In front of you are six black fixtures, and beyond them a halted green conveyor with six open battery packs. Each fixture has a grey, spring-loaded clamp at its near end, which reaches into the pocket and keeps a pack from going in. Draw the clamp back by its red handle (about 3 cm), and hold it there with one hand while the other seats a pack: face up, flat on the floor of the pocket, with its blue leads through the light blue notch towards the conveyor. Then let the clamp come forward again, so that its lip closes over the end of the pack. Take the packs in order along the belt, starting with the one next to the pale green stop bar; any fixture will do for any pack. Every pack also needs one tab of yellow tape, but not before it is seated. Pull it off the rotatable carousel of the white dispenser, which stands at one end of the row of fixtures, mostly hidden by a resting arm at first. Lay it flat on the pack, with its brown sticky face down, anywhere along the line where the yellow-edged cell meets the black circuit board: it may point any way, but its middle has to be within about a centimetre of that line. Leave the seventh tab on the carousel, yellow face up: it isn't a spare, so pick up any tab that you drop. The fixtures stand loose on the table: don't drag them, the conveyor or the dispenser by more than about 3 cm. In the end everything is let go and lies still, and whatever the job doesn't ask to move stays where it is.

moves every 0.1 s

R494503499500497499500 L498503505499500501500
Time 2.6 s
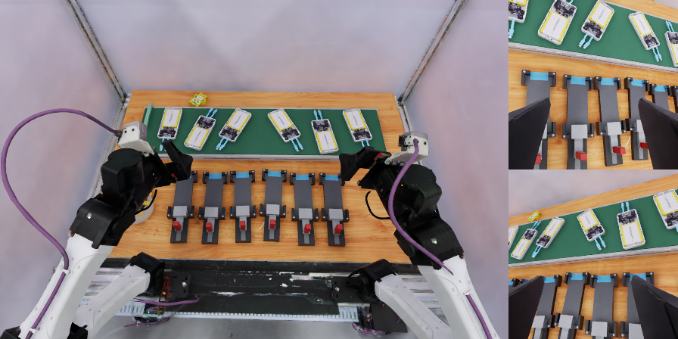C559 R560658348486518597594534507087 L446665352519535592593464494087

R488507498499494498500 L497505509498501501500
R470516494499486495500 L492514524496502504500
R454525491498479492500 L489521537494504506500
R437534488499471489500 L486529554492507509500
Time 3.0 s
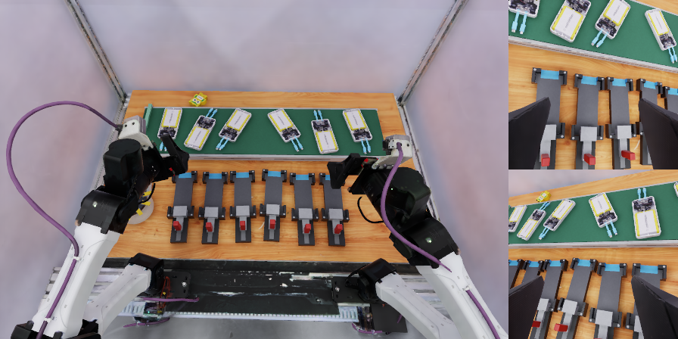C559 R550664345473523593593530520087 L441672359514544589595467501087

R430535488501467487500 L487533565492510510500
R424535489504465487491 L487532571493513511500
R421533489506463487491 L486525575496514511500
R419530488508462489494 L485512577499513511500
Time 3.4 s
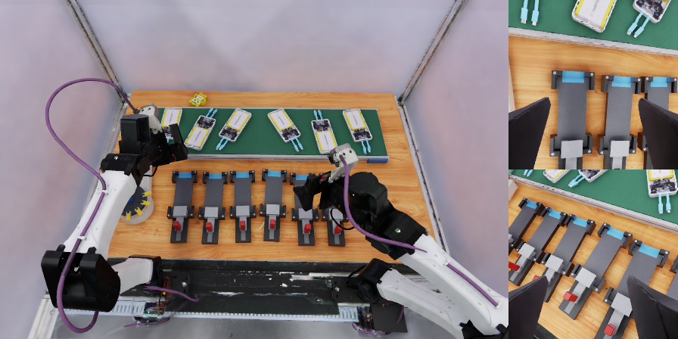C559 R528680341446535576584518551078 L435693377513565575597477503087

R419526487510462490500 L483504581502512511500
R417524486512461492500 L482506581501511511500
R416523485514461494500 L480513579499510512500
R416523484515460495500 L478517576498508512500
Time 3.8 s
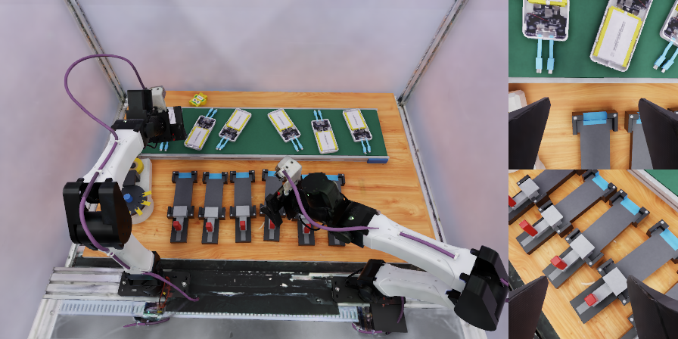C559 R505695337427545552561507579078 L429702401512572568599486497087

R415521483516460497500 L478519573496507512500
R415517483517461499500 L477519566495506512500
R413509485518462502500 L476520561493504512500
R415501487518467506500 L475520553494503511500
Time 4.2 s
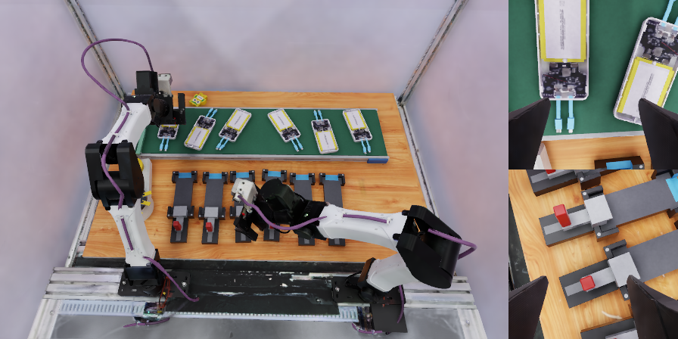C559 R483711331419552525528497596078 L424712423509577563600495493087

R419500488516471507500 L475519548494502509500
R426501488514477508500 L478515537496502507500
R431503489512482507500 L480510529497501505500
R442500491510486508500 L486502515498501504500
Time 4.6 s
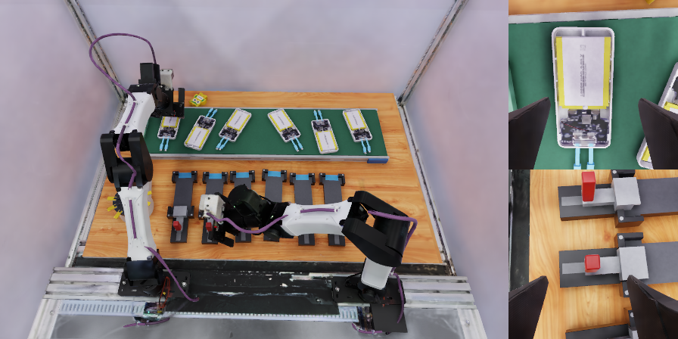C559 R463720327415551511506489599078 L419720436505581559600499492087

R450497493508489507500 L490495508500501503500
R465490497507492508500 L493491503
R474485500506494508500 L495489502
R482483501505496507500 L494489503
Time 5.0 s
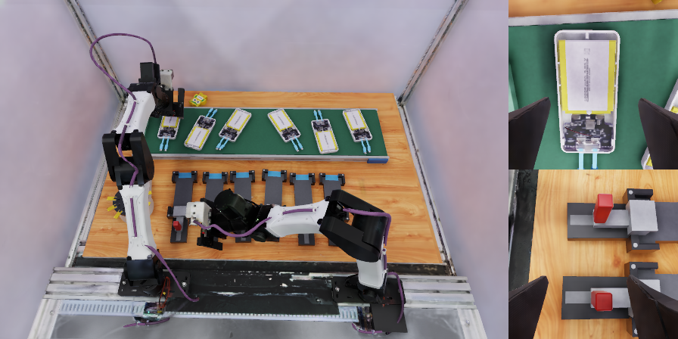C559 R455723326414550507500486599078 L418721436505582557600500492087

R485482501504497507500 L494488504
R486483501504497506500 L495488504
R487484500503497506500 L495489504
R488485500503497506500 L496492503
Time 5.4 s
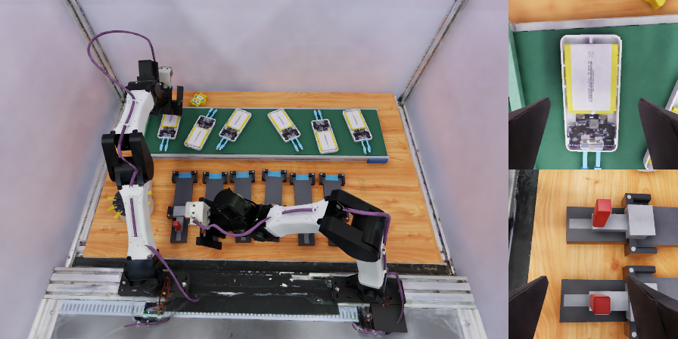C559 R455722326413550507500486599078 L417719437504581559600501491087

R488485500503498506500 L498497500
R490487500503498505500
R493491499502499504500
R496495499
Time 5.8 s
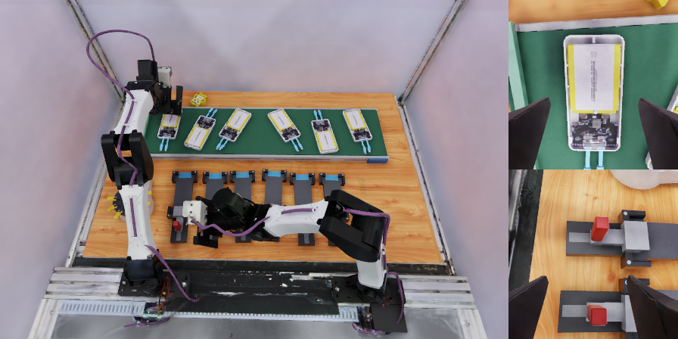C559 R452719326411546506499483599078 L417719437504581559600502491087

hold
hold
R501502500
R501502500
R501502500
R501502500
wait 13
L501502500499500500500
L500505499
L500512498497500499500
L499519496496499499500
L499527495494499499500
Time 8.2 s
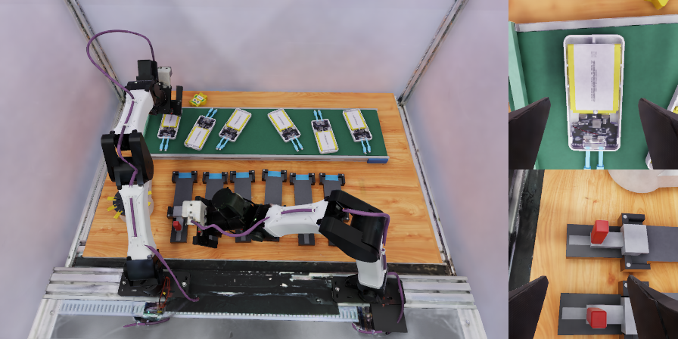C559 R451718326411544506498483598078 L417719437504581558600502491087

L499535494492499499500
L499534495493499499500
L499535495493499499500
L499532495493499499500
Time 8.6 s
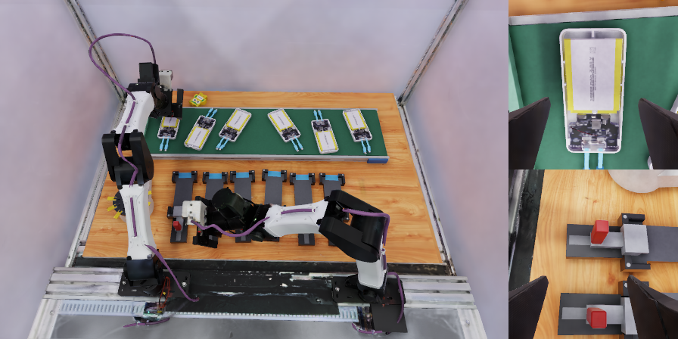C559 R451718326411544506498483598078 L417722436504583556600501491087

L499527497494499499500
L499524498495499499500
L499522498496499499500
L499520498496499499500
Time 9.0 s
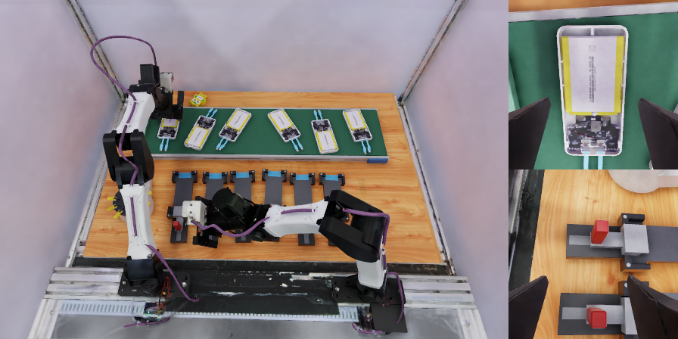C559 R451718326411544506498483598078 L417724435504583555600501491087

L499519498496499499500
L499518498496499499500
L499514499
L499504500
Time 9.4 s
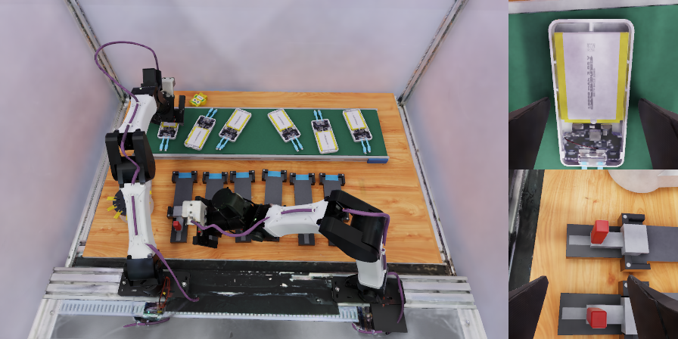C559 R451718326411544506498483598078 L417730435504585552600500491087

L499496501
L499496501
L499496501
L499496501
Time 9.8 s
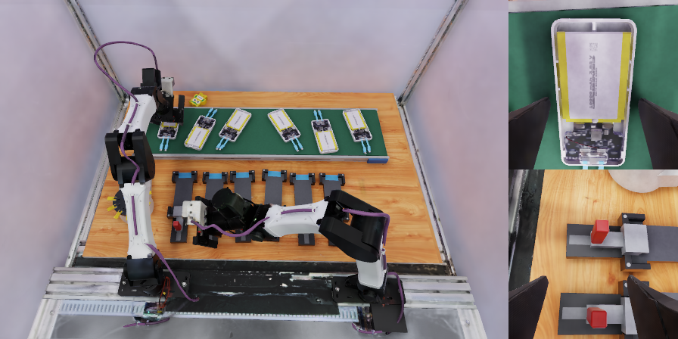C559 R451718326411545506498483598078 L416729435504586552600500492087

L500497501
L501498501
L502499500
L502499500
L502499500
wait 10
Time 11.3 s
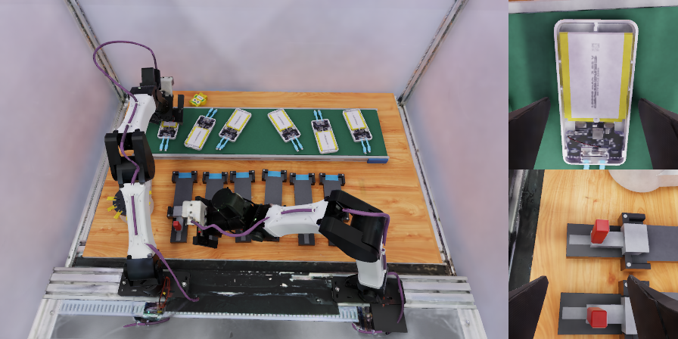C559 R451718326411545506498483598078 L416729435504585552600500492087

L500499500501500500465
L500499500501500500465
L500499500501500500474
L499498500501500501485
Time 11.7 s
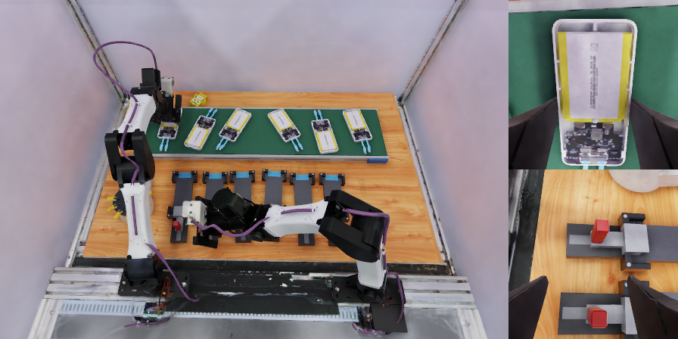C559 R451718326411545506498483598078 L416729435504585552600500492067

L499498500501500501485
L499498500500500501485
L499496500
L499495499
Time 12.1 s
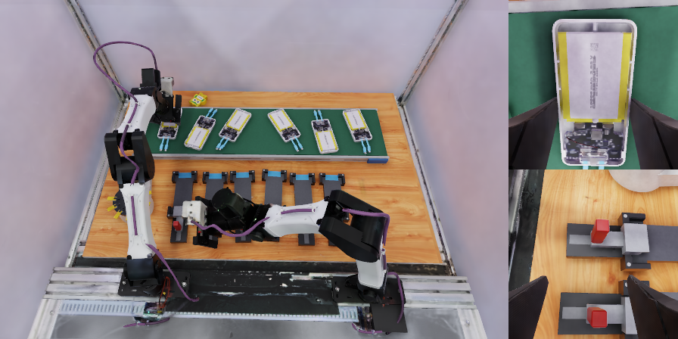C559 R452718326411545506498483598078 L416729435504585552600500492067

L499486497
L498478494
L498466490500499501490
L499454485500498501490
L503448476500490500490
L505443473502483501490
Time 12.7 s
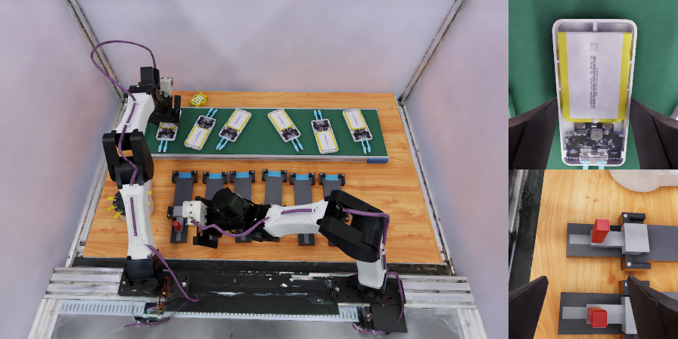C559 R452719326411545506498483598078 L416725430503587549600499495067

L510448462504467501490
L518457453504455501490
L525469444504444501490
L526474444506436502490
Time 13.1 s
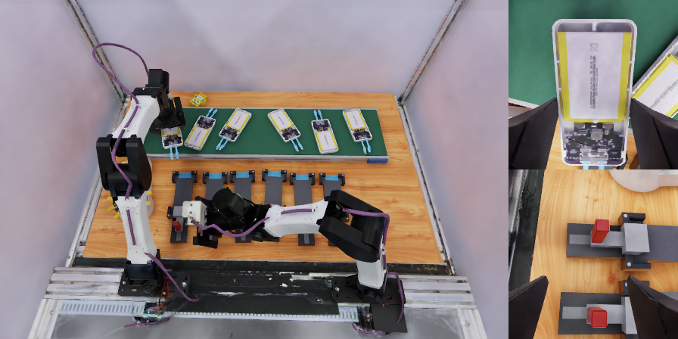C559 R452719326411545506498483598078 L424717414485588545595500530067

L521481443507432502490
L514486440506429503490
L510492438505430504490
L508495436504431505490
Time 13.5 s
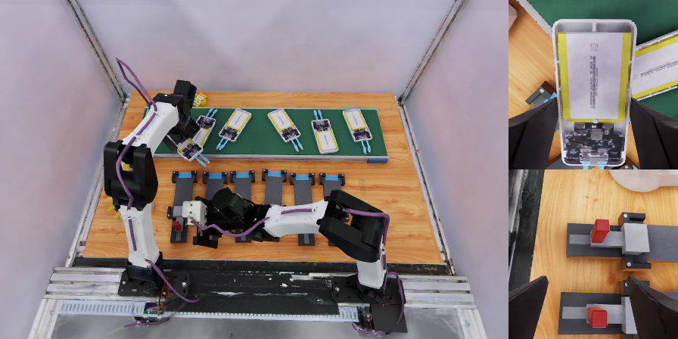C559 R452719326411545506498483598078 L434715399466588532568499574067

L506500438503437506490
L505503439502443507490
L498509452501455508490
L494516462501466508490
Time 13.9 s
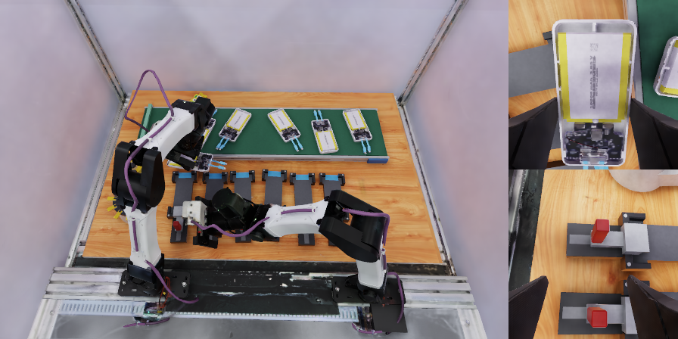C559 R452719326411545506498483598078 L441720384454588510518499598067

L489520475500478508490
L488522485500487508490
L491514493500494507490
L493509499501497506490
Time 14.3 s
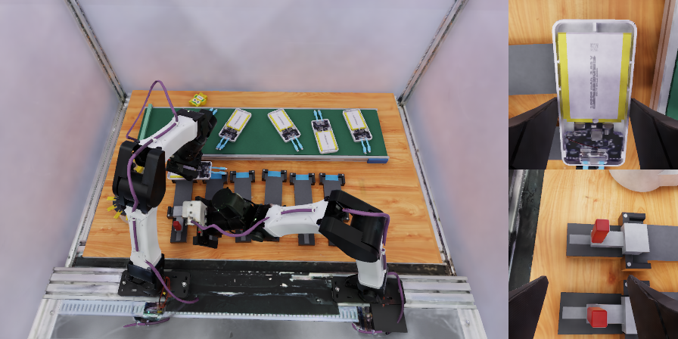C559 R452719326411545506498483598078 L440727379451587503503498600067

L493504499500499506490
L492502497498500507490
L492501495497500507490
L492500494497500507490
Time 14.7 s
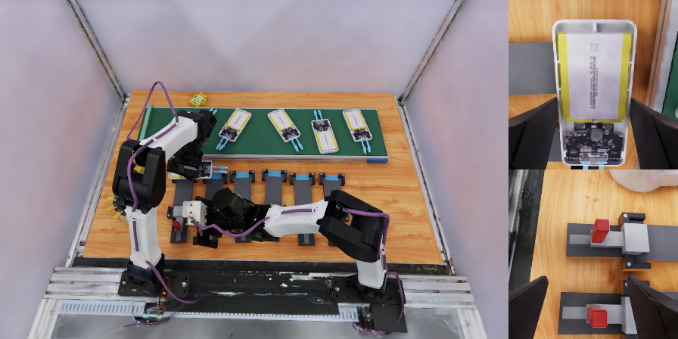C559 R452719326411545506498483598078 L441728380452588504502496600067

L491500494497500507490
L491500494496500507490
L492500494496501507490
L493500494496501506490
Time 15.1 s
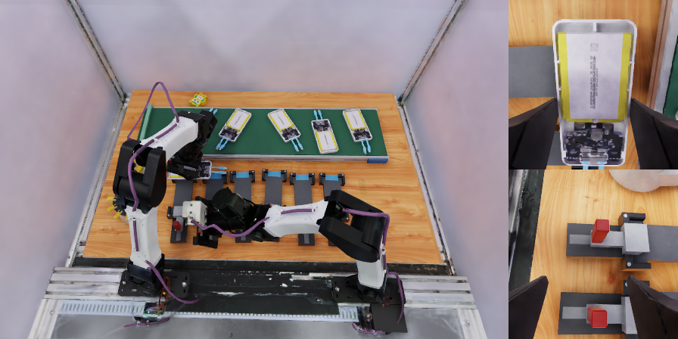C559 R452719326411545506498483598078 L440728380449586504502497600067

L495500495497500504490
L497498498
L499497500
L500498502
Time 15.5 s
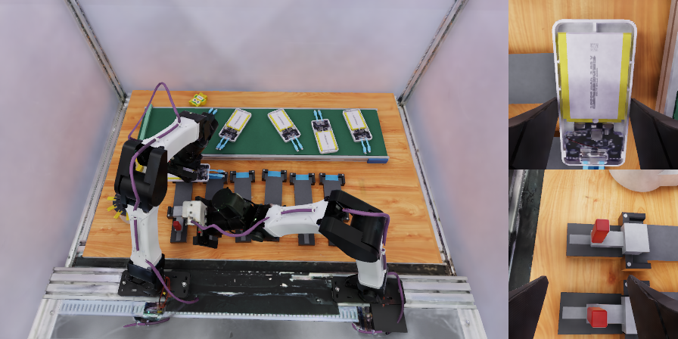C559 R452719326411545506498483598078 L438728378446584501503500600067

L501498503
L501498504
L501499503
L501499502
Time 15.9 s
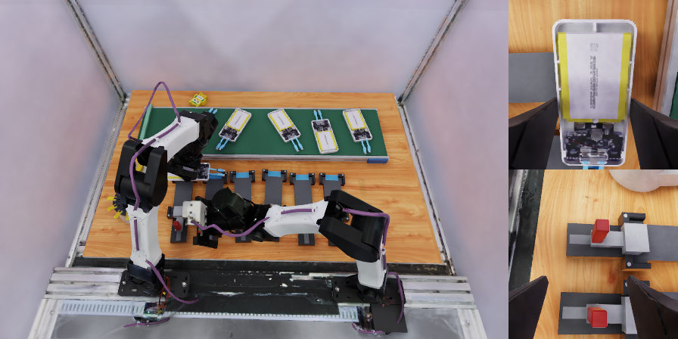C559 R452719326411545506498483598078 L439727379446584502502499600067

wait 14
L500502500
L500503500499500500490
L500506499498500500490
L500509498497501501490
L500511497497501501490
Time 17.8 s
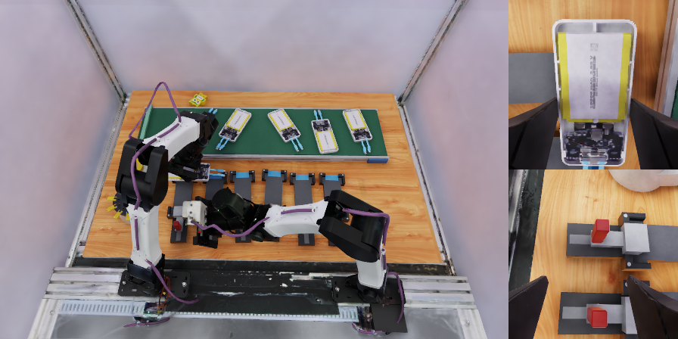C559 R452719326411545506498483598078 L439728379446584501502500600067

L500511497496501501490
L500508498
L499507498
L500504499
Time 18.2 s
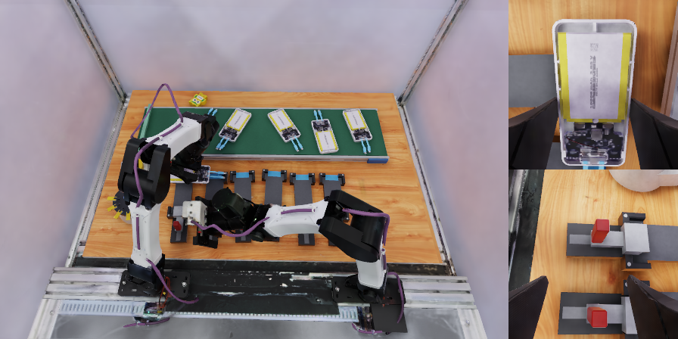C559 R452719326411545506498483598078 L438731378445584499502503600067

L500502499
L500502499
L500502499
L500499499499500500520
L500495499499500500520
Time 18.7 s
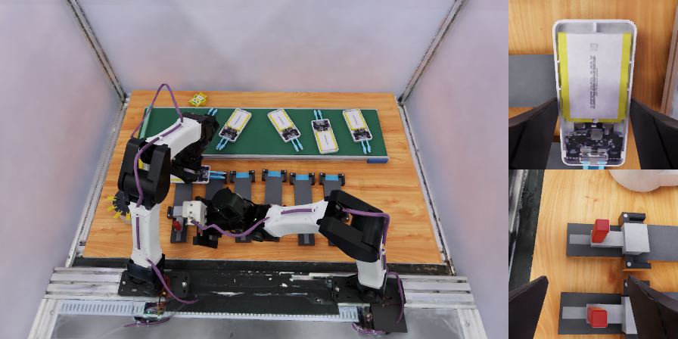C559 R452719326411545506498483598078 L438730378445584499502503600076

L500486499499502500518
L499478498499503500500
L498475496498513500500
L497472496498523500500
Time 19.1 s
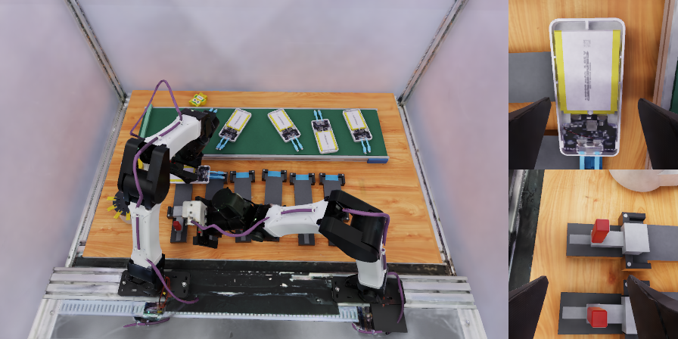C559 R452719326411545506498483598078 L439727380446584501507503600086

L497475498498540499500
L496481500500552499500
L497491503500562499500
L500496509500568499500
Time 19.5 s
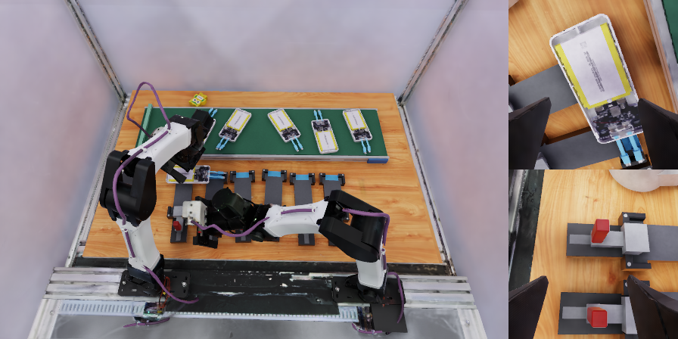C559 R452719326411545506498483598078 L438722376453586521549505587086

L503498515500572498500
L506499517501575496500
L509498516501579496500
L512497515502582496500
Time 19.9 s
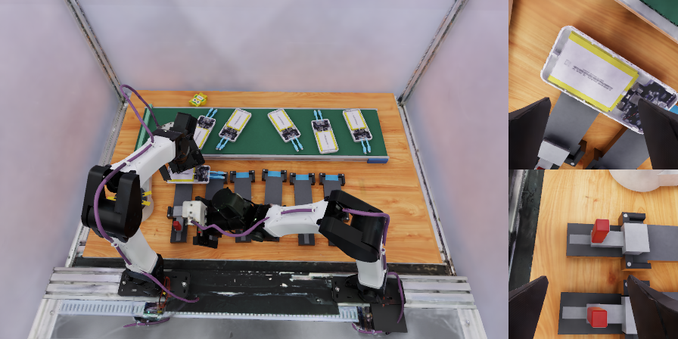C559 R452719326411545506498483598078 L436723377477589539591506540086

L515496514502585496500
L516497511502587496500
L517497506502587496500
L517497503502588495500
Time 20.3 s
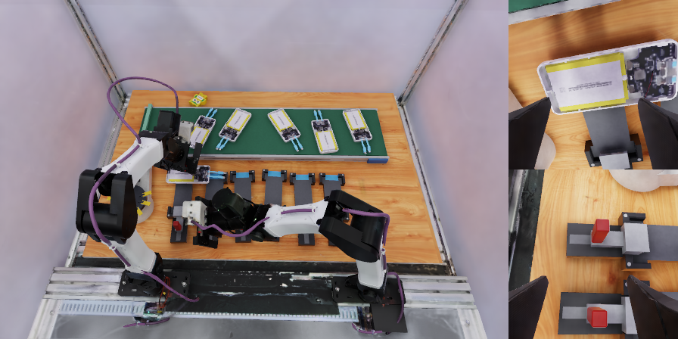C559 R452719326411545506498483598078 L435723378510592539595503469086

L517497502502587495500
L517499500501587496500
L516501494500582496500
L515502489499578496500
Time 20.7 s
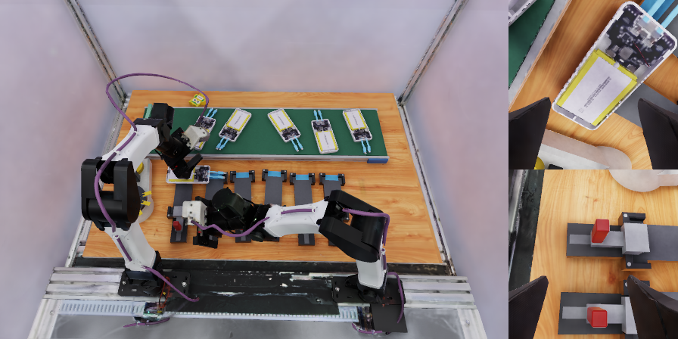C559 R452719326411545506498483598078 L436723381533593519548501412086

L513501488499563495500
L511500488499550494500
L510500489499533493500
L510499491499520492500
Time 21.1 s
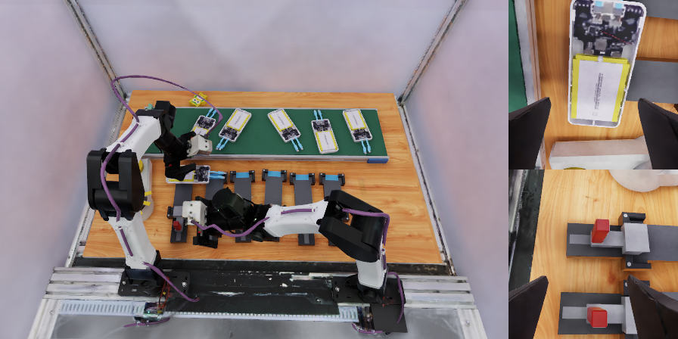C559 R452719326411545506498483598078 L437723380536593502505500400086

L509499494499511492500
L509500496499506492500
L510500498499504493500
L510500499499503493500
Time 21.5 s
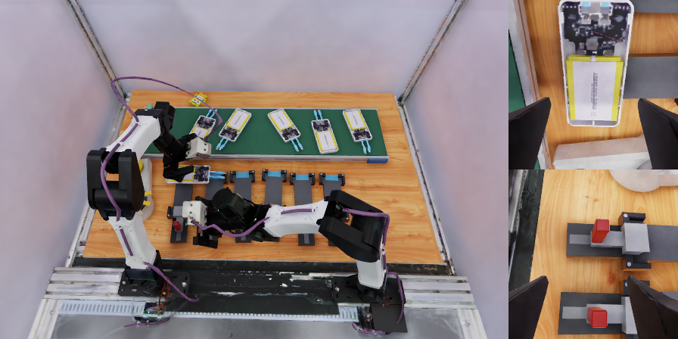C559 R452719326411545506498483598078 L437723379538593499498499400086

L509500499499502493500
L507499499500501495500
L505499499500500496500
L503499499
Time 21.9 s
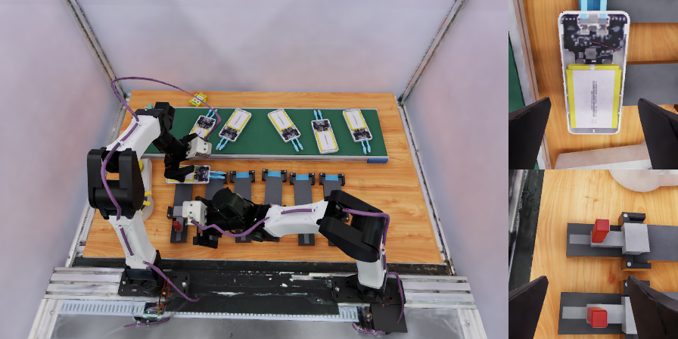C559 R452719326411545506498483598078 L439723379543590498497499400086

hold
hold
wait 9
L499503500
L500505500
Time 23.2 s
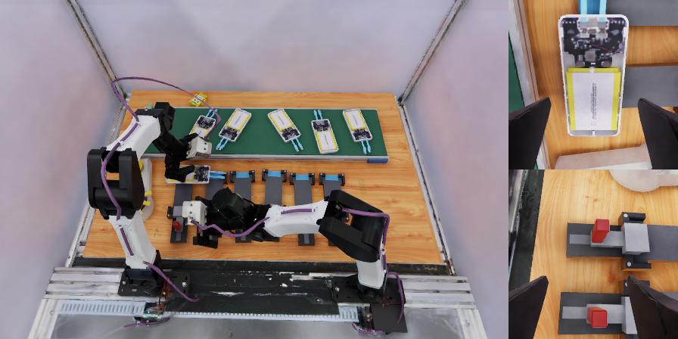C559 R452719326411545506498483598078 L439723379543590497497499400086

L502512500
L503518502
L505522503501499501500
L506523504
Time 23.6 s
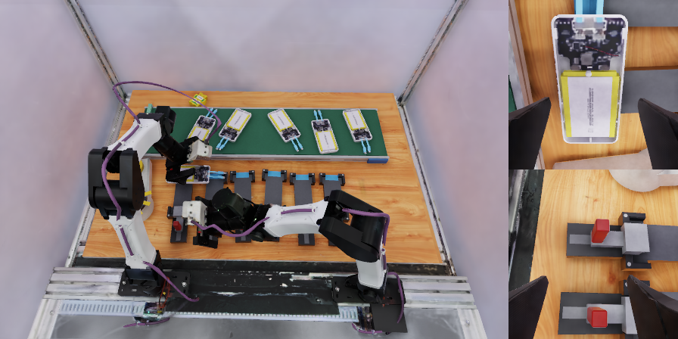C559 R452719326411545506498483598078 L439727378544590498497499400086

L505520505
L505517504
L505513504
L504511502
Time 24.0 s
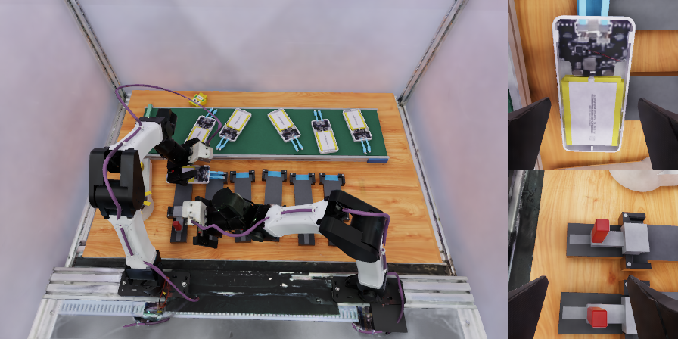C559 R452719326411545506498483598078 L440729379544590500498500400086

L504510501
L503510500
L503510499
L503509499
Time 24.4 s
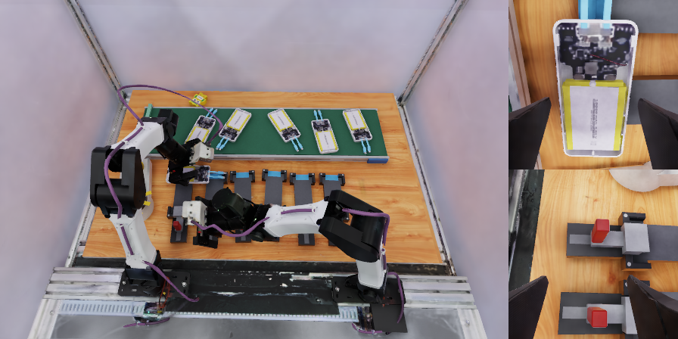C559 R452719326411545506498483598078 L441731379544590499498500400086

L501505499
hold
hold
hold
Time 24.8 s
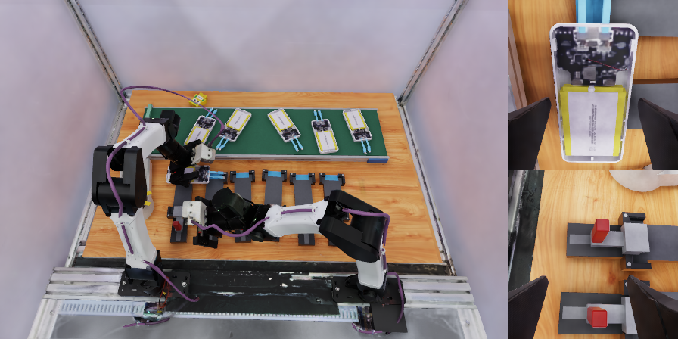C559 R452719326411545506498483598078 L441732379543590498498499400086

hold
hold
hold
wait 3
L500499500500500500466
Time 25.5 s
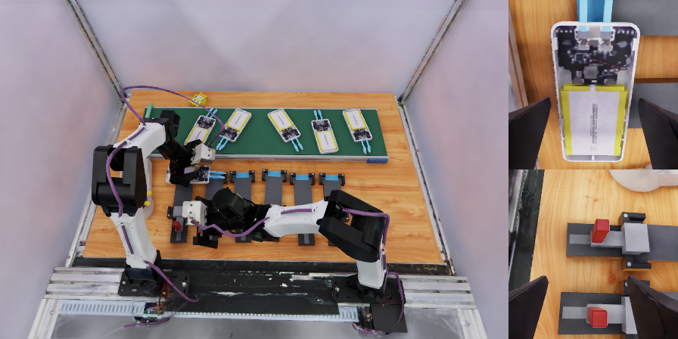C559 R452719326411545506498483598078 L441732379543590498498499400086

L500499500500500500466
L500499500500500500474
L500499500500500500485
L500499500500500500485
L500499500500500500485
L500497500
L500495500
R494499500500500499500 L500488500500498500490
R489498500 L500480500500496500490
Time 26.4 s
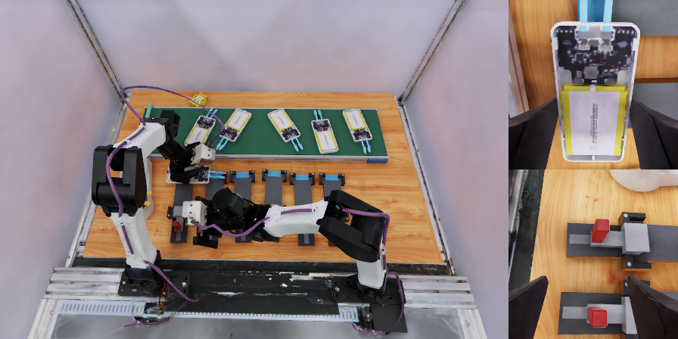C559 R451719326411545506498483599078 L441732379543590498499499400067

R475498501500499497500 L499474497500484500490
R463497501500499497500 L498469496501474499490
R457502502 L497469495504456499490
R459511502501500497500 L496473491505443498490
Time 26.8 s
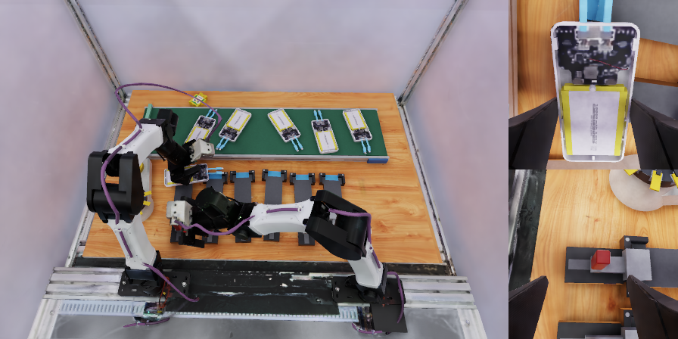C559 R441719326411546505496483598078 L440727375541591506523496403067

R470521502502501497500 L494481490505431498490
R478525503503501497500 L494485495506425498490
R489521504506502499500 L494488500509422499490
R492514505509501501500 L492488502510421499490
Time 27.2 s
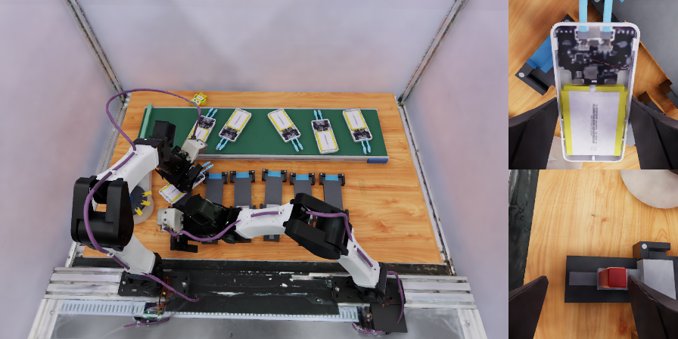C559 R436730326414552505496482598078 L438726366525593527578497437067

R493506507512501504500 L491490502511428499490
R494504507513500505500 L490493503512435499490
R497507506512500504500 L492496505512453500490
R499508505510500503500 L494498507511467500490
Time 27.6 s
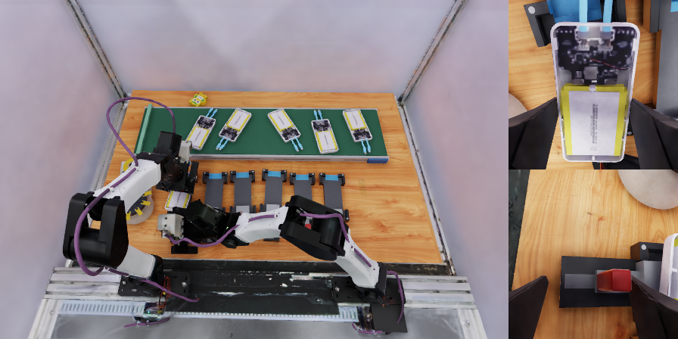C559 R435732326413549510496474596078 L436727361505593537599500487067

R498504505508500503500 L496495511510480500490
R498502504506500502500 L497492514511488500490
R498502504504500501500 L499490515510493500490
R499501503503500501500 L500490515510496500490
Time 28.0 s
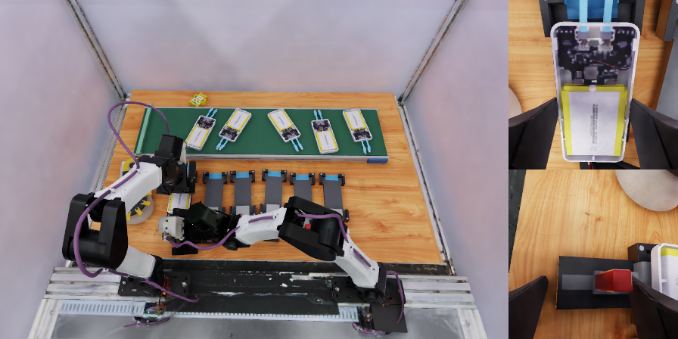C559 R435732327413548511496470595078 L436729360500593538600501498067

R499501502503500501500 L500489514509498500490
R499502502 L500489514509499500490
R499502502 L500490512508499500490
R500502501 L500493509506499500490
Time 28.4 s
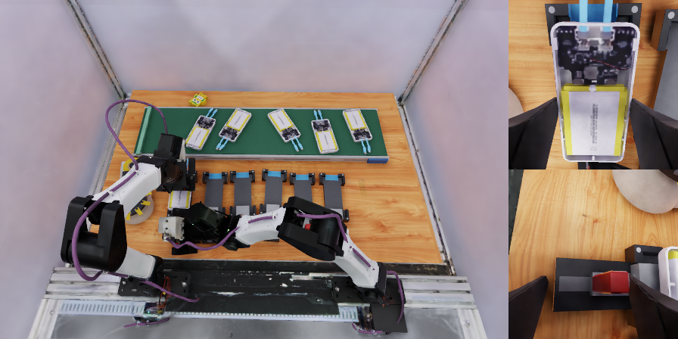C559 R435732327412546512497468595078 L436727363499590543600501500067

R500502500 L500497505503500500490
R501502500
R501503499
R501503499 L500502498
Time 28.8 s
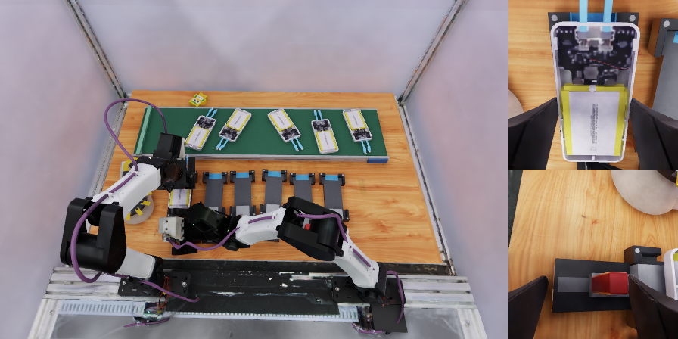C559 R435732328412546513497467594078 L436726364499589546600501501067

R501502499 L500502498
R501502500
R501503499
R501503500
R501502500
R501502499
R501502500
R501502499
R501502499
R501502500
R501502499
R501502500
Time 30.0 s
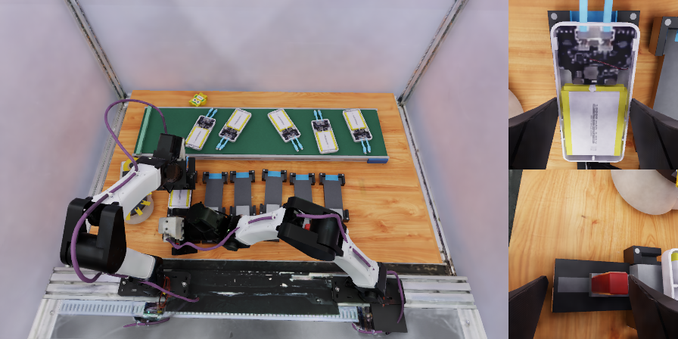C559 R435732328412546513497467594078 L436726364499589546600501501067

R501503500499500499485
R501503500499500499485
R501503500500501499489
R501503501
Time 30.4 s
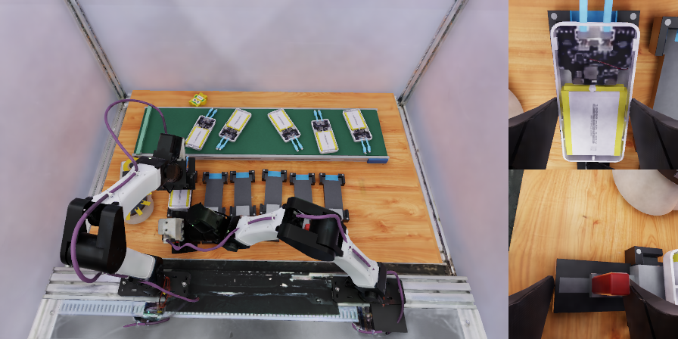C559 R434732327412546513496466594066 L436726364499589546600501501067

R501503501501501499493
R501503500502501499493
R502503500505501499491
R502503501507501500494
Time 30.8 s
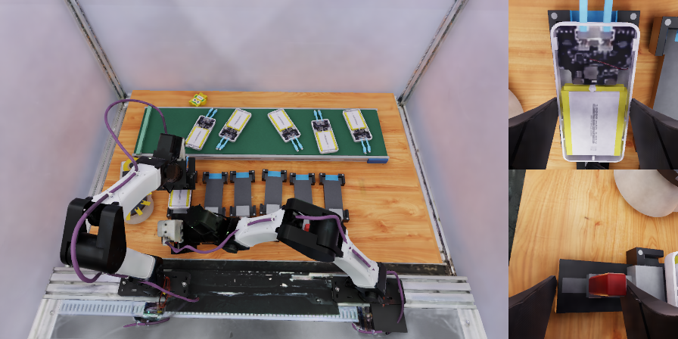C559 R434732326412545514496464593060 L436726364499589546600501501067

R503502500509501500490
R503502501510501500493
R503501501508501499488
R503500503507502499491
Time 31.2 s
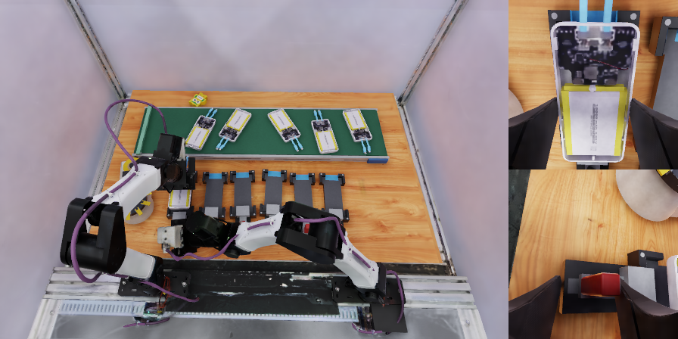C559 R434732325411544516496458591050 L436726364499589546600501501067

R503500503505502499487
R503500505503502499490
R504500506502502499492
R504501506
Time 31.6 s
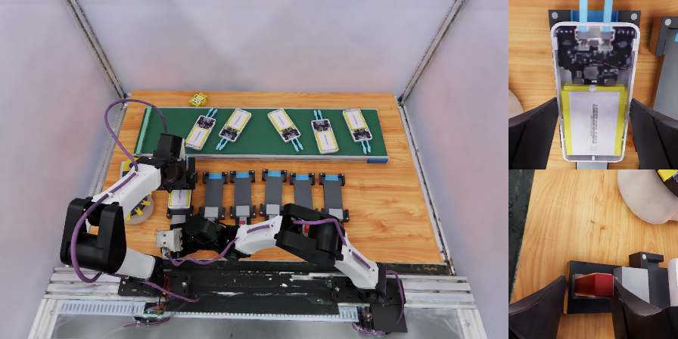C559 R434732324411543517496455589042 L436726364499589546600501501067

R504501505
R503501505
R503501505501501499507
R503501504
R504501505
R504501505
R504501505
R503501505
R503501504
R503501504
R503501505
R504501505
R504501505
R503501505
R503501504
R503501505
R503501504
R504501505
R503501505
R504501505
R503501505 L499501501
R503501505 L499502501
R503501504 L499505501501499500490
R503501505 L498509501
R503501505 L498511501502499499490
R504501505 L498512502503499499490
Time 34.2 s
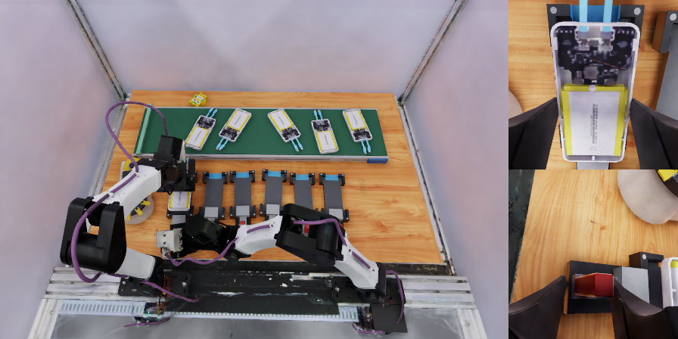C559 R434732324411543517496455589042 L435728363499589545600501500067

R503501505 L499508504503499498490
R503501505 L500504506504500499490
R504501505 L500501507504500499490
R503501505 L500501506503500499490
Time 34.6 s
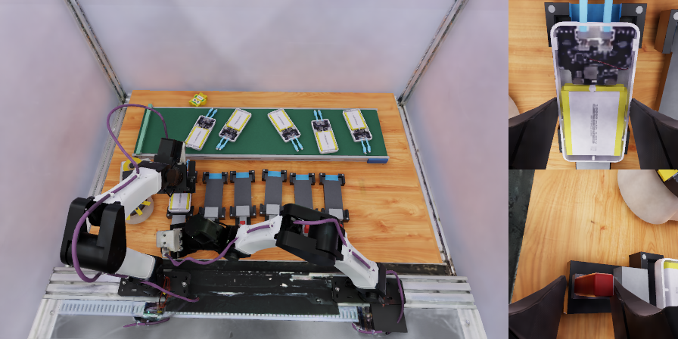C559 R434732324411543517496455589042 L435729363499589546600501500067

R504501505 L500501505
R503501505 L500501504
R503501505 L500501504
R504501505 L499502502
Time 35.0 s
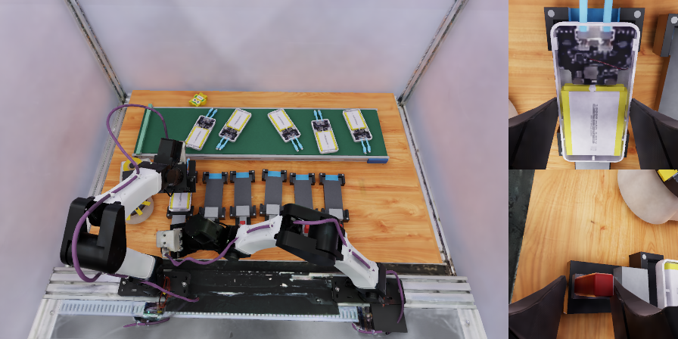C559 R434732324411543517496455589042 L436729363500588547600500500067

R503501505 L499501501
R503501504
R504501505
R503501505
R504501505
R503501505
R503501505
R503501505
R503501505
R504501505
R504501505
R503501504
R503501505 L500501500
R504501505 L500502499
R504501505 L500505498498500500490
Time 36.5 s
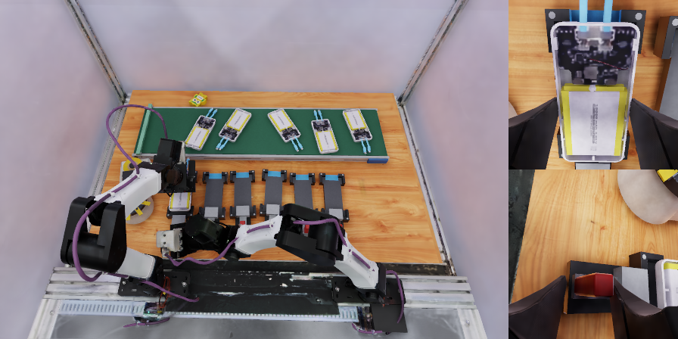C559 R434732324411543517496455589042 L435730364500588547600500500067

R503501504 L500507498497500500490
R503501505 L499510496496500501490
R503501505 L499511495496500501490
R504501505 L499509496496500501490
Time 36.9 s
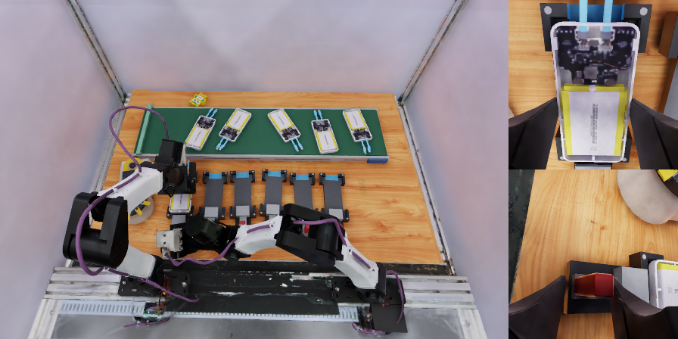C559 R434732324411543517496455589042 L435732363499590544600501500067

R503501504 L499508495496500501490
R503501505 L499508494497500501490
R504501505 L499505494
R504501505 L499503494
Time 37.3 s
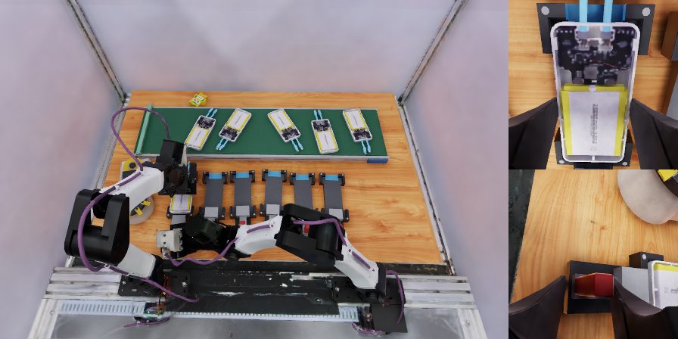C559 R434732324411543517496455589042 L435734363499590543600501500067

R503501505 L499503494
R503501504 L499503494
R503501505 L499503494
R503501505 L499503494
R504501505 L499503494
R503501505 L499503494
R503501505 L499503495
R503501504 L499503495
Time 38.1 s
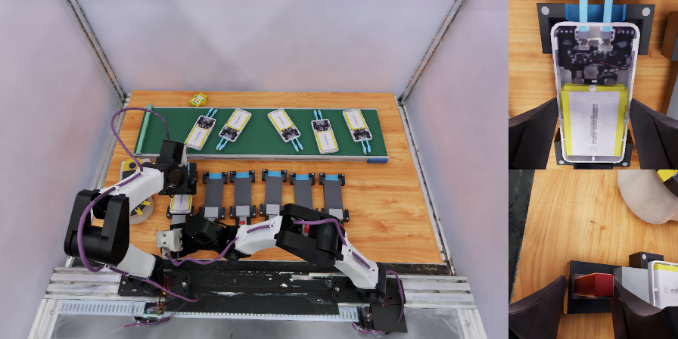C559 R434732324411543517496455589042 L435734363499590544600501500067

R503501505 L499503495497500500490
R503501505 L499503495497500500490
R504501505 L499503495
R503501504 L499503495
R503501505 L499502495
R503501505 L499502495
R504501505 L499502496
R504501505 L499502497
R504501505 L499502497
R503501505 L499502497
R504501505 L499502497
R503501505 L499502497
R503501505 L499502497
R503501505 L499502497
R503501505 L499501497
R504501505 L499502497
R503501504 L499502497
R504501505 L499501497
R504501505 L499501497
R504501505 L499501497
R504501505 L499501497
R503501505 L499501497
R503501505 L499501497
R503501505 L499501497
R503501505 L499501497
R503501504 L499501497
R503501505 L499501497
R504501505 L499501497
R504501505 L499501497
R503501505 L499501497
R503501505 L499501497
R504501505 L499501497
R504501505 L499501497
R503501505 L499501497
R503501505 L499501497
R503501505 L499501497
R504501505 L499501497
R504501505500501499500 L499501497499500501515
R503501505499501499500 L499500497499500501515
R503501507496501499500 L499499498499500500513
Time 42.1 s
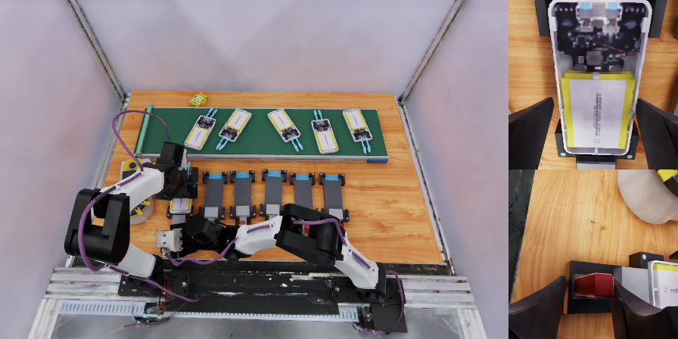C559 R434732324411543517496455589042 L434736358498593536600502500080

R503501508493501498500 L502492511506499499500
R503500509491501498500 L504482525511499498500
R503500511488502498500 L505477530512499498500
R504500511487502498514 L505466537513499498500
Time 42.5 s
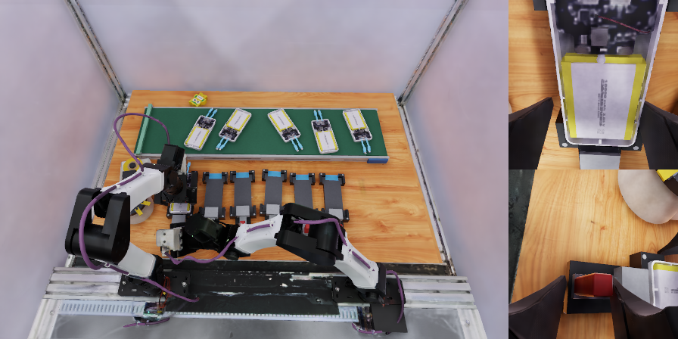C559 R434732324411544517495457590042 L433737354497595531600503500081

R504499511488502498500 L505454546514499497500
R507493508488501498510 L506449551516499497500
R507485502489500498500 L505452548515500497500
R512474499487501498515 L505464540513501498500
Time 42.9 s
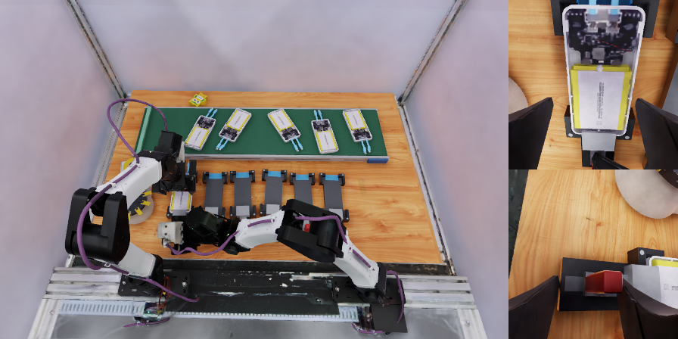C559 R434732326412545513496464593057 L434728361497594533600503500081

R517462498484501498515 L506473537511501498500
R523452496484501499511 L510475550512504498505
R524441497486501502500 L513473565514507497505
R527438495490501504500 L518468588517512496500
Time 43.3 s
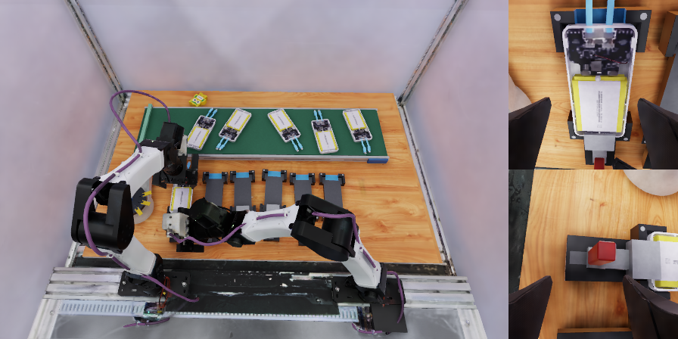C559 R442727325416553509496477597070 L434726367497595531600504496085

R529440494493500505500 L522465602518515496500
R535451492498501503500 L524463608518518496500
R540460493502501500500 L524463607518519496500
R542469494507503497508 L523465598516518496500
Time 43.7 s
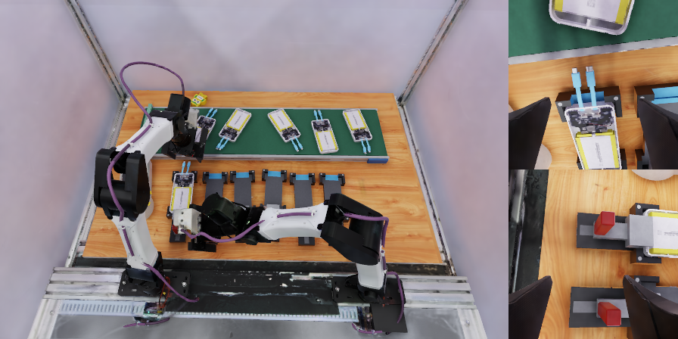C559 R453720322417556508496480598071 L440722393504594535598503481086

R543474496511504495508 L521466590515517496500
R536481499513505495506 L519472582514514496500
R530488499512504496500 L518478575513512496500
R517492501509503499500 L516484563512508496500
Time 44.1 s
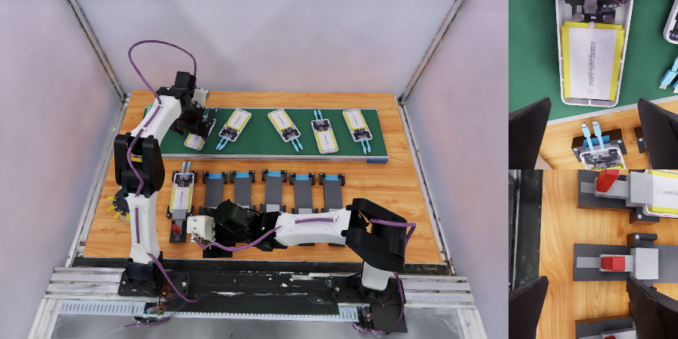C559 R465720320424563516498473596078 L444721414510593537595502469086

R509494503507502501500 L514487555512505496500
R501487505505501504500 L511485540512503496500
R496480504505501506500 L510480533512502496500
R493477504504500507500 L508475528513501496500
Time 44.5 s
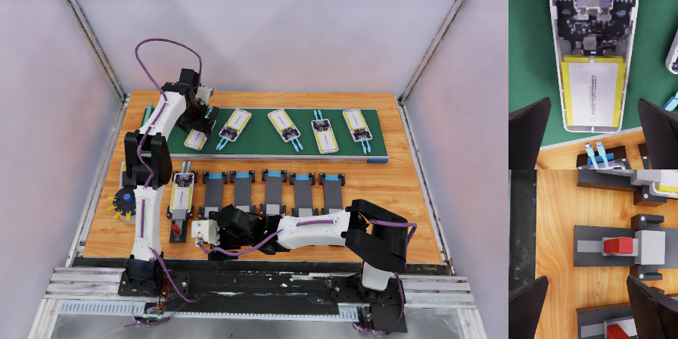C559 R468724321427566519498471596078 L445725418511594534594501466086

R493477503504500508500 L509472530515501496500
R492477503503499508500 L508473529515501496500
R492477503503499508500 L508474529515501495500
R491476503503499508500 L508474529515500495500
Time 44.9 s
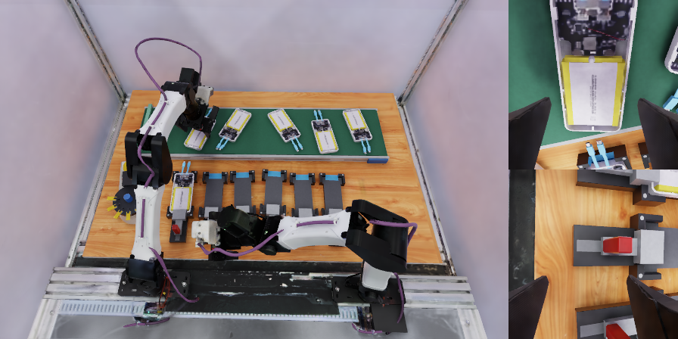C559 R468723321426565519498469595078 L445725419511594533594501465086

R492477502503500507500 L508473529515500495500
R494484502502500505500 L508474528515500496500
R497492501 L507478526514500497500
R498499500 L505484520511500497500
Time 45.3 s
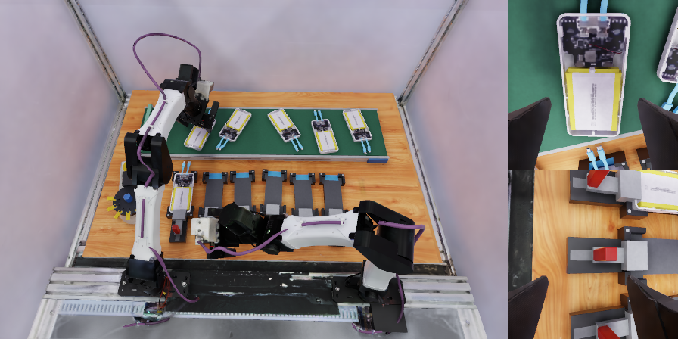C559 R467718322423560521500467594078 L446722423514591539594501465086

L503487515508500498500
L502488510506499499500
L501490506504499499500
L500493503
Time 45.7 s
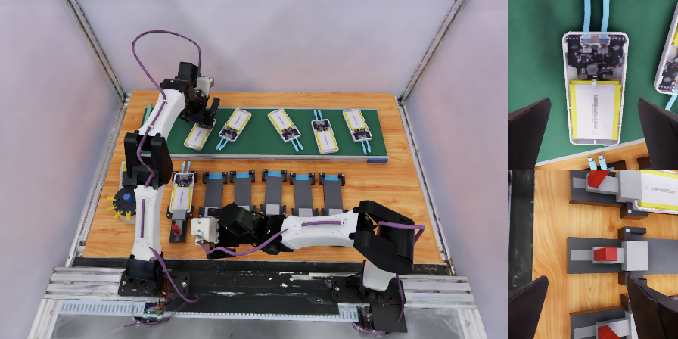C559 R467718321423560521500467594078 L447720426515588544594502465086

L500494500
L500495499
L500495499
L500495499
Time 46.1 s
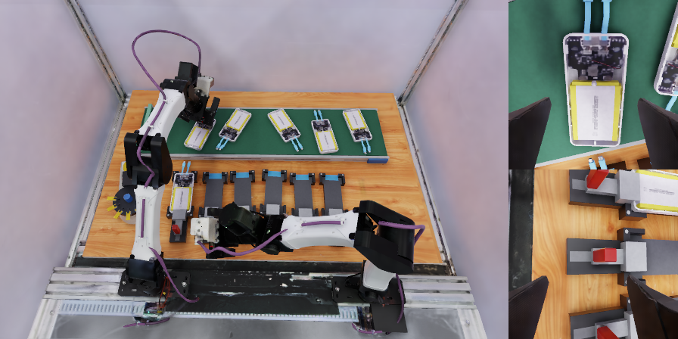C559 R466717322422560521500467594078 L447720426515588545594502465086

R501503500 L500495499
R501504500 L499496498
R502505499 L500497498
R502504499 L499499498
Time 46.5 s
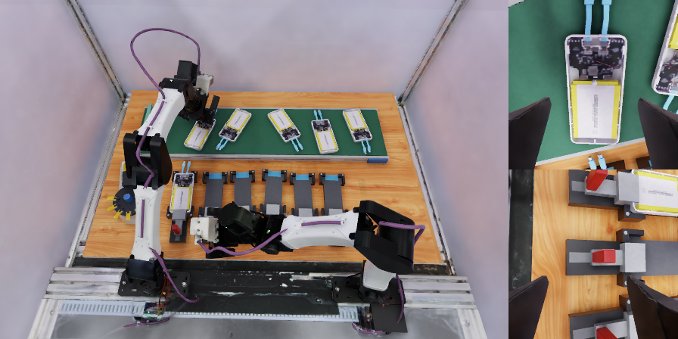C559 R466717322422559521500467594078 L447718426515588546594502465086

R502504499 L499503498
R502504500 L499505498
R501504499 L499504498
R501503500 L499504498
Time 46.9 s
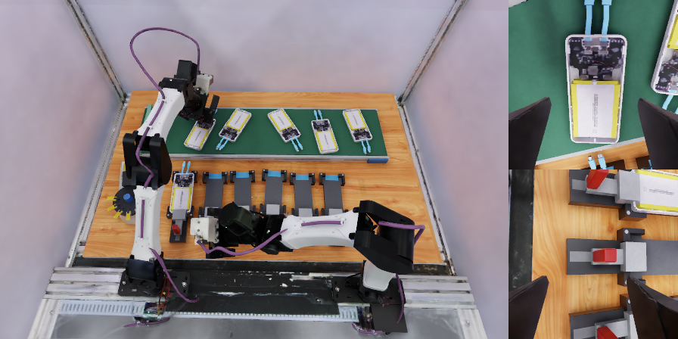C559 R466717322423560521500467594078 L447718426515587546594502465086

R501503500 L499504498
L499504498
L500504499
L500503499
L500503499
L500503499
L500503500
L500503500
L500503500
L500503500
L500503500
L500503500
L500503500
L500503500
L500503500
L500503500
R498503501 L499505500
R495505502 L499508499
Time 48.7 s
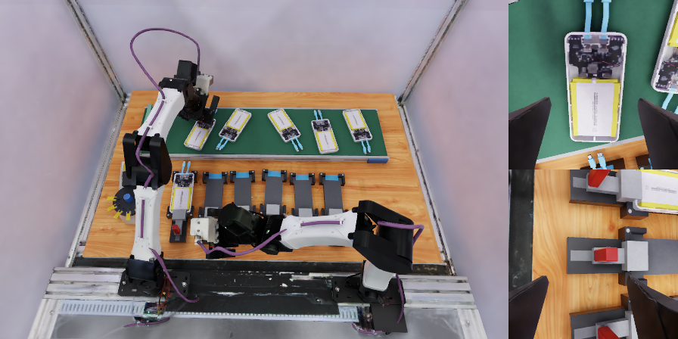C559 R466719321423561521500467594078 L447718426515588545594502465086

R488511505 L499515498497500501500
R480513508 L499523497496500501500
R473512511500500504500 L498528498495500501500
R468509513501500506500 L498536497494500501500
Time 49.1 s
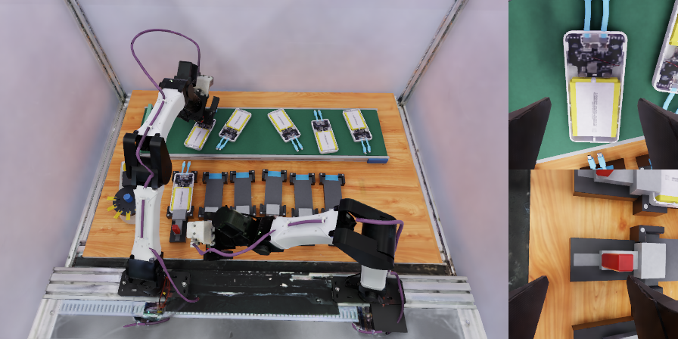C559 R464727322427565520498469595078 L447719426515588544594501465086

R473506511501499507500 L498537496494500501500
R478504511501499507500 L498535496494500501500
R483501507501498508500 L498525498496500501500
R489502505501498507500 L499518501
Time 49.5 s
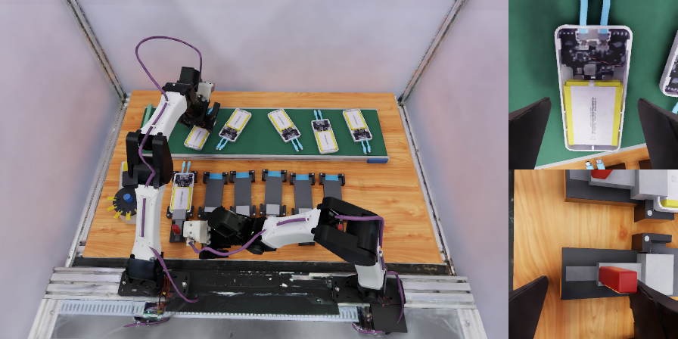C559 R461732325426564521499468595078 L447725424514590540594501465086

R492500505501498506500 L499515501
R496503504501499504500 L499514501
R499502503501499503500 L499514501
R500503501 L499514501
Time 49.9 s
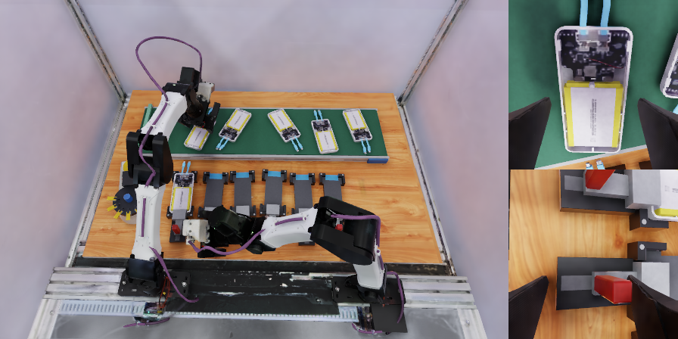C559 R459732326424561521501468595078 L447725424514590540594501465086

R501503501 L498513500
R501503501 L498511499
R501503501 L499506499
R502503501
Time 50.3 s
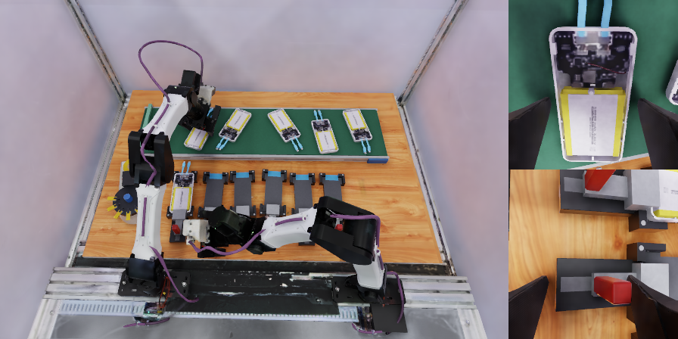C559 R458732326423560521501467595078 L447729424514591539594500465086

R502503500 L499498501
R502503500 L499498501
R502503500 L499498501
R502503500 L499498500
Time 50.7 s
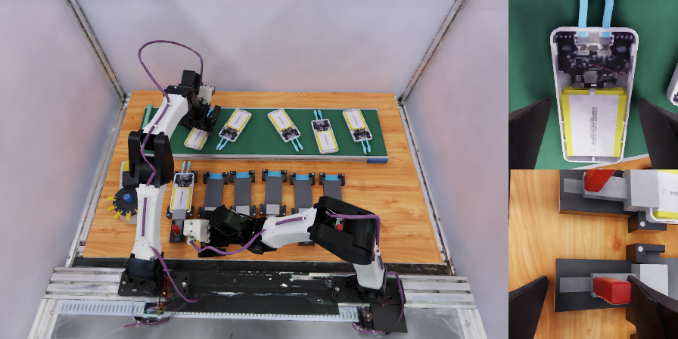C559 R458732326422559521500467594078 L447729424514591539594500466086

R502503500 L500498500
R502503500 L500498500
R502503500 L500498500
R502503500 L500498500
R502503500 L500498500
R502503500 L500498500
R502503500 L500498500
R502503500
R502503500
R502503499
R502503499
R502503499
R502503499
R502502499
R502503499
R502503499
R502502499
R502502499
R502502499
R502503499
R502502499
R502503499
R501503500 L500499500501500500466
R501503500499501499500 L500499500500500500466
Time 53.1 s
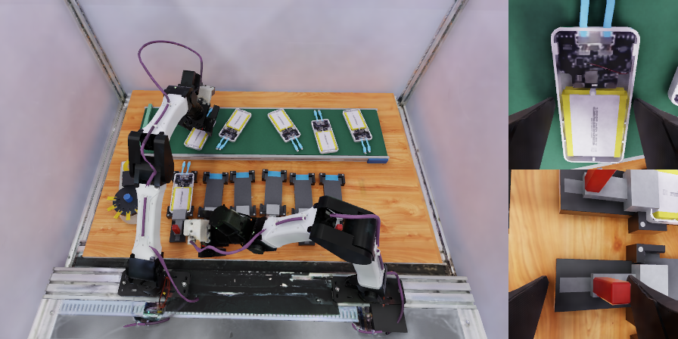C559 R458732326422559520500467594078 L447729424514591539594500466072

R501503501499502499500 L500496500501500500475
R500500500500500500500 L500500500
L500500500500500500500
hold
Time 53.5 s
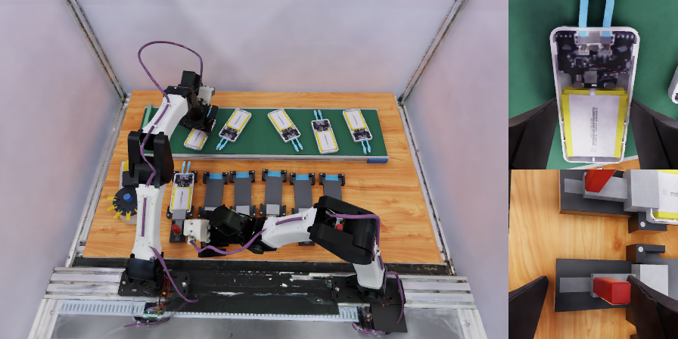C559 R458732326422559520500467594078 L446730424514591538594500466067

L500499501500500500514
hold
L500499501500500500496
L500499501500500500488
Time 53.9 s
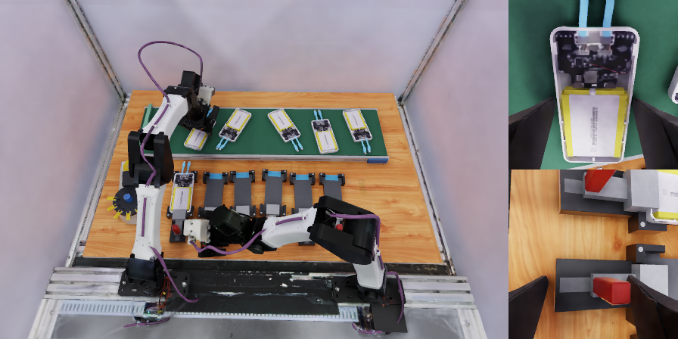C559 R458732326422559520500467594078 L446730424514591538594500466072

L500499501500500500490
hold
hold
hold
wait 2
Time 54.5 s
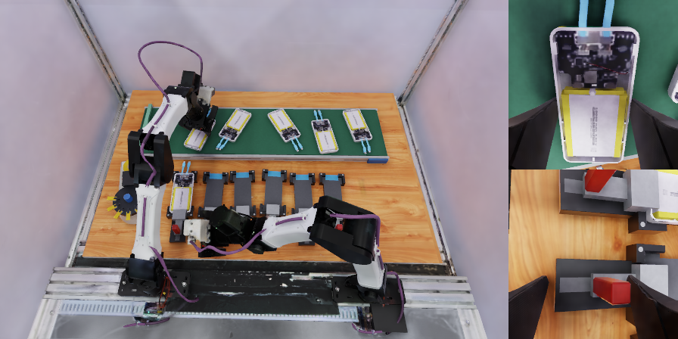C559 R458732326422559520500467594078 L446730424514591538594500466068

hold
L500500502
hold
L500502501
hold
L501502501
L500502501
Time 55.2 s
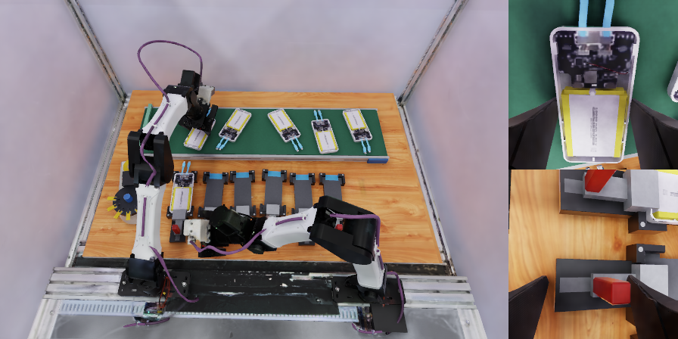C559 R458732326422559520500467594078 L446729424514591538594500466068

hold
hold
hold
hold
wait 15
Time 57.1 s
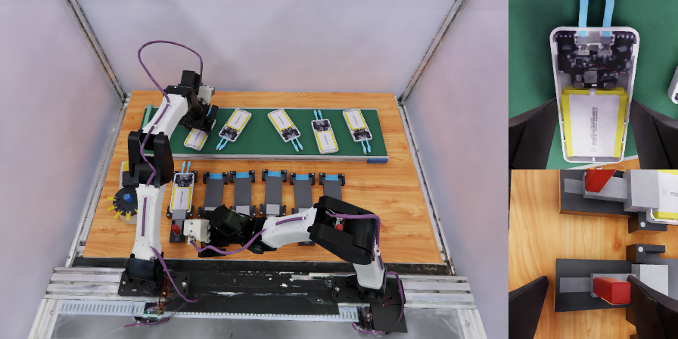C559 R458732326422559520500467595078 L446729424514591538594500466068

hold
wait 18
R500501500 L500496499500500500484
R500502501500502499500 L500493498500500500484
R500502501 L499483495500500500485
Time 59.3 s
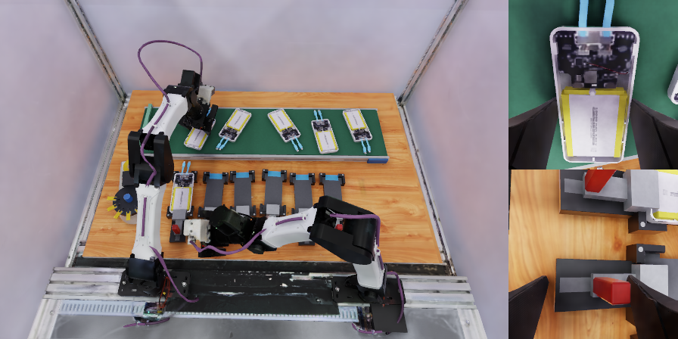C559 R458732326422559520500467595078 L446729424514591539594500466067

R500503501500503499500 L497475491
R500503501500503499486 L497465485
R500503501500503499486 L497456480
R500502502500503499489 L501453470501498500490
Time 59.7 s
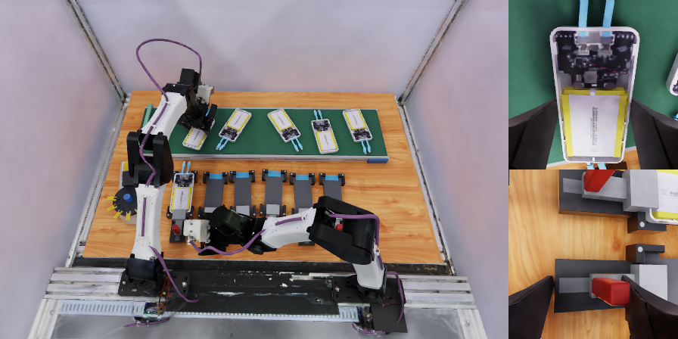C559 R458732326422559521500467594067 L446727423513592537594500466067

R500502500 L505449463503496499490
R500502500501503499500 L512453450504493499490
R500502499503503499500 L517463443504490499490
R500502498506503499493 L527477436505488498490
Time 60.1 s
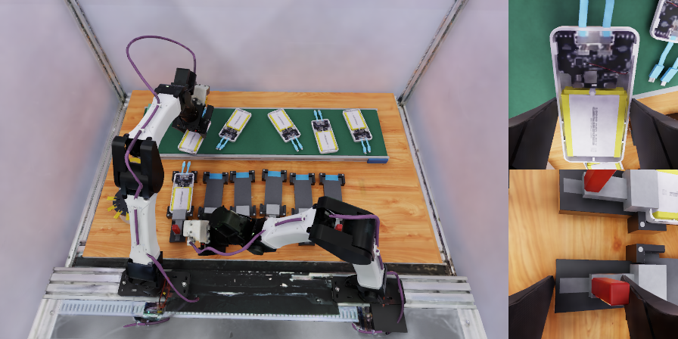C559 R458732326422559522501466594065 L446715409510592539596502471067

R501502498508503499493 L532487432505486498490
R501502498511503499490 L531494429505484498490
R502501498512502499493 L529496430507482498490
R502501498512502499491 L525501434507481498490
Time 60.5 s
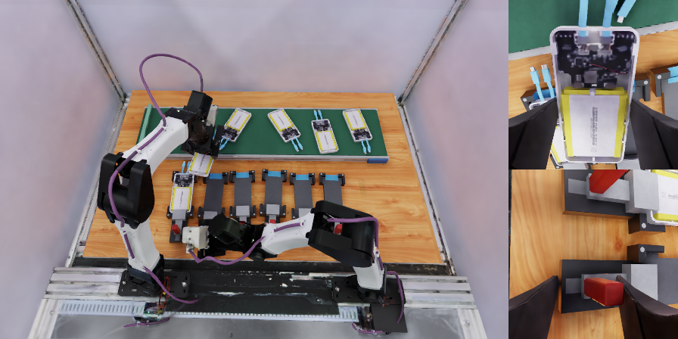C559 R458732325422557527501458591055 L456715385507591541598502479067

R502500499512502499493 L522507436507481498490
R502500499510502499491 L516515446506483498490
R502500501508502499493 L509523454505485498490
R502500502506502499495 L503526467504488499490
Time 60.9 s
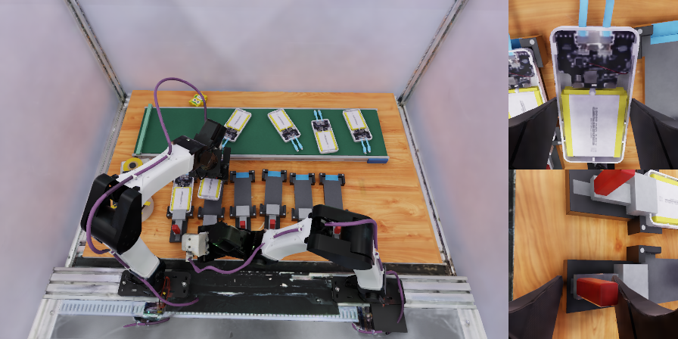C559 R458732323422555532501451587048 L462720368503590544599502489067

R502501503504502499500 L499526477504490499490
R501501502503502499500 L498519486504493499490
R501501502 L498512491504494499490
R501501502 L498505494504496499490
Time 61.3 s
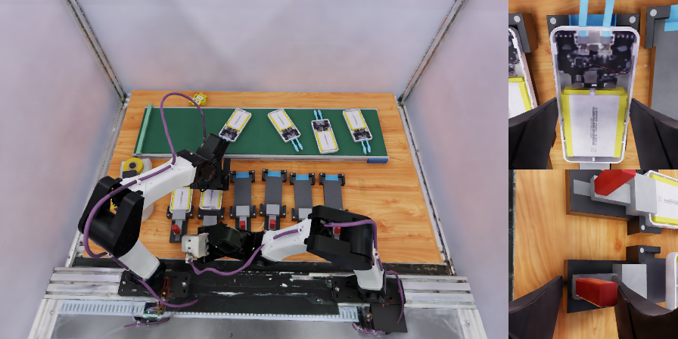C559 R458732323423554533501450587048 L462726364501590544600502493067

R501501503 L499501495504496499490
R501501503 L498500494503497500490
R501500503 L497501492502497500490
R501501502 L497502492
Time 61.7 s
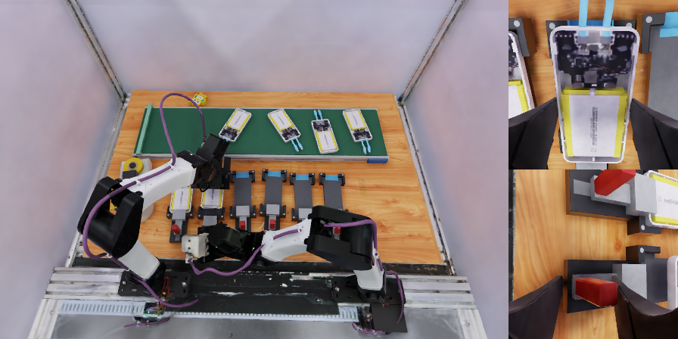C559 R458732323423554533501450587048 L462726365502588547600500495067

R501501502 L496502491
R501501502 L497501492
R501501502 L498500496
R501501502
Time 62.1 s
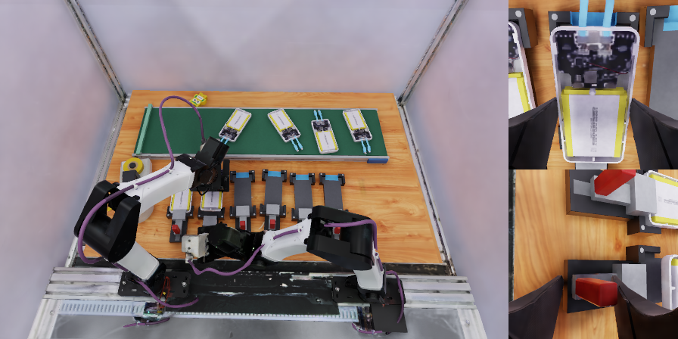C559 R458732323423554533501450587048 L462726363501588548600501496067

R501501502 L499502499
R501501502 L499502499
R501501502 L499502499
R501501502
R501501502
R501501503
R501501503
R501501502
R501501502
R501501502
R501501502
R501501502
R501501502
R501501502
R501501502 L500501500
R501501502 L500503500499501500490
R501501502 L500506501498501500490
R501501502 L500509502497501499490
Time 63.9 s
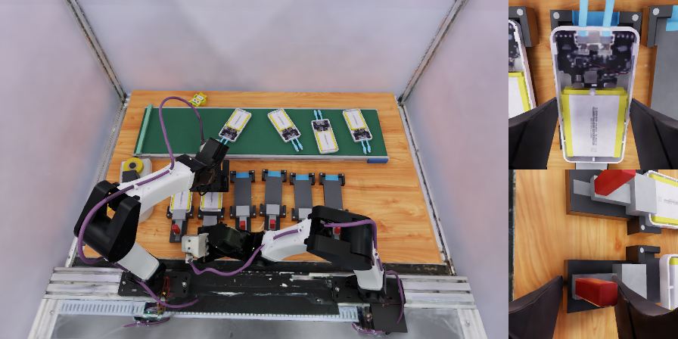C559 R458732323423554533501450587047 L462726363501588548600501497067

R501501502 L500511502496501499490
R501501502 L501514502496502499490
R501501502 L500513501496502500490
R501501502 L500510501496502500490
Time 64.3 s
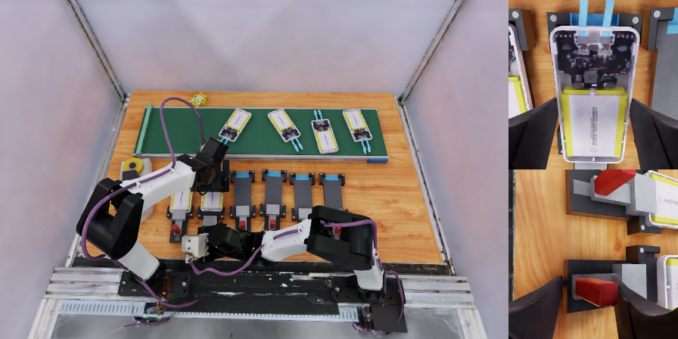C559 R458732323423554533501450587047 L462728363501588547600500497067

R501501502 L500508500497502500490
R501501502 L500507500497502500490
R501501502 L500506500497502500490
R501501502 L500506499497501500490
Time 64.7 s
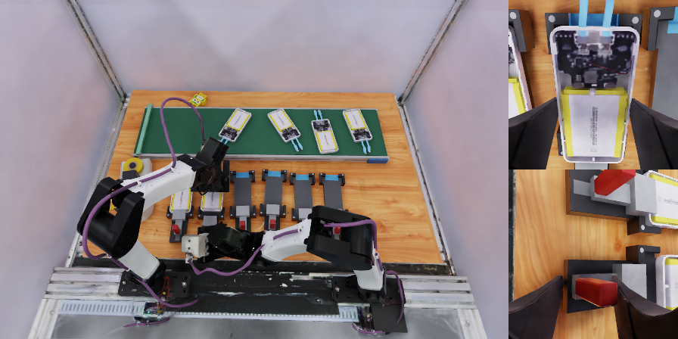C559 R458732323423554533501450587047 L462729363502589546600500496067

R501501502 L500505499
R501501503 L501503500
R501501503
R501500503
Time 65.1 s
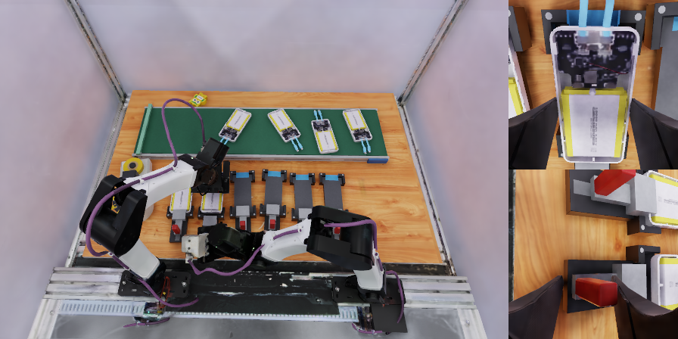C559 R458732323423554533501450587047 L462730363502590544600500495067

R501501502 L501498501
R501501502 L500498501
L500498501
R501501502 L500498501
L500498501
L500498501
L500498501
L500498501
L500498501
L500498501
L501498501
R501501501 L501498501
L501498501
R501501502 L501498501
R501501502 L501498501
R501501502
R501501502
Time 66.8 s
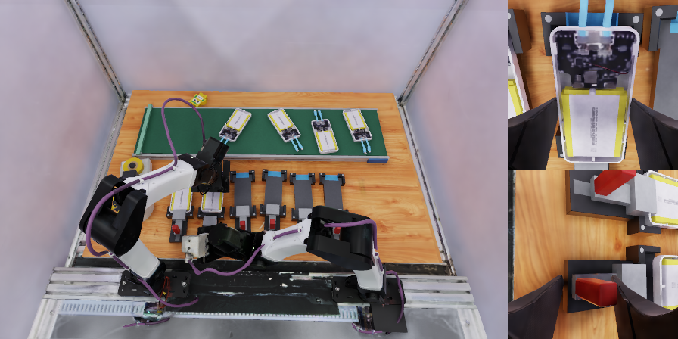C559 R458732323423554533501450587047 L462730363502590544600500495067

R501501502
R501501502
R501501502
R501501502
R501501502
R501501502
R501501502
R501501502
R501500502 L499501500
R501501502 L499502500
R501501502 L499505499499500501490
R501501502 L499508498498500501490
R501501502 L498511497497500502490
R501501503 L497515495496500502490
R501501502 L496516494495500503490
R501501502 L496515494496500503490
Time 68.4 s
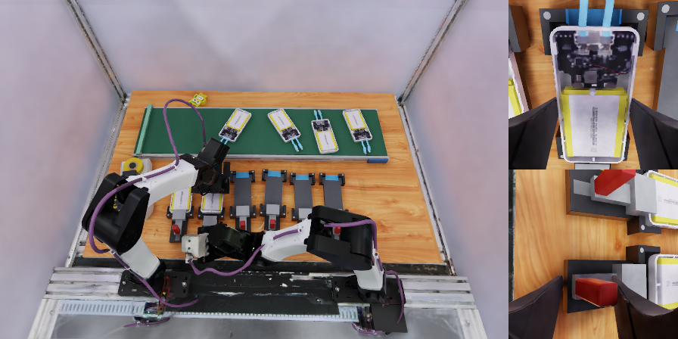C559 R458732323423554533501450586047 L462732363501591542600501495067

R501501502 L497512495496500502490
R501501502 L497511495497500502490
R501501502 L497509496497500502490
R501501502 L497509496
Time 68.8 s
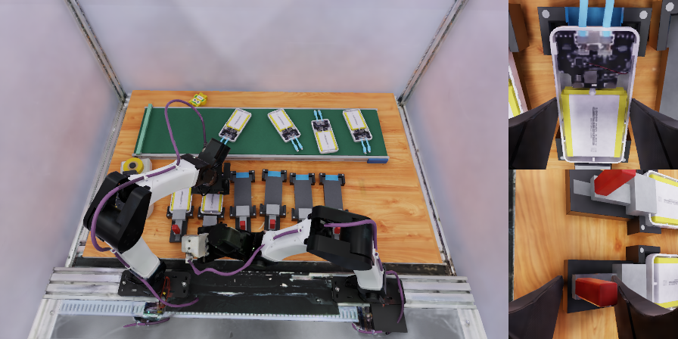C559 R458732323423554533501450586047 L462732362501591541600501495067

R501501502 L497508496
R501501502 L497508496
R501501502 L497508496
R501501502 L497507495
R501501502 L498506495
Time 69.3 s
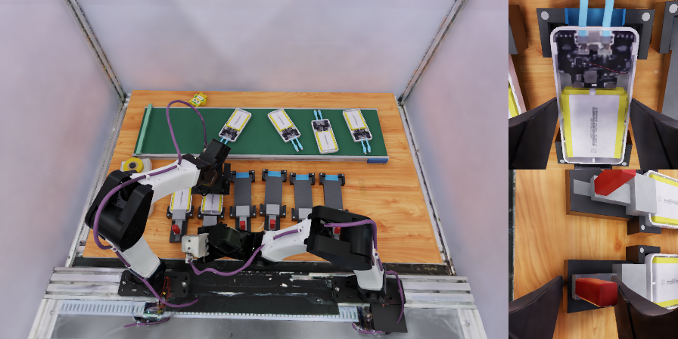C559 R458732323423554533501450586047 L461734363500591541600502496067

R501501502 L498504495
R501501502 L498503495
R501501502 L498503495
R501501502 L498503495
R501501502 L498503495
R501501502 L498503495
R501501502 L498503495
R501501502 L498503495
R501501502 L498503496
L498503496
L498503496
L498503496
L499502497
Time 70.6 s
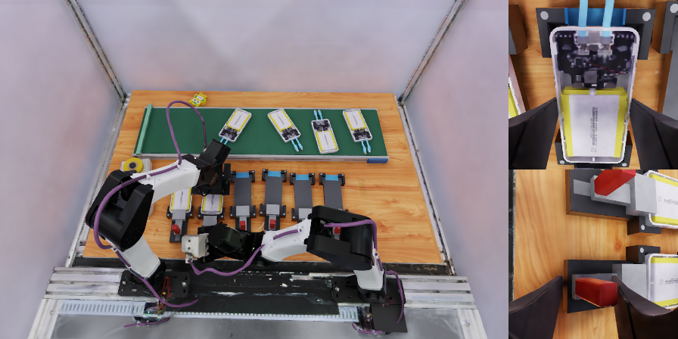C559 R458732323423554533501450586047 L461734363500591541600502496067

L499501497
L499502497
L499501497
L499502497
L499501497
L498501497
L498502497
L499501497
L499501497
L499501497
L499501497
L499501497
L499501497
L498501497
L499501497
L499501497
L499501497
L498501497
L498501497
L499502497
L499502497
L499501497
L499501497
L499501497
L499501497
L498501498
L499501497
L499501497
L499501497
L499501497
L499501497
L499501497
L498501497
L498502497
L499501497
L499501497
L499501497
L498501497
L499501497
L499501497
L499501497
R501500502501501499500 L499501498500500500515
R501501502500501499500 L499500498500500500515
R501501503497501499500 L499499498500500500514
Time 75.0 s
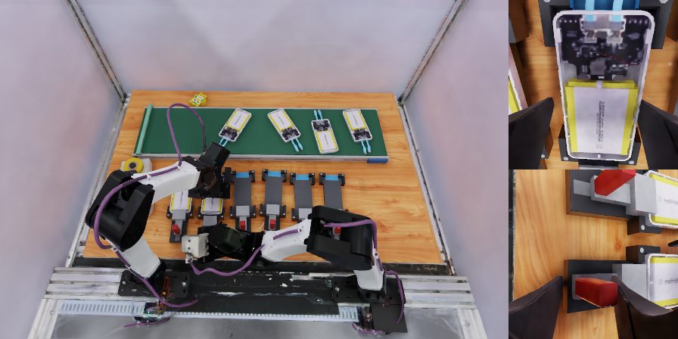C559 R458732323423554533501450586047 L460736359498593537600504495081

R501501504494501499500 L504492507503500497500
R501500505492501500500 L506485514505500497500
R501500506489501499500 L507480517505501497500
R501499506489501499504 L508468527506501497500
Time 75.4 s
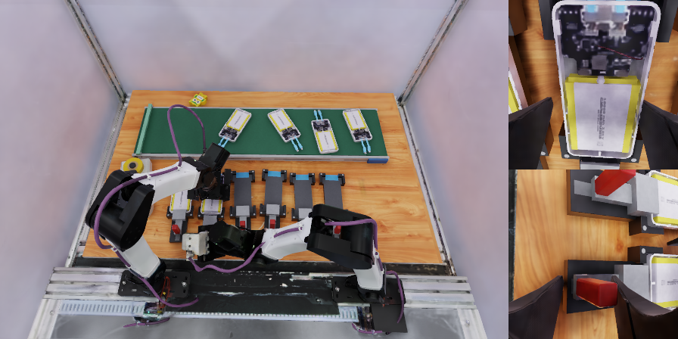C559 R458733323422555530501454589048 L459736358497594535600505495082

R502498506490502499500 L510456537507502497500
R505492503492502499511 L514449556510505497500
R508486499493502499508 L517449569513509496500
R513475494493502499517 L522460580514514497500
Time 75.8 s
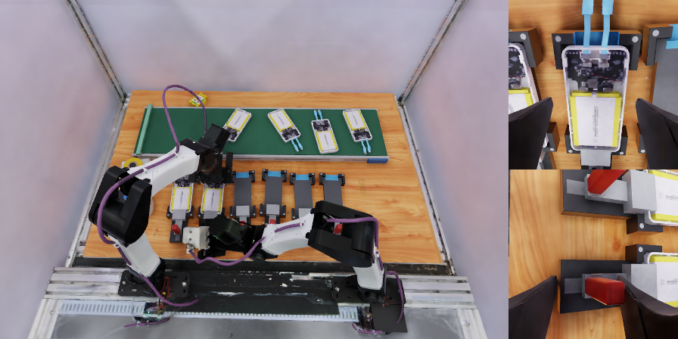C559 R458732325422557527502459591060 L462725371500592539600503493082

R517465488492501498512 L525467587515519497500
R522455486492500500508 L528469595518522496500
R521447487492500503500 L531468599520524495500
R524446491494500506500 L532465602522524493500
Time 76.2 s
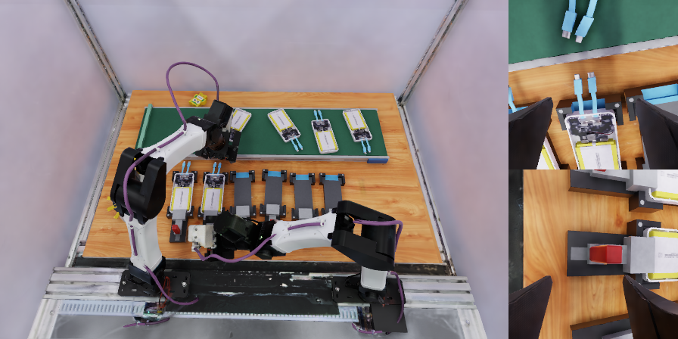C559 R466726322426563525500464593070 L467723393508589544597503477082

R527449495495500506500 L534462605523524492500
R535459498496499506500 L533466601522522491500
R538466499497498505500 L530471594521519492500
R541472499498496506508 L525480576516515494500
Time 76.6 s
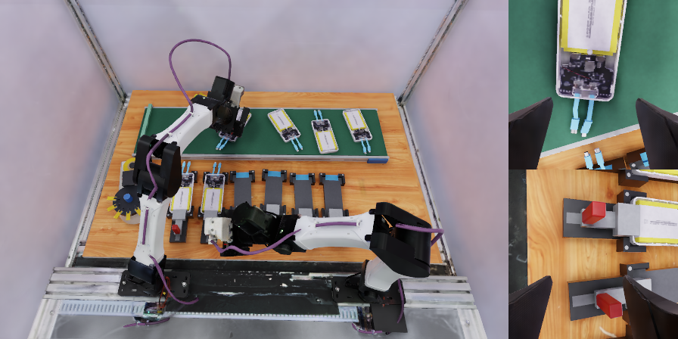C559 R477719322427564523501467594070 L474720417520583552593501462082

R541475499500493506508 L521486561513511495500
R535482498501492507506 L515486542510508496500
R527487498501491507500 L511483529509506497500
R513492497501492507500 L507478521509504497500
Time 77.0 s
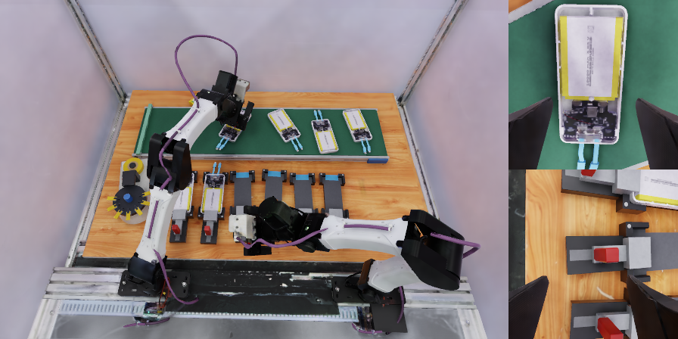C559 R493720323427565520498470595078 L478724428525582552590501456082

R503493497502493507500 L506474520510503496500
R494488497503495509500 L506474520510502496500
R489481499504496510500 L506474520510502496500
R486476502504497511500 L506474520511502496500
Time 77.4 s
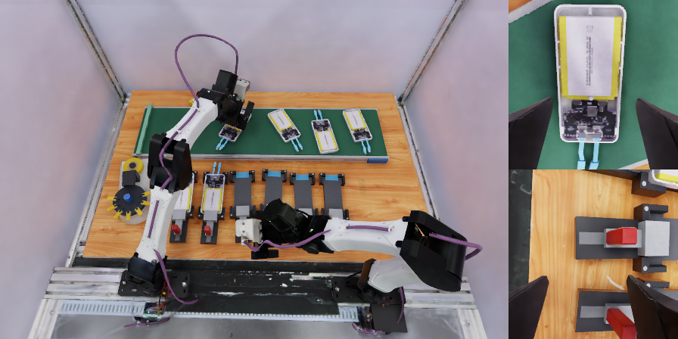C559 R497725322428568517495471596078 L478723428526582552589501455082

R484473503504497511500 L506475520511502496500
R485474502504497511500 L505478519510502496500
R485474503504497511500 L505480516509501497500
R485474503503498511500 L504484513507501497500
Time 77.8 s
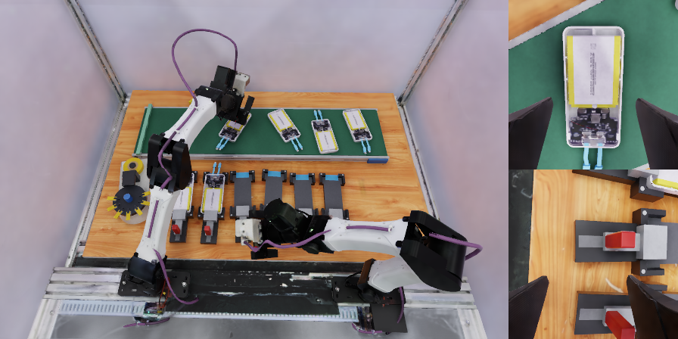C559 R495724322427566516494470595078 L479719432528577557589501454082

R487476502503498510500 L503493506504500499500
R490480502503499507500 L502498501
R493487502502499505500
R496494501 L500501498
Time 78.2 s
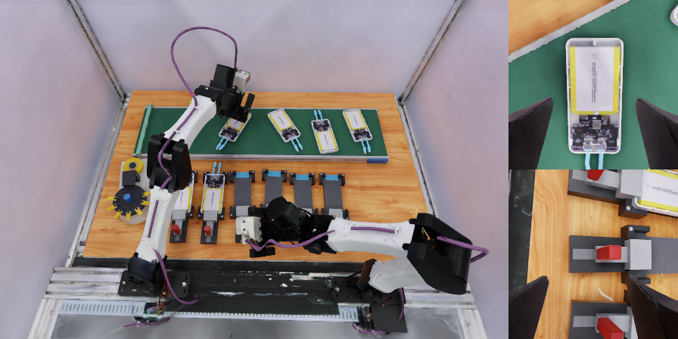C559 R493719322422560517495468595078 L480717434529575559589502454082

R498498501 L500501498
L500501498
L500501498
L499501498
L498501498
L498501498
L499501498
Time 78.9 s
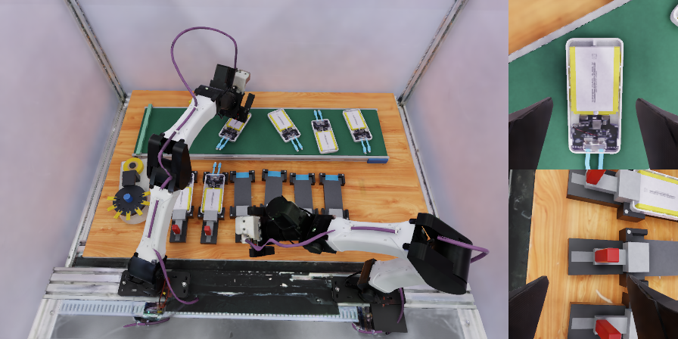C559 R492718323421559517495467594078 L480717434529575559589502454082

L499501498
L498501498
R501502500 L498501499
L498501499
R501502500 L499501498
L500501498
R501502499 L500501498
R501502499
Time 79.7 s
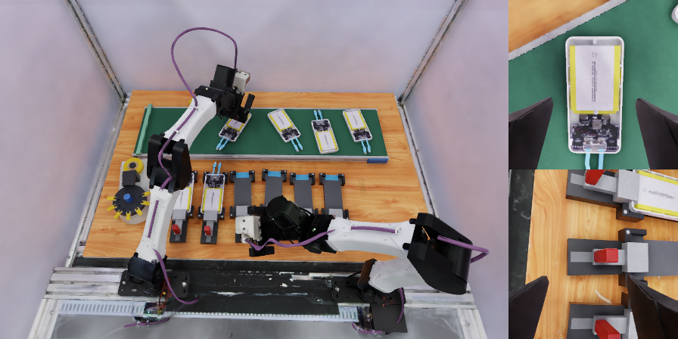C559 R492718323421559517496467594078 L479718433529576559589502454082

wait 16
L500502500
L500504500499500500500
L499511499
L500515500498500500500
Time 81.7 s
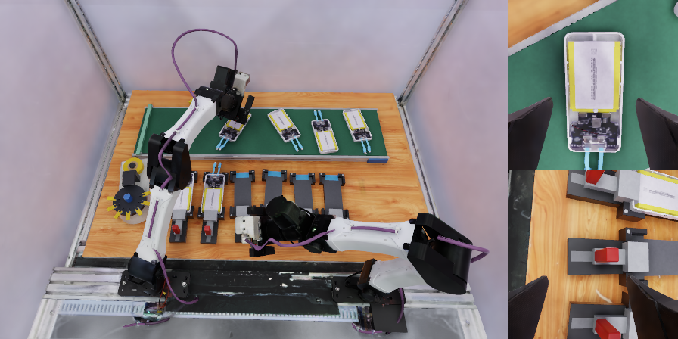C559 R493718323421559517495467594078 L479720432529577557589501454082

L500522499497499500500
L501522501498499500500
L501523501
L501524502498499500500
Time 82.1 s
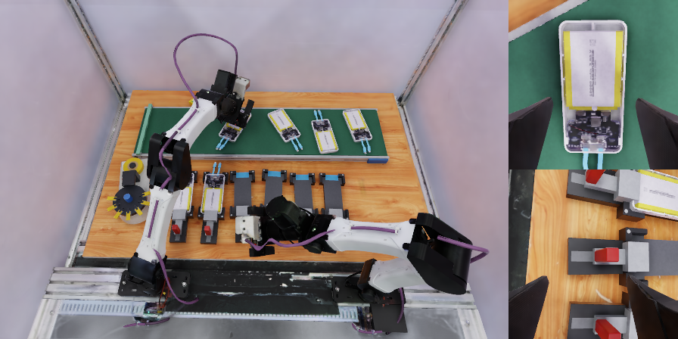C559 R493718323421559517495467594078 L478724431528579555589501454082

L501518504
L502512506
L502512506
L502513506
L502513505
L503513505
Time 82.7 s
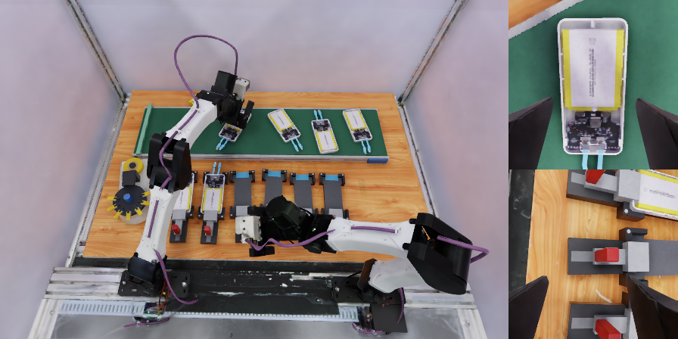C559 R493718323421559517495467594078 L479724431528579555589501454082

L503513505
L502513503
L500511502
L500503501
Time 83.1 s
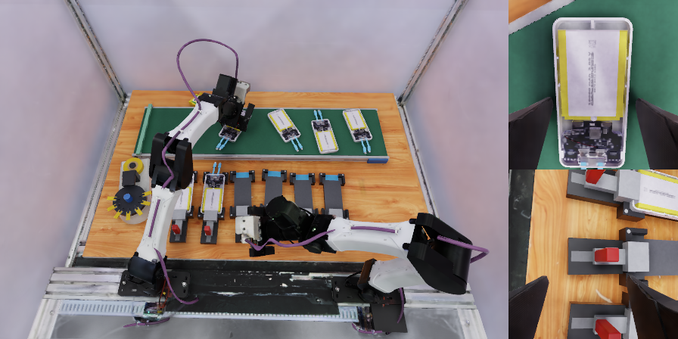C559 R493718323421559517495467594078 L479729431527580554589500454082

L501495502
L501493502
L501493502
L500493502
L500494501
L500494501
L501494501
L501494501
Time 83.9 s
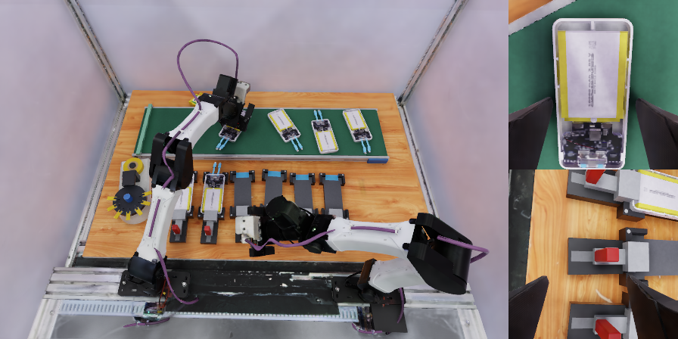C559 R493718323421559517495467594078 L479729432527579554589500454082

L500495501
L500496500
L499498500
L500498499
L500498500
L500498499
L500498500
L500498500
L500498500
L500498499
L500498500
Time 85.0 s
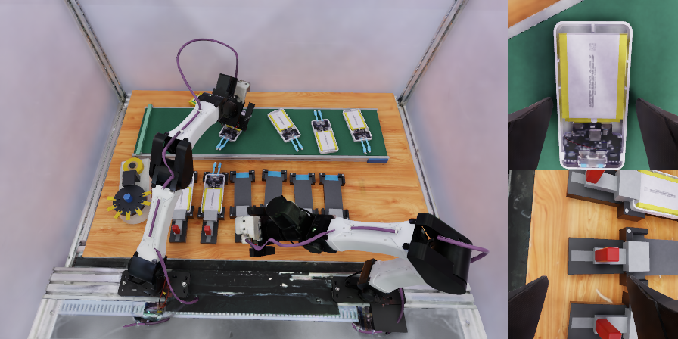C559 R493718323421559517495467594078 L479728432528579555589500454082

L500498500500500500470
L500498500500500500470
L499498500500500500478
L500498499500500500485
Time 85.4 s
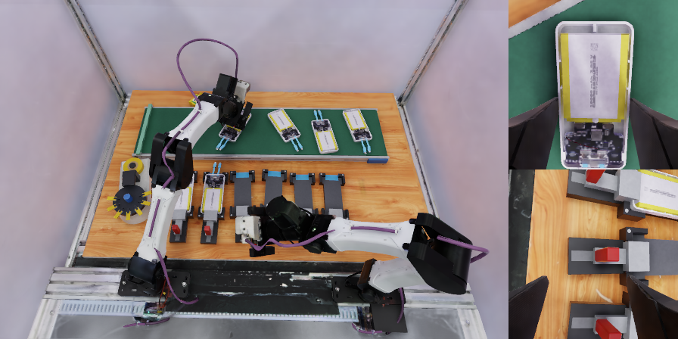C559 R493718323421559517495467594078 L479728432527579555589501455067

L500498499500500500485
L501498499500500500485
L500496499
L499494499
L498486497
L497478494
L497466490
L496455488501498499490
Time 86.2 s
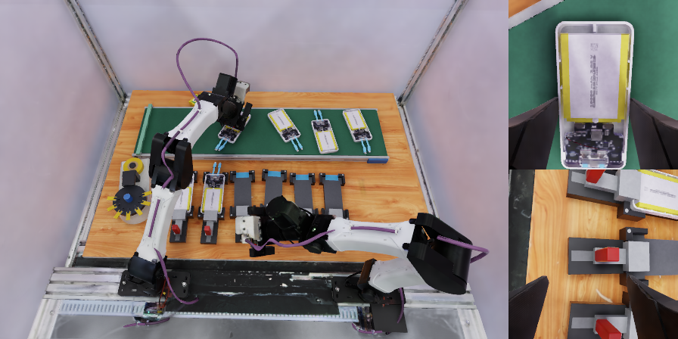C559 R493718323421559517495467594078 L478728430526581553589500455067

L499449480503490499490
L502448474504481498490
L506457459505466498490
L513472444503455499490
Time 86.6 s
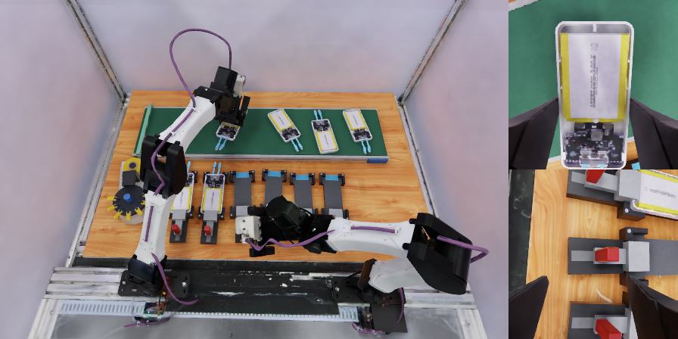C559 R493718323421559517495467594078 L477713421516580557596501471067

L517489435502445498490
L516498435502438498490
L506508436502435499490
L496512437501434501490
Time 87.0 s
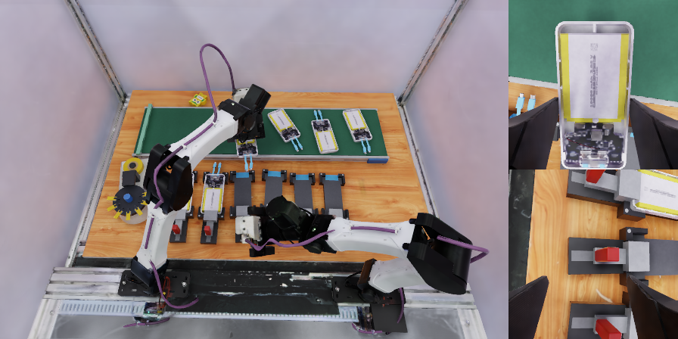C559 R493718323421559517495467594078 L488711402494581559599499512067

L489513440502436503490
L489512444503439504490
L489523453502448506490
L486536456500456509490
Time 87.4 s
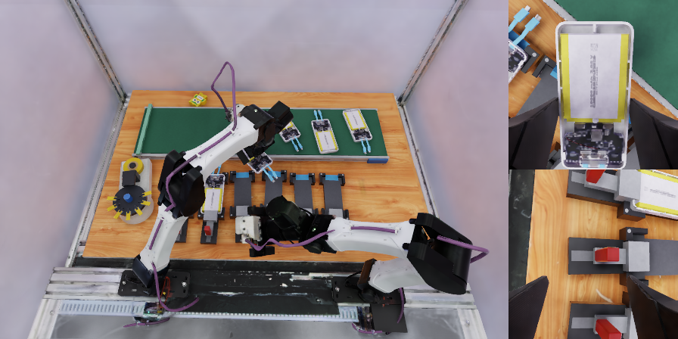C559 R493718323421559517495467594078 L493710386469582549579493561067

L482545467498468510490
L481547478499478511490
L482542489500487510490
L482542492499493511490
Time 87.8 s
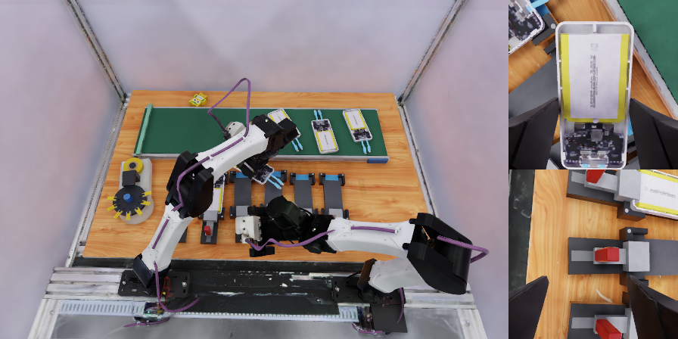C559 R493718323421559517495467594078 L492719379457582538560494580067

L485535495499496510490
L488528497499498510490
L488523497499499510490
L487521496498500511490
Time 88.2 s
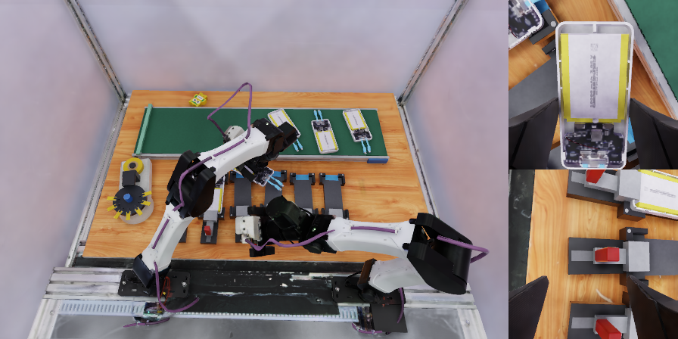C559 R493718323421559517495467594078 L492722379457582537557493582067

L486520496498501511490
L486520495498501511490
L487519495498501510490
L491513496498501508490
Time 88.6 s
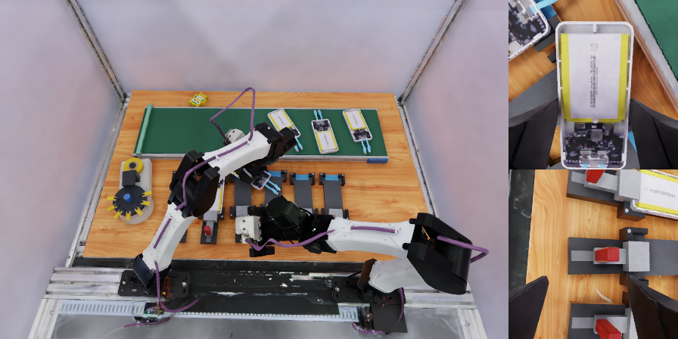C559 R493718323421559517495467594078 L489727378451579536558499582067

L495504498500500504490
L498497500
L498495499
L499495499
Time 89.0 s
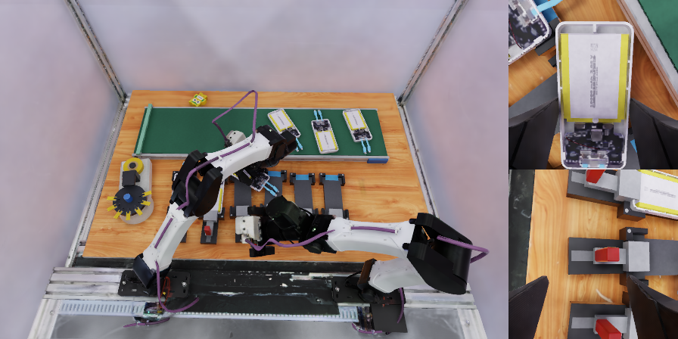C559 R493718323421559517495467594078 L489729378449578537558499582067

L499496498
L499496498
L499496499
L500496499
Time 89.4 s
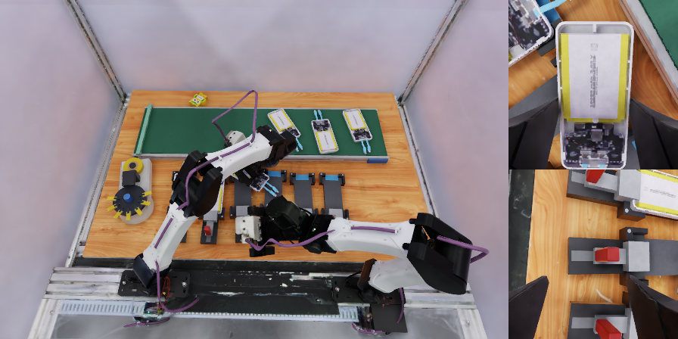C559 R493718323421559517495467594078 L488728378449578536558500582067

L500496500
L501496500
L501496500
L501497501
L502497501
L502497501
L502497501
L502497501
L502497501
L502497501
L502497501
L501497501
L501497501
L502497501
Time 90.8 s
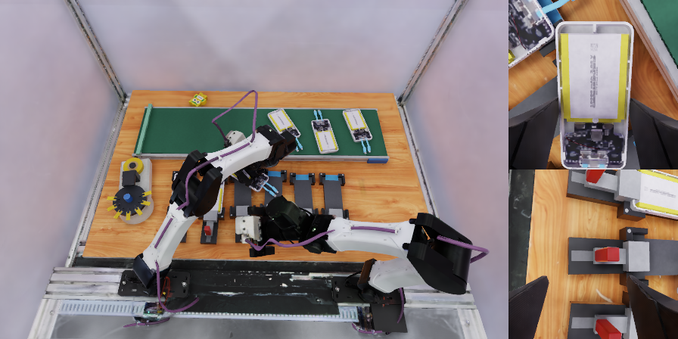C559 R493718323421559517495467594078 L488728377448578536558501582067

L501498501
L501499500
hold
hold
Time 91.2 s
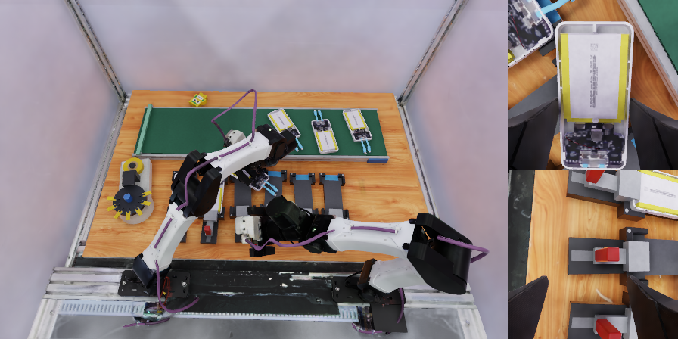C559 R493718323421559517495467594078 L488727378449578536558500582067

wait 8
L500502500
L500503500499500501490
L499506499
L499509499498500502490
L499510499498500502490
L499512499497500502490
L498512499497500502490
L498512499498500502490
L498512499498500503490
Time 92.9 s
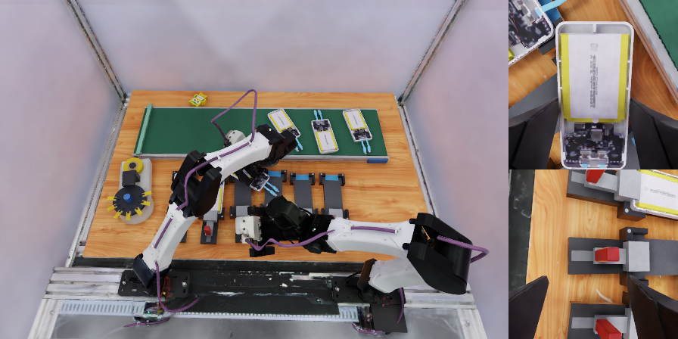C559 R493718323421559517495467594078 L489727377449578536558500582067

L498511500498500503490
L498508499498500503520
L498504499498500503520
L498495500498501503518
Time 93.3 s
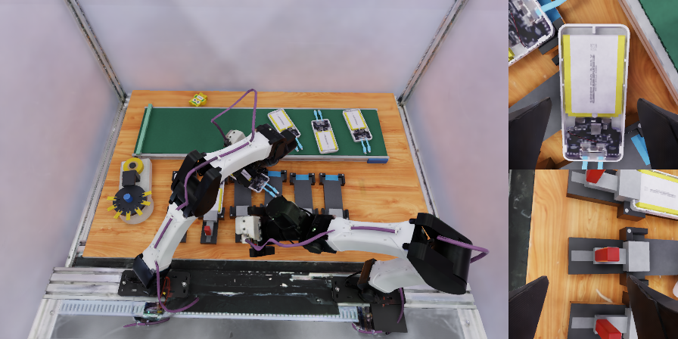C559 R493718323421559517495467594078 L489727378449578536558500582084

L498487499498502503500
L497484499497509503500
L495484499497515503500
L495488499496527502500
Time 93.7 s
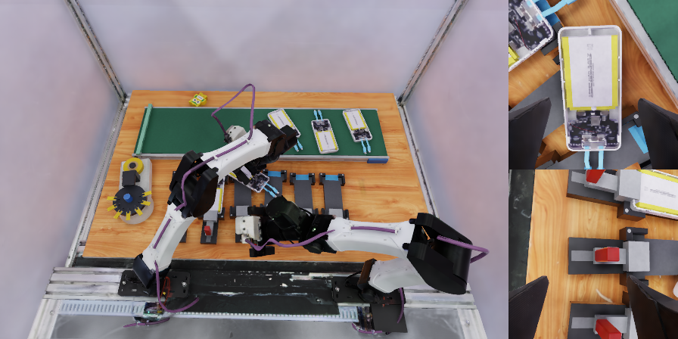C559 R493718323421559517495467594078 L489723378451579538561500579086

L497492502497535501500
L501498506497545500500
L508504511498551498500
L511509514497559498500
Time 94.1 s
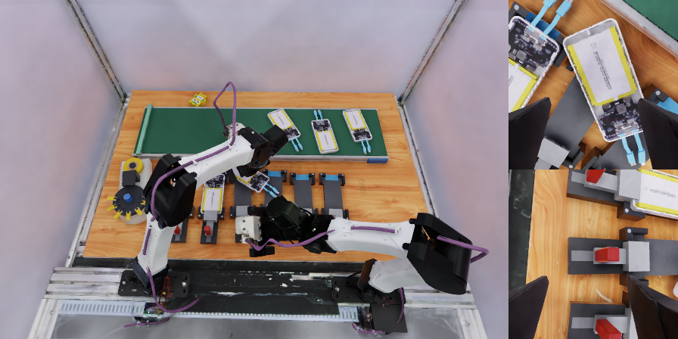C559 R493718323421559517495467594078 L485719374469581550588504548086

L514509516497565497500
L518507517497572497500
L521505516497577497500
L522505513497581498500
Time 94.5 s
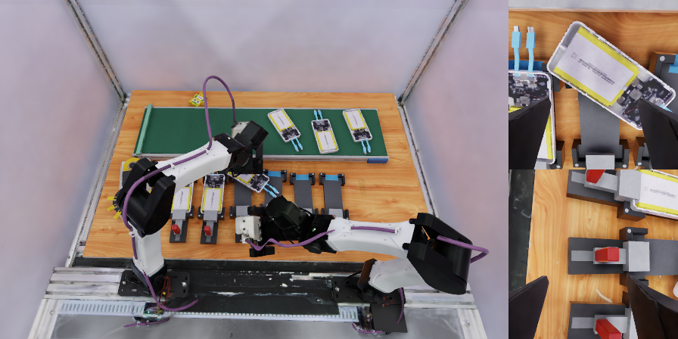C559 R493718323421559517495467594078 L485720376503586552599503490086

L522505510497584498500
L520507504498586499500
L518507500498587499500
L519506498498587500500
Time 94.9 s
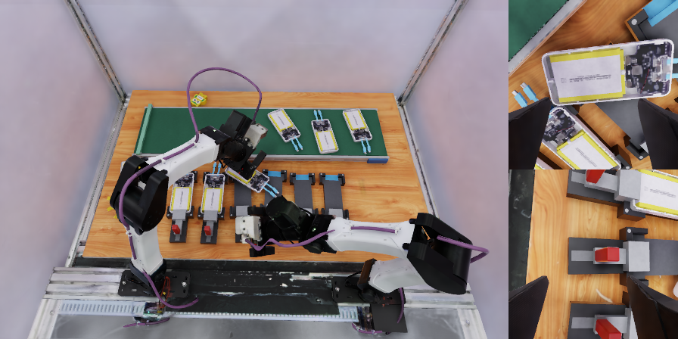C559 R493718323421559517495467594078 L486719379534588533567502426086

L518508497498587501500
L513515492496586502500
L507520485495585504500
L502520482494577504500
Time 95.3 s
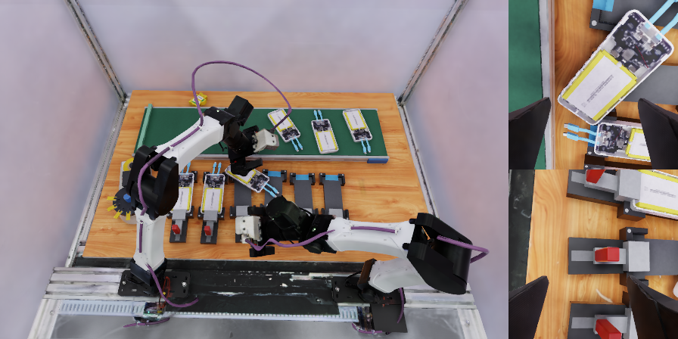C559 R493718323421559517495467594078 L489718382543590503497505400086

L500519480494570503500
L499517480493554501500
L500517482492540500500
L501516484492525498500
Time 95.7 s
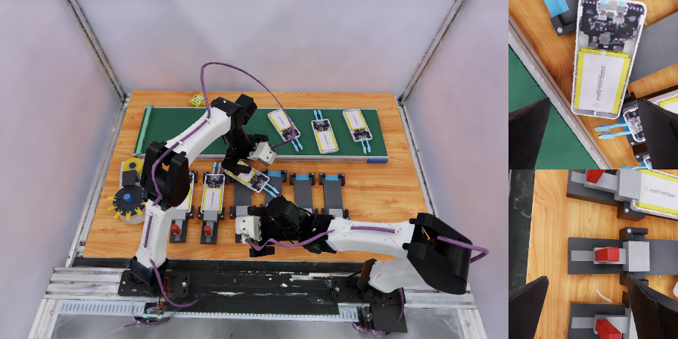C559 R493718323421559517495467594078 L488718380534593484450504413086

L503516488492515497500
L505516490492508497500
L507516493493505496500
L507515494493503496500
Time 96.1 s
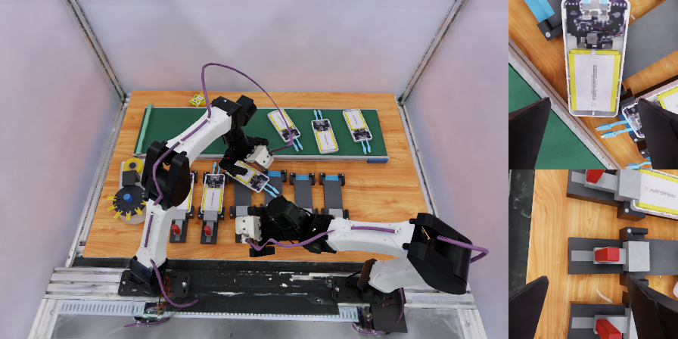C559 R493718323421559517495467594078 L487719379532593480443503418086

L508515495493502496500
L507514495493501497500
L505510497495501498500
L503503498498500498500
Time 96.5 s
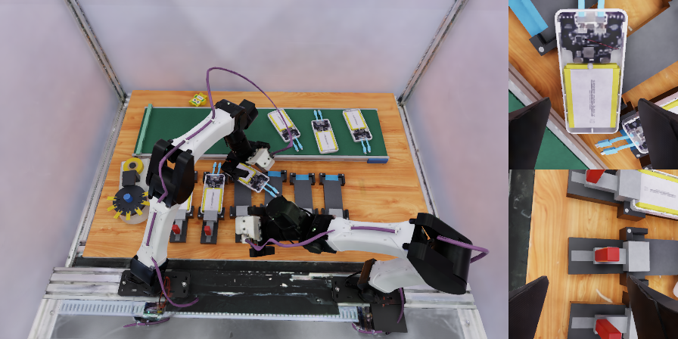C559 R493718323421559517495467594078 L489723377534591474441499419086

L501497500
L500496501
L499496501
L499496501
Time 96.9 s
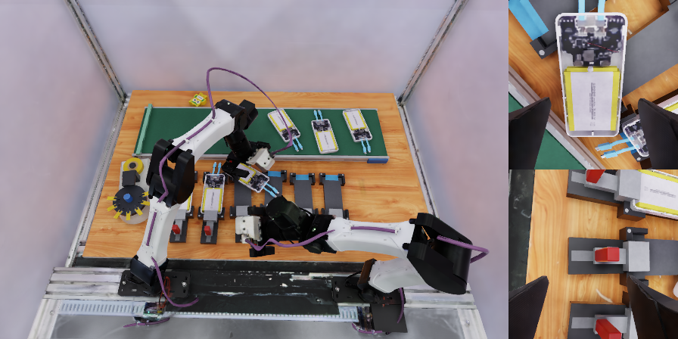C559 R493718323421559517495467594078 L489723377535590473441499419086

L499497501
L499497501
L499497501
L499497501
L499497501
L499497501
L499497501
L499498500
hold
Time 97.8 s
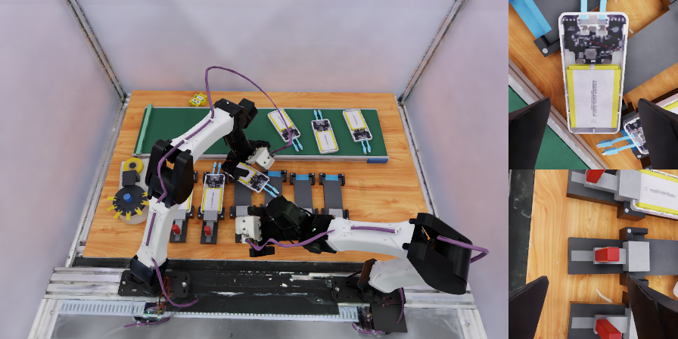C559 R493718323421559517495467594078 L489722377535590475442500419086

L499502499
L499503500
L499502500
L499502500
L499502500
L499502500
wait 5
R497502501 L500504500
R494504502 L501506499
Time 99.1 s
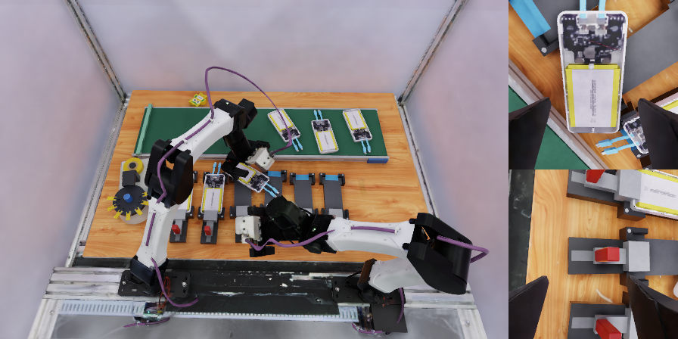C559 R493718323421559517495467594078 L489722377535590475442500419086

R487510505500501500500 L504513498
R479513509 L506518498499499501500
R473514512 L508521498
R468510514501501504500 L509521499
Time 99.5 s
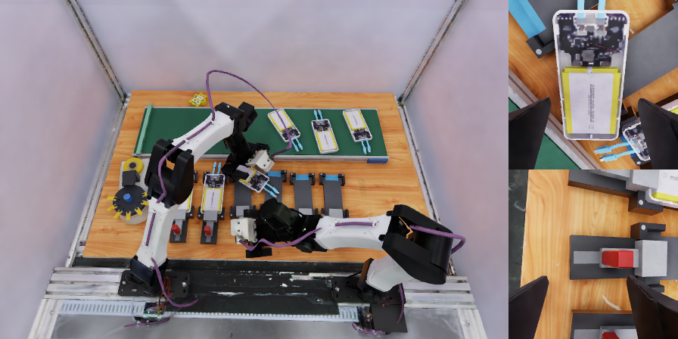C559 R491727324425564515494470595078 L489725377535590475442499418086

R471504513502501506500 L509519498
R476501512502501507500 L509517498
R484501509502500507500 L508512498
R489502508502500506500 L506511498
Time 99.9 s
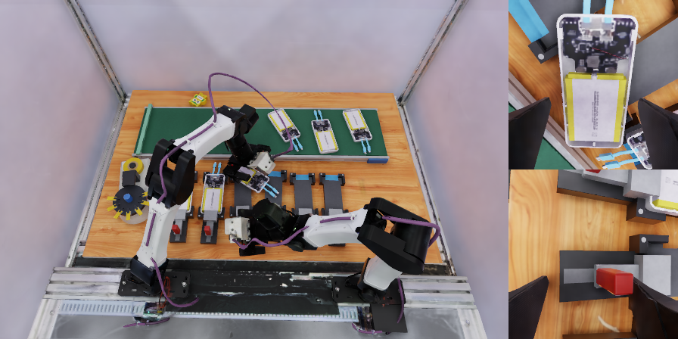C559 R487732327425564517495469595078 L490728378536590477443501418086

R492502506501500505500 L504511497
R495503503501500504500 L504511496
R497502502500500503500 L504511496
R499502501 L503511496
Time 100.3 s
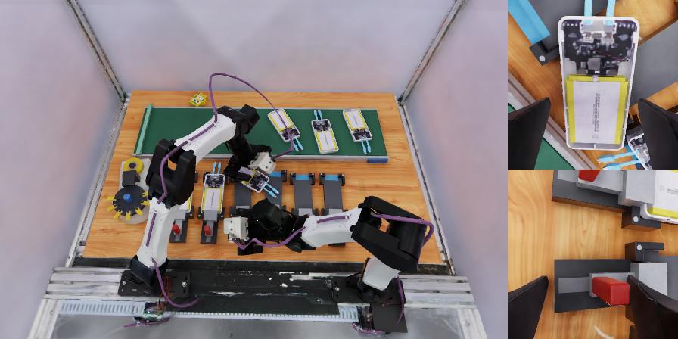C559 R485732328423561518496467594078 L491729377535590476443501418086

R500502500 L502510497
R500502500 L501505499
R500502500
R500502500
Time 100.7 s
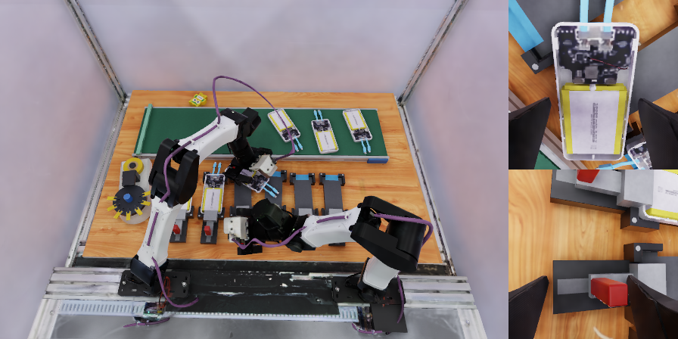C559 R485732328422560518497467594078 L491731377534590474443498418086

R501502499
R501503498
R501502498
R501503498
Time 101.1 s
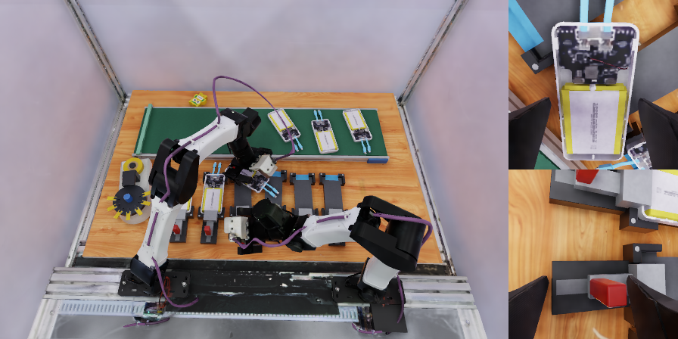C559 R484732328422559518497467594078 L491731377534590474443498418086

R501502498
R501503498
R501502498
R501502499
R501502498
R501502499
R501502499
R501502499
R501502499
R501502499
R501502499
R501502499
R501502499
R501502500
R501502500
R501502499
R501502499
R501502499
R501502500
R501502499
R501502499
R501502499 L500500499500500500466
R502502499 L500500499500500500466
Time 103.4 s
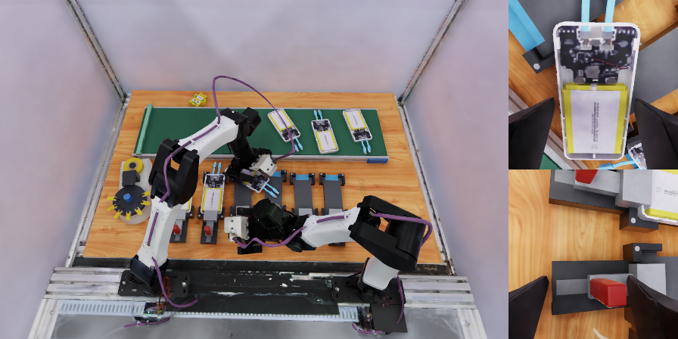C559 R485732328422559518497467594078 L491731377534590475443499418072

R502503498 L500498499500500500474
R502503498 L500496500500500500485
R502503498500499499486 L500488499500498500485
R502503499500499499486 L500481499500496500485
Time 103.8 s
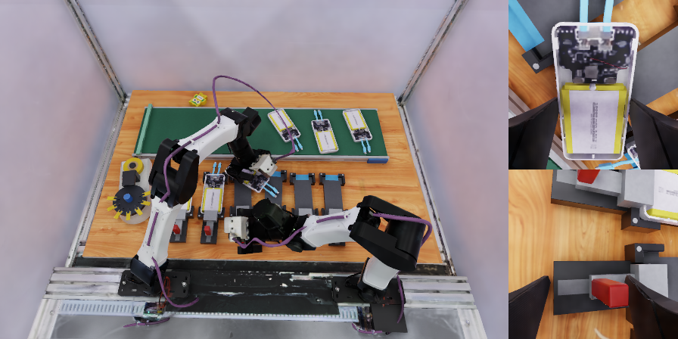C559 R484732328422560517497468595074 L491731377534590474443498418067

R502502500501500499489 L500476498500485499490
R502503500 L500472497500474499490
R502503498502500499495 L500474495501457498490
R503503499504500499495 L500477495502444498490
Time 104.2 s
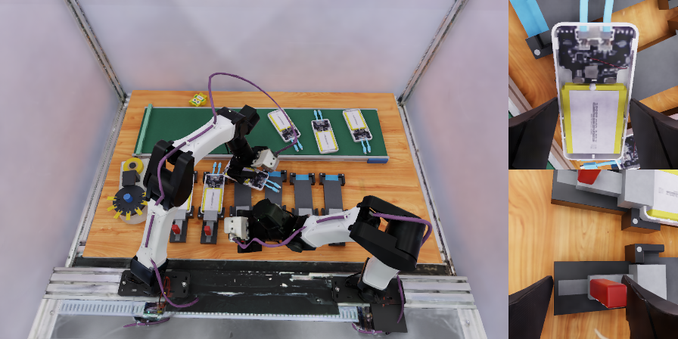C559 R484732328421559518497468595067 L489726374538591481464495407067

R503502497507500499490 L501483496504433497490
R503502497510500499492 L505488501505427497490
R503502496512501499490 L506492505507423496490
R503502496513501499493 L505491508508420496490
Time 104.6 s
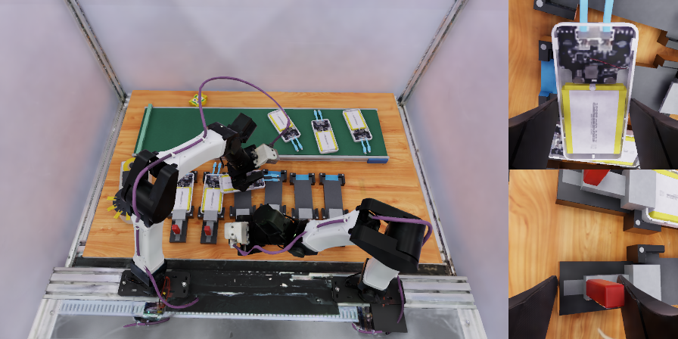C559 R484732326421558521497461592058 L487725368537593505527495404067

R503501497513501499491 L503491509509417495490
R503501497513500499494 L500489509510416495490
R503501498511500499491 L498490507511418496490
R503501499509500499494 L496492505512420496490
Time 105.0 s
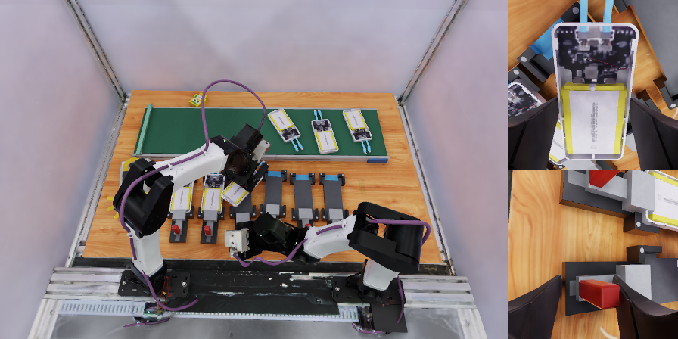C559 R484732325421555526497453588049 L487725365520593530584500445067

R503500500507500499495 L495497503511433497490
R503501501505500499500 L492501500510444498490
R503501501504500499500 L490503500508462499490
R503501501504500498500 L490505501507475500490
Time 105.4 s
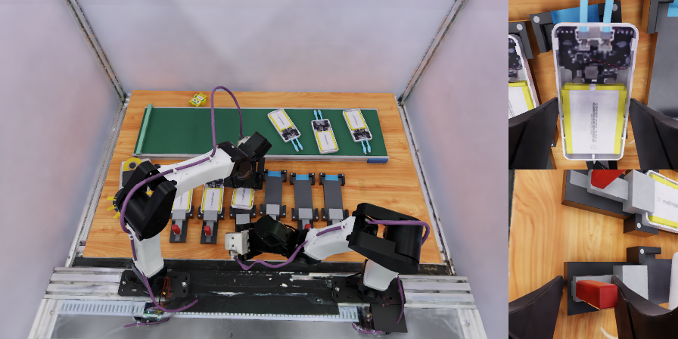C559 R484732324420554527497451587047 L488725363503592540600501490067

R503501501503501498500 L491504502506485501490
R503501501503501498500 L493502503506491501490
R503501501 L495499504506495501490
R502501502 L495499504506496502490
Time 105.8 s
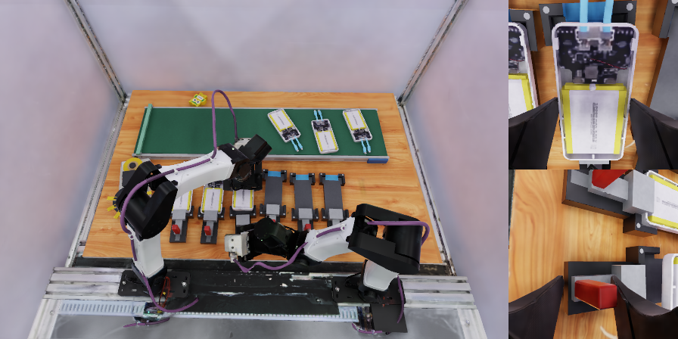C559 R484732324421554529497449586047 L487726363500591541600501498067

R502501502 L496498505506497501490
R502501502 L496498505506498501490
R502501502 L497497505505498501490
R502501502 L500495506505499500490
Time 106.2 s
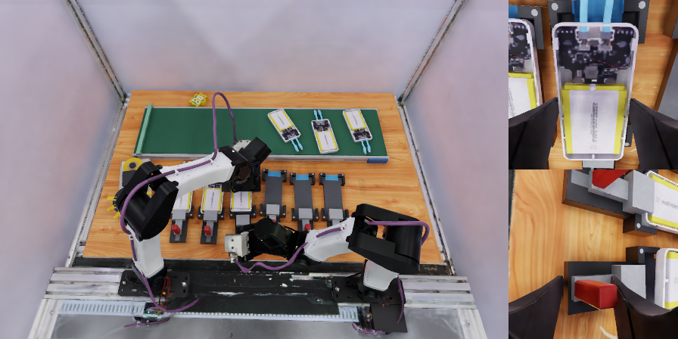C559 R484732324421554529496449586047 L485728362497591542600504500067

R502501502 L503493507505499499490
R502501501 L503494505503500498490
R502501501 L502497503
R502501501
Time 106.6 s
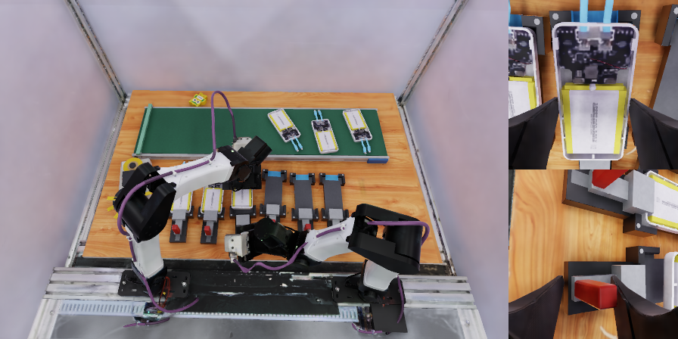C559 R484732324421554529496449586047 L486726364498589546600502501067

R502501501
R502501501
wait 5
L501501498
L501501498
L501501499
hold
hold
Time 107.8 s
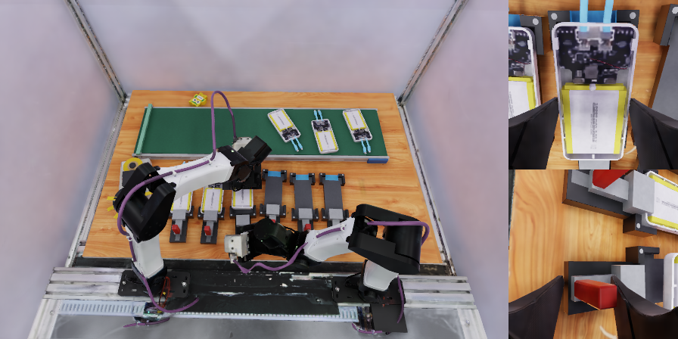C559 R484732324421554529496448586047 L486726364498589545600502500067

hold
hold
hold
hold
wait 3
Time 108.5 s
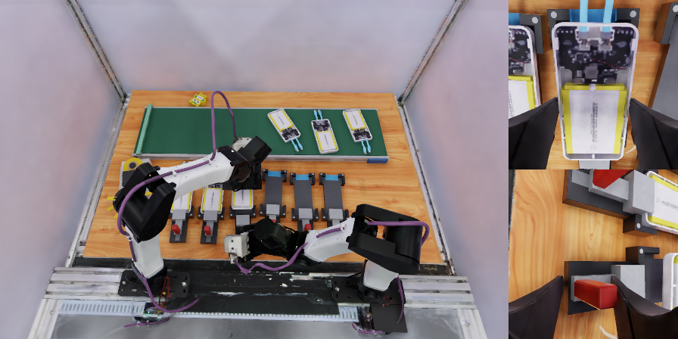C559 R484732324421554529496448585047 L486726363498589545600502500067

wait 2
L500502501
L500503501501499499490
L500506501
L500509501501498497490
L500511501501498497490
L499513500501497496490
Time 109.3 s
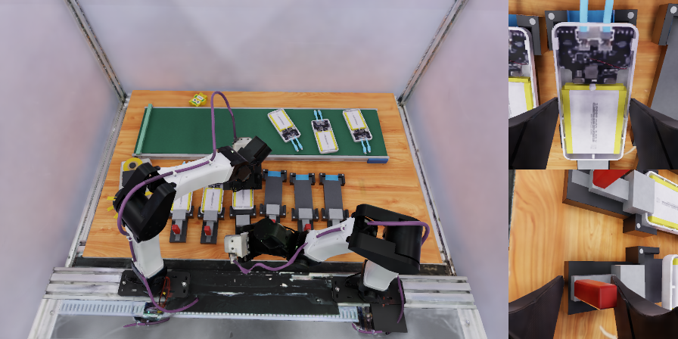C559 R484732324421554529496448585047 L486726364499589545600501500067

L498512499501497497490
L498510500501497498490
L499507501501497498490
L499505501501497498490
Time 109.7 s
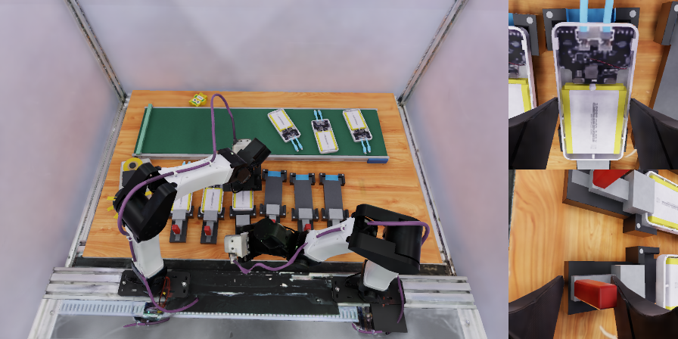C559 R484732324421554529496448585047 L486728363500589546600500500067

L498506500501497498490
L498506500501497498490
L498505500
L498502501
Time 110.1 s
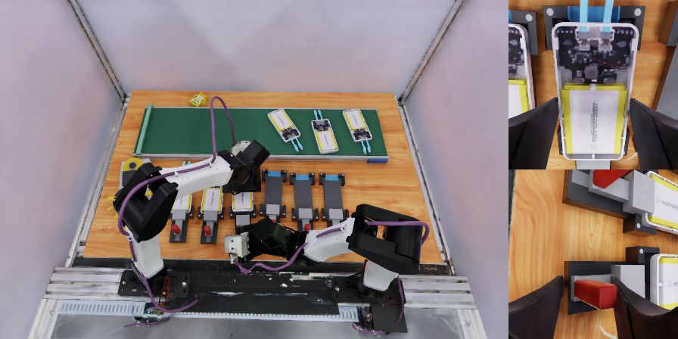C559 R485732324421554529496448585047 L486730363500589546600499502067

hold
L500498501
hold
hold
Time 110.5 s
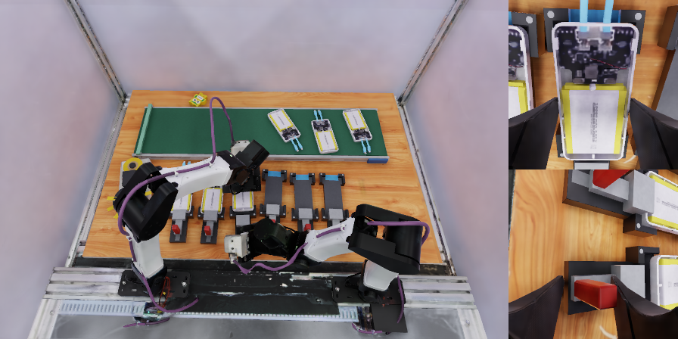C559 R485732324421554529496448585047 L486730364500589546600498503067

L500498499
L500498499
L500498499
L500498499
L500498500
L500498500
L500498500
L500498500
L500498500
L500498500
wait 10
L499501500
L499502500499500501490
L499505499
L498508498498501502490
L498511497497501503490
L497514497497500503490
L496516496496501504490
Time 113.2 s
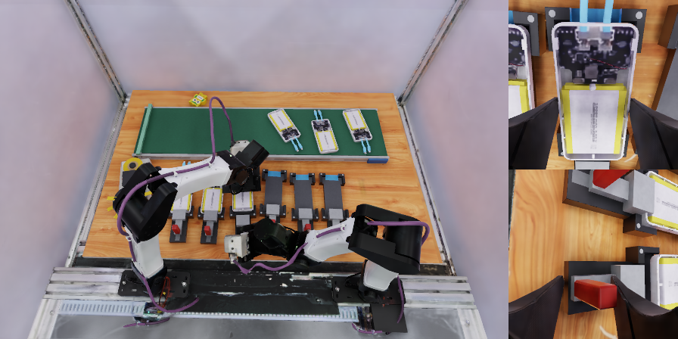C559 R485732324421554529496448585047 L486730363500589546600498503067

L496517496496500504490
L496518495496500504490
L496518495496501504490
L496518496496501504490
L495518496496500504490
L496518496496500504490
L496518495496501504490
L496516496496500504490
L497510497498500502490
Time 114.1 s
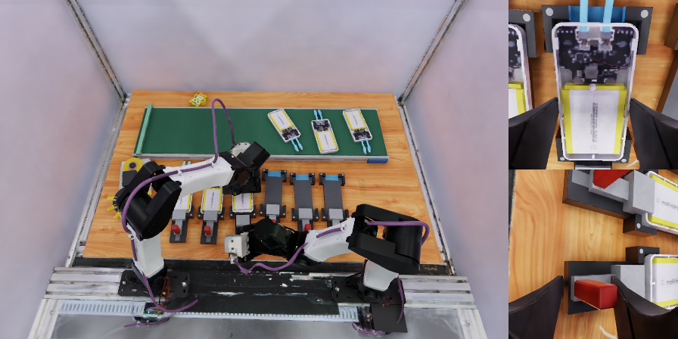C559 R485732324421554529496448585047 L486732363499589545600500503068

L496507496498500502490
L496506496498500502490
L496503497
L497503497
L497503497
L497503497
L497503497
L497503497
L498503498
L498503498
L498502498
L498502498
L498502498
L498502498
L498502498
L498502499
L497502498
L497502498
L498502498
L498502498
L498502498
L498502498
L498502498
L498502498
L497502498
L497502498
L498502498
L498502498
L498502498
L497502498
L498502498
L498502498
L498502498
L497502498
L497502498
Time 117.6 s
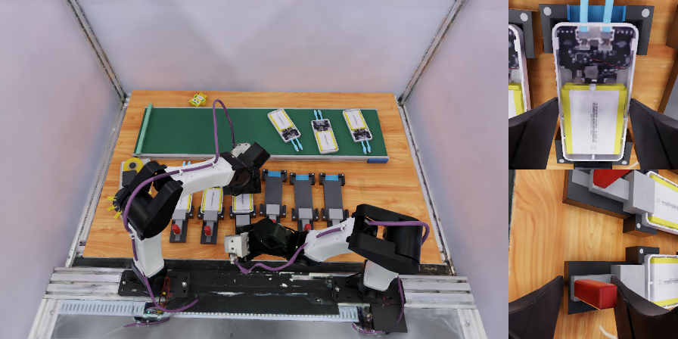C559 R485732324421554529496448585047 L486733363499590544600500503067

R500500500498500500500 L498502498499500501515
R500500500497500500500 L498501498499500501515
R500500501494500500500 L498500499499500501513
R499499503492500501500 L503494503
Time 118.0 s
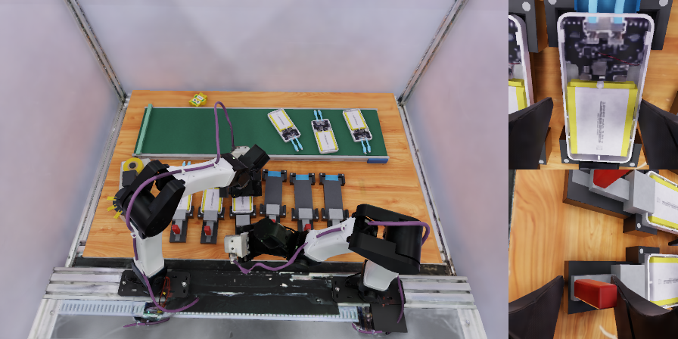C559 R485732324421555528495449586047 L484735361496591541600503503081

R499499504489500501500 L505486508503501497500
R499499505487501501500 L505482511503500497500
R499498505488501501504 L504470515504502497500
R499498504490502501500 L503457520505503497500
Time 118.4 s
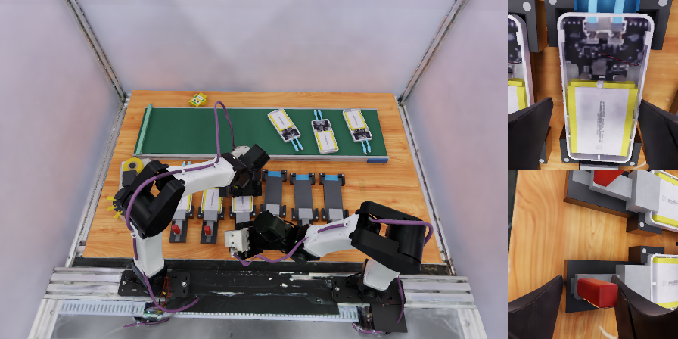C559 R485732325421557523493455589049 L484734361495591541600504503081

R503492501491502501512 L498446517508510497500
R505486498492502501509 L494438514513515496500
R508473494491502502517 L487435502519524494500
R507464489490500503512 L480435491523531494500
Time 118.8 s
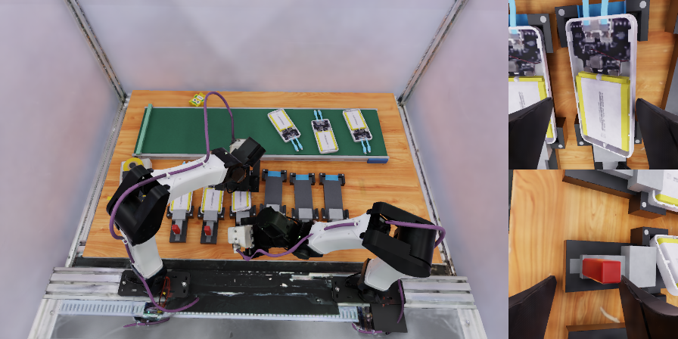C559 R491732324426564522493461592066 L482724362503588547600501490082

R504452490491501507508 L477443483524535493500
R499442494491502510500 L480453478522537495500
R501437506489511513500 L490464484518533494500
R504435517487519514500 L504463496518529490500
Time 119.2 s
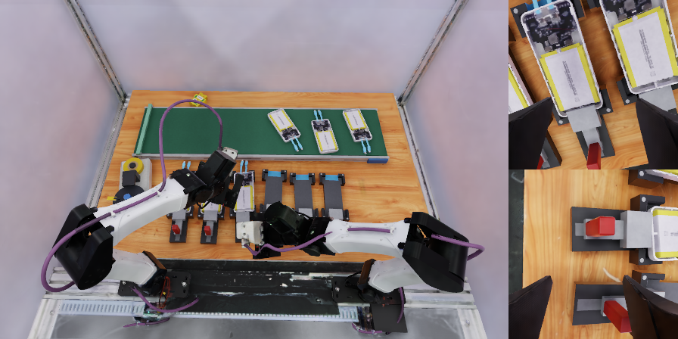C559 R500724323431569522498468595070 L469716352517582554593505462082

R518439533483533516500 L514465506516521488500
R531444544479543517500 L518470510513515488500
R534452556480546518517 L522473510511512489500
R531457564482545519517 L523475509511511490500
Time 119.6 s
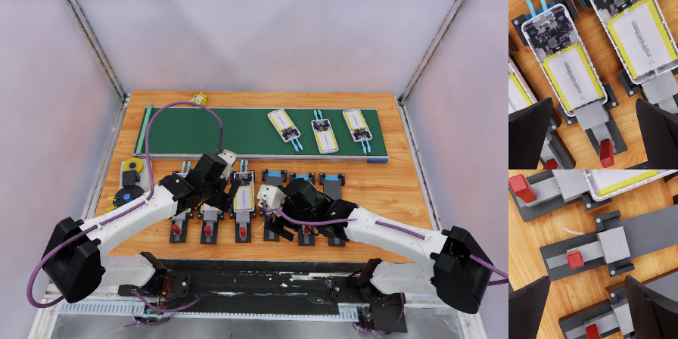C559 R516715335442573537539485591080 L468714351525580555587506452082

R514464574488536518513 L533475499513521491500
R500469583494528516500 L543475490515532493500
R486475592499521514500 L559473476519549493500
R480476597502516513500 L571472467523562492500
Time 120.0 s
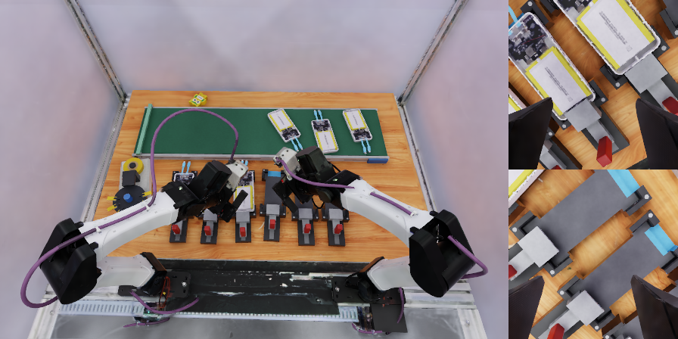C559 R525715354456578545566494575086 L473716346533579551576510435082

R478474602506514513500 L576474462525569490500
R478472607508514513500 L577476460526571487500
R480473608509514512500 L573482464523563484500
R482475607508514511500 L570487467521555482500
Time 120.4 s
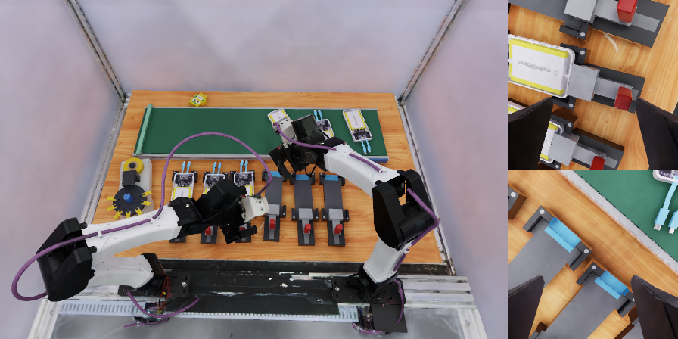C559 R525717380464580548577496564086 L487719333559575531524520405082

R485476603508514510500 L561491475516541481500
R487478599508514509500 L553492482513530482500
R489480591508513509500 L544482491510519481500
R490482585507512508500 L538473497509513481500
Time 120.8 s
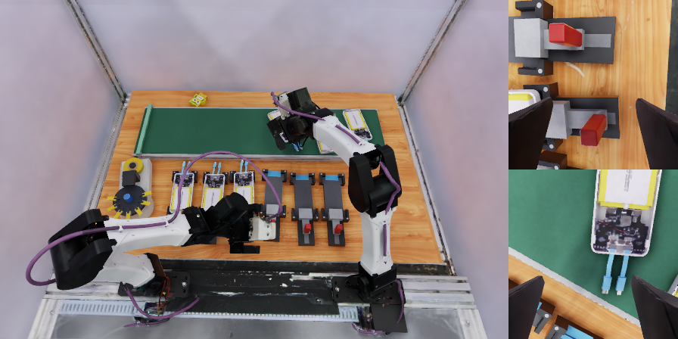C559 R525718409473580553585495552086 L496727326568572515495526404082

R491486575507509509500 L534468500508510482500
R491490569507508509500 L530468501506508483500
R491492555507505509500 L527471500505507485500
R490491547508503509500 L525472499504507486500
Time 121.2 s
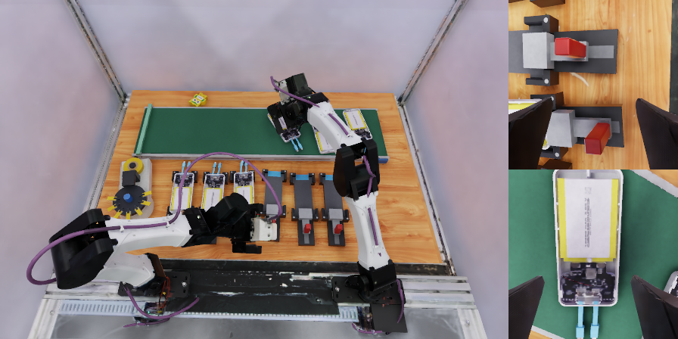C559 R526721424477581554589495546086 L498726326570569516494529404082

R488487533508502509500 L524473499504507487500
R486480526510501509500 L522475499504506488500
R485476523511500510500 L518477501503504489500
R484473524512500510500 L514480502503502491500
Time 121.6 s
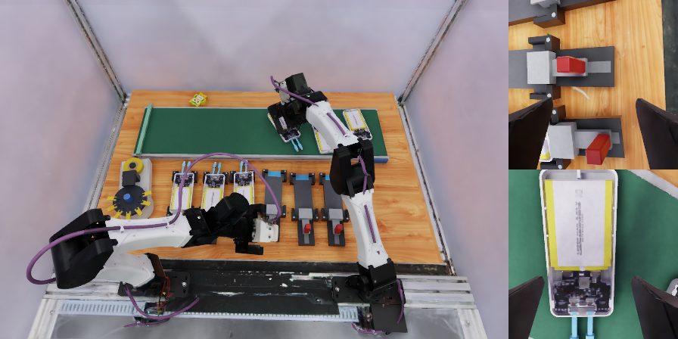C559 R527724426478583551589495545086 L502723325576564513490530405082

R484473525512500510500 L510484503502501494500
R484473525512500510500 L506488504502500496500
R485474524512500510500 L503492503
R487482520510500508500 L502494503
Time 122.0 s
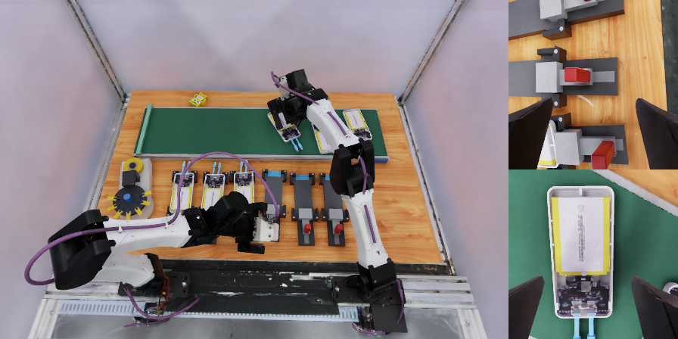C559 R526720428476580555590497544086 L504720325579560513491532406082

R490489516508500506500 L501496503
R493491514507500505500 L500498502
R495493511505500503500 L499501501
R498496508504500502500 L498503501
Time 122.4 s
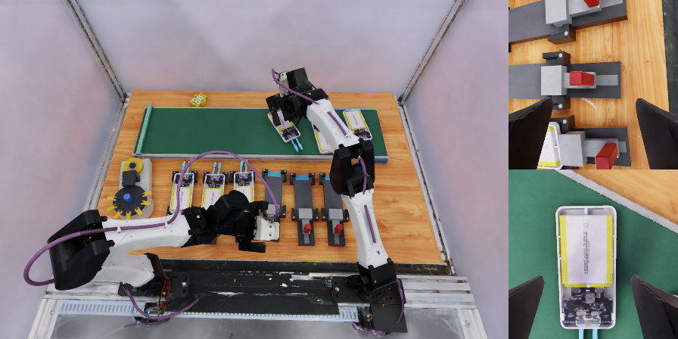C559 R523718431472576559590499544086 L504719326580559513491533406082

R500499504 L498503501
R501501502 L498503501
R502502499 L498503501
R502504497 L498502500
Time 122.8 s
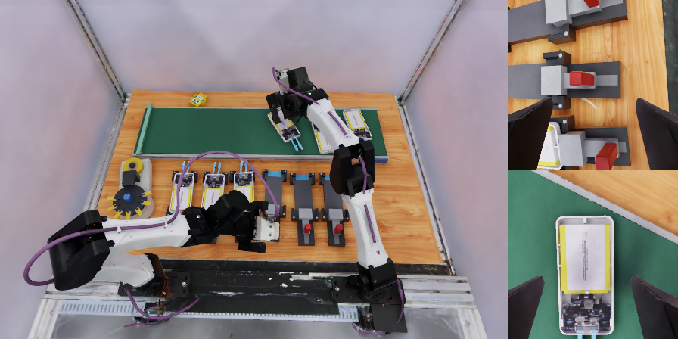C559 R523717433471574561590499544086 L504719326580559513491533406082

R501504496 L498502500
R502504496 L498503500
R501503497 L498502500
R501502498 L498502500
L498502500
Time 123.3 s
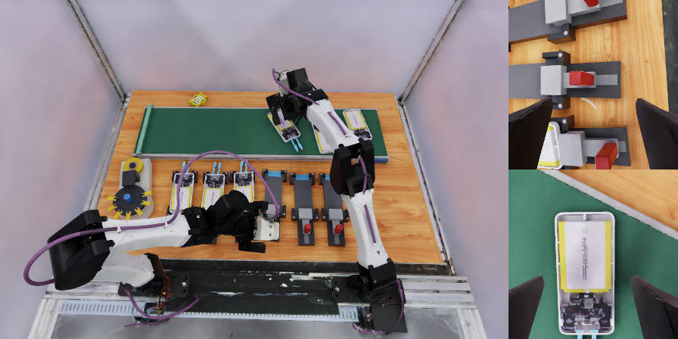C559 R523718432472575560590499544086 L504719326579559513491533406082

L498502501
L499502500
hold
hold
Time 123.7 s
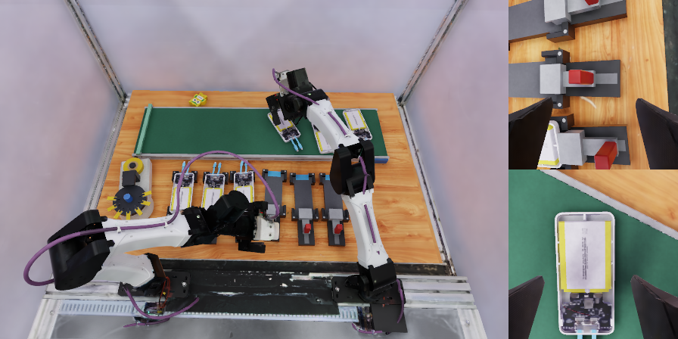C559 R523718432472575560590499544086 L504719326579560513491532406082

hold
hold
hold
hold
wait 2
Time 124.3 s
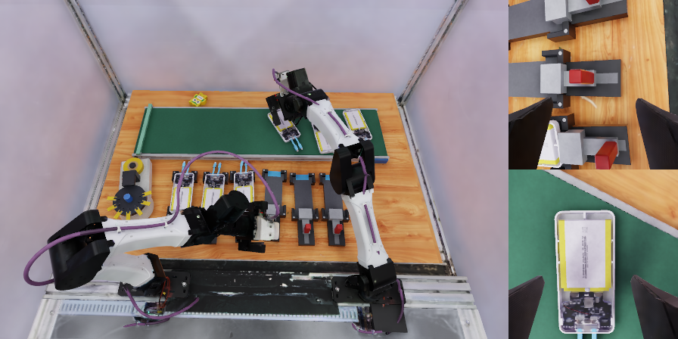C559 R524718432472575560590499544086 L504719326579560513491533406082

R500498500
R500498500
R500498500
R500498500
R500498500
R500498500
R500498500
R500498500
R500498500
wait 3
R500498500
hold
R500498500
R500497501
R500497501
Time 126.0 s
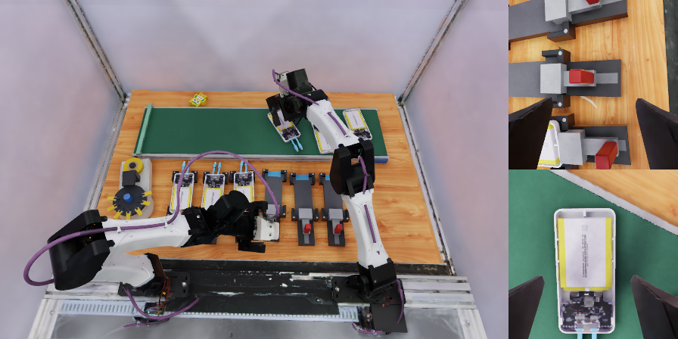C559 R524719432472575559590499544086 L504719326579560513491533406082

R499496501
R499496501
R499496501
R499496501
R499496501
R499497501
R499496501
R500497501
R500497501
R500497501
R500497501
R499497501
R500497501
R500497501
R500497501
R499498501
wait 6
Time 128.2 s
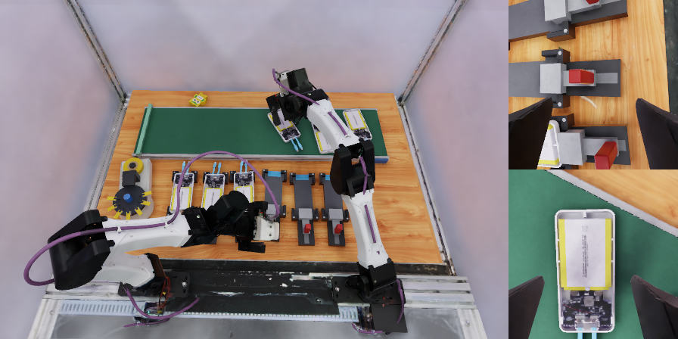C559 R524718432472575560590499544086 L504719326579560513491533406082

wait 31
R497498494499501499500 L497498500
R495496489498502499500 L494496499
R487488472496505498500 L485491498
R480481457494508497500 L477486495
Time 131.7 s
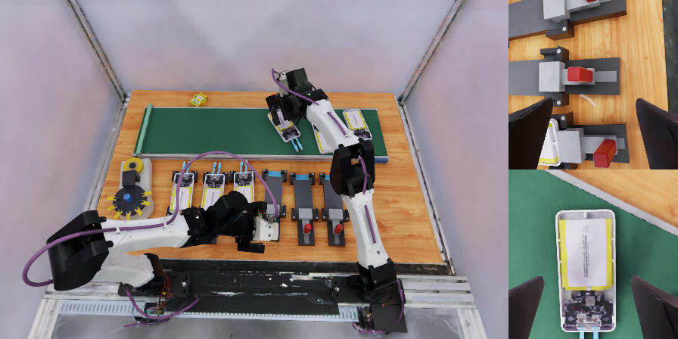C559 R523718430473576560591499542086 L503719326579560514492533406082

R469476437492511497500 L465483493500498500500
R463469426492513497500 L458485491500497500500
R464476422490515497500 L454497489499496502500
R470488422489518496500 L453508488498494504500
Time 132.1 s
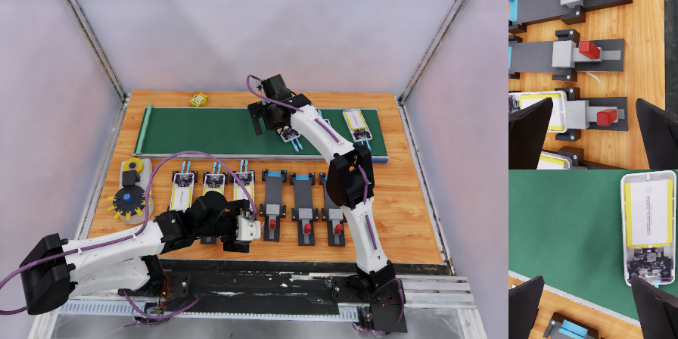C559 R507709412477579557593500537086 L492713325581556519498535406082

R475502424487520495500 L461518490497495505500
R480513422485521493500 L469523491497496505500
R480513422485521493500 L480521496497497504500
R480510422486521493500 L488517498498498503500
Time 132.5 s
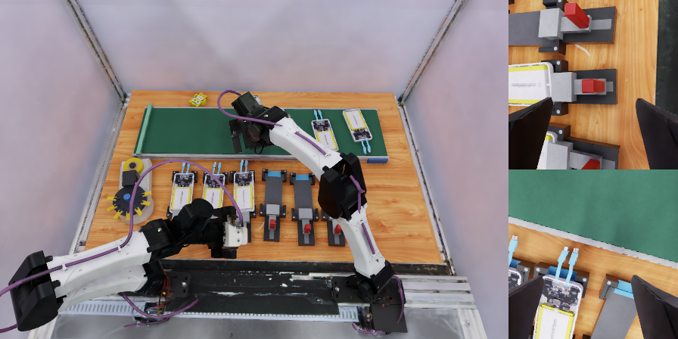C559 R493711391485585551597502525086 L484718322578559521500533406082

R484509425487521493500 L494509500
R486509429488520494500 L498503500
R494514441491518494500
R501523450493515494500 L500498502
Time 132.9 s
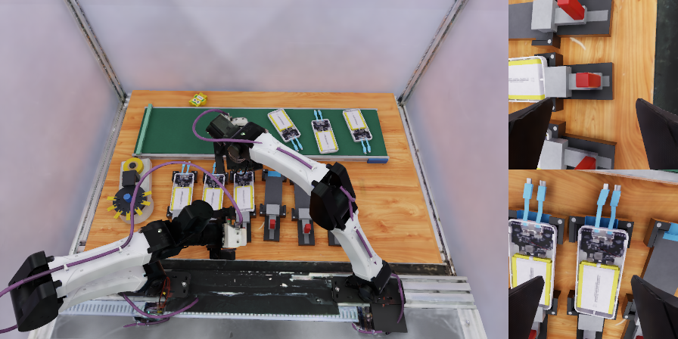C559 R483712371491590544599504513086 L483720322577560521500533405082

R510529462495512493500 L500498502
R517532470496509493500 L500498502
R514517483500507496500 L500498501
R510504492503505498500 L500498501
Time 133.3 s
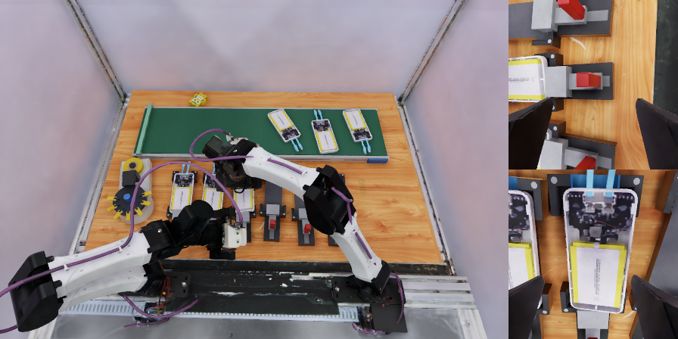C559 R484724362499593537600499506086 L483720322577560521500533405082

R507494498504504499500 L500498501
R508492498504503499500
R510494496503502497500 L500498501
R512495495502502496500 L500498501
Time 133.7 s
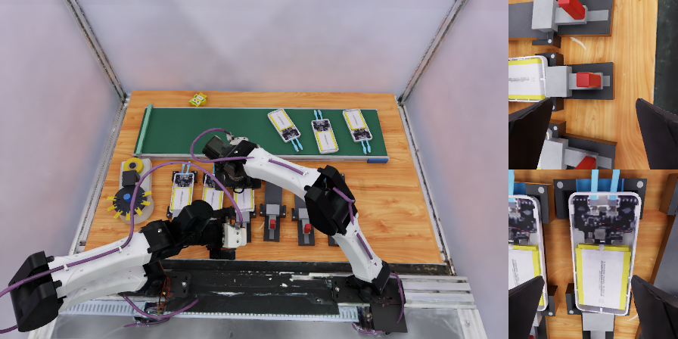C559 R483723362497592539600501505086 L483720322577560521500533405082

R512495495502502496500
R512496495501502496500
R511496495501501496500
R508497497501501497500
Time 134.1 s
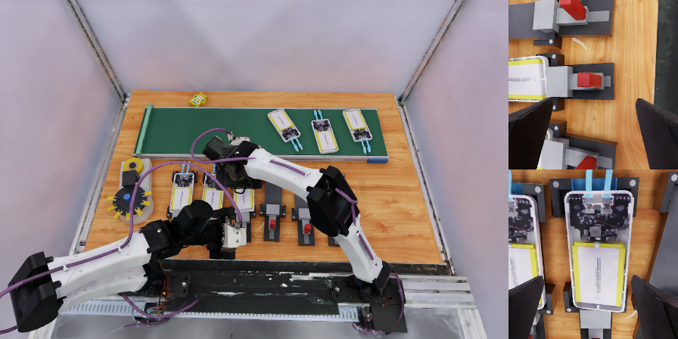C559 R484722362498591541600500504086 L483720322578560521500533406082

R507500497500501497500
R506503497499500497500
R504504497
R502503498
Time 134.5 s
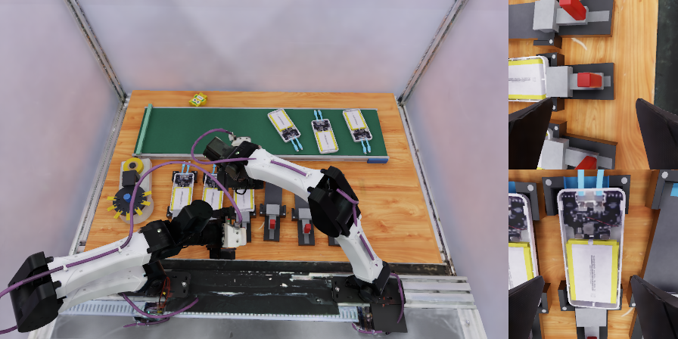C559 R486721361501591542600498503086 L483720322578560521500533406082

R501502499
hold
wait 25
R500503501500500498500 L503502502
R500506503500500496500 L505504503
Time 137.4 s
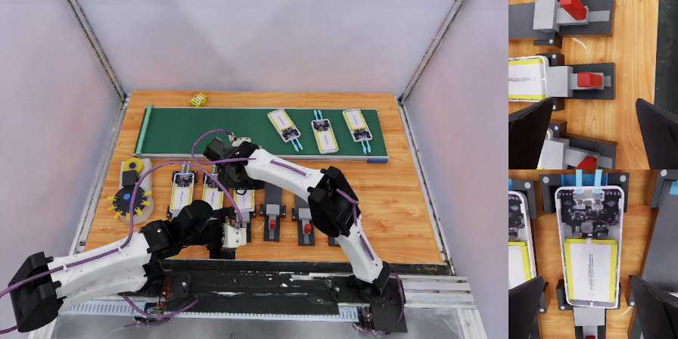C559 R486721361501591541600498504086 L483720322577560521500533406082

R501512505500500493500 L512510507
R504520507500499490500 L519515511500499500500
R508525506500499489500 L523519513
R510526506501499490500 L524520514
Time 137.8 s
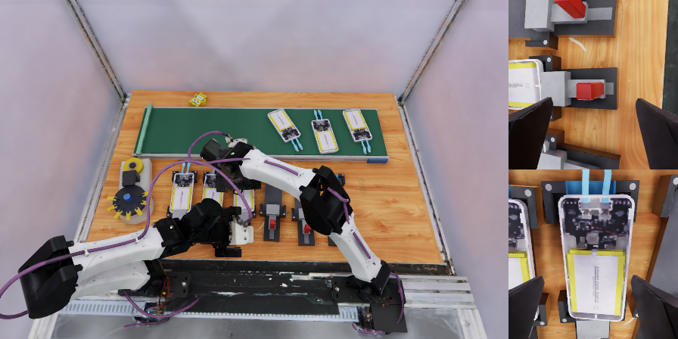C559 R485727363504592540600493505086 L486726325574564521500531405082

R509519506502500492500 L519516513502499496500
R507513507502501495500 L515512510503499494500
R506510506503501496500 L507512507503500495500
R505508506503501496500 L500516502501500497500
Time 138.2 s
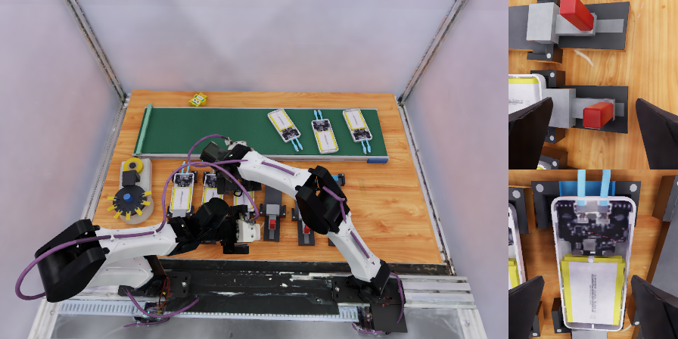C559 R485729363506592540599491506086 L490730328576561523502533406082

R505507505502501496500 L497516500
R506507505502501496500 L496514498
R506506504502501496500 L497511496
R505505504502501497500 L497510494
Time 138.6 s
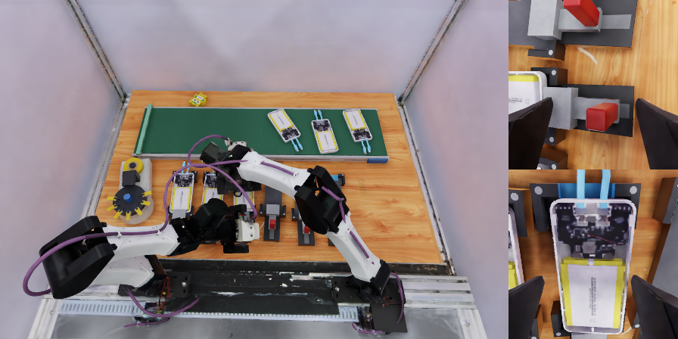C559 R485730363507591540599490505086 L490731330577559525504534406082

R505504504502501497500 L497510493
R504503503 L497510493
R502503501 L497510493499503501500
L496510493499503501500
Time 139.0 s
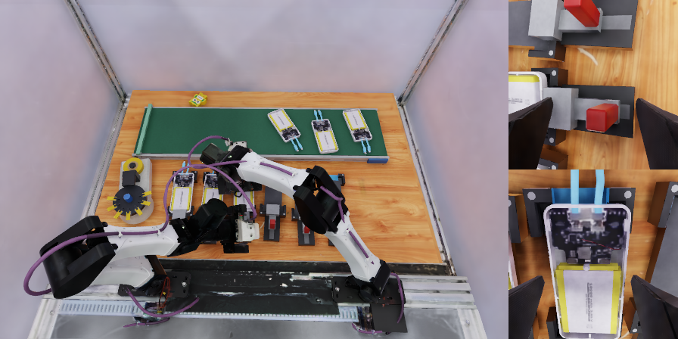C559 R486731364510590542599487505086 L490732330577559524504534406082

L497509493
L498505495
L498505495
L498505495
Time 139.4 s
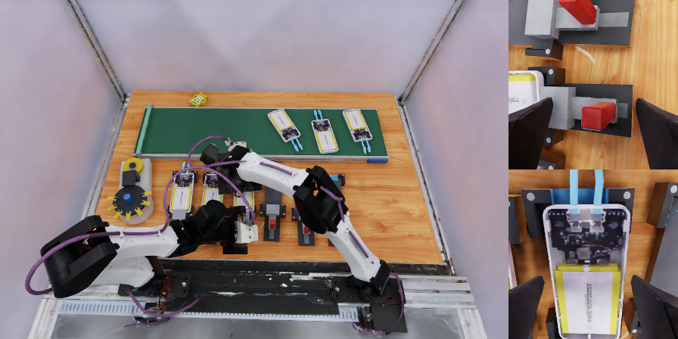C559 R486731364510590542599487505086 L490732329578558524503535406082

L498505495
L498505495
L498505496
L498505496
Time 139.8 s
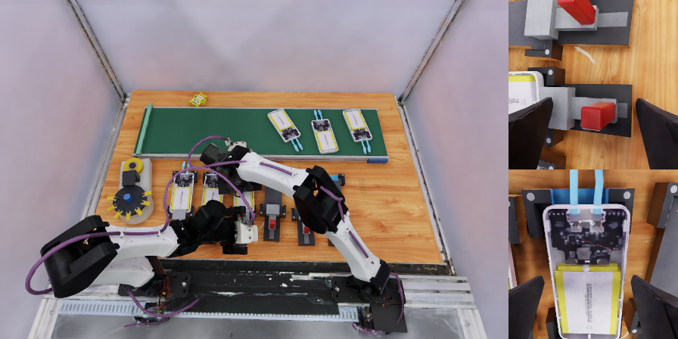C559 R486731364510590542599487505086 L490732329578558524503535406082

L498505496
L498505496
L498505496
L498504496
L497504497
L497505497
L497504497
L498504496
L498504497
L498504497
L497504497
L498504497
L498504497
L497504497
L497504497
L497504498
L497504497
L498504497
L498504497
L497504497
L497504498
L497504497
L498504497
L498504497
L497504497
L497504497
L497504497
L498504497
L497504497
L497505497
L497505498
L497505497
L498505497
L498505497
L497505497498500501481
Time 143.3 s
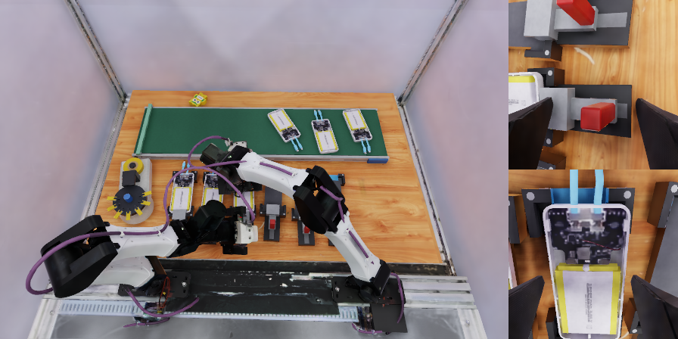C559 R486731364510590542599487505086 L490732329578558524502535406080

L497505498498500501481
L497505497498500502485
L497503498498499502493
L496505499498498503495
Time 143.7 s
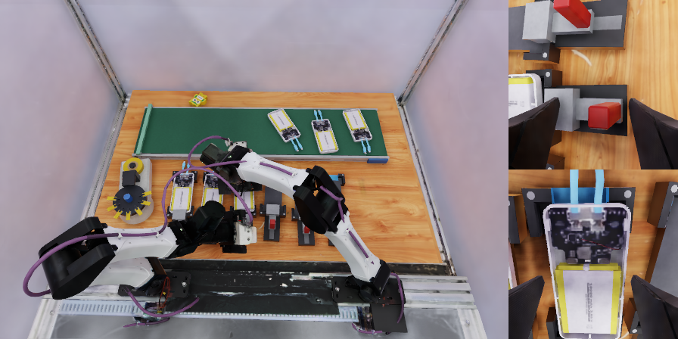C559 R486731364510590542599487505086 L490732328579557522501535406068

L496504499498498502495
L496506499498498503495
R501499501500500500466 L495506500498498503505
R501499501500500500466 L496506499498498503500
R500499500500500500475 L496506499500498503490
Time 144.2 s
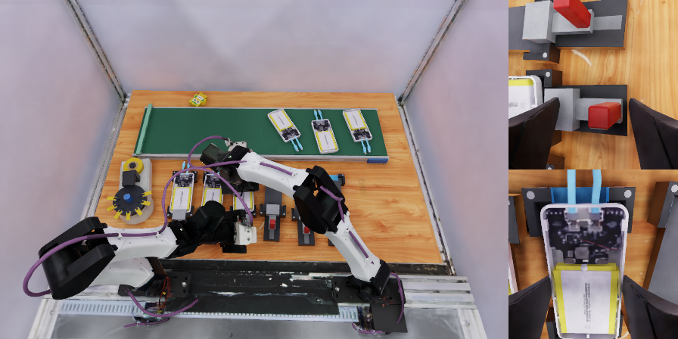C559 R487731364510590541599487505067 L490732328579557522501535406068

R500499500500500501486 L496506497501498503490
R499497500501500503486 L496506497504498503490
R499495500501500505486 L496505497507497504492
R497493499502499509490 L495506496509497504489
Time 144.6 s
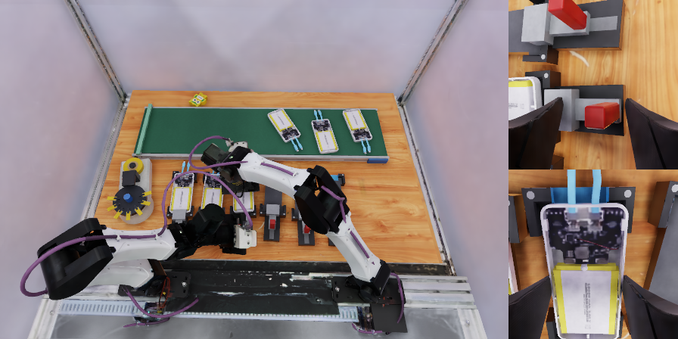C559 R486731364508590542599489505067 L490732327579556524500539408059

R496490499502499511490 L495505496511496504492
R496489499502499510490 L495504497511496503490
R496488499501499508490 L494504497510496503493
R496489499500499506490 L494503499508496503491
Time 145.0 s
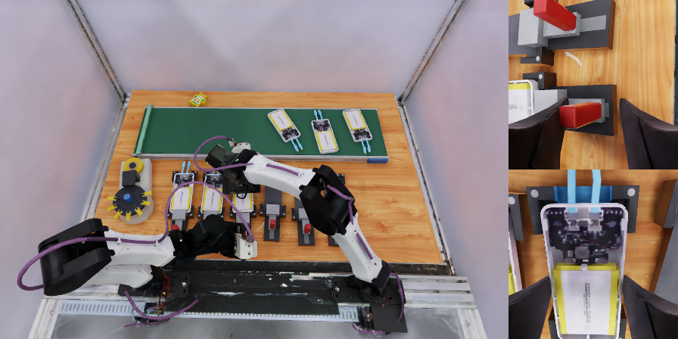C559 R486732364501590543600496504067 L490733325579555528499547412049

R497488499500499505490 L495500503508496502495
R497487499500499504490 L495500504506496502500
R497487499501499503490 L495501503504497502500
R497487499501499503490 L495501504504496502500
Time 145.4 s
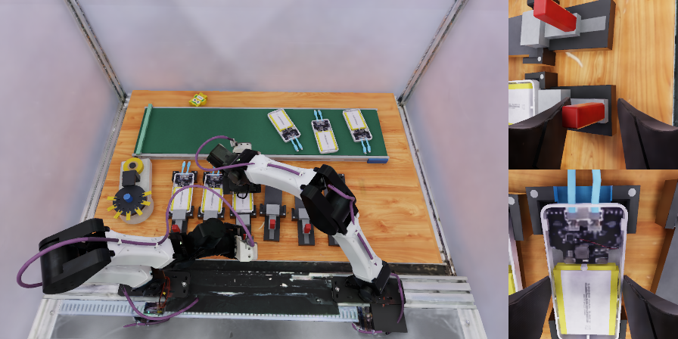C559 R486732364500590543600498504067 L490733324579554530499550413046

R498488500 L495501504504497502500
R499490501 L495501504503497502500
R500494502 L495501505502497502500
R501499502 L495501505502497502500
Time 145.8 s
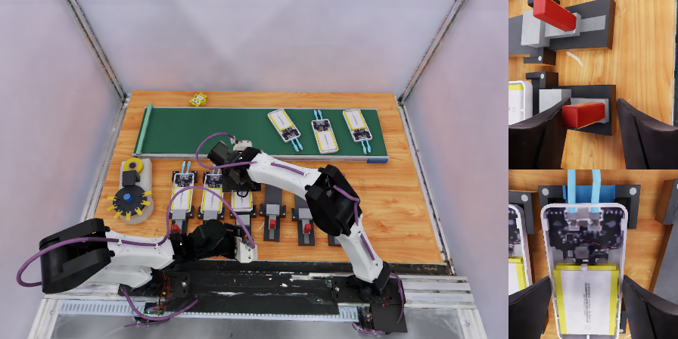C559 R485728363497590543600501505067 L490733324578554531500551414046

R501502502 L495501504502497502500
R501502502 L496501503501498502500
R500502502 L497501501
R500502502 L497501501
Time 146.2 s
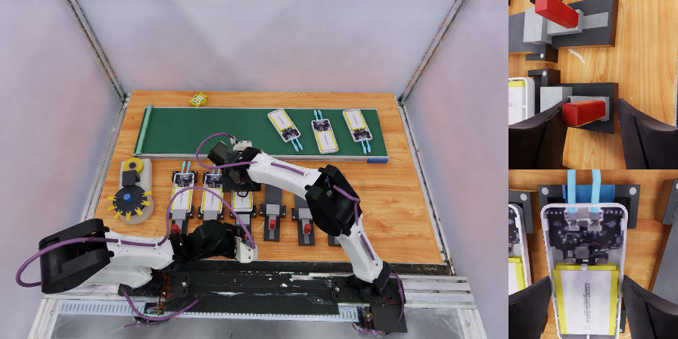C559 R486728363497590543600501505067 L490733325578554533500552414045

R500502502 L498501501
R500502502 L499501501
R501502502 L499501501
R500502502 L499501501
R500502502
R500502502
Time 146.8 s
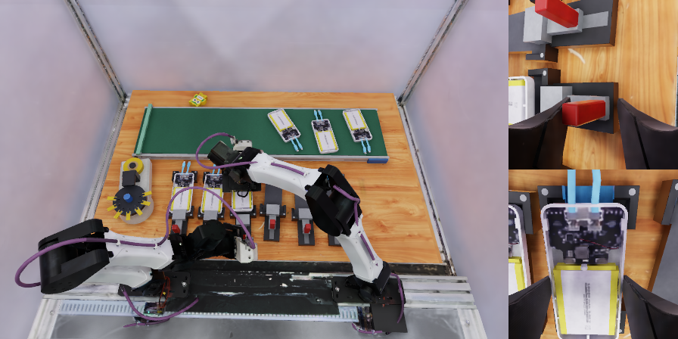C559 R486728364497590543600501505067 L489733325578554533500552415045

R500502502
R500502502
R499502501
R499502501
R499502500
R499502501
R499502501
hold
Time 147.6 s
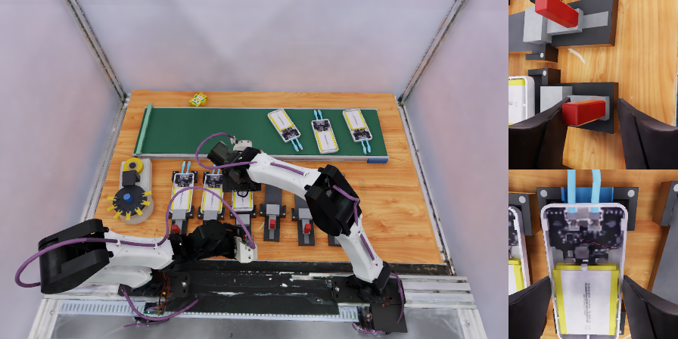C559 R486728364498590544600500505067 L489733325578554533500552415045

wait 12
R500501499
hold
R500504499499500499490
R501507499
R502511498498500498490
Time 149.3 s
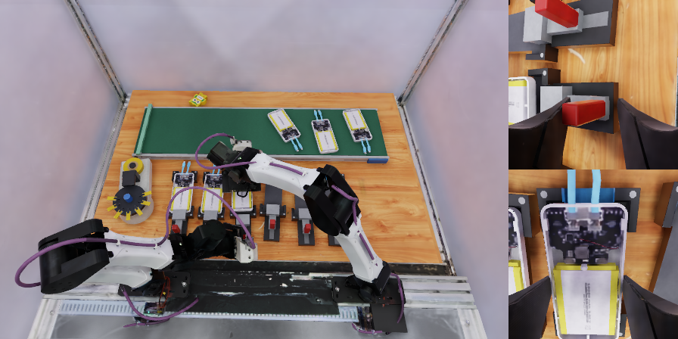C559 R486729364498590544600500505067 L489733325578554533500552414045

R504513497498500497490
R504512497498500497490
R504511497498500498490
R504510496
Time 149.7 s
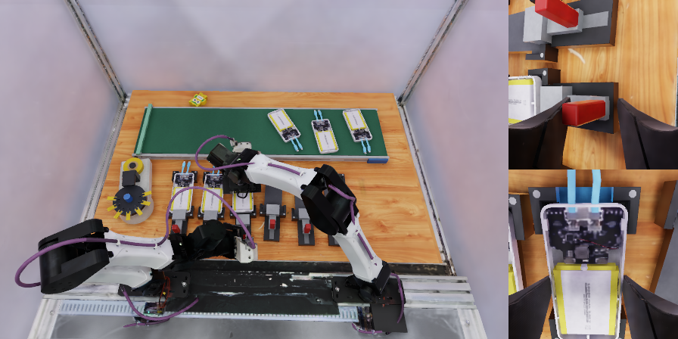C559 R486731364500590543600498505067 L489733325578554533500552414045

R503508496
R503506496
R503507496
R503507496
R503506496
R503506496
R503506496
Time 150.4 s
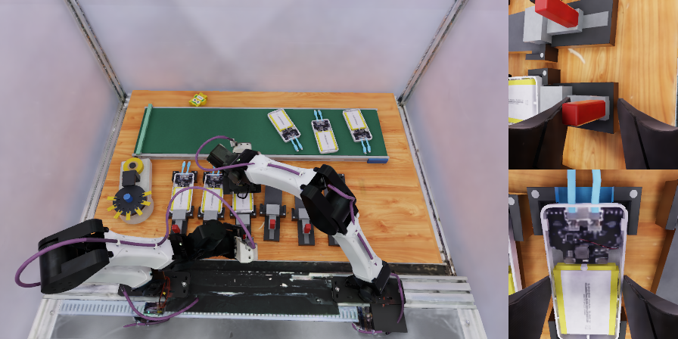C559 R486732364500590543600498505067 L489733325577554533500552414045

R503505496
R503505496
R503505496
R503505496
R503505496
R503505496
R503505496
R503505496
R503505497
R503505496
R503505496
R503505496
R503505496
R503505496
R503505496
R503505496
R503505497
R503505496
R503505496
R503505496
R503505497
R503505497
R503505496
R503505496
R503505496
R503505496
R503505496
R503505496
R503505496
R503505496
R503505496
R503505496
R503505496
R503505496
R503505496
R503505496
R503505496
R503505496
R503505496
R503505496
R503505496
R503505496
R503505496
R503505496
R503505496
R503505497
R503505497
R503505496
R503505496
R503505496
R503505496
R503504496
R503505496
R503505497
R503505497
R503505496
R503505496
R503505496
R503505496
R503505496
R503504496
R503505497
R503505497
R503504496
R503505496
R503505496
R503505496
R503504496
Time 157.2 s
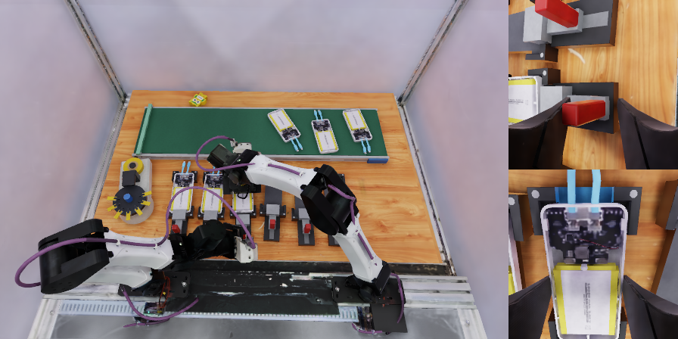C559 R486732364499590543600498505067 L489733325577554533500552414045

R502504497498500499519 L500500501
R502503498498500499519 L500499502499500500500
R502502498498500499517 L500500503496500499500
R500500499 L500499503493500499500
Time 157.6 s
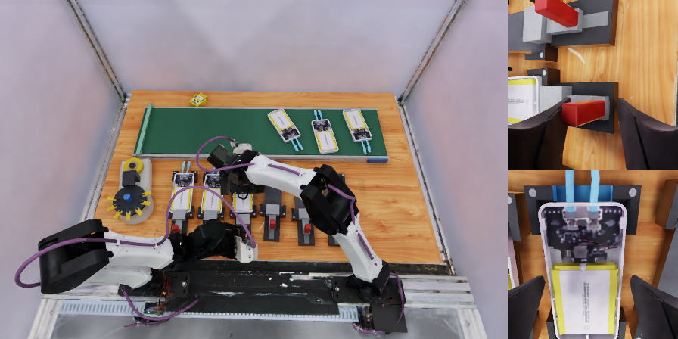C559 R486732364500590543600498505085 L489733325577555532500551414046

R499497501 L500499504491500499500
R499494502 L500499504490500499500
R499485506 L500498504492500499504
R498476510 L500497503494500499500
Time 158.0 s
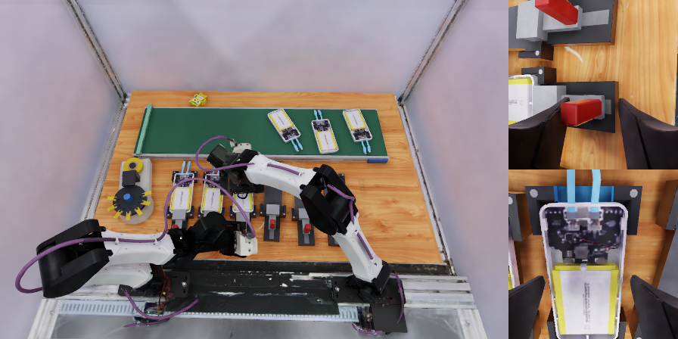C559 R486731364500590543600498505085 L489733326577558527500543410049

R501467519500499500500 L498491501495500498512
R506464524500498499500 L496484497496500498509
R518470535501495498500 L493473493495501497517
R527475543503492498500 L495460488494502495511
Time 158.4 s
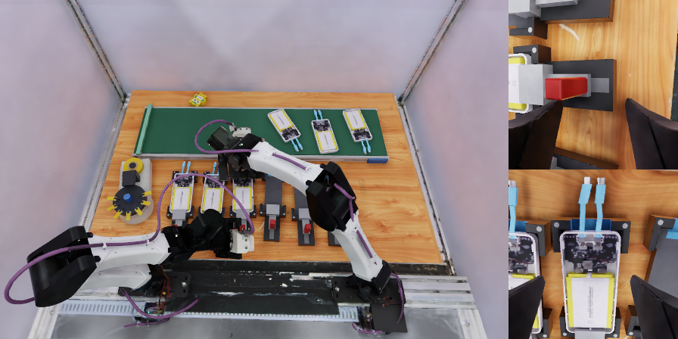C559 R487722373497589546600500507085 L483733324571565526500538407065

R538483555505487498500 L505450491495502492508
R542484565508484499500 L515443493496503489500
R540481574511481502500 L529447496497504489500
R538478577514479504500 L539451498498505489500
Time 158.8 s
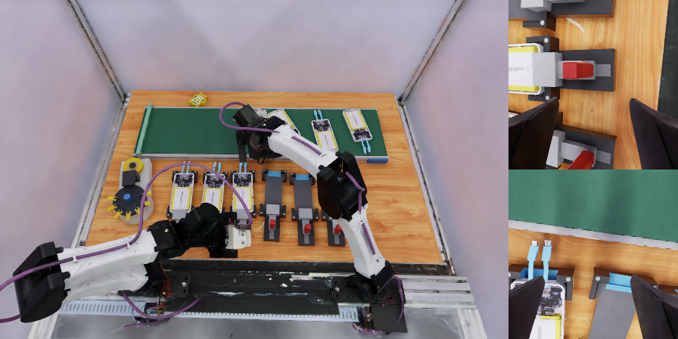C559 R502721392495587549599496516085 L481724323569568524501533406069

R534476577515477506500 L552456503499507488500
R531475578516476506500 L562458506501509486500
R528480576515477506500 L564467509502510485508
R525484577514478507500 L564471508503511483508
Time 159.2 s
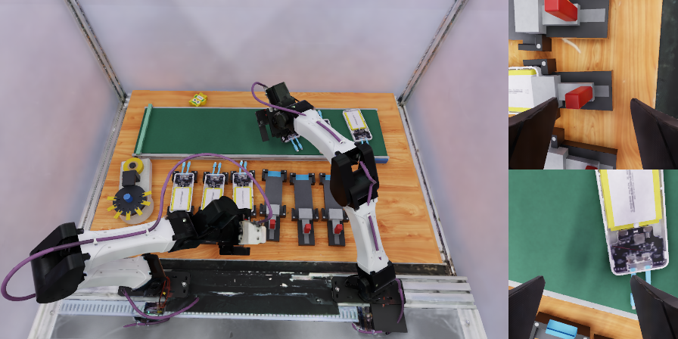C559 R517717414484581556595497531085 L489725323565574518495527404074

R518492565511482506500 L559472508505511480506
R513498553508485505500 L554472507506510478500
R504498534506489504500 L548468506507509477500
R497495521504491503500 L543465506507508478500
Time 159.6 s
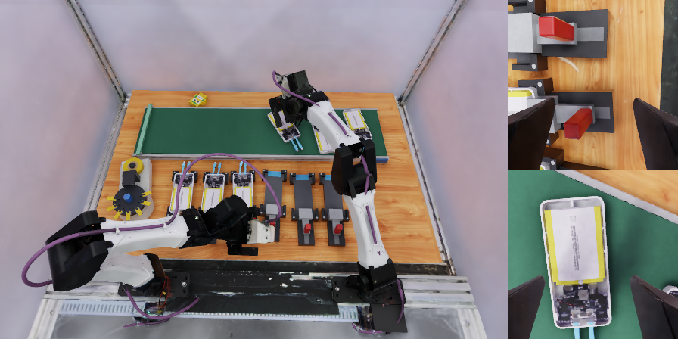C559 R527720431477577560592497539085 L494727324566573515493526404077

R491492508502493503500 L539465504507508479500
R490488505502495503500 L535467503506508481500
R493489502502497503500 L534467503506508481500
R494491501501497502500 L533468502506507482500
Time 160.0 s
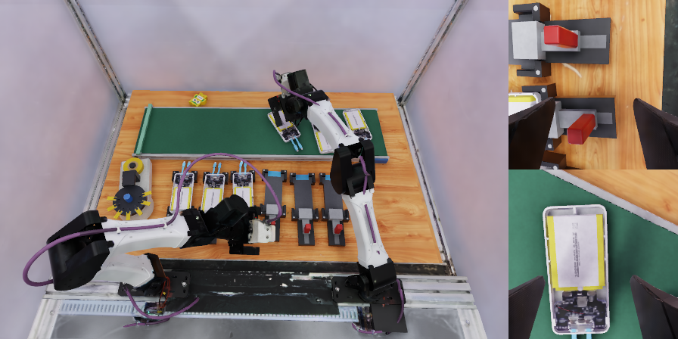C559 R526720432475576560591497542085 L495727324568572515493527404077

R494491501501498502500 L532468502506507482500
R494491501501498502500 L532469503506507483500
R495492502501498502500 L530470503506506483500
R496495501 L526472504505505485500
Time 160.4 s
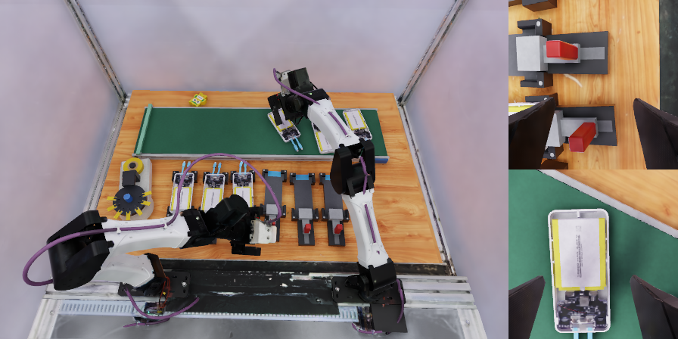C559 R525718432473575560590498543085 L498725324571569513491527404077

R497499500 L522475505505503487500
R499502499 L517479506505502490500
R500502499 L513482507504500492500
R500501500 L510486506503500494500
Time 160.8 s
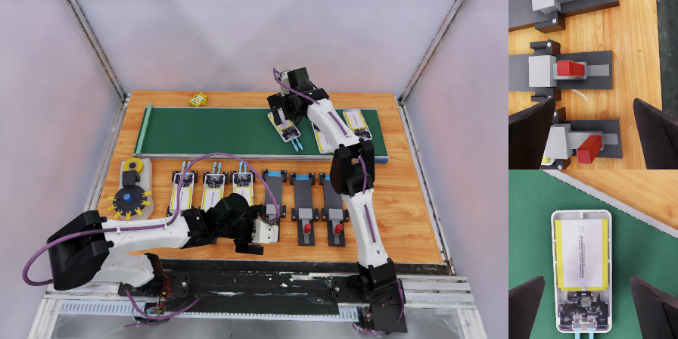C559 R524718432472575559590499544085 L502721324577562512490531405077

L506490505502499496500
L503494503
L499498502
hold
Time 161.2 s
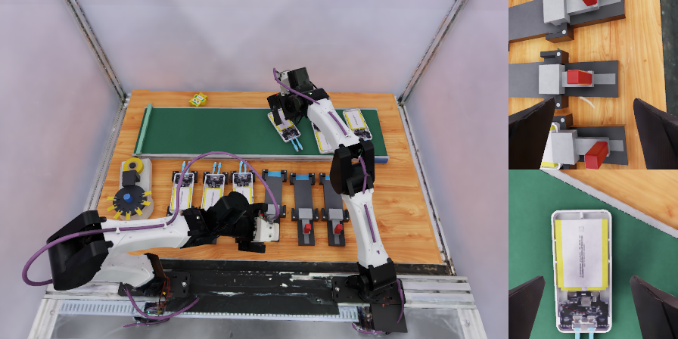C559 R524718432472575559590499544085 L504719325579560513491533406077

L498501501
L498502501
L498503501
L498503500
L498503500
L498503501
L498502501
L498502501
L498502500
L498502500
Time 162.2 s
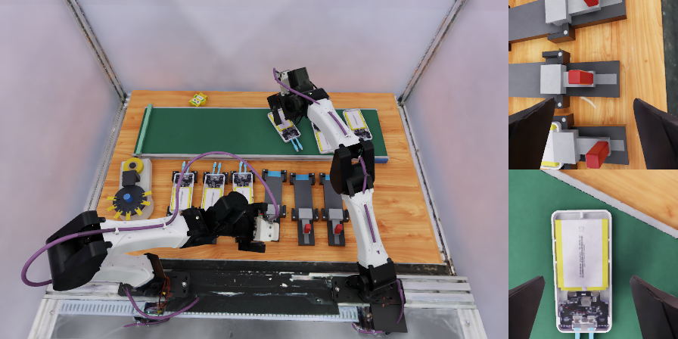C559 R524718432472575560590499544085 L504719325579559514492533406077

L498502500
L499502500
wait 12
R499501500
R498502499501500501500
R497507498
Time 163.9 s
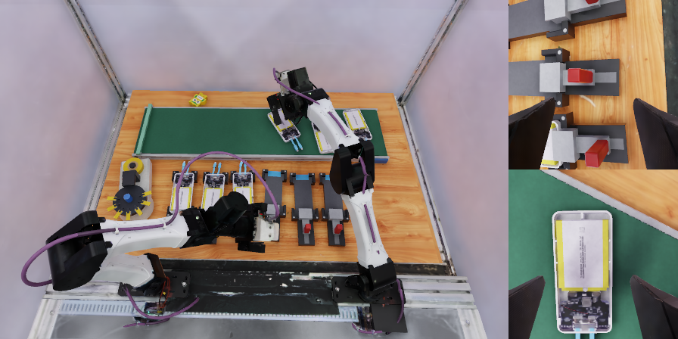C559 R524718433472575560590499544085 L504719325579560514492533406077

R496514496
R498518494498500500500
R499515496498500500500
R499506500
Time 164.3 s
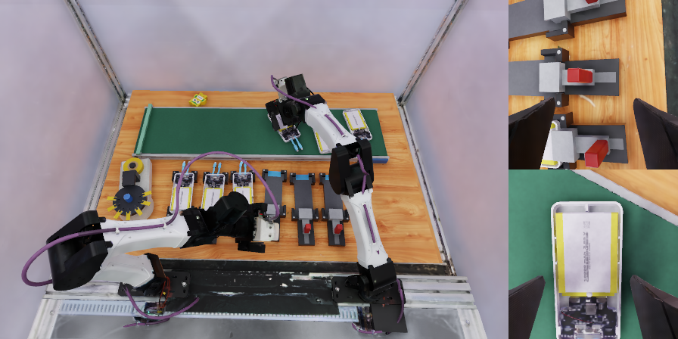C559 R523724431472577558589499545085 L504719325579560514492533406077

R501509500
R501509499
R502510498
R502509497
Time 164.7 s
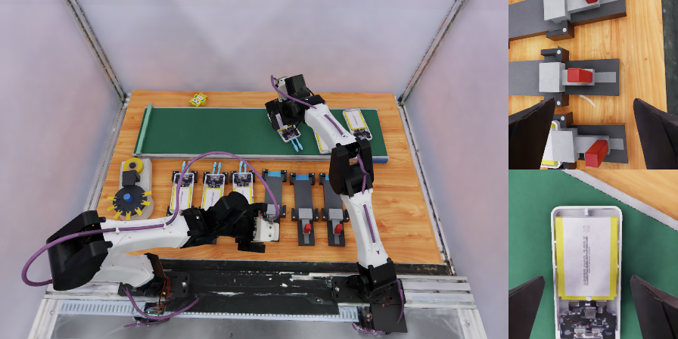C559 R523724432472576559589499545085 L504719325579560514492533406077

R502509497
R502509496
R502508496
R502504498
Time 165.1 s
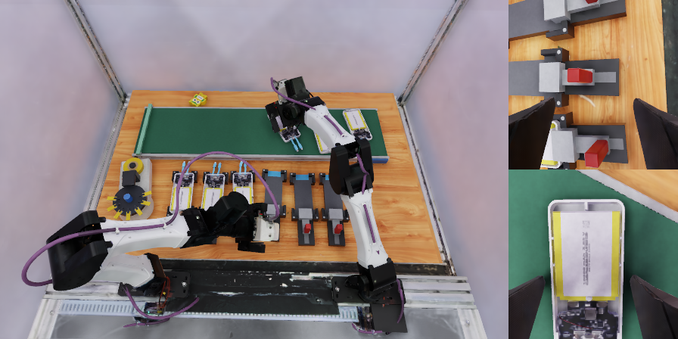C559 R523727431472577558589499545085 L504719325579560514492533406077

hold
R500497501
R501497501
R501497501
R501498500
R501498500
R501498501
R501498500
R500498500
R500498500
R500498500
R500498500
R500498500
R500498500
R500498500
R500498500
hold
hold
R499498500
R499498500
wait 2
R500498500
R500498500500500500467
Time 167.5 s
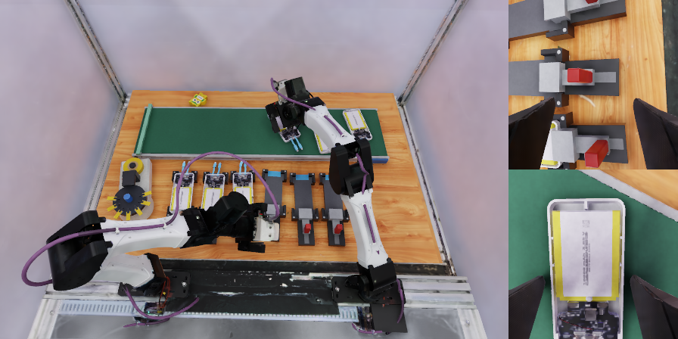C559 R523727431472577558590499544081 L504719325579560514492533406077

R500498500500500500467
R500498500500500500476
R500498500500500500486
R500498500500500500486
R500498500500500500486
R500496499
R501495499
R502486497
R503478495
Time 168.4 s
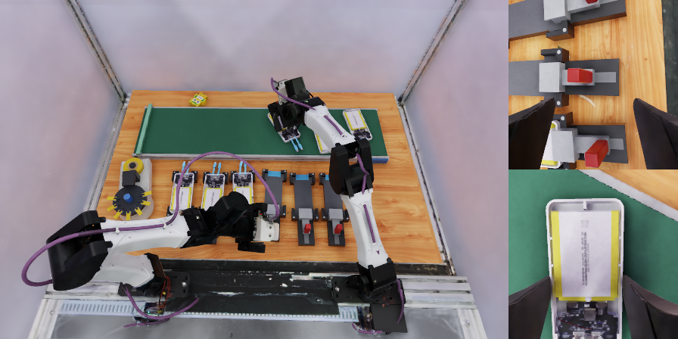C559 R523727431472577558590499544067 L504719325579560514492533406077

R503466490500498500490
R504455486500496500490
R501449475502485500490
R496444468504475501490
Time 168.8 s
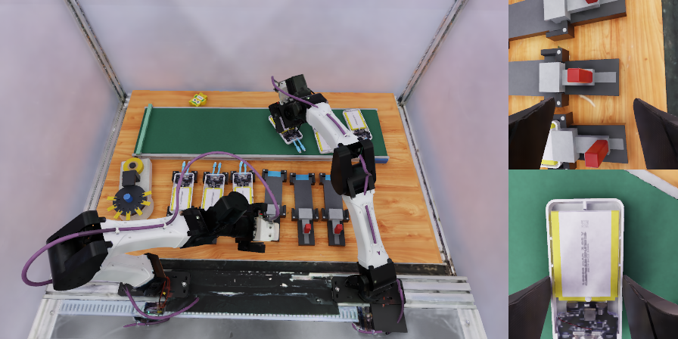C559 R524722425471580552588501548067 L504719325579560514492533406077

R489450453507456502490
R485462440506442502490
R483480429505430502490
R481493423504424502490
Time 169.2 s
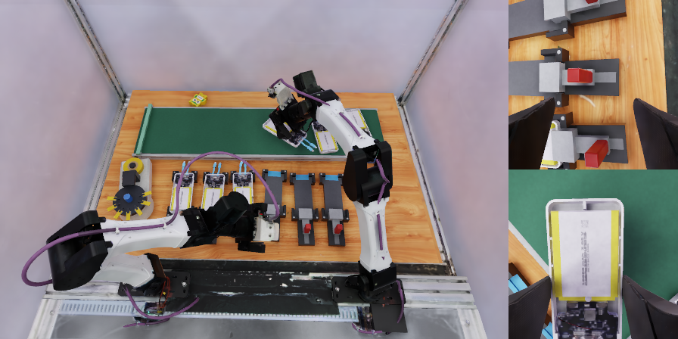C559 R521711410448579534555500583067 L504719325579560514492533406077

R481505420504422502490
R482510416503422503490
R484515424502431504490
R485520432500441505490
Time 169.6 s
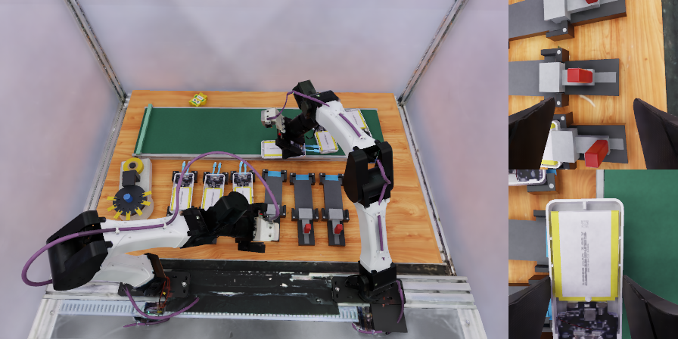C559 R519714394440580501500498600067 L504719325579560514492533406077

R486529449499457506490
R490539463497471506490
R494543474495483504490
R496539483495490504490
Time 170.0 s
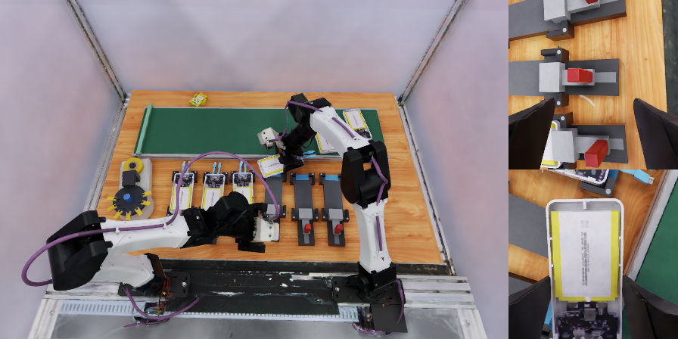C559 R517721383442579482467497594067 L504719325579560514492533406077

R493527491496494504490
R492519493497495505490
R493514492496496504490
R493513490495496504490
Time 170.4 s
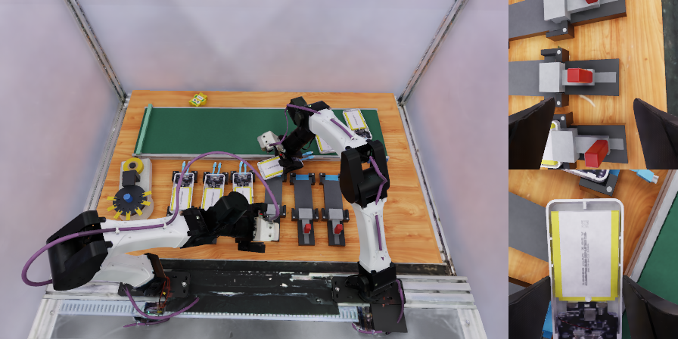C559 R517723384441579482465495593067 L504719325579560514492533406077

R494513489494497504490
R494513488494497504490
R495513489494498503490
R496509491496498502490
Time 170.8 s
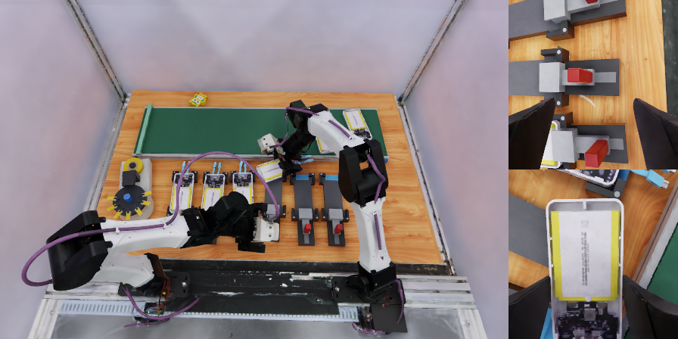C559 R516727382440577478463498593067 L504719325579560514492533406077

R497503495
R498499498
R499497499
R500498500
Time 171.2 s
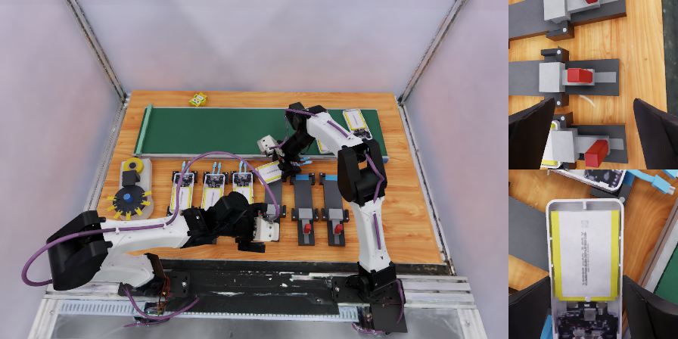C559 R515727381439576476462498592067 L504719325579560514492533406077

R501498500
R501498500
hold
R501498500
R501498501
R501498501
R501497501
R501497501
R500498501
R501498501
R500498501
R500498501
R500498501
R500498501
R501498501
R500498501
R501498501
R500498501
R500498501
R500498501
R501498501
R500498501
R500498501
R500498501
R500498501
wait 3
R500500500
R500502500499500500490
R500505499
R500507499498500499490
R501509499
R501511498497500499490
R501510498497500499490
R501511498497500499490
R501511498497500499490
R501511498497500499490
R500507498497500499521
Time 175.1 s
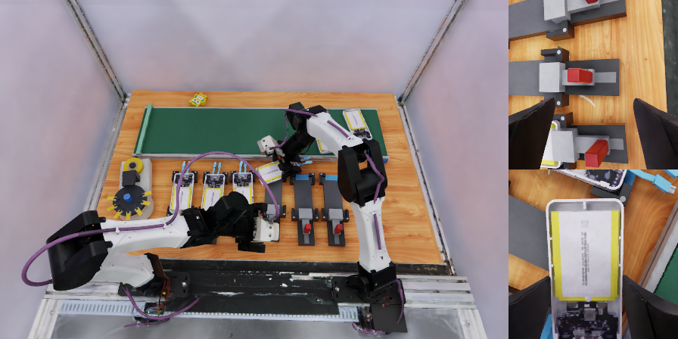C559 R515727381439576477462498592067 L504719325579560514492533406077

R501504498497500499521
R501494498497501499518
R501487498497502499500
R501484496496509498500
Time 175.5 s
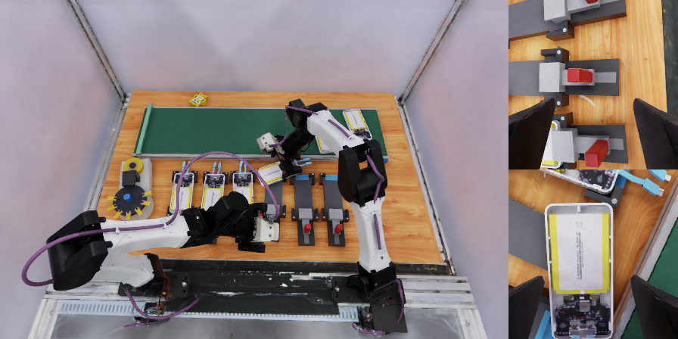C559 R515724383439576478463496593086 L504719325579560514492533406077

R501482495496515497500
R501487495496526497500
R500495497497535496500
R500506502497547495500
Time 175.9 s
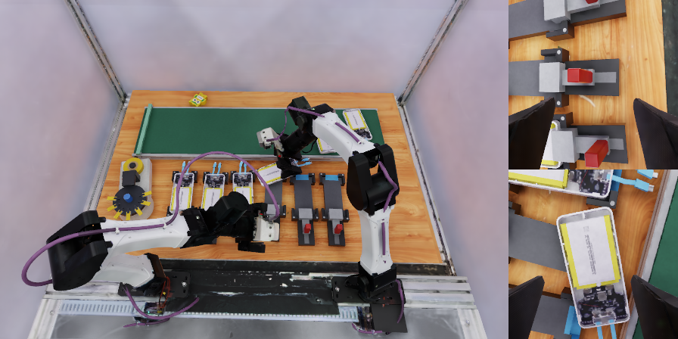C559 R515718378437577489483500599086 L504719325579560514492533406077

R498511511498555494500
R497512518499565494500
R497509523500572494500
R500508524499578494500
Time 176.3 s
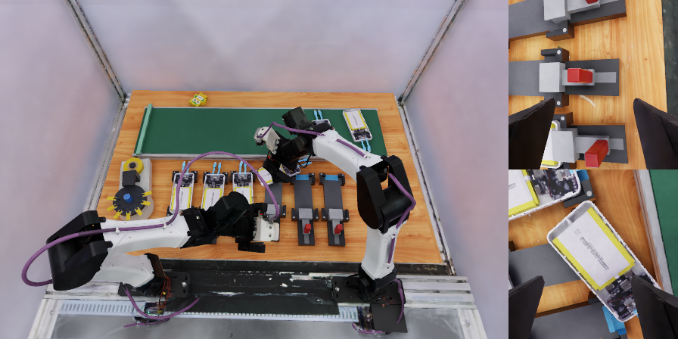C559 R514719377444582514528502596086 L504719325579560514492533406077

R503507525499582495500
R507508524499585496500
R512510520498587496500
R514510517497587496500
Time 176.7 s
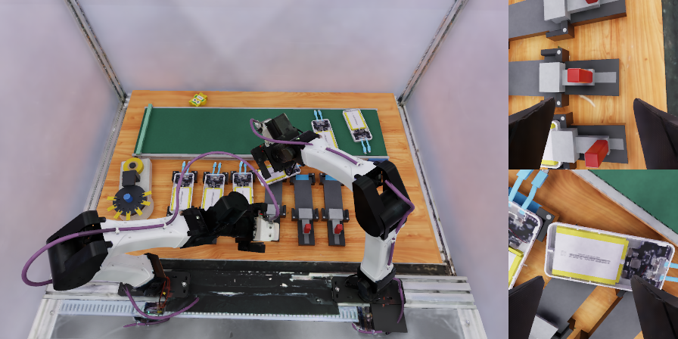C559 R512718379474585545588502547086 L504719325579560514492533406077

R515511517496587496500
R519519511494586496500
R525525502491584495500
R528527495490582494500
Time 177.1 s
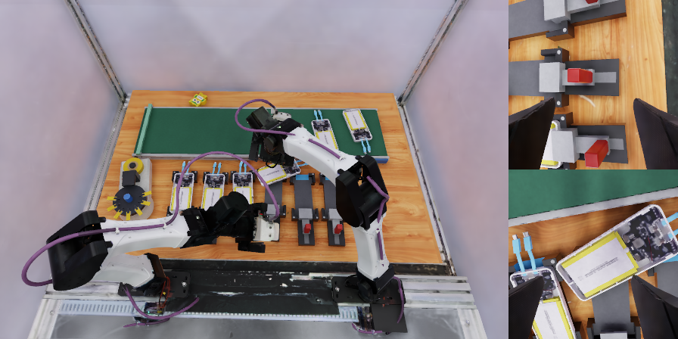C559 R510716383506588546596507474086 L504719325579560514492533406077

R528524491490579494500
R527523488491572494500
R527523485492565493500
R527522485493550491500
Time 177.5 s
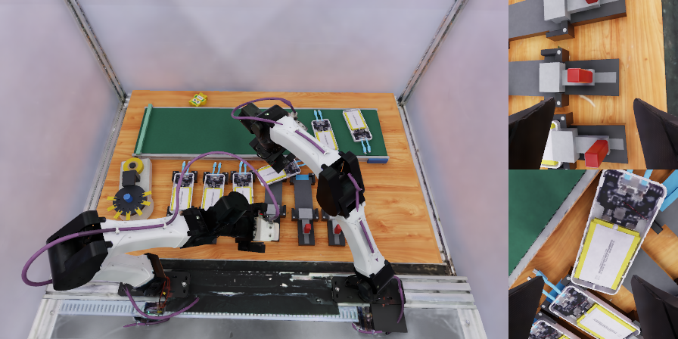C559 R510717382526592528561507421086 L504719325579560514492533406077

R525521488494537490500
R523521490494523490500
R520520493495513490500
R517521495495507491500
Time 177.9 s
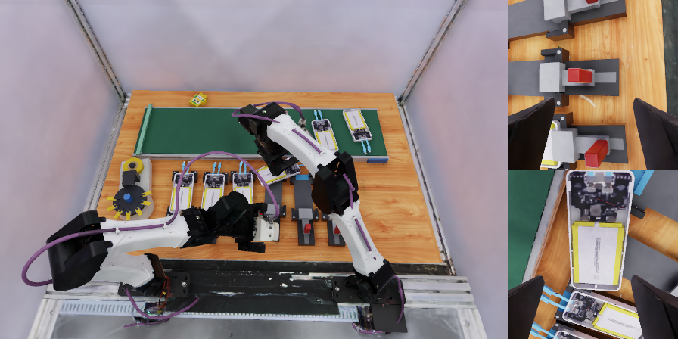C559 R511717380532593520542505409086 L504719325579560514492533406077

R515521497495504491500
R514521498496503492500
R513521498496502492500
R511520498496501492500
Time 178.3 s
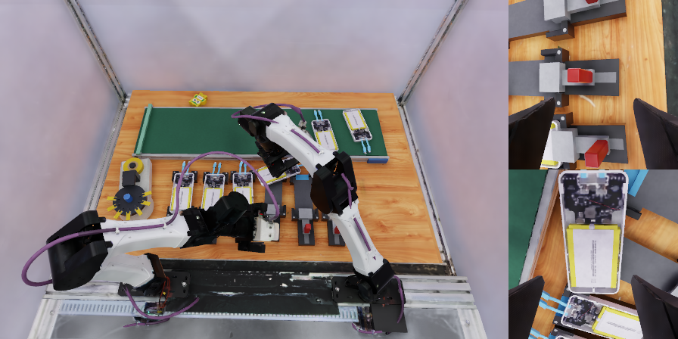C559 R512718380534592518540503408086 L504719325579560514492533406077

R511515499497501493500
R510508500498500495500
R507500502
R504496502
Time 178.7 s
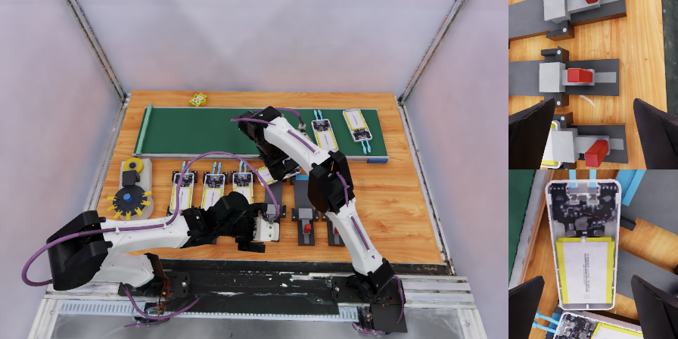C559 R514723379539591514539498408086 L504719325579560514492533406077

R502496501
R500496500
R499496500
R499496499
R499496499
R499497500
R499497500
R499497500
R499497500
R499497499
R499497500
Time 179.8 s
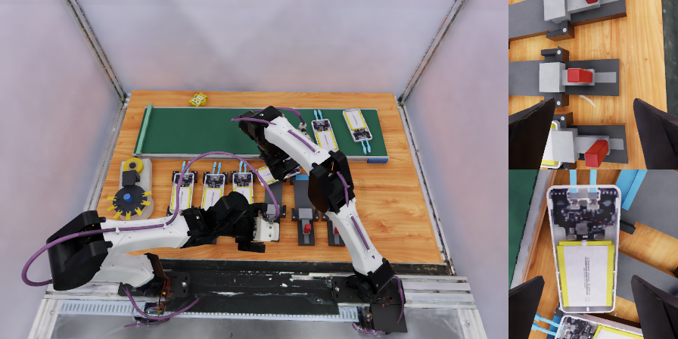C559 R515723379540590514539498408086 L504719325579560514492533406077

R499497500
R498497500
R498497500
R499497500
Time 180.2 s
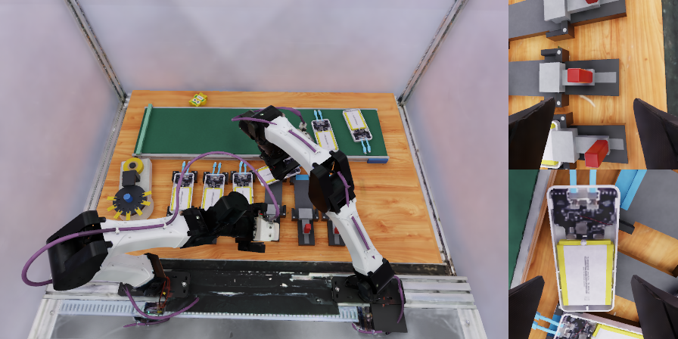C559 R515722379540591515539498408086 L504719325579560514492533406077

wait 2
R499502500
R499502500
R499502500
R499502500
R499502500
R499502500
R500504501 L502502500
R501506501 L505504501
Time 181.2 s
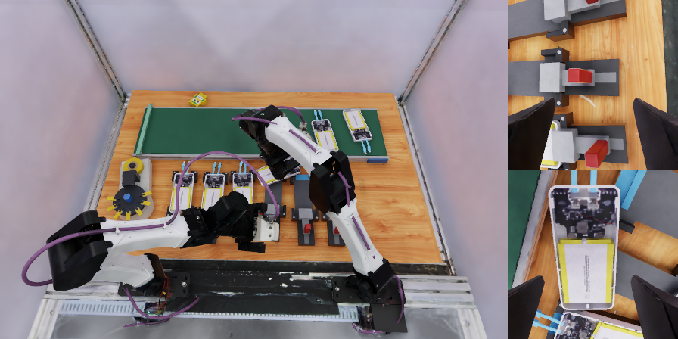C559 R515722380539591515539498408086 L504719325579560514492533406077

R504513503 L513510503
R506518505 L520515504
R507519508 L526518505
R506515511503501502500 L529516507502500497500
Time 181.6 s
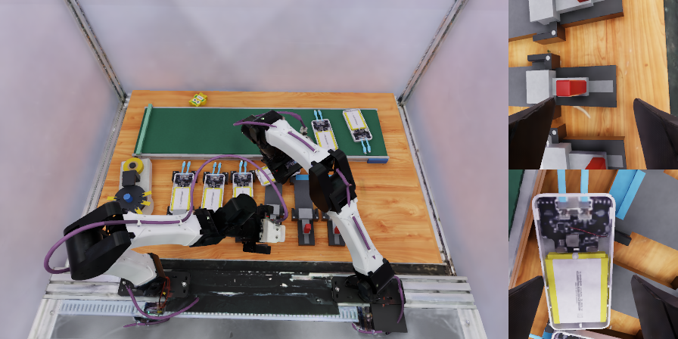C559 R517728379542590512539494408086 L508726326577563512489530405077

R503508511504500503500 L523513508503499496500
R500503510504500503500 L517511509503498495500
R498498509504500502500 L509508508503498496500
R498496508503500502500 L504509507502498497500
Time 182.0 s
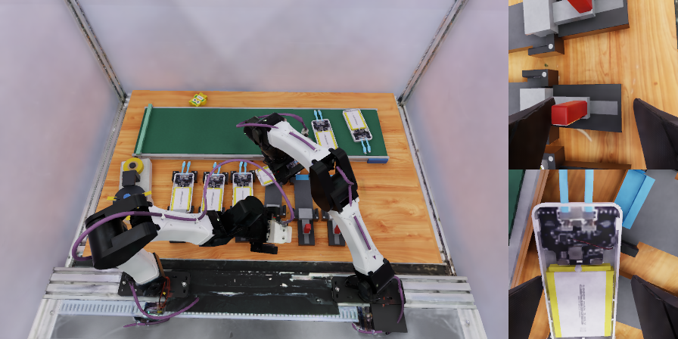C559 R518731380541590513539496408086 L513731327579560512490532406077

R499496506503500501500 L499510505
R499496506 L495512504
R499496506503500501500 L493511501
R499496505 L491511500
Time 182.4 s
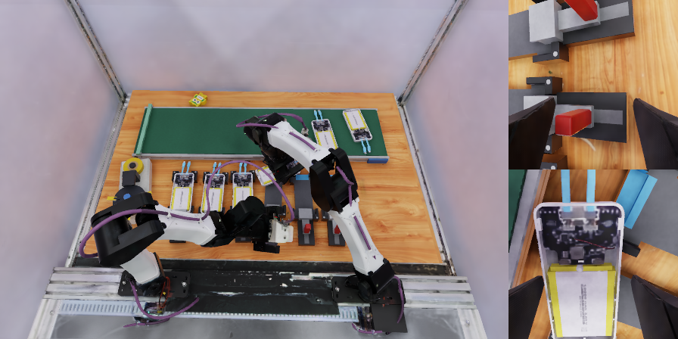C559 R518731380540591514539496408086 L515731328580558513491534406077

R500496505 L491511499
R500496504 L490511499
R501496503 L490512498499499503500
R501498502 L489512498499499503500
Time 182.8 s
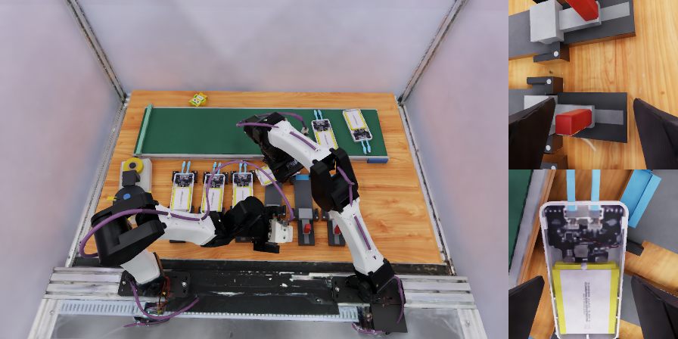C559 R518730381539591515539498408086 L514732328580558513491534406077

R501499502 L491511499
L494506500
L498502501
hold
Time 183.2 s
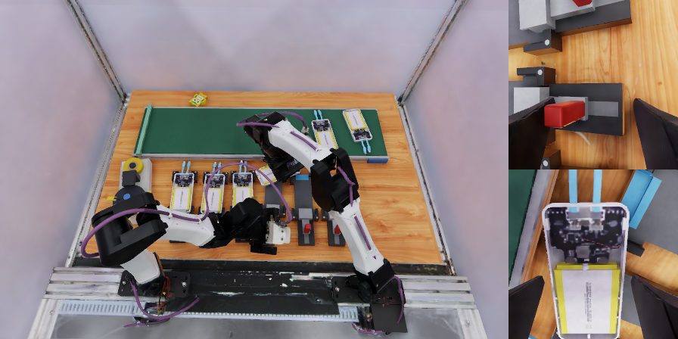C559 R518730381540591516539499408086 L512734328579560513491533406077

hold
hold
hold
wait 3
R500500500500500500466 L499500501500499500486
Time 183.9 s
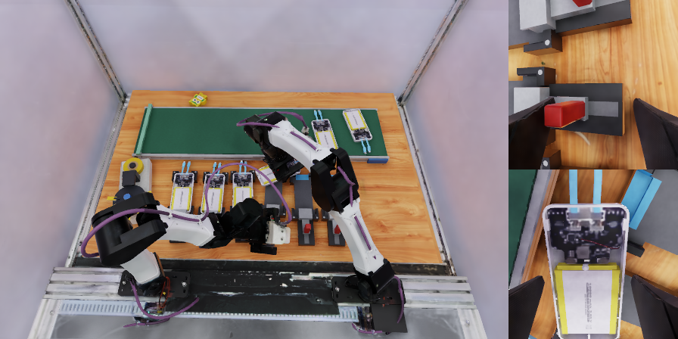C559 R518730381540590516539499408082 L512734328579560513491533406075

R500500500500500500466 L499500501500499500486
R500498500500500500475 L499500502500499500489
R500496500500500500486 L499501501
R499489499500499500486 L499501500501500500500
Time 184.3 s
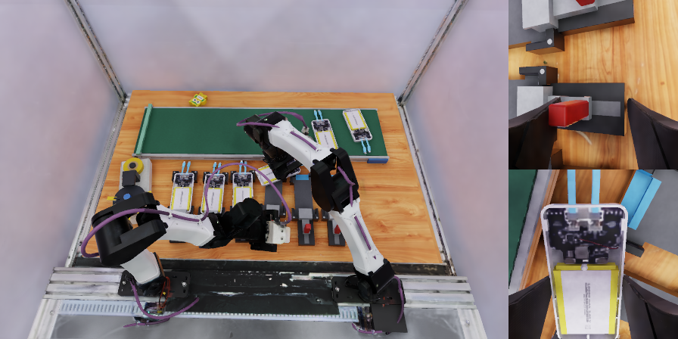C559 R518730381540590516539499408067 L512734328579559514492533406064

R499482499500498500486 L499501499503500500500
R498477493499489499490 L499501497506500500492
R498476487499480498490 L499501496509500500492
R496481478499464497490 L498501496511499501489
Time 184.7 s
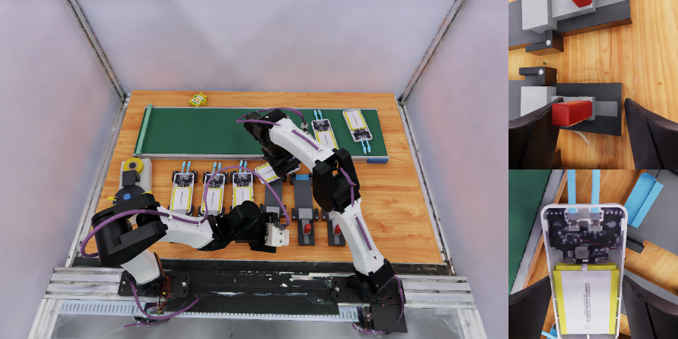C559 R517726382538591518545499410067 L512734328580558515492536407059

R493483474501451497490 L498500497513499501493
R483488471503439499490 L498500497513499501491
R475492475505431501490 L498500498513500501494
R473499480506435502490 L498500499511500501491
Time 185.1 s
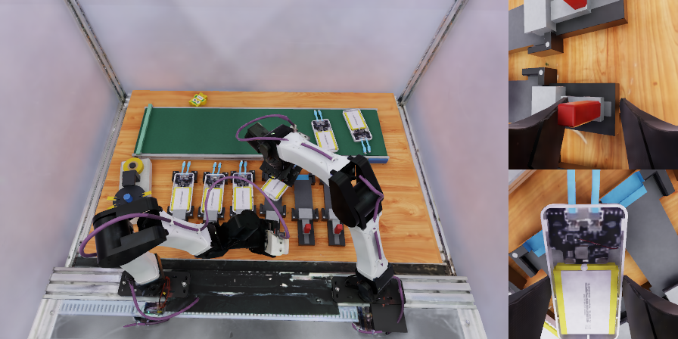C559 R519723370530590531581493442067 L512734326581555521493545411050

R473504484506441503490 L498499500509500501493
R474507490505457504490 L498500501507499502495
R476509493504469505490 L498500502505499502500
R478505499504482506490 L498500502504499502500
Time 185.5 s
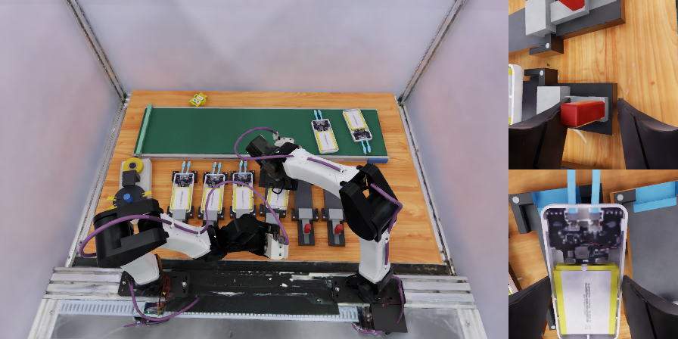C559 R516725364513590542599492486067 L512733326581554524493549413045

R482502500503489506490 L499500503503499502500
R484498501503493506490 L499500503503500502500
R486497500502495506490 L499500503503500502500
R487497498502496506490 L499500503503500501500
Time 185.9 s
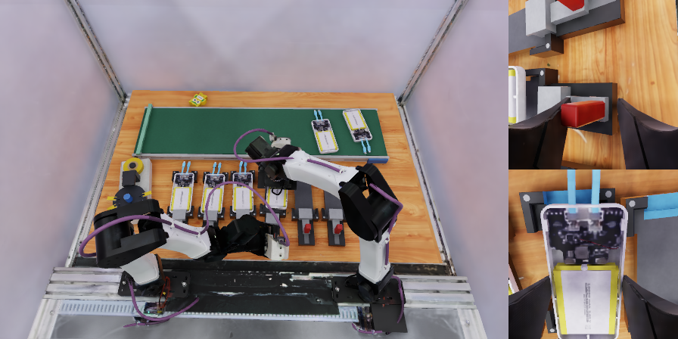C559 R515726365510589544599493491067 L512733325581554524492550414045

R488497497501497506490 L499500503
R489497498501498505490 L499500503
R491498499501499504490 L499500502
R495500501
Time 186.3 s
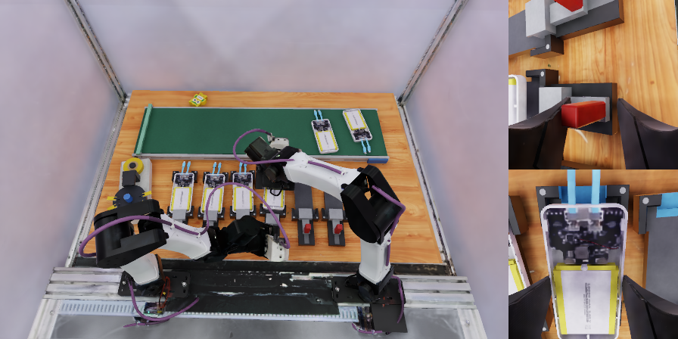C559 R512725364505589545600497494067 L512733325580554525491552415045

hold
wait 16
R501502500
R501503500
R501505502500500501490
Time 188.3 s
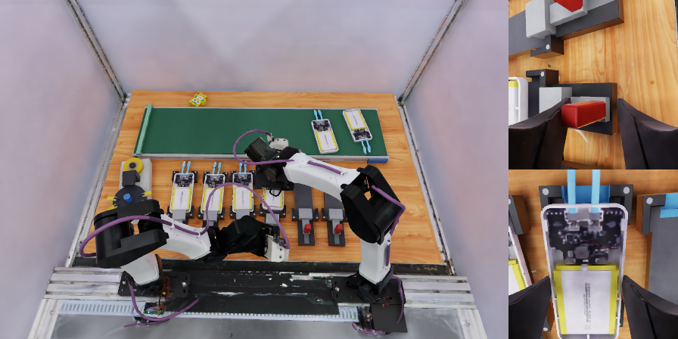C559 R512726364504589545600498494067 L512733325581554525491552415045

R501507503
R499507504
R497506506501499503490
R496504507501499503490
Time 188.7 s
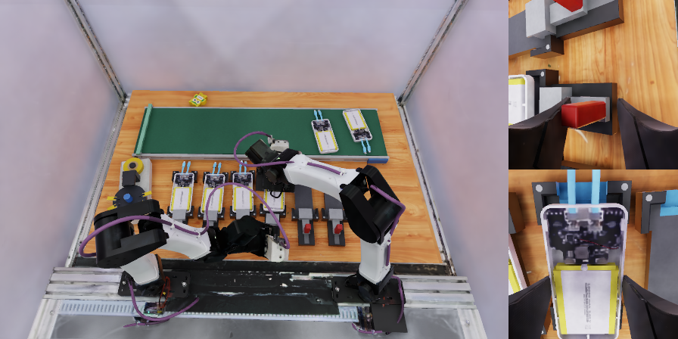C559 R513727364505589545600498494067 L512733325581554525491552415045

R497504506
R496502504
R496502503
R496503503
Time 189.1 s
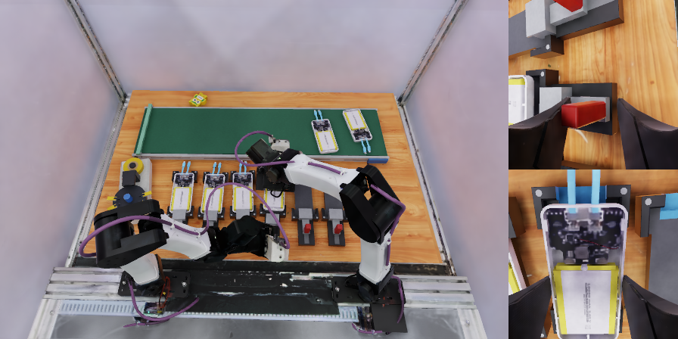C559 R513728364504589546600499493067 L512733325581554525491552415045

R496503503
R497502502
R498503502
R499503501
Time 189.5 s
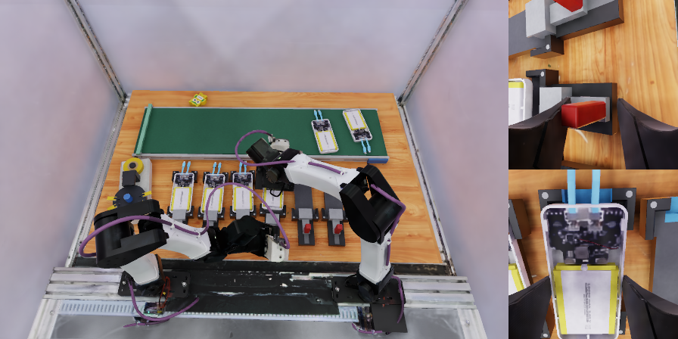C559 R512727365502589546600501494067 L512733325581554525491552415045

R500503500
R501503500
R501503499
R501503499
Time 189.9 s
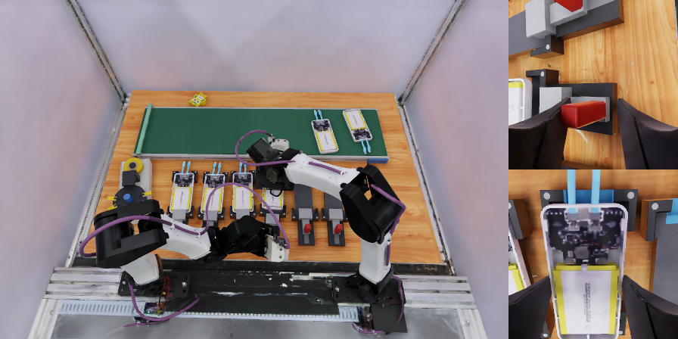C559 R512727365502589546600501495067 L512733325581554525491552415045

R501503499
R501503499
R501503499
R501503499
R500502500
R500501500
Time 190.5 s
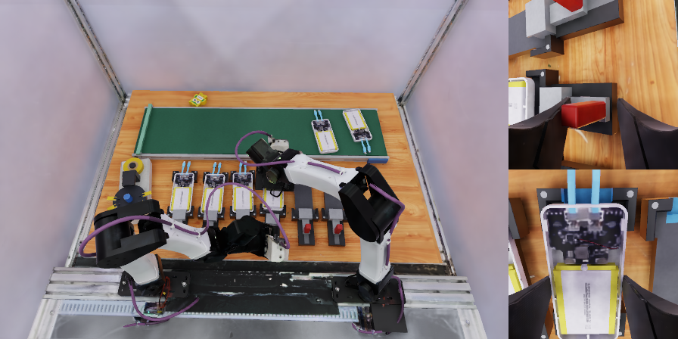C559 R512728365502589545600500495067 L512733325581554525491552415045

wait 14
R500500500
R500503500499500499490
R501506499
R502510498498500498490
R503513497497501497490
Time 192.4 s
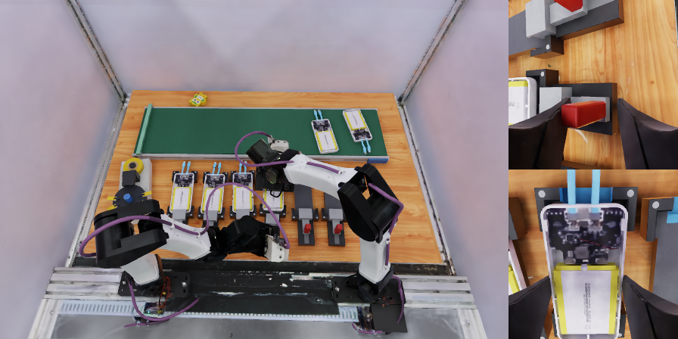C559 R512729365503589545600499495067 L512733325581554525491552415045

R503513497497500497490
R503512497497500497490
R503509496498500498490
R503507496
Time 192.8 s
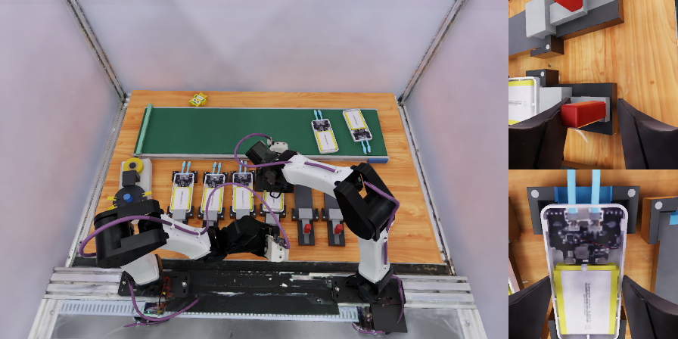C559 R512732365504590544600498494067 L512733325581554525491552415045

R503506496
R503506496
R503505496
R503505496
R503505496
R503506496
R503505496
R503504496
R503505497
R503504497
R503504497
R503504496
R503504497
R503504497
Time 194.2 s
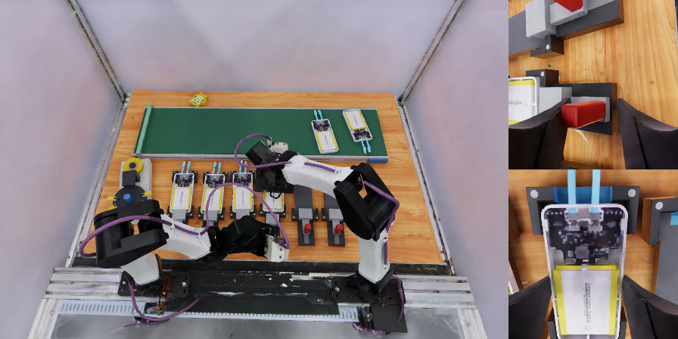C559 R512732365504590544600498494067 L512733325581554525491552415045

R503503497
R503503497
R503503497
R503503497
R503503497
R503503497
R503503497
R503503497
R503503496
R503503497
R503503497
R502503497498500499519 L500500501499500500500
R502502497498500499519 L500500501498500501500
R501501498498500499517 L500500502495500501500
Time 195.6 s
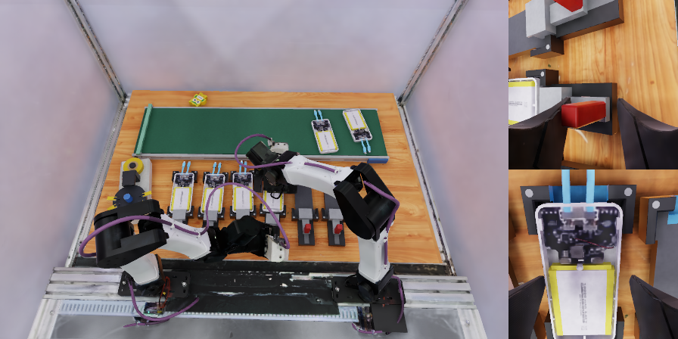C559 R513733364506590543600497494084 L512733325581554525491552415045

L500500503492500501500
R497493503 L500500504489500501500
R496488505 L500500505487500501500
R495479510 L500499505488500502504
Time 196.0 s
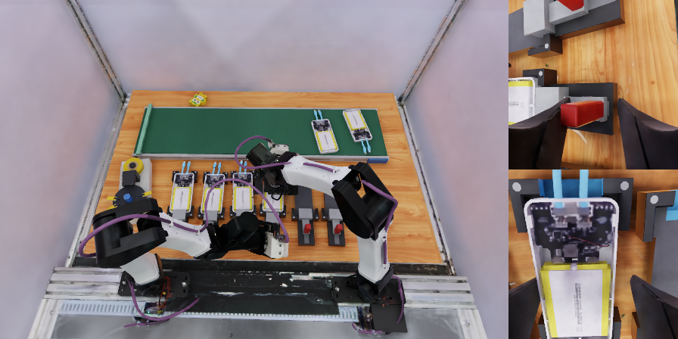C559 R514734363507591541600495494085 L512733326581555521491546412046

R494470515 L500498504490500502500
R497461524502499503500 L497492501492500502512
R502457529502499503500 L494486498493500502509
R517461537502496502500 L489475493493501502517
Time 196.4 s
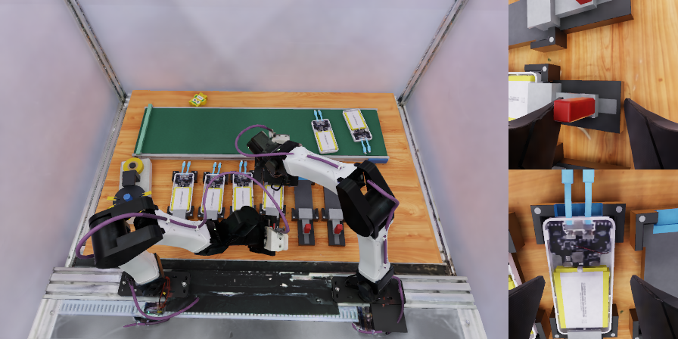C559 R514727368506590543600496493085 L511733328580557521494542410059

R528465544501494501500 L487466487491502501511
R541472553502491501500 L495458482491504499508
R548474561502488501500 L505455476489507497500
R550477565503485501500 L521460473489508497500
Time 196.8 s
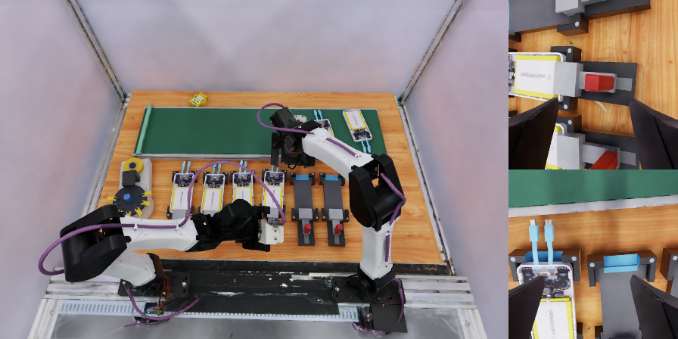C559 R529720385506590543600497494085 L505723330576559526498542409069

R549477568504484502500 L531466472488508498500
R548477567504482502500 L542473471489508498500
R546476567505482502500 L550479470490507498500
R543481562505483502500 L553489471490506498508
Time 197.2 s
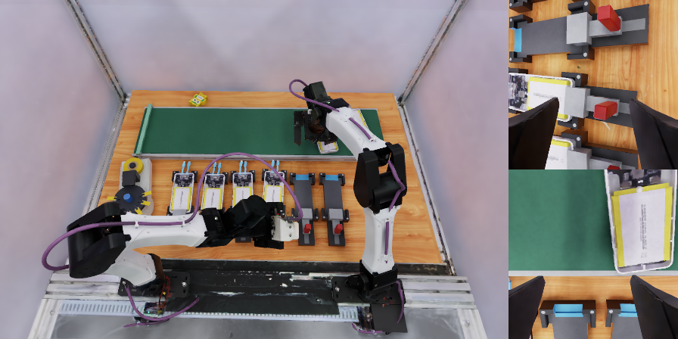C559 R548717405501589545600497502085 L515716328576560525498541409070

R540487557504484502500 L555494472490504498508
R530494543503487502500 L549498474491504496506
R520498533502489502500 L544500475491504495500
R508496519502491501500 L532501477492505494500
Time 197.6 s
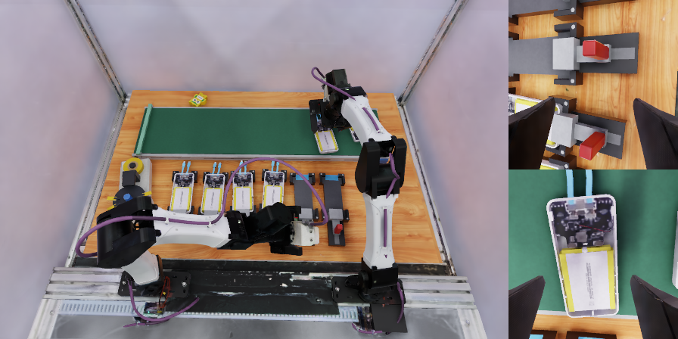C559 R561720418499589545600498508085 L524721326572564526499539408077

R501490513503493502500 L528498478492506492500
R495484509504494502500 L526490479493507491500
R494482509505495502500 L524485479493508490500
R494482509505496502500 L522485478492508491500
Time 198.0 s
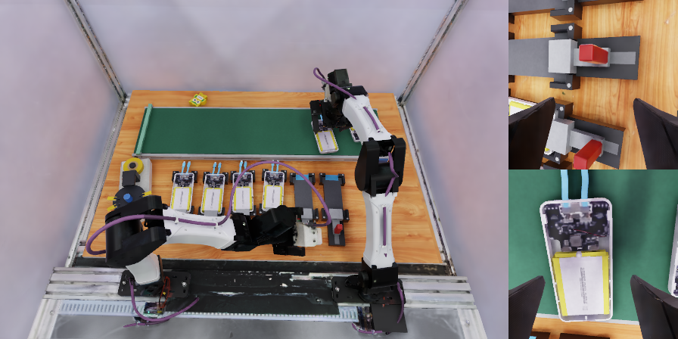C559 R562721419497590543599498511085 L526723326572563528501540408077

R495483509505496502500 L521486477492509492500
R495483509505497502500 L520487476492509493500
R496485509505497502500 L520487477492509493500
R497490505503498501500 L519487478493508493500
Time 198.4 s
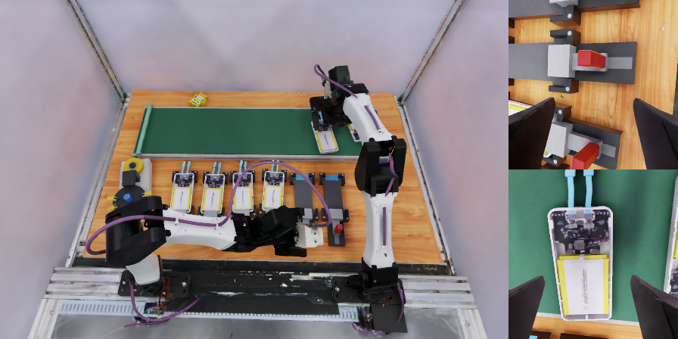C559 R561718421496589546599498513085 L527722325573562528501539408077

R499495502 L516489482493508494500
R499497501 L510494485494507496500
R500498501 L505499489496506498500
L503500492497504499500
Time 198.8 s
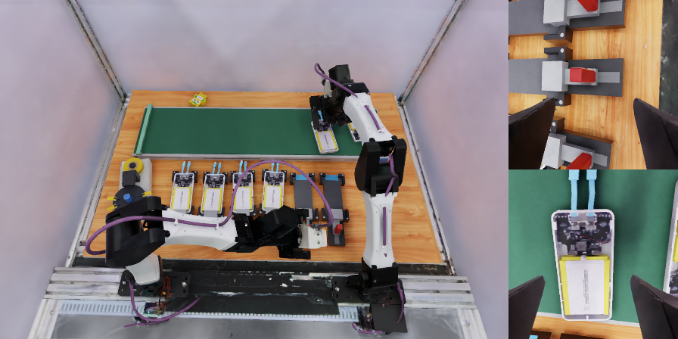C559 R561717421495588547599499514085 L531720322577560521499535406077

L501500495498503500500
L500500498
hold
hold
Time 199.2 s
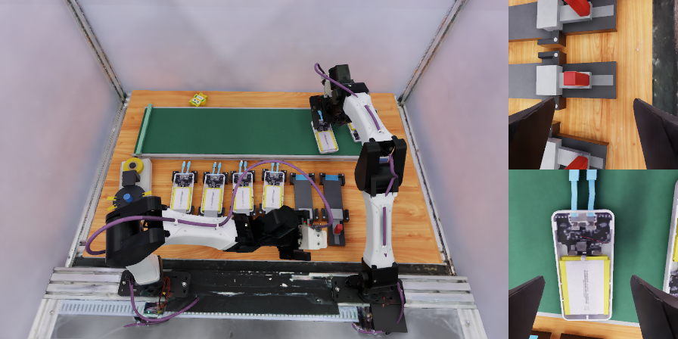C559 R561717421495588547599499514085 L532720320578560518497533406077

L499500502
L498501502
L498501502
L498502502
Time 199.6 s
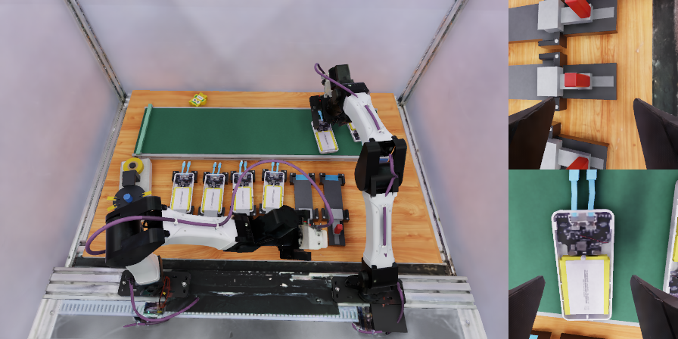C559 R561717421495588547599499514085 L532719320578559518497533406077

L497502501
L498502502
L498502501
L498501502
hold
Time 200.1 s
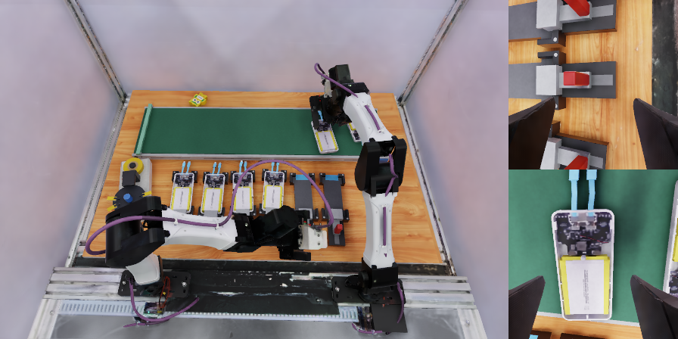C559 R561717421495588547599499514085 L531720320578560518497533406077

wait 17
R500502499 L503502501
R500505499 L506504502
R499512498497500500500 L513510505
R498520497496499500500 L521516508
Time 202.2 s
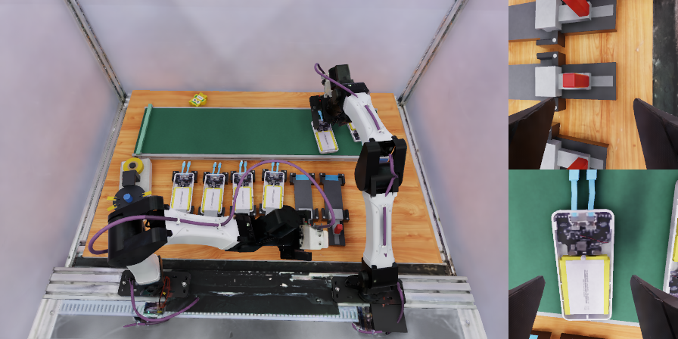C559 R561717421495588547599499514085 L532720320578561518496533406077

R498527496494499500500 L525521510
R498533495493499499500 L525522511
R498529495494499499500 L519518511501499497500
R498523495495499499500 L514515511502499496500
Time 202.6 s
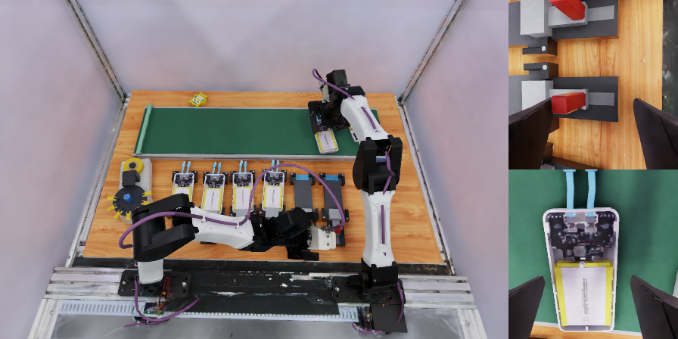C559 R561724421495590542599499514085 L537729322575563518495532405077

R498514496497499500500 L508512509501500495500
R498510496 L505511508501500495500
R498509496 L501510506501500496500
R498510496 L498513502
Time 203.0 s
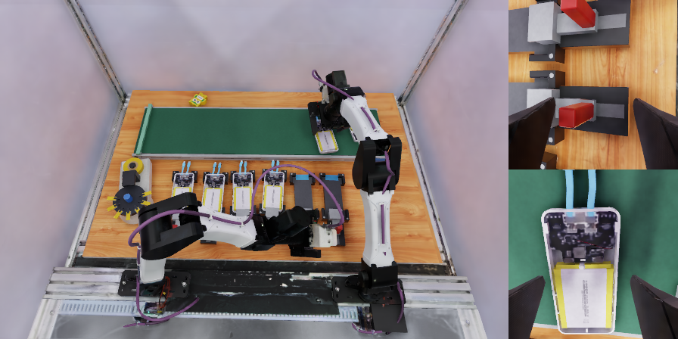C559 R561725420495591542599499514085 L540730325578559520498534406077

R498510496 L495514499
R498509496 L494515498
R498509497 L494514498
R498506499 L494513498
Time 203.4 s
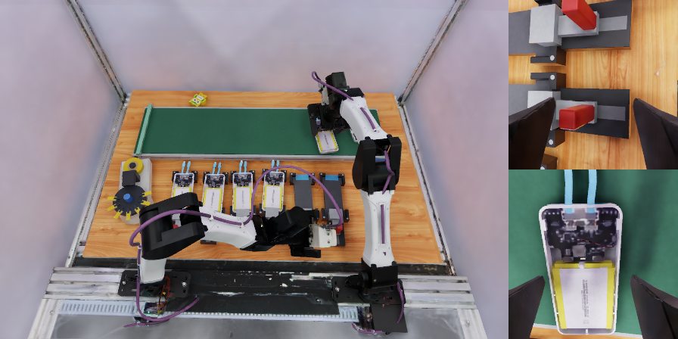C559 R561726419495591540599499514085 L540730326579558520498535406077

R498504500 L494514498
R498503501 L493514498
R499502501 L494513498
L496508498
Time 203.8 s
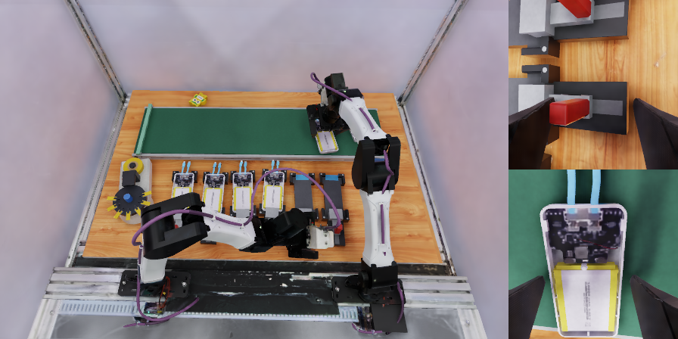C559 R560727419495592540599499515085 L539733325578560520498534406077

hold
hold
hold
hold
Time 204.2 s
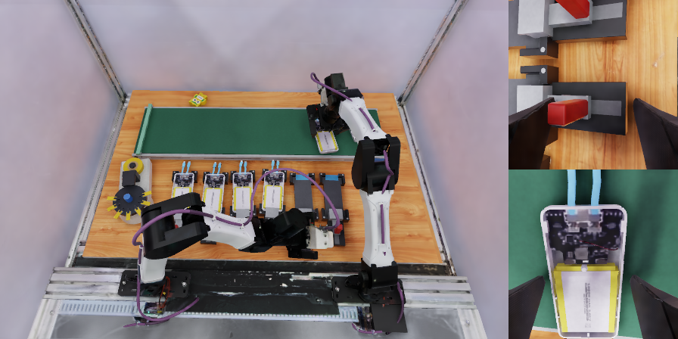C559 R560727419495592540599499515085 L539734325578559519497534406077

hold
hold
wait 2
R501499500500500500467 L500501500
R500499500500500500467
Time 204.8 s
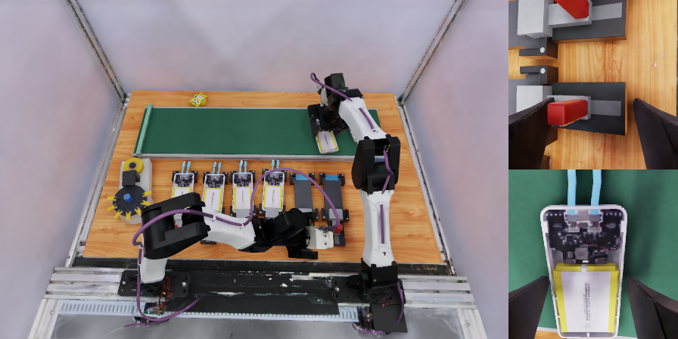C559 R560727419494592540599499515072 L539734325578559519497534406077

R501497500500500500476
R501495499500500500486 L500501501
R501487497500500500486
R502479494500500500486
R502467489 L500501501500500501486
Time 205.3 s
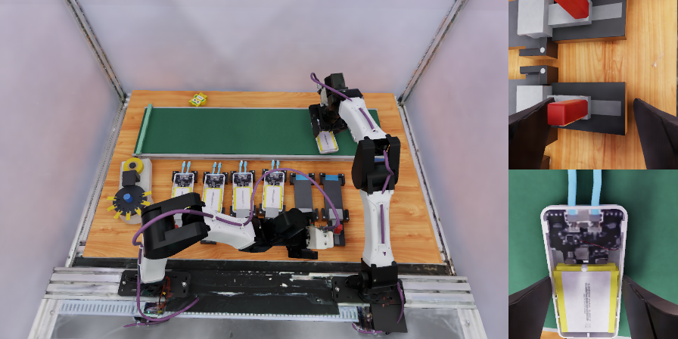C559 R560727419494592540599500515067 L539734325578559519497534406077

R502455485 L500501501500500501486
R498449476501502500490 L500500501500500500489
R494443469502503500490
R485443456505504501490 L500500499501500500500
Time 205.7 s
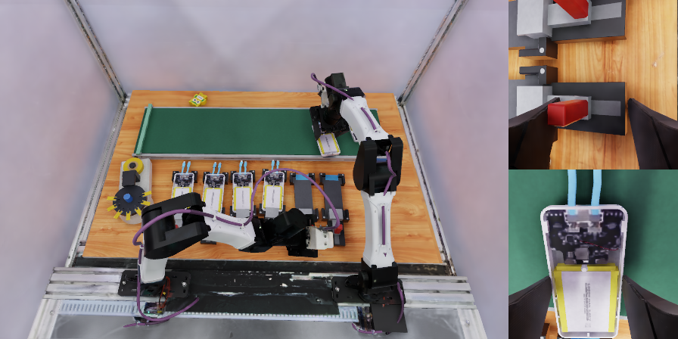C559 R560723413495594535599500516067 L539734325578559519497534406066

R477447448507506501490 L500500499503500500500
R471457440508508501490 L500500497506499500490
R468463442511510501490 L499500496509499500490
R468473444512512501490 L499500497512499500489
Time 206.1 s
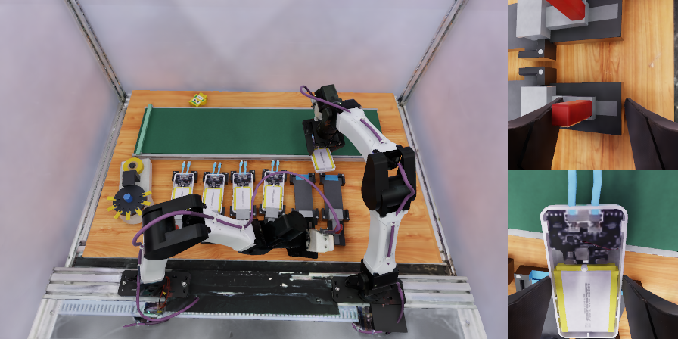C559 R550717391496594533599499515067 L539734324579558520496537407058

R470479444513513501490 L498500498513498501494
R472486448513514502490 L498499498513498501492
R474491451513514502490 L498499498513498501494
R481498461512514502490 L498499499512499501491
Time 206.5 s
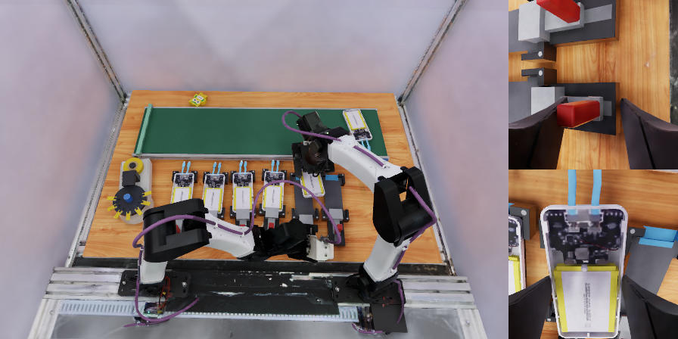C559 R541719372498593536599498511067 L539734323579556525496545411051

R487504469512513502490 L498499500510498500494
R495508482511512502490 L498499501507498500495
R499510491510510502490 L498499502505498500500
R500502501510509503490 L498500503504498501500
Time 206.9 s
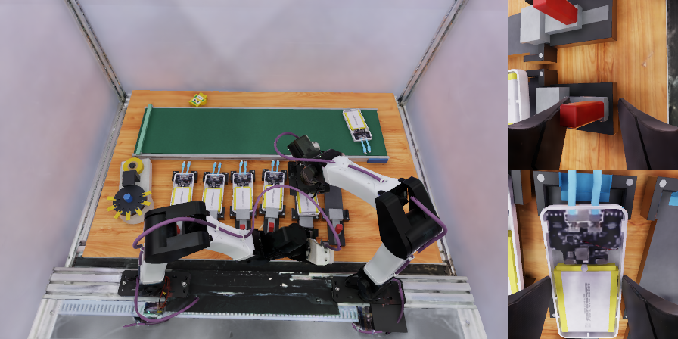C559 R538727359502593537600496505067 L539733322579555527495550413047

R499496506511507503490 L498500503504498501500
R499488509511506503490 L498500503503498501500
R499487509510505502490 L498499503503498500500
R500488509508505501490 L498500503
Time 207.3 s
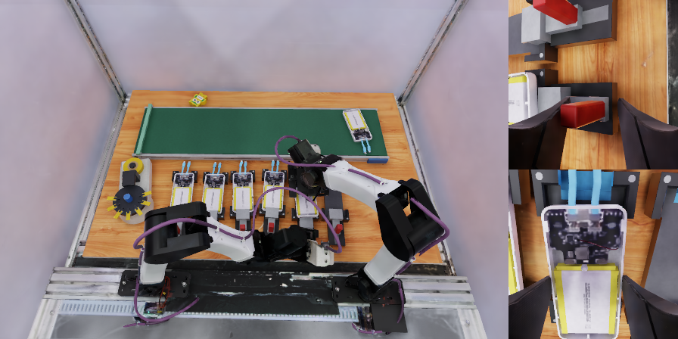C559 R537728358501592539600498504067 L539733322579555529496551414046

R501488509507505501490 L499500503
R502488507507505501490 L499500503
R502489507506504501490 L499500503
R502489506506504501490
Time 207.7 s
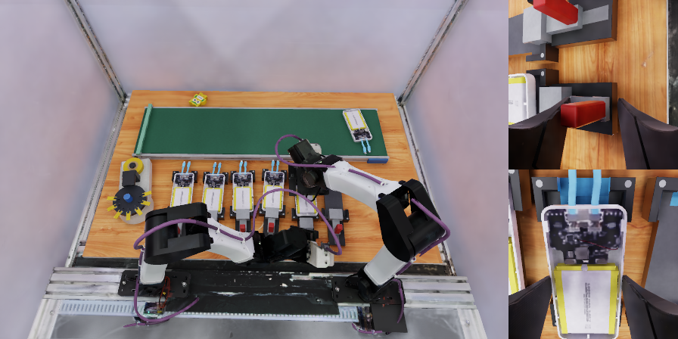C559 R538727359501591542600498502067 L539733322579554530496553415046

R501490504505502501490
R500494503503501500490
hold
hold
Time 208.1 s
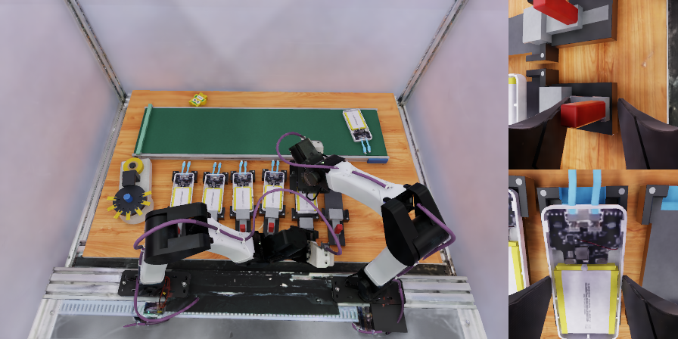C559 R538725361502589546600499499067 L539733322579554530496553415046

R500502499
R500502499
R500502499
R500502499
R500502499
R500502499
hold
R500502499
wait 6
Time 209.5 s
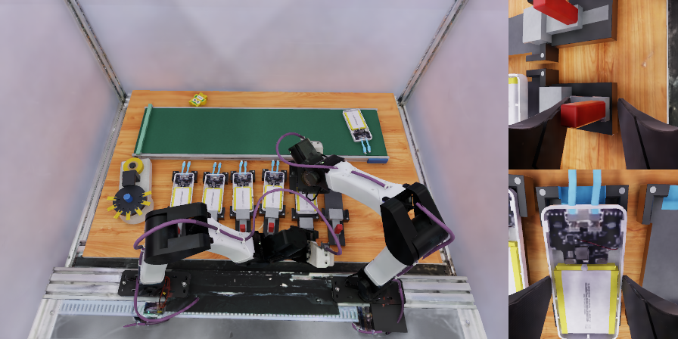C559 R538725361502589546600498499067 L539733322579554530496553415046

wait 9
R500501500
R499502501500500501490
R499505502
R498507504500500503490
R498508505501500503490
R498508506502500504490
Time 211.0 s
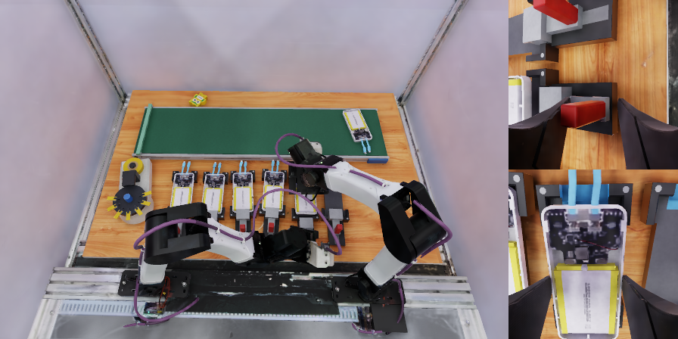C559 R537726361501590545600499500067 L539733322579554530496553415046

R498506505502500503490
R499504504501500503490
R500503504
R501502504
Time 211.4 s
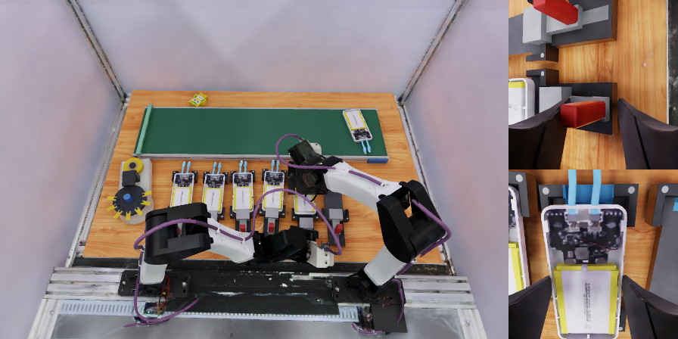C559 R537727361500590545600500500067 L539733322579554530496553415046

R501502504
R501502504
R501501502
hold
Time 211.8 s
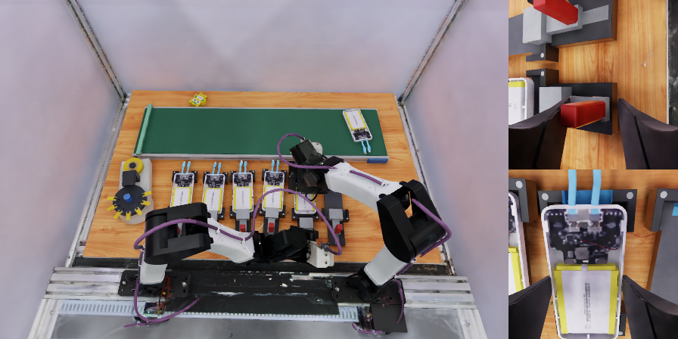C559 R537728362499589546600502500067 L539733322579554530496553415046

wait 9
R500501499
R500502499
R501505498499500499490
R501507498498500498490
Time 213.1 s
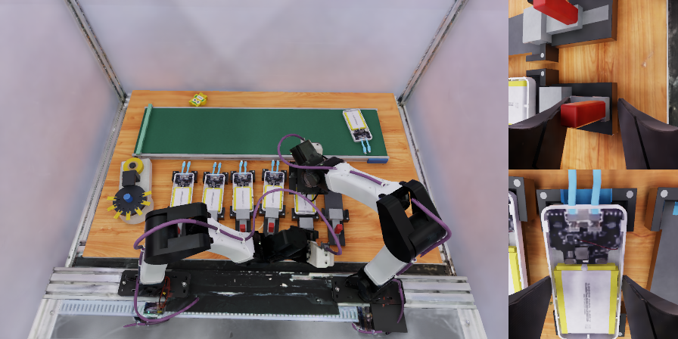C559 R537728361498589545600502500067 L539733322579554530496553415046

R501510498497500498490
R502512497497500497490
R502510497497500498490
R503510495497500498490
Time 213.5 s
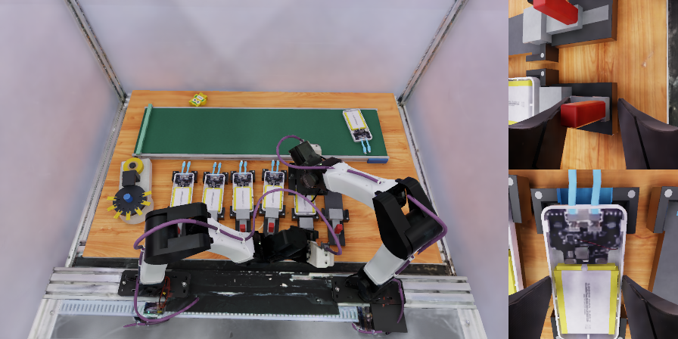C559 R537731361500590544600501500067 L539733322579554530496553415046

R503508495497500498490
R503507494497500498490
R502506494497500498490
R502505495497500498490
R502505495497500498490
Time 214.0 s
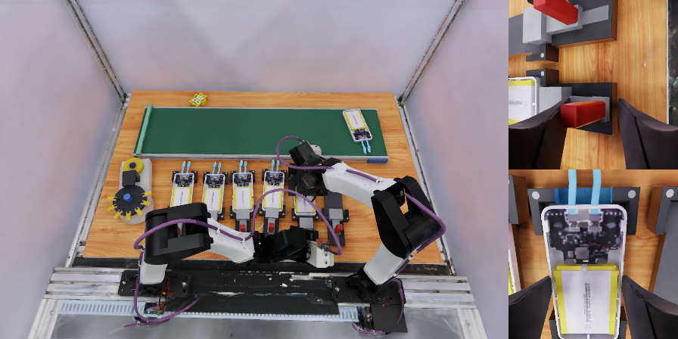C559 R537732361500590543600500500067 L539733322579554530496553415046

R502505495498500498490
R502504495
R502504495
R503504495
R504504495
R504504496
R504504496
R504503496
R504503496
R504503496
R503503496
R503503496498500498519 L500500500499500500500
R502502497498500499519 L500500501498500500500
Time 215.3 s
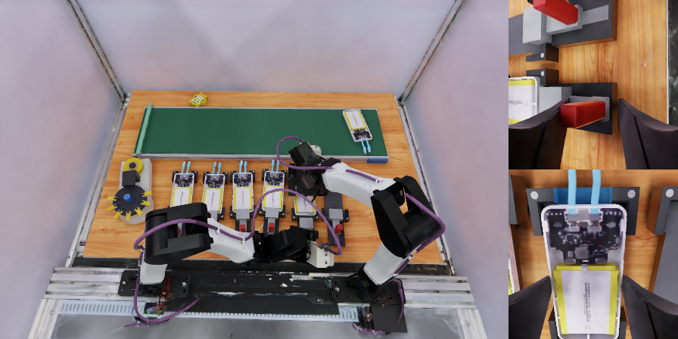C559 R537732361500590543600500500068 L539733322579554530496553415046

R502501498499500499517 L500500502495500500500
R497494505 L500500503492500500500
R493486513505500503500 L500500504489500500500
R493482515505500503500 L500500505488500501500
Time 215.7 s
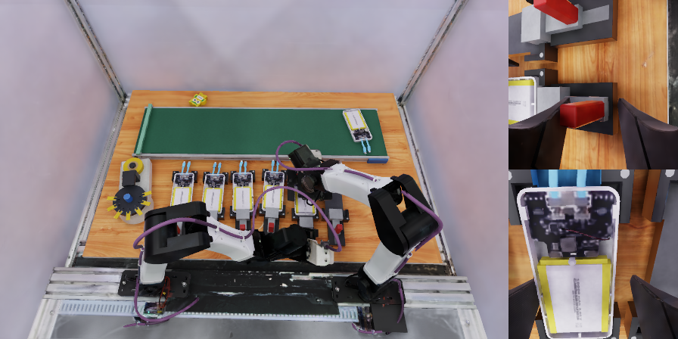C559 R539735358504592538600496500085 L539733322579555528496550414047

R493474519505500503500 L499499504489500501504
R492465523505500503500 L499498504490500500500
R494457531506499504500 L496491501492500500511
R498452539507499504500 L493485497493500500508
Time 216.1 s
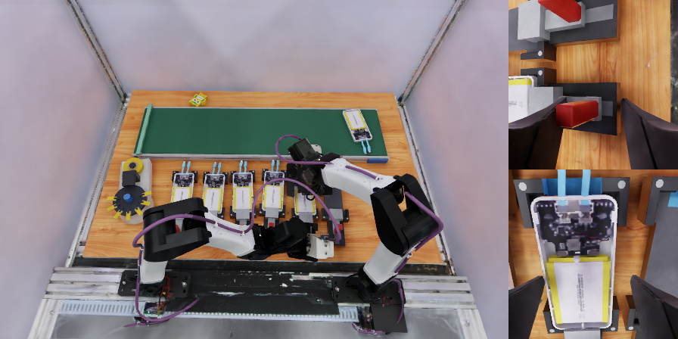C559 R539729361504592538600496499085 L539734323579557524497543410056

R511457549508497504500 L488474493493500500517
R520463555508495503500 L484464486492501500511
R532471565509492503500 L490455484492502499508
R538474572511490503500 L499450479491503496500
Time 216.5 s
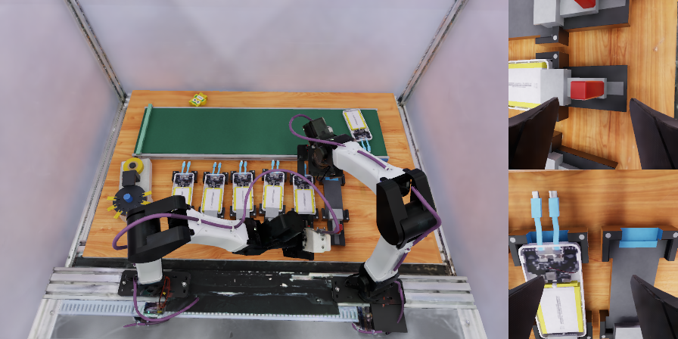C559 R550723374506592540600495498085 L534727324575561525498540409069

R540475579513488504500 L514457480491504496500
R540473585515486505500 L528459481492504494500
R538470590518485505500 L541463483493507490500
R538468593520484505500 L547471484494509487500
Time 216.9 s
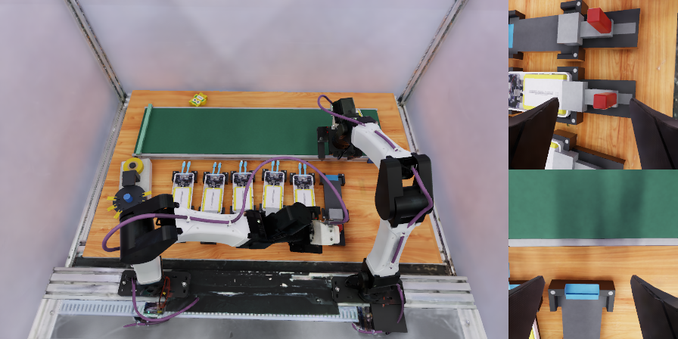C559 R567722393503591542600496502085 L539717325577559525500539408069

R539467592520484504500 L548489482494512486508
R540466592520484504500 L547499480494514484508
R539469587519486504500 L543498480494513483506
R538473579517486503500 L539491481495512482500
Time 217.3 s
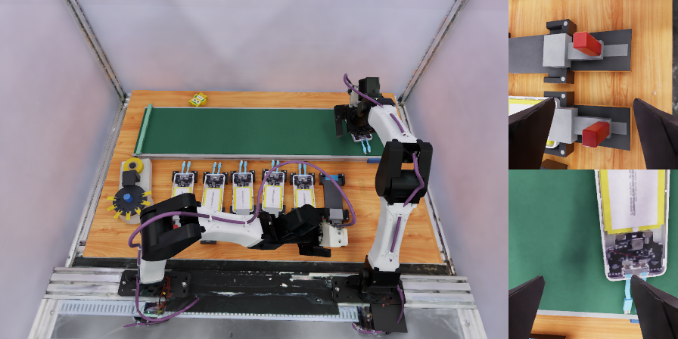C559 R581721414499586551600496508085 L546723325579558520497537407077

R530481565514488503500 L533483481496511483500
R523485555512489503500 L527479482497510485500
R512486539510491502500 L522478482497509487500
R505483530509492502500 L518480482497508489500
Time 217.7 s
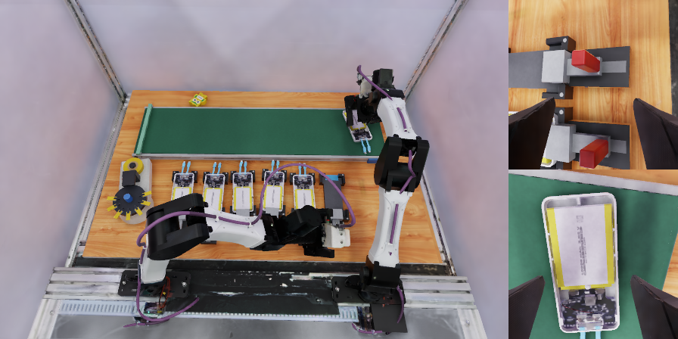C559 R593724430496584554599497513085 L550724324583552518497537407077

R499478521509493502500 L516483482496508491500
R496473519510494502500 L515485482496508492500
R497472517510495502500 L514485482496508492500
R497471517511496502500 L513486484496507493500
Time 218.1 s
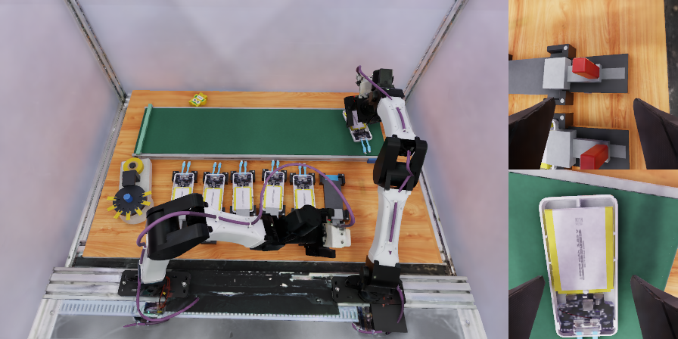C559 R593725430494585553599497515085 L552722324585550517497537407077

R498471518511496502500 L510489488497506495500
R498472519511496502500 L507492490497504496500
R498472518511497502500 L505494493498502498500
R499479514509498501500 L504495496
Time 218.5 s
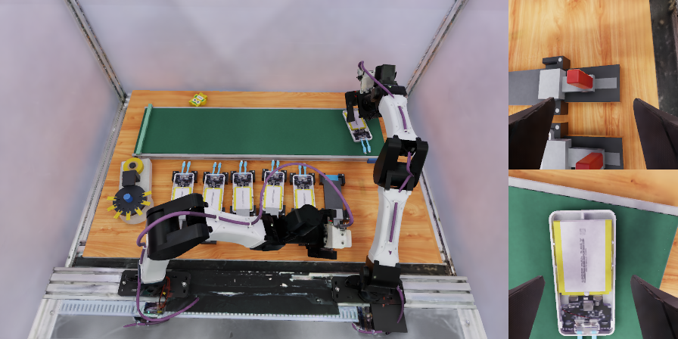C559 R592720433492581557598498517085 L554721321588546511494534406077

R500489508505499501500 L502496498
R500493504503499500500 L501498500
R500494502 L499500501
R501495502 L498501501
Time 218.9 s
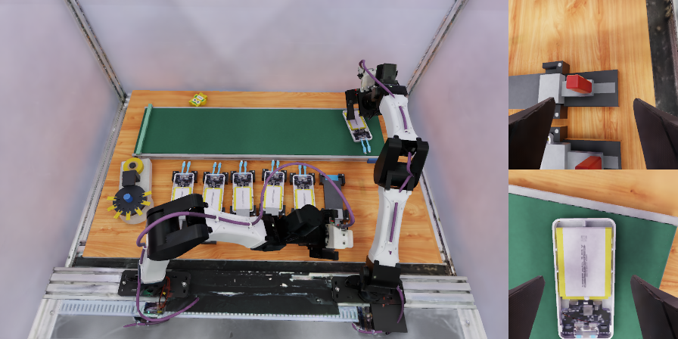C559 R592720434490580559598498518085 L555720320588546511494534406077

R501495501 L498501501
R501496500 L498501501
R500496500 L498501501
R501496500 L498501501
R500497500 L498501501
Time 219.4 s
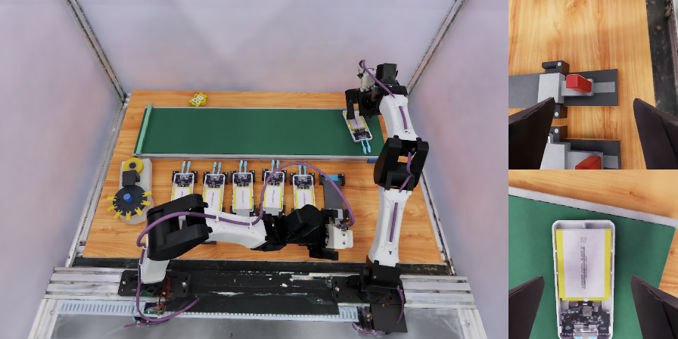C559 R592719435490580560598498519085 L555720320588546511494533406077

R500497500
R500497500
R500497500
R501497500
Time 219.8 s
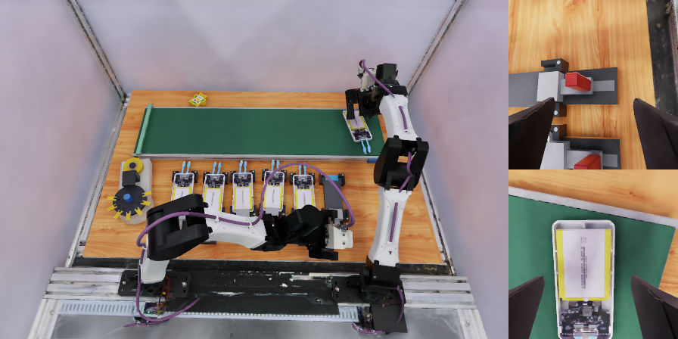C559 R592719435490580560598498519085 L554720320588547511494533406077

R500497500
R500497500
R501497499
R500497500
R500497500
R500497500
R500498499
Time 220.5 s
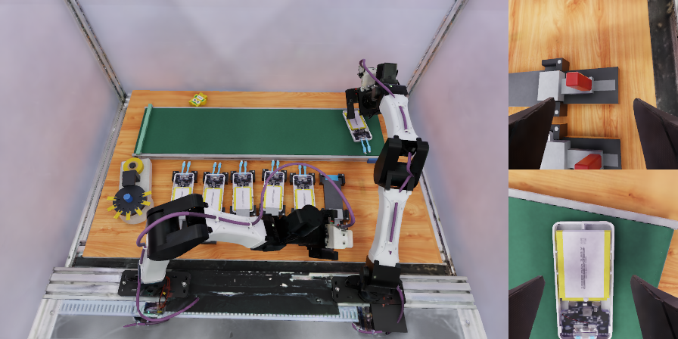C559 R592719435490579560598498519085 L554720321588547511494534406077

hold
hold
R500501498
R500504498
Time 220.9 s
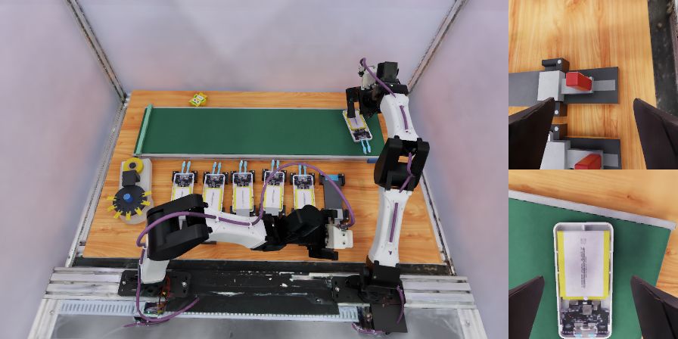C559 R592717435490579561598498519085 L554720321588547511494534406077

R500505498
R500505498
R500505498
R500505498
R500505498
R500504498
R500504499
R500502499
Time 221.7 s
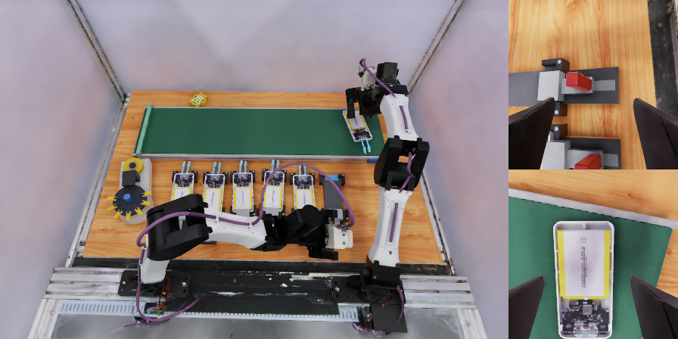C559 R592718435490579561598498519085 L554720321588547511494534406077

R500505498
R500507497498501500500
R500512495496500500500
R500513495496500500500
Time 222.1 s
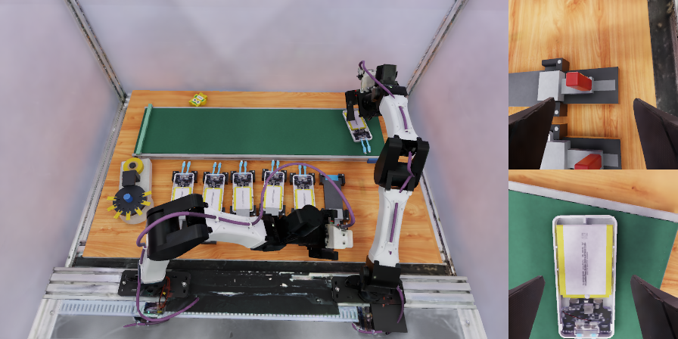C559 R592720434490580559598499519085 L554720321588547511494534406077

R500518492495500500500
R500524490493500500500
R500524490493500500500
R501517494495500500500
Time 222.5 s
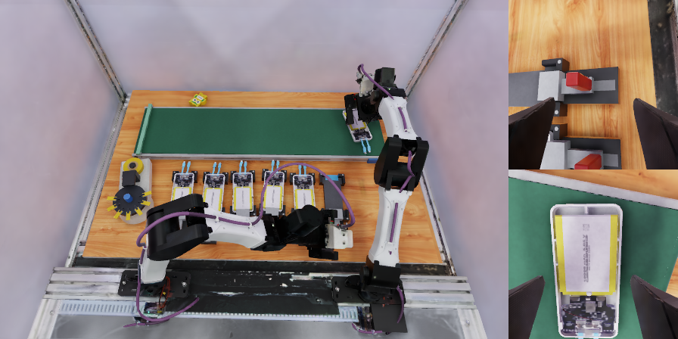C559 R592723431490583555598500518085 L554720321588547511494534406077

R501515496496500500500
R501515496496500500500
R500515496496500500500
R501515496496500500500
R501514497497500500500
R501514497
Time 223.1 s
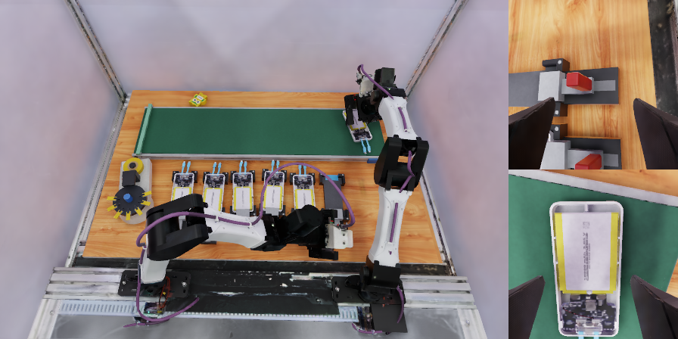C559 R592724431490583554598500518085 L554720321588547511494534406077

R500513498
R500511499
R500506501
R500501502
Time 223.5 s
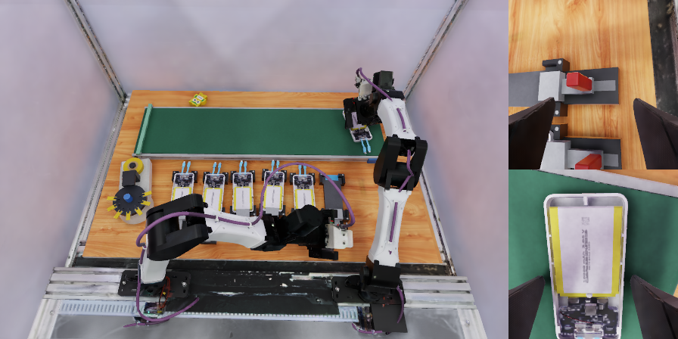C559 R592727430490585552598501518085 L554720321588547511494534406077

R500498502
R500497503
R500497503
R500497503
R500497503
R500497503
R500497502
R500497502
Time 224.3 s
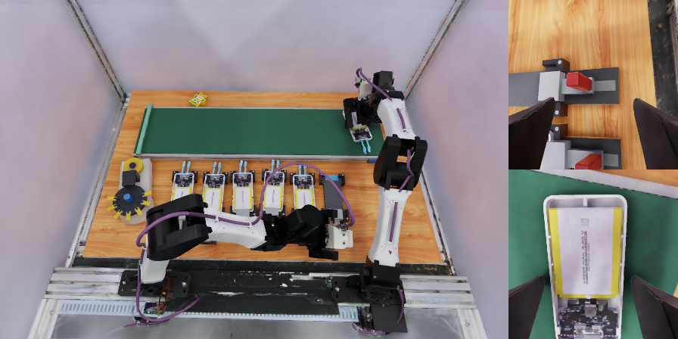C559 R592728430490585552598501518085 L554720321588547511494534406077

R500497501
R500498501
R500498501
R500498500
R500498501
R500498501
hold
R500498500
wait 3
R500498500500500500467
R500498500500500500467
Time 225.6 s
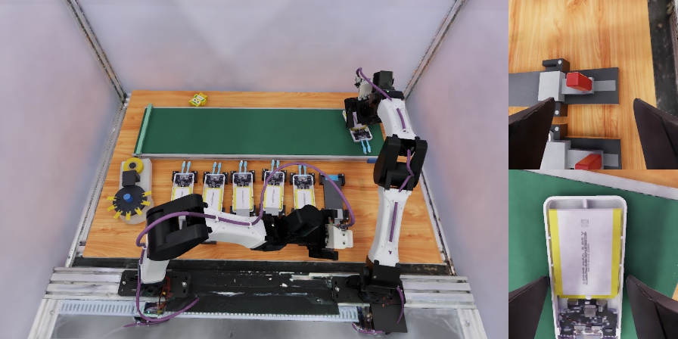C559 R592727430490585553598500518072 L554720321588547511494534406077

R500498500500500500476
R500498500500500500486
R500499500500500500486
R500498500500500500486
R500497500
R500495499
R501486497
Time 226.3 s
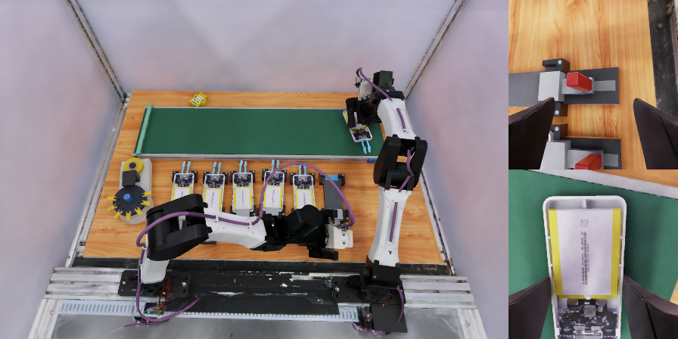C559 R592727430490585552598500518067 L554720321588547511494534406077

R501478495
R501466491
R501456488502498500490
R495451479503491500490
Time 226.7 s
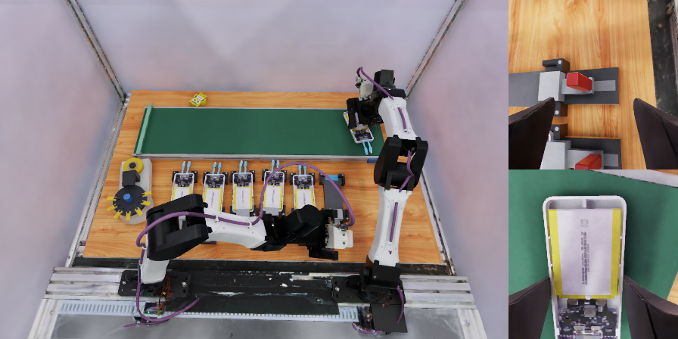C559 R592726427490587549598501519067 L554720321588547511494534406077

R489445472504484500490
R477447457506470500490
R465455445505458501490
R456471433504448502490
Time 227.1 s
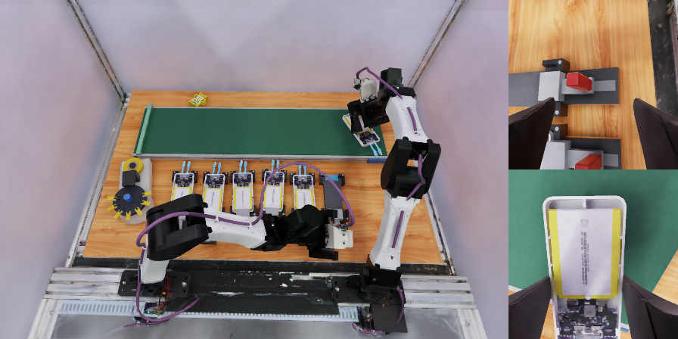C559 R590716417482587546593500537067 L554720321588547511494534406077

R451480431505441502490
R448490427505437503490
R446495423504435503490
R445499425504437505490
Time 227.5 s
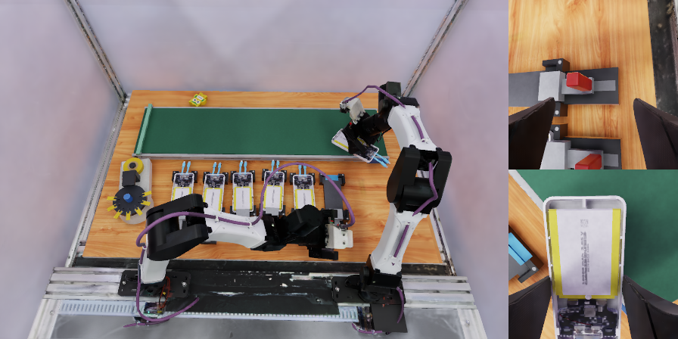C559 R579714395459587528556499583067 L554720321588547511494534406077

R446503426503440505490
R455512438503451506490
R465519448502461506490
R475523466501475506490
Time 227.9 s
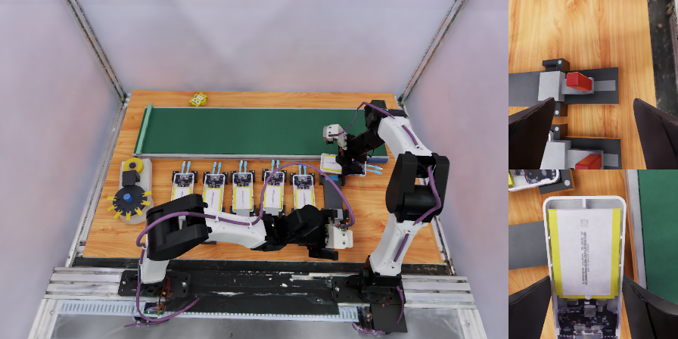C559 R568720379450586508514499599067 L554720321588547511494534406077

R483525479501485506490
R486517489502492506490
R487513494502495506490
R487506494500497506490
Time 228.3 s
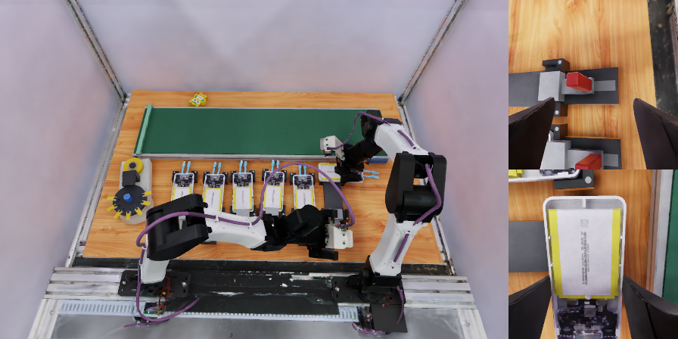C559 R568726378450586506505497600067 L554720321588547511494534406077

R487503493499498506490
R487502490497498506490
R487502489496498506490
R487502487496498507490
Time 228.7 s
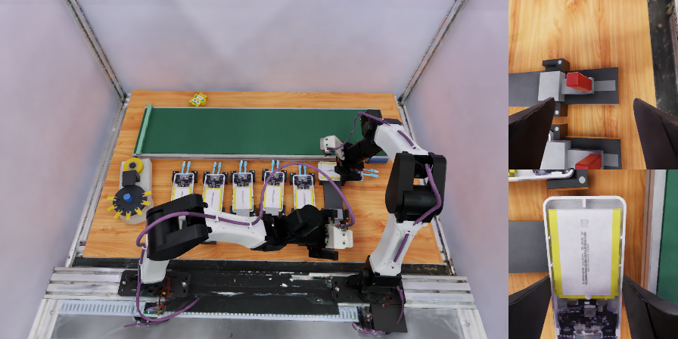C559 R568726379450586507505494600067 L554720321588546511494534406077

R487502487496499507490
R488502488496499506490
R491501491497499504490
R494498495
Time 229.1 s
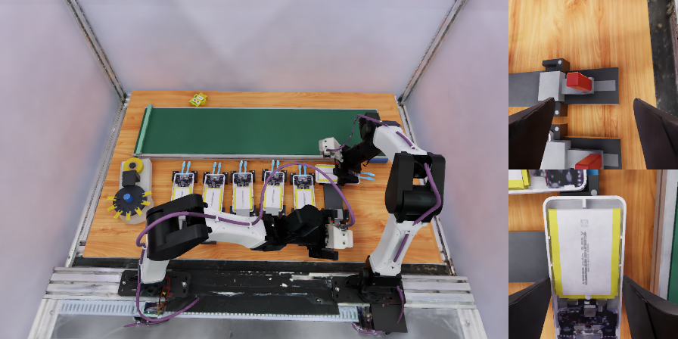C559 R565727376445584505504497600067 L554720321588546511494534406077

R497498497
R500499498
R501499499
R501499498
R501499499
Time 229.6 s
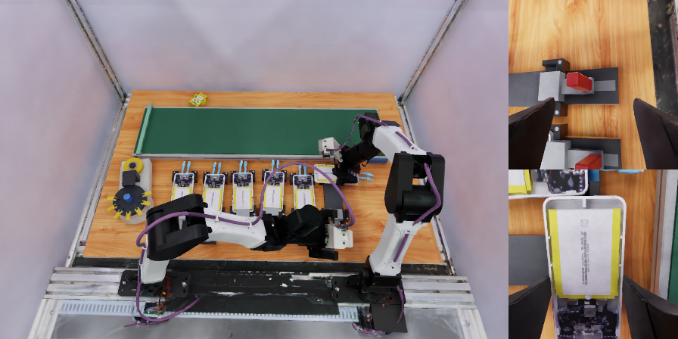C559 R564727376445583504504497600067 L554720321588546511494534406077

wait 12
R501500500
R501501500499500499490
R501504499
R501507499497500500490
R501509499497500500490
R501511498496500500490
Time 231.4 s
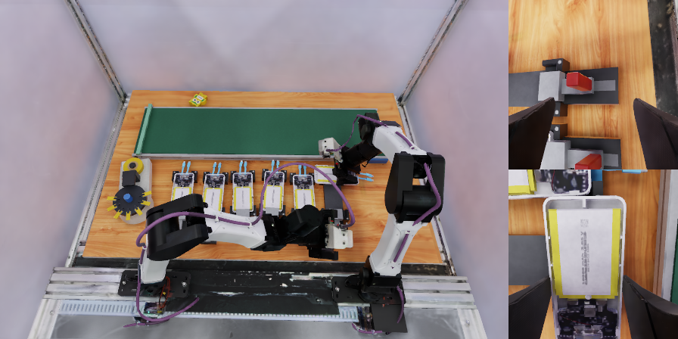C559 R564727376444583503504498600067 L554720321588547511494534406077

R501511498497500500490
R501511499497500500490
R501511499497500500490
R501511499496500500490
R501511499497500500490
R501511499497500500490
R501507499497500500520
R501501499498500500520
R501489500499502499518
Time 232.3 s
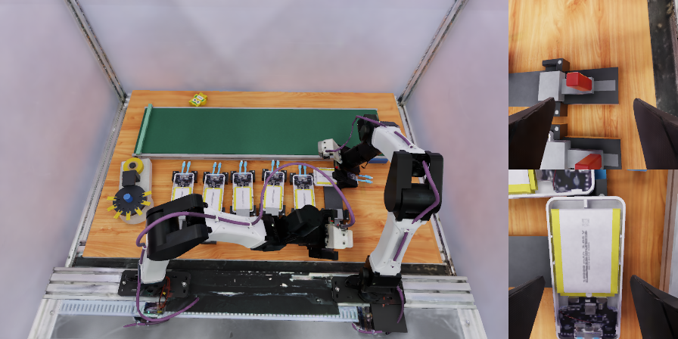C559 R564728375444583501504501600085 L554720321588547511494534406077

R501478501499503499500
R500474503500513499500
R500471503500522498500
R500477503500538497500
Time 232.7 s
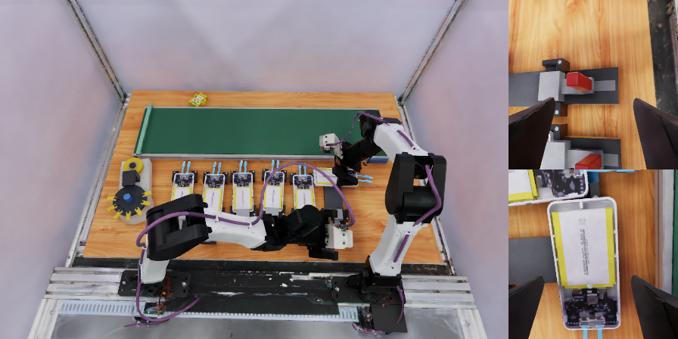C559 R564723375445583506514502599086 L554720321588547511494534406077

R499484503500550496500
R500494507499562496500
R502498514500570496500
R505499520501576496500
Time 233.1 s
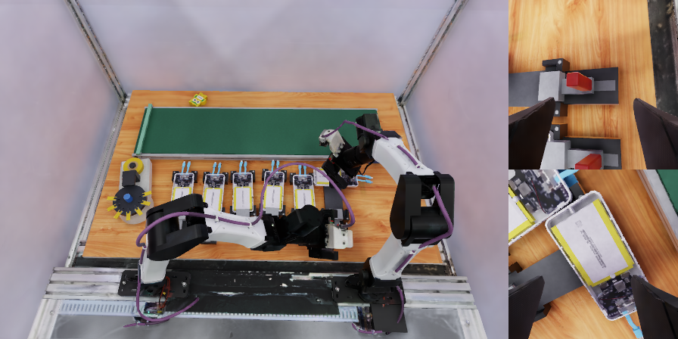C559 R563721372456587523553505584086 L554720321588547511494534406077

R508498522502581496500
R510496522503584496500
R512495520504586496500
R513494517504587496500
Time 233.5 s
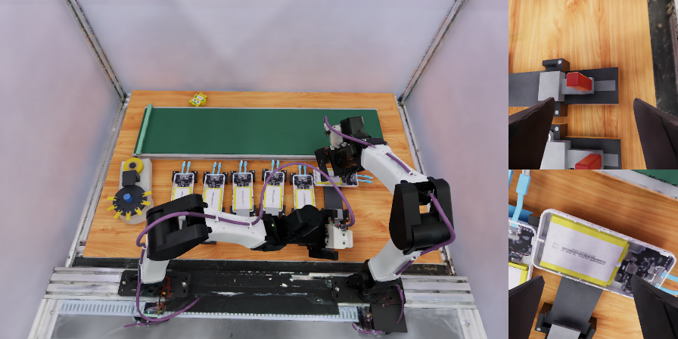C559 R562722373489591540597502522086 L554720321588546511494534406077

R515494514504588496500
R516494513504587497500
R516497509503587497500
R516501501501585496500
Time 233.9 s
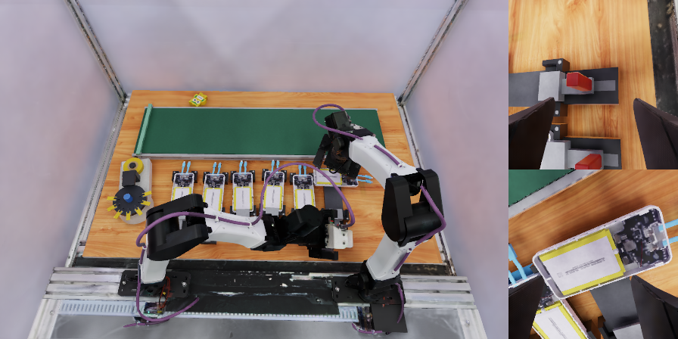C559 R561721375517591537591501458086 L554720321588546511494534406077

R516502496500584496500
R515501493500580495500
R515501490500576495500
R514500489500562494500
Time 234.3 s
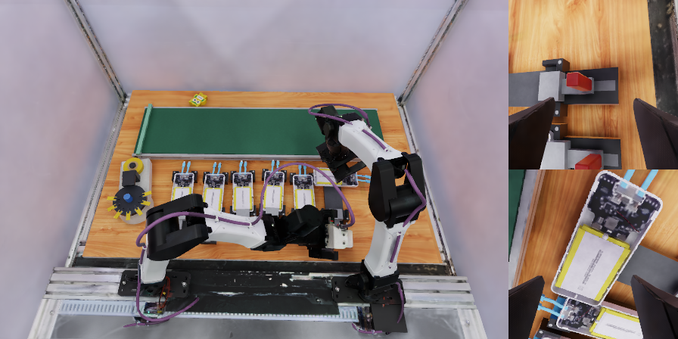C559 R561722376535593511532499405086 L554720321588546511494534406077

R513500489500549493500
R513499490500532493500
R512499493500520493500
R511499496500511494500
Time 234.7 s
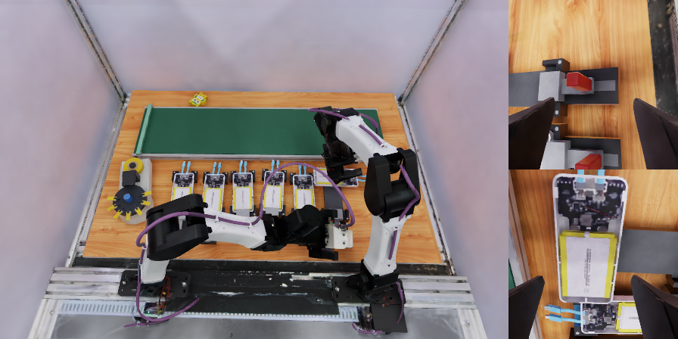C559 R562722374538593499503498400086 L554720321588546511494534406077

R510500499500506494500
R509500500500504494500
R508501501500503495500
R508501501500502495500
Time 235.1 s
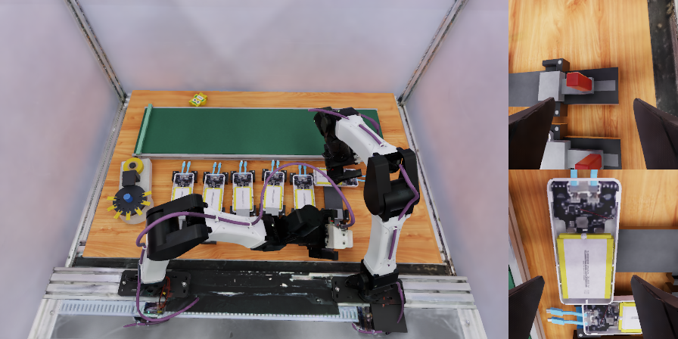C559 R562721374539592497498498400086 L554720321588546511494534406077

R507500501500501495500
R505499501501500496500
R504499501
R502499500
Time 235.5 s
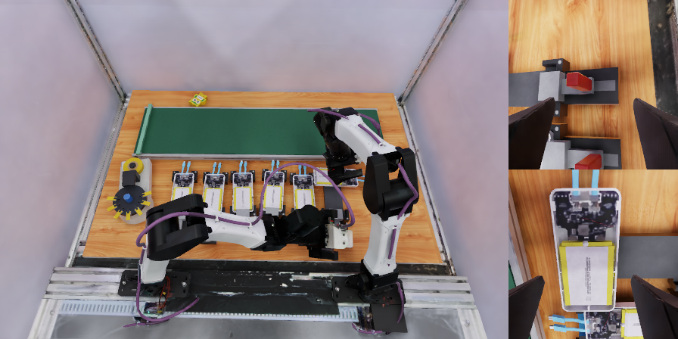C559 R564722374543590497496498400086 L554720321588546511494534406077

hold
hold
hold
hold
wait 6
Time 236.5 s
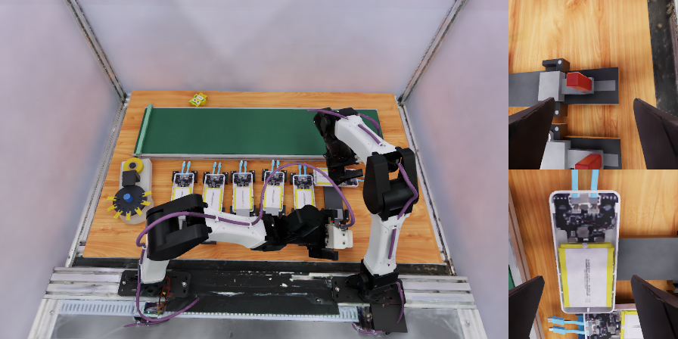C559 R564722374543590497496498400086 L554720321588546511494534406077

hold
hold
R500501501
R500504501
R503510501
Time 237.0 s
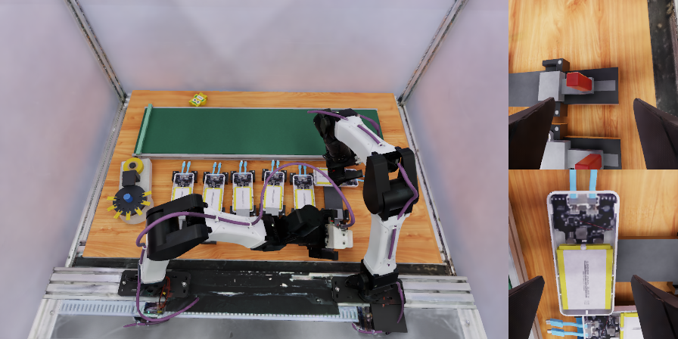C559 R564723374543590496496498400086 L554720321588546511494534406077

R505515502
R506517503501500502500
R506518504
R506513505
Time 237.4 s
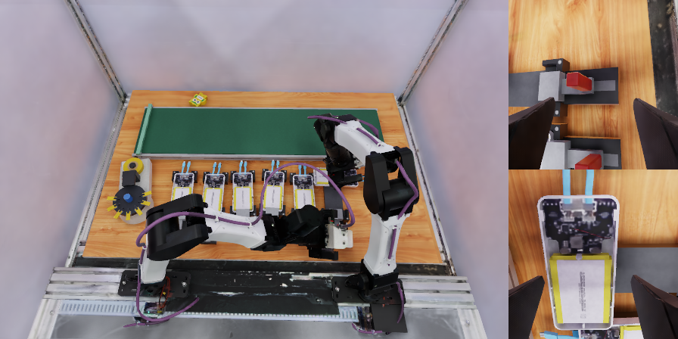C559 R565728373543590497496498400086 L554720321588546511494534406077

R504510505
R501506504
R500504503
R500503502
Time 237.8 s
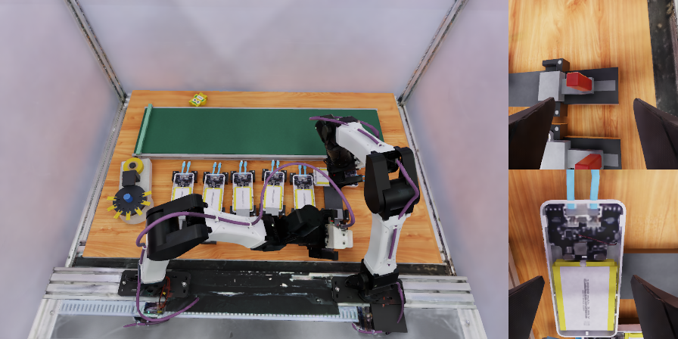C559 R566729374543590498496500400086 L554720321588546511494534406077

R501503501
R501502501
R501502500
R500502500
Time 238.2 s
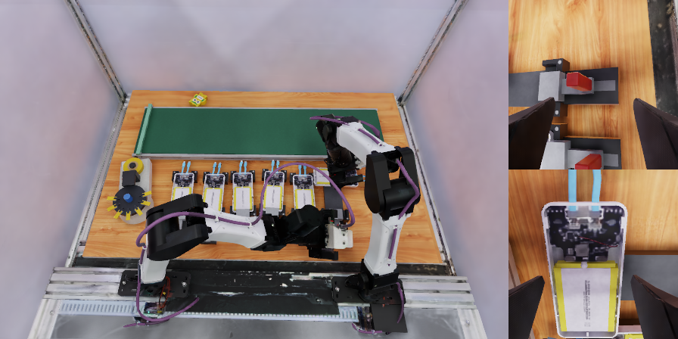C559 R566729374542591498497499400086 L554720321588546511494534406077

R499502500
R499502500
R499502500
hold
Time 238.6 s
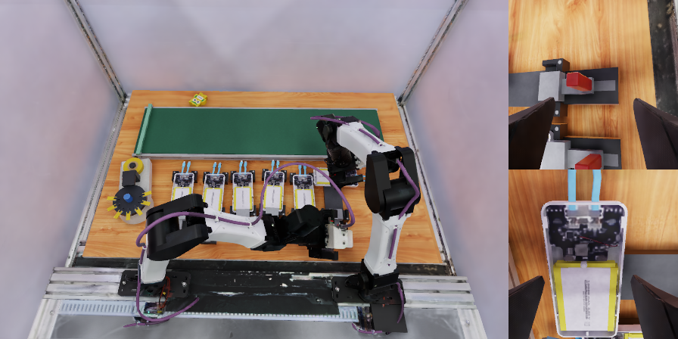C559 R566729374542591498497499400086 L554720321588546511494534406077

hold
hold
hold
hold
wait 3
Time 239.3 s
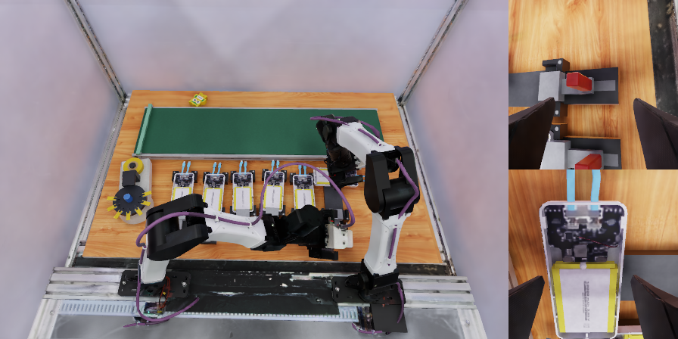C559 R566730374542591497497498400086 L554720321588546511494534406077

hold
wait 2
R500499501500500500466
R500499501500500500466
R500499501500500500475
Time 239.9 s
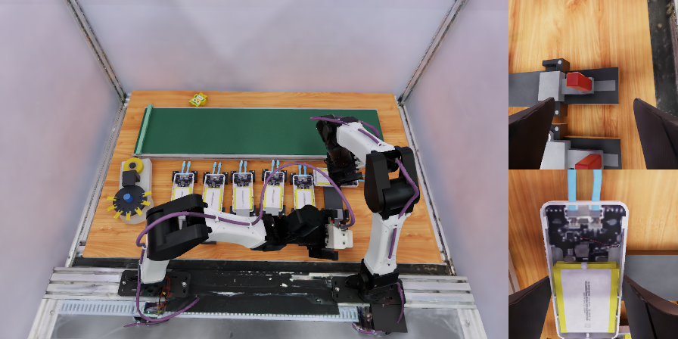C559 R566730374542591497497499400067 L554720321588546511494534406077

R500499500500500500486
R500499500500500500486
R500499500500500500486
R500497500
R500495500
R500488500500498500490
R500480500500496500490
R499475496500484499490
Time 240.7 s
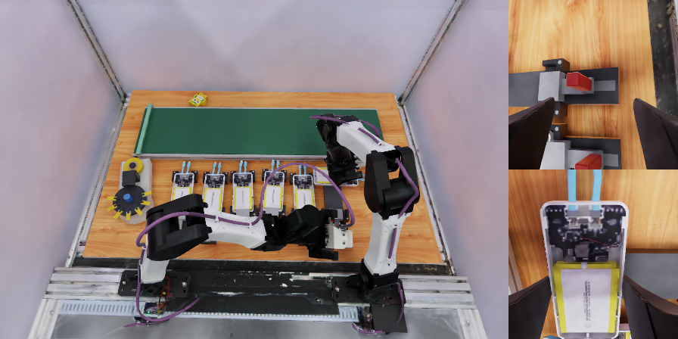C559 R566729374541591498499498400067 L554720321588546511494534406077

R499471492500472499490
R497474487501454498490 L503502501
R496475485503440498490 L506504501
R492480487506429498490 L514510503
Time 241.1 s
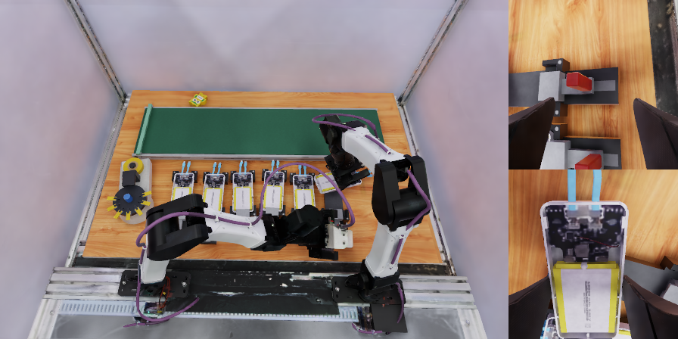C559 R566725369540592506527495404067 L554720321588546511494534406077

R489484491507422498490 L522515506500501500500
R486488495509421499490 L528522508
R483489498510420500490 L530526509
R482492500510429501490 L522525508
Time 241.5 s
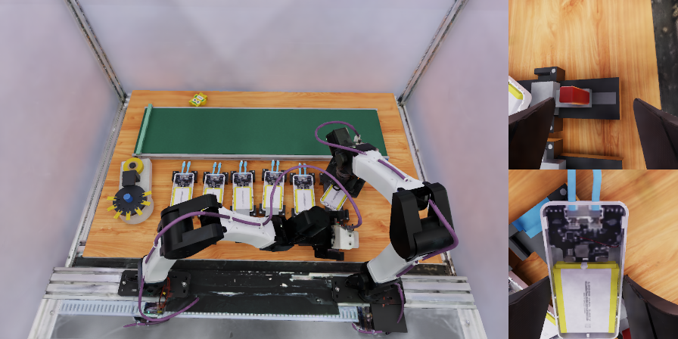C559 R565724360523593530587495451067 L560726322587548511494533406077

R483494501511438502490 L516521508
R486497505510456502490 L510517508
R487498506510470502490 L507515508
R491495510510483502490 L506513507
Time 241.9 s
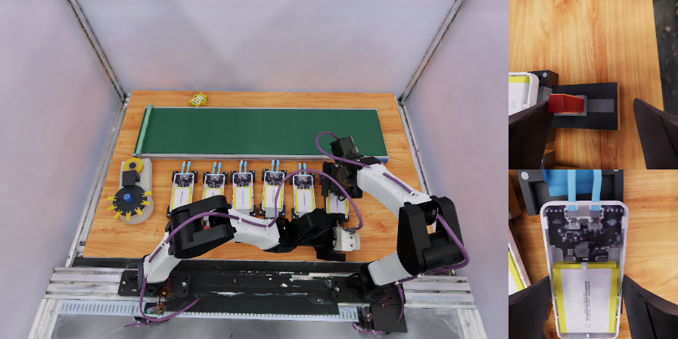C559 R563727356507593536600496491067 L562730322588547510494533406077

R492492512510491503490 L504514506
R493489513510495503490 L502514506
R494488513510496503490 L501514506
R494489512510497503490 L500515506
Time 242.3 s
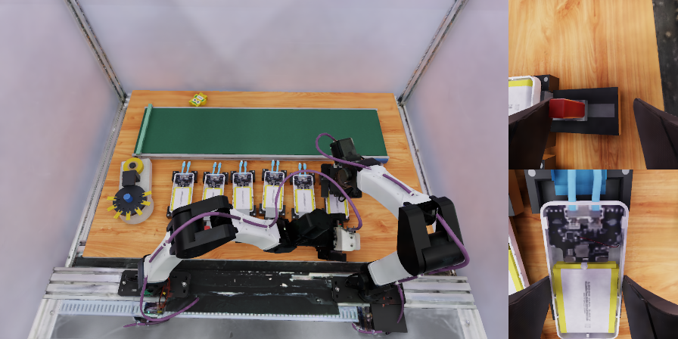C559 R562727357505593538600496496067 L563730322589545510494534406077

R494489512510498503490 L499515506
R495490511508498503490 L499514506
R496493509506499502490 L500508504
R497497505503499501490
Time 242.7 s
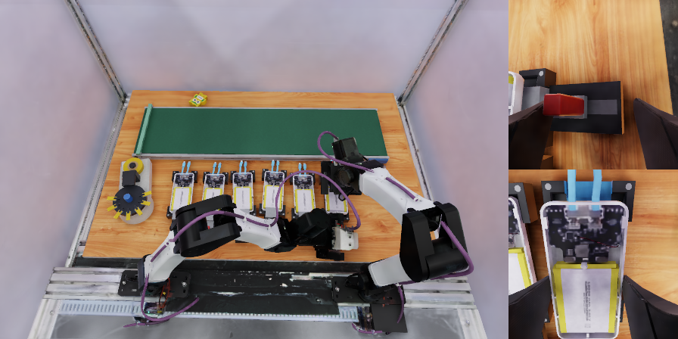C559 R561725359502590544600499497067 L562733323588546510493533406077

R498500502
hold
hold
hold
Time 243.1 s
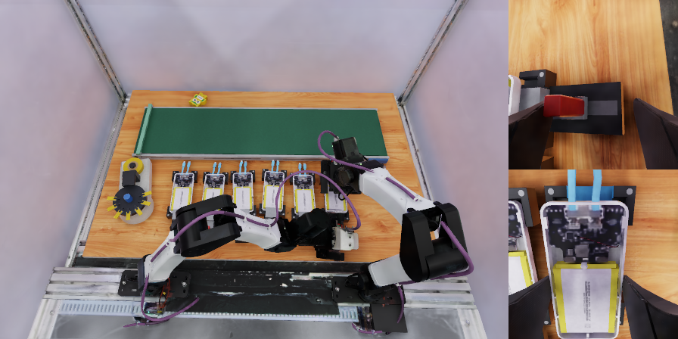C559 R561724360502589545600499497067 L562733323588546510493534406077

hold
hold
hold
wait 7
L499501501500500500486
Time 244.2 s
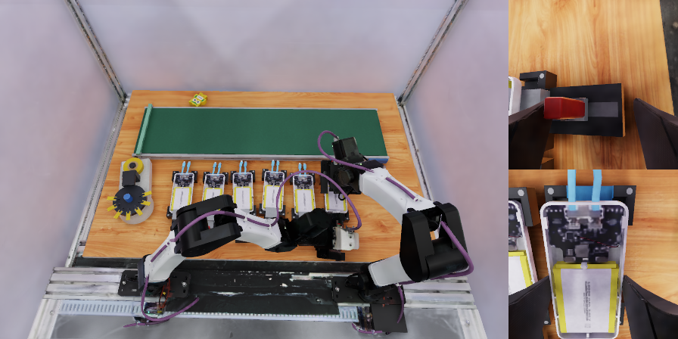C559 R561724360502589545600499497067 L563733324588546510493534406075

L498501502500500500486
L498501503500500500489
L498502501
L498502500502500500500
L497502500503500500500
L497502498506500500493
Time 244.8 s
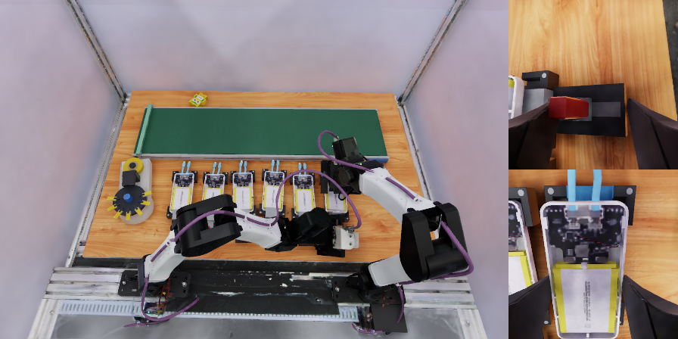C559 R561724360502589545600499497067 L563733324588546510493534406064

L497502497509500500493
L497502495512500499490
L496501498514498499494
L496501498515498499491
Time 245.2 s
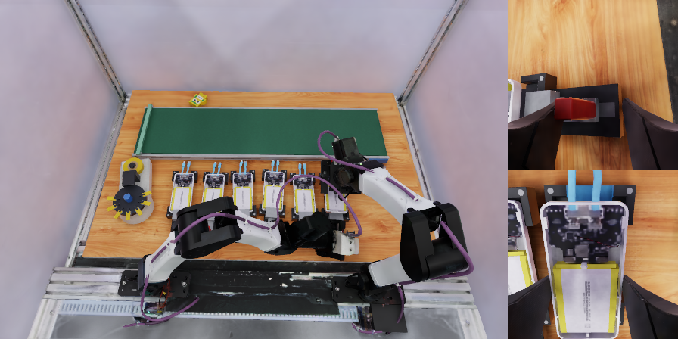C559 R561724360502589545600499497067 L563733323588545511492539408055

L496500499515498499494
L496500499513498499491
L496500500510498499494
L496500502508498499495
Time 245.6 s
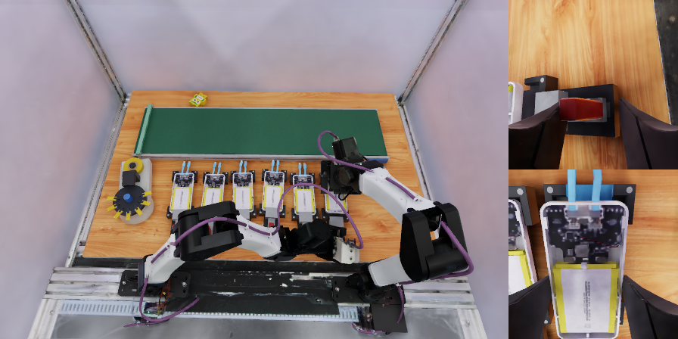C559 R561725360502589545600499497067 L563733321588544516491548413048

L496500503506498499500
L496501503505498498500
L496501503504498498500
L497501504503498499500
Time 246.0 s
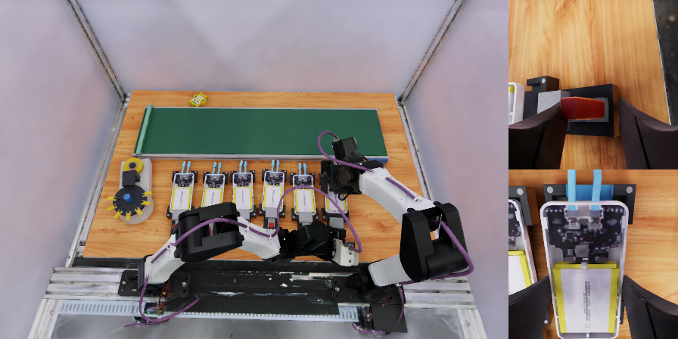C559 R561725360502589545600499497067 L563733321589542517492551414046

L497501504
L497501504
L498501502
L498501501
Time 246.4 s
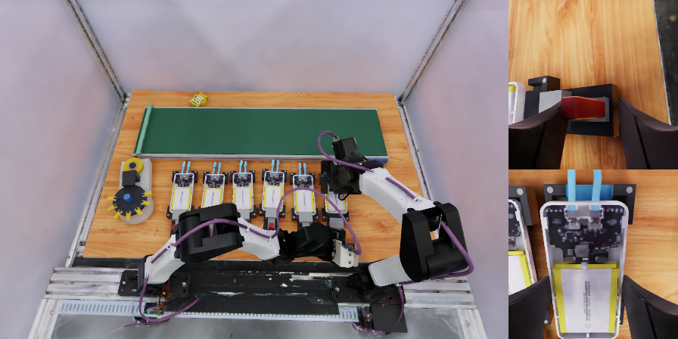C559 R561725360502589545600499497067 L563733321589542518492552415046

L498501501
L498501501
L498501501
L498501501
L498501501
L498501501
L498501501
L498501501
L498501501
L498501501
L498501501
L498501501
L498501501
L498501501
L499501500
L499501500
L499501501
L499501501
L499501500
L499501500
L499501501
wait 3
R501501500
R501502501
R501505501501500501490
R501509502
R501510503
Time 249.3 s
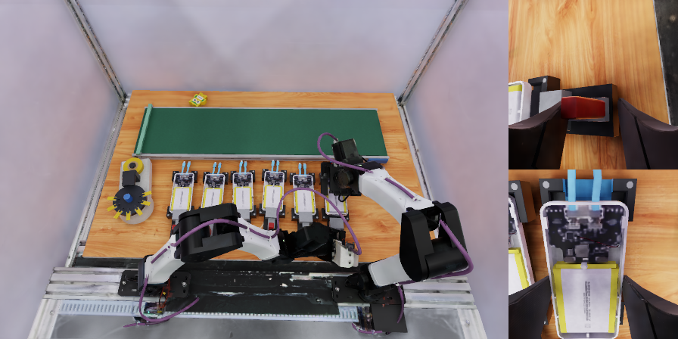C559 R562727358502590543600499497067 L563733321589542518493552415046

R500508507503500502490
R499503509504500502490
R498500509504500502490
R498499508504500502490
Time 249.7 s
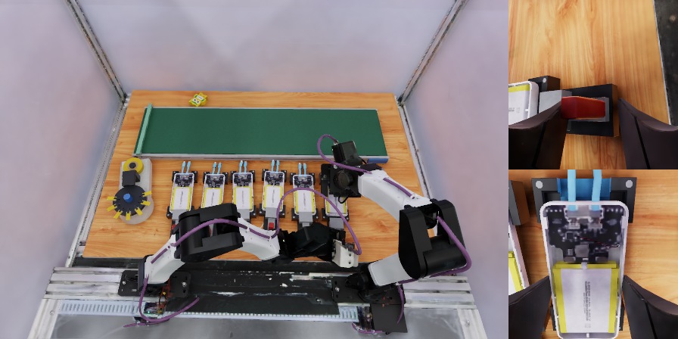C559 R562728359503590544600499496067 L563733321589542518493552415046

R498499507503500502490
R498499506503500502490
R498499505503500501490
R498499505
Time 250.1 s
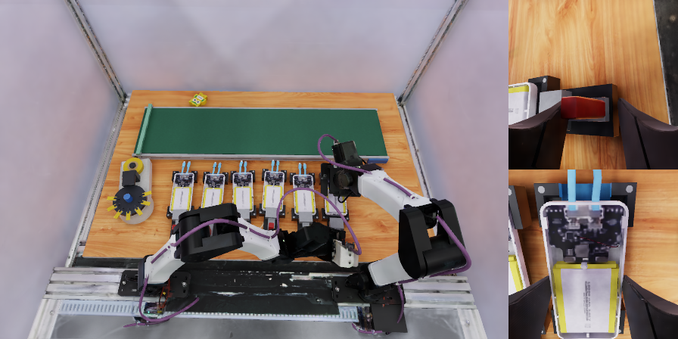C559 R562728360502589545600499496067 L563733321589542518493552415046

R499499503
R499499502
hold
hold
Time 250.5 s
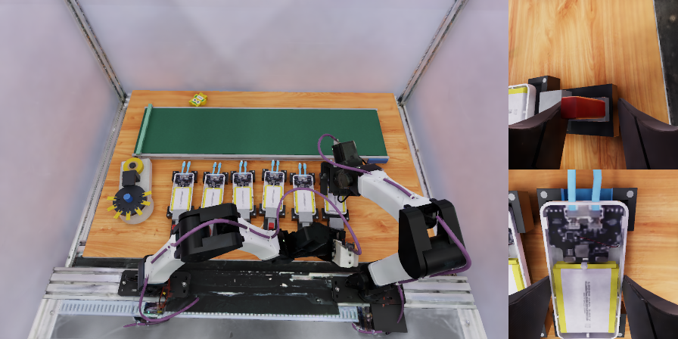C559 R562728361502589546600500496067 L563733321589542518493552415046

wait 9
R500500499
R500501499499500500490
R500504498498500500490
R500507497497500500490
R501510496495500499490
R502514494494500499490
R502514494494500499490
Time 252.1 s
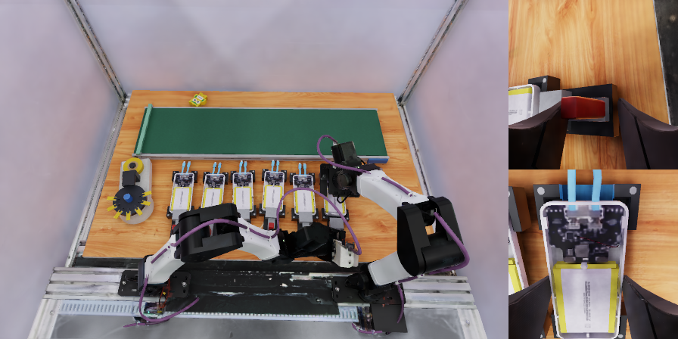C559 R562730360502590544600500496067 L562733321589542518493552415046

R502512494495500499490
R501510494496500499490
R501509494496500499490
R501508494496500499490
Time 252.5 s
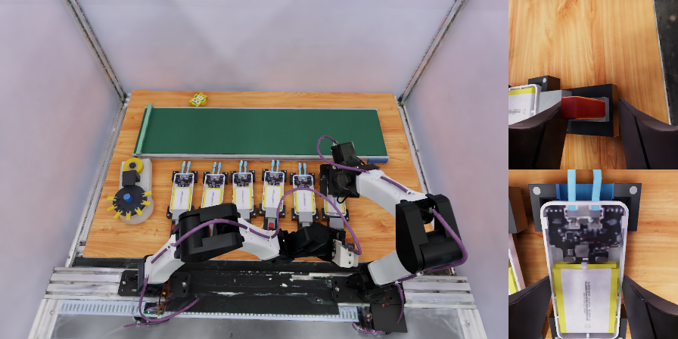C559 R562731360502590544600499496067 L562733321589542518493552415046

R501507494496499499490
R501507494496499499490
R501506494496500499490
R501506494496500499490
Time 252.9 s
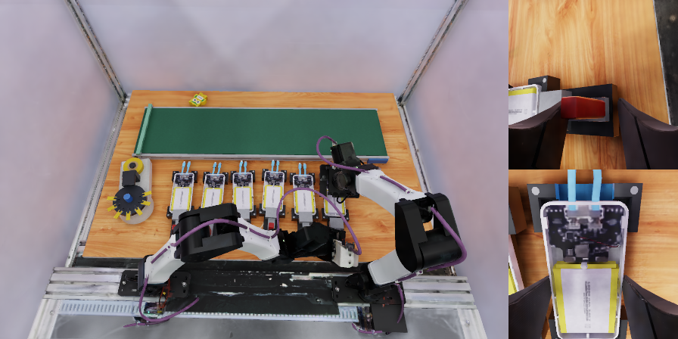C559 R562732360502590543600499496067 L562733321589542518493552415046

R501505494497500499490
R501504494497500499490
R501504494497500499490
R501504494497500499490
R502504494497500499490
R502504494497500499490
R502504494497500499490
R502504494497500499490
R502503494
R502504494497500499490
R501504494497500499490
R501504494497500499490
R502503494
R502504494497500499490
R502504494497500499490
R502504494497500499490
R502504494497500499490
R502504494497500499490
R501504494497500499490
R502504494497500499490
R502503494497500499490
R502504494497500499490
R501504494497500499490
R501504494497500499490
R502504494497500499490
R502504494497500499490
R502504494497500499490
R502503494497500499490
R502504494497500499490
R502504494497500499490
R502504494497500499490
R502504494497500499490
R501503494497500499490
R501504494497500499490
R502504494497500499490
R502504494497500499490
R502503494497500499490
R502504494497500499490
R502504494497500499490
R502504494497500499490
R501503494
R501503494
R502503494497500499490
R502504494497500499490
R502503494497500499490
R502503494
R502504494497500499490
R502504494497500499490
R501504494497500499490
R502503494
R502504494497500499490
R502504494497500499490
R501504494497500499490
R501504494497500499490
R502504494497500499490
R502504494497500499490
R502503494497500499490
R502504494497500499490
R502503494
R502504494497500499490
R502503494
R502504494497500499490
R502504494497500499490
R501504494497500499490
R501503494497500499490
R502504494497500499490
R502503494497500499490
R502504494497500499490
R502503494
R502504494497500499490
R502503494
R501504494497500499490
R501504494497500499490
R502504494497500499490
R502503494497500499490
R502503494497500499490
R502503494497500499490
R502503494
R502504494497500499490
R501504494497500499490
R502503494
R502504494497500499490
R502504494497500499490
R501504494497500499490
R501504494497500499490
R502504494497500499490
R502503494
R502503494497500499490
R502504494497500499490
R502504494497500499490
R502504494497500499490
R502504494497500499490
R502503494
R502504494497500499490
R501503494497500499490
R501504494497500499490
R501504494497500499490
R502504494497500499490
R502504494497500499490
R502504494497500499490
R502503494
R502504494497500499490
R502504494497500499490
R502504494497500499490
R502504494497500499490
R502503494
R501504494497500499490
R501503494497500499490
R502504494497500499490
R502503494
R502503494
R502504494497500499490
R502504494497500499490
R502504494497500499490
R502503494
R502503494
R502504494497500499490
R501504494497500499490
R501503494
R502503494497500499490
R502504494497500499490
R502504494497500499490
R502503494497500499490
R502504494497500499490
R502503494
R501503495497500499519
R501502496498500499519 L499501501498500501500
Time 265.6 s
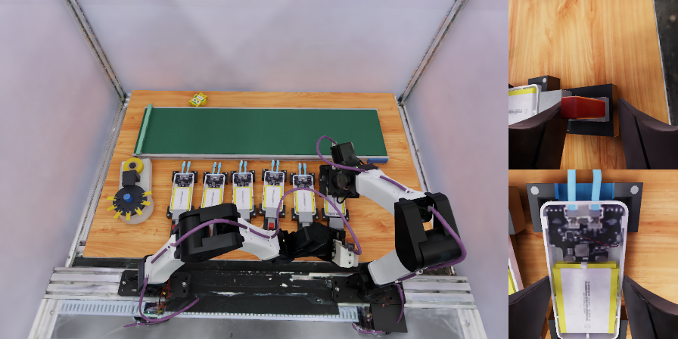C559 R562733359503591541600499496076 L562733321589542518493552415046

R501501497498500500517 L499501502496500501500
R499495505 L499501504493500501500
R498488511505500501500 L499501505490500501500
R497485514506500502500 L500501505489500501500
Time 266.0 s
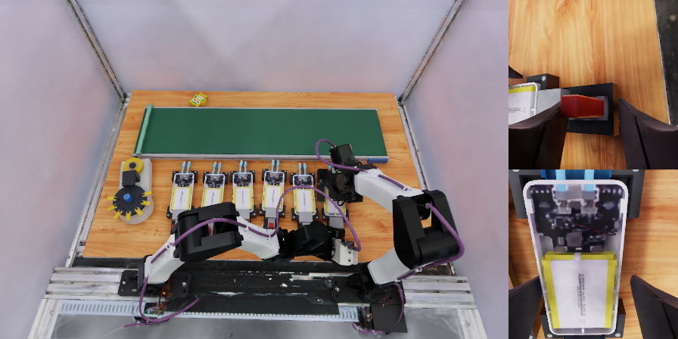C559 R563734356504593536600497497085 L562733321589543517493549413046

R497476520506500502500 L501500505490500501504
R496467526507500502500 L501499504491501501500
R499456533509500502500 L498493502493501501512
R503452533509500502500 L496487498494502500509
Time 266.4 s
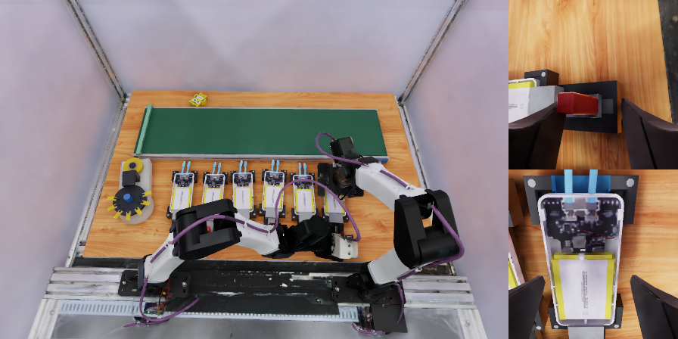C559 R562730359504593536600497496085 L561733322588544515494543410053

R515451526509501501500 L491476494494502500517
R525450521510501501500 L490464487493503498511
R537448517512501501500 L492451484492502495508
R544443515515501501500 L497442481492503493500
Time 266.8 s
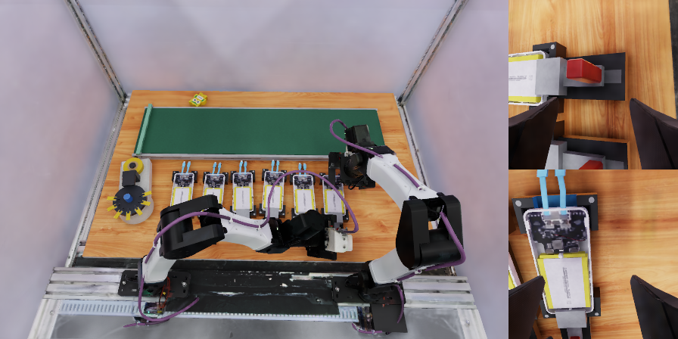C559 R571720363505593537600498491085 L553728324584552517495538408069

R546438516518500500500 L493442487491496492500
R546438516519500500500 L484448494490489493500
R539442510520498499500 L466459506487476495500
R535445503521498498500 L452467516485466496500
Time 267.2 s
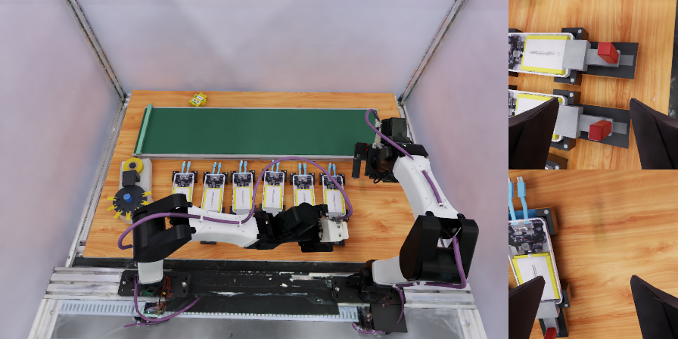C559 R585709363507589545599499485085 L546717325581553525506534406069

R524449491523496497500 L441472526482457495462
R517452483525495497500 L435475533481451494462
R511460474525495496500 L431478535480448491472
R508463472526495496500 L429481534480448490500
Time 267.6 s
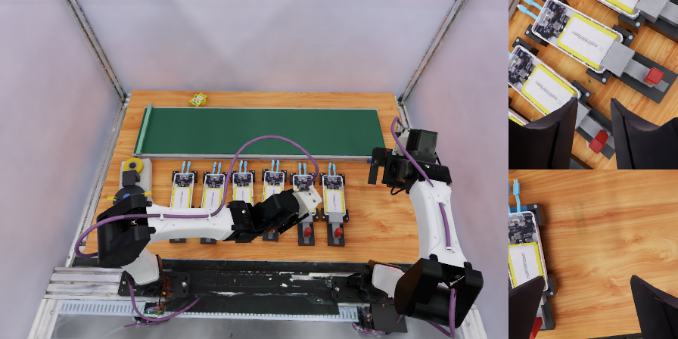C559 R593698353509580560599500484085 L520710337558560555555521419032

R508464472526496496500 L426487527483447488500
R508464473527496496500 L425490522486446487500
R507465477525495495500 L423496512492444487500
R504470480522494495500 L422500507496442487500
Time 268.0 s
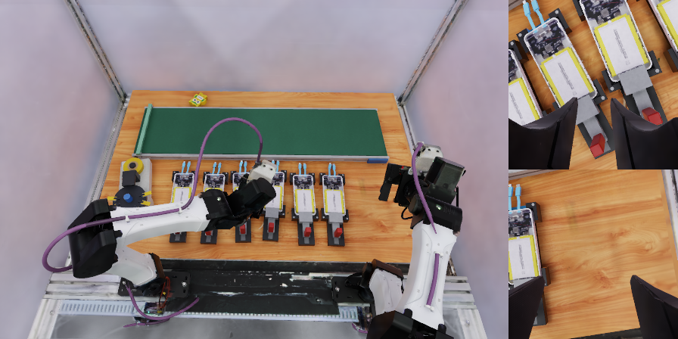C559 R596692343513567573598502482085 L496708345529565570587511453032

R500475488517493495500 L420504503500440489500
R498480495513492496500 L418505502503438491500
R496484502510492496500 L415506502505436492500
R497486506508493497500 L413507500506436494500
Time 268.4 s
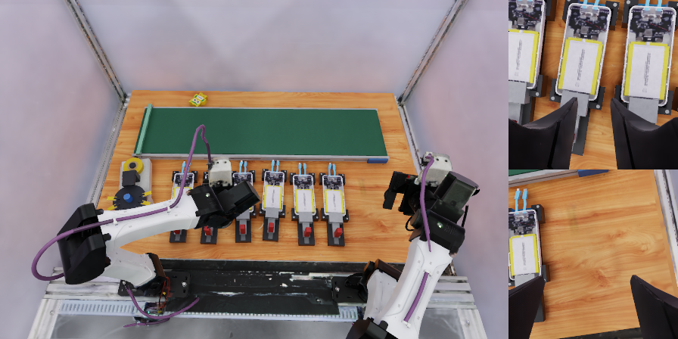C559 R596689337511560579599502484085 L466710346480563575598509519032

R498487507508495496500 L413507499507436495500
R499486507508496496500 L414508498507436497500
R501486507508497495500 L418509498506438498500
R501485507508497495500 L422507498506441499500
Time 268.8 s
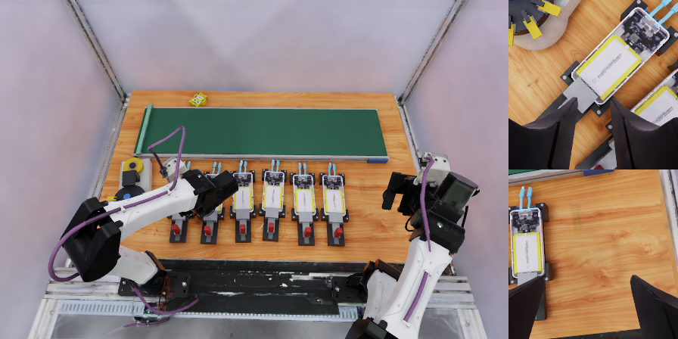C559 R595689337509560580599503486085 L440712346441560554572508569032

R502486507507498495500 L434507500507451500500
R503489506506499496500 L444507503507460501500
R503491505505499497500 L463508506507475502500
R502494504503500498500 L474509509506485502500
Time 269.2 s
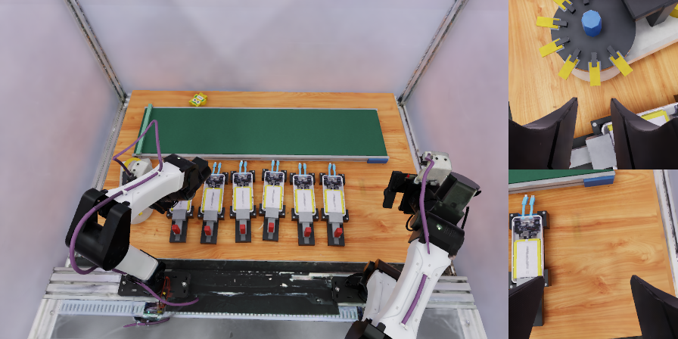C559 R596686339510555583599500488085 L417714345419555521528506596032

R502497502 L489509509504494502500
L498509510503498500500
L504508511503500499500
L507507510503501498500
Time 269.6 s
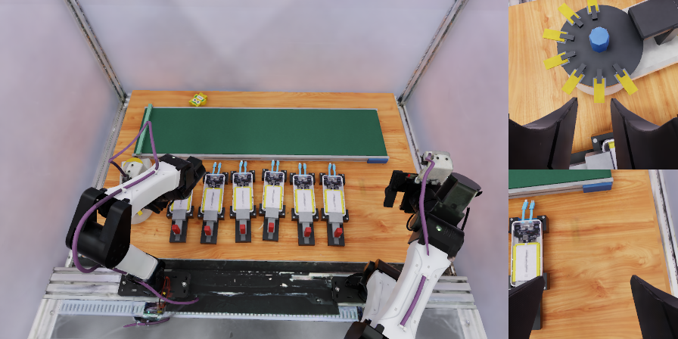C559 R596685339510553584599499488085 L413714345417552519524504597032

L508507509
L508507508
L508506508
L507506507
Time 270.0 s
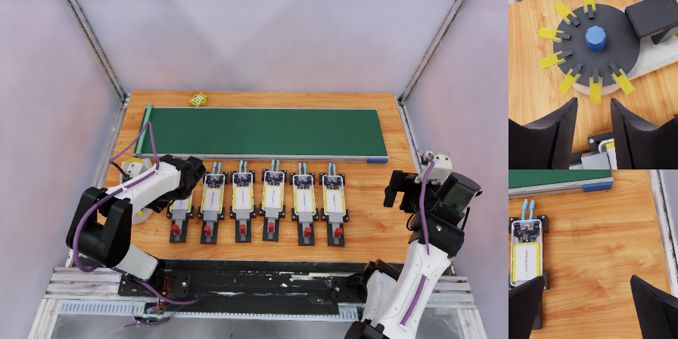C559 R596685339510553584599499488085 L413715346417552519524503597032

L506505505
L504503503
L503501502
L503500500
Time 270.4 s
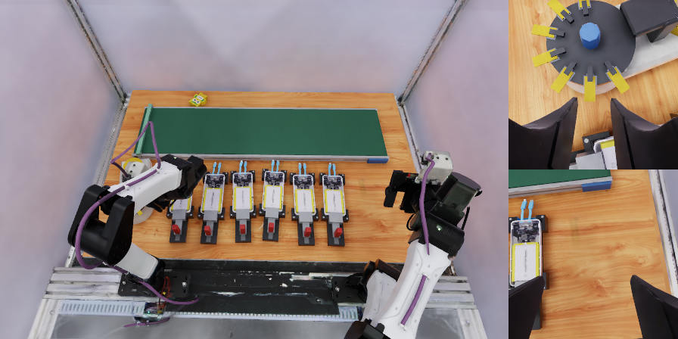C559 R596685339511554584599499488085 L414716347417552520524502597032

L503500500
L502500499
L502500499
hold
hold
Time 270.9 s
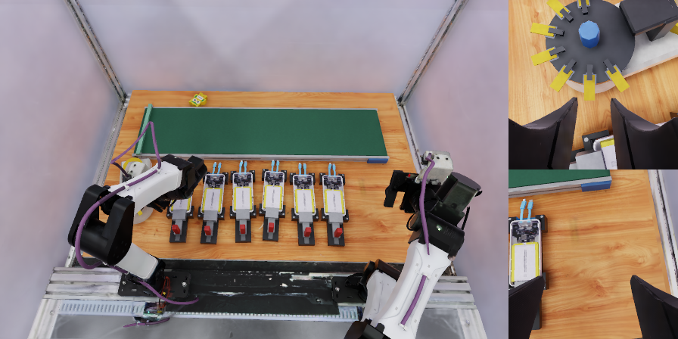C559 R596686339511554584599499488085 L414716347417553520525502597032

hold
hold
hold
hold
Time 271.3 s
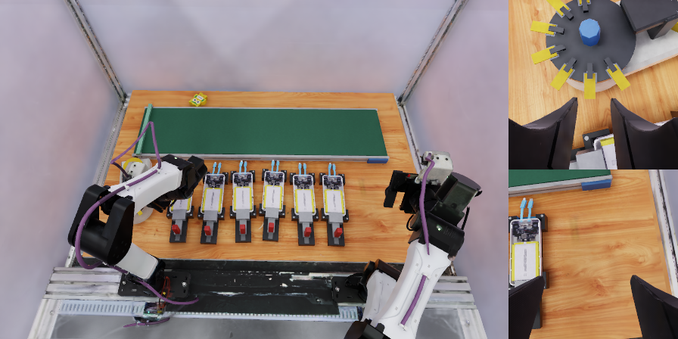C559 R596686339511554583599499488085 L415716347418553520525502597032

hold
hold
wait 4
L498501500
L497502501
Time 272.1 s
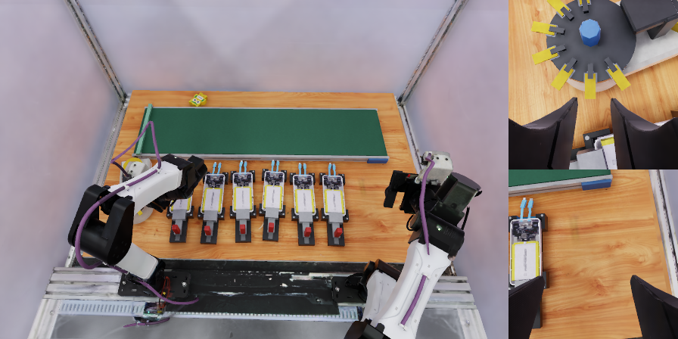C559 R596686339511554583599499488085 L415716347418553520525502597032

L494506501500500502500
L491510501
L488513501501499503500
L485516500501499504500
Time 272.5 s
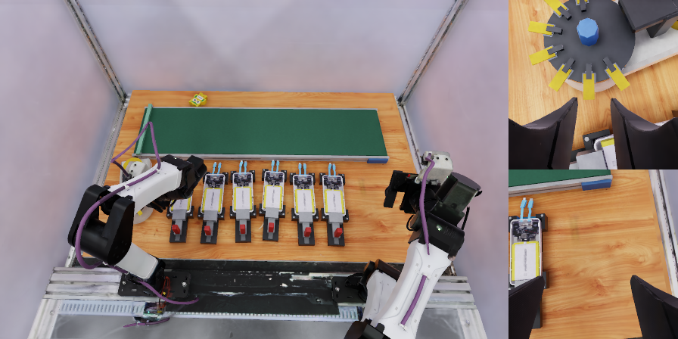C559 R596686339511554583599499488085 L414718347418554520526503597032

L485514500501499504500
L487511501502499504500
L490507502503500504500
L491505501502500504500
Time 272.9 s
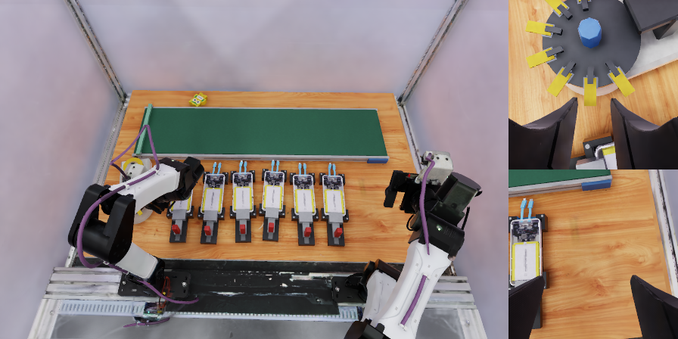C559 R596686339511554584599499488085 L413720347418554519525503597032

L491504500502500505500
L491503500502500505500
L491503499502499505500
L491503499501499504500
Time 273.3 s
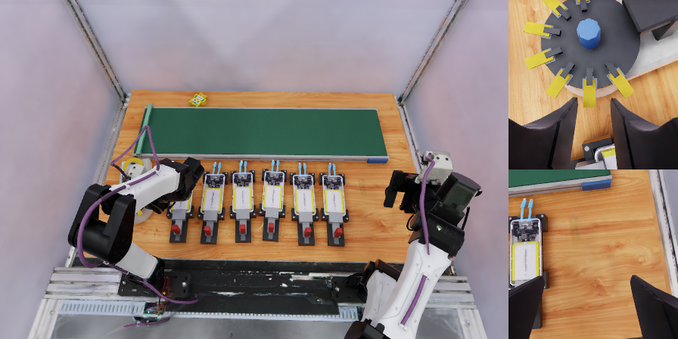C559 R596686339511554583599499488085 L412721347417553520525503597032

L492502499501499504500
L495500501
L498500501
hold
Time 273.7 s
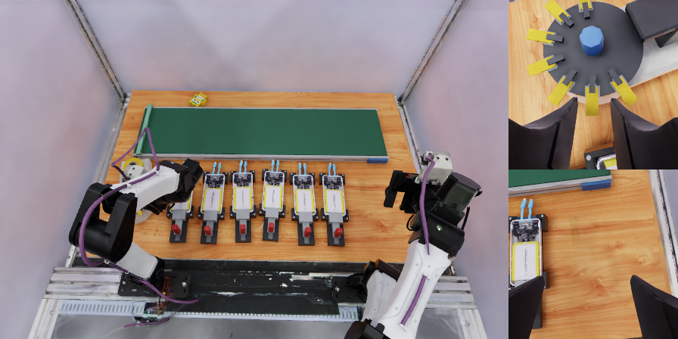C559 R596686339511554584599499488085 L410721348416550520525504597032

hold
hold
hold
hold
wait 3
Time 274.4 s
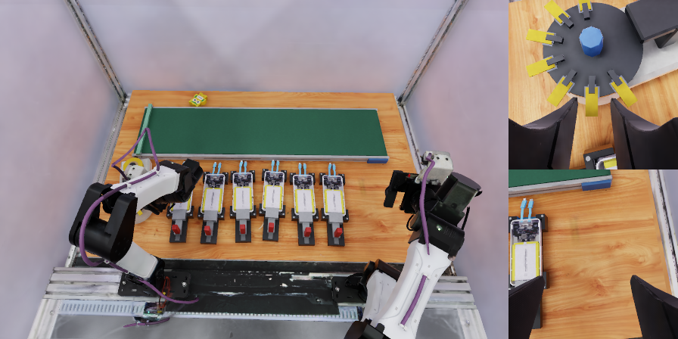C559 R596686339511554584599499488085 L410721348416550520525503597032

hold
hold
hold
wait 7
L500500499499500499468
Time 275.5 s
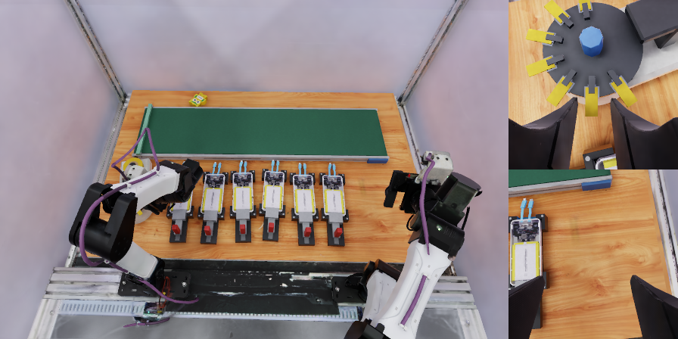C559 R596686339511554584599499488085 L410721348416550520525503597026

L500500499499500499468
L500500499499500499479
L501500500500500499490
L501500500500500499490
L501500500500500499490
L501500501499499497490
L501500501499498494490
L501501502498494486490
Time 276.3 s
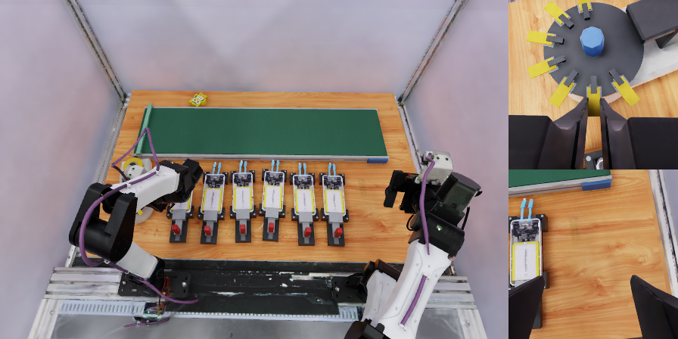C559 R596686339511554584599499488085 L410721347416550520524503597011

L502501504496491479490
L503501506496487471490
L504501507496485466490
L505502508497485463490
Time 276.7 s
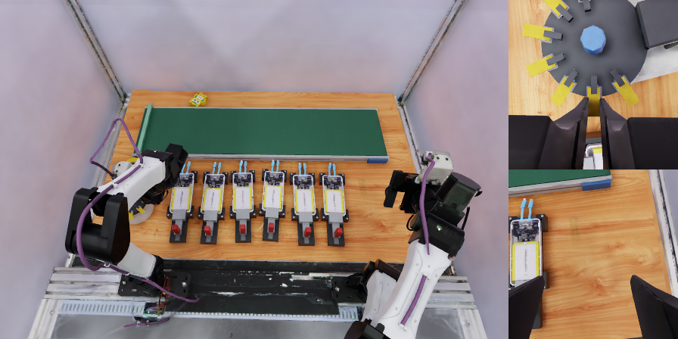C559 R596686339511554584599499488085 L410720349427568508513502599010

L505502508498485462490
L505502507500487461490
L506501506501487461490
L506501505502490461490
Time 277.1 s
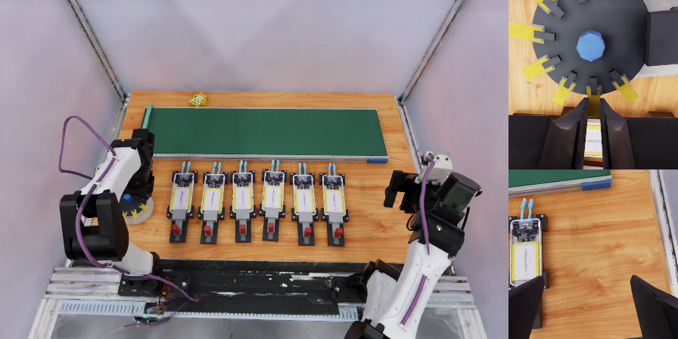C559 R596686339511554584599499488085 L410719352460592498493500600010

L506501504502493461490
L507501503503497462490
L507501503504500462490
L507501502505503462490
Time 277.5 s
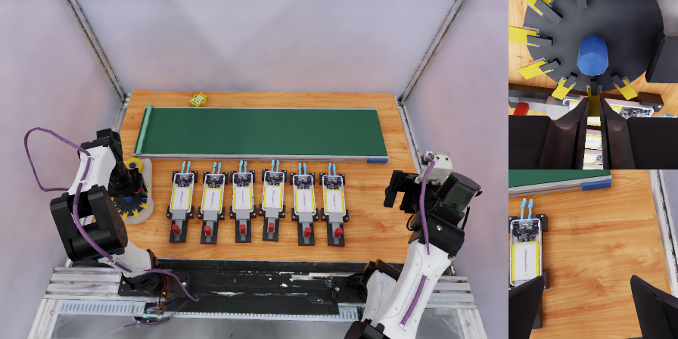C559 R596686339511554584599499488085 L410719352491600499484500599010

L507500502505504461490
L507500502506505463490
L507500502507506466490
L505500502506506474490
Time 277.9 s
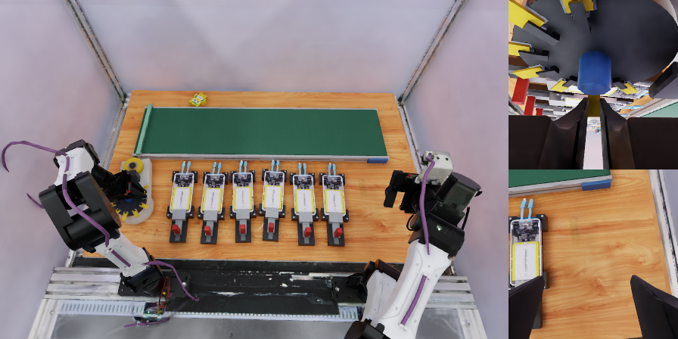C559 R596686339511554584599499488085 L410719352531595504482502598010

L503500502506506481490
L503499502504506489490
L502499502504505494490
L502497502502504497490
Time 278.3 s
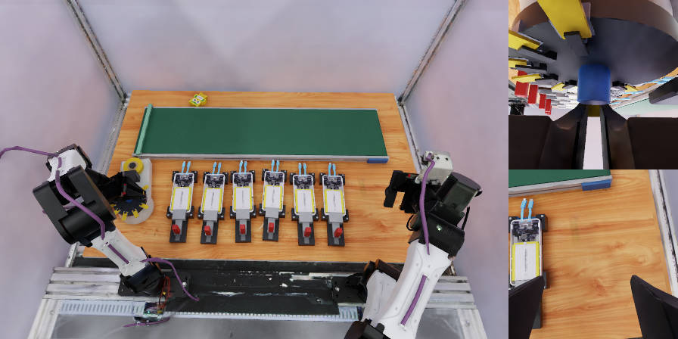C559 R596686339511554584599499488085 L409719352542591506484501599010

L501495502502503498490
L502494502501503498490
L503493502501503498490
L502493504502502498490
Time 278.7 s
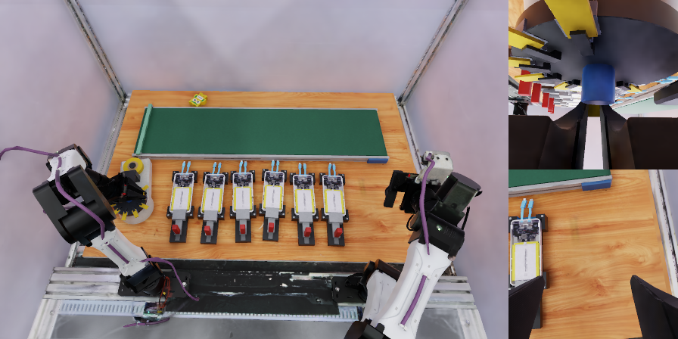C559 R596686339511554584599499488085 L410719351543590504485502599010

L500493505502502499490
L499494506503502499490
L500494506503502499490
L500494506503502499490
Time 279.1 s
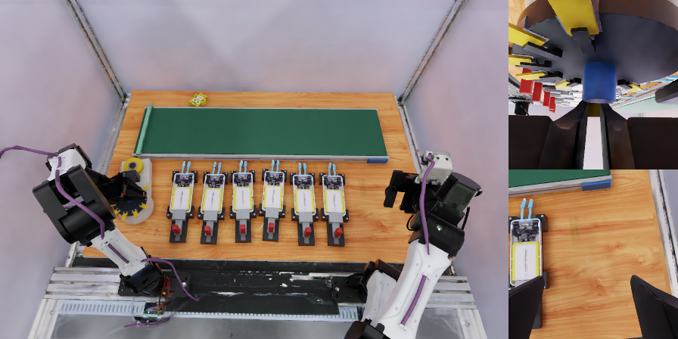C559 R596686339511554584599499488085 L410718351543590504486502599010

L500495506503501500490
L500496504
L502498502
L502498502
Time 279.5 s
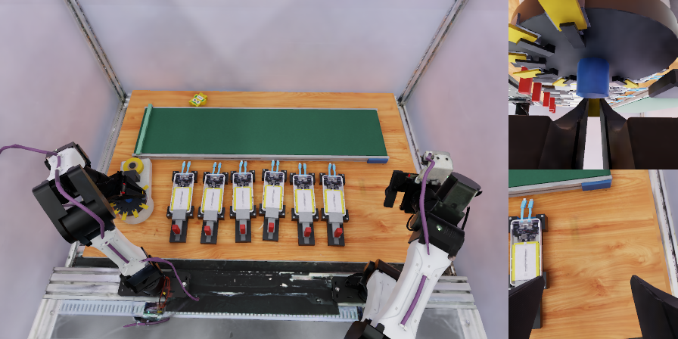C559 R596686339511554584599499488085 L409718352542590505487501599010

L502498502
L502499502
L501499501
hold
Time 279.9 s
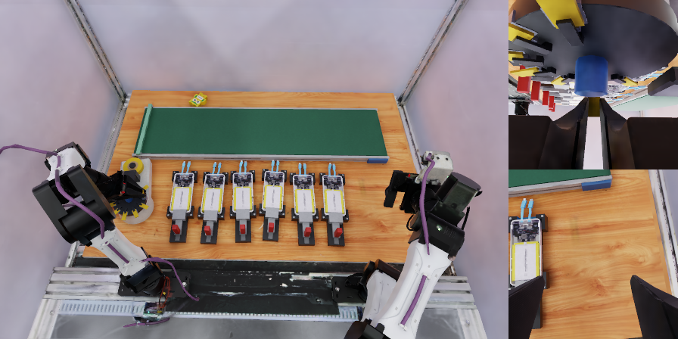C559 R596686339511554584599499488085 L410717352543590506487500599010

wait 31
L502498500
L503497500
L513494502499505502490
L521491503499508503490
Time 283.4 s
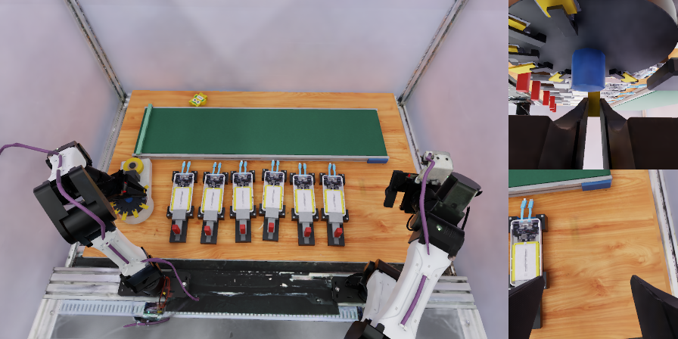C559 R596686339511554584599499488085 L412716353543590506490499599011

L536491504498515507490
L545492504498520511490
L551494504499525515490
L553496505500527517490
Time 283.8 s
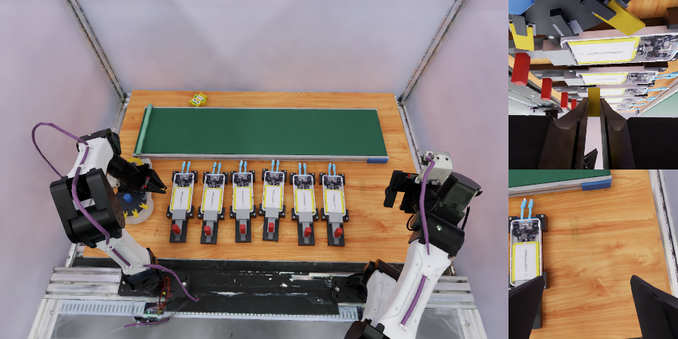C559 R596686339511554584599499488085 L429715354535593496516498599011

L551497508502527519490
L549498511504527520490
L551499513507528521490
L553500515509529521490
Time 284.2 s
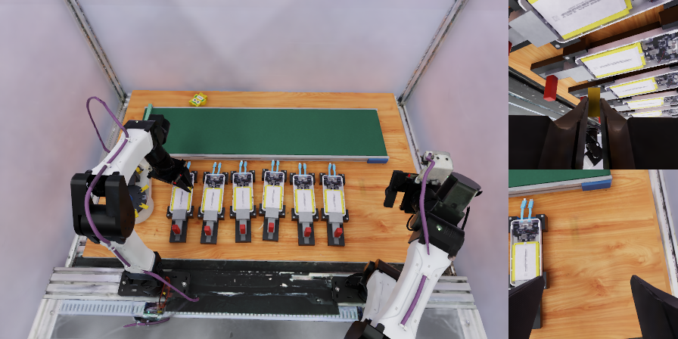C559 R596686339511554584599499488085 L446713354520598492545498589011

L557504516511530521490
L560507518512532520490
L566508518516534520490
L571507521519537519490
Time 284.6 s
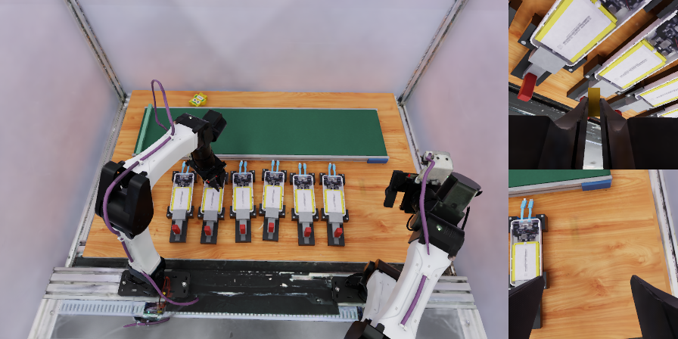C559 R596686339511554584599499488085 L472712355502600501579498561011

L576506522523540517490
L579506523525543515490
L580506523528544513490
L582506524529545510490
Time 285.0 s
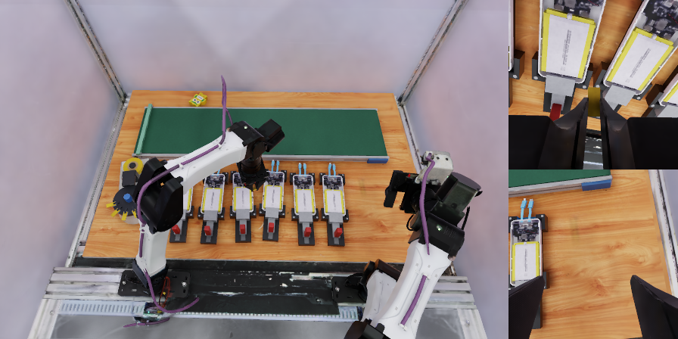C559 R596686339511554584599499488085 L499713355498597523598497520010

L584505525531546506490
L586504526532547503490
L588503527532548499490
L593501528533548495490
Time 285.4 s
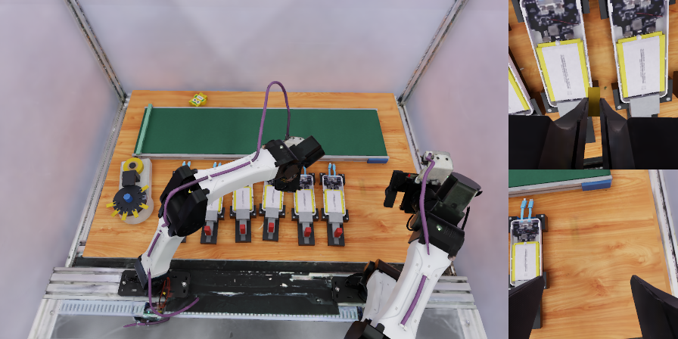C559 R596686339511554584599499488085 L524716356515590542596497472010

L594500528531547491490
L595500527530545487490
L586503525524537487490
L579506521520531487490
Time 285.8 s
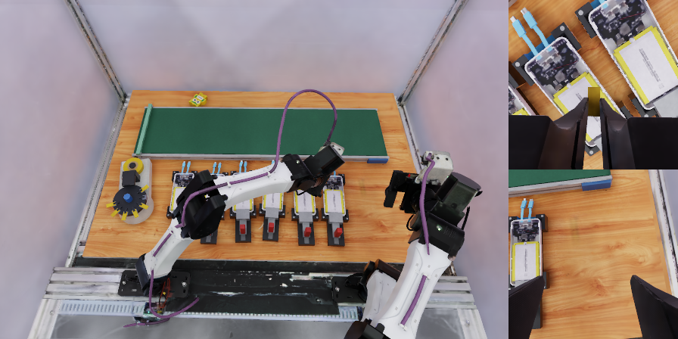C559 R596686339511554584599499488085 L543718359538579548579499438011

L565511518514521489490
L552515514510513492490
L539514512507507494490
L530511510506504495490
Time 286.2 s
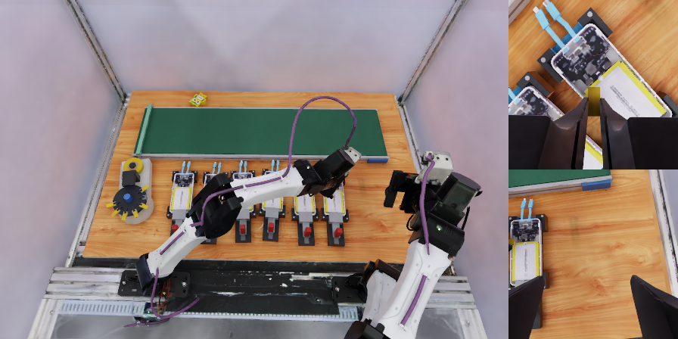C559 R596686339511554584599499488085 L558725362550573546567500426011

L521505509505502496490
L517500509505501496490
L515497509505501495490
L513498508505501496490
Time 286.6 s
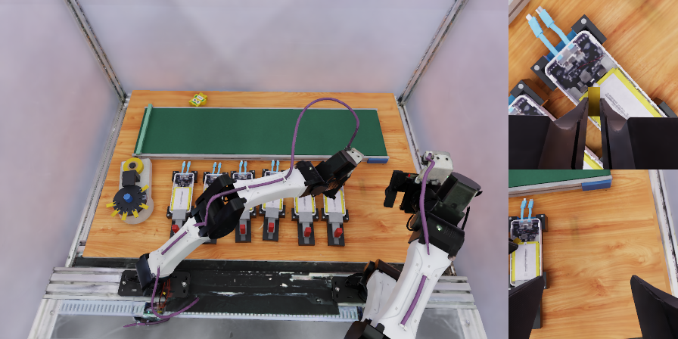C559 R596686339511554584599499488085 L560725362552572546567500426011

L512501508504501497490
L511501507504501497490
L510501507504501497490
L507501505503500498490
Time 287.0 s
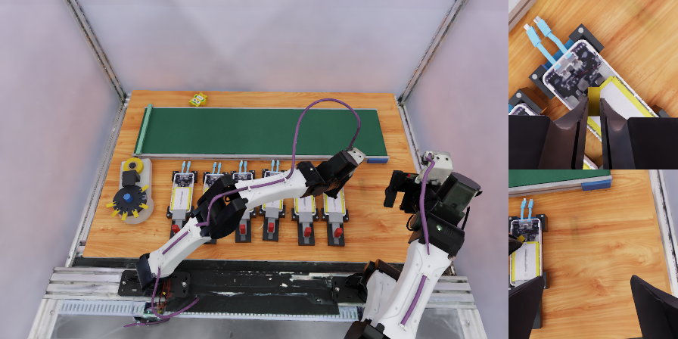C559 R596686339511554584599499488085 L562726364554570547566500425011

L504499503
L502499502
hold
hold
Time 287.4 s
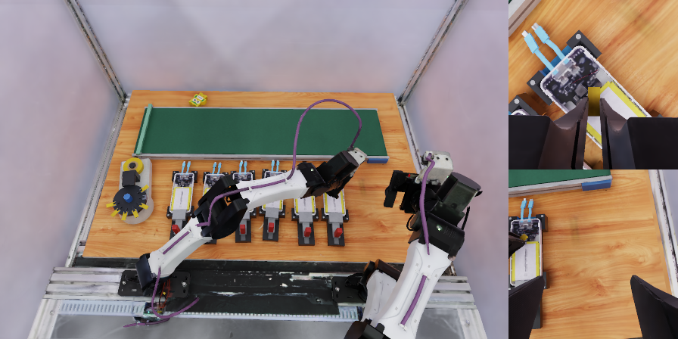C559 R596686339511554584599499488085 L563725364555569548565500424010

hold
L498501501
L498501501
L498501500
L498501500
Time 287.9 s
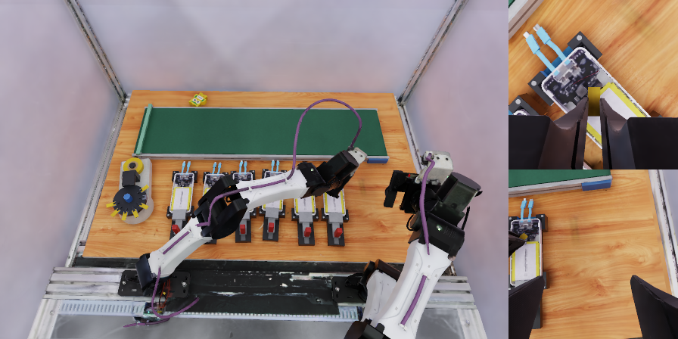C559 R596686339511554584599499488085 L563725364555569548566501425011

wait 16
L499503500
L499504500
L498509500499500502490
L498513501
L498516501498500503490
L498518502498500503490
L498516502498500503490
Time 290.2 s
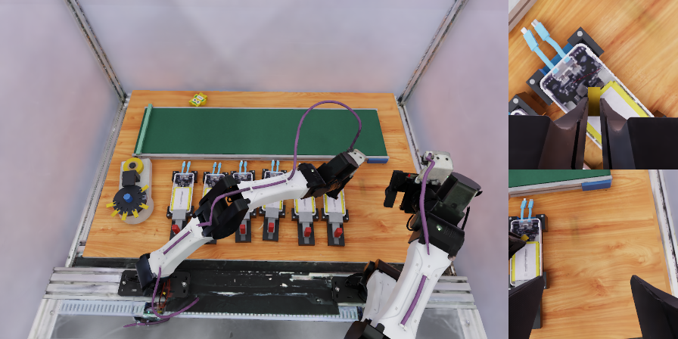C559 R596686339511554584599499488085 L563727364553570548566501425011

L499510502
L500503503
L502499503
L502499503
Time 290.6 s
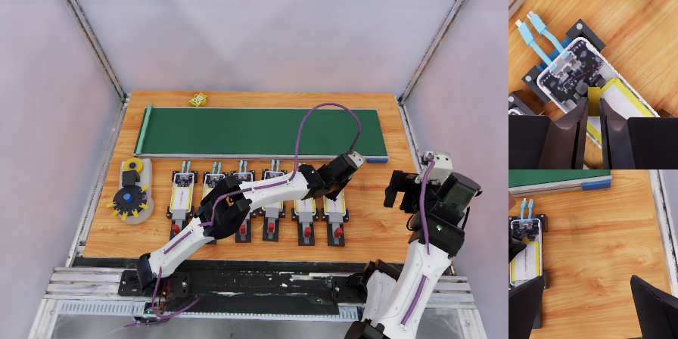C559 R596686339511554584599499488085 L562730364552572547566502425010

L502499503
L502499503
L501500502
hold
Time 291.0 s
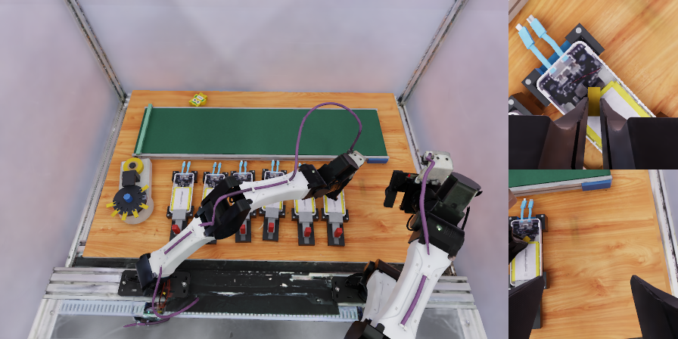C559 R596686339511554584599499488085 L563730364552571547566502425010

hold
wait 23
L500499500500500500522
L500499500500500500522
L500493500500500500520
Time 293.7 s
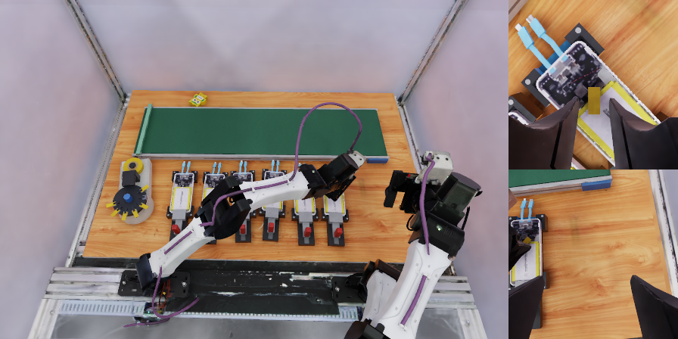C559 R596686339511554584599499488085 L563730364552571547566502425030

L500488500
L497480499
L495471499501498499500
L485466498502494498500
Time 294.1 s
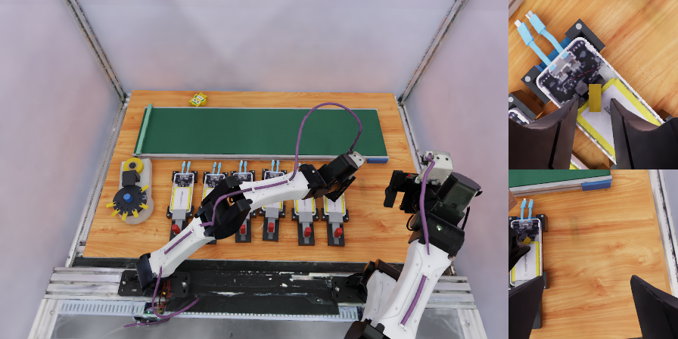C559 R596686339511554584599499488085 L562730364551572547566502425031

L474462497502489497500
L454460494503482496500
L444459495505476494500
L434458496508469492500
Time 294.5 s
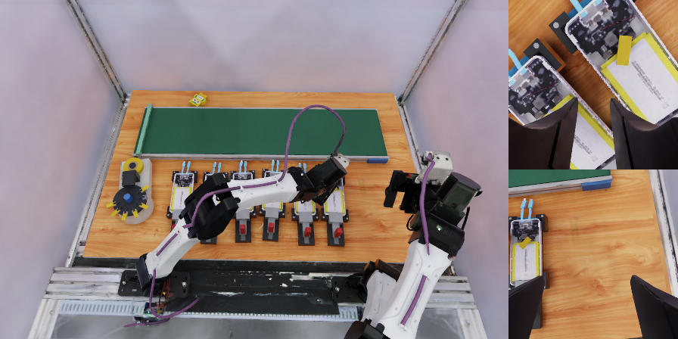C559 R596686339511554584599499488085 L549729360543575550573504431031

L430457498511465490500
L424460499512461490500
L419463497513459491500
L417467496514458492500
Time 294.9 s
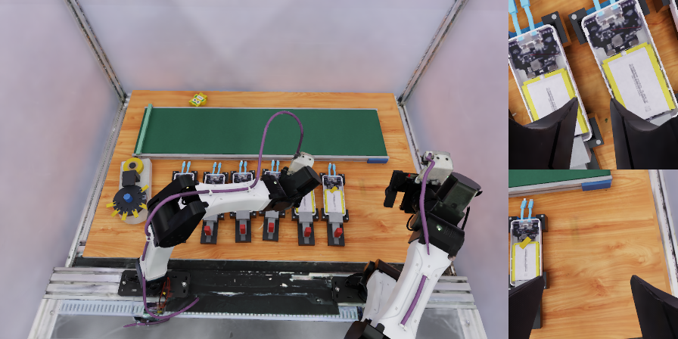C559 R596686339511554584599499488085 L522722357524570567592505462031

L413472493514458493500
L409477491513457496500
L404481489512457498500
L401484488511457500500
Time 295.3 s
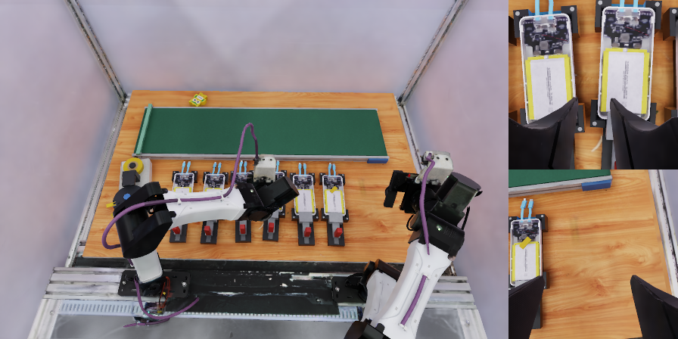C559 R596686339511554584599499488085 L498718353500564577600502499031

L396487486511457503500
L393487486511457505500
L391487486511457506500
L388487485511458508500
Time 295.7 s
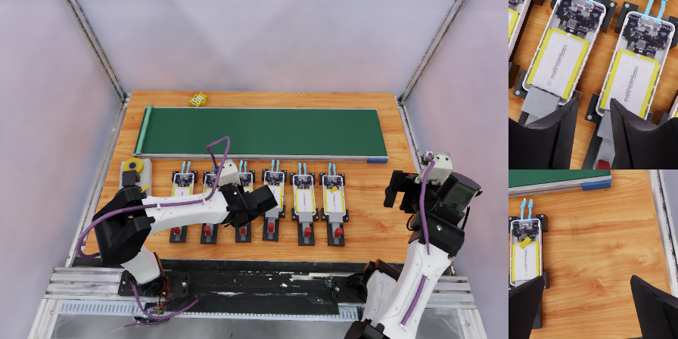C559 R596686339511554584599499488085 L473718349470561574593501537031

L388485484510459509500
L389484482510460510500
L391483481509461511500
L396484482508464512500
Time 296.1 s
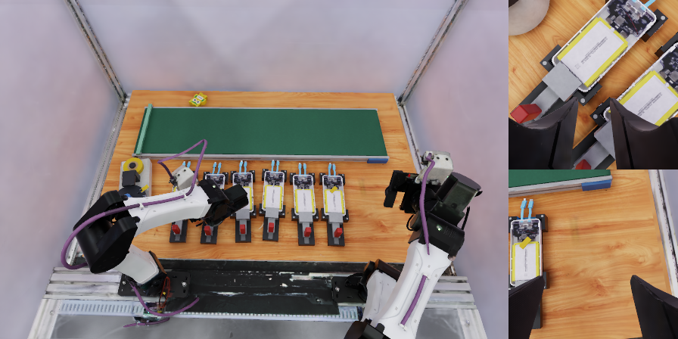C559 R596686339511554584599499488085 L443718345440556557569501572031

L401485483506468513500
L416487488505476513500
L429490493504484513500
L451491499503493512500
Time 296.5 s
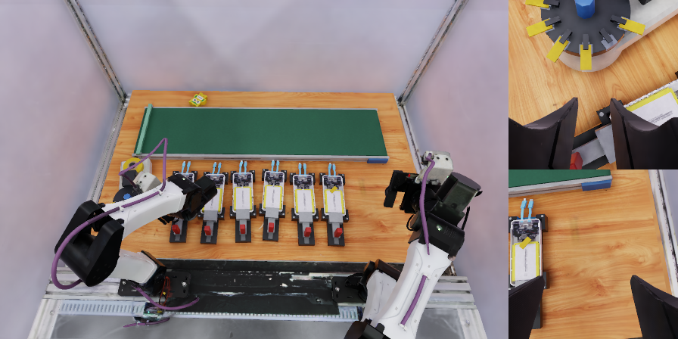C559 R596686339511554584599499488085 L419718341423551537543500590031

L468493504502499511500
L483491506500504510500
L489491504499505509500
L490490501499504509500
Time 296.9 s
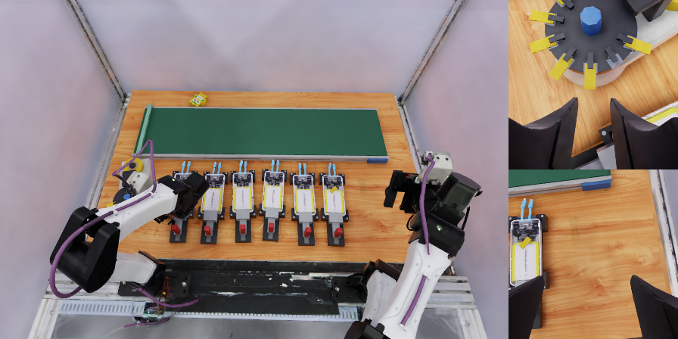C559 R596686339511554584599499488085 L416718343422550537543499590031

L490489499499503509500
L489490498499502509500
L489490497499502509500
L490491497499502508500
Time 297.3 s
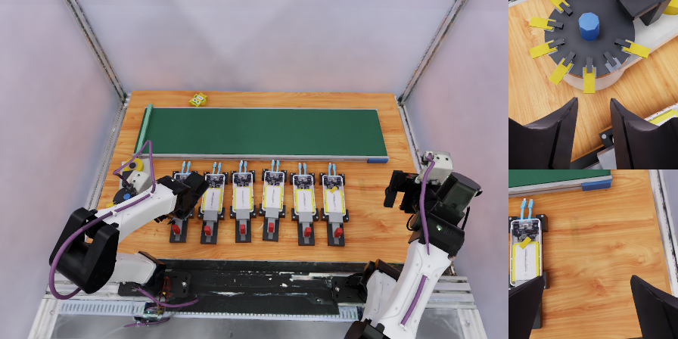C559 R596686339511554584599499488085 L415718343421548539544500590031

L492492497499501506500
L495495497499500504500
L497497497498500503500
L499499498
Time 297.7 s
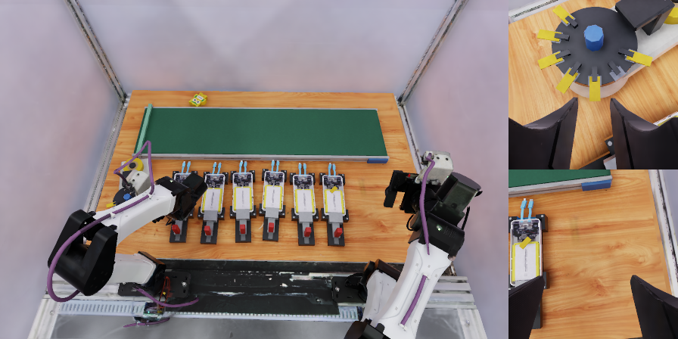C559 R596686339511554584599499488085 L413716343419544539545503589031

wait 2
L502501501
L502501502
L502501502
L502501502
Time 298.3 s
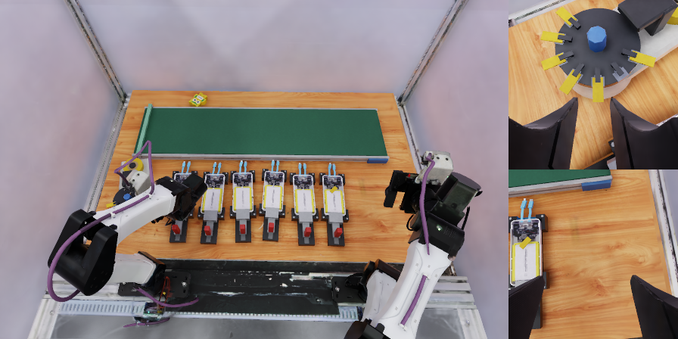C559 R596686339511554584599499488085 L412716342419543539545505589031

L502501502
L502501502
L502500502
L502500502
L502500502
L502500502
L502500502
L502500501
L502500501
L501500501
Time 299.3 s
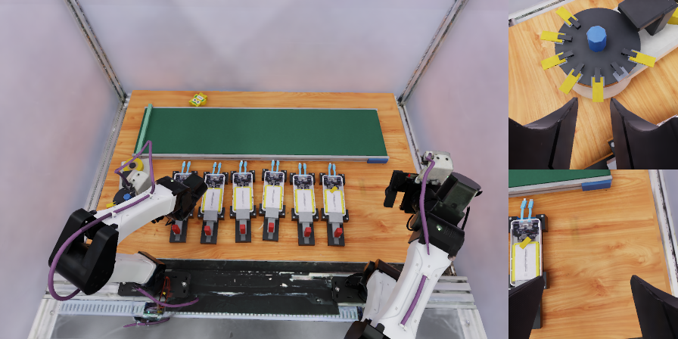C559 R596686339511554584599499488085 L413716342419543539545505589031

hold
hold
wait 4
L500502501
L499503501
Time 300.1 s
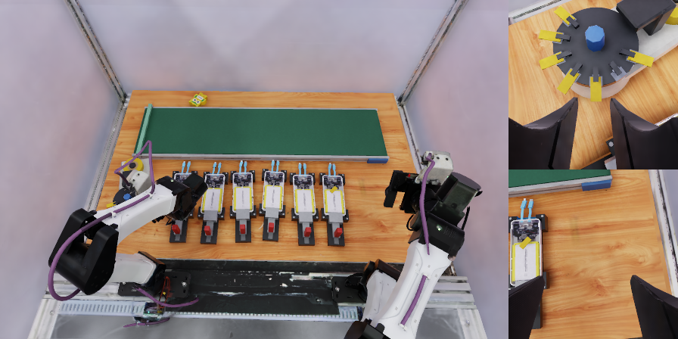C559 R596686339511554584599499488085 L413716343419544539545503589031

L496506503501499500500
L493510504
L490513504500499503500
L489516502499499504500
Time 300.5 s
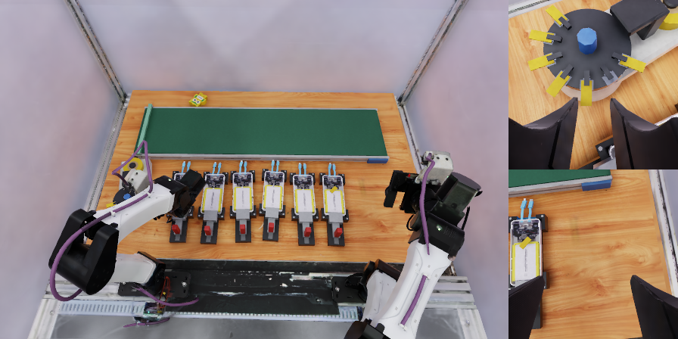C559 R596686339511554584599499488085 L412717345419544539543498590031

L489515499497500505500
L490512498497500505500
L491507497497501505500
L492506496497501505500
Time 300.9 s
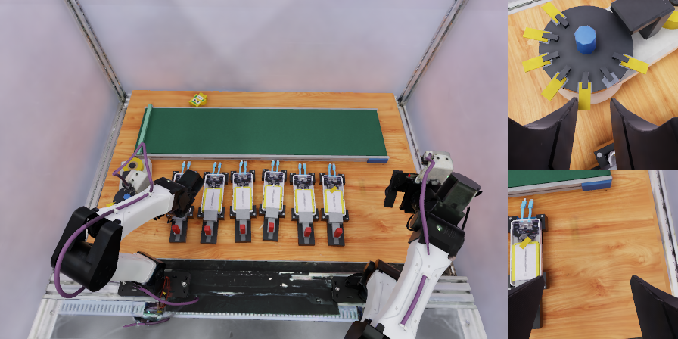C559 R596686339511554584599499488085 L412720346419544538542499591031

L493505495497501505500
L493504494497501505500
L493504494497500505500
L493504494497500505500
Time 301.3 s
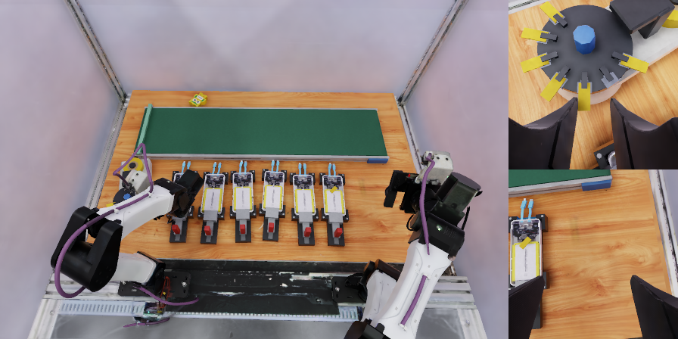C559 R596686339511554584599499488085 L411720346419544539543499590031

L493503495498500505500
L494501496498500504500
L496499498499500503500
L498498500
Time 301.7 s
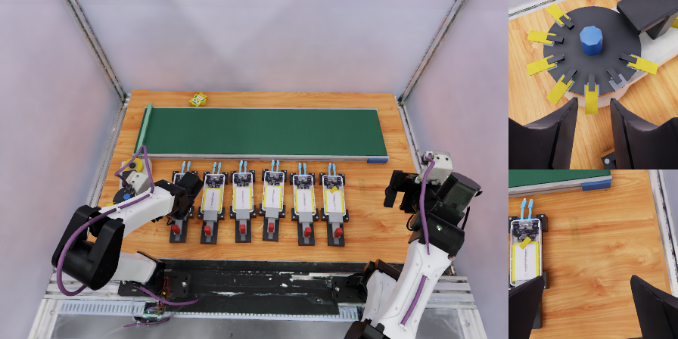C559 R596686339511554584599499488085 L410721345418542538543502590031

hold
hold
hold
hold
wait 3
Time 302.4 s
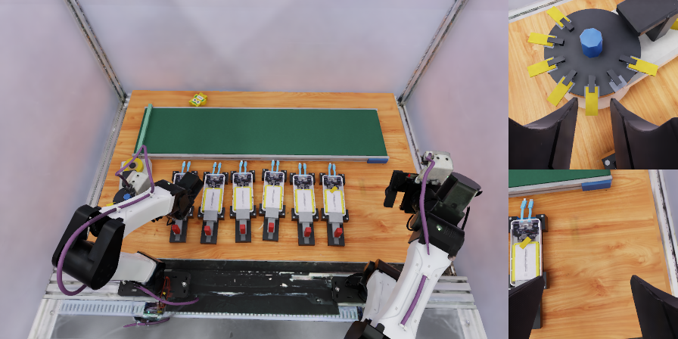C559 R596686339511554584599499488085 L410721345417541538543502590031

L500500500500500500468
L500500500500500500468
L500500499500500500479
L500500500500500500490
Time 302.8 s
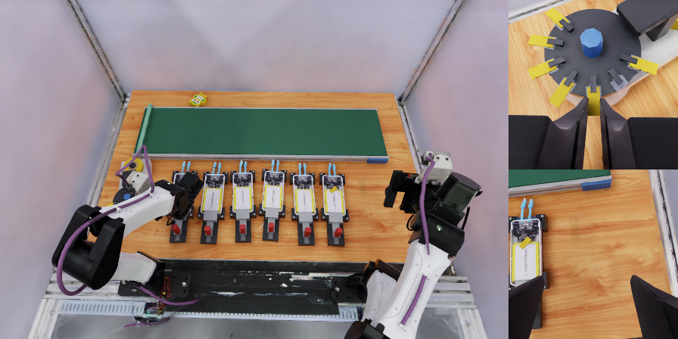C559 R596686339511554584599499488085 L410721345417541538543503590011

L501500500500500500490
L501500500500500500490
L501500500499498497490
L501500501498496495490
L502500504496490487490
L503500506494485480490
L504500508493480472490
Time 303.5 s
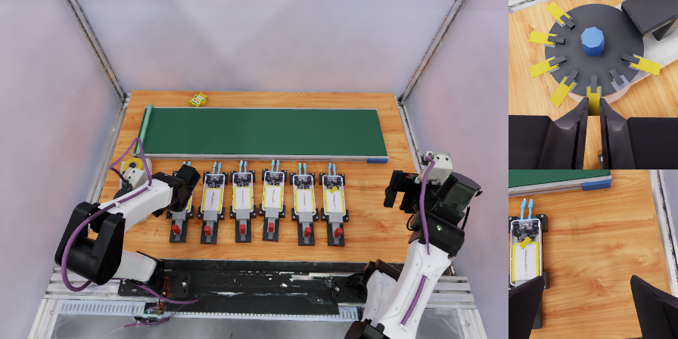C559 R596686339511554584599499488085 L410720346419551528535504594010

L505500509493478467490
L506500510494477464490
L506501510496477463490
L506501509497478462490
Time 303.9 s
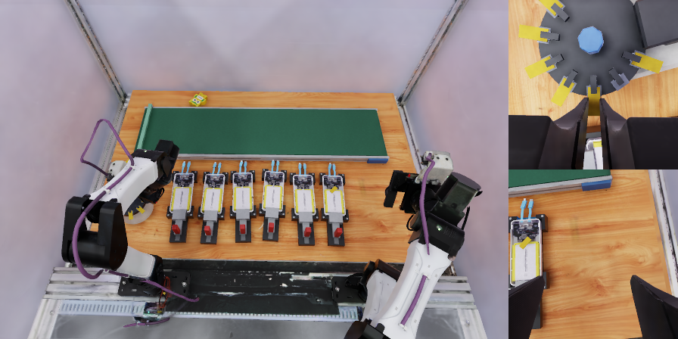C559 R596686339511554584599499488085 L410720350436577507512502599010

L506501508499479462490
L506500506500483461490
L507500504501486461490
L508500502501492461490
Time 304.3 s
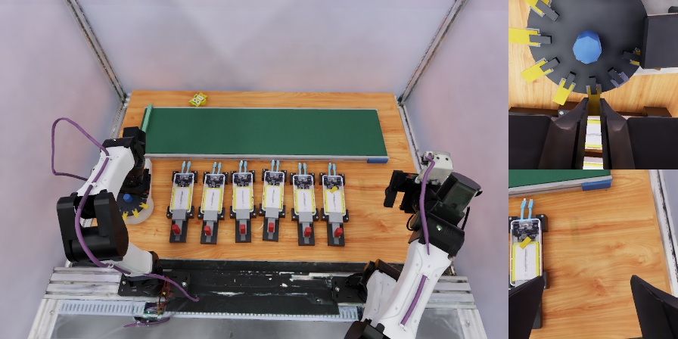C559 R596686339511554584599499488085 L410719353467595498492499600010

L508500500502496461490
L509500499503500461490
L509499499504502460490
L509499499504504462490
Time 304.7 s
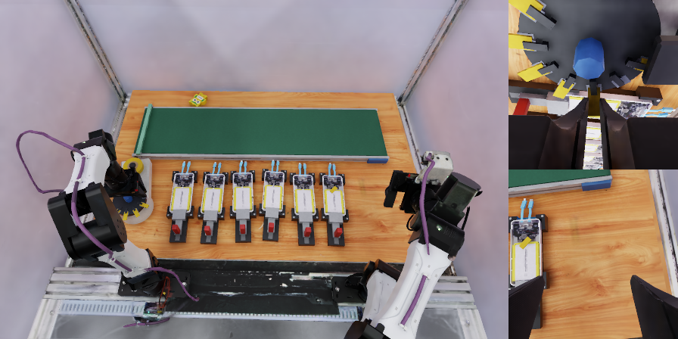C559 R596686339511554584599499488085 L409719353499600500486499599010

L509499499505505463490
L508499500505505469490
L507499502506505475490
L506498503505504484490
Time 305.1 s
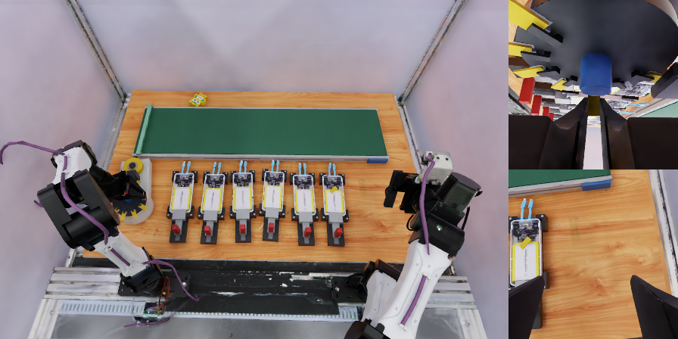C559 R596686339511554584599499488085 L409718351532595503486502599010

L504497504504503490490
L504496504503503494490
L504494504502502496490
L505492504502501496490
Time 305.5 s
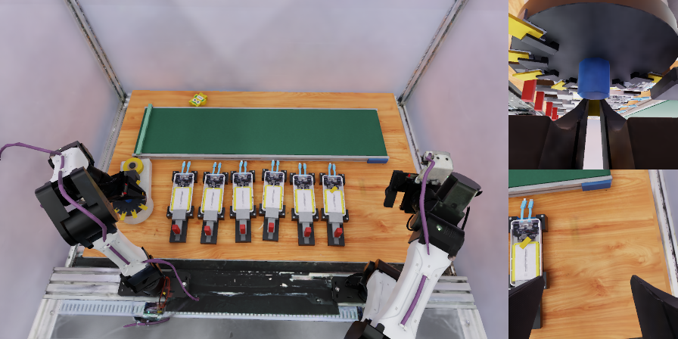C559 R596686339511554584599499488085 L409719351535594503489501599010

L505491504502500496490
L505491504502500496490
L505491504502500497490
L505491505502500497490
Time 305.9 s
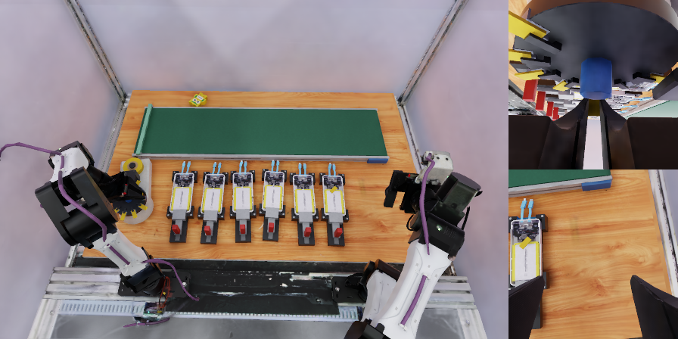C559 R596686339511554584599499488085 L409718351535594502489502599010

L504491505503500497490
L504492505503500497490
L504494505503500497490
L504495505503500497490
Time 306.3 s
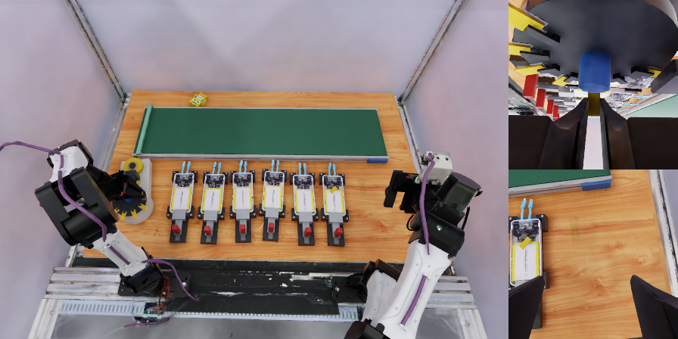C559 R596686339511554584599499488085 L409717351536593503489501599010

L504497504502500498490
L503498502
L502499501
hold
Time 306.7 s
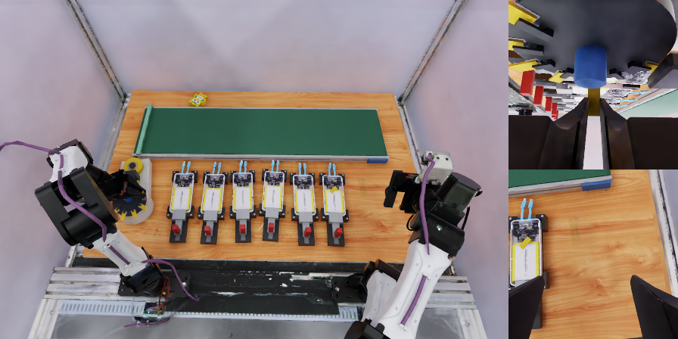C559 R596686339511554584599499488085 L410716352538593504489500599010

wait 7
L501499500
L503497500
L512494502500503502490
L521491503500506505490
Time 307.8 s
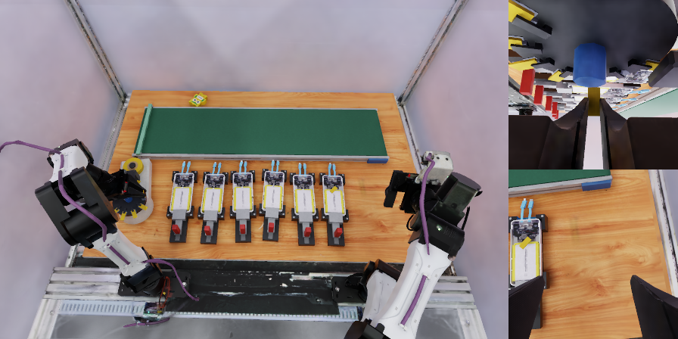C559 R596685339511554584599499488085 L410716352538592504490500599010

L536490505500512509490
L545489506500515514490
L550493506500518518490
L551497506501518521490
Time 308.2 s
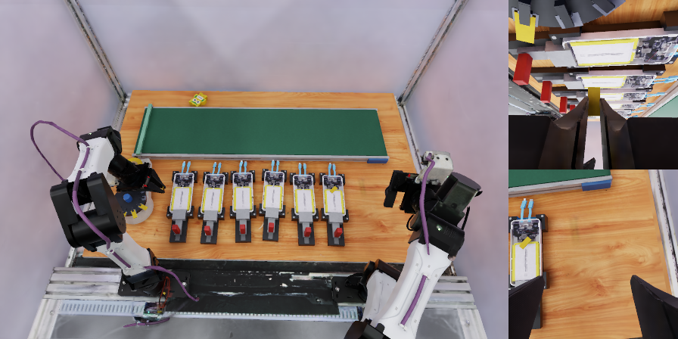C559 R596685339511554584599499488085 L428713353529596497514499599010

L549499509503518522490
L547500513506518523490
L547499518510519524490
L549500520512519524490
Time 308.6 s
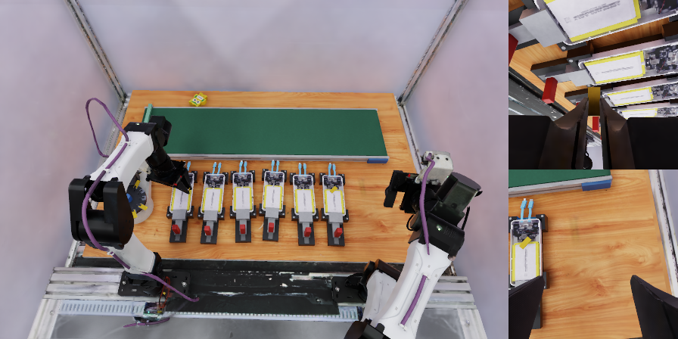C559 R596685339511554584599499488085 L447712353511599495541500591010

L553502522514520524490
L556506523515521524490
L562507524519524524490
L567505525522526524490
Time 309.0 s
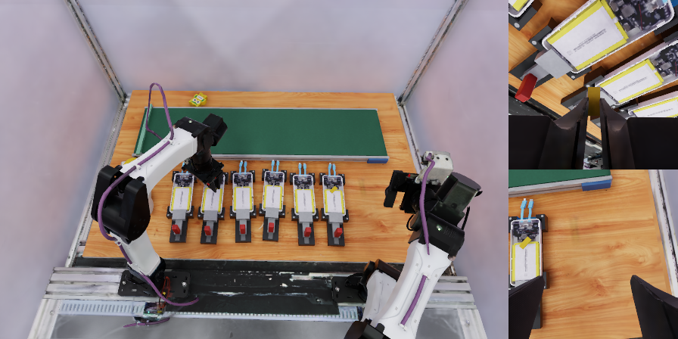C559 R596685339511554584599499488085 L466713355494600504563501577010

L574504527526528522490
L578503528529529520490
L579503528532530518490
L580502528534532516490
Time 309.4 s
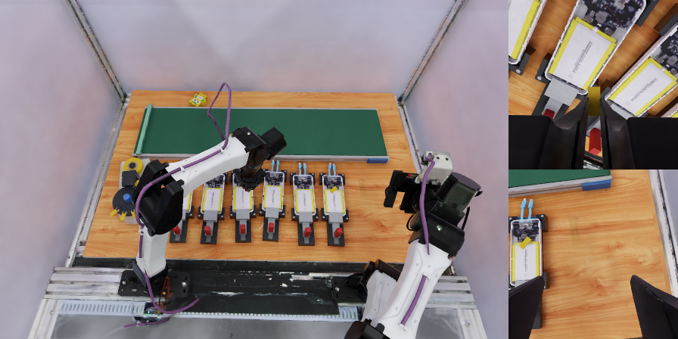C559 R596685339511554584599499488085 L495715356483593531588501547010

L582500529536534513490
L584498530538535510490
L578500530535531507490
L574501530533526504490
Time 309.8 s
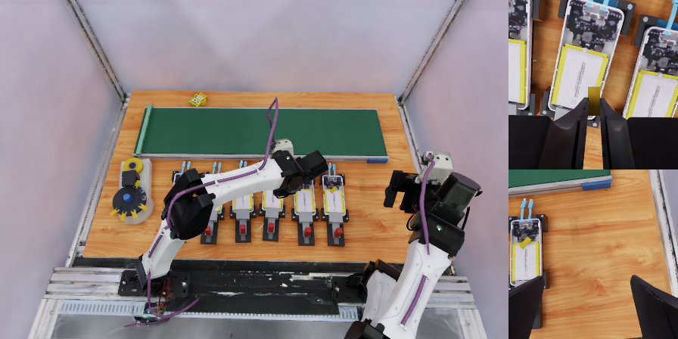C559 R596685339511554584599499488085 L519718358493581558599501511010

L561506529527517501490
L550510527521511500490
L537510523516505499490
L530509520513501498490
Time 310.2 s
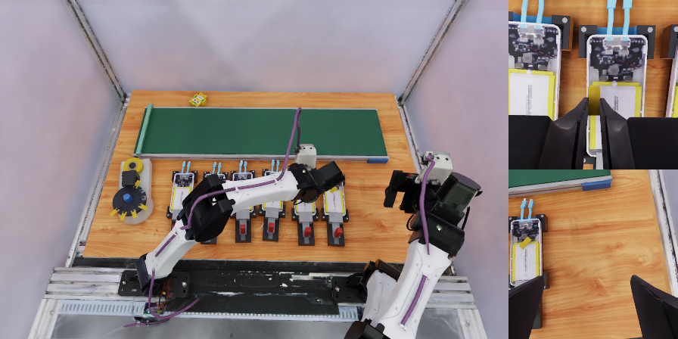C559 R596685339511554584599499488085 L532725362501573568600502497010

L521503517511499497490
L516499514510499497490
L512496512509499498490
L510494511509498498490
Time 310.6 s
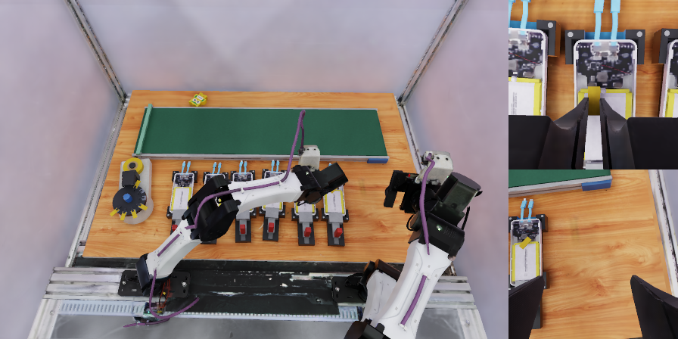C559 R596685339511554584599499488085 L534726363502572569600501496010

L509494511509498498490
L507496510508498498490
L507496509508498498490
L507496509508498498490
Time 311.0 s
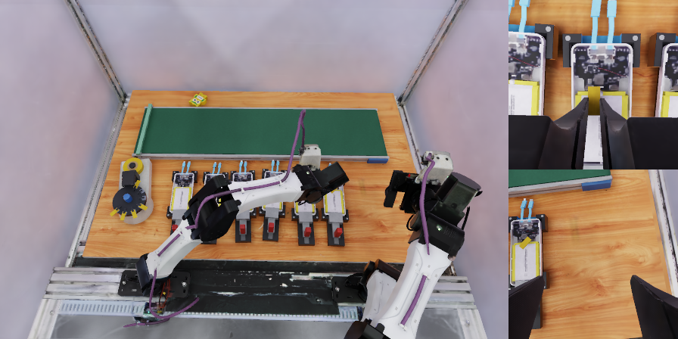C559 R596685339511554584599499488085 L535726364502571571600500497010

L506497508507498499490
L504498506505499500490
L502498504503499500490
L500497503
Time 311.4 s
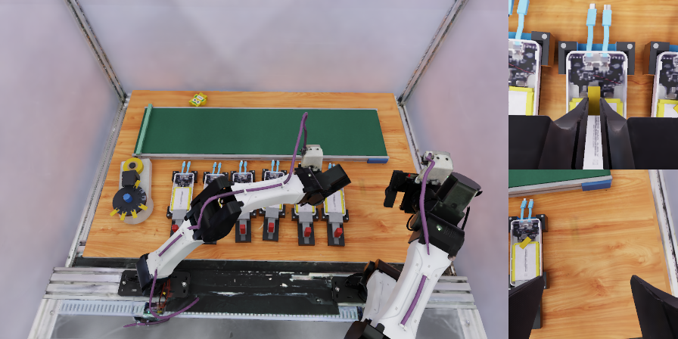C559 R596685339511554584599499488085 L536726366501567574600500498010

L500497502
L500498500
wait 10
L499501499
L499503499
L498507499499500501490
L498511499498500502490
L498513499498500503490
L498515499498500503490
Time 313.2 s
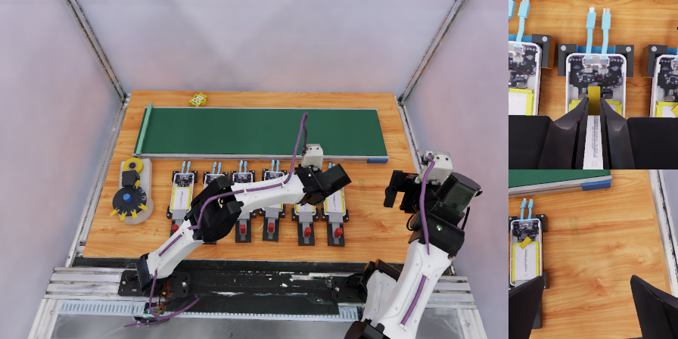C559 R596685339511554584599499488085 L537726366501566575600500498010

L497515499498500503490
L497514499498500503490
L497512499
L497511498
L497511499
L497511499
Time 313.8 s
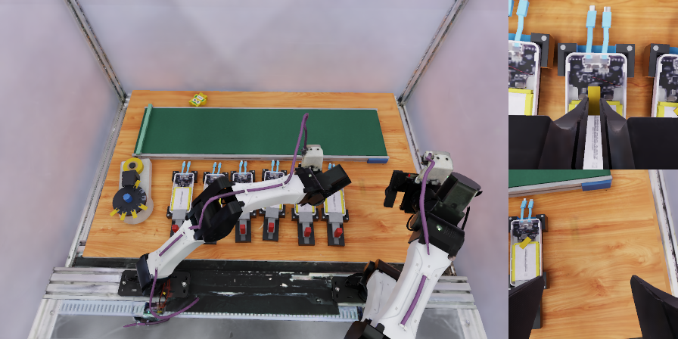C559 R596685339511554584599499488085 L537726366501567575600501498010

L498511499
L498508499
L499504499
hold
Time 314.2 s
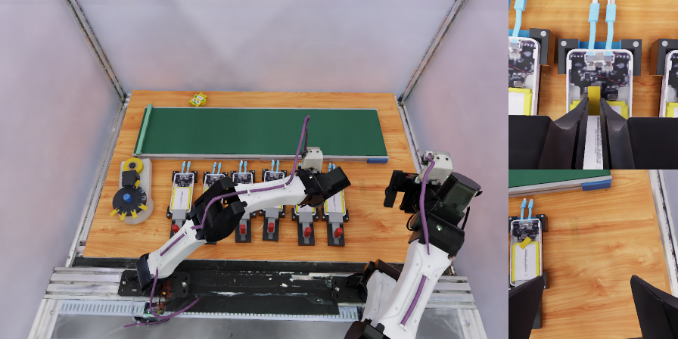C559 R596685339511554584599499488085 L536729366499567574600503498010

hold
hold
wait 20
L500498500500500499522
L500497500500500499522
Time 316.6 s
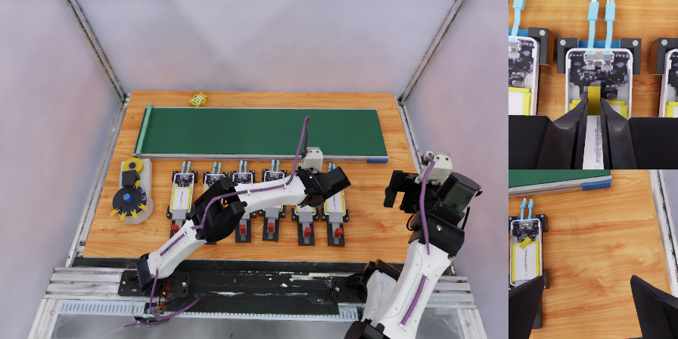C559 R596685339511554584599499488085 L536730365499568574600503498020

L500492500500500499520
L501486500
L495478498501499499500
L491469498501497499500
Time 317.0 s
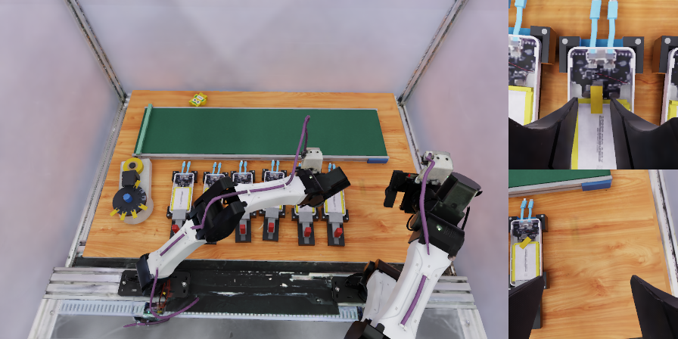C559 R596685339511554584599499488085 L535729365499568573600504498031

L474463495503493499500
L457462492504488498500
L434466487506481499500
L418473486508476501500
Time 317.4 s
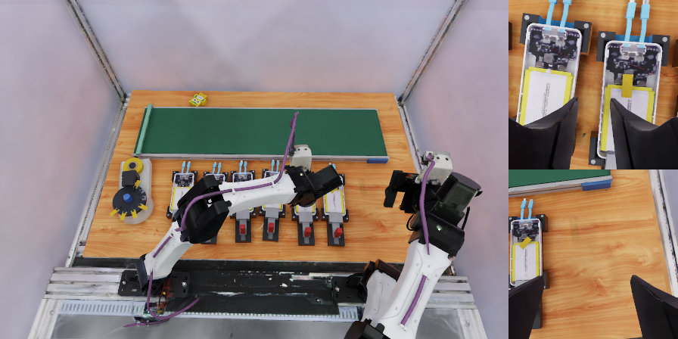C559 R596685339511554584599499488085 L524721361493568573600503507031

L410480485509473502500
L406485486510471503500
L403488487510470503500
L402488488510470504500
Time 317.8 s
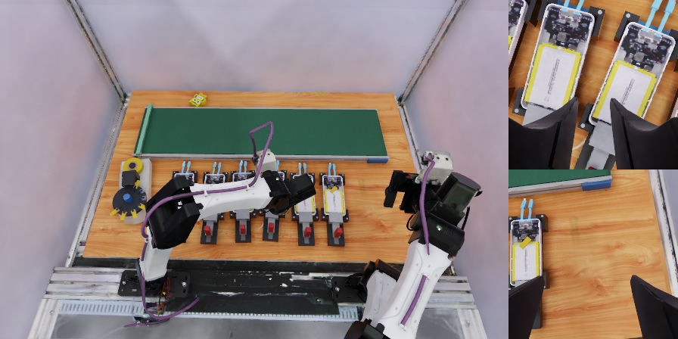C559 R596685339511554584599499488085 L498717355474564572595503531031

L401490487510470505500
L402490486510471505500
L402491484510472507500
L401491483509472508500
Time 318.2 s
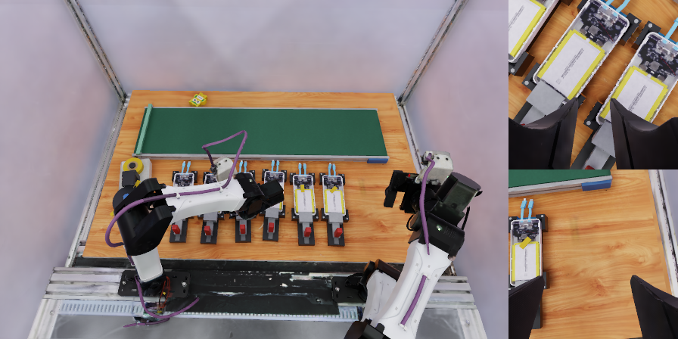C559 R596685339511554584599499488085 L471716350454560565582502557031

L402490483509473509500
L402491482508473509500
L402491481507474510500
L403491481506475511500
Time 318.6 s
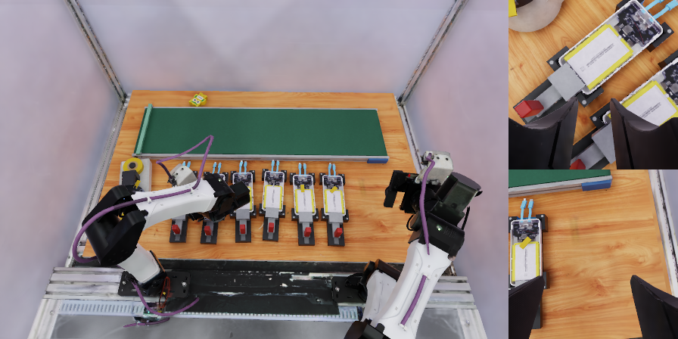C559 R596685339511554584599499488085 L442716345435555552562500578031

L411492485504479512500
L418494488503483512500
L436497495502490512500
L452500502500496511500
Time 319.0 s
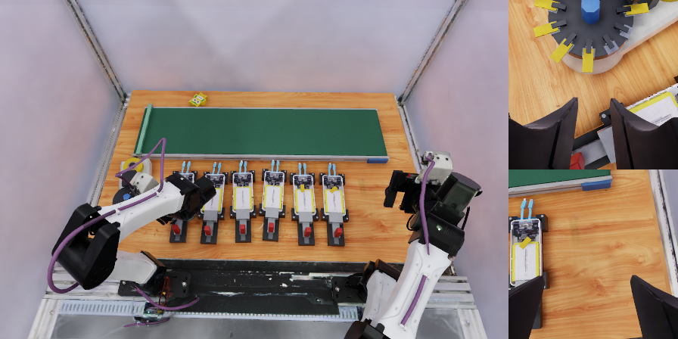C559 R596685339511554584599499488085 L419716340422551537543498590031

L472500507499501510500
L484500509498503509500
L491498507498504509500
L493497504498503508500
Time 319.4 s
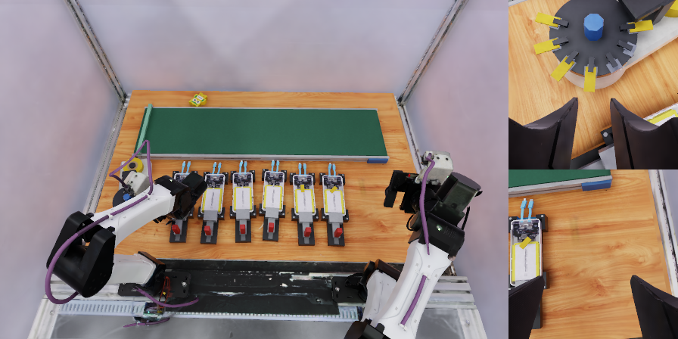C559 R596685339511554584599499488085 L415716342422549538543498590031

L493497501498503508500
L492497500498502508500
L492497499497502508500
L493497499498501506500
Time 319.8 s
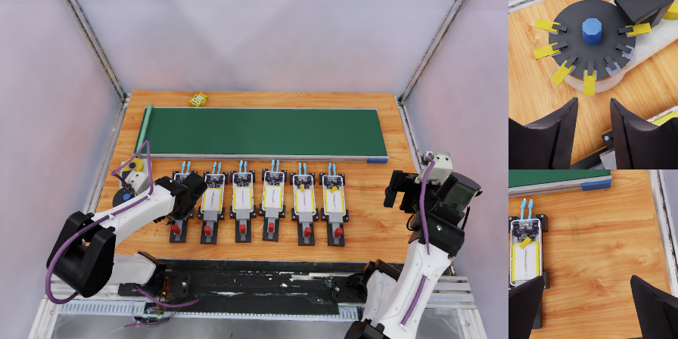C559 R596685339511554584599499488085 L414716343421546539544500590031

L495498499498501504500
L497499499498500503500
hold
hold
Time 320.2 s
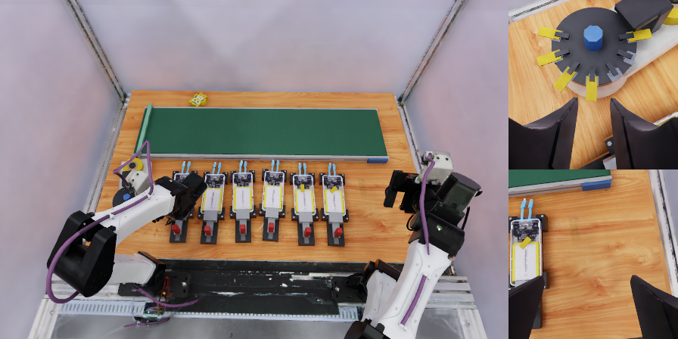C559 R596685339511554584599499488085 L413716343419544539545503589031

hold
hold
hold
hold
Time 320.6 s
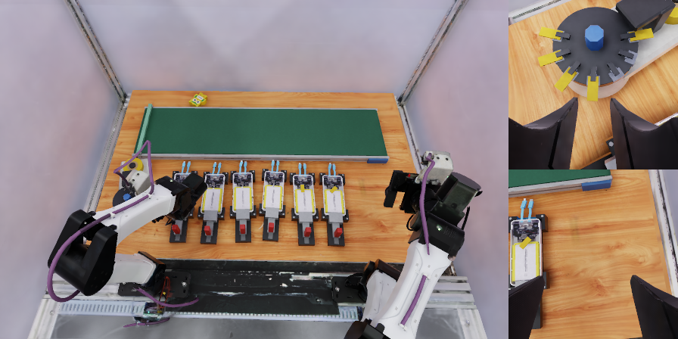C559 R596685339511554584599499488085 L413716342419544539545504589031

hold
hold
hold
L501501502
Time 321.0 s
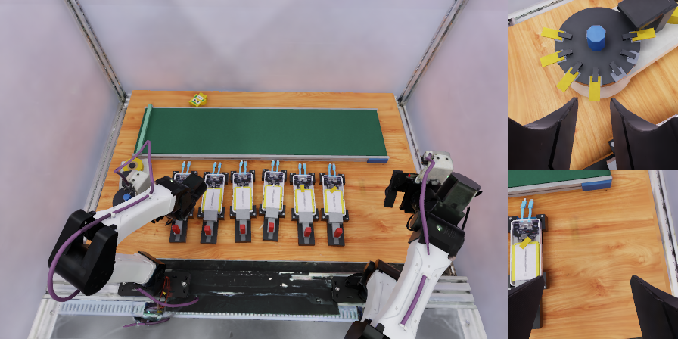C559 R596685339511554584599499488085 L413716342419544538545505589031

L500502502
L496506503502501500500
L493510504
L491513505502502501500
L490513506503503502500
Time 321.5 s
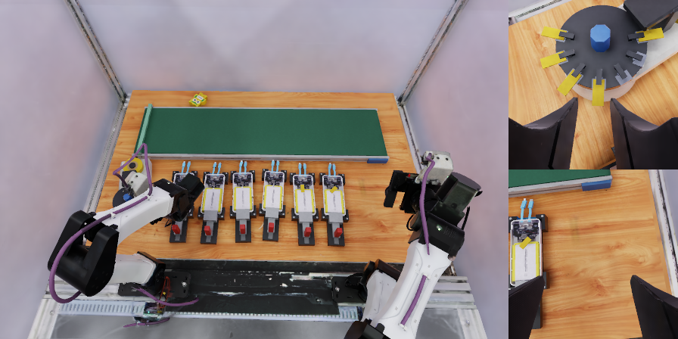C559 R596685339511554584599499488085 L410719342418544537544505590031

L493509507504503502500
L495505507504503501500
L498501507504502501500
L499500506503502501500
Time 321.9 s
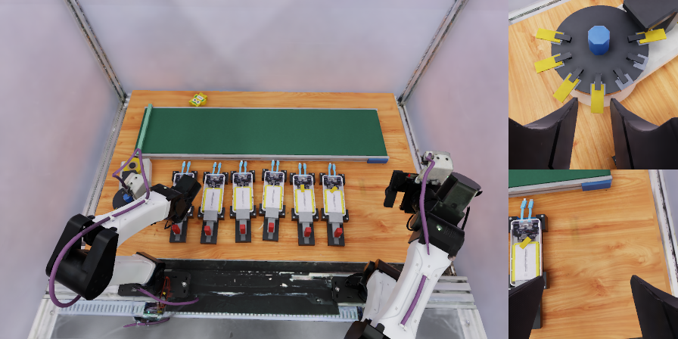C559 R596685339511554584599499488085 L409721343419543539545504589031

L499500504
L499500502
L498500501
hold
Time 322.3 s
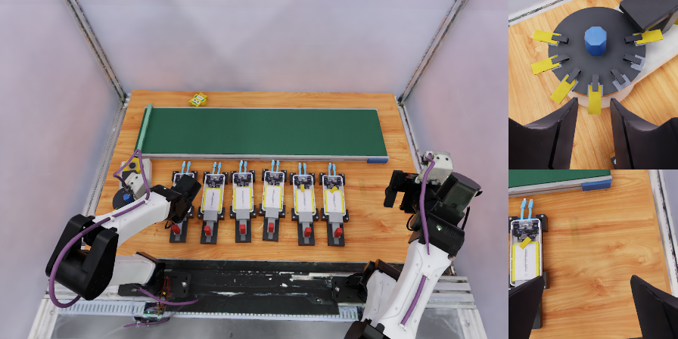C559 R596685339511554584599499488085 L409721344419542540546504589031

hold
hold
hold
hold
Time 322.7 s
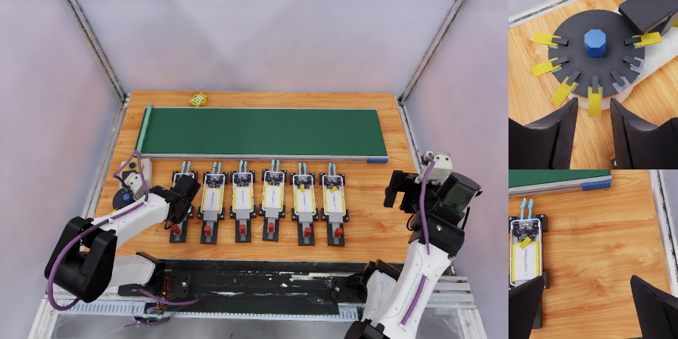C559 R596685339511554584599499488085 L409721344419541541547504588031

hold
hold
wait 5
L501500500500500499468
L501500500500500499468
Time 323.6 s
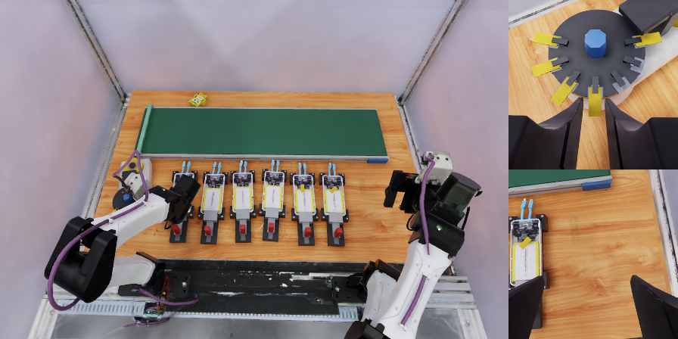C559 R596685339511554584599499488085 L409721344419541541547504588016

L501500501501500499479
L501500500500500499490
L501500500500500499490
L501500500500500499490
L501501501499498497490
L501501502498496495490
L503501505495490488490
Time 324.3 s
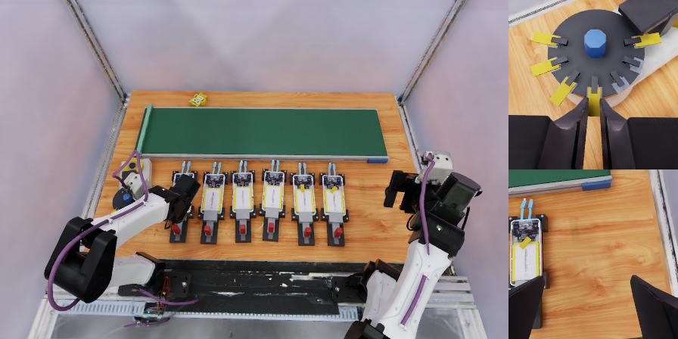C559 R596685339511554584599499488085 L409721344419542541546503589010

L504501507492485481490
L506502509490479473490
L506502510490476468490
L506503510491475465490
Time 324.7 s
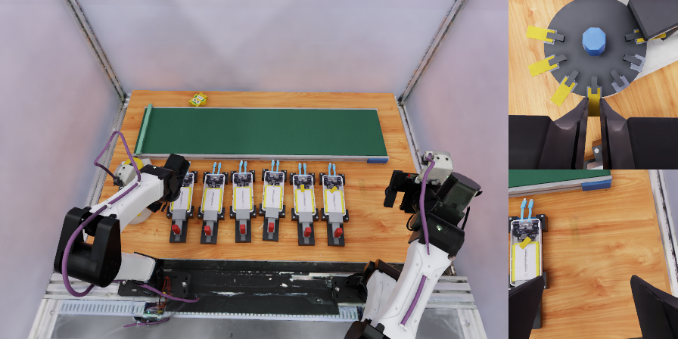C559 R596685339511554584599499488085 L410720347426565520528502596010

L507503510493475464490
L507503509495475463490
L507502510497476463490
L507502508498479462490
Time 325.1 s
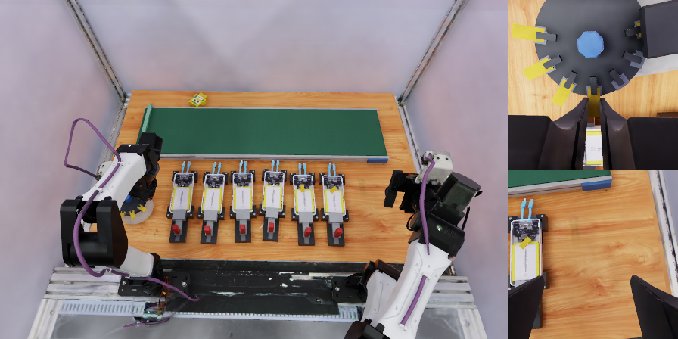C559 R596685339511554584599499488085 L410719351451587502502499600011

L507502506499483461490
L508502503500489461490
L508501501501495460490
L509501500501500461490
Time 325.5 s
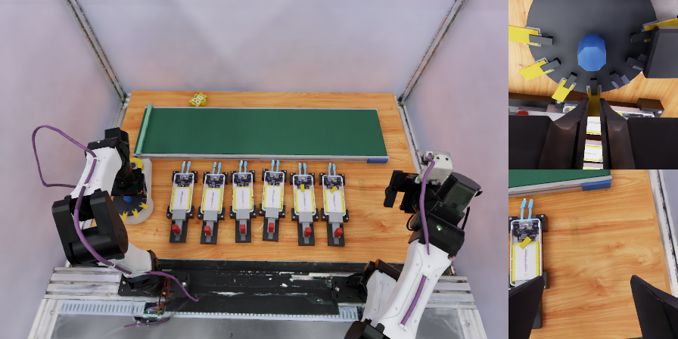C559 R596685339511554584599499488085 L409719352485599500485498599010

L509501500502503460490
L509501500503505462490
L509500500504506462490
L508500500504506468490
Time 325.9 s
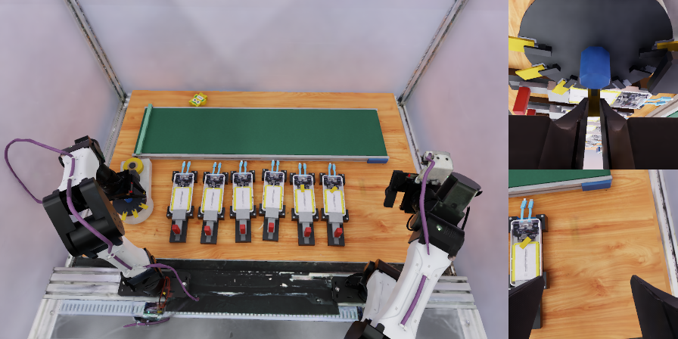C559 R596685339511554584599499488085 L409719352520598503483500599010

L507500501504506474490
L505499502503506483490
L504499502502505489490
L505497502501504493490
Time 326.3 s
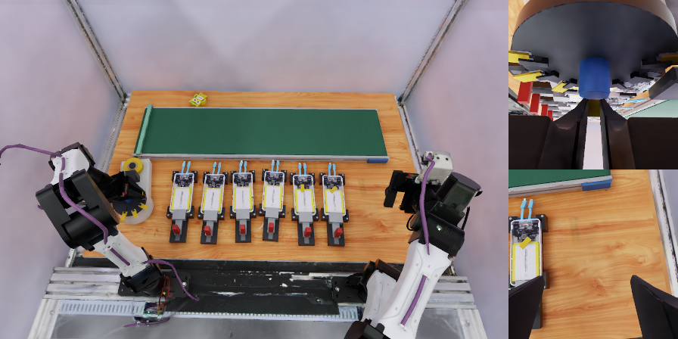C559 R596685339511554584599499488085 L409719352533594505486500599011

L505495502501503494490
L505494502500502495490
L505493502500502495490
L505493503500501495490
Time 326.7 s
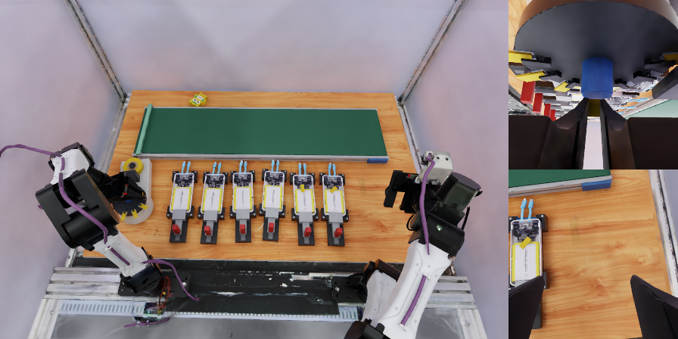C559 R596685339511554584599499488085 L409719351534594504487500599011

L504493504500501495490
L504494504501501496490
L504494504501501496490
L504495504501501496490
L504495504501501496490
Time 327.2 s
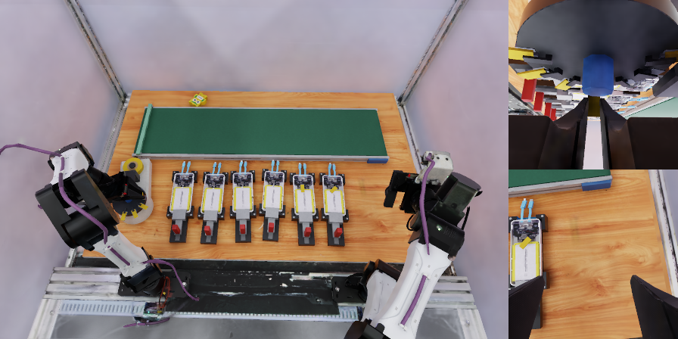C559 R596685339511554584599499488085 L409718351534594504488500599011

L504495504501501496490
L504496504501501496490
L505497503501500496490
L504498502501500497490
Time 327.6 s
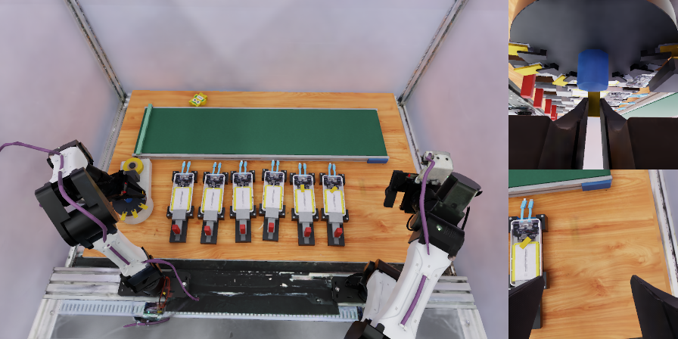C559 R596685339511554584599499488085 L409717352536593504488500599011

L503499501
hold
hold
hold
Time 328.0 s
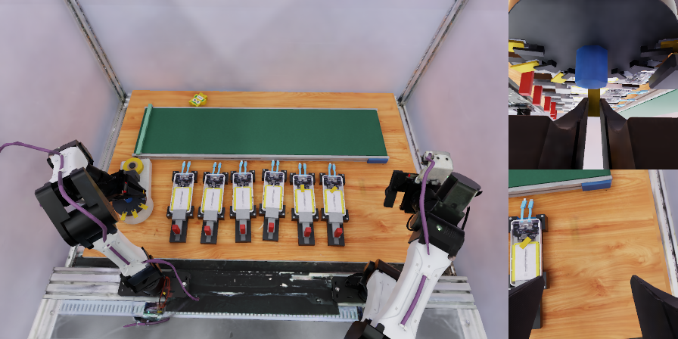C559 R596685339511554584599499488085 L410717352538592505488500599011

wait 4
L501499500
L502497500
L511494502499504503490
L518491504499507506490
L532490507499514511490
L540489509500519516490
L544489510502522522490
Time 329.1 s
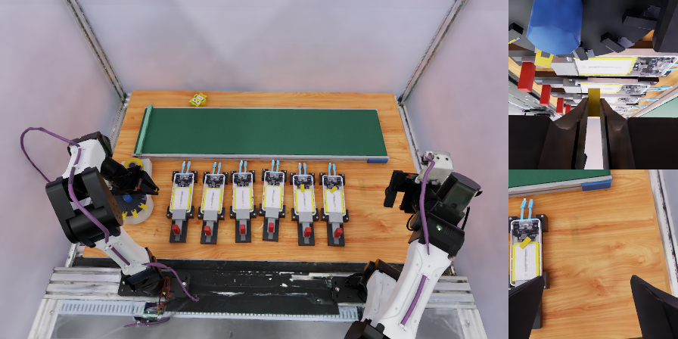C559 R596685339511554584599499488085 L422716354532595497508501600011

L544490512504523524490
L543493513507524526490
L541495516510524527490
L543496518513525527490
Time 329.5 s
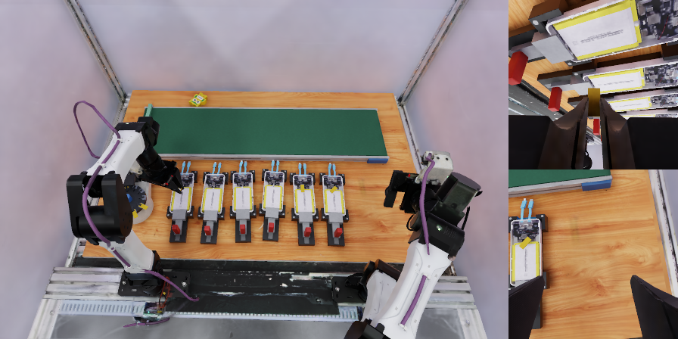C559 R596685339511554584599499488085 L440715354512599492540502592011

L544496522517525527490
L548497526521527526490
L552500528523529526490
L559502530527532525490
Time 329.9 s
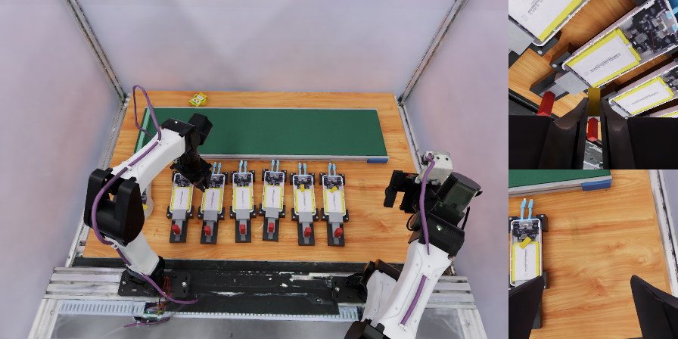C559 R596685339511554584599499488085 L457714355493600504567501574010

L565501533531534524490
L571499535537537520490
L575496537541540517490
L575494538543540512490
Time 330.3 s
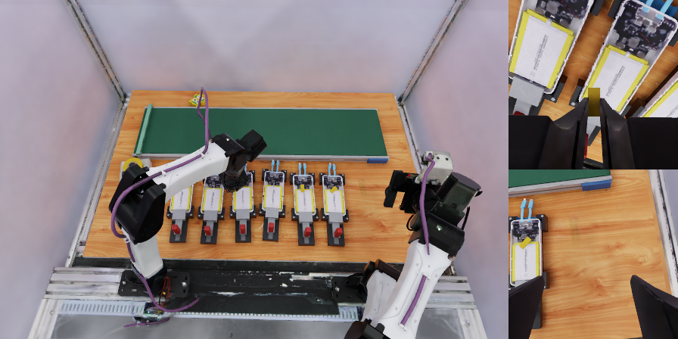C559 R596685339511554584599499488085 L482718357485592537594502535010

L575492539543539508490
L566495537539533504490
L556501533534526502490
L544508529526517501490
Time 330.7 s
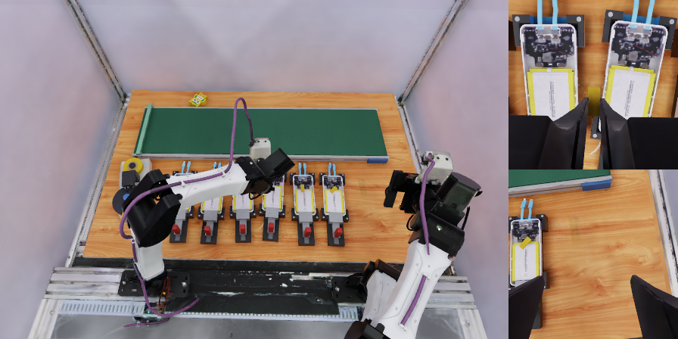C559 R596685339511554584599499488085 L500719362500578562600499501010

L538512527520509500490
L531511523515504499490
L524511519512500498490
L519501516511498497490
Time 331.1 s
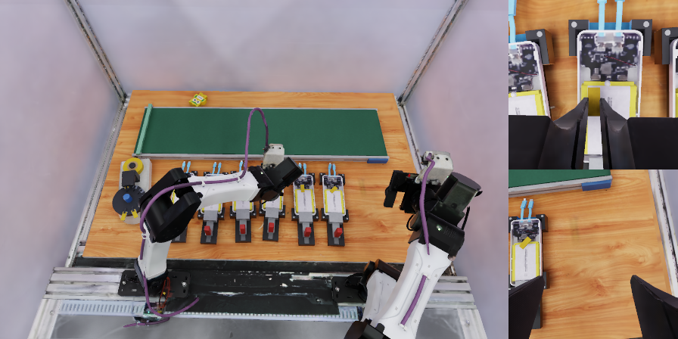C559 R596685339511554584599499488085 L508727365505573568599502490011

L516493516511497496490
L513487515511497495490
L511485515510497495490
L510484514510497495490
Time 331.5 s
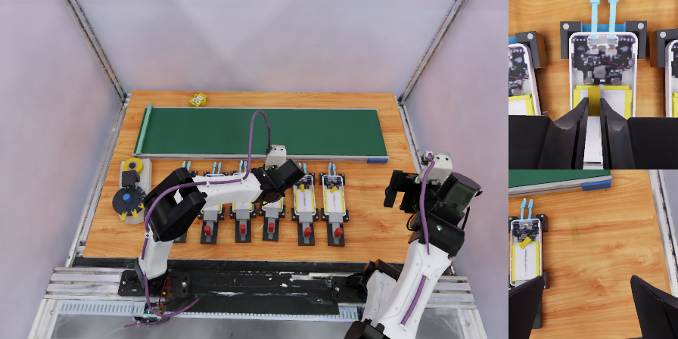C559 R596685339511554584599499488085 L510729366506572569599502490011

L508485513509497496490
L508485513509497496490
L508486513509497497490
L507486512508497497490
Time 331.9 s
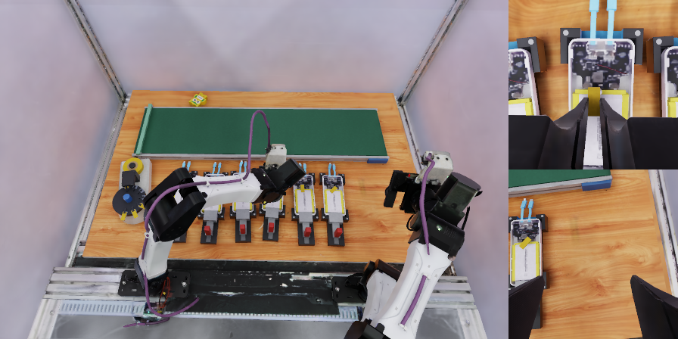C559 R596685339511554584599499488085 L511728367506570571600501491011

L506489509506498497490
L503494505504499498490
L501499502
hold
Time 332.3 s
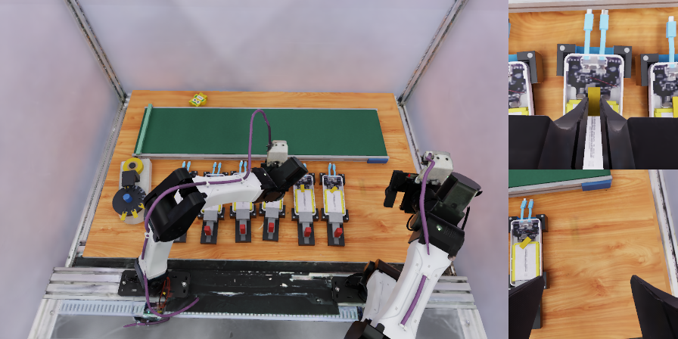C559 R596685339511554584599499488085 L512725370507566575600499492011

L498502498
L498503497
L498503497
L498503497
L498503497
L498503498
L498503498
L498503498
L498503498
L498503498
L498503498
L498503498
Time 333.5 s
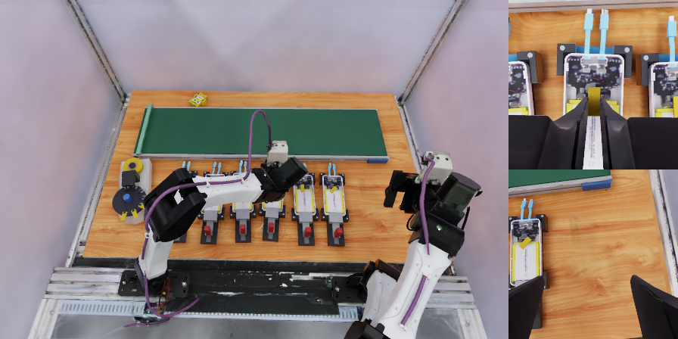C559 R596685339511554584599499488085 L512725370507565575600499492011

L499502498
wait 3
L500502499
L500503500499500501490
L499507500498500502490
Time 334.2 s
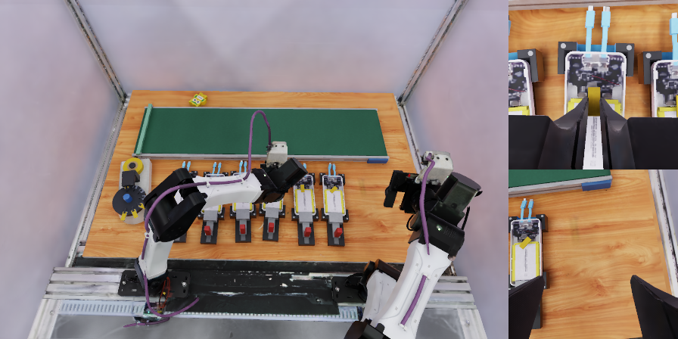C559 R596685339511554584599499488085 L512726369506566575600500492011

L499509500498500502490
L500511501498500502490
L500511501
L500509502
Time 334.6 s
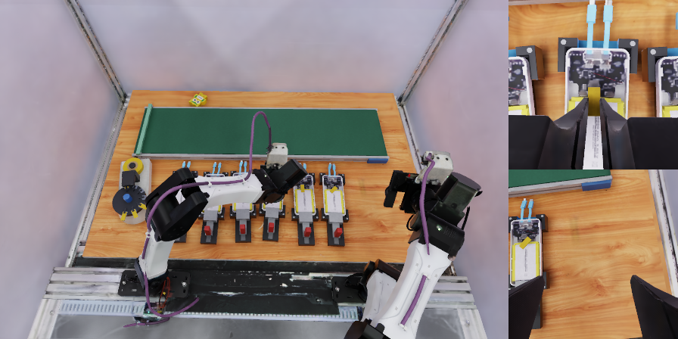C559 R596685339511554584599499488085 L512728369505567574600501492011

L500506502
L500504502
L500504502
L500504502
L500504502
L500504502
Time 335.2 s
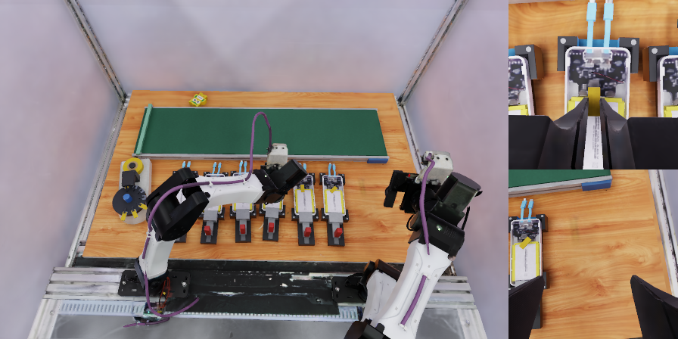C559 R596685339511554584599499488085 L511729369505567574600501492011

L500503502
L501501502
L501498502
L502498502
L502498502
L502498502
L502498501
L502498501
L502498501
L502498502
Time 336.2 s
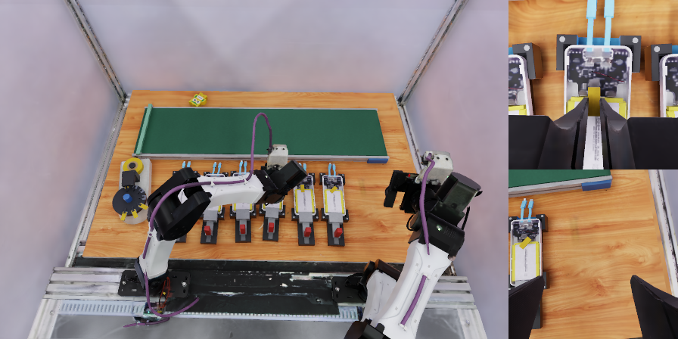C559 R596685339511554584599499488085 L511730368505568573600502492011

L502498501
L501498501
L501498501
L501498501
L501498501
L501498500
L501498501
L501499500
L501499501
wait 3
L501499500500500501522
L500498500500500501522
L500493500500500501520
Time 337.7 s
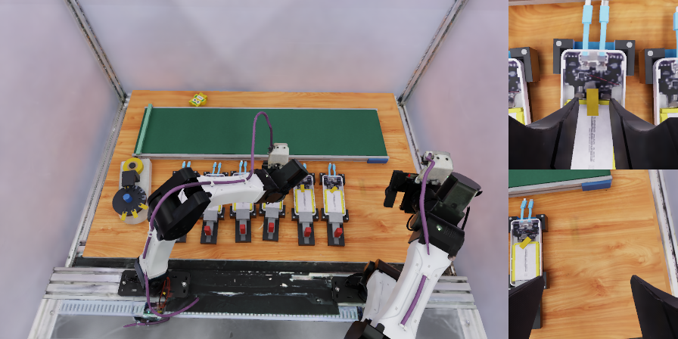C559 R596685339511554584599499488085 L513729369506567574600501492029

L497490499
L490483496499498502500
L483477494500496502500
L463473488501489502500
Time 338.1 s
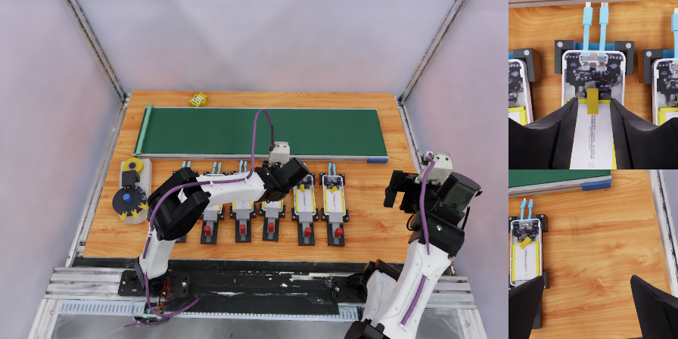C559 R596685339511554584599499488085 L512727369505568573600502492031

L447467484504482501500
L424465478507474501500
L406473473508467503500
L396484470507463505500
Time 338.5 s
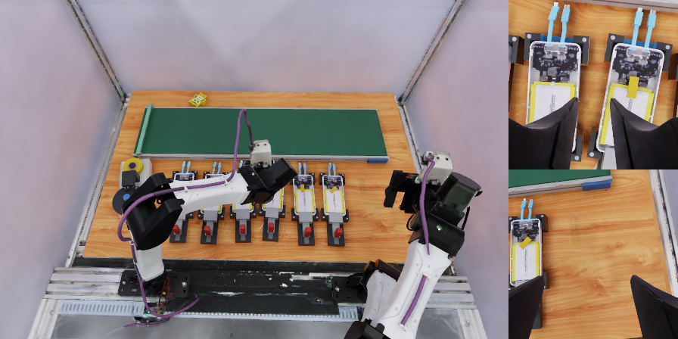C559 R596685339511554584599500488085 L497717363492565576599500511031

L392491469507462506500
L389494468508461507500
L386495468509460508500
L387493468509460509500
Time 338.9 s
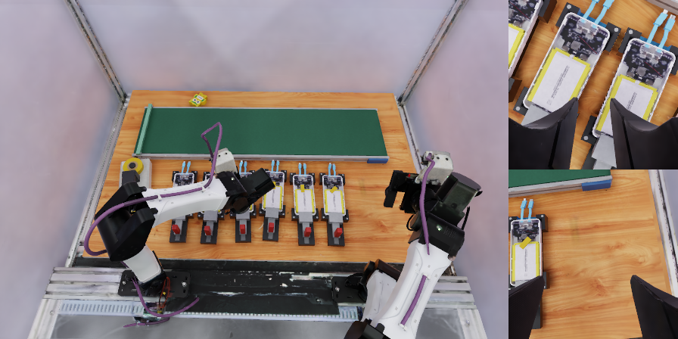C559 R596685339511554584599500488085 L471716356465562571590501543031

L388493467509461510500
L388492465508462512500
L388492463508463513500
L393491465507466513500
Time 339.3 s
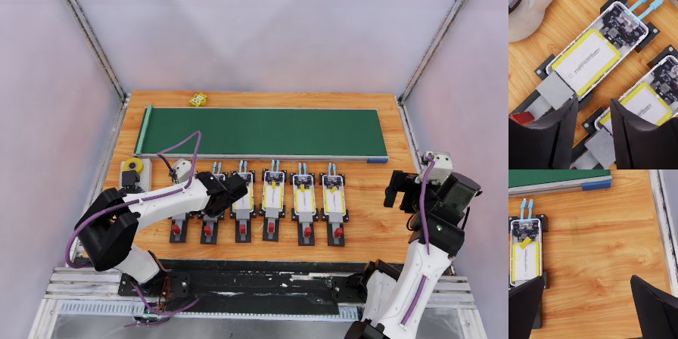C559 R596685339511554584599500488085 L443716349439556555568501574031

L397492468506469514500
L413494476505477513500
L428496482503484513500
L450498489501492511500
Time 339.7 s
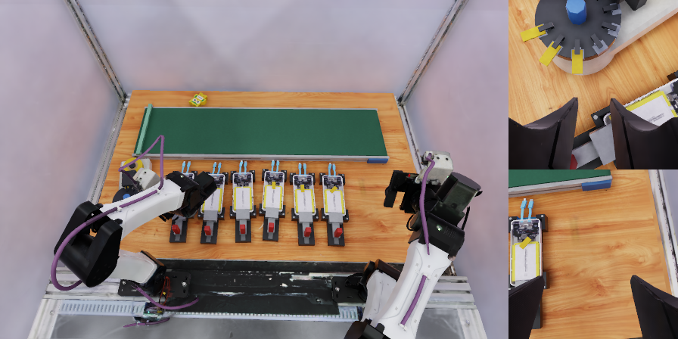C559 R596685339511554584599500488085 L420716343423551539545500590031

L466499495500498510500
L479499497499502509500
L485499495498503509500
L487498493498502509500
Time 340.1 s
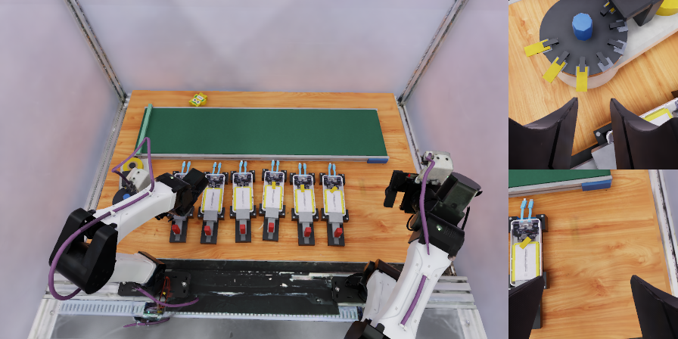C559 R596685339511554584599500488085 L416716345422549539544499590031

L487497491498501508500
L487498490498501508500
L487498490498501508500
L488498491498500507500
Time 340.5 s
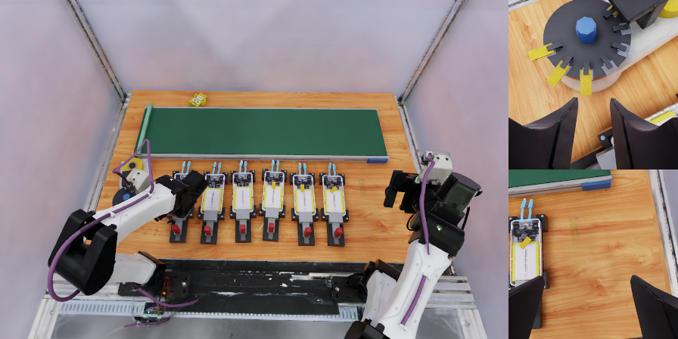C559 R596685339511554584599500488085 L414716344421547539545501589031

L492497494499500505500
L495497496498500504500
L496499496
L498500497
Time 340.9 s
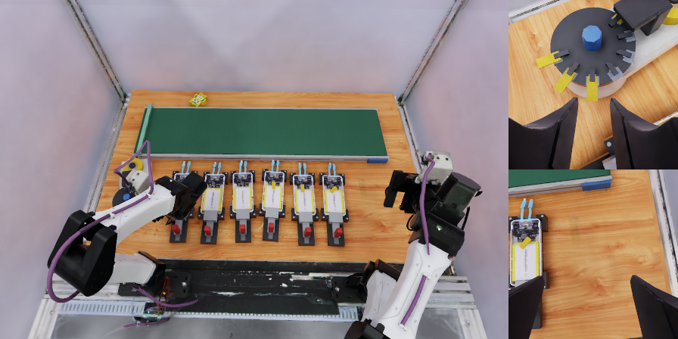C559 R596685339511554584599500488085 L413715343419544539545503589031

L499501498
hold
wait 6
L500502500
L499504501
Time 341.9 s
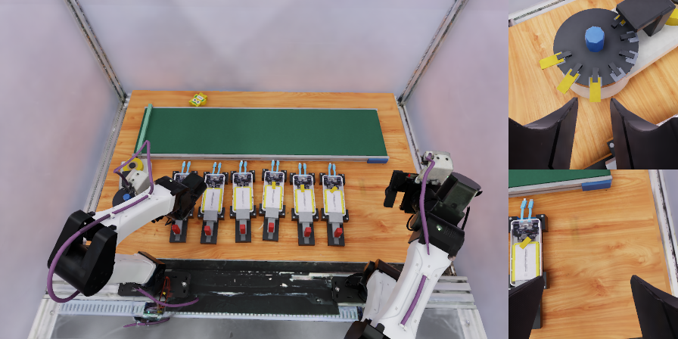C559 R596685339511554584599500488085 L412716342419544539545504589031

L496507502501499500500
L495510505
L494512508503500500500
L495512510504501501500
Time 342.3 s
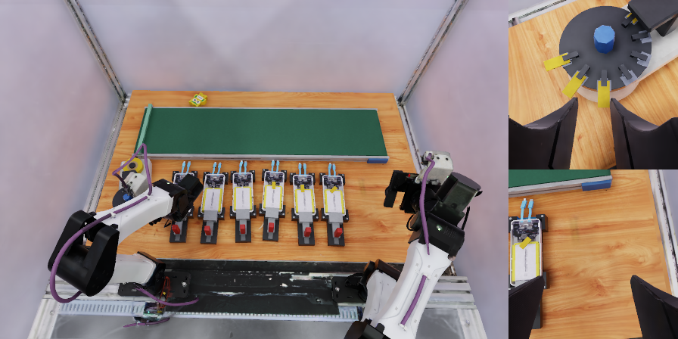C559 R596685339511554584599500488085 L410719341418544536543506590031

L497509511505501501500
L499505512505501501500
L500501511504501501500
L501499510504501501500
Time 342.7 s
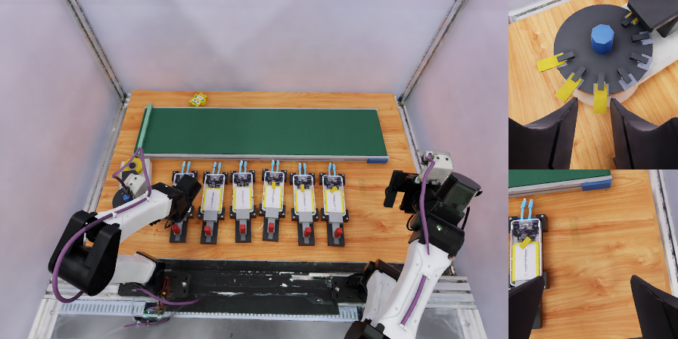C559 R596685339511554584599500488085 L409721343418543537543504590031

L501499507503501501500
L501499506
L501499505
L501498505
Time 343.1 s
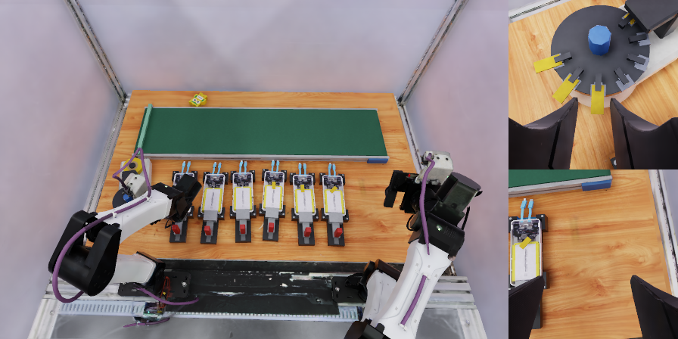C559 R596685339511554584599500488085 L409721343418542538543503590031

L501498505
L501499503
L501499502
hold
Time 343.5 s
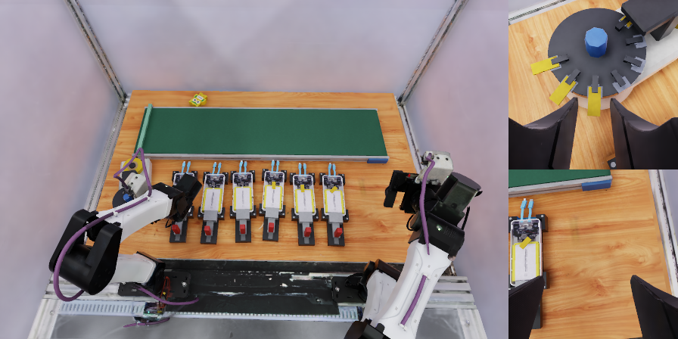C559 R596685339511554584599500488085 L409721344417541538543503590031

hold
hold
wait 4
L500500501500500500468
L500500501500500500468
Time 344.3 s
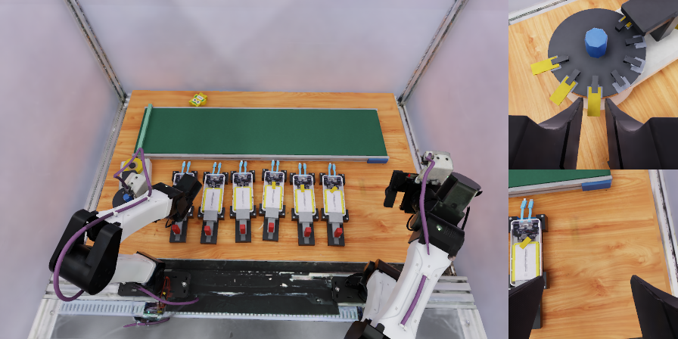C559 R596685339511554584599500488085 L409721344417541539543503590021

L500500500500500500479
L501500501500500500490
L501500501500500499490
L500500500500500499490
L501500501499499497490
L502500502498497495490
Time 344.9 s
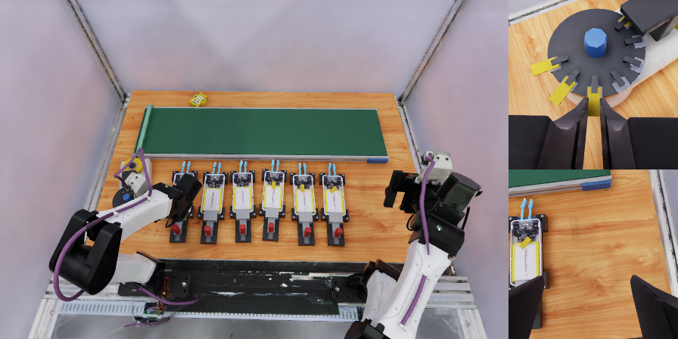C559 R596685339511554584599500488085 L409721344417541539544503590011

L503500504495492487490
L504500506492487480490
L506500508491482472490
L507501509491479468490
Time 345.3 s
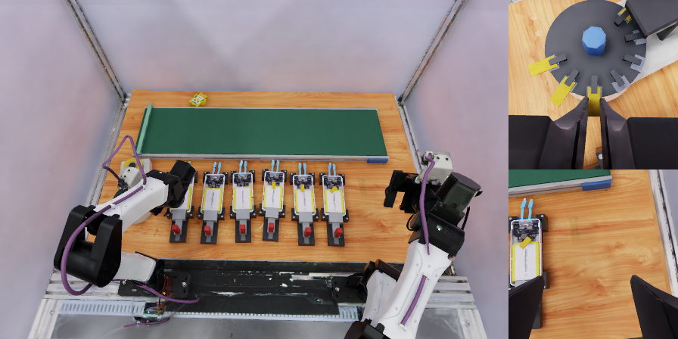C559 R596685339511554584599500488085 L409720346422558524532503595010

L507501509492477465490
L507501509494476463490
L506501509497476462490
L507501509499476461490
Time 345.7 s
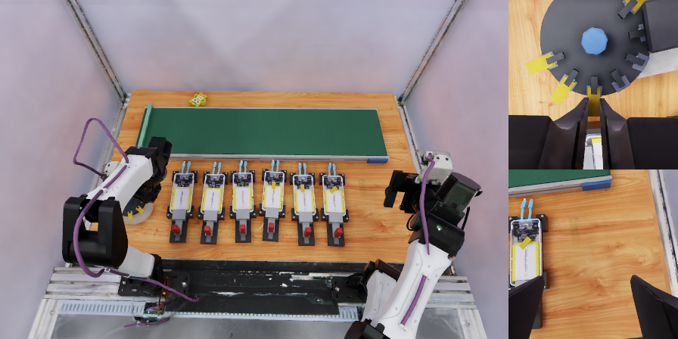C559 R596685339511554584599500488085 L410720349443582502507502600010

L507501508500480461490
L507500508502484461490
L507500506503490460490
L507500505505495460490
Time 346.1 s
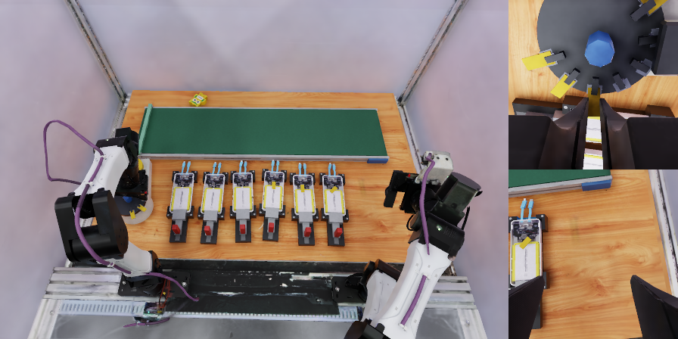C559 R596685339511554584599500488085 L410719351476597495488502599010

L507500505506499460490
L507500505507502461490
L507500506508503462490
L507499505508504463490
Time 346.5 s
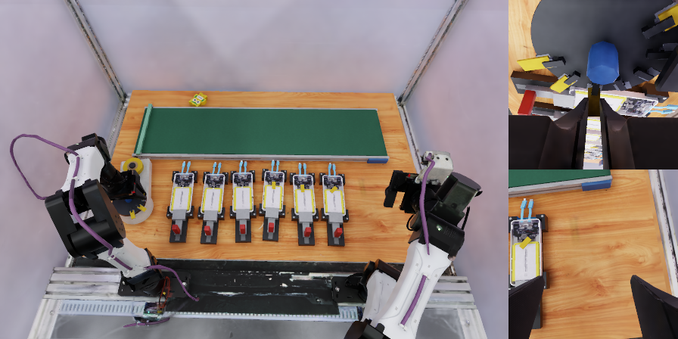C559 R596685339511554584599500488085 L409719351512599498484504599010

L507499505508504469490
L506499505507504475490
L506499505507504484490
L504498506506503490490
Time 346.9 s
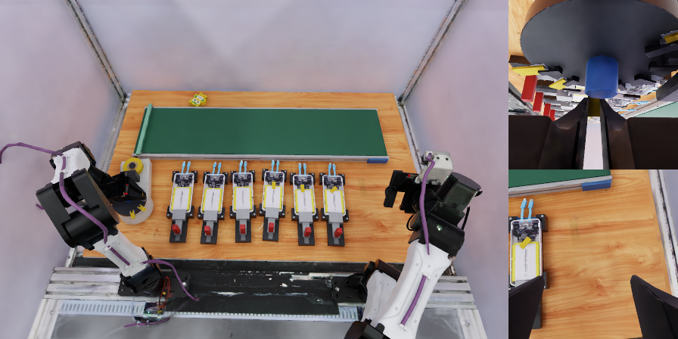C559 R596685339511554584599500488085 L409719351533594502486503599010

L503496506505502494490
L503495506504501495490
L503493506503500496490
L503492506503500496490
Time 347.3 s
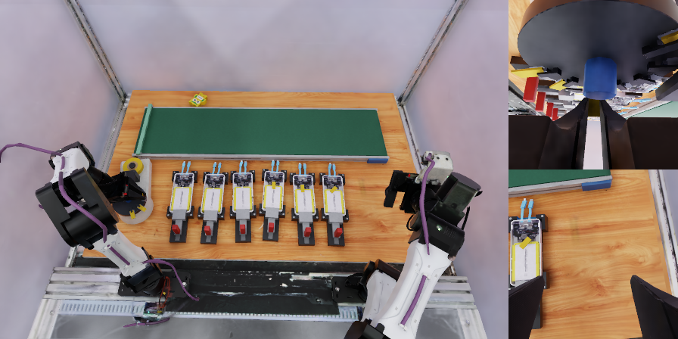C559 R596685339511554584599500488085 L409719351535594502488502599010

L503492506503499496490
L503492506503499496490
L503492506503499496490
L503492506503499496490
L503492506503499496490
L503493506503499497490
L503494505503499497490
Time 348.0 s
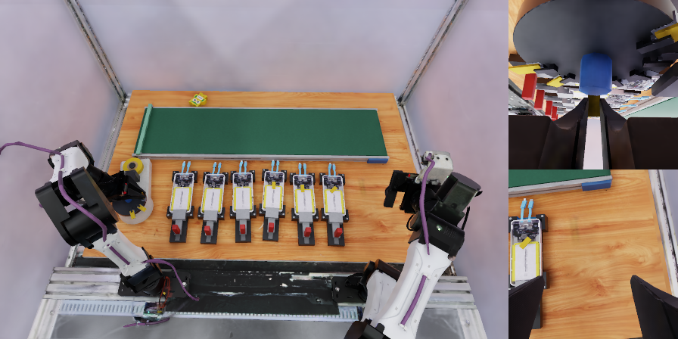C559 R596685339511554584599500488085 L409718352535593503488501599010

L503496503502499497490
L504497501
L503498500
L503499499
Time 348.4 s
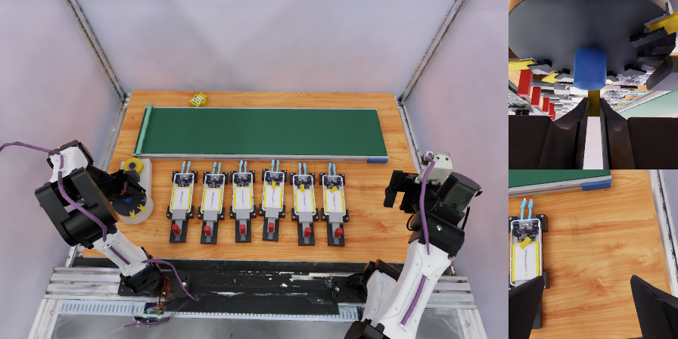C559 R596685339511554584599500488085 L410717352537593505487500599010

L502500498
L501500498
hold
hold
hold
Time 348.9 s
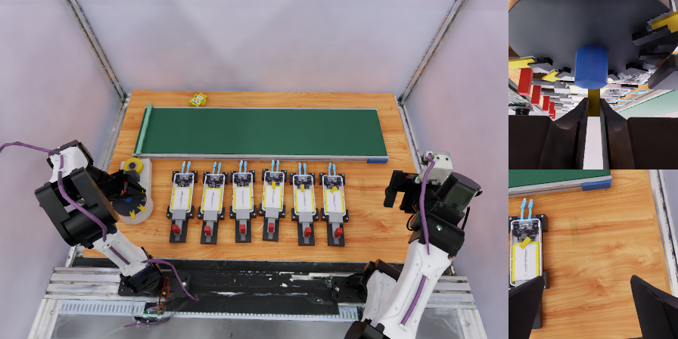C559 R596685339511554584599500488085 L410717352538592505487500599010

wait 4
L502499500
L503497500
L510494502500505504490
L517491504500508507490
L529490508500516514490
L535488511501522520490
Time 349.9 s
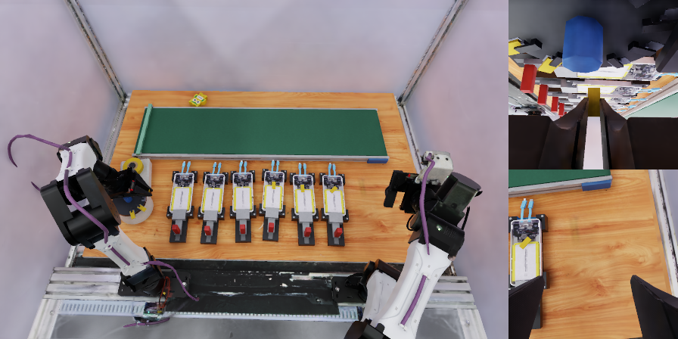C559 R596685339511554584599500488085 L415716352536593501496501600010

L538490514503526525490
L538493516505528528490
L537496516508528530490
L536498519512529531490
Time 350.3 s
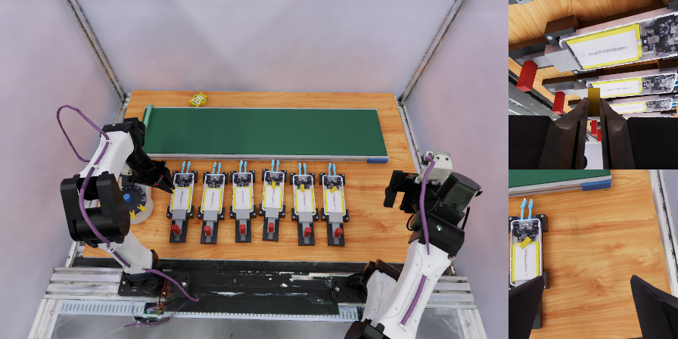C559 R596685339511554584599500488085 L432714354516599493532501595010

L536497523518530531490
L537496527523531530490
L541495531529534529490
L546494535534536527490
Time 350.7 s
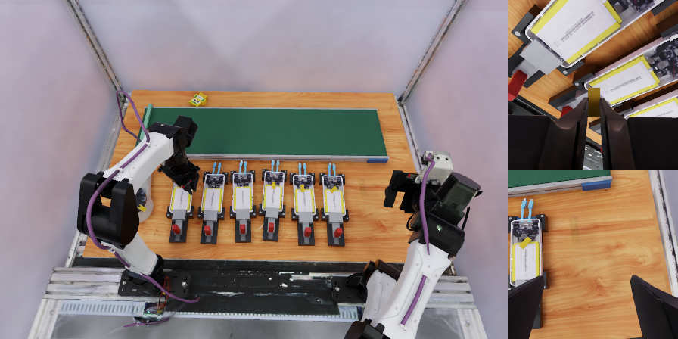C559 R596685339511554584599500488085 L449716355488599507569504572010

L550493537539539524490
L553493537542541521490
L551495534543540517490
L550494534544538513490
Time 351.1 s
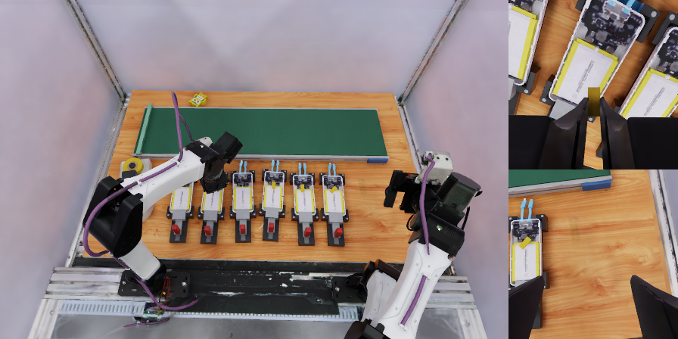C559 R596685339511554584599500488085 L466719358483589542594502533010

L546493535540532507490
L544491536537526503490
L541494535530517499490
L538500531525510498490
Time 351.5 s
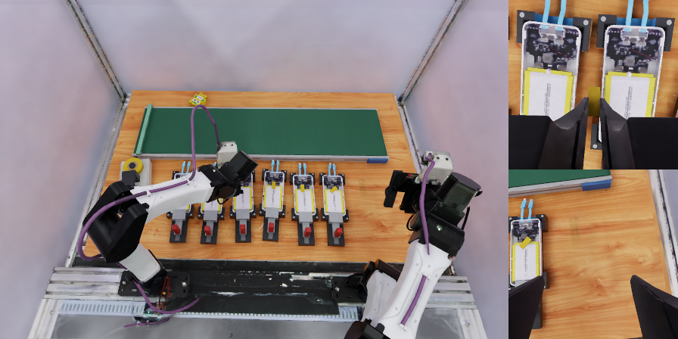C559 R596685339511554584599500488085 L476722361494577564600502506010

L532505526518504497490
L526512521513501498490
L516510516510499499490
L511504514509498498490
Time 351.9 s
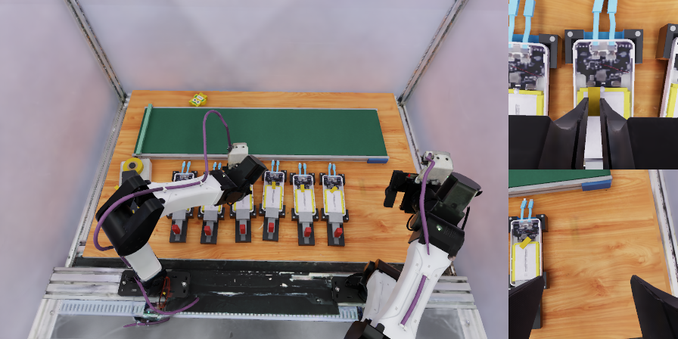C559 R596685339511554584599500488085 L484726366500571570600500500010

L508499512509497498490
L506497510508497498490
L504498509508497499490
L504498508507497499490
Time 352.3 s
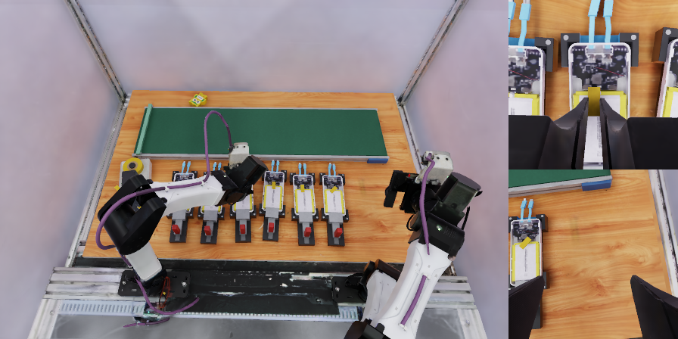C559 R596685339511554584599500488085 L484726366500570571600500500010

L504498508507497499490
L503498508507497499490
L503498507506498499490
L502498506505498498490
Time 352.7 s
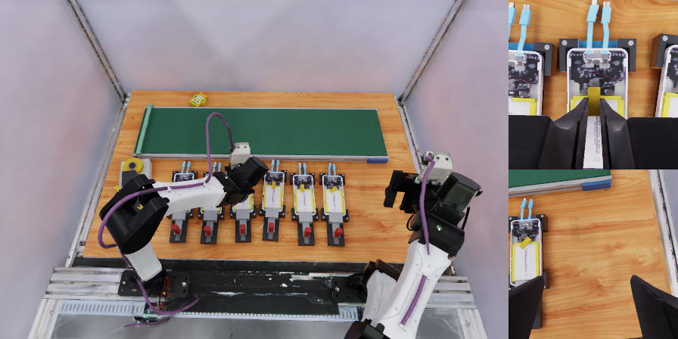C559 R596685339511554584599500488085 L485726368499567574600500501010

L501498504503499499490
L501499502
hold
hold
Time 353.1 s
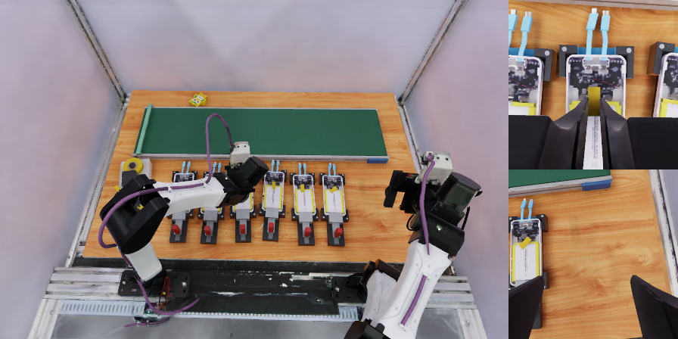C559 R596685339511554584599500488085 L485725369499565576600499502010

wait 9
L499503499
L499504498
L498509498498500502490
L498512498497500502490
L498513498497500503490
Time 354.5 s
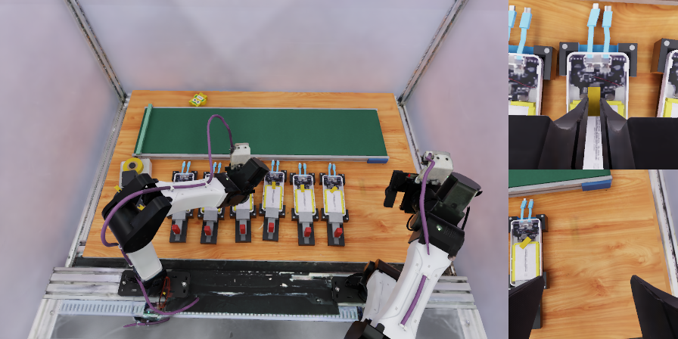C559 R596685339511554584599500488085 L485728368498566575600501502011

L499511498497500502490
L499506499
L500503500
hold
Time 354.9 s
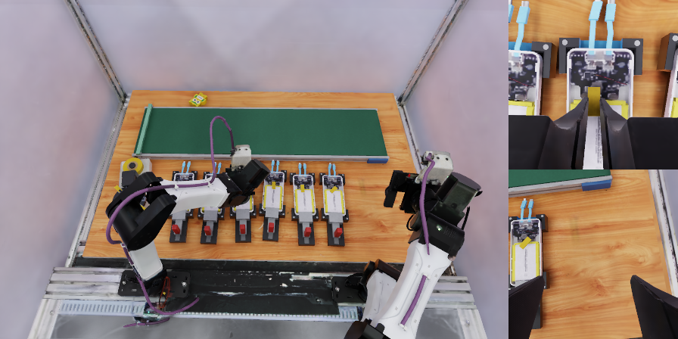C559 R596685339511554584599500488085 L485730368497567574600503502011

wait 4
L500499500500500500522
L500498500500500500522
L500492501500500500520
L500487501
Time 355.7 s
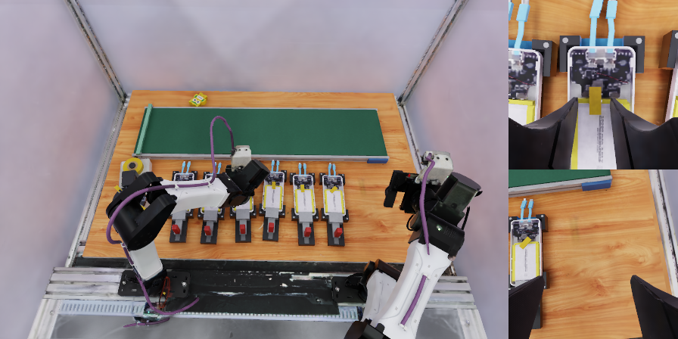C559 R596685339511554584599500488085 L484730368496568573600504502031

L496477499501497499500
L491468498502495499500
L474460491505487498500
L459454486508479498500
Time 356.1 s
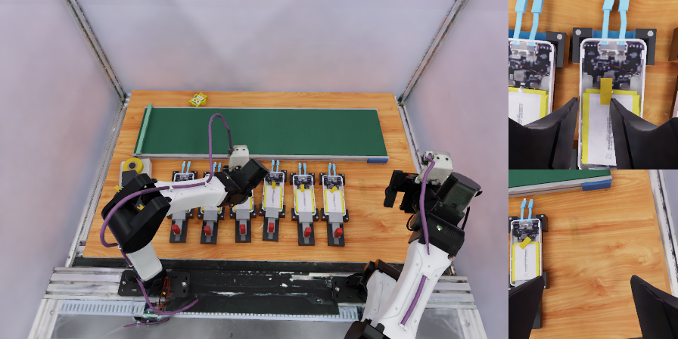C559 R596685339511554584599500488085 L481726365492570571600505506031

L438456479512469499500
L420466472513462502500
L406481464512457506500
L400488461511455508500
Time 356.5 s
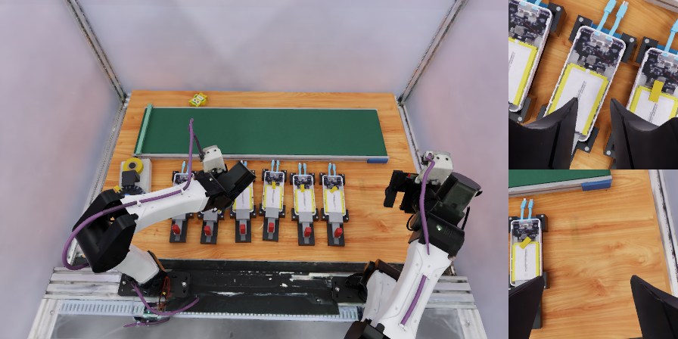C559 R596685339511554584599500488085 L466717359475564572595501532031

L398490461511454510500
L397489460512454511500
L397488462512455512500
L400487463511458513500
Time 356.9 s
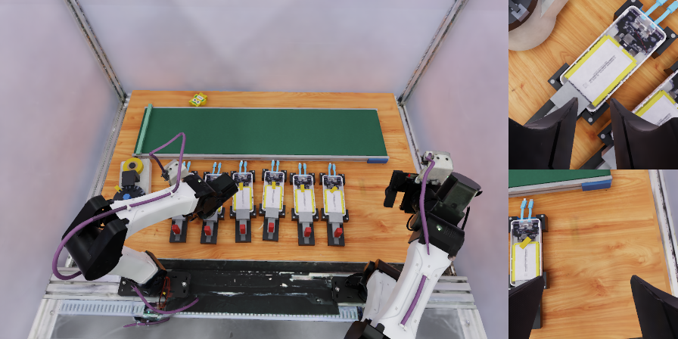C559 R596685339511554584599500488085 L437718347438557554568504573031

L413489472510467512500
L425490480509475512500
L447492491507486510500
L463493498506493509500
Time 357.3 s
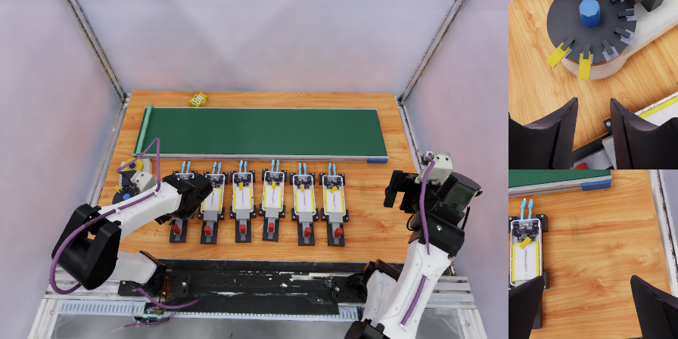C559 R596685339511554584599500488085 L417718341422550537544504590031

L480493503505499507500
L488493504503502507500
L491493503502502506500
L492493502502502506500
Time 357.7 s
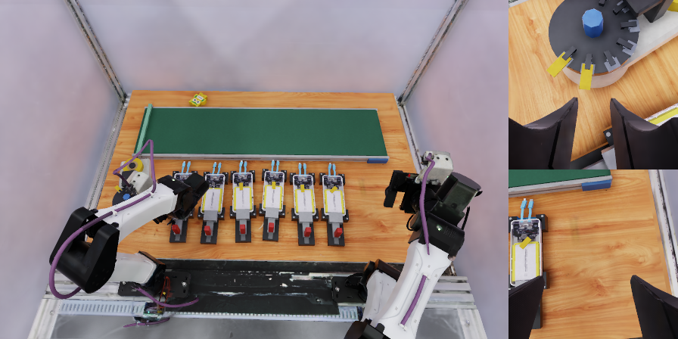C559 R596685339511554584599500488085 L415718342421549537544502590031

L491493500501501506500
L491493499501501506500
L492493499501501505500
L494494499501501504500
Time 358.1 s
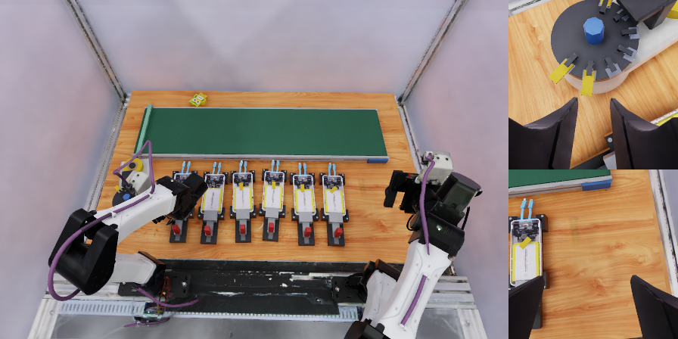C559 R596685339511554584599500488085 L414717342420546538544503590031

L497496500
hold
hold
hold
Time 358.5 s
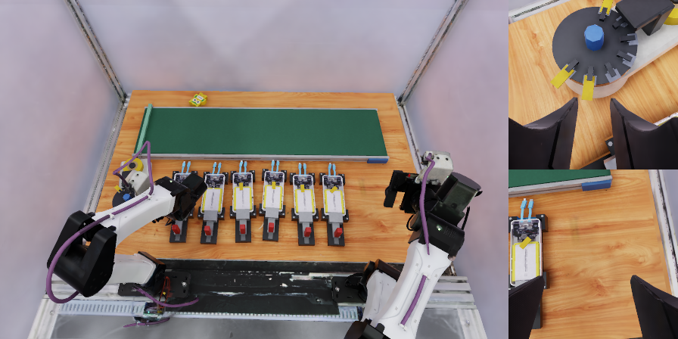C559 R596685339511554584599500488085 L413716343419544539545502589031

L500502499
L500502499
L500502499
hold
L500502499
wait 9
L500501498500502500500
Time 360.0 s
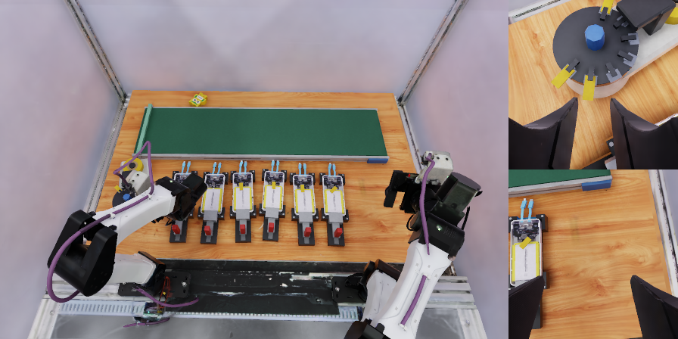C559 R596685339511554584599500488085 L413716342419544539545503589031

L499501498500503500500
L498501497500506499500
L499498500503509498500
L500497502504509497500
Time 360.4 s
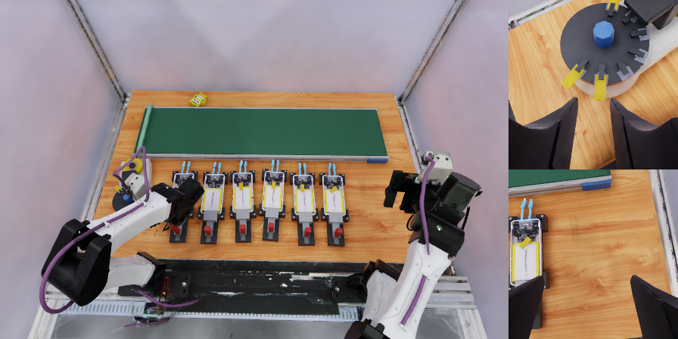C559 R596685339511554584599500488085 L411717339421544542549506587031

L501497504504508498500
L503497506503505499500
L504498506502503499500
L504498506503501499500
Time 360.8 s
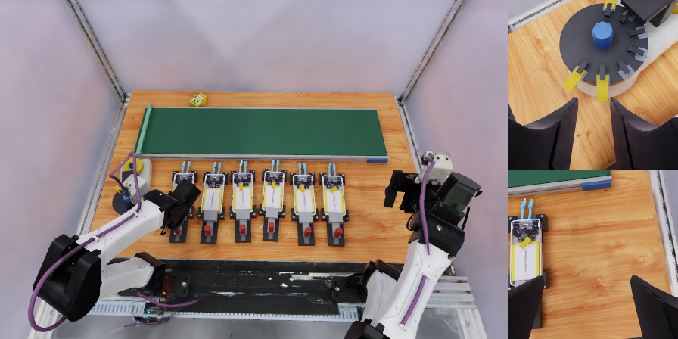C559 R596685339511554584599500488085 L410717339423544545553507584031

L504498506503501498500
L504498506504501498500
L503498506503501498500
L502498504503500499500
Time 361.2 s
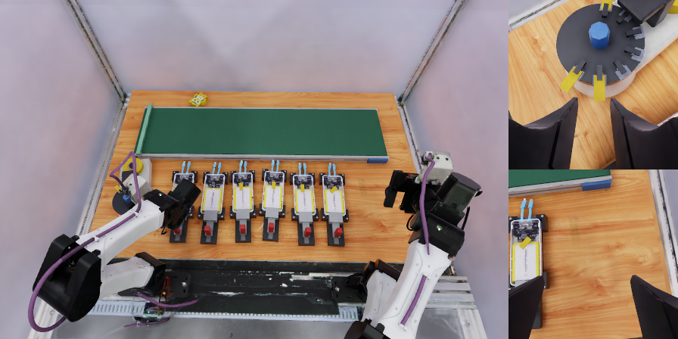C559 R596685339511554584599500488085 L411717340423544546554505584031

L501498502
L501498501
hold
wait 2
L500498501
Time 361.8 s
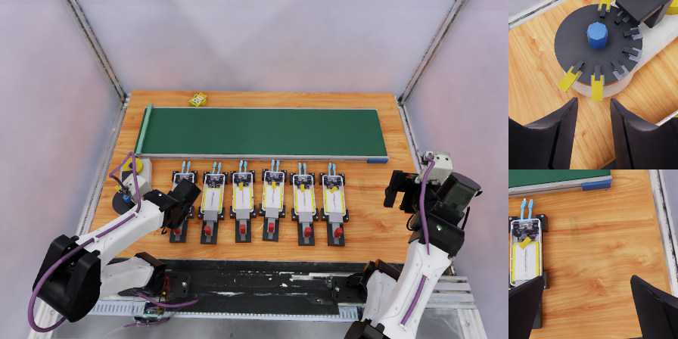C559 R596685339511554584599500488085 L411717340424544547554504584031

L500498501
L500498501
hold
hold
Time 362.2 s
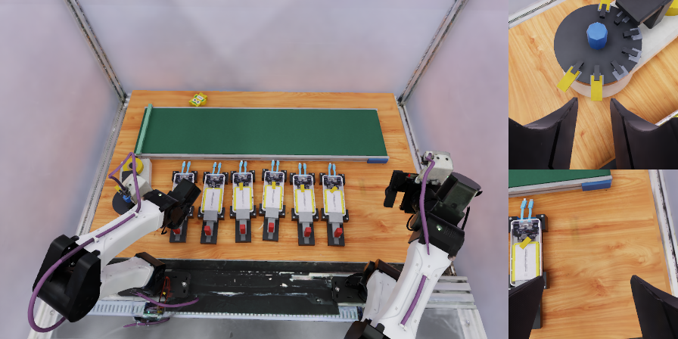C559 R596685339511554584599500488085 L411717340424544547553503584031

hold
hold
hold
hold
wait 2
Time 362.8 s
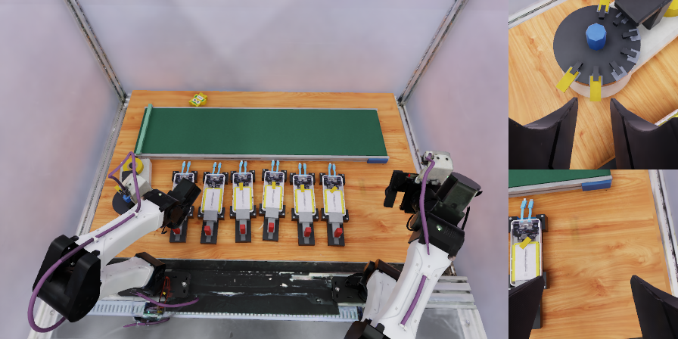C559 R596685339511554584599500488085 L411716341423544547553503584031

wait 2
L499502501
L498503501
L495506504501501501500
L494510506
L491513506501501502500
L492514505501502503500
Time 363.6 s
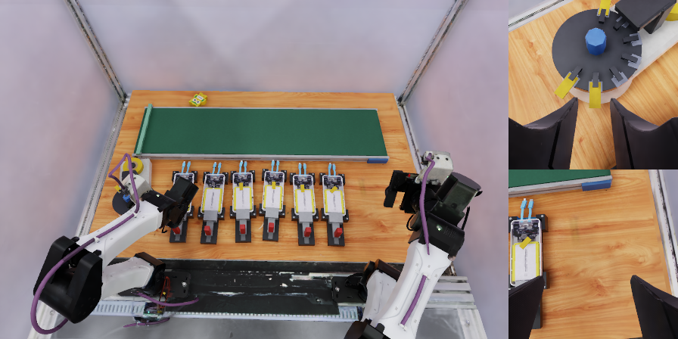C559 R596685339511554584599500488085 L409718342423543547553504585031

L494511504501502502500
L496508503
L498506502
L498505500
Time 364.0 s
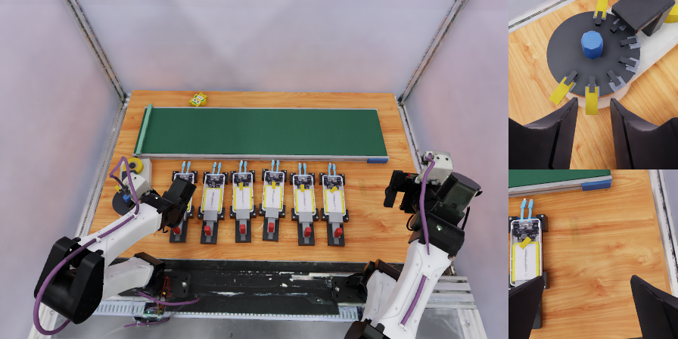C559 R596685339511554584599500488085 L409719343423542548554503584031

L498506498
L497506497
L497506497
L498505497
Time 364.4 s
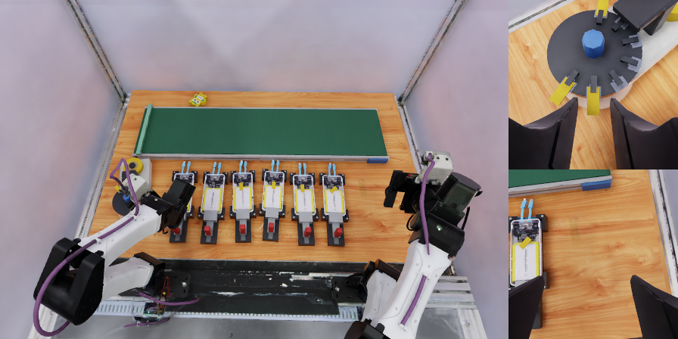C559 R596685339511554584599500488085 L408720343423541548554504584031

L499502499
hold
hold
hold
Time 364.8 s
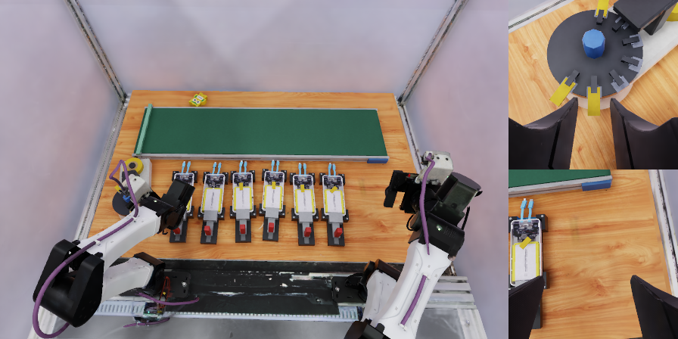C559 R596685339511554584599500488085 L408720343423541549555503584031

hold
hold
hold
L500501499500500500468
L500501499499500500468
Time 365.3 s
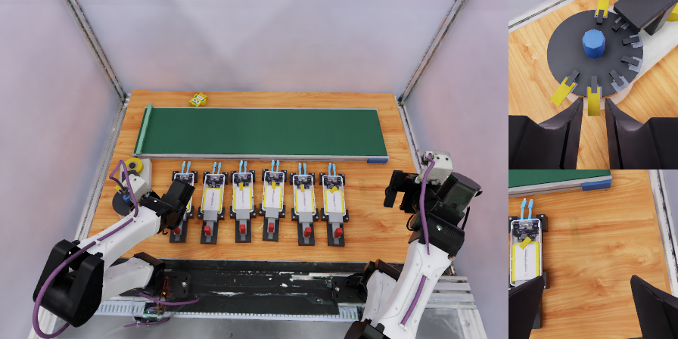C559 R596685339511554584599500488085 L408720343423541549555503584016

L500501500500500500479
L500501500500500500490
L501501500500500500490
L501501500500500500490
L501501501498497498490
L501501501497495496490
L503501504493488488490
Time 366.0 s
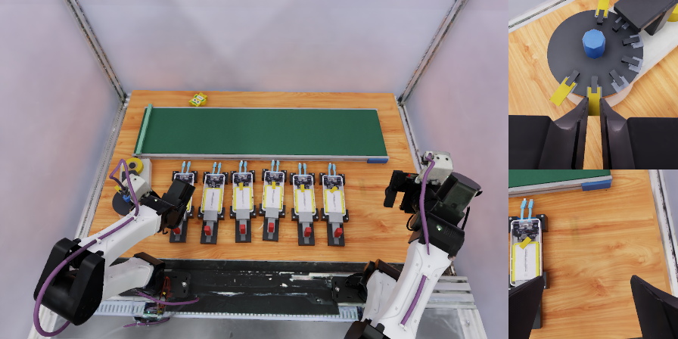C559 R596685339511554584599500488085 L408720343422542547553504585010

L505500508492481481490
L506501510490474473490
L508502511490470468490
L509502511493468463490
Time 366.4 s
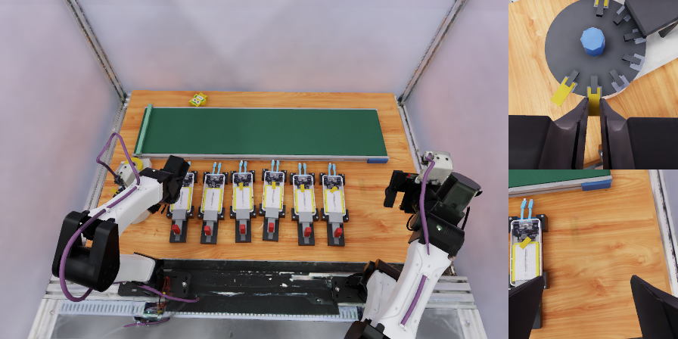C559 R596685339511554584599500488085 L409720346425563522532506594010

L509503511495467461490
L509502511498467460490
L509502512499468460490
L509502510501473460490
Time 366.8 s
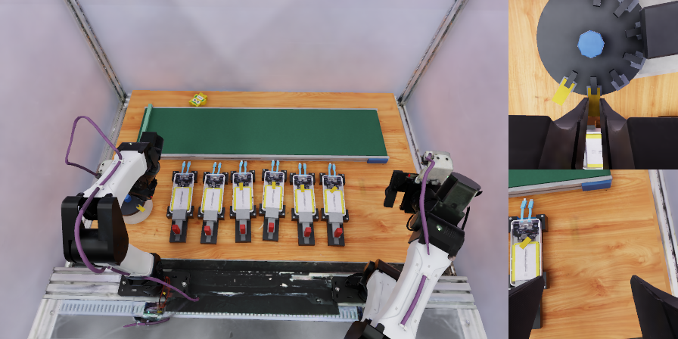C559 R596685339511554584599500488085 L409719351449586500502502600010

L509502508503476460490
L510502504504484459490
L511501502504491459490
L511501500504497459490
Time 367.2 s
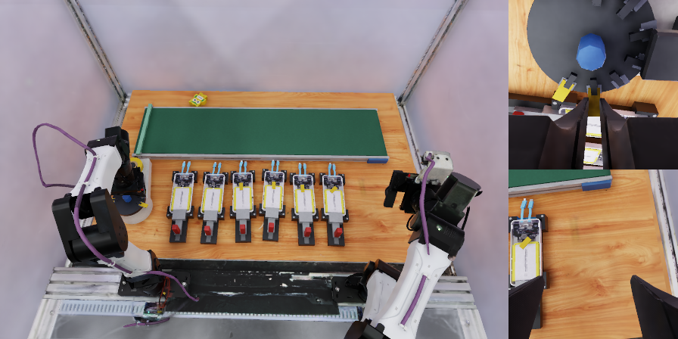C559 R596685339511554584599500488085 L408718353483598499482498598010

L512501500505501459490
L512501500505504460490
L512500499505505461490
L512500499505506467490
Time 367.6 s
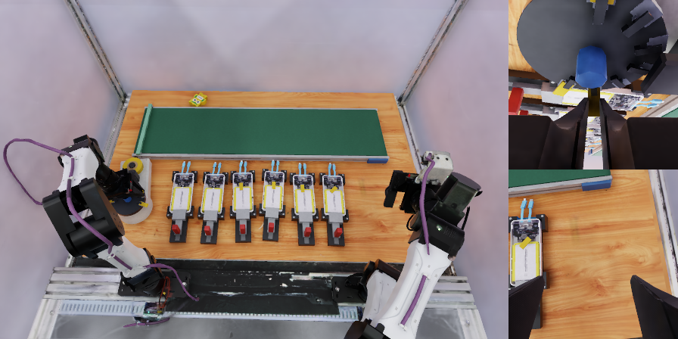C559 R596685339511554584599500488085 L408718353518598505479499598010

L511500499504505473490
L508499499503505482490
L508498499501505488490
L508496499500504492490
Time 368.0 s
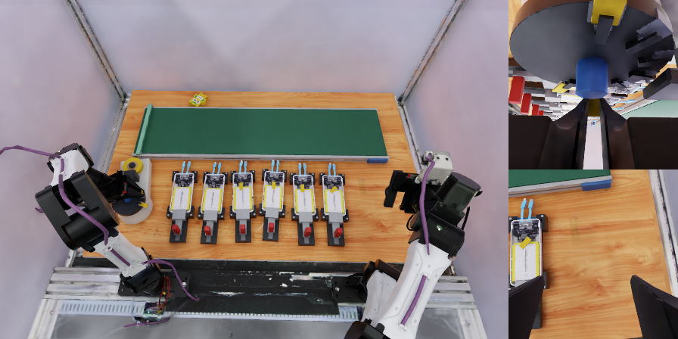C559 R596685339511554584599500488085 L408719353532594508480499598010

L508494499500503494490
L508493500499502494490
L509492500499502495490
L509492500499502495490
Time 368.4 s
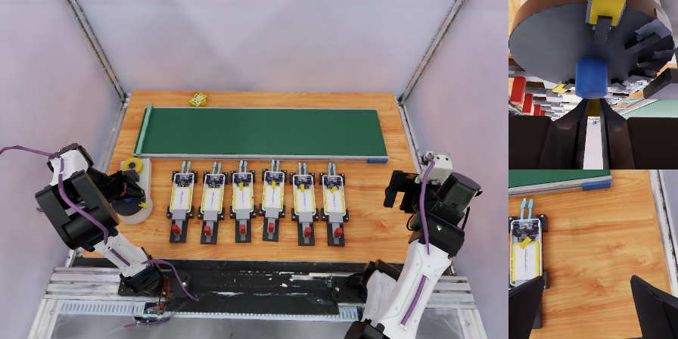C559 R596685339511554584599500488085 L408719353533594508481499598010

L508492500499502495490
L507492500499502495490
L507492501500501495490
L507492501500501495490
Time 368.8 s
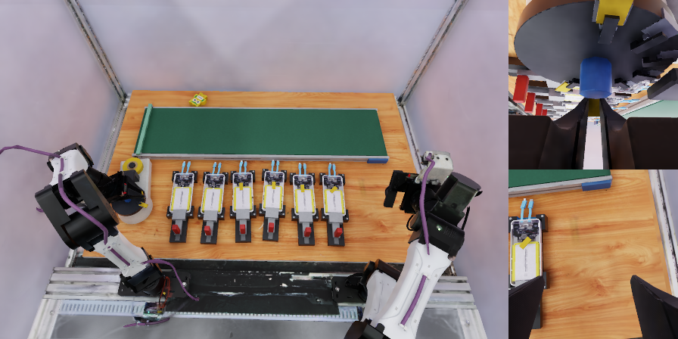C559 R596685339511554584599500488085 L408718352533594506482500598010

L506493502500501496490
L504493504501501496490
L504495504502500497490
L504497503502500498490
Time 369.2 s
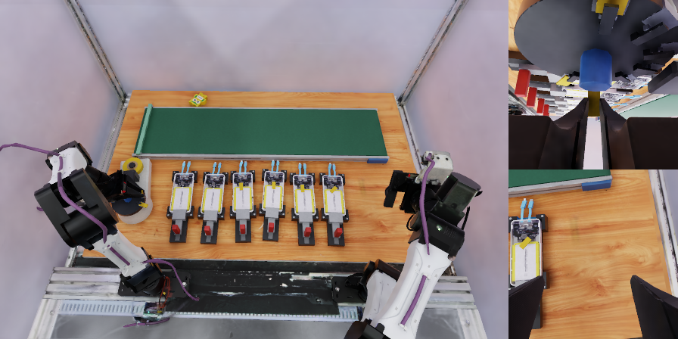C559 R596685339511554584599500488085 L408717352535593505482501598010

L503498502
L502499501
hold
hold
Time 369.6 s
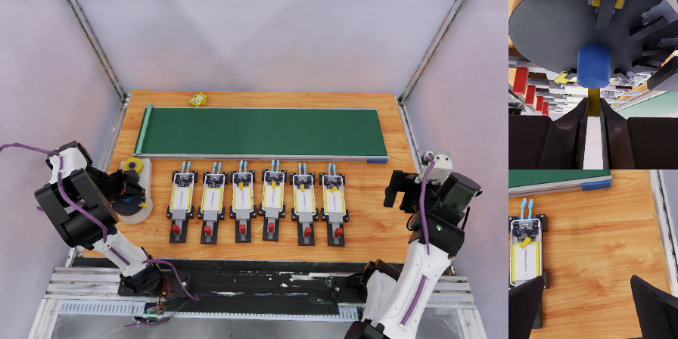C559 R596685339511554584599500488085 L409717353537593506482501598010

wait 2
L501498500
L503497500
L509493502500505504490
L514490504499510508490
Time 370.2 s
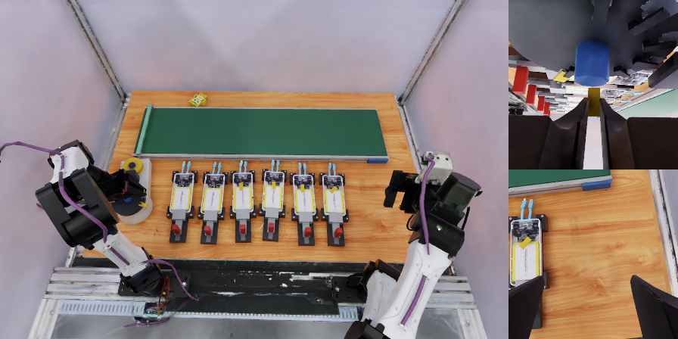C559 R596685339511554584599500488085 L411716353537593505486501599010

L523489508500520516490
L525488512500527523490
L526490514503533530490
L525492515506537534490
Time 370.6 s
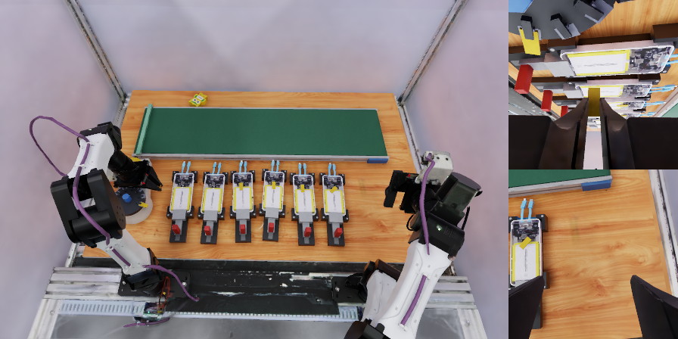C559 R596685339511554584599500488085 L424714356521598497518499598010

L524496514511540537490
L522496518517542538490
L521497523526546538490
L521498527532548537490
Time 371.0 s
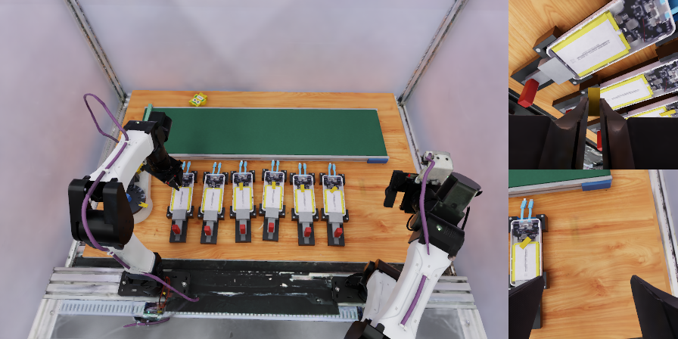C559 R596685339511554584599500488085 L438714357493600507562499578010

L521501526536549533490
L521500529539548529490
L520498533542545522490
L522494536544542517490
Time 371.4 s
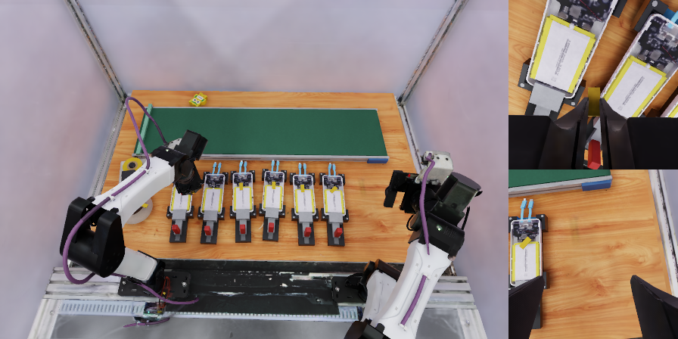C559 R596685339511554584599500488085 L447718356486590541594499535010

L522493538542536511490
L525491538539531507490
L525495538532522504490
L526498536527515502490
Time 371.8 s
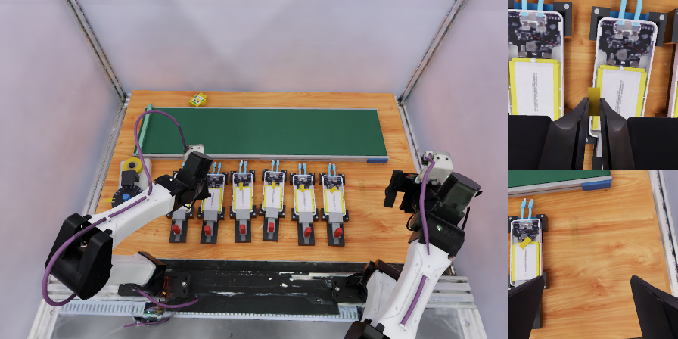C559 R596685339511554584599500488085 L453722359499577563600499503010

L524501533521507500490
L521506530516502500490
L514506524512498500490
L508503520510496500490
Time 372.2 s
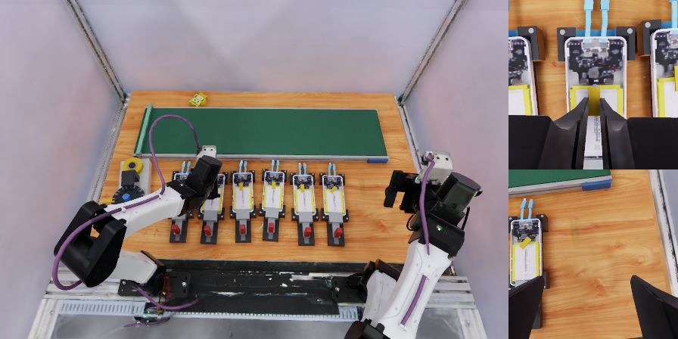C559 R596685339511554584599500488085 L461726364506571570600499492010

L502498517510496499490
L499495515509495499490
L497496514508495499490
L497496512507495500490
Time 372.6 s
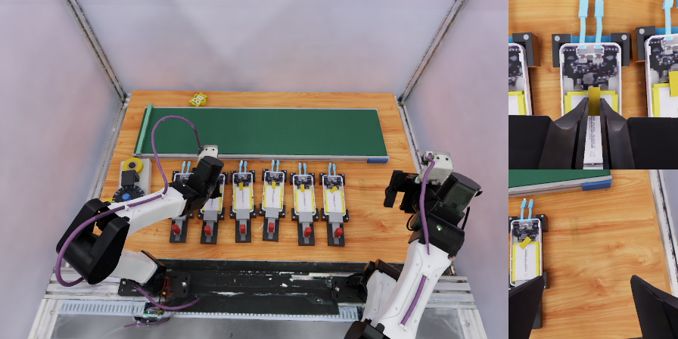C559 R596685339511554584599500488085 L462726365507569572600499492010

L496496512507495500490
L496497511506495500490
L497497510506496500490
L498497508505497500490
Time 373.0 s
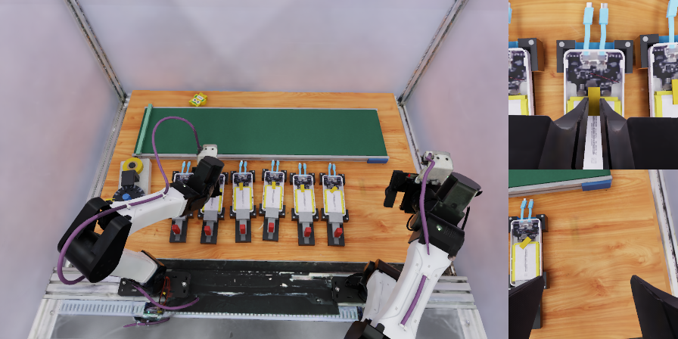C559 R596685339511554584599500488085 L461726367504566575600500495010

L499497506503498499490
L500497504
hold
hold
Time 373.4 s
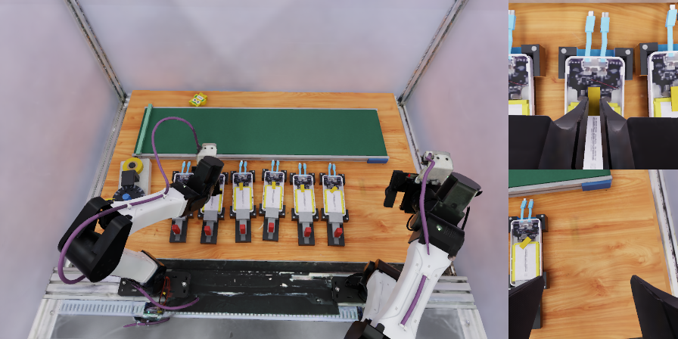C559 R596685339511554584599500488085 L461725368504564576600499496010

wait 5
L501502499
L501504499499500501490
L500508498498500501490
L500511498497500502490
L498510498497500502490
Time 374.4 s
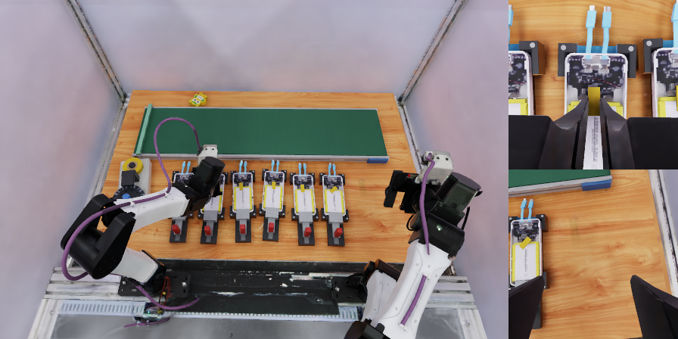C559 R596685339511554584599500488085 L461727368503566575600501496010

L499509498497500502490
L499505499
L500502499
hold
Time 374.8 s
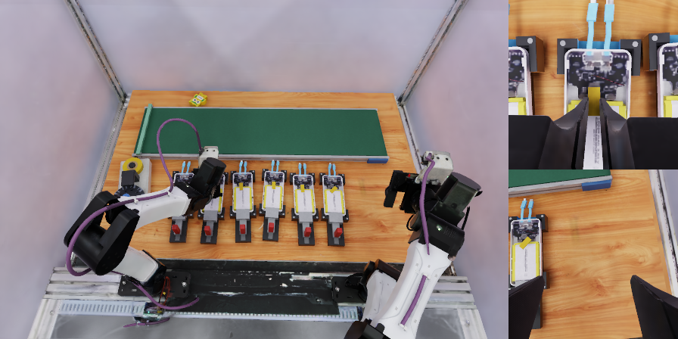C559 R596685339511554584599500488085 L461730367501568574600502496010

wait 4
L500499500500500500522
L500498500500500500522
L500493500500500500520
L500487500
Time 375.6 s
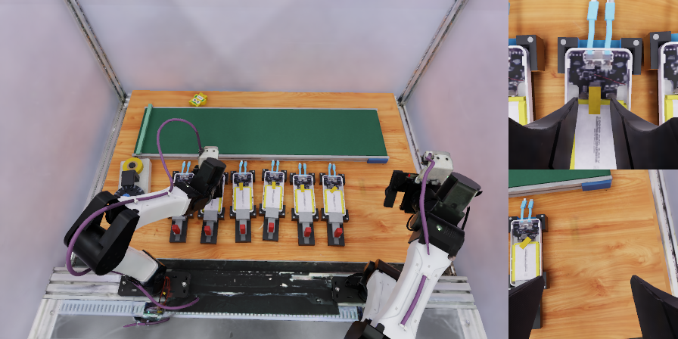C559 R596685339511554584599500488085 L461730367501568573600503496031

L496477498501496500500
L492466497503493499500
L476459488507481499500
L461459479509471500500
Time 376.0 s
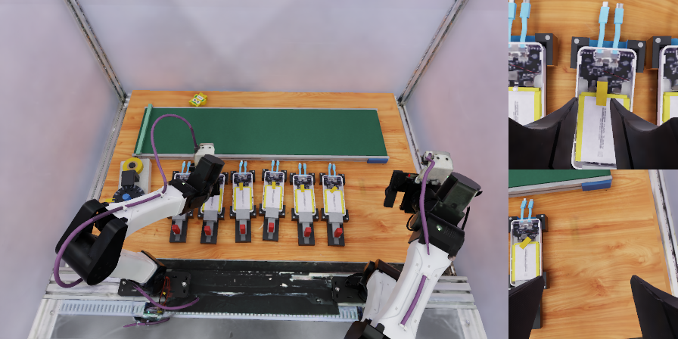C559 R596685339511554584599500488085 L458722365496567574600502504031

L445468467510459502500
L432477460511450504500
L427487457510447507500
L425491456510447509500
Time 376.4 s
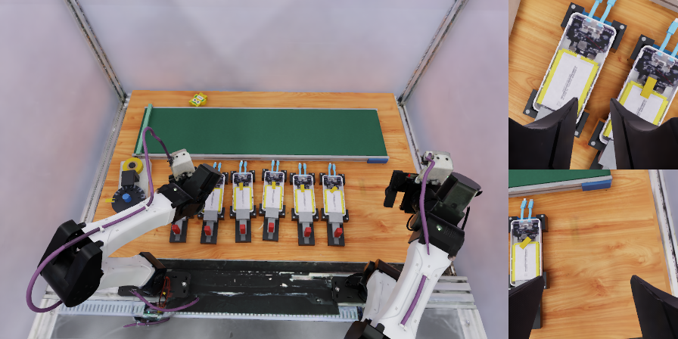C559 R596685339511554584599500488085 L443717355464561571590502544031

L428490459510449511500
L431488461510452512500
L435491467509458512500
L436492471509463513500
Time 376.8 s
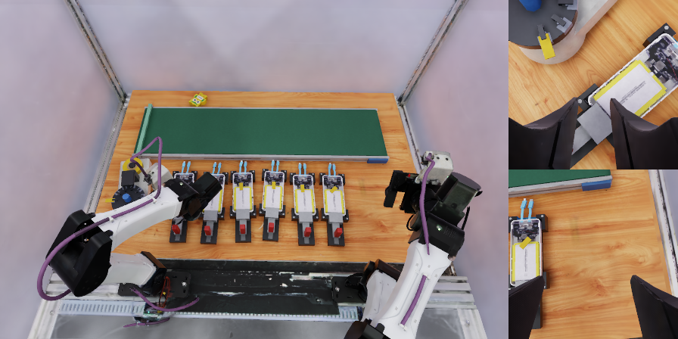C559 R596685339511554584599500488085 L427717346433555551562503578031

L444493481507473511500
L454495489505483511500
L468497494502492510500
L478498495501497509500
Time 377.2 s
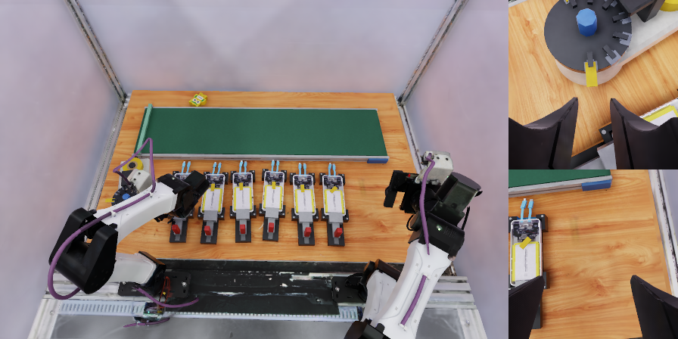C559 R596685339511554584599500488085 L416716343422549538545501590031

L487497497501500507500
L490496497500501506500
L490496496499501506500
L490496495499501506500
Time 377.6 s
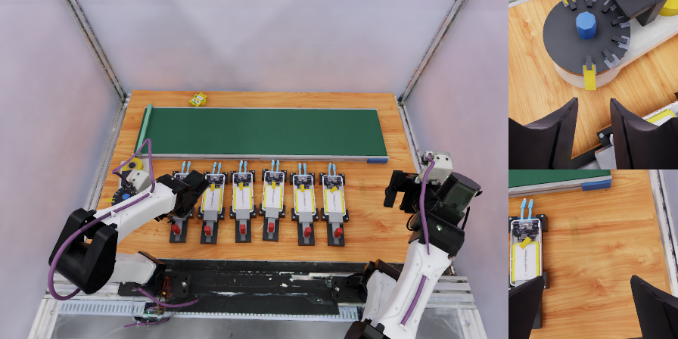C559 R596685339511554584599500488085 L415716344421548539544499590031

L490496495498501507500
L491497495498501506500
L493498497498501505500
L495499497498501503500
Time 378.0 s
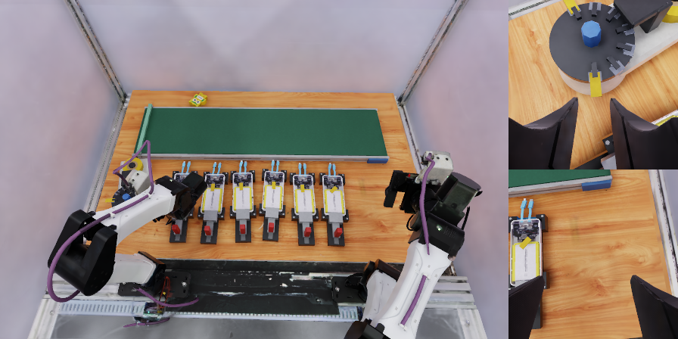C559 R596685339511554584599500488085 L413716343419545539544502590031

L498499498
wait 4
L500502500500499500500
L499503501
L496507503500496501500
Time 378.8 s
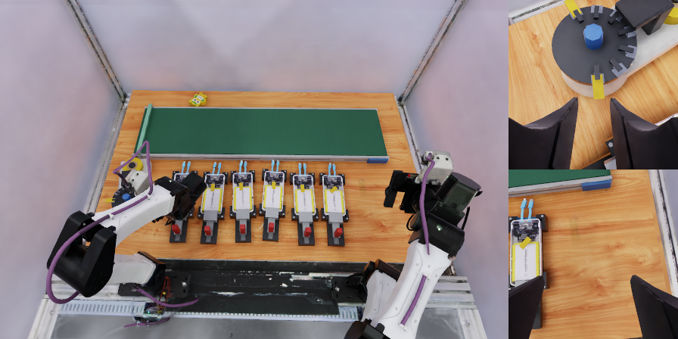C559 R596685339511554584599500488085 L412716343419544539545503589031

L493510505501494501500
L491514508501493502500
L492514511503493501500
L495512510504494501500
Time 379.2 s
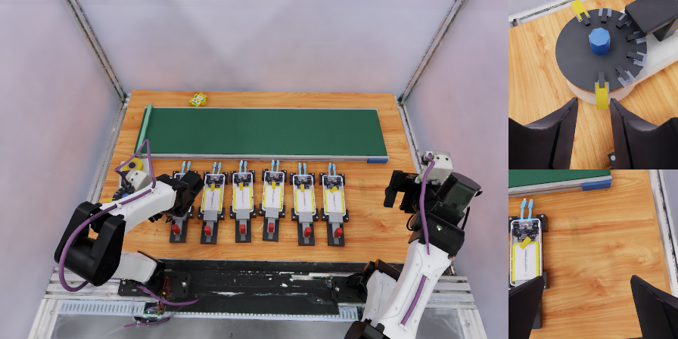C559 R596685339511554584599500488085 L409719343415542533539507592031

L497510509504496500500
L499507507504497500500
L500504507505498499500
L500503505504498499500
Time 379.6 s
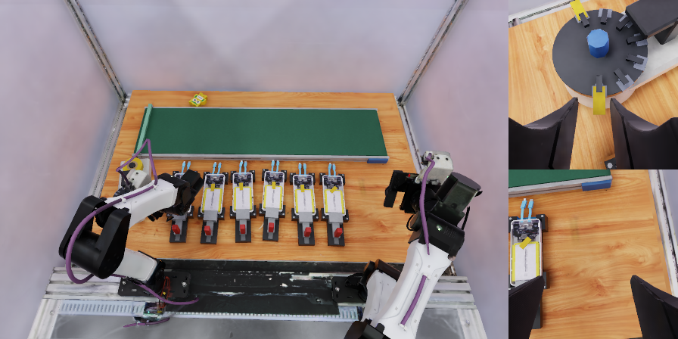C559 R596685339511554584599500488085 L409720344415542531537507593031

L501503505504499499500
L501503504504499499500
L501503504503499499500
L500503503503499499500
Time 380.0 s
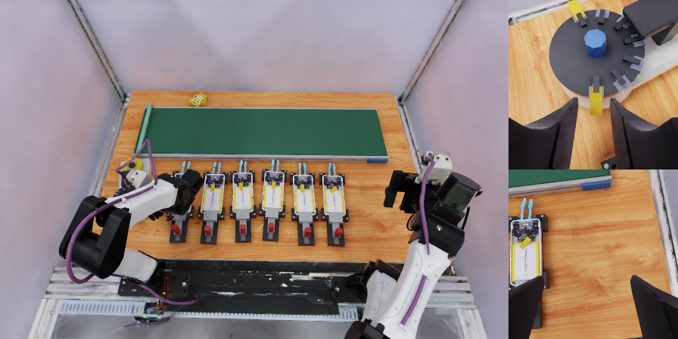C559 R596685339511554584599500488085 L409720345415541532537505593031

L500503502
hold
hold
hold
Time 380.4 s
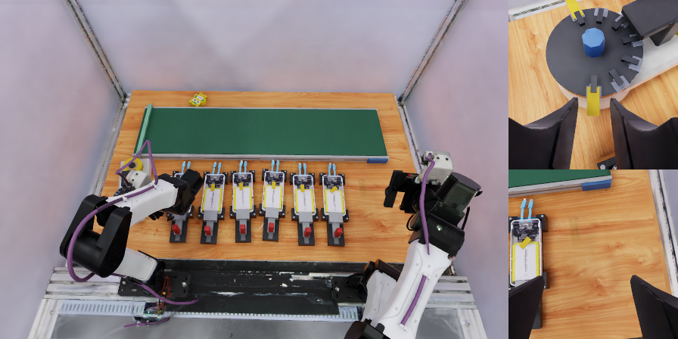C559 R596685339511554584599500488085 L409721346415541532536503593031

hold
hold
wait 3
L500499499499500500468
L500499499499500500468
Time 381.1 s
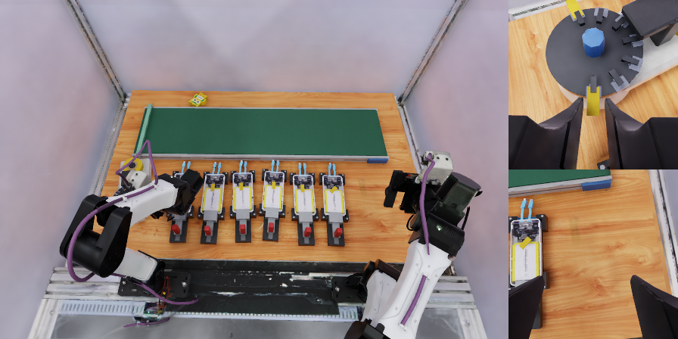C559 R596685339511554584599500488085 L409721346415541532536502593016

L500499499499500500479
L500499499499500500490
L500499499499500500490
L500499499499500500490
L500499499498500498490
L500499499498500495490
L501500499495500488490
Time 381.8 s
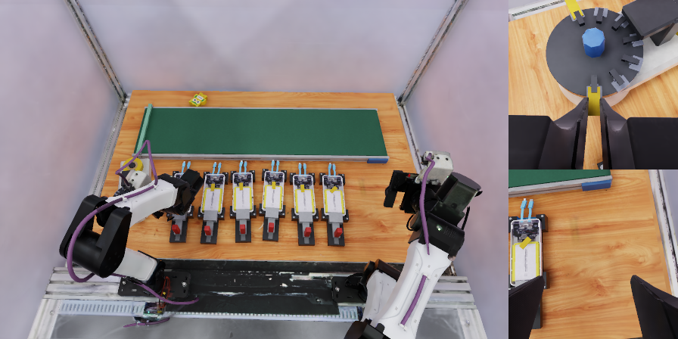C559 R596685339511554584599500488085 L409721346415542532536502593010

L502500499493500481490
L503500498489500473490
L505501498486501468490
L507503498484503465490
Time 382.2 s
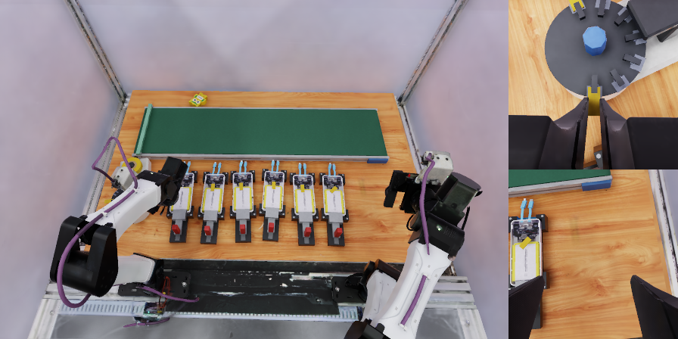C559 R596685339511554584599500488085 L408720346424559527532499595010

L509504497483505463490
L509503497484507463490
L508502496484507463490
L508501496485507463490
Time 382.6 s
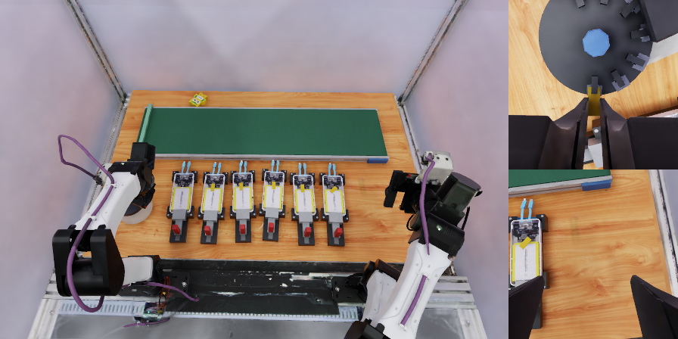C559 R596685339511554584599500488085 L408719346453587516531499595010

L508501496485508463490
L509500497485508463490
L509500497486508462490
L509500498487508462490
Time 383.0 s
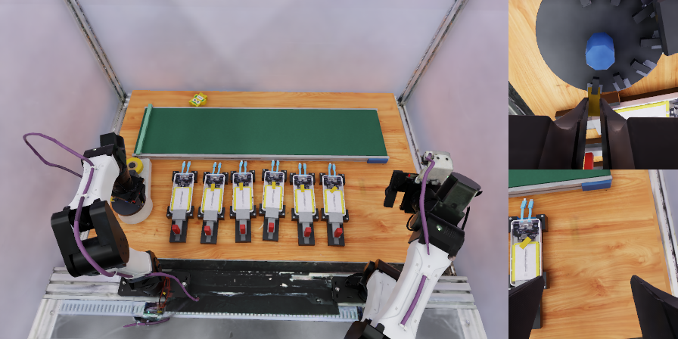C559 R596685339511554584599500488085 L408719345485599502530503595010

L510500499489508461490
L510500501491507462490
L511500503493506463490
L510500504496506469490
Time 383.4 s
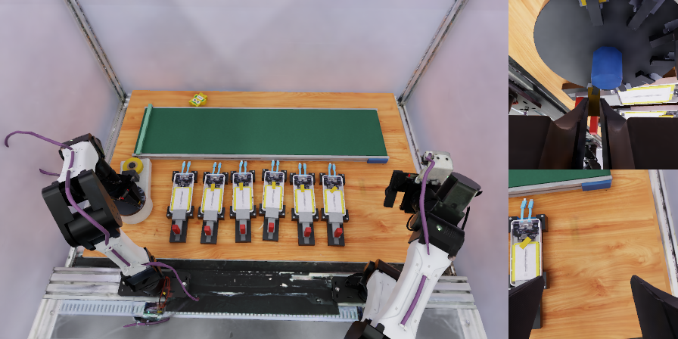C559 R596685339511554584599500488085 L407718345514598490531505595010

L510500505498505474490
L508499506501505482490
L508498507503504487490
L508497506503504491490
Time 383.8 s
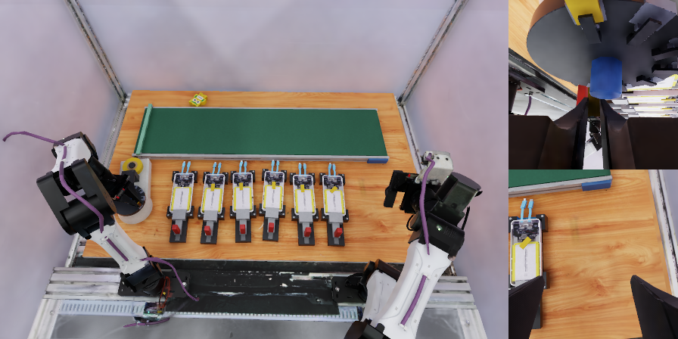C559 R596685339511554584599500488085 L407719344530594484534505594011

L508495506504503493490
L508494506503502494490
L508492506503502494490
L508493506503501494490
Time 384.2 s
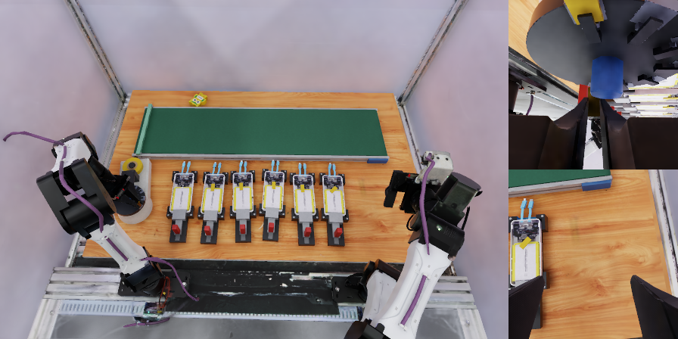C559 R596685339511554584599500488085 L407718344531594484535505594011

L507493507504501494490
L507493508504501495490
L507493508505501495490
L507494509505501495490
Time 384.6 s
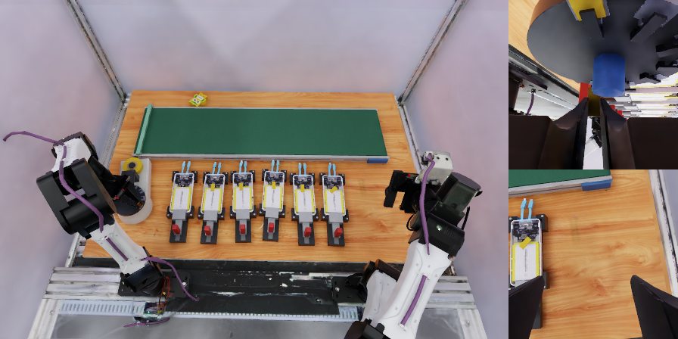C559 R596685339511554584599500488085 L407718344532593483535505593011

L506494508505501495490
L505495507504501496490
L504497504502500497490
L503499502
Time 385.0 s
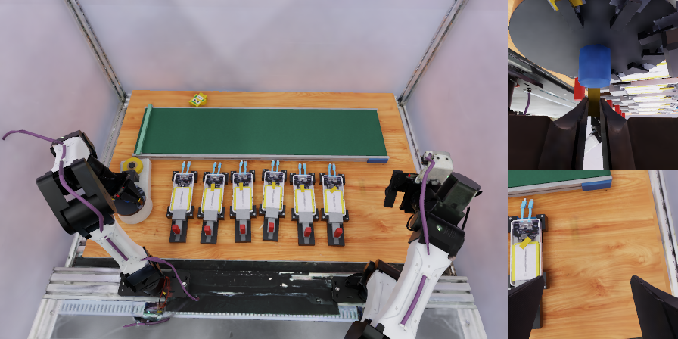C559 R596685339511554584599500488085 L408716346535593487536500593011

hold
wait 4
L500499500
L501497499
L506494503502505506490
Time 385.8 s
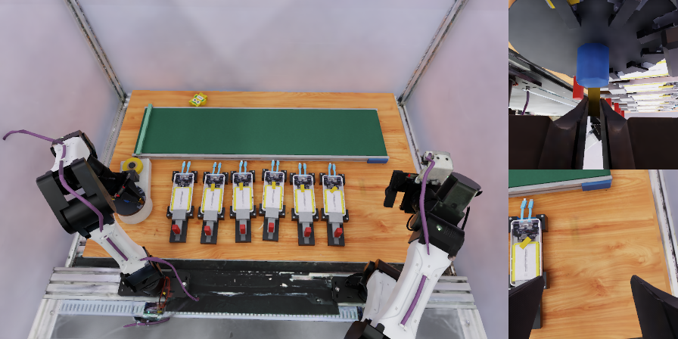C559 R596685339511554584599500488085 L409716346536592487536499593011

L511491506504510510490
L517489515510520520490
L519486522517527529490
L519487530527533536490
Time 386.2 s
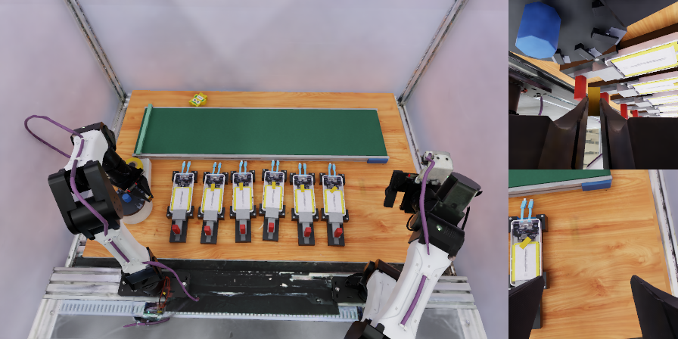C559 R596685339511554584599500488085 L416715347525595484553500585011

L518490536534536539490
L515498536539536537490
L512504535542536535490
L507506535544535530490
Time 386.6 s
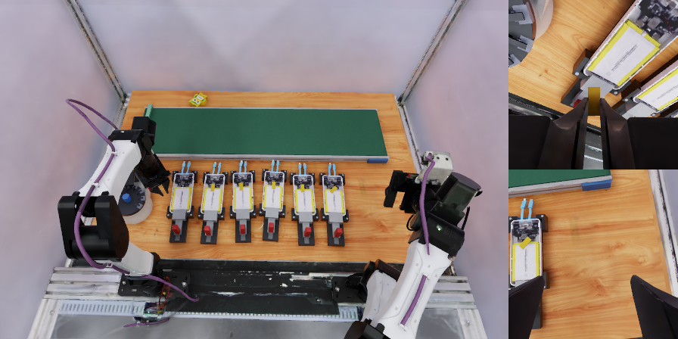C559 R596685339511554584599500488085 L427714352493599516586498551011

L505503539547534525490
L504499542548532519490
L505496544548531515490
L507496544544526510490
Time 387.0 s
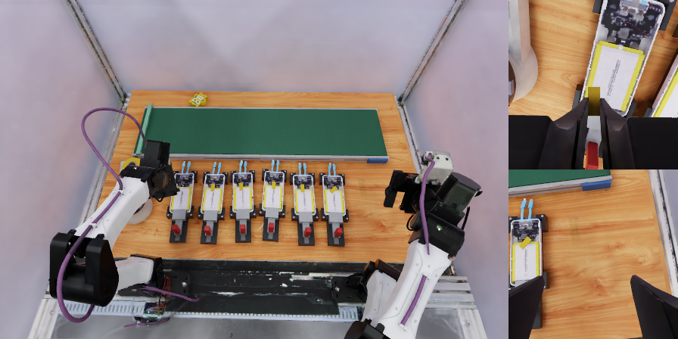C559 R596685339511554584599500488085 L430720356491586551598499519010

L510496544540523507490
L512500543532516504490
L515503540526512502490
L515502536521507501490
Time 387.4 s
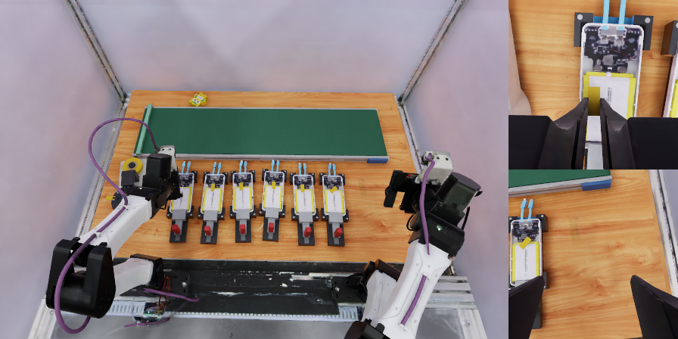C559 R596685339511554584599500488085 L432725362497573568600501503011

L513503531517504500490
L508498524514502500490
L504493520513500500490
L502490515511499500490
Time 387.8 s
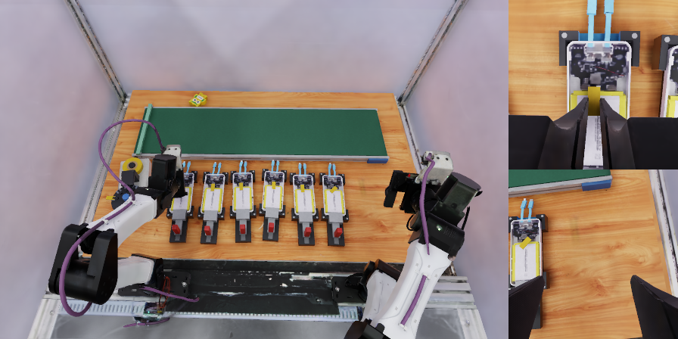C559 R596685339511554584599500488085 L434728366500570571600501500011

L501492512510499500490
L501494510508499500490
L500494509508499500490
L499494508507499500490
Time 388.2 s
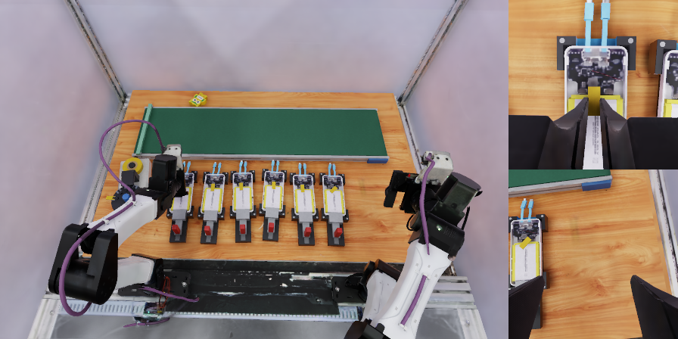C559 R596685339511554584599500488085 L435727367500568573600500499011

L499494508507499500490
L499493508506499500490
L500493507505499500490
L500494504
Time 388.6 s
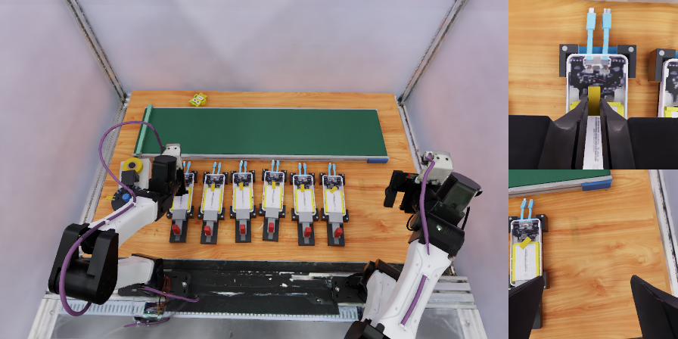C559 R596685339511554584599500488085 L435726369500564577600500500011

L500497502
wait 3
L500501498499501500490
L500503498498500500490
L500507497497500500490
L500510496496500500490
L500512496495500501490
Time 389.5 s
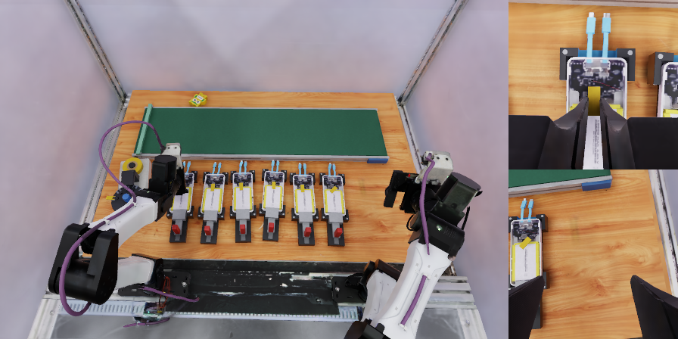C559 R596685339511554584599500488085 L435726370499563577600501500011

L499513495494500501490
L500512496495500500490
L500508496496500500490
L500507497497500500490
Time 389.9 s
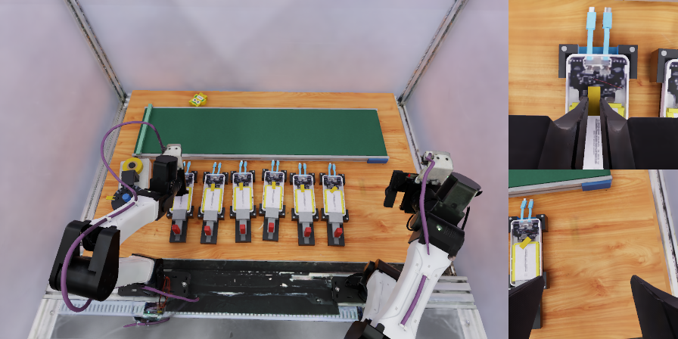C559 R596685339511554584599500488085 L434728369499565576600501500011

L500507497497500500490
L500506497497500500490
L500506497497500500490
L500504497
L500503498
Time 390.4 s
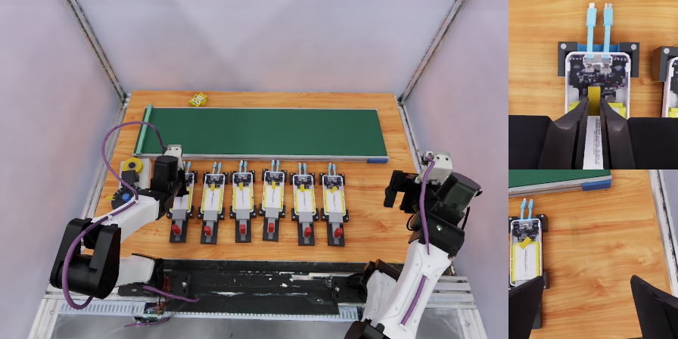C559 R596685339511554584599500488085 L434729369499566575600502500011

L500502498
L500502498
hold
hold
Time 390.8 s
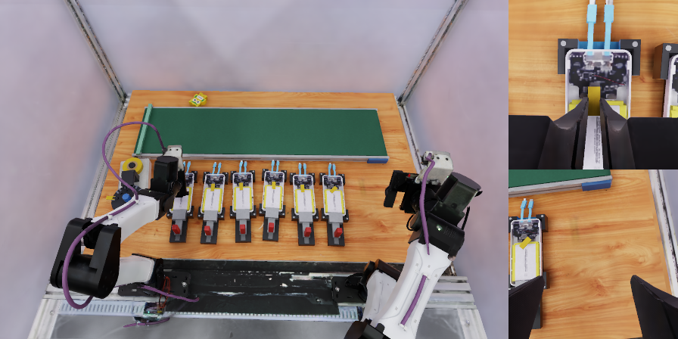C559 R596685339511554584599500488085 L434729368499567574600502500011

hold
hold
L500499500500500500522
L500498500500500500522
L500492501500500500520
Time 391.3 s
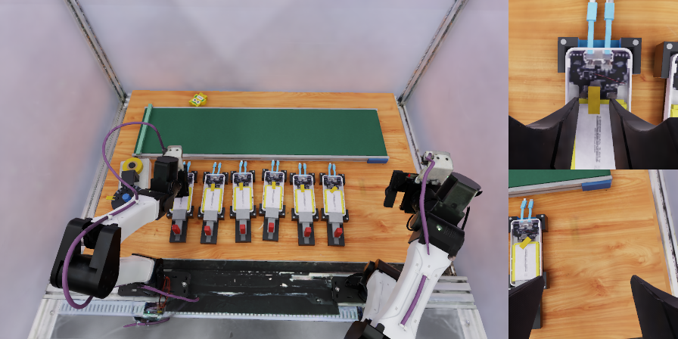C559 R596685339511554584599500488085 L434730368499567574600502500029

L500486501
L502474500
L504461500503500499500
L509446495506501499500
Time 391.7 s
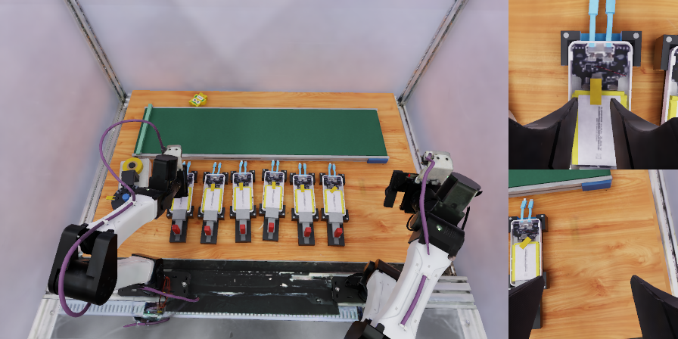C559 R596685339511554584599500488085 L434726366499569572600502500031

L515439489507502499500
L519437477506502499540
L519437470505500500540
L517439465504498501540
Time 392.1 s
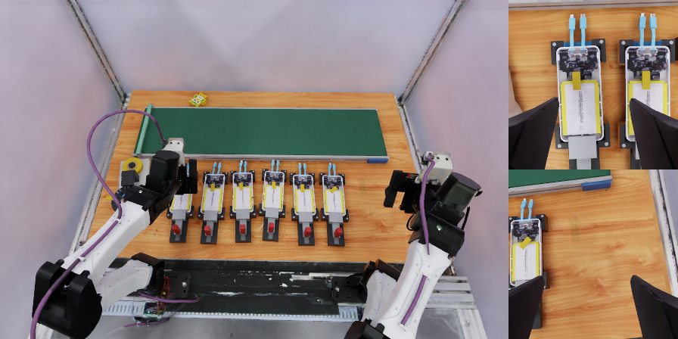C559 R596685339511554584599500488085 L441710362504563577600501494069

L515441463504497501517
L509449467503496501512
L504456471503494502500
L497470480502493502500
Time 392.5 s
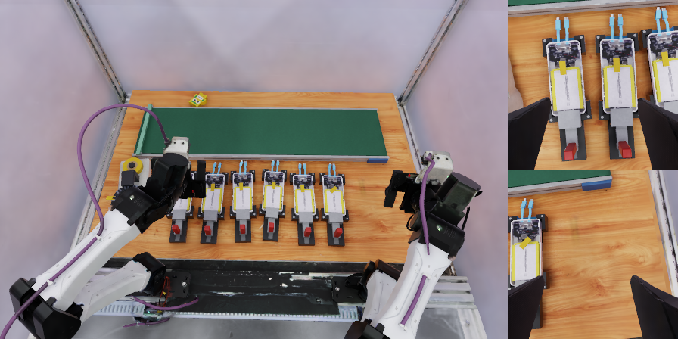C559 R596685339511554584599500488085 L449692351508560580599501489085

L494479487501493502500
L490487494501493501500
L492488498502494500500
L495488501503496499500
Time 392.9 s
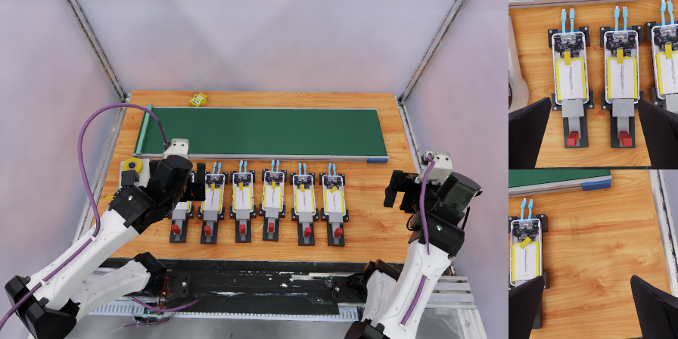C559 R596685339511554584599500488085 L448691349504562578600504492085

L497487502504497499500
L498486503504497498500
L498486503505497498500
L498487502504497498500
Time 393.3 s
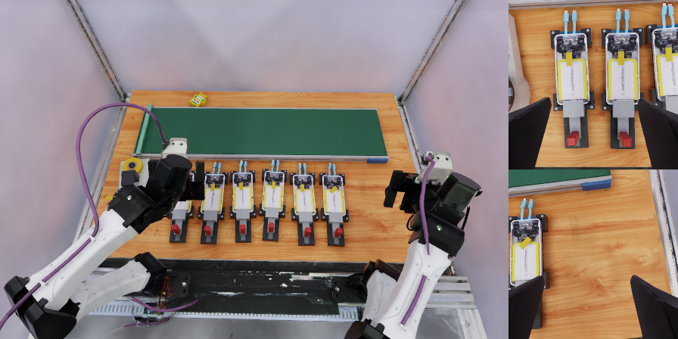C559 R596685339511554584599500488085 L448690349503561579600503494085

L499491501503498499500
L499495501
hold
hold
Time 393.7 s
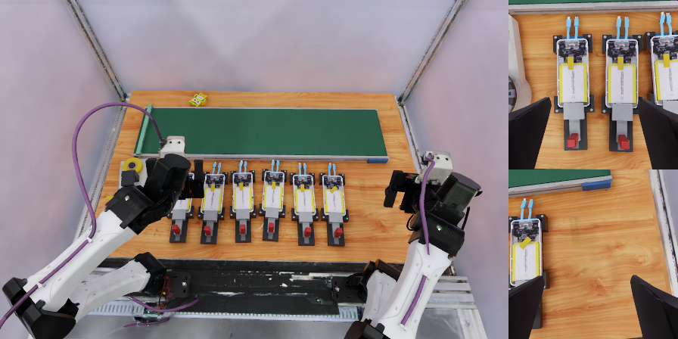C559 R596685339511554584599500488085 L447688349502559581600503495085

hold
hold
hold
hold
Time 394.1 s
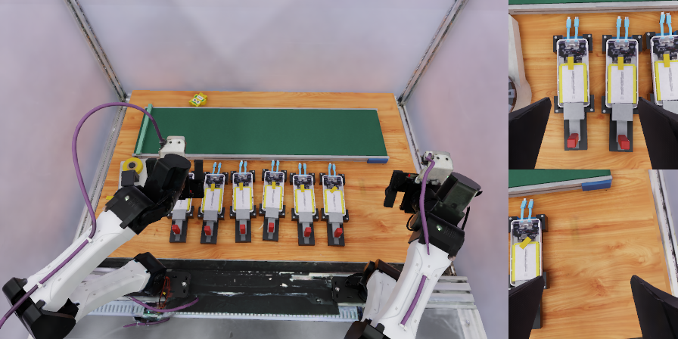C559 R596685339511554584599500488085 L447688349502559581600503495085

hold
hold
hold
hold
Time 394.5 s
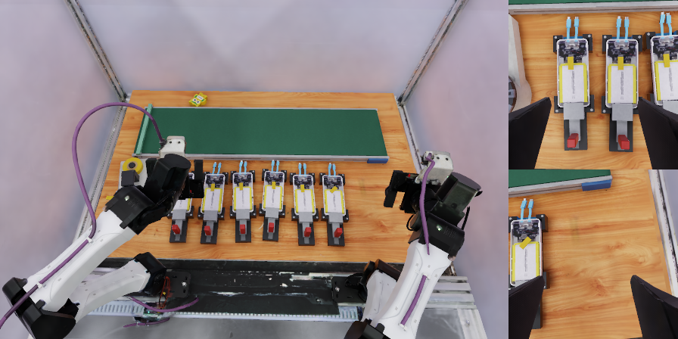C559 R596685339511554584599500488085 L447688349502559581600503495085

hold
hold
hold
hold
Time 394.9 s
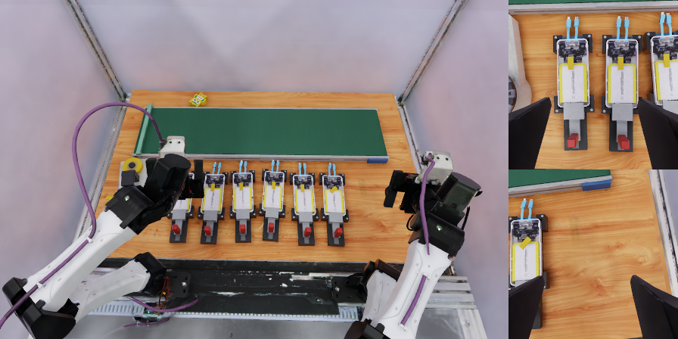C559 R596685339511554584599500488085 L447688349502559581600503495085

done
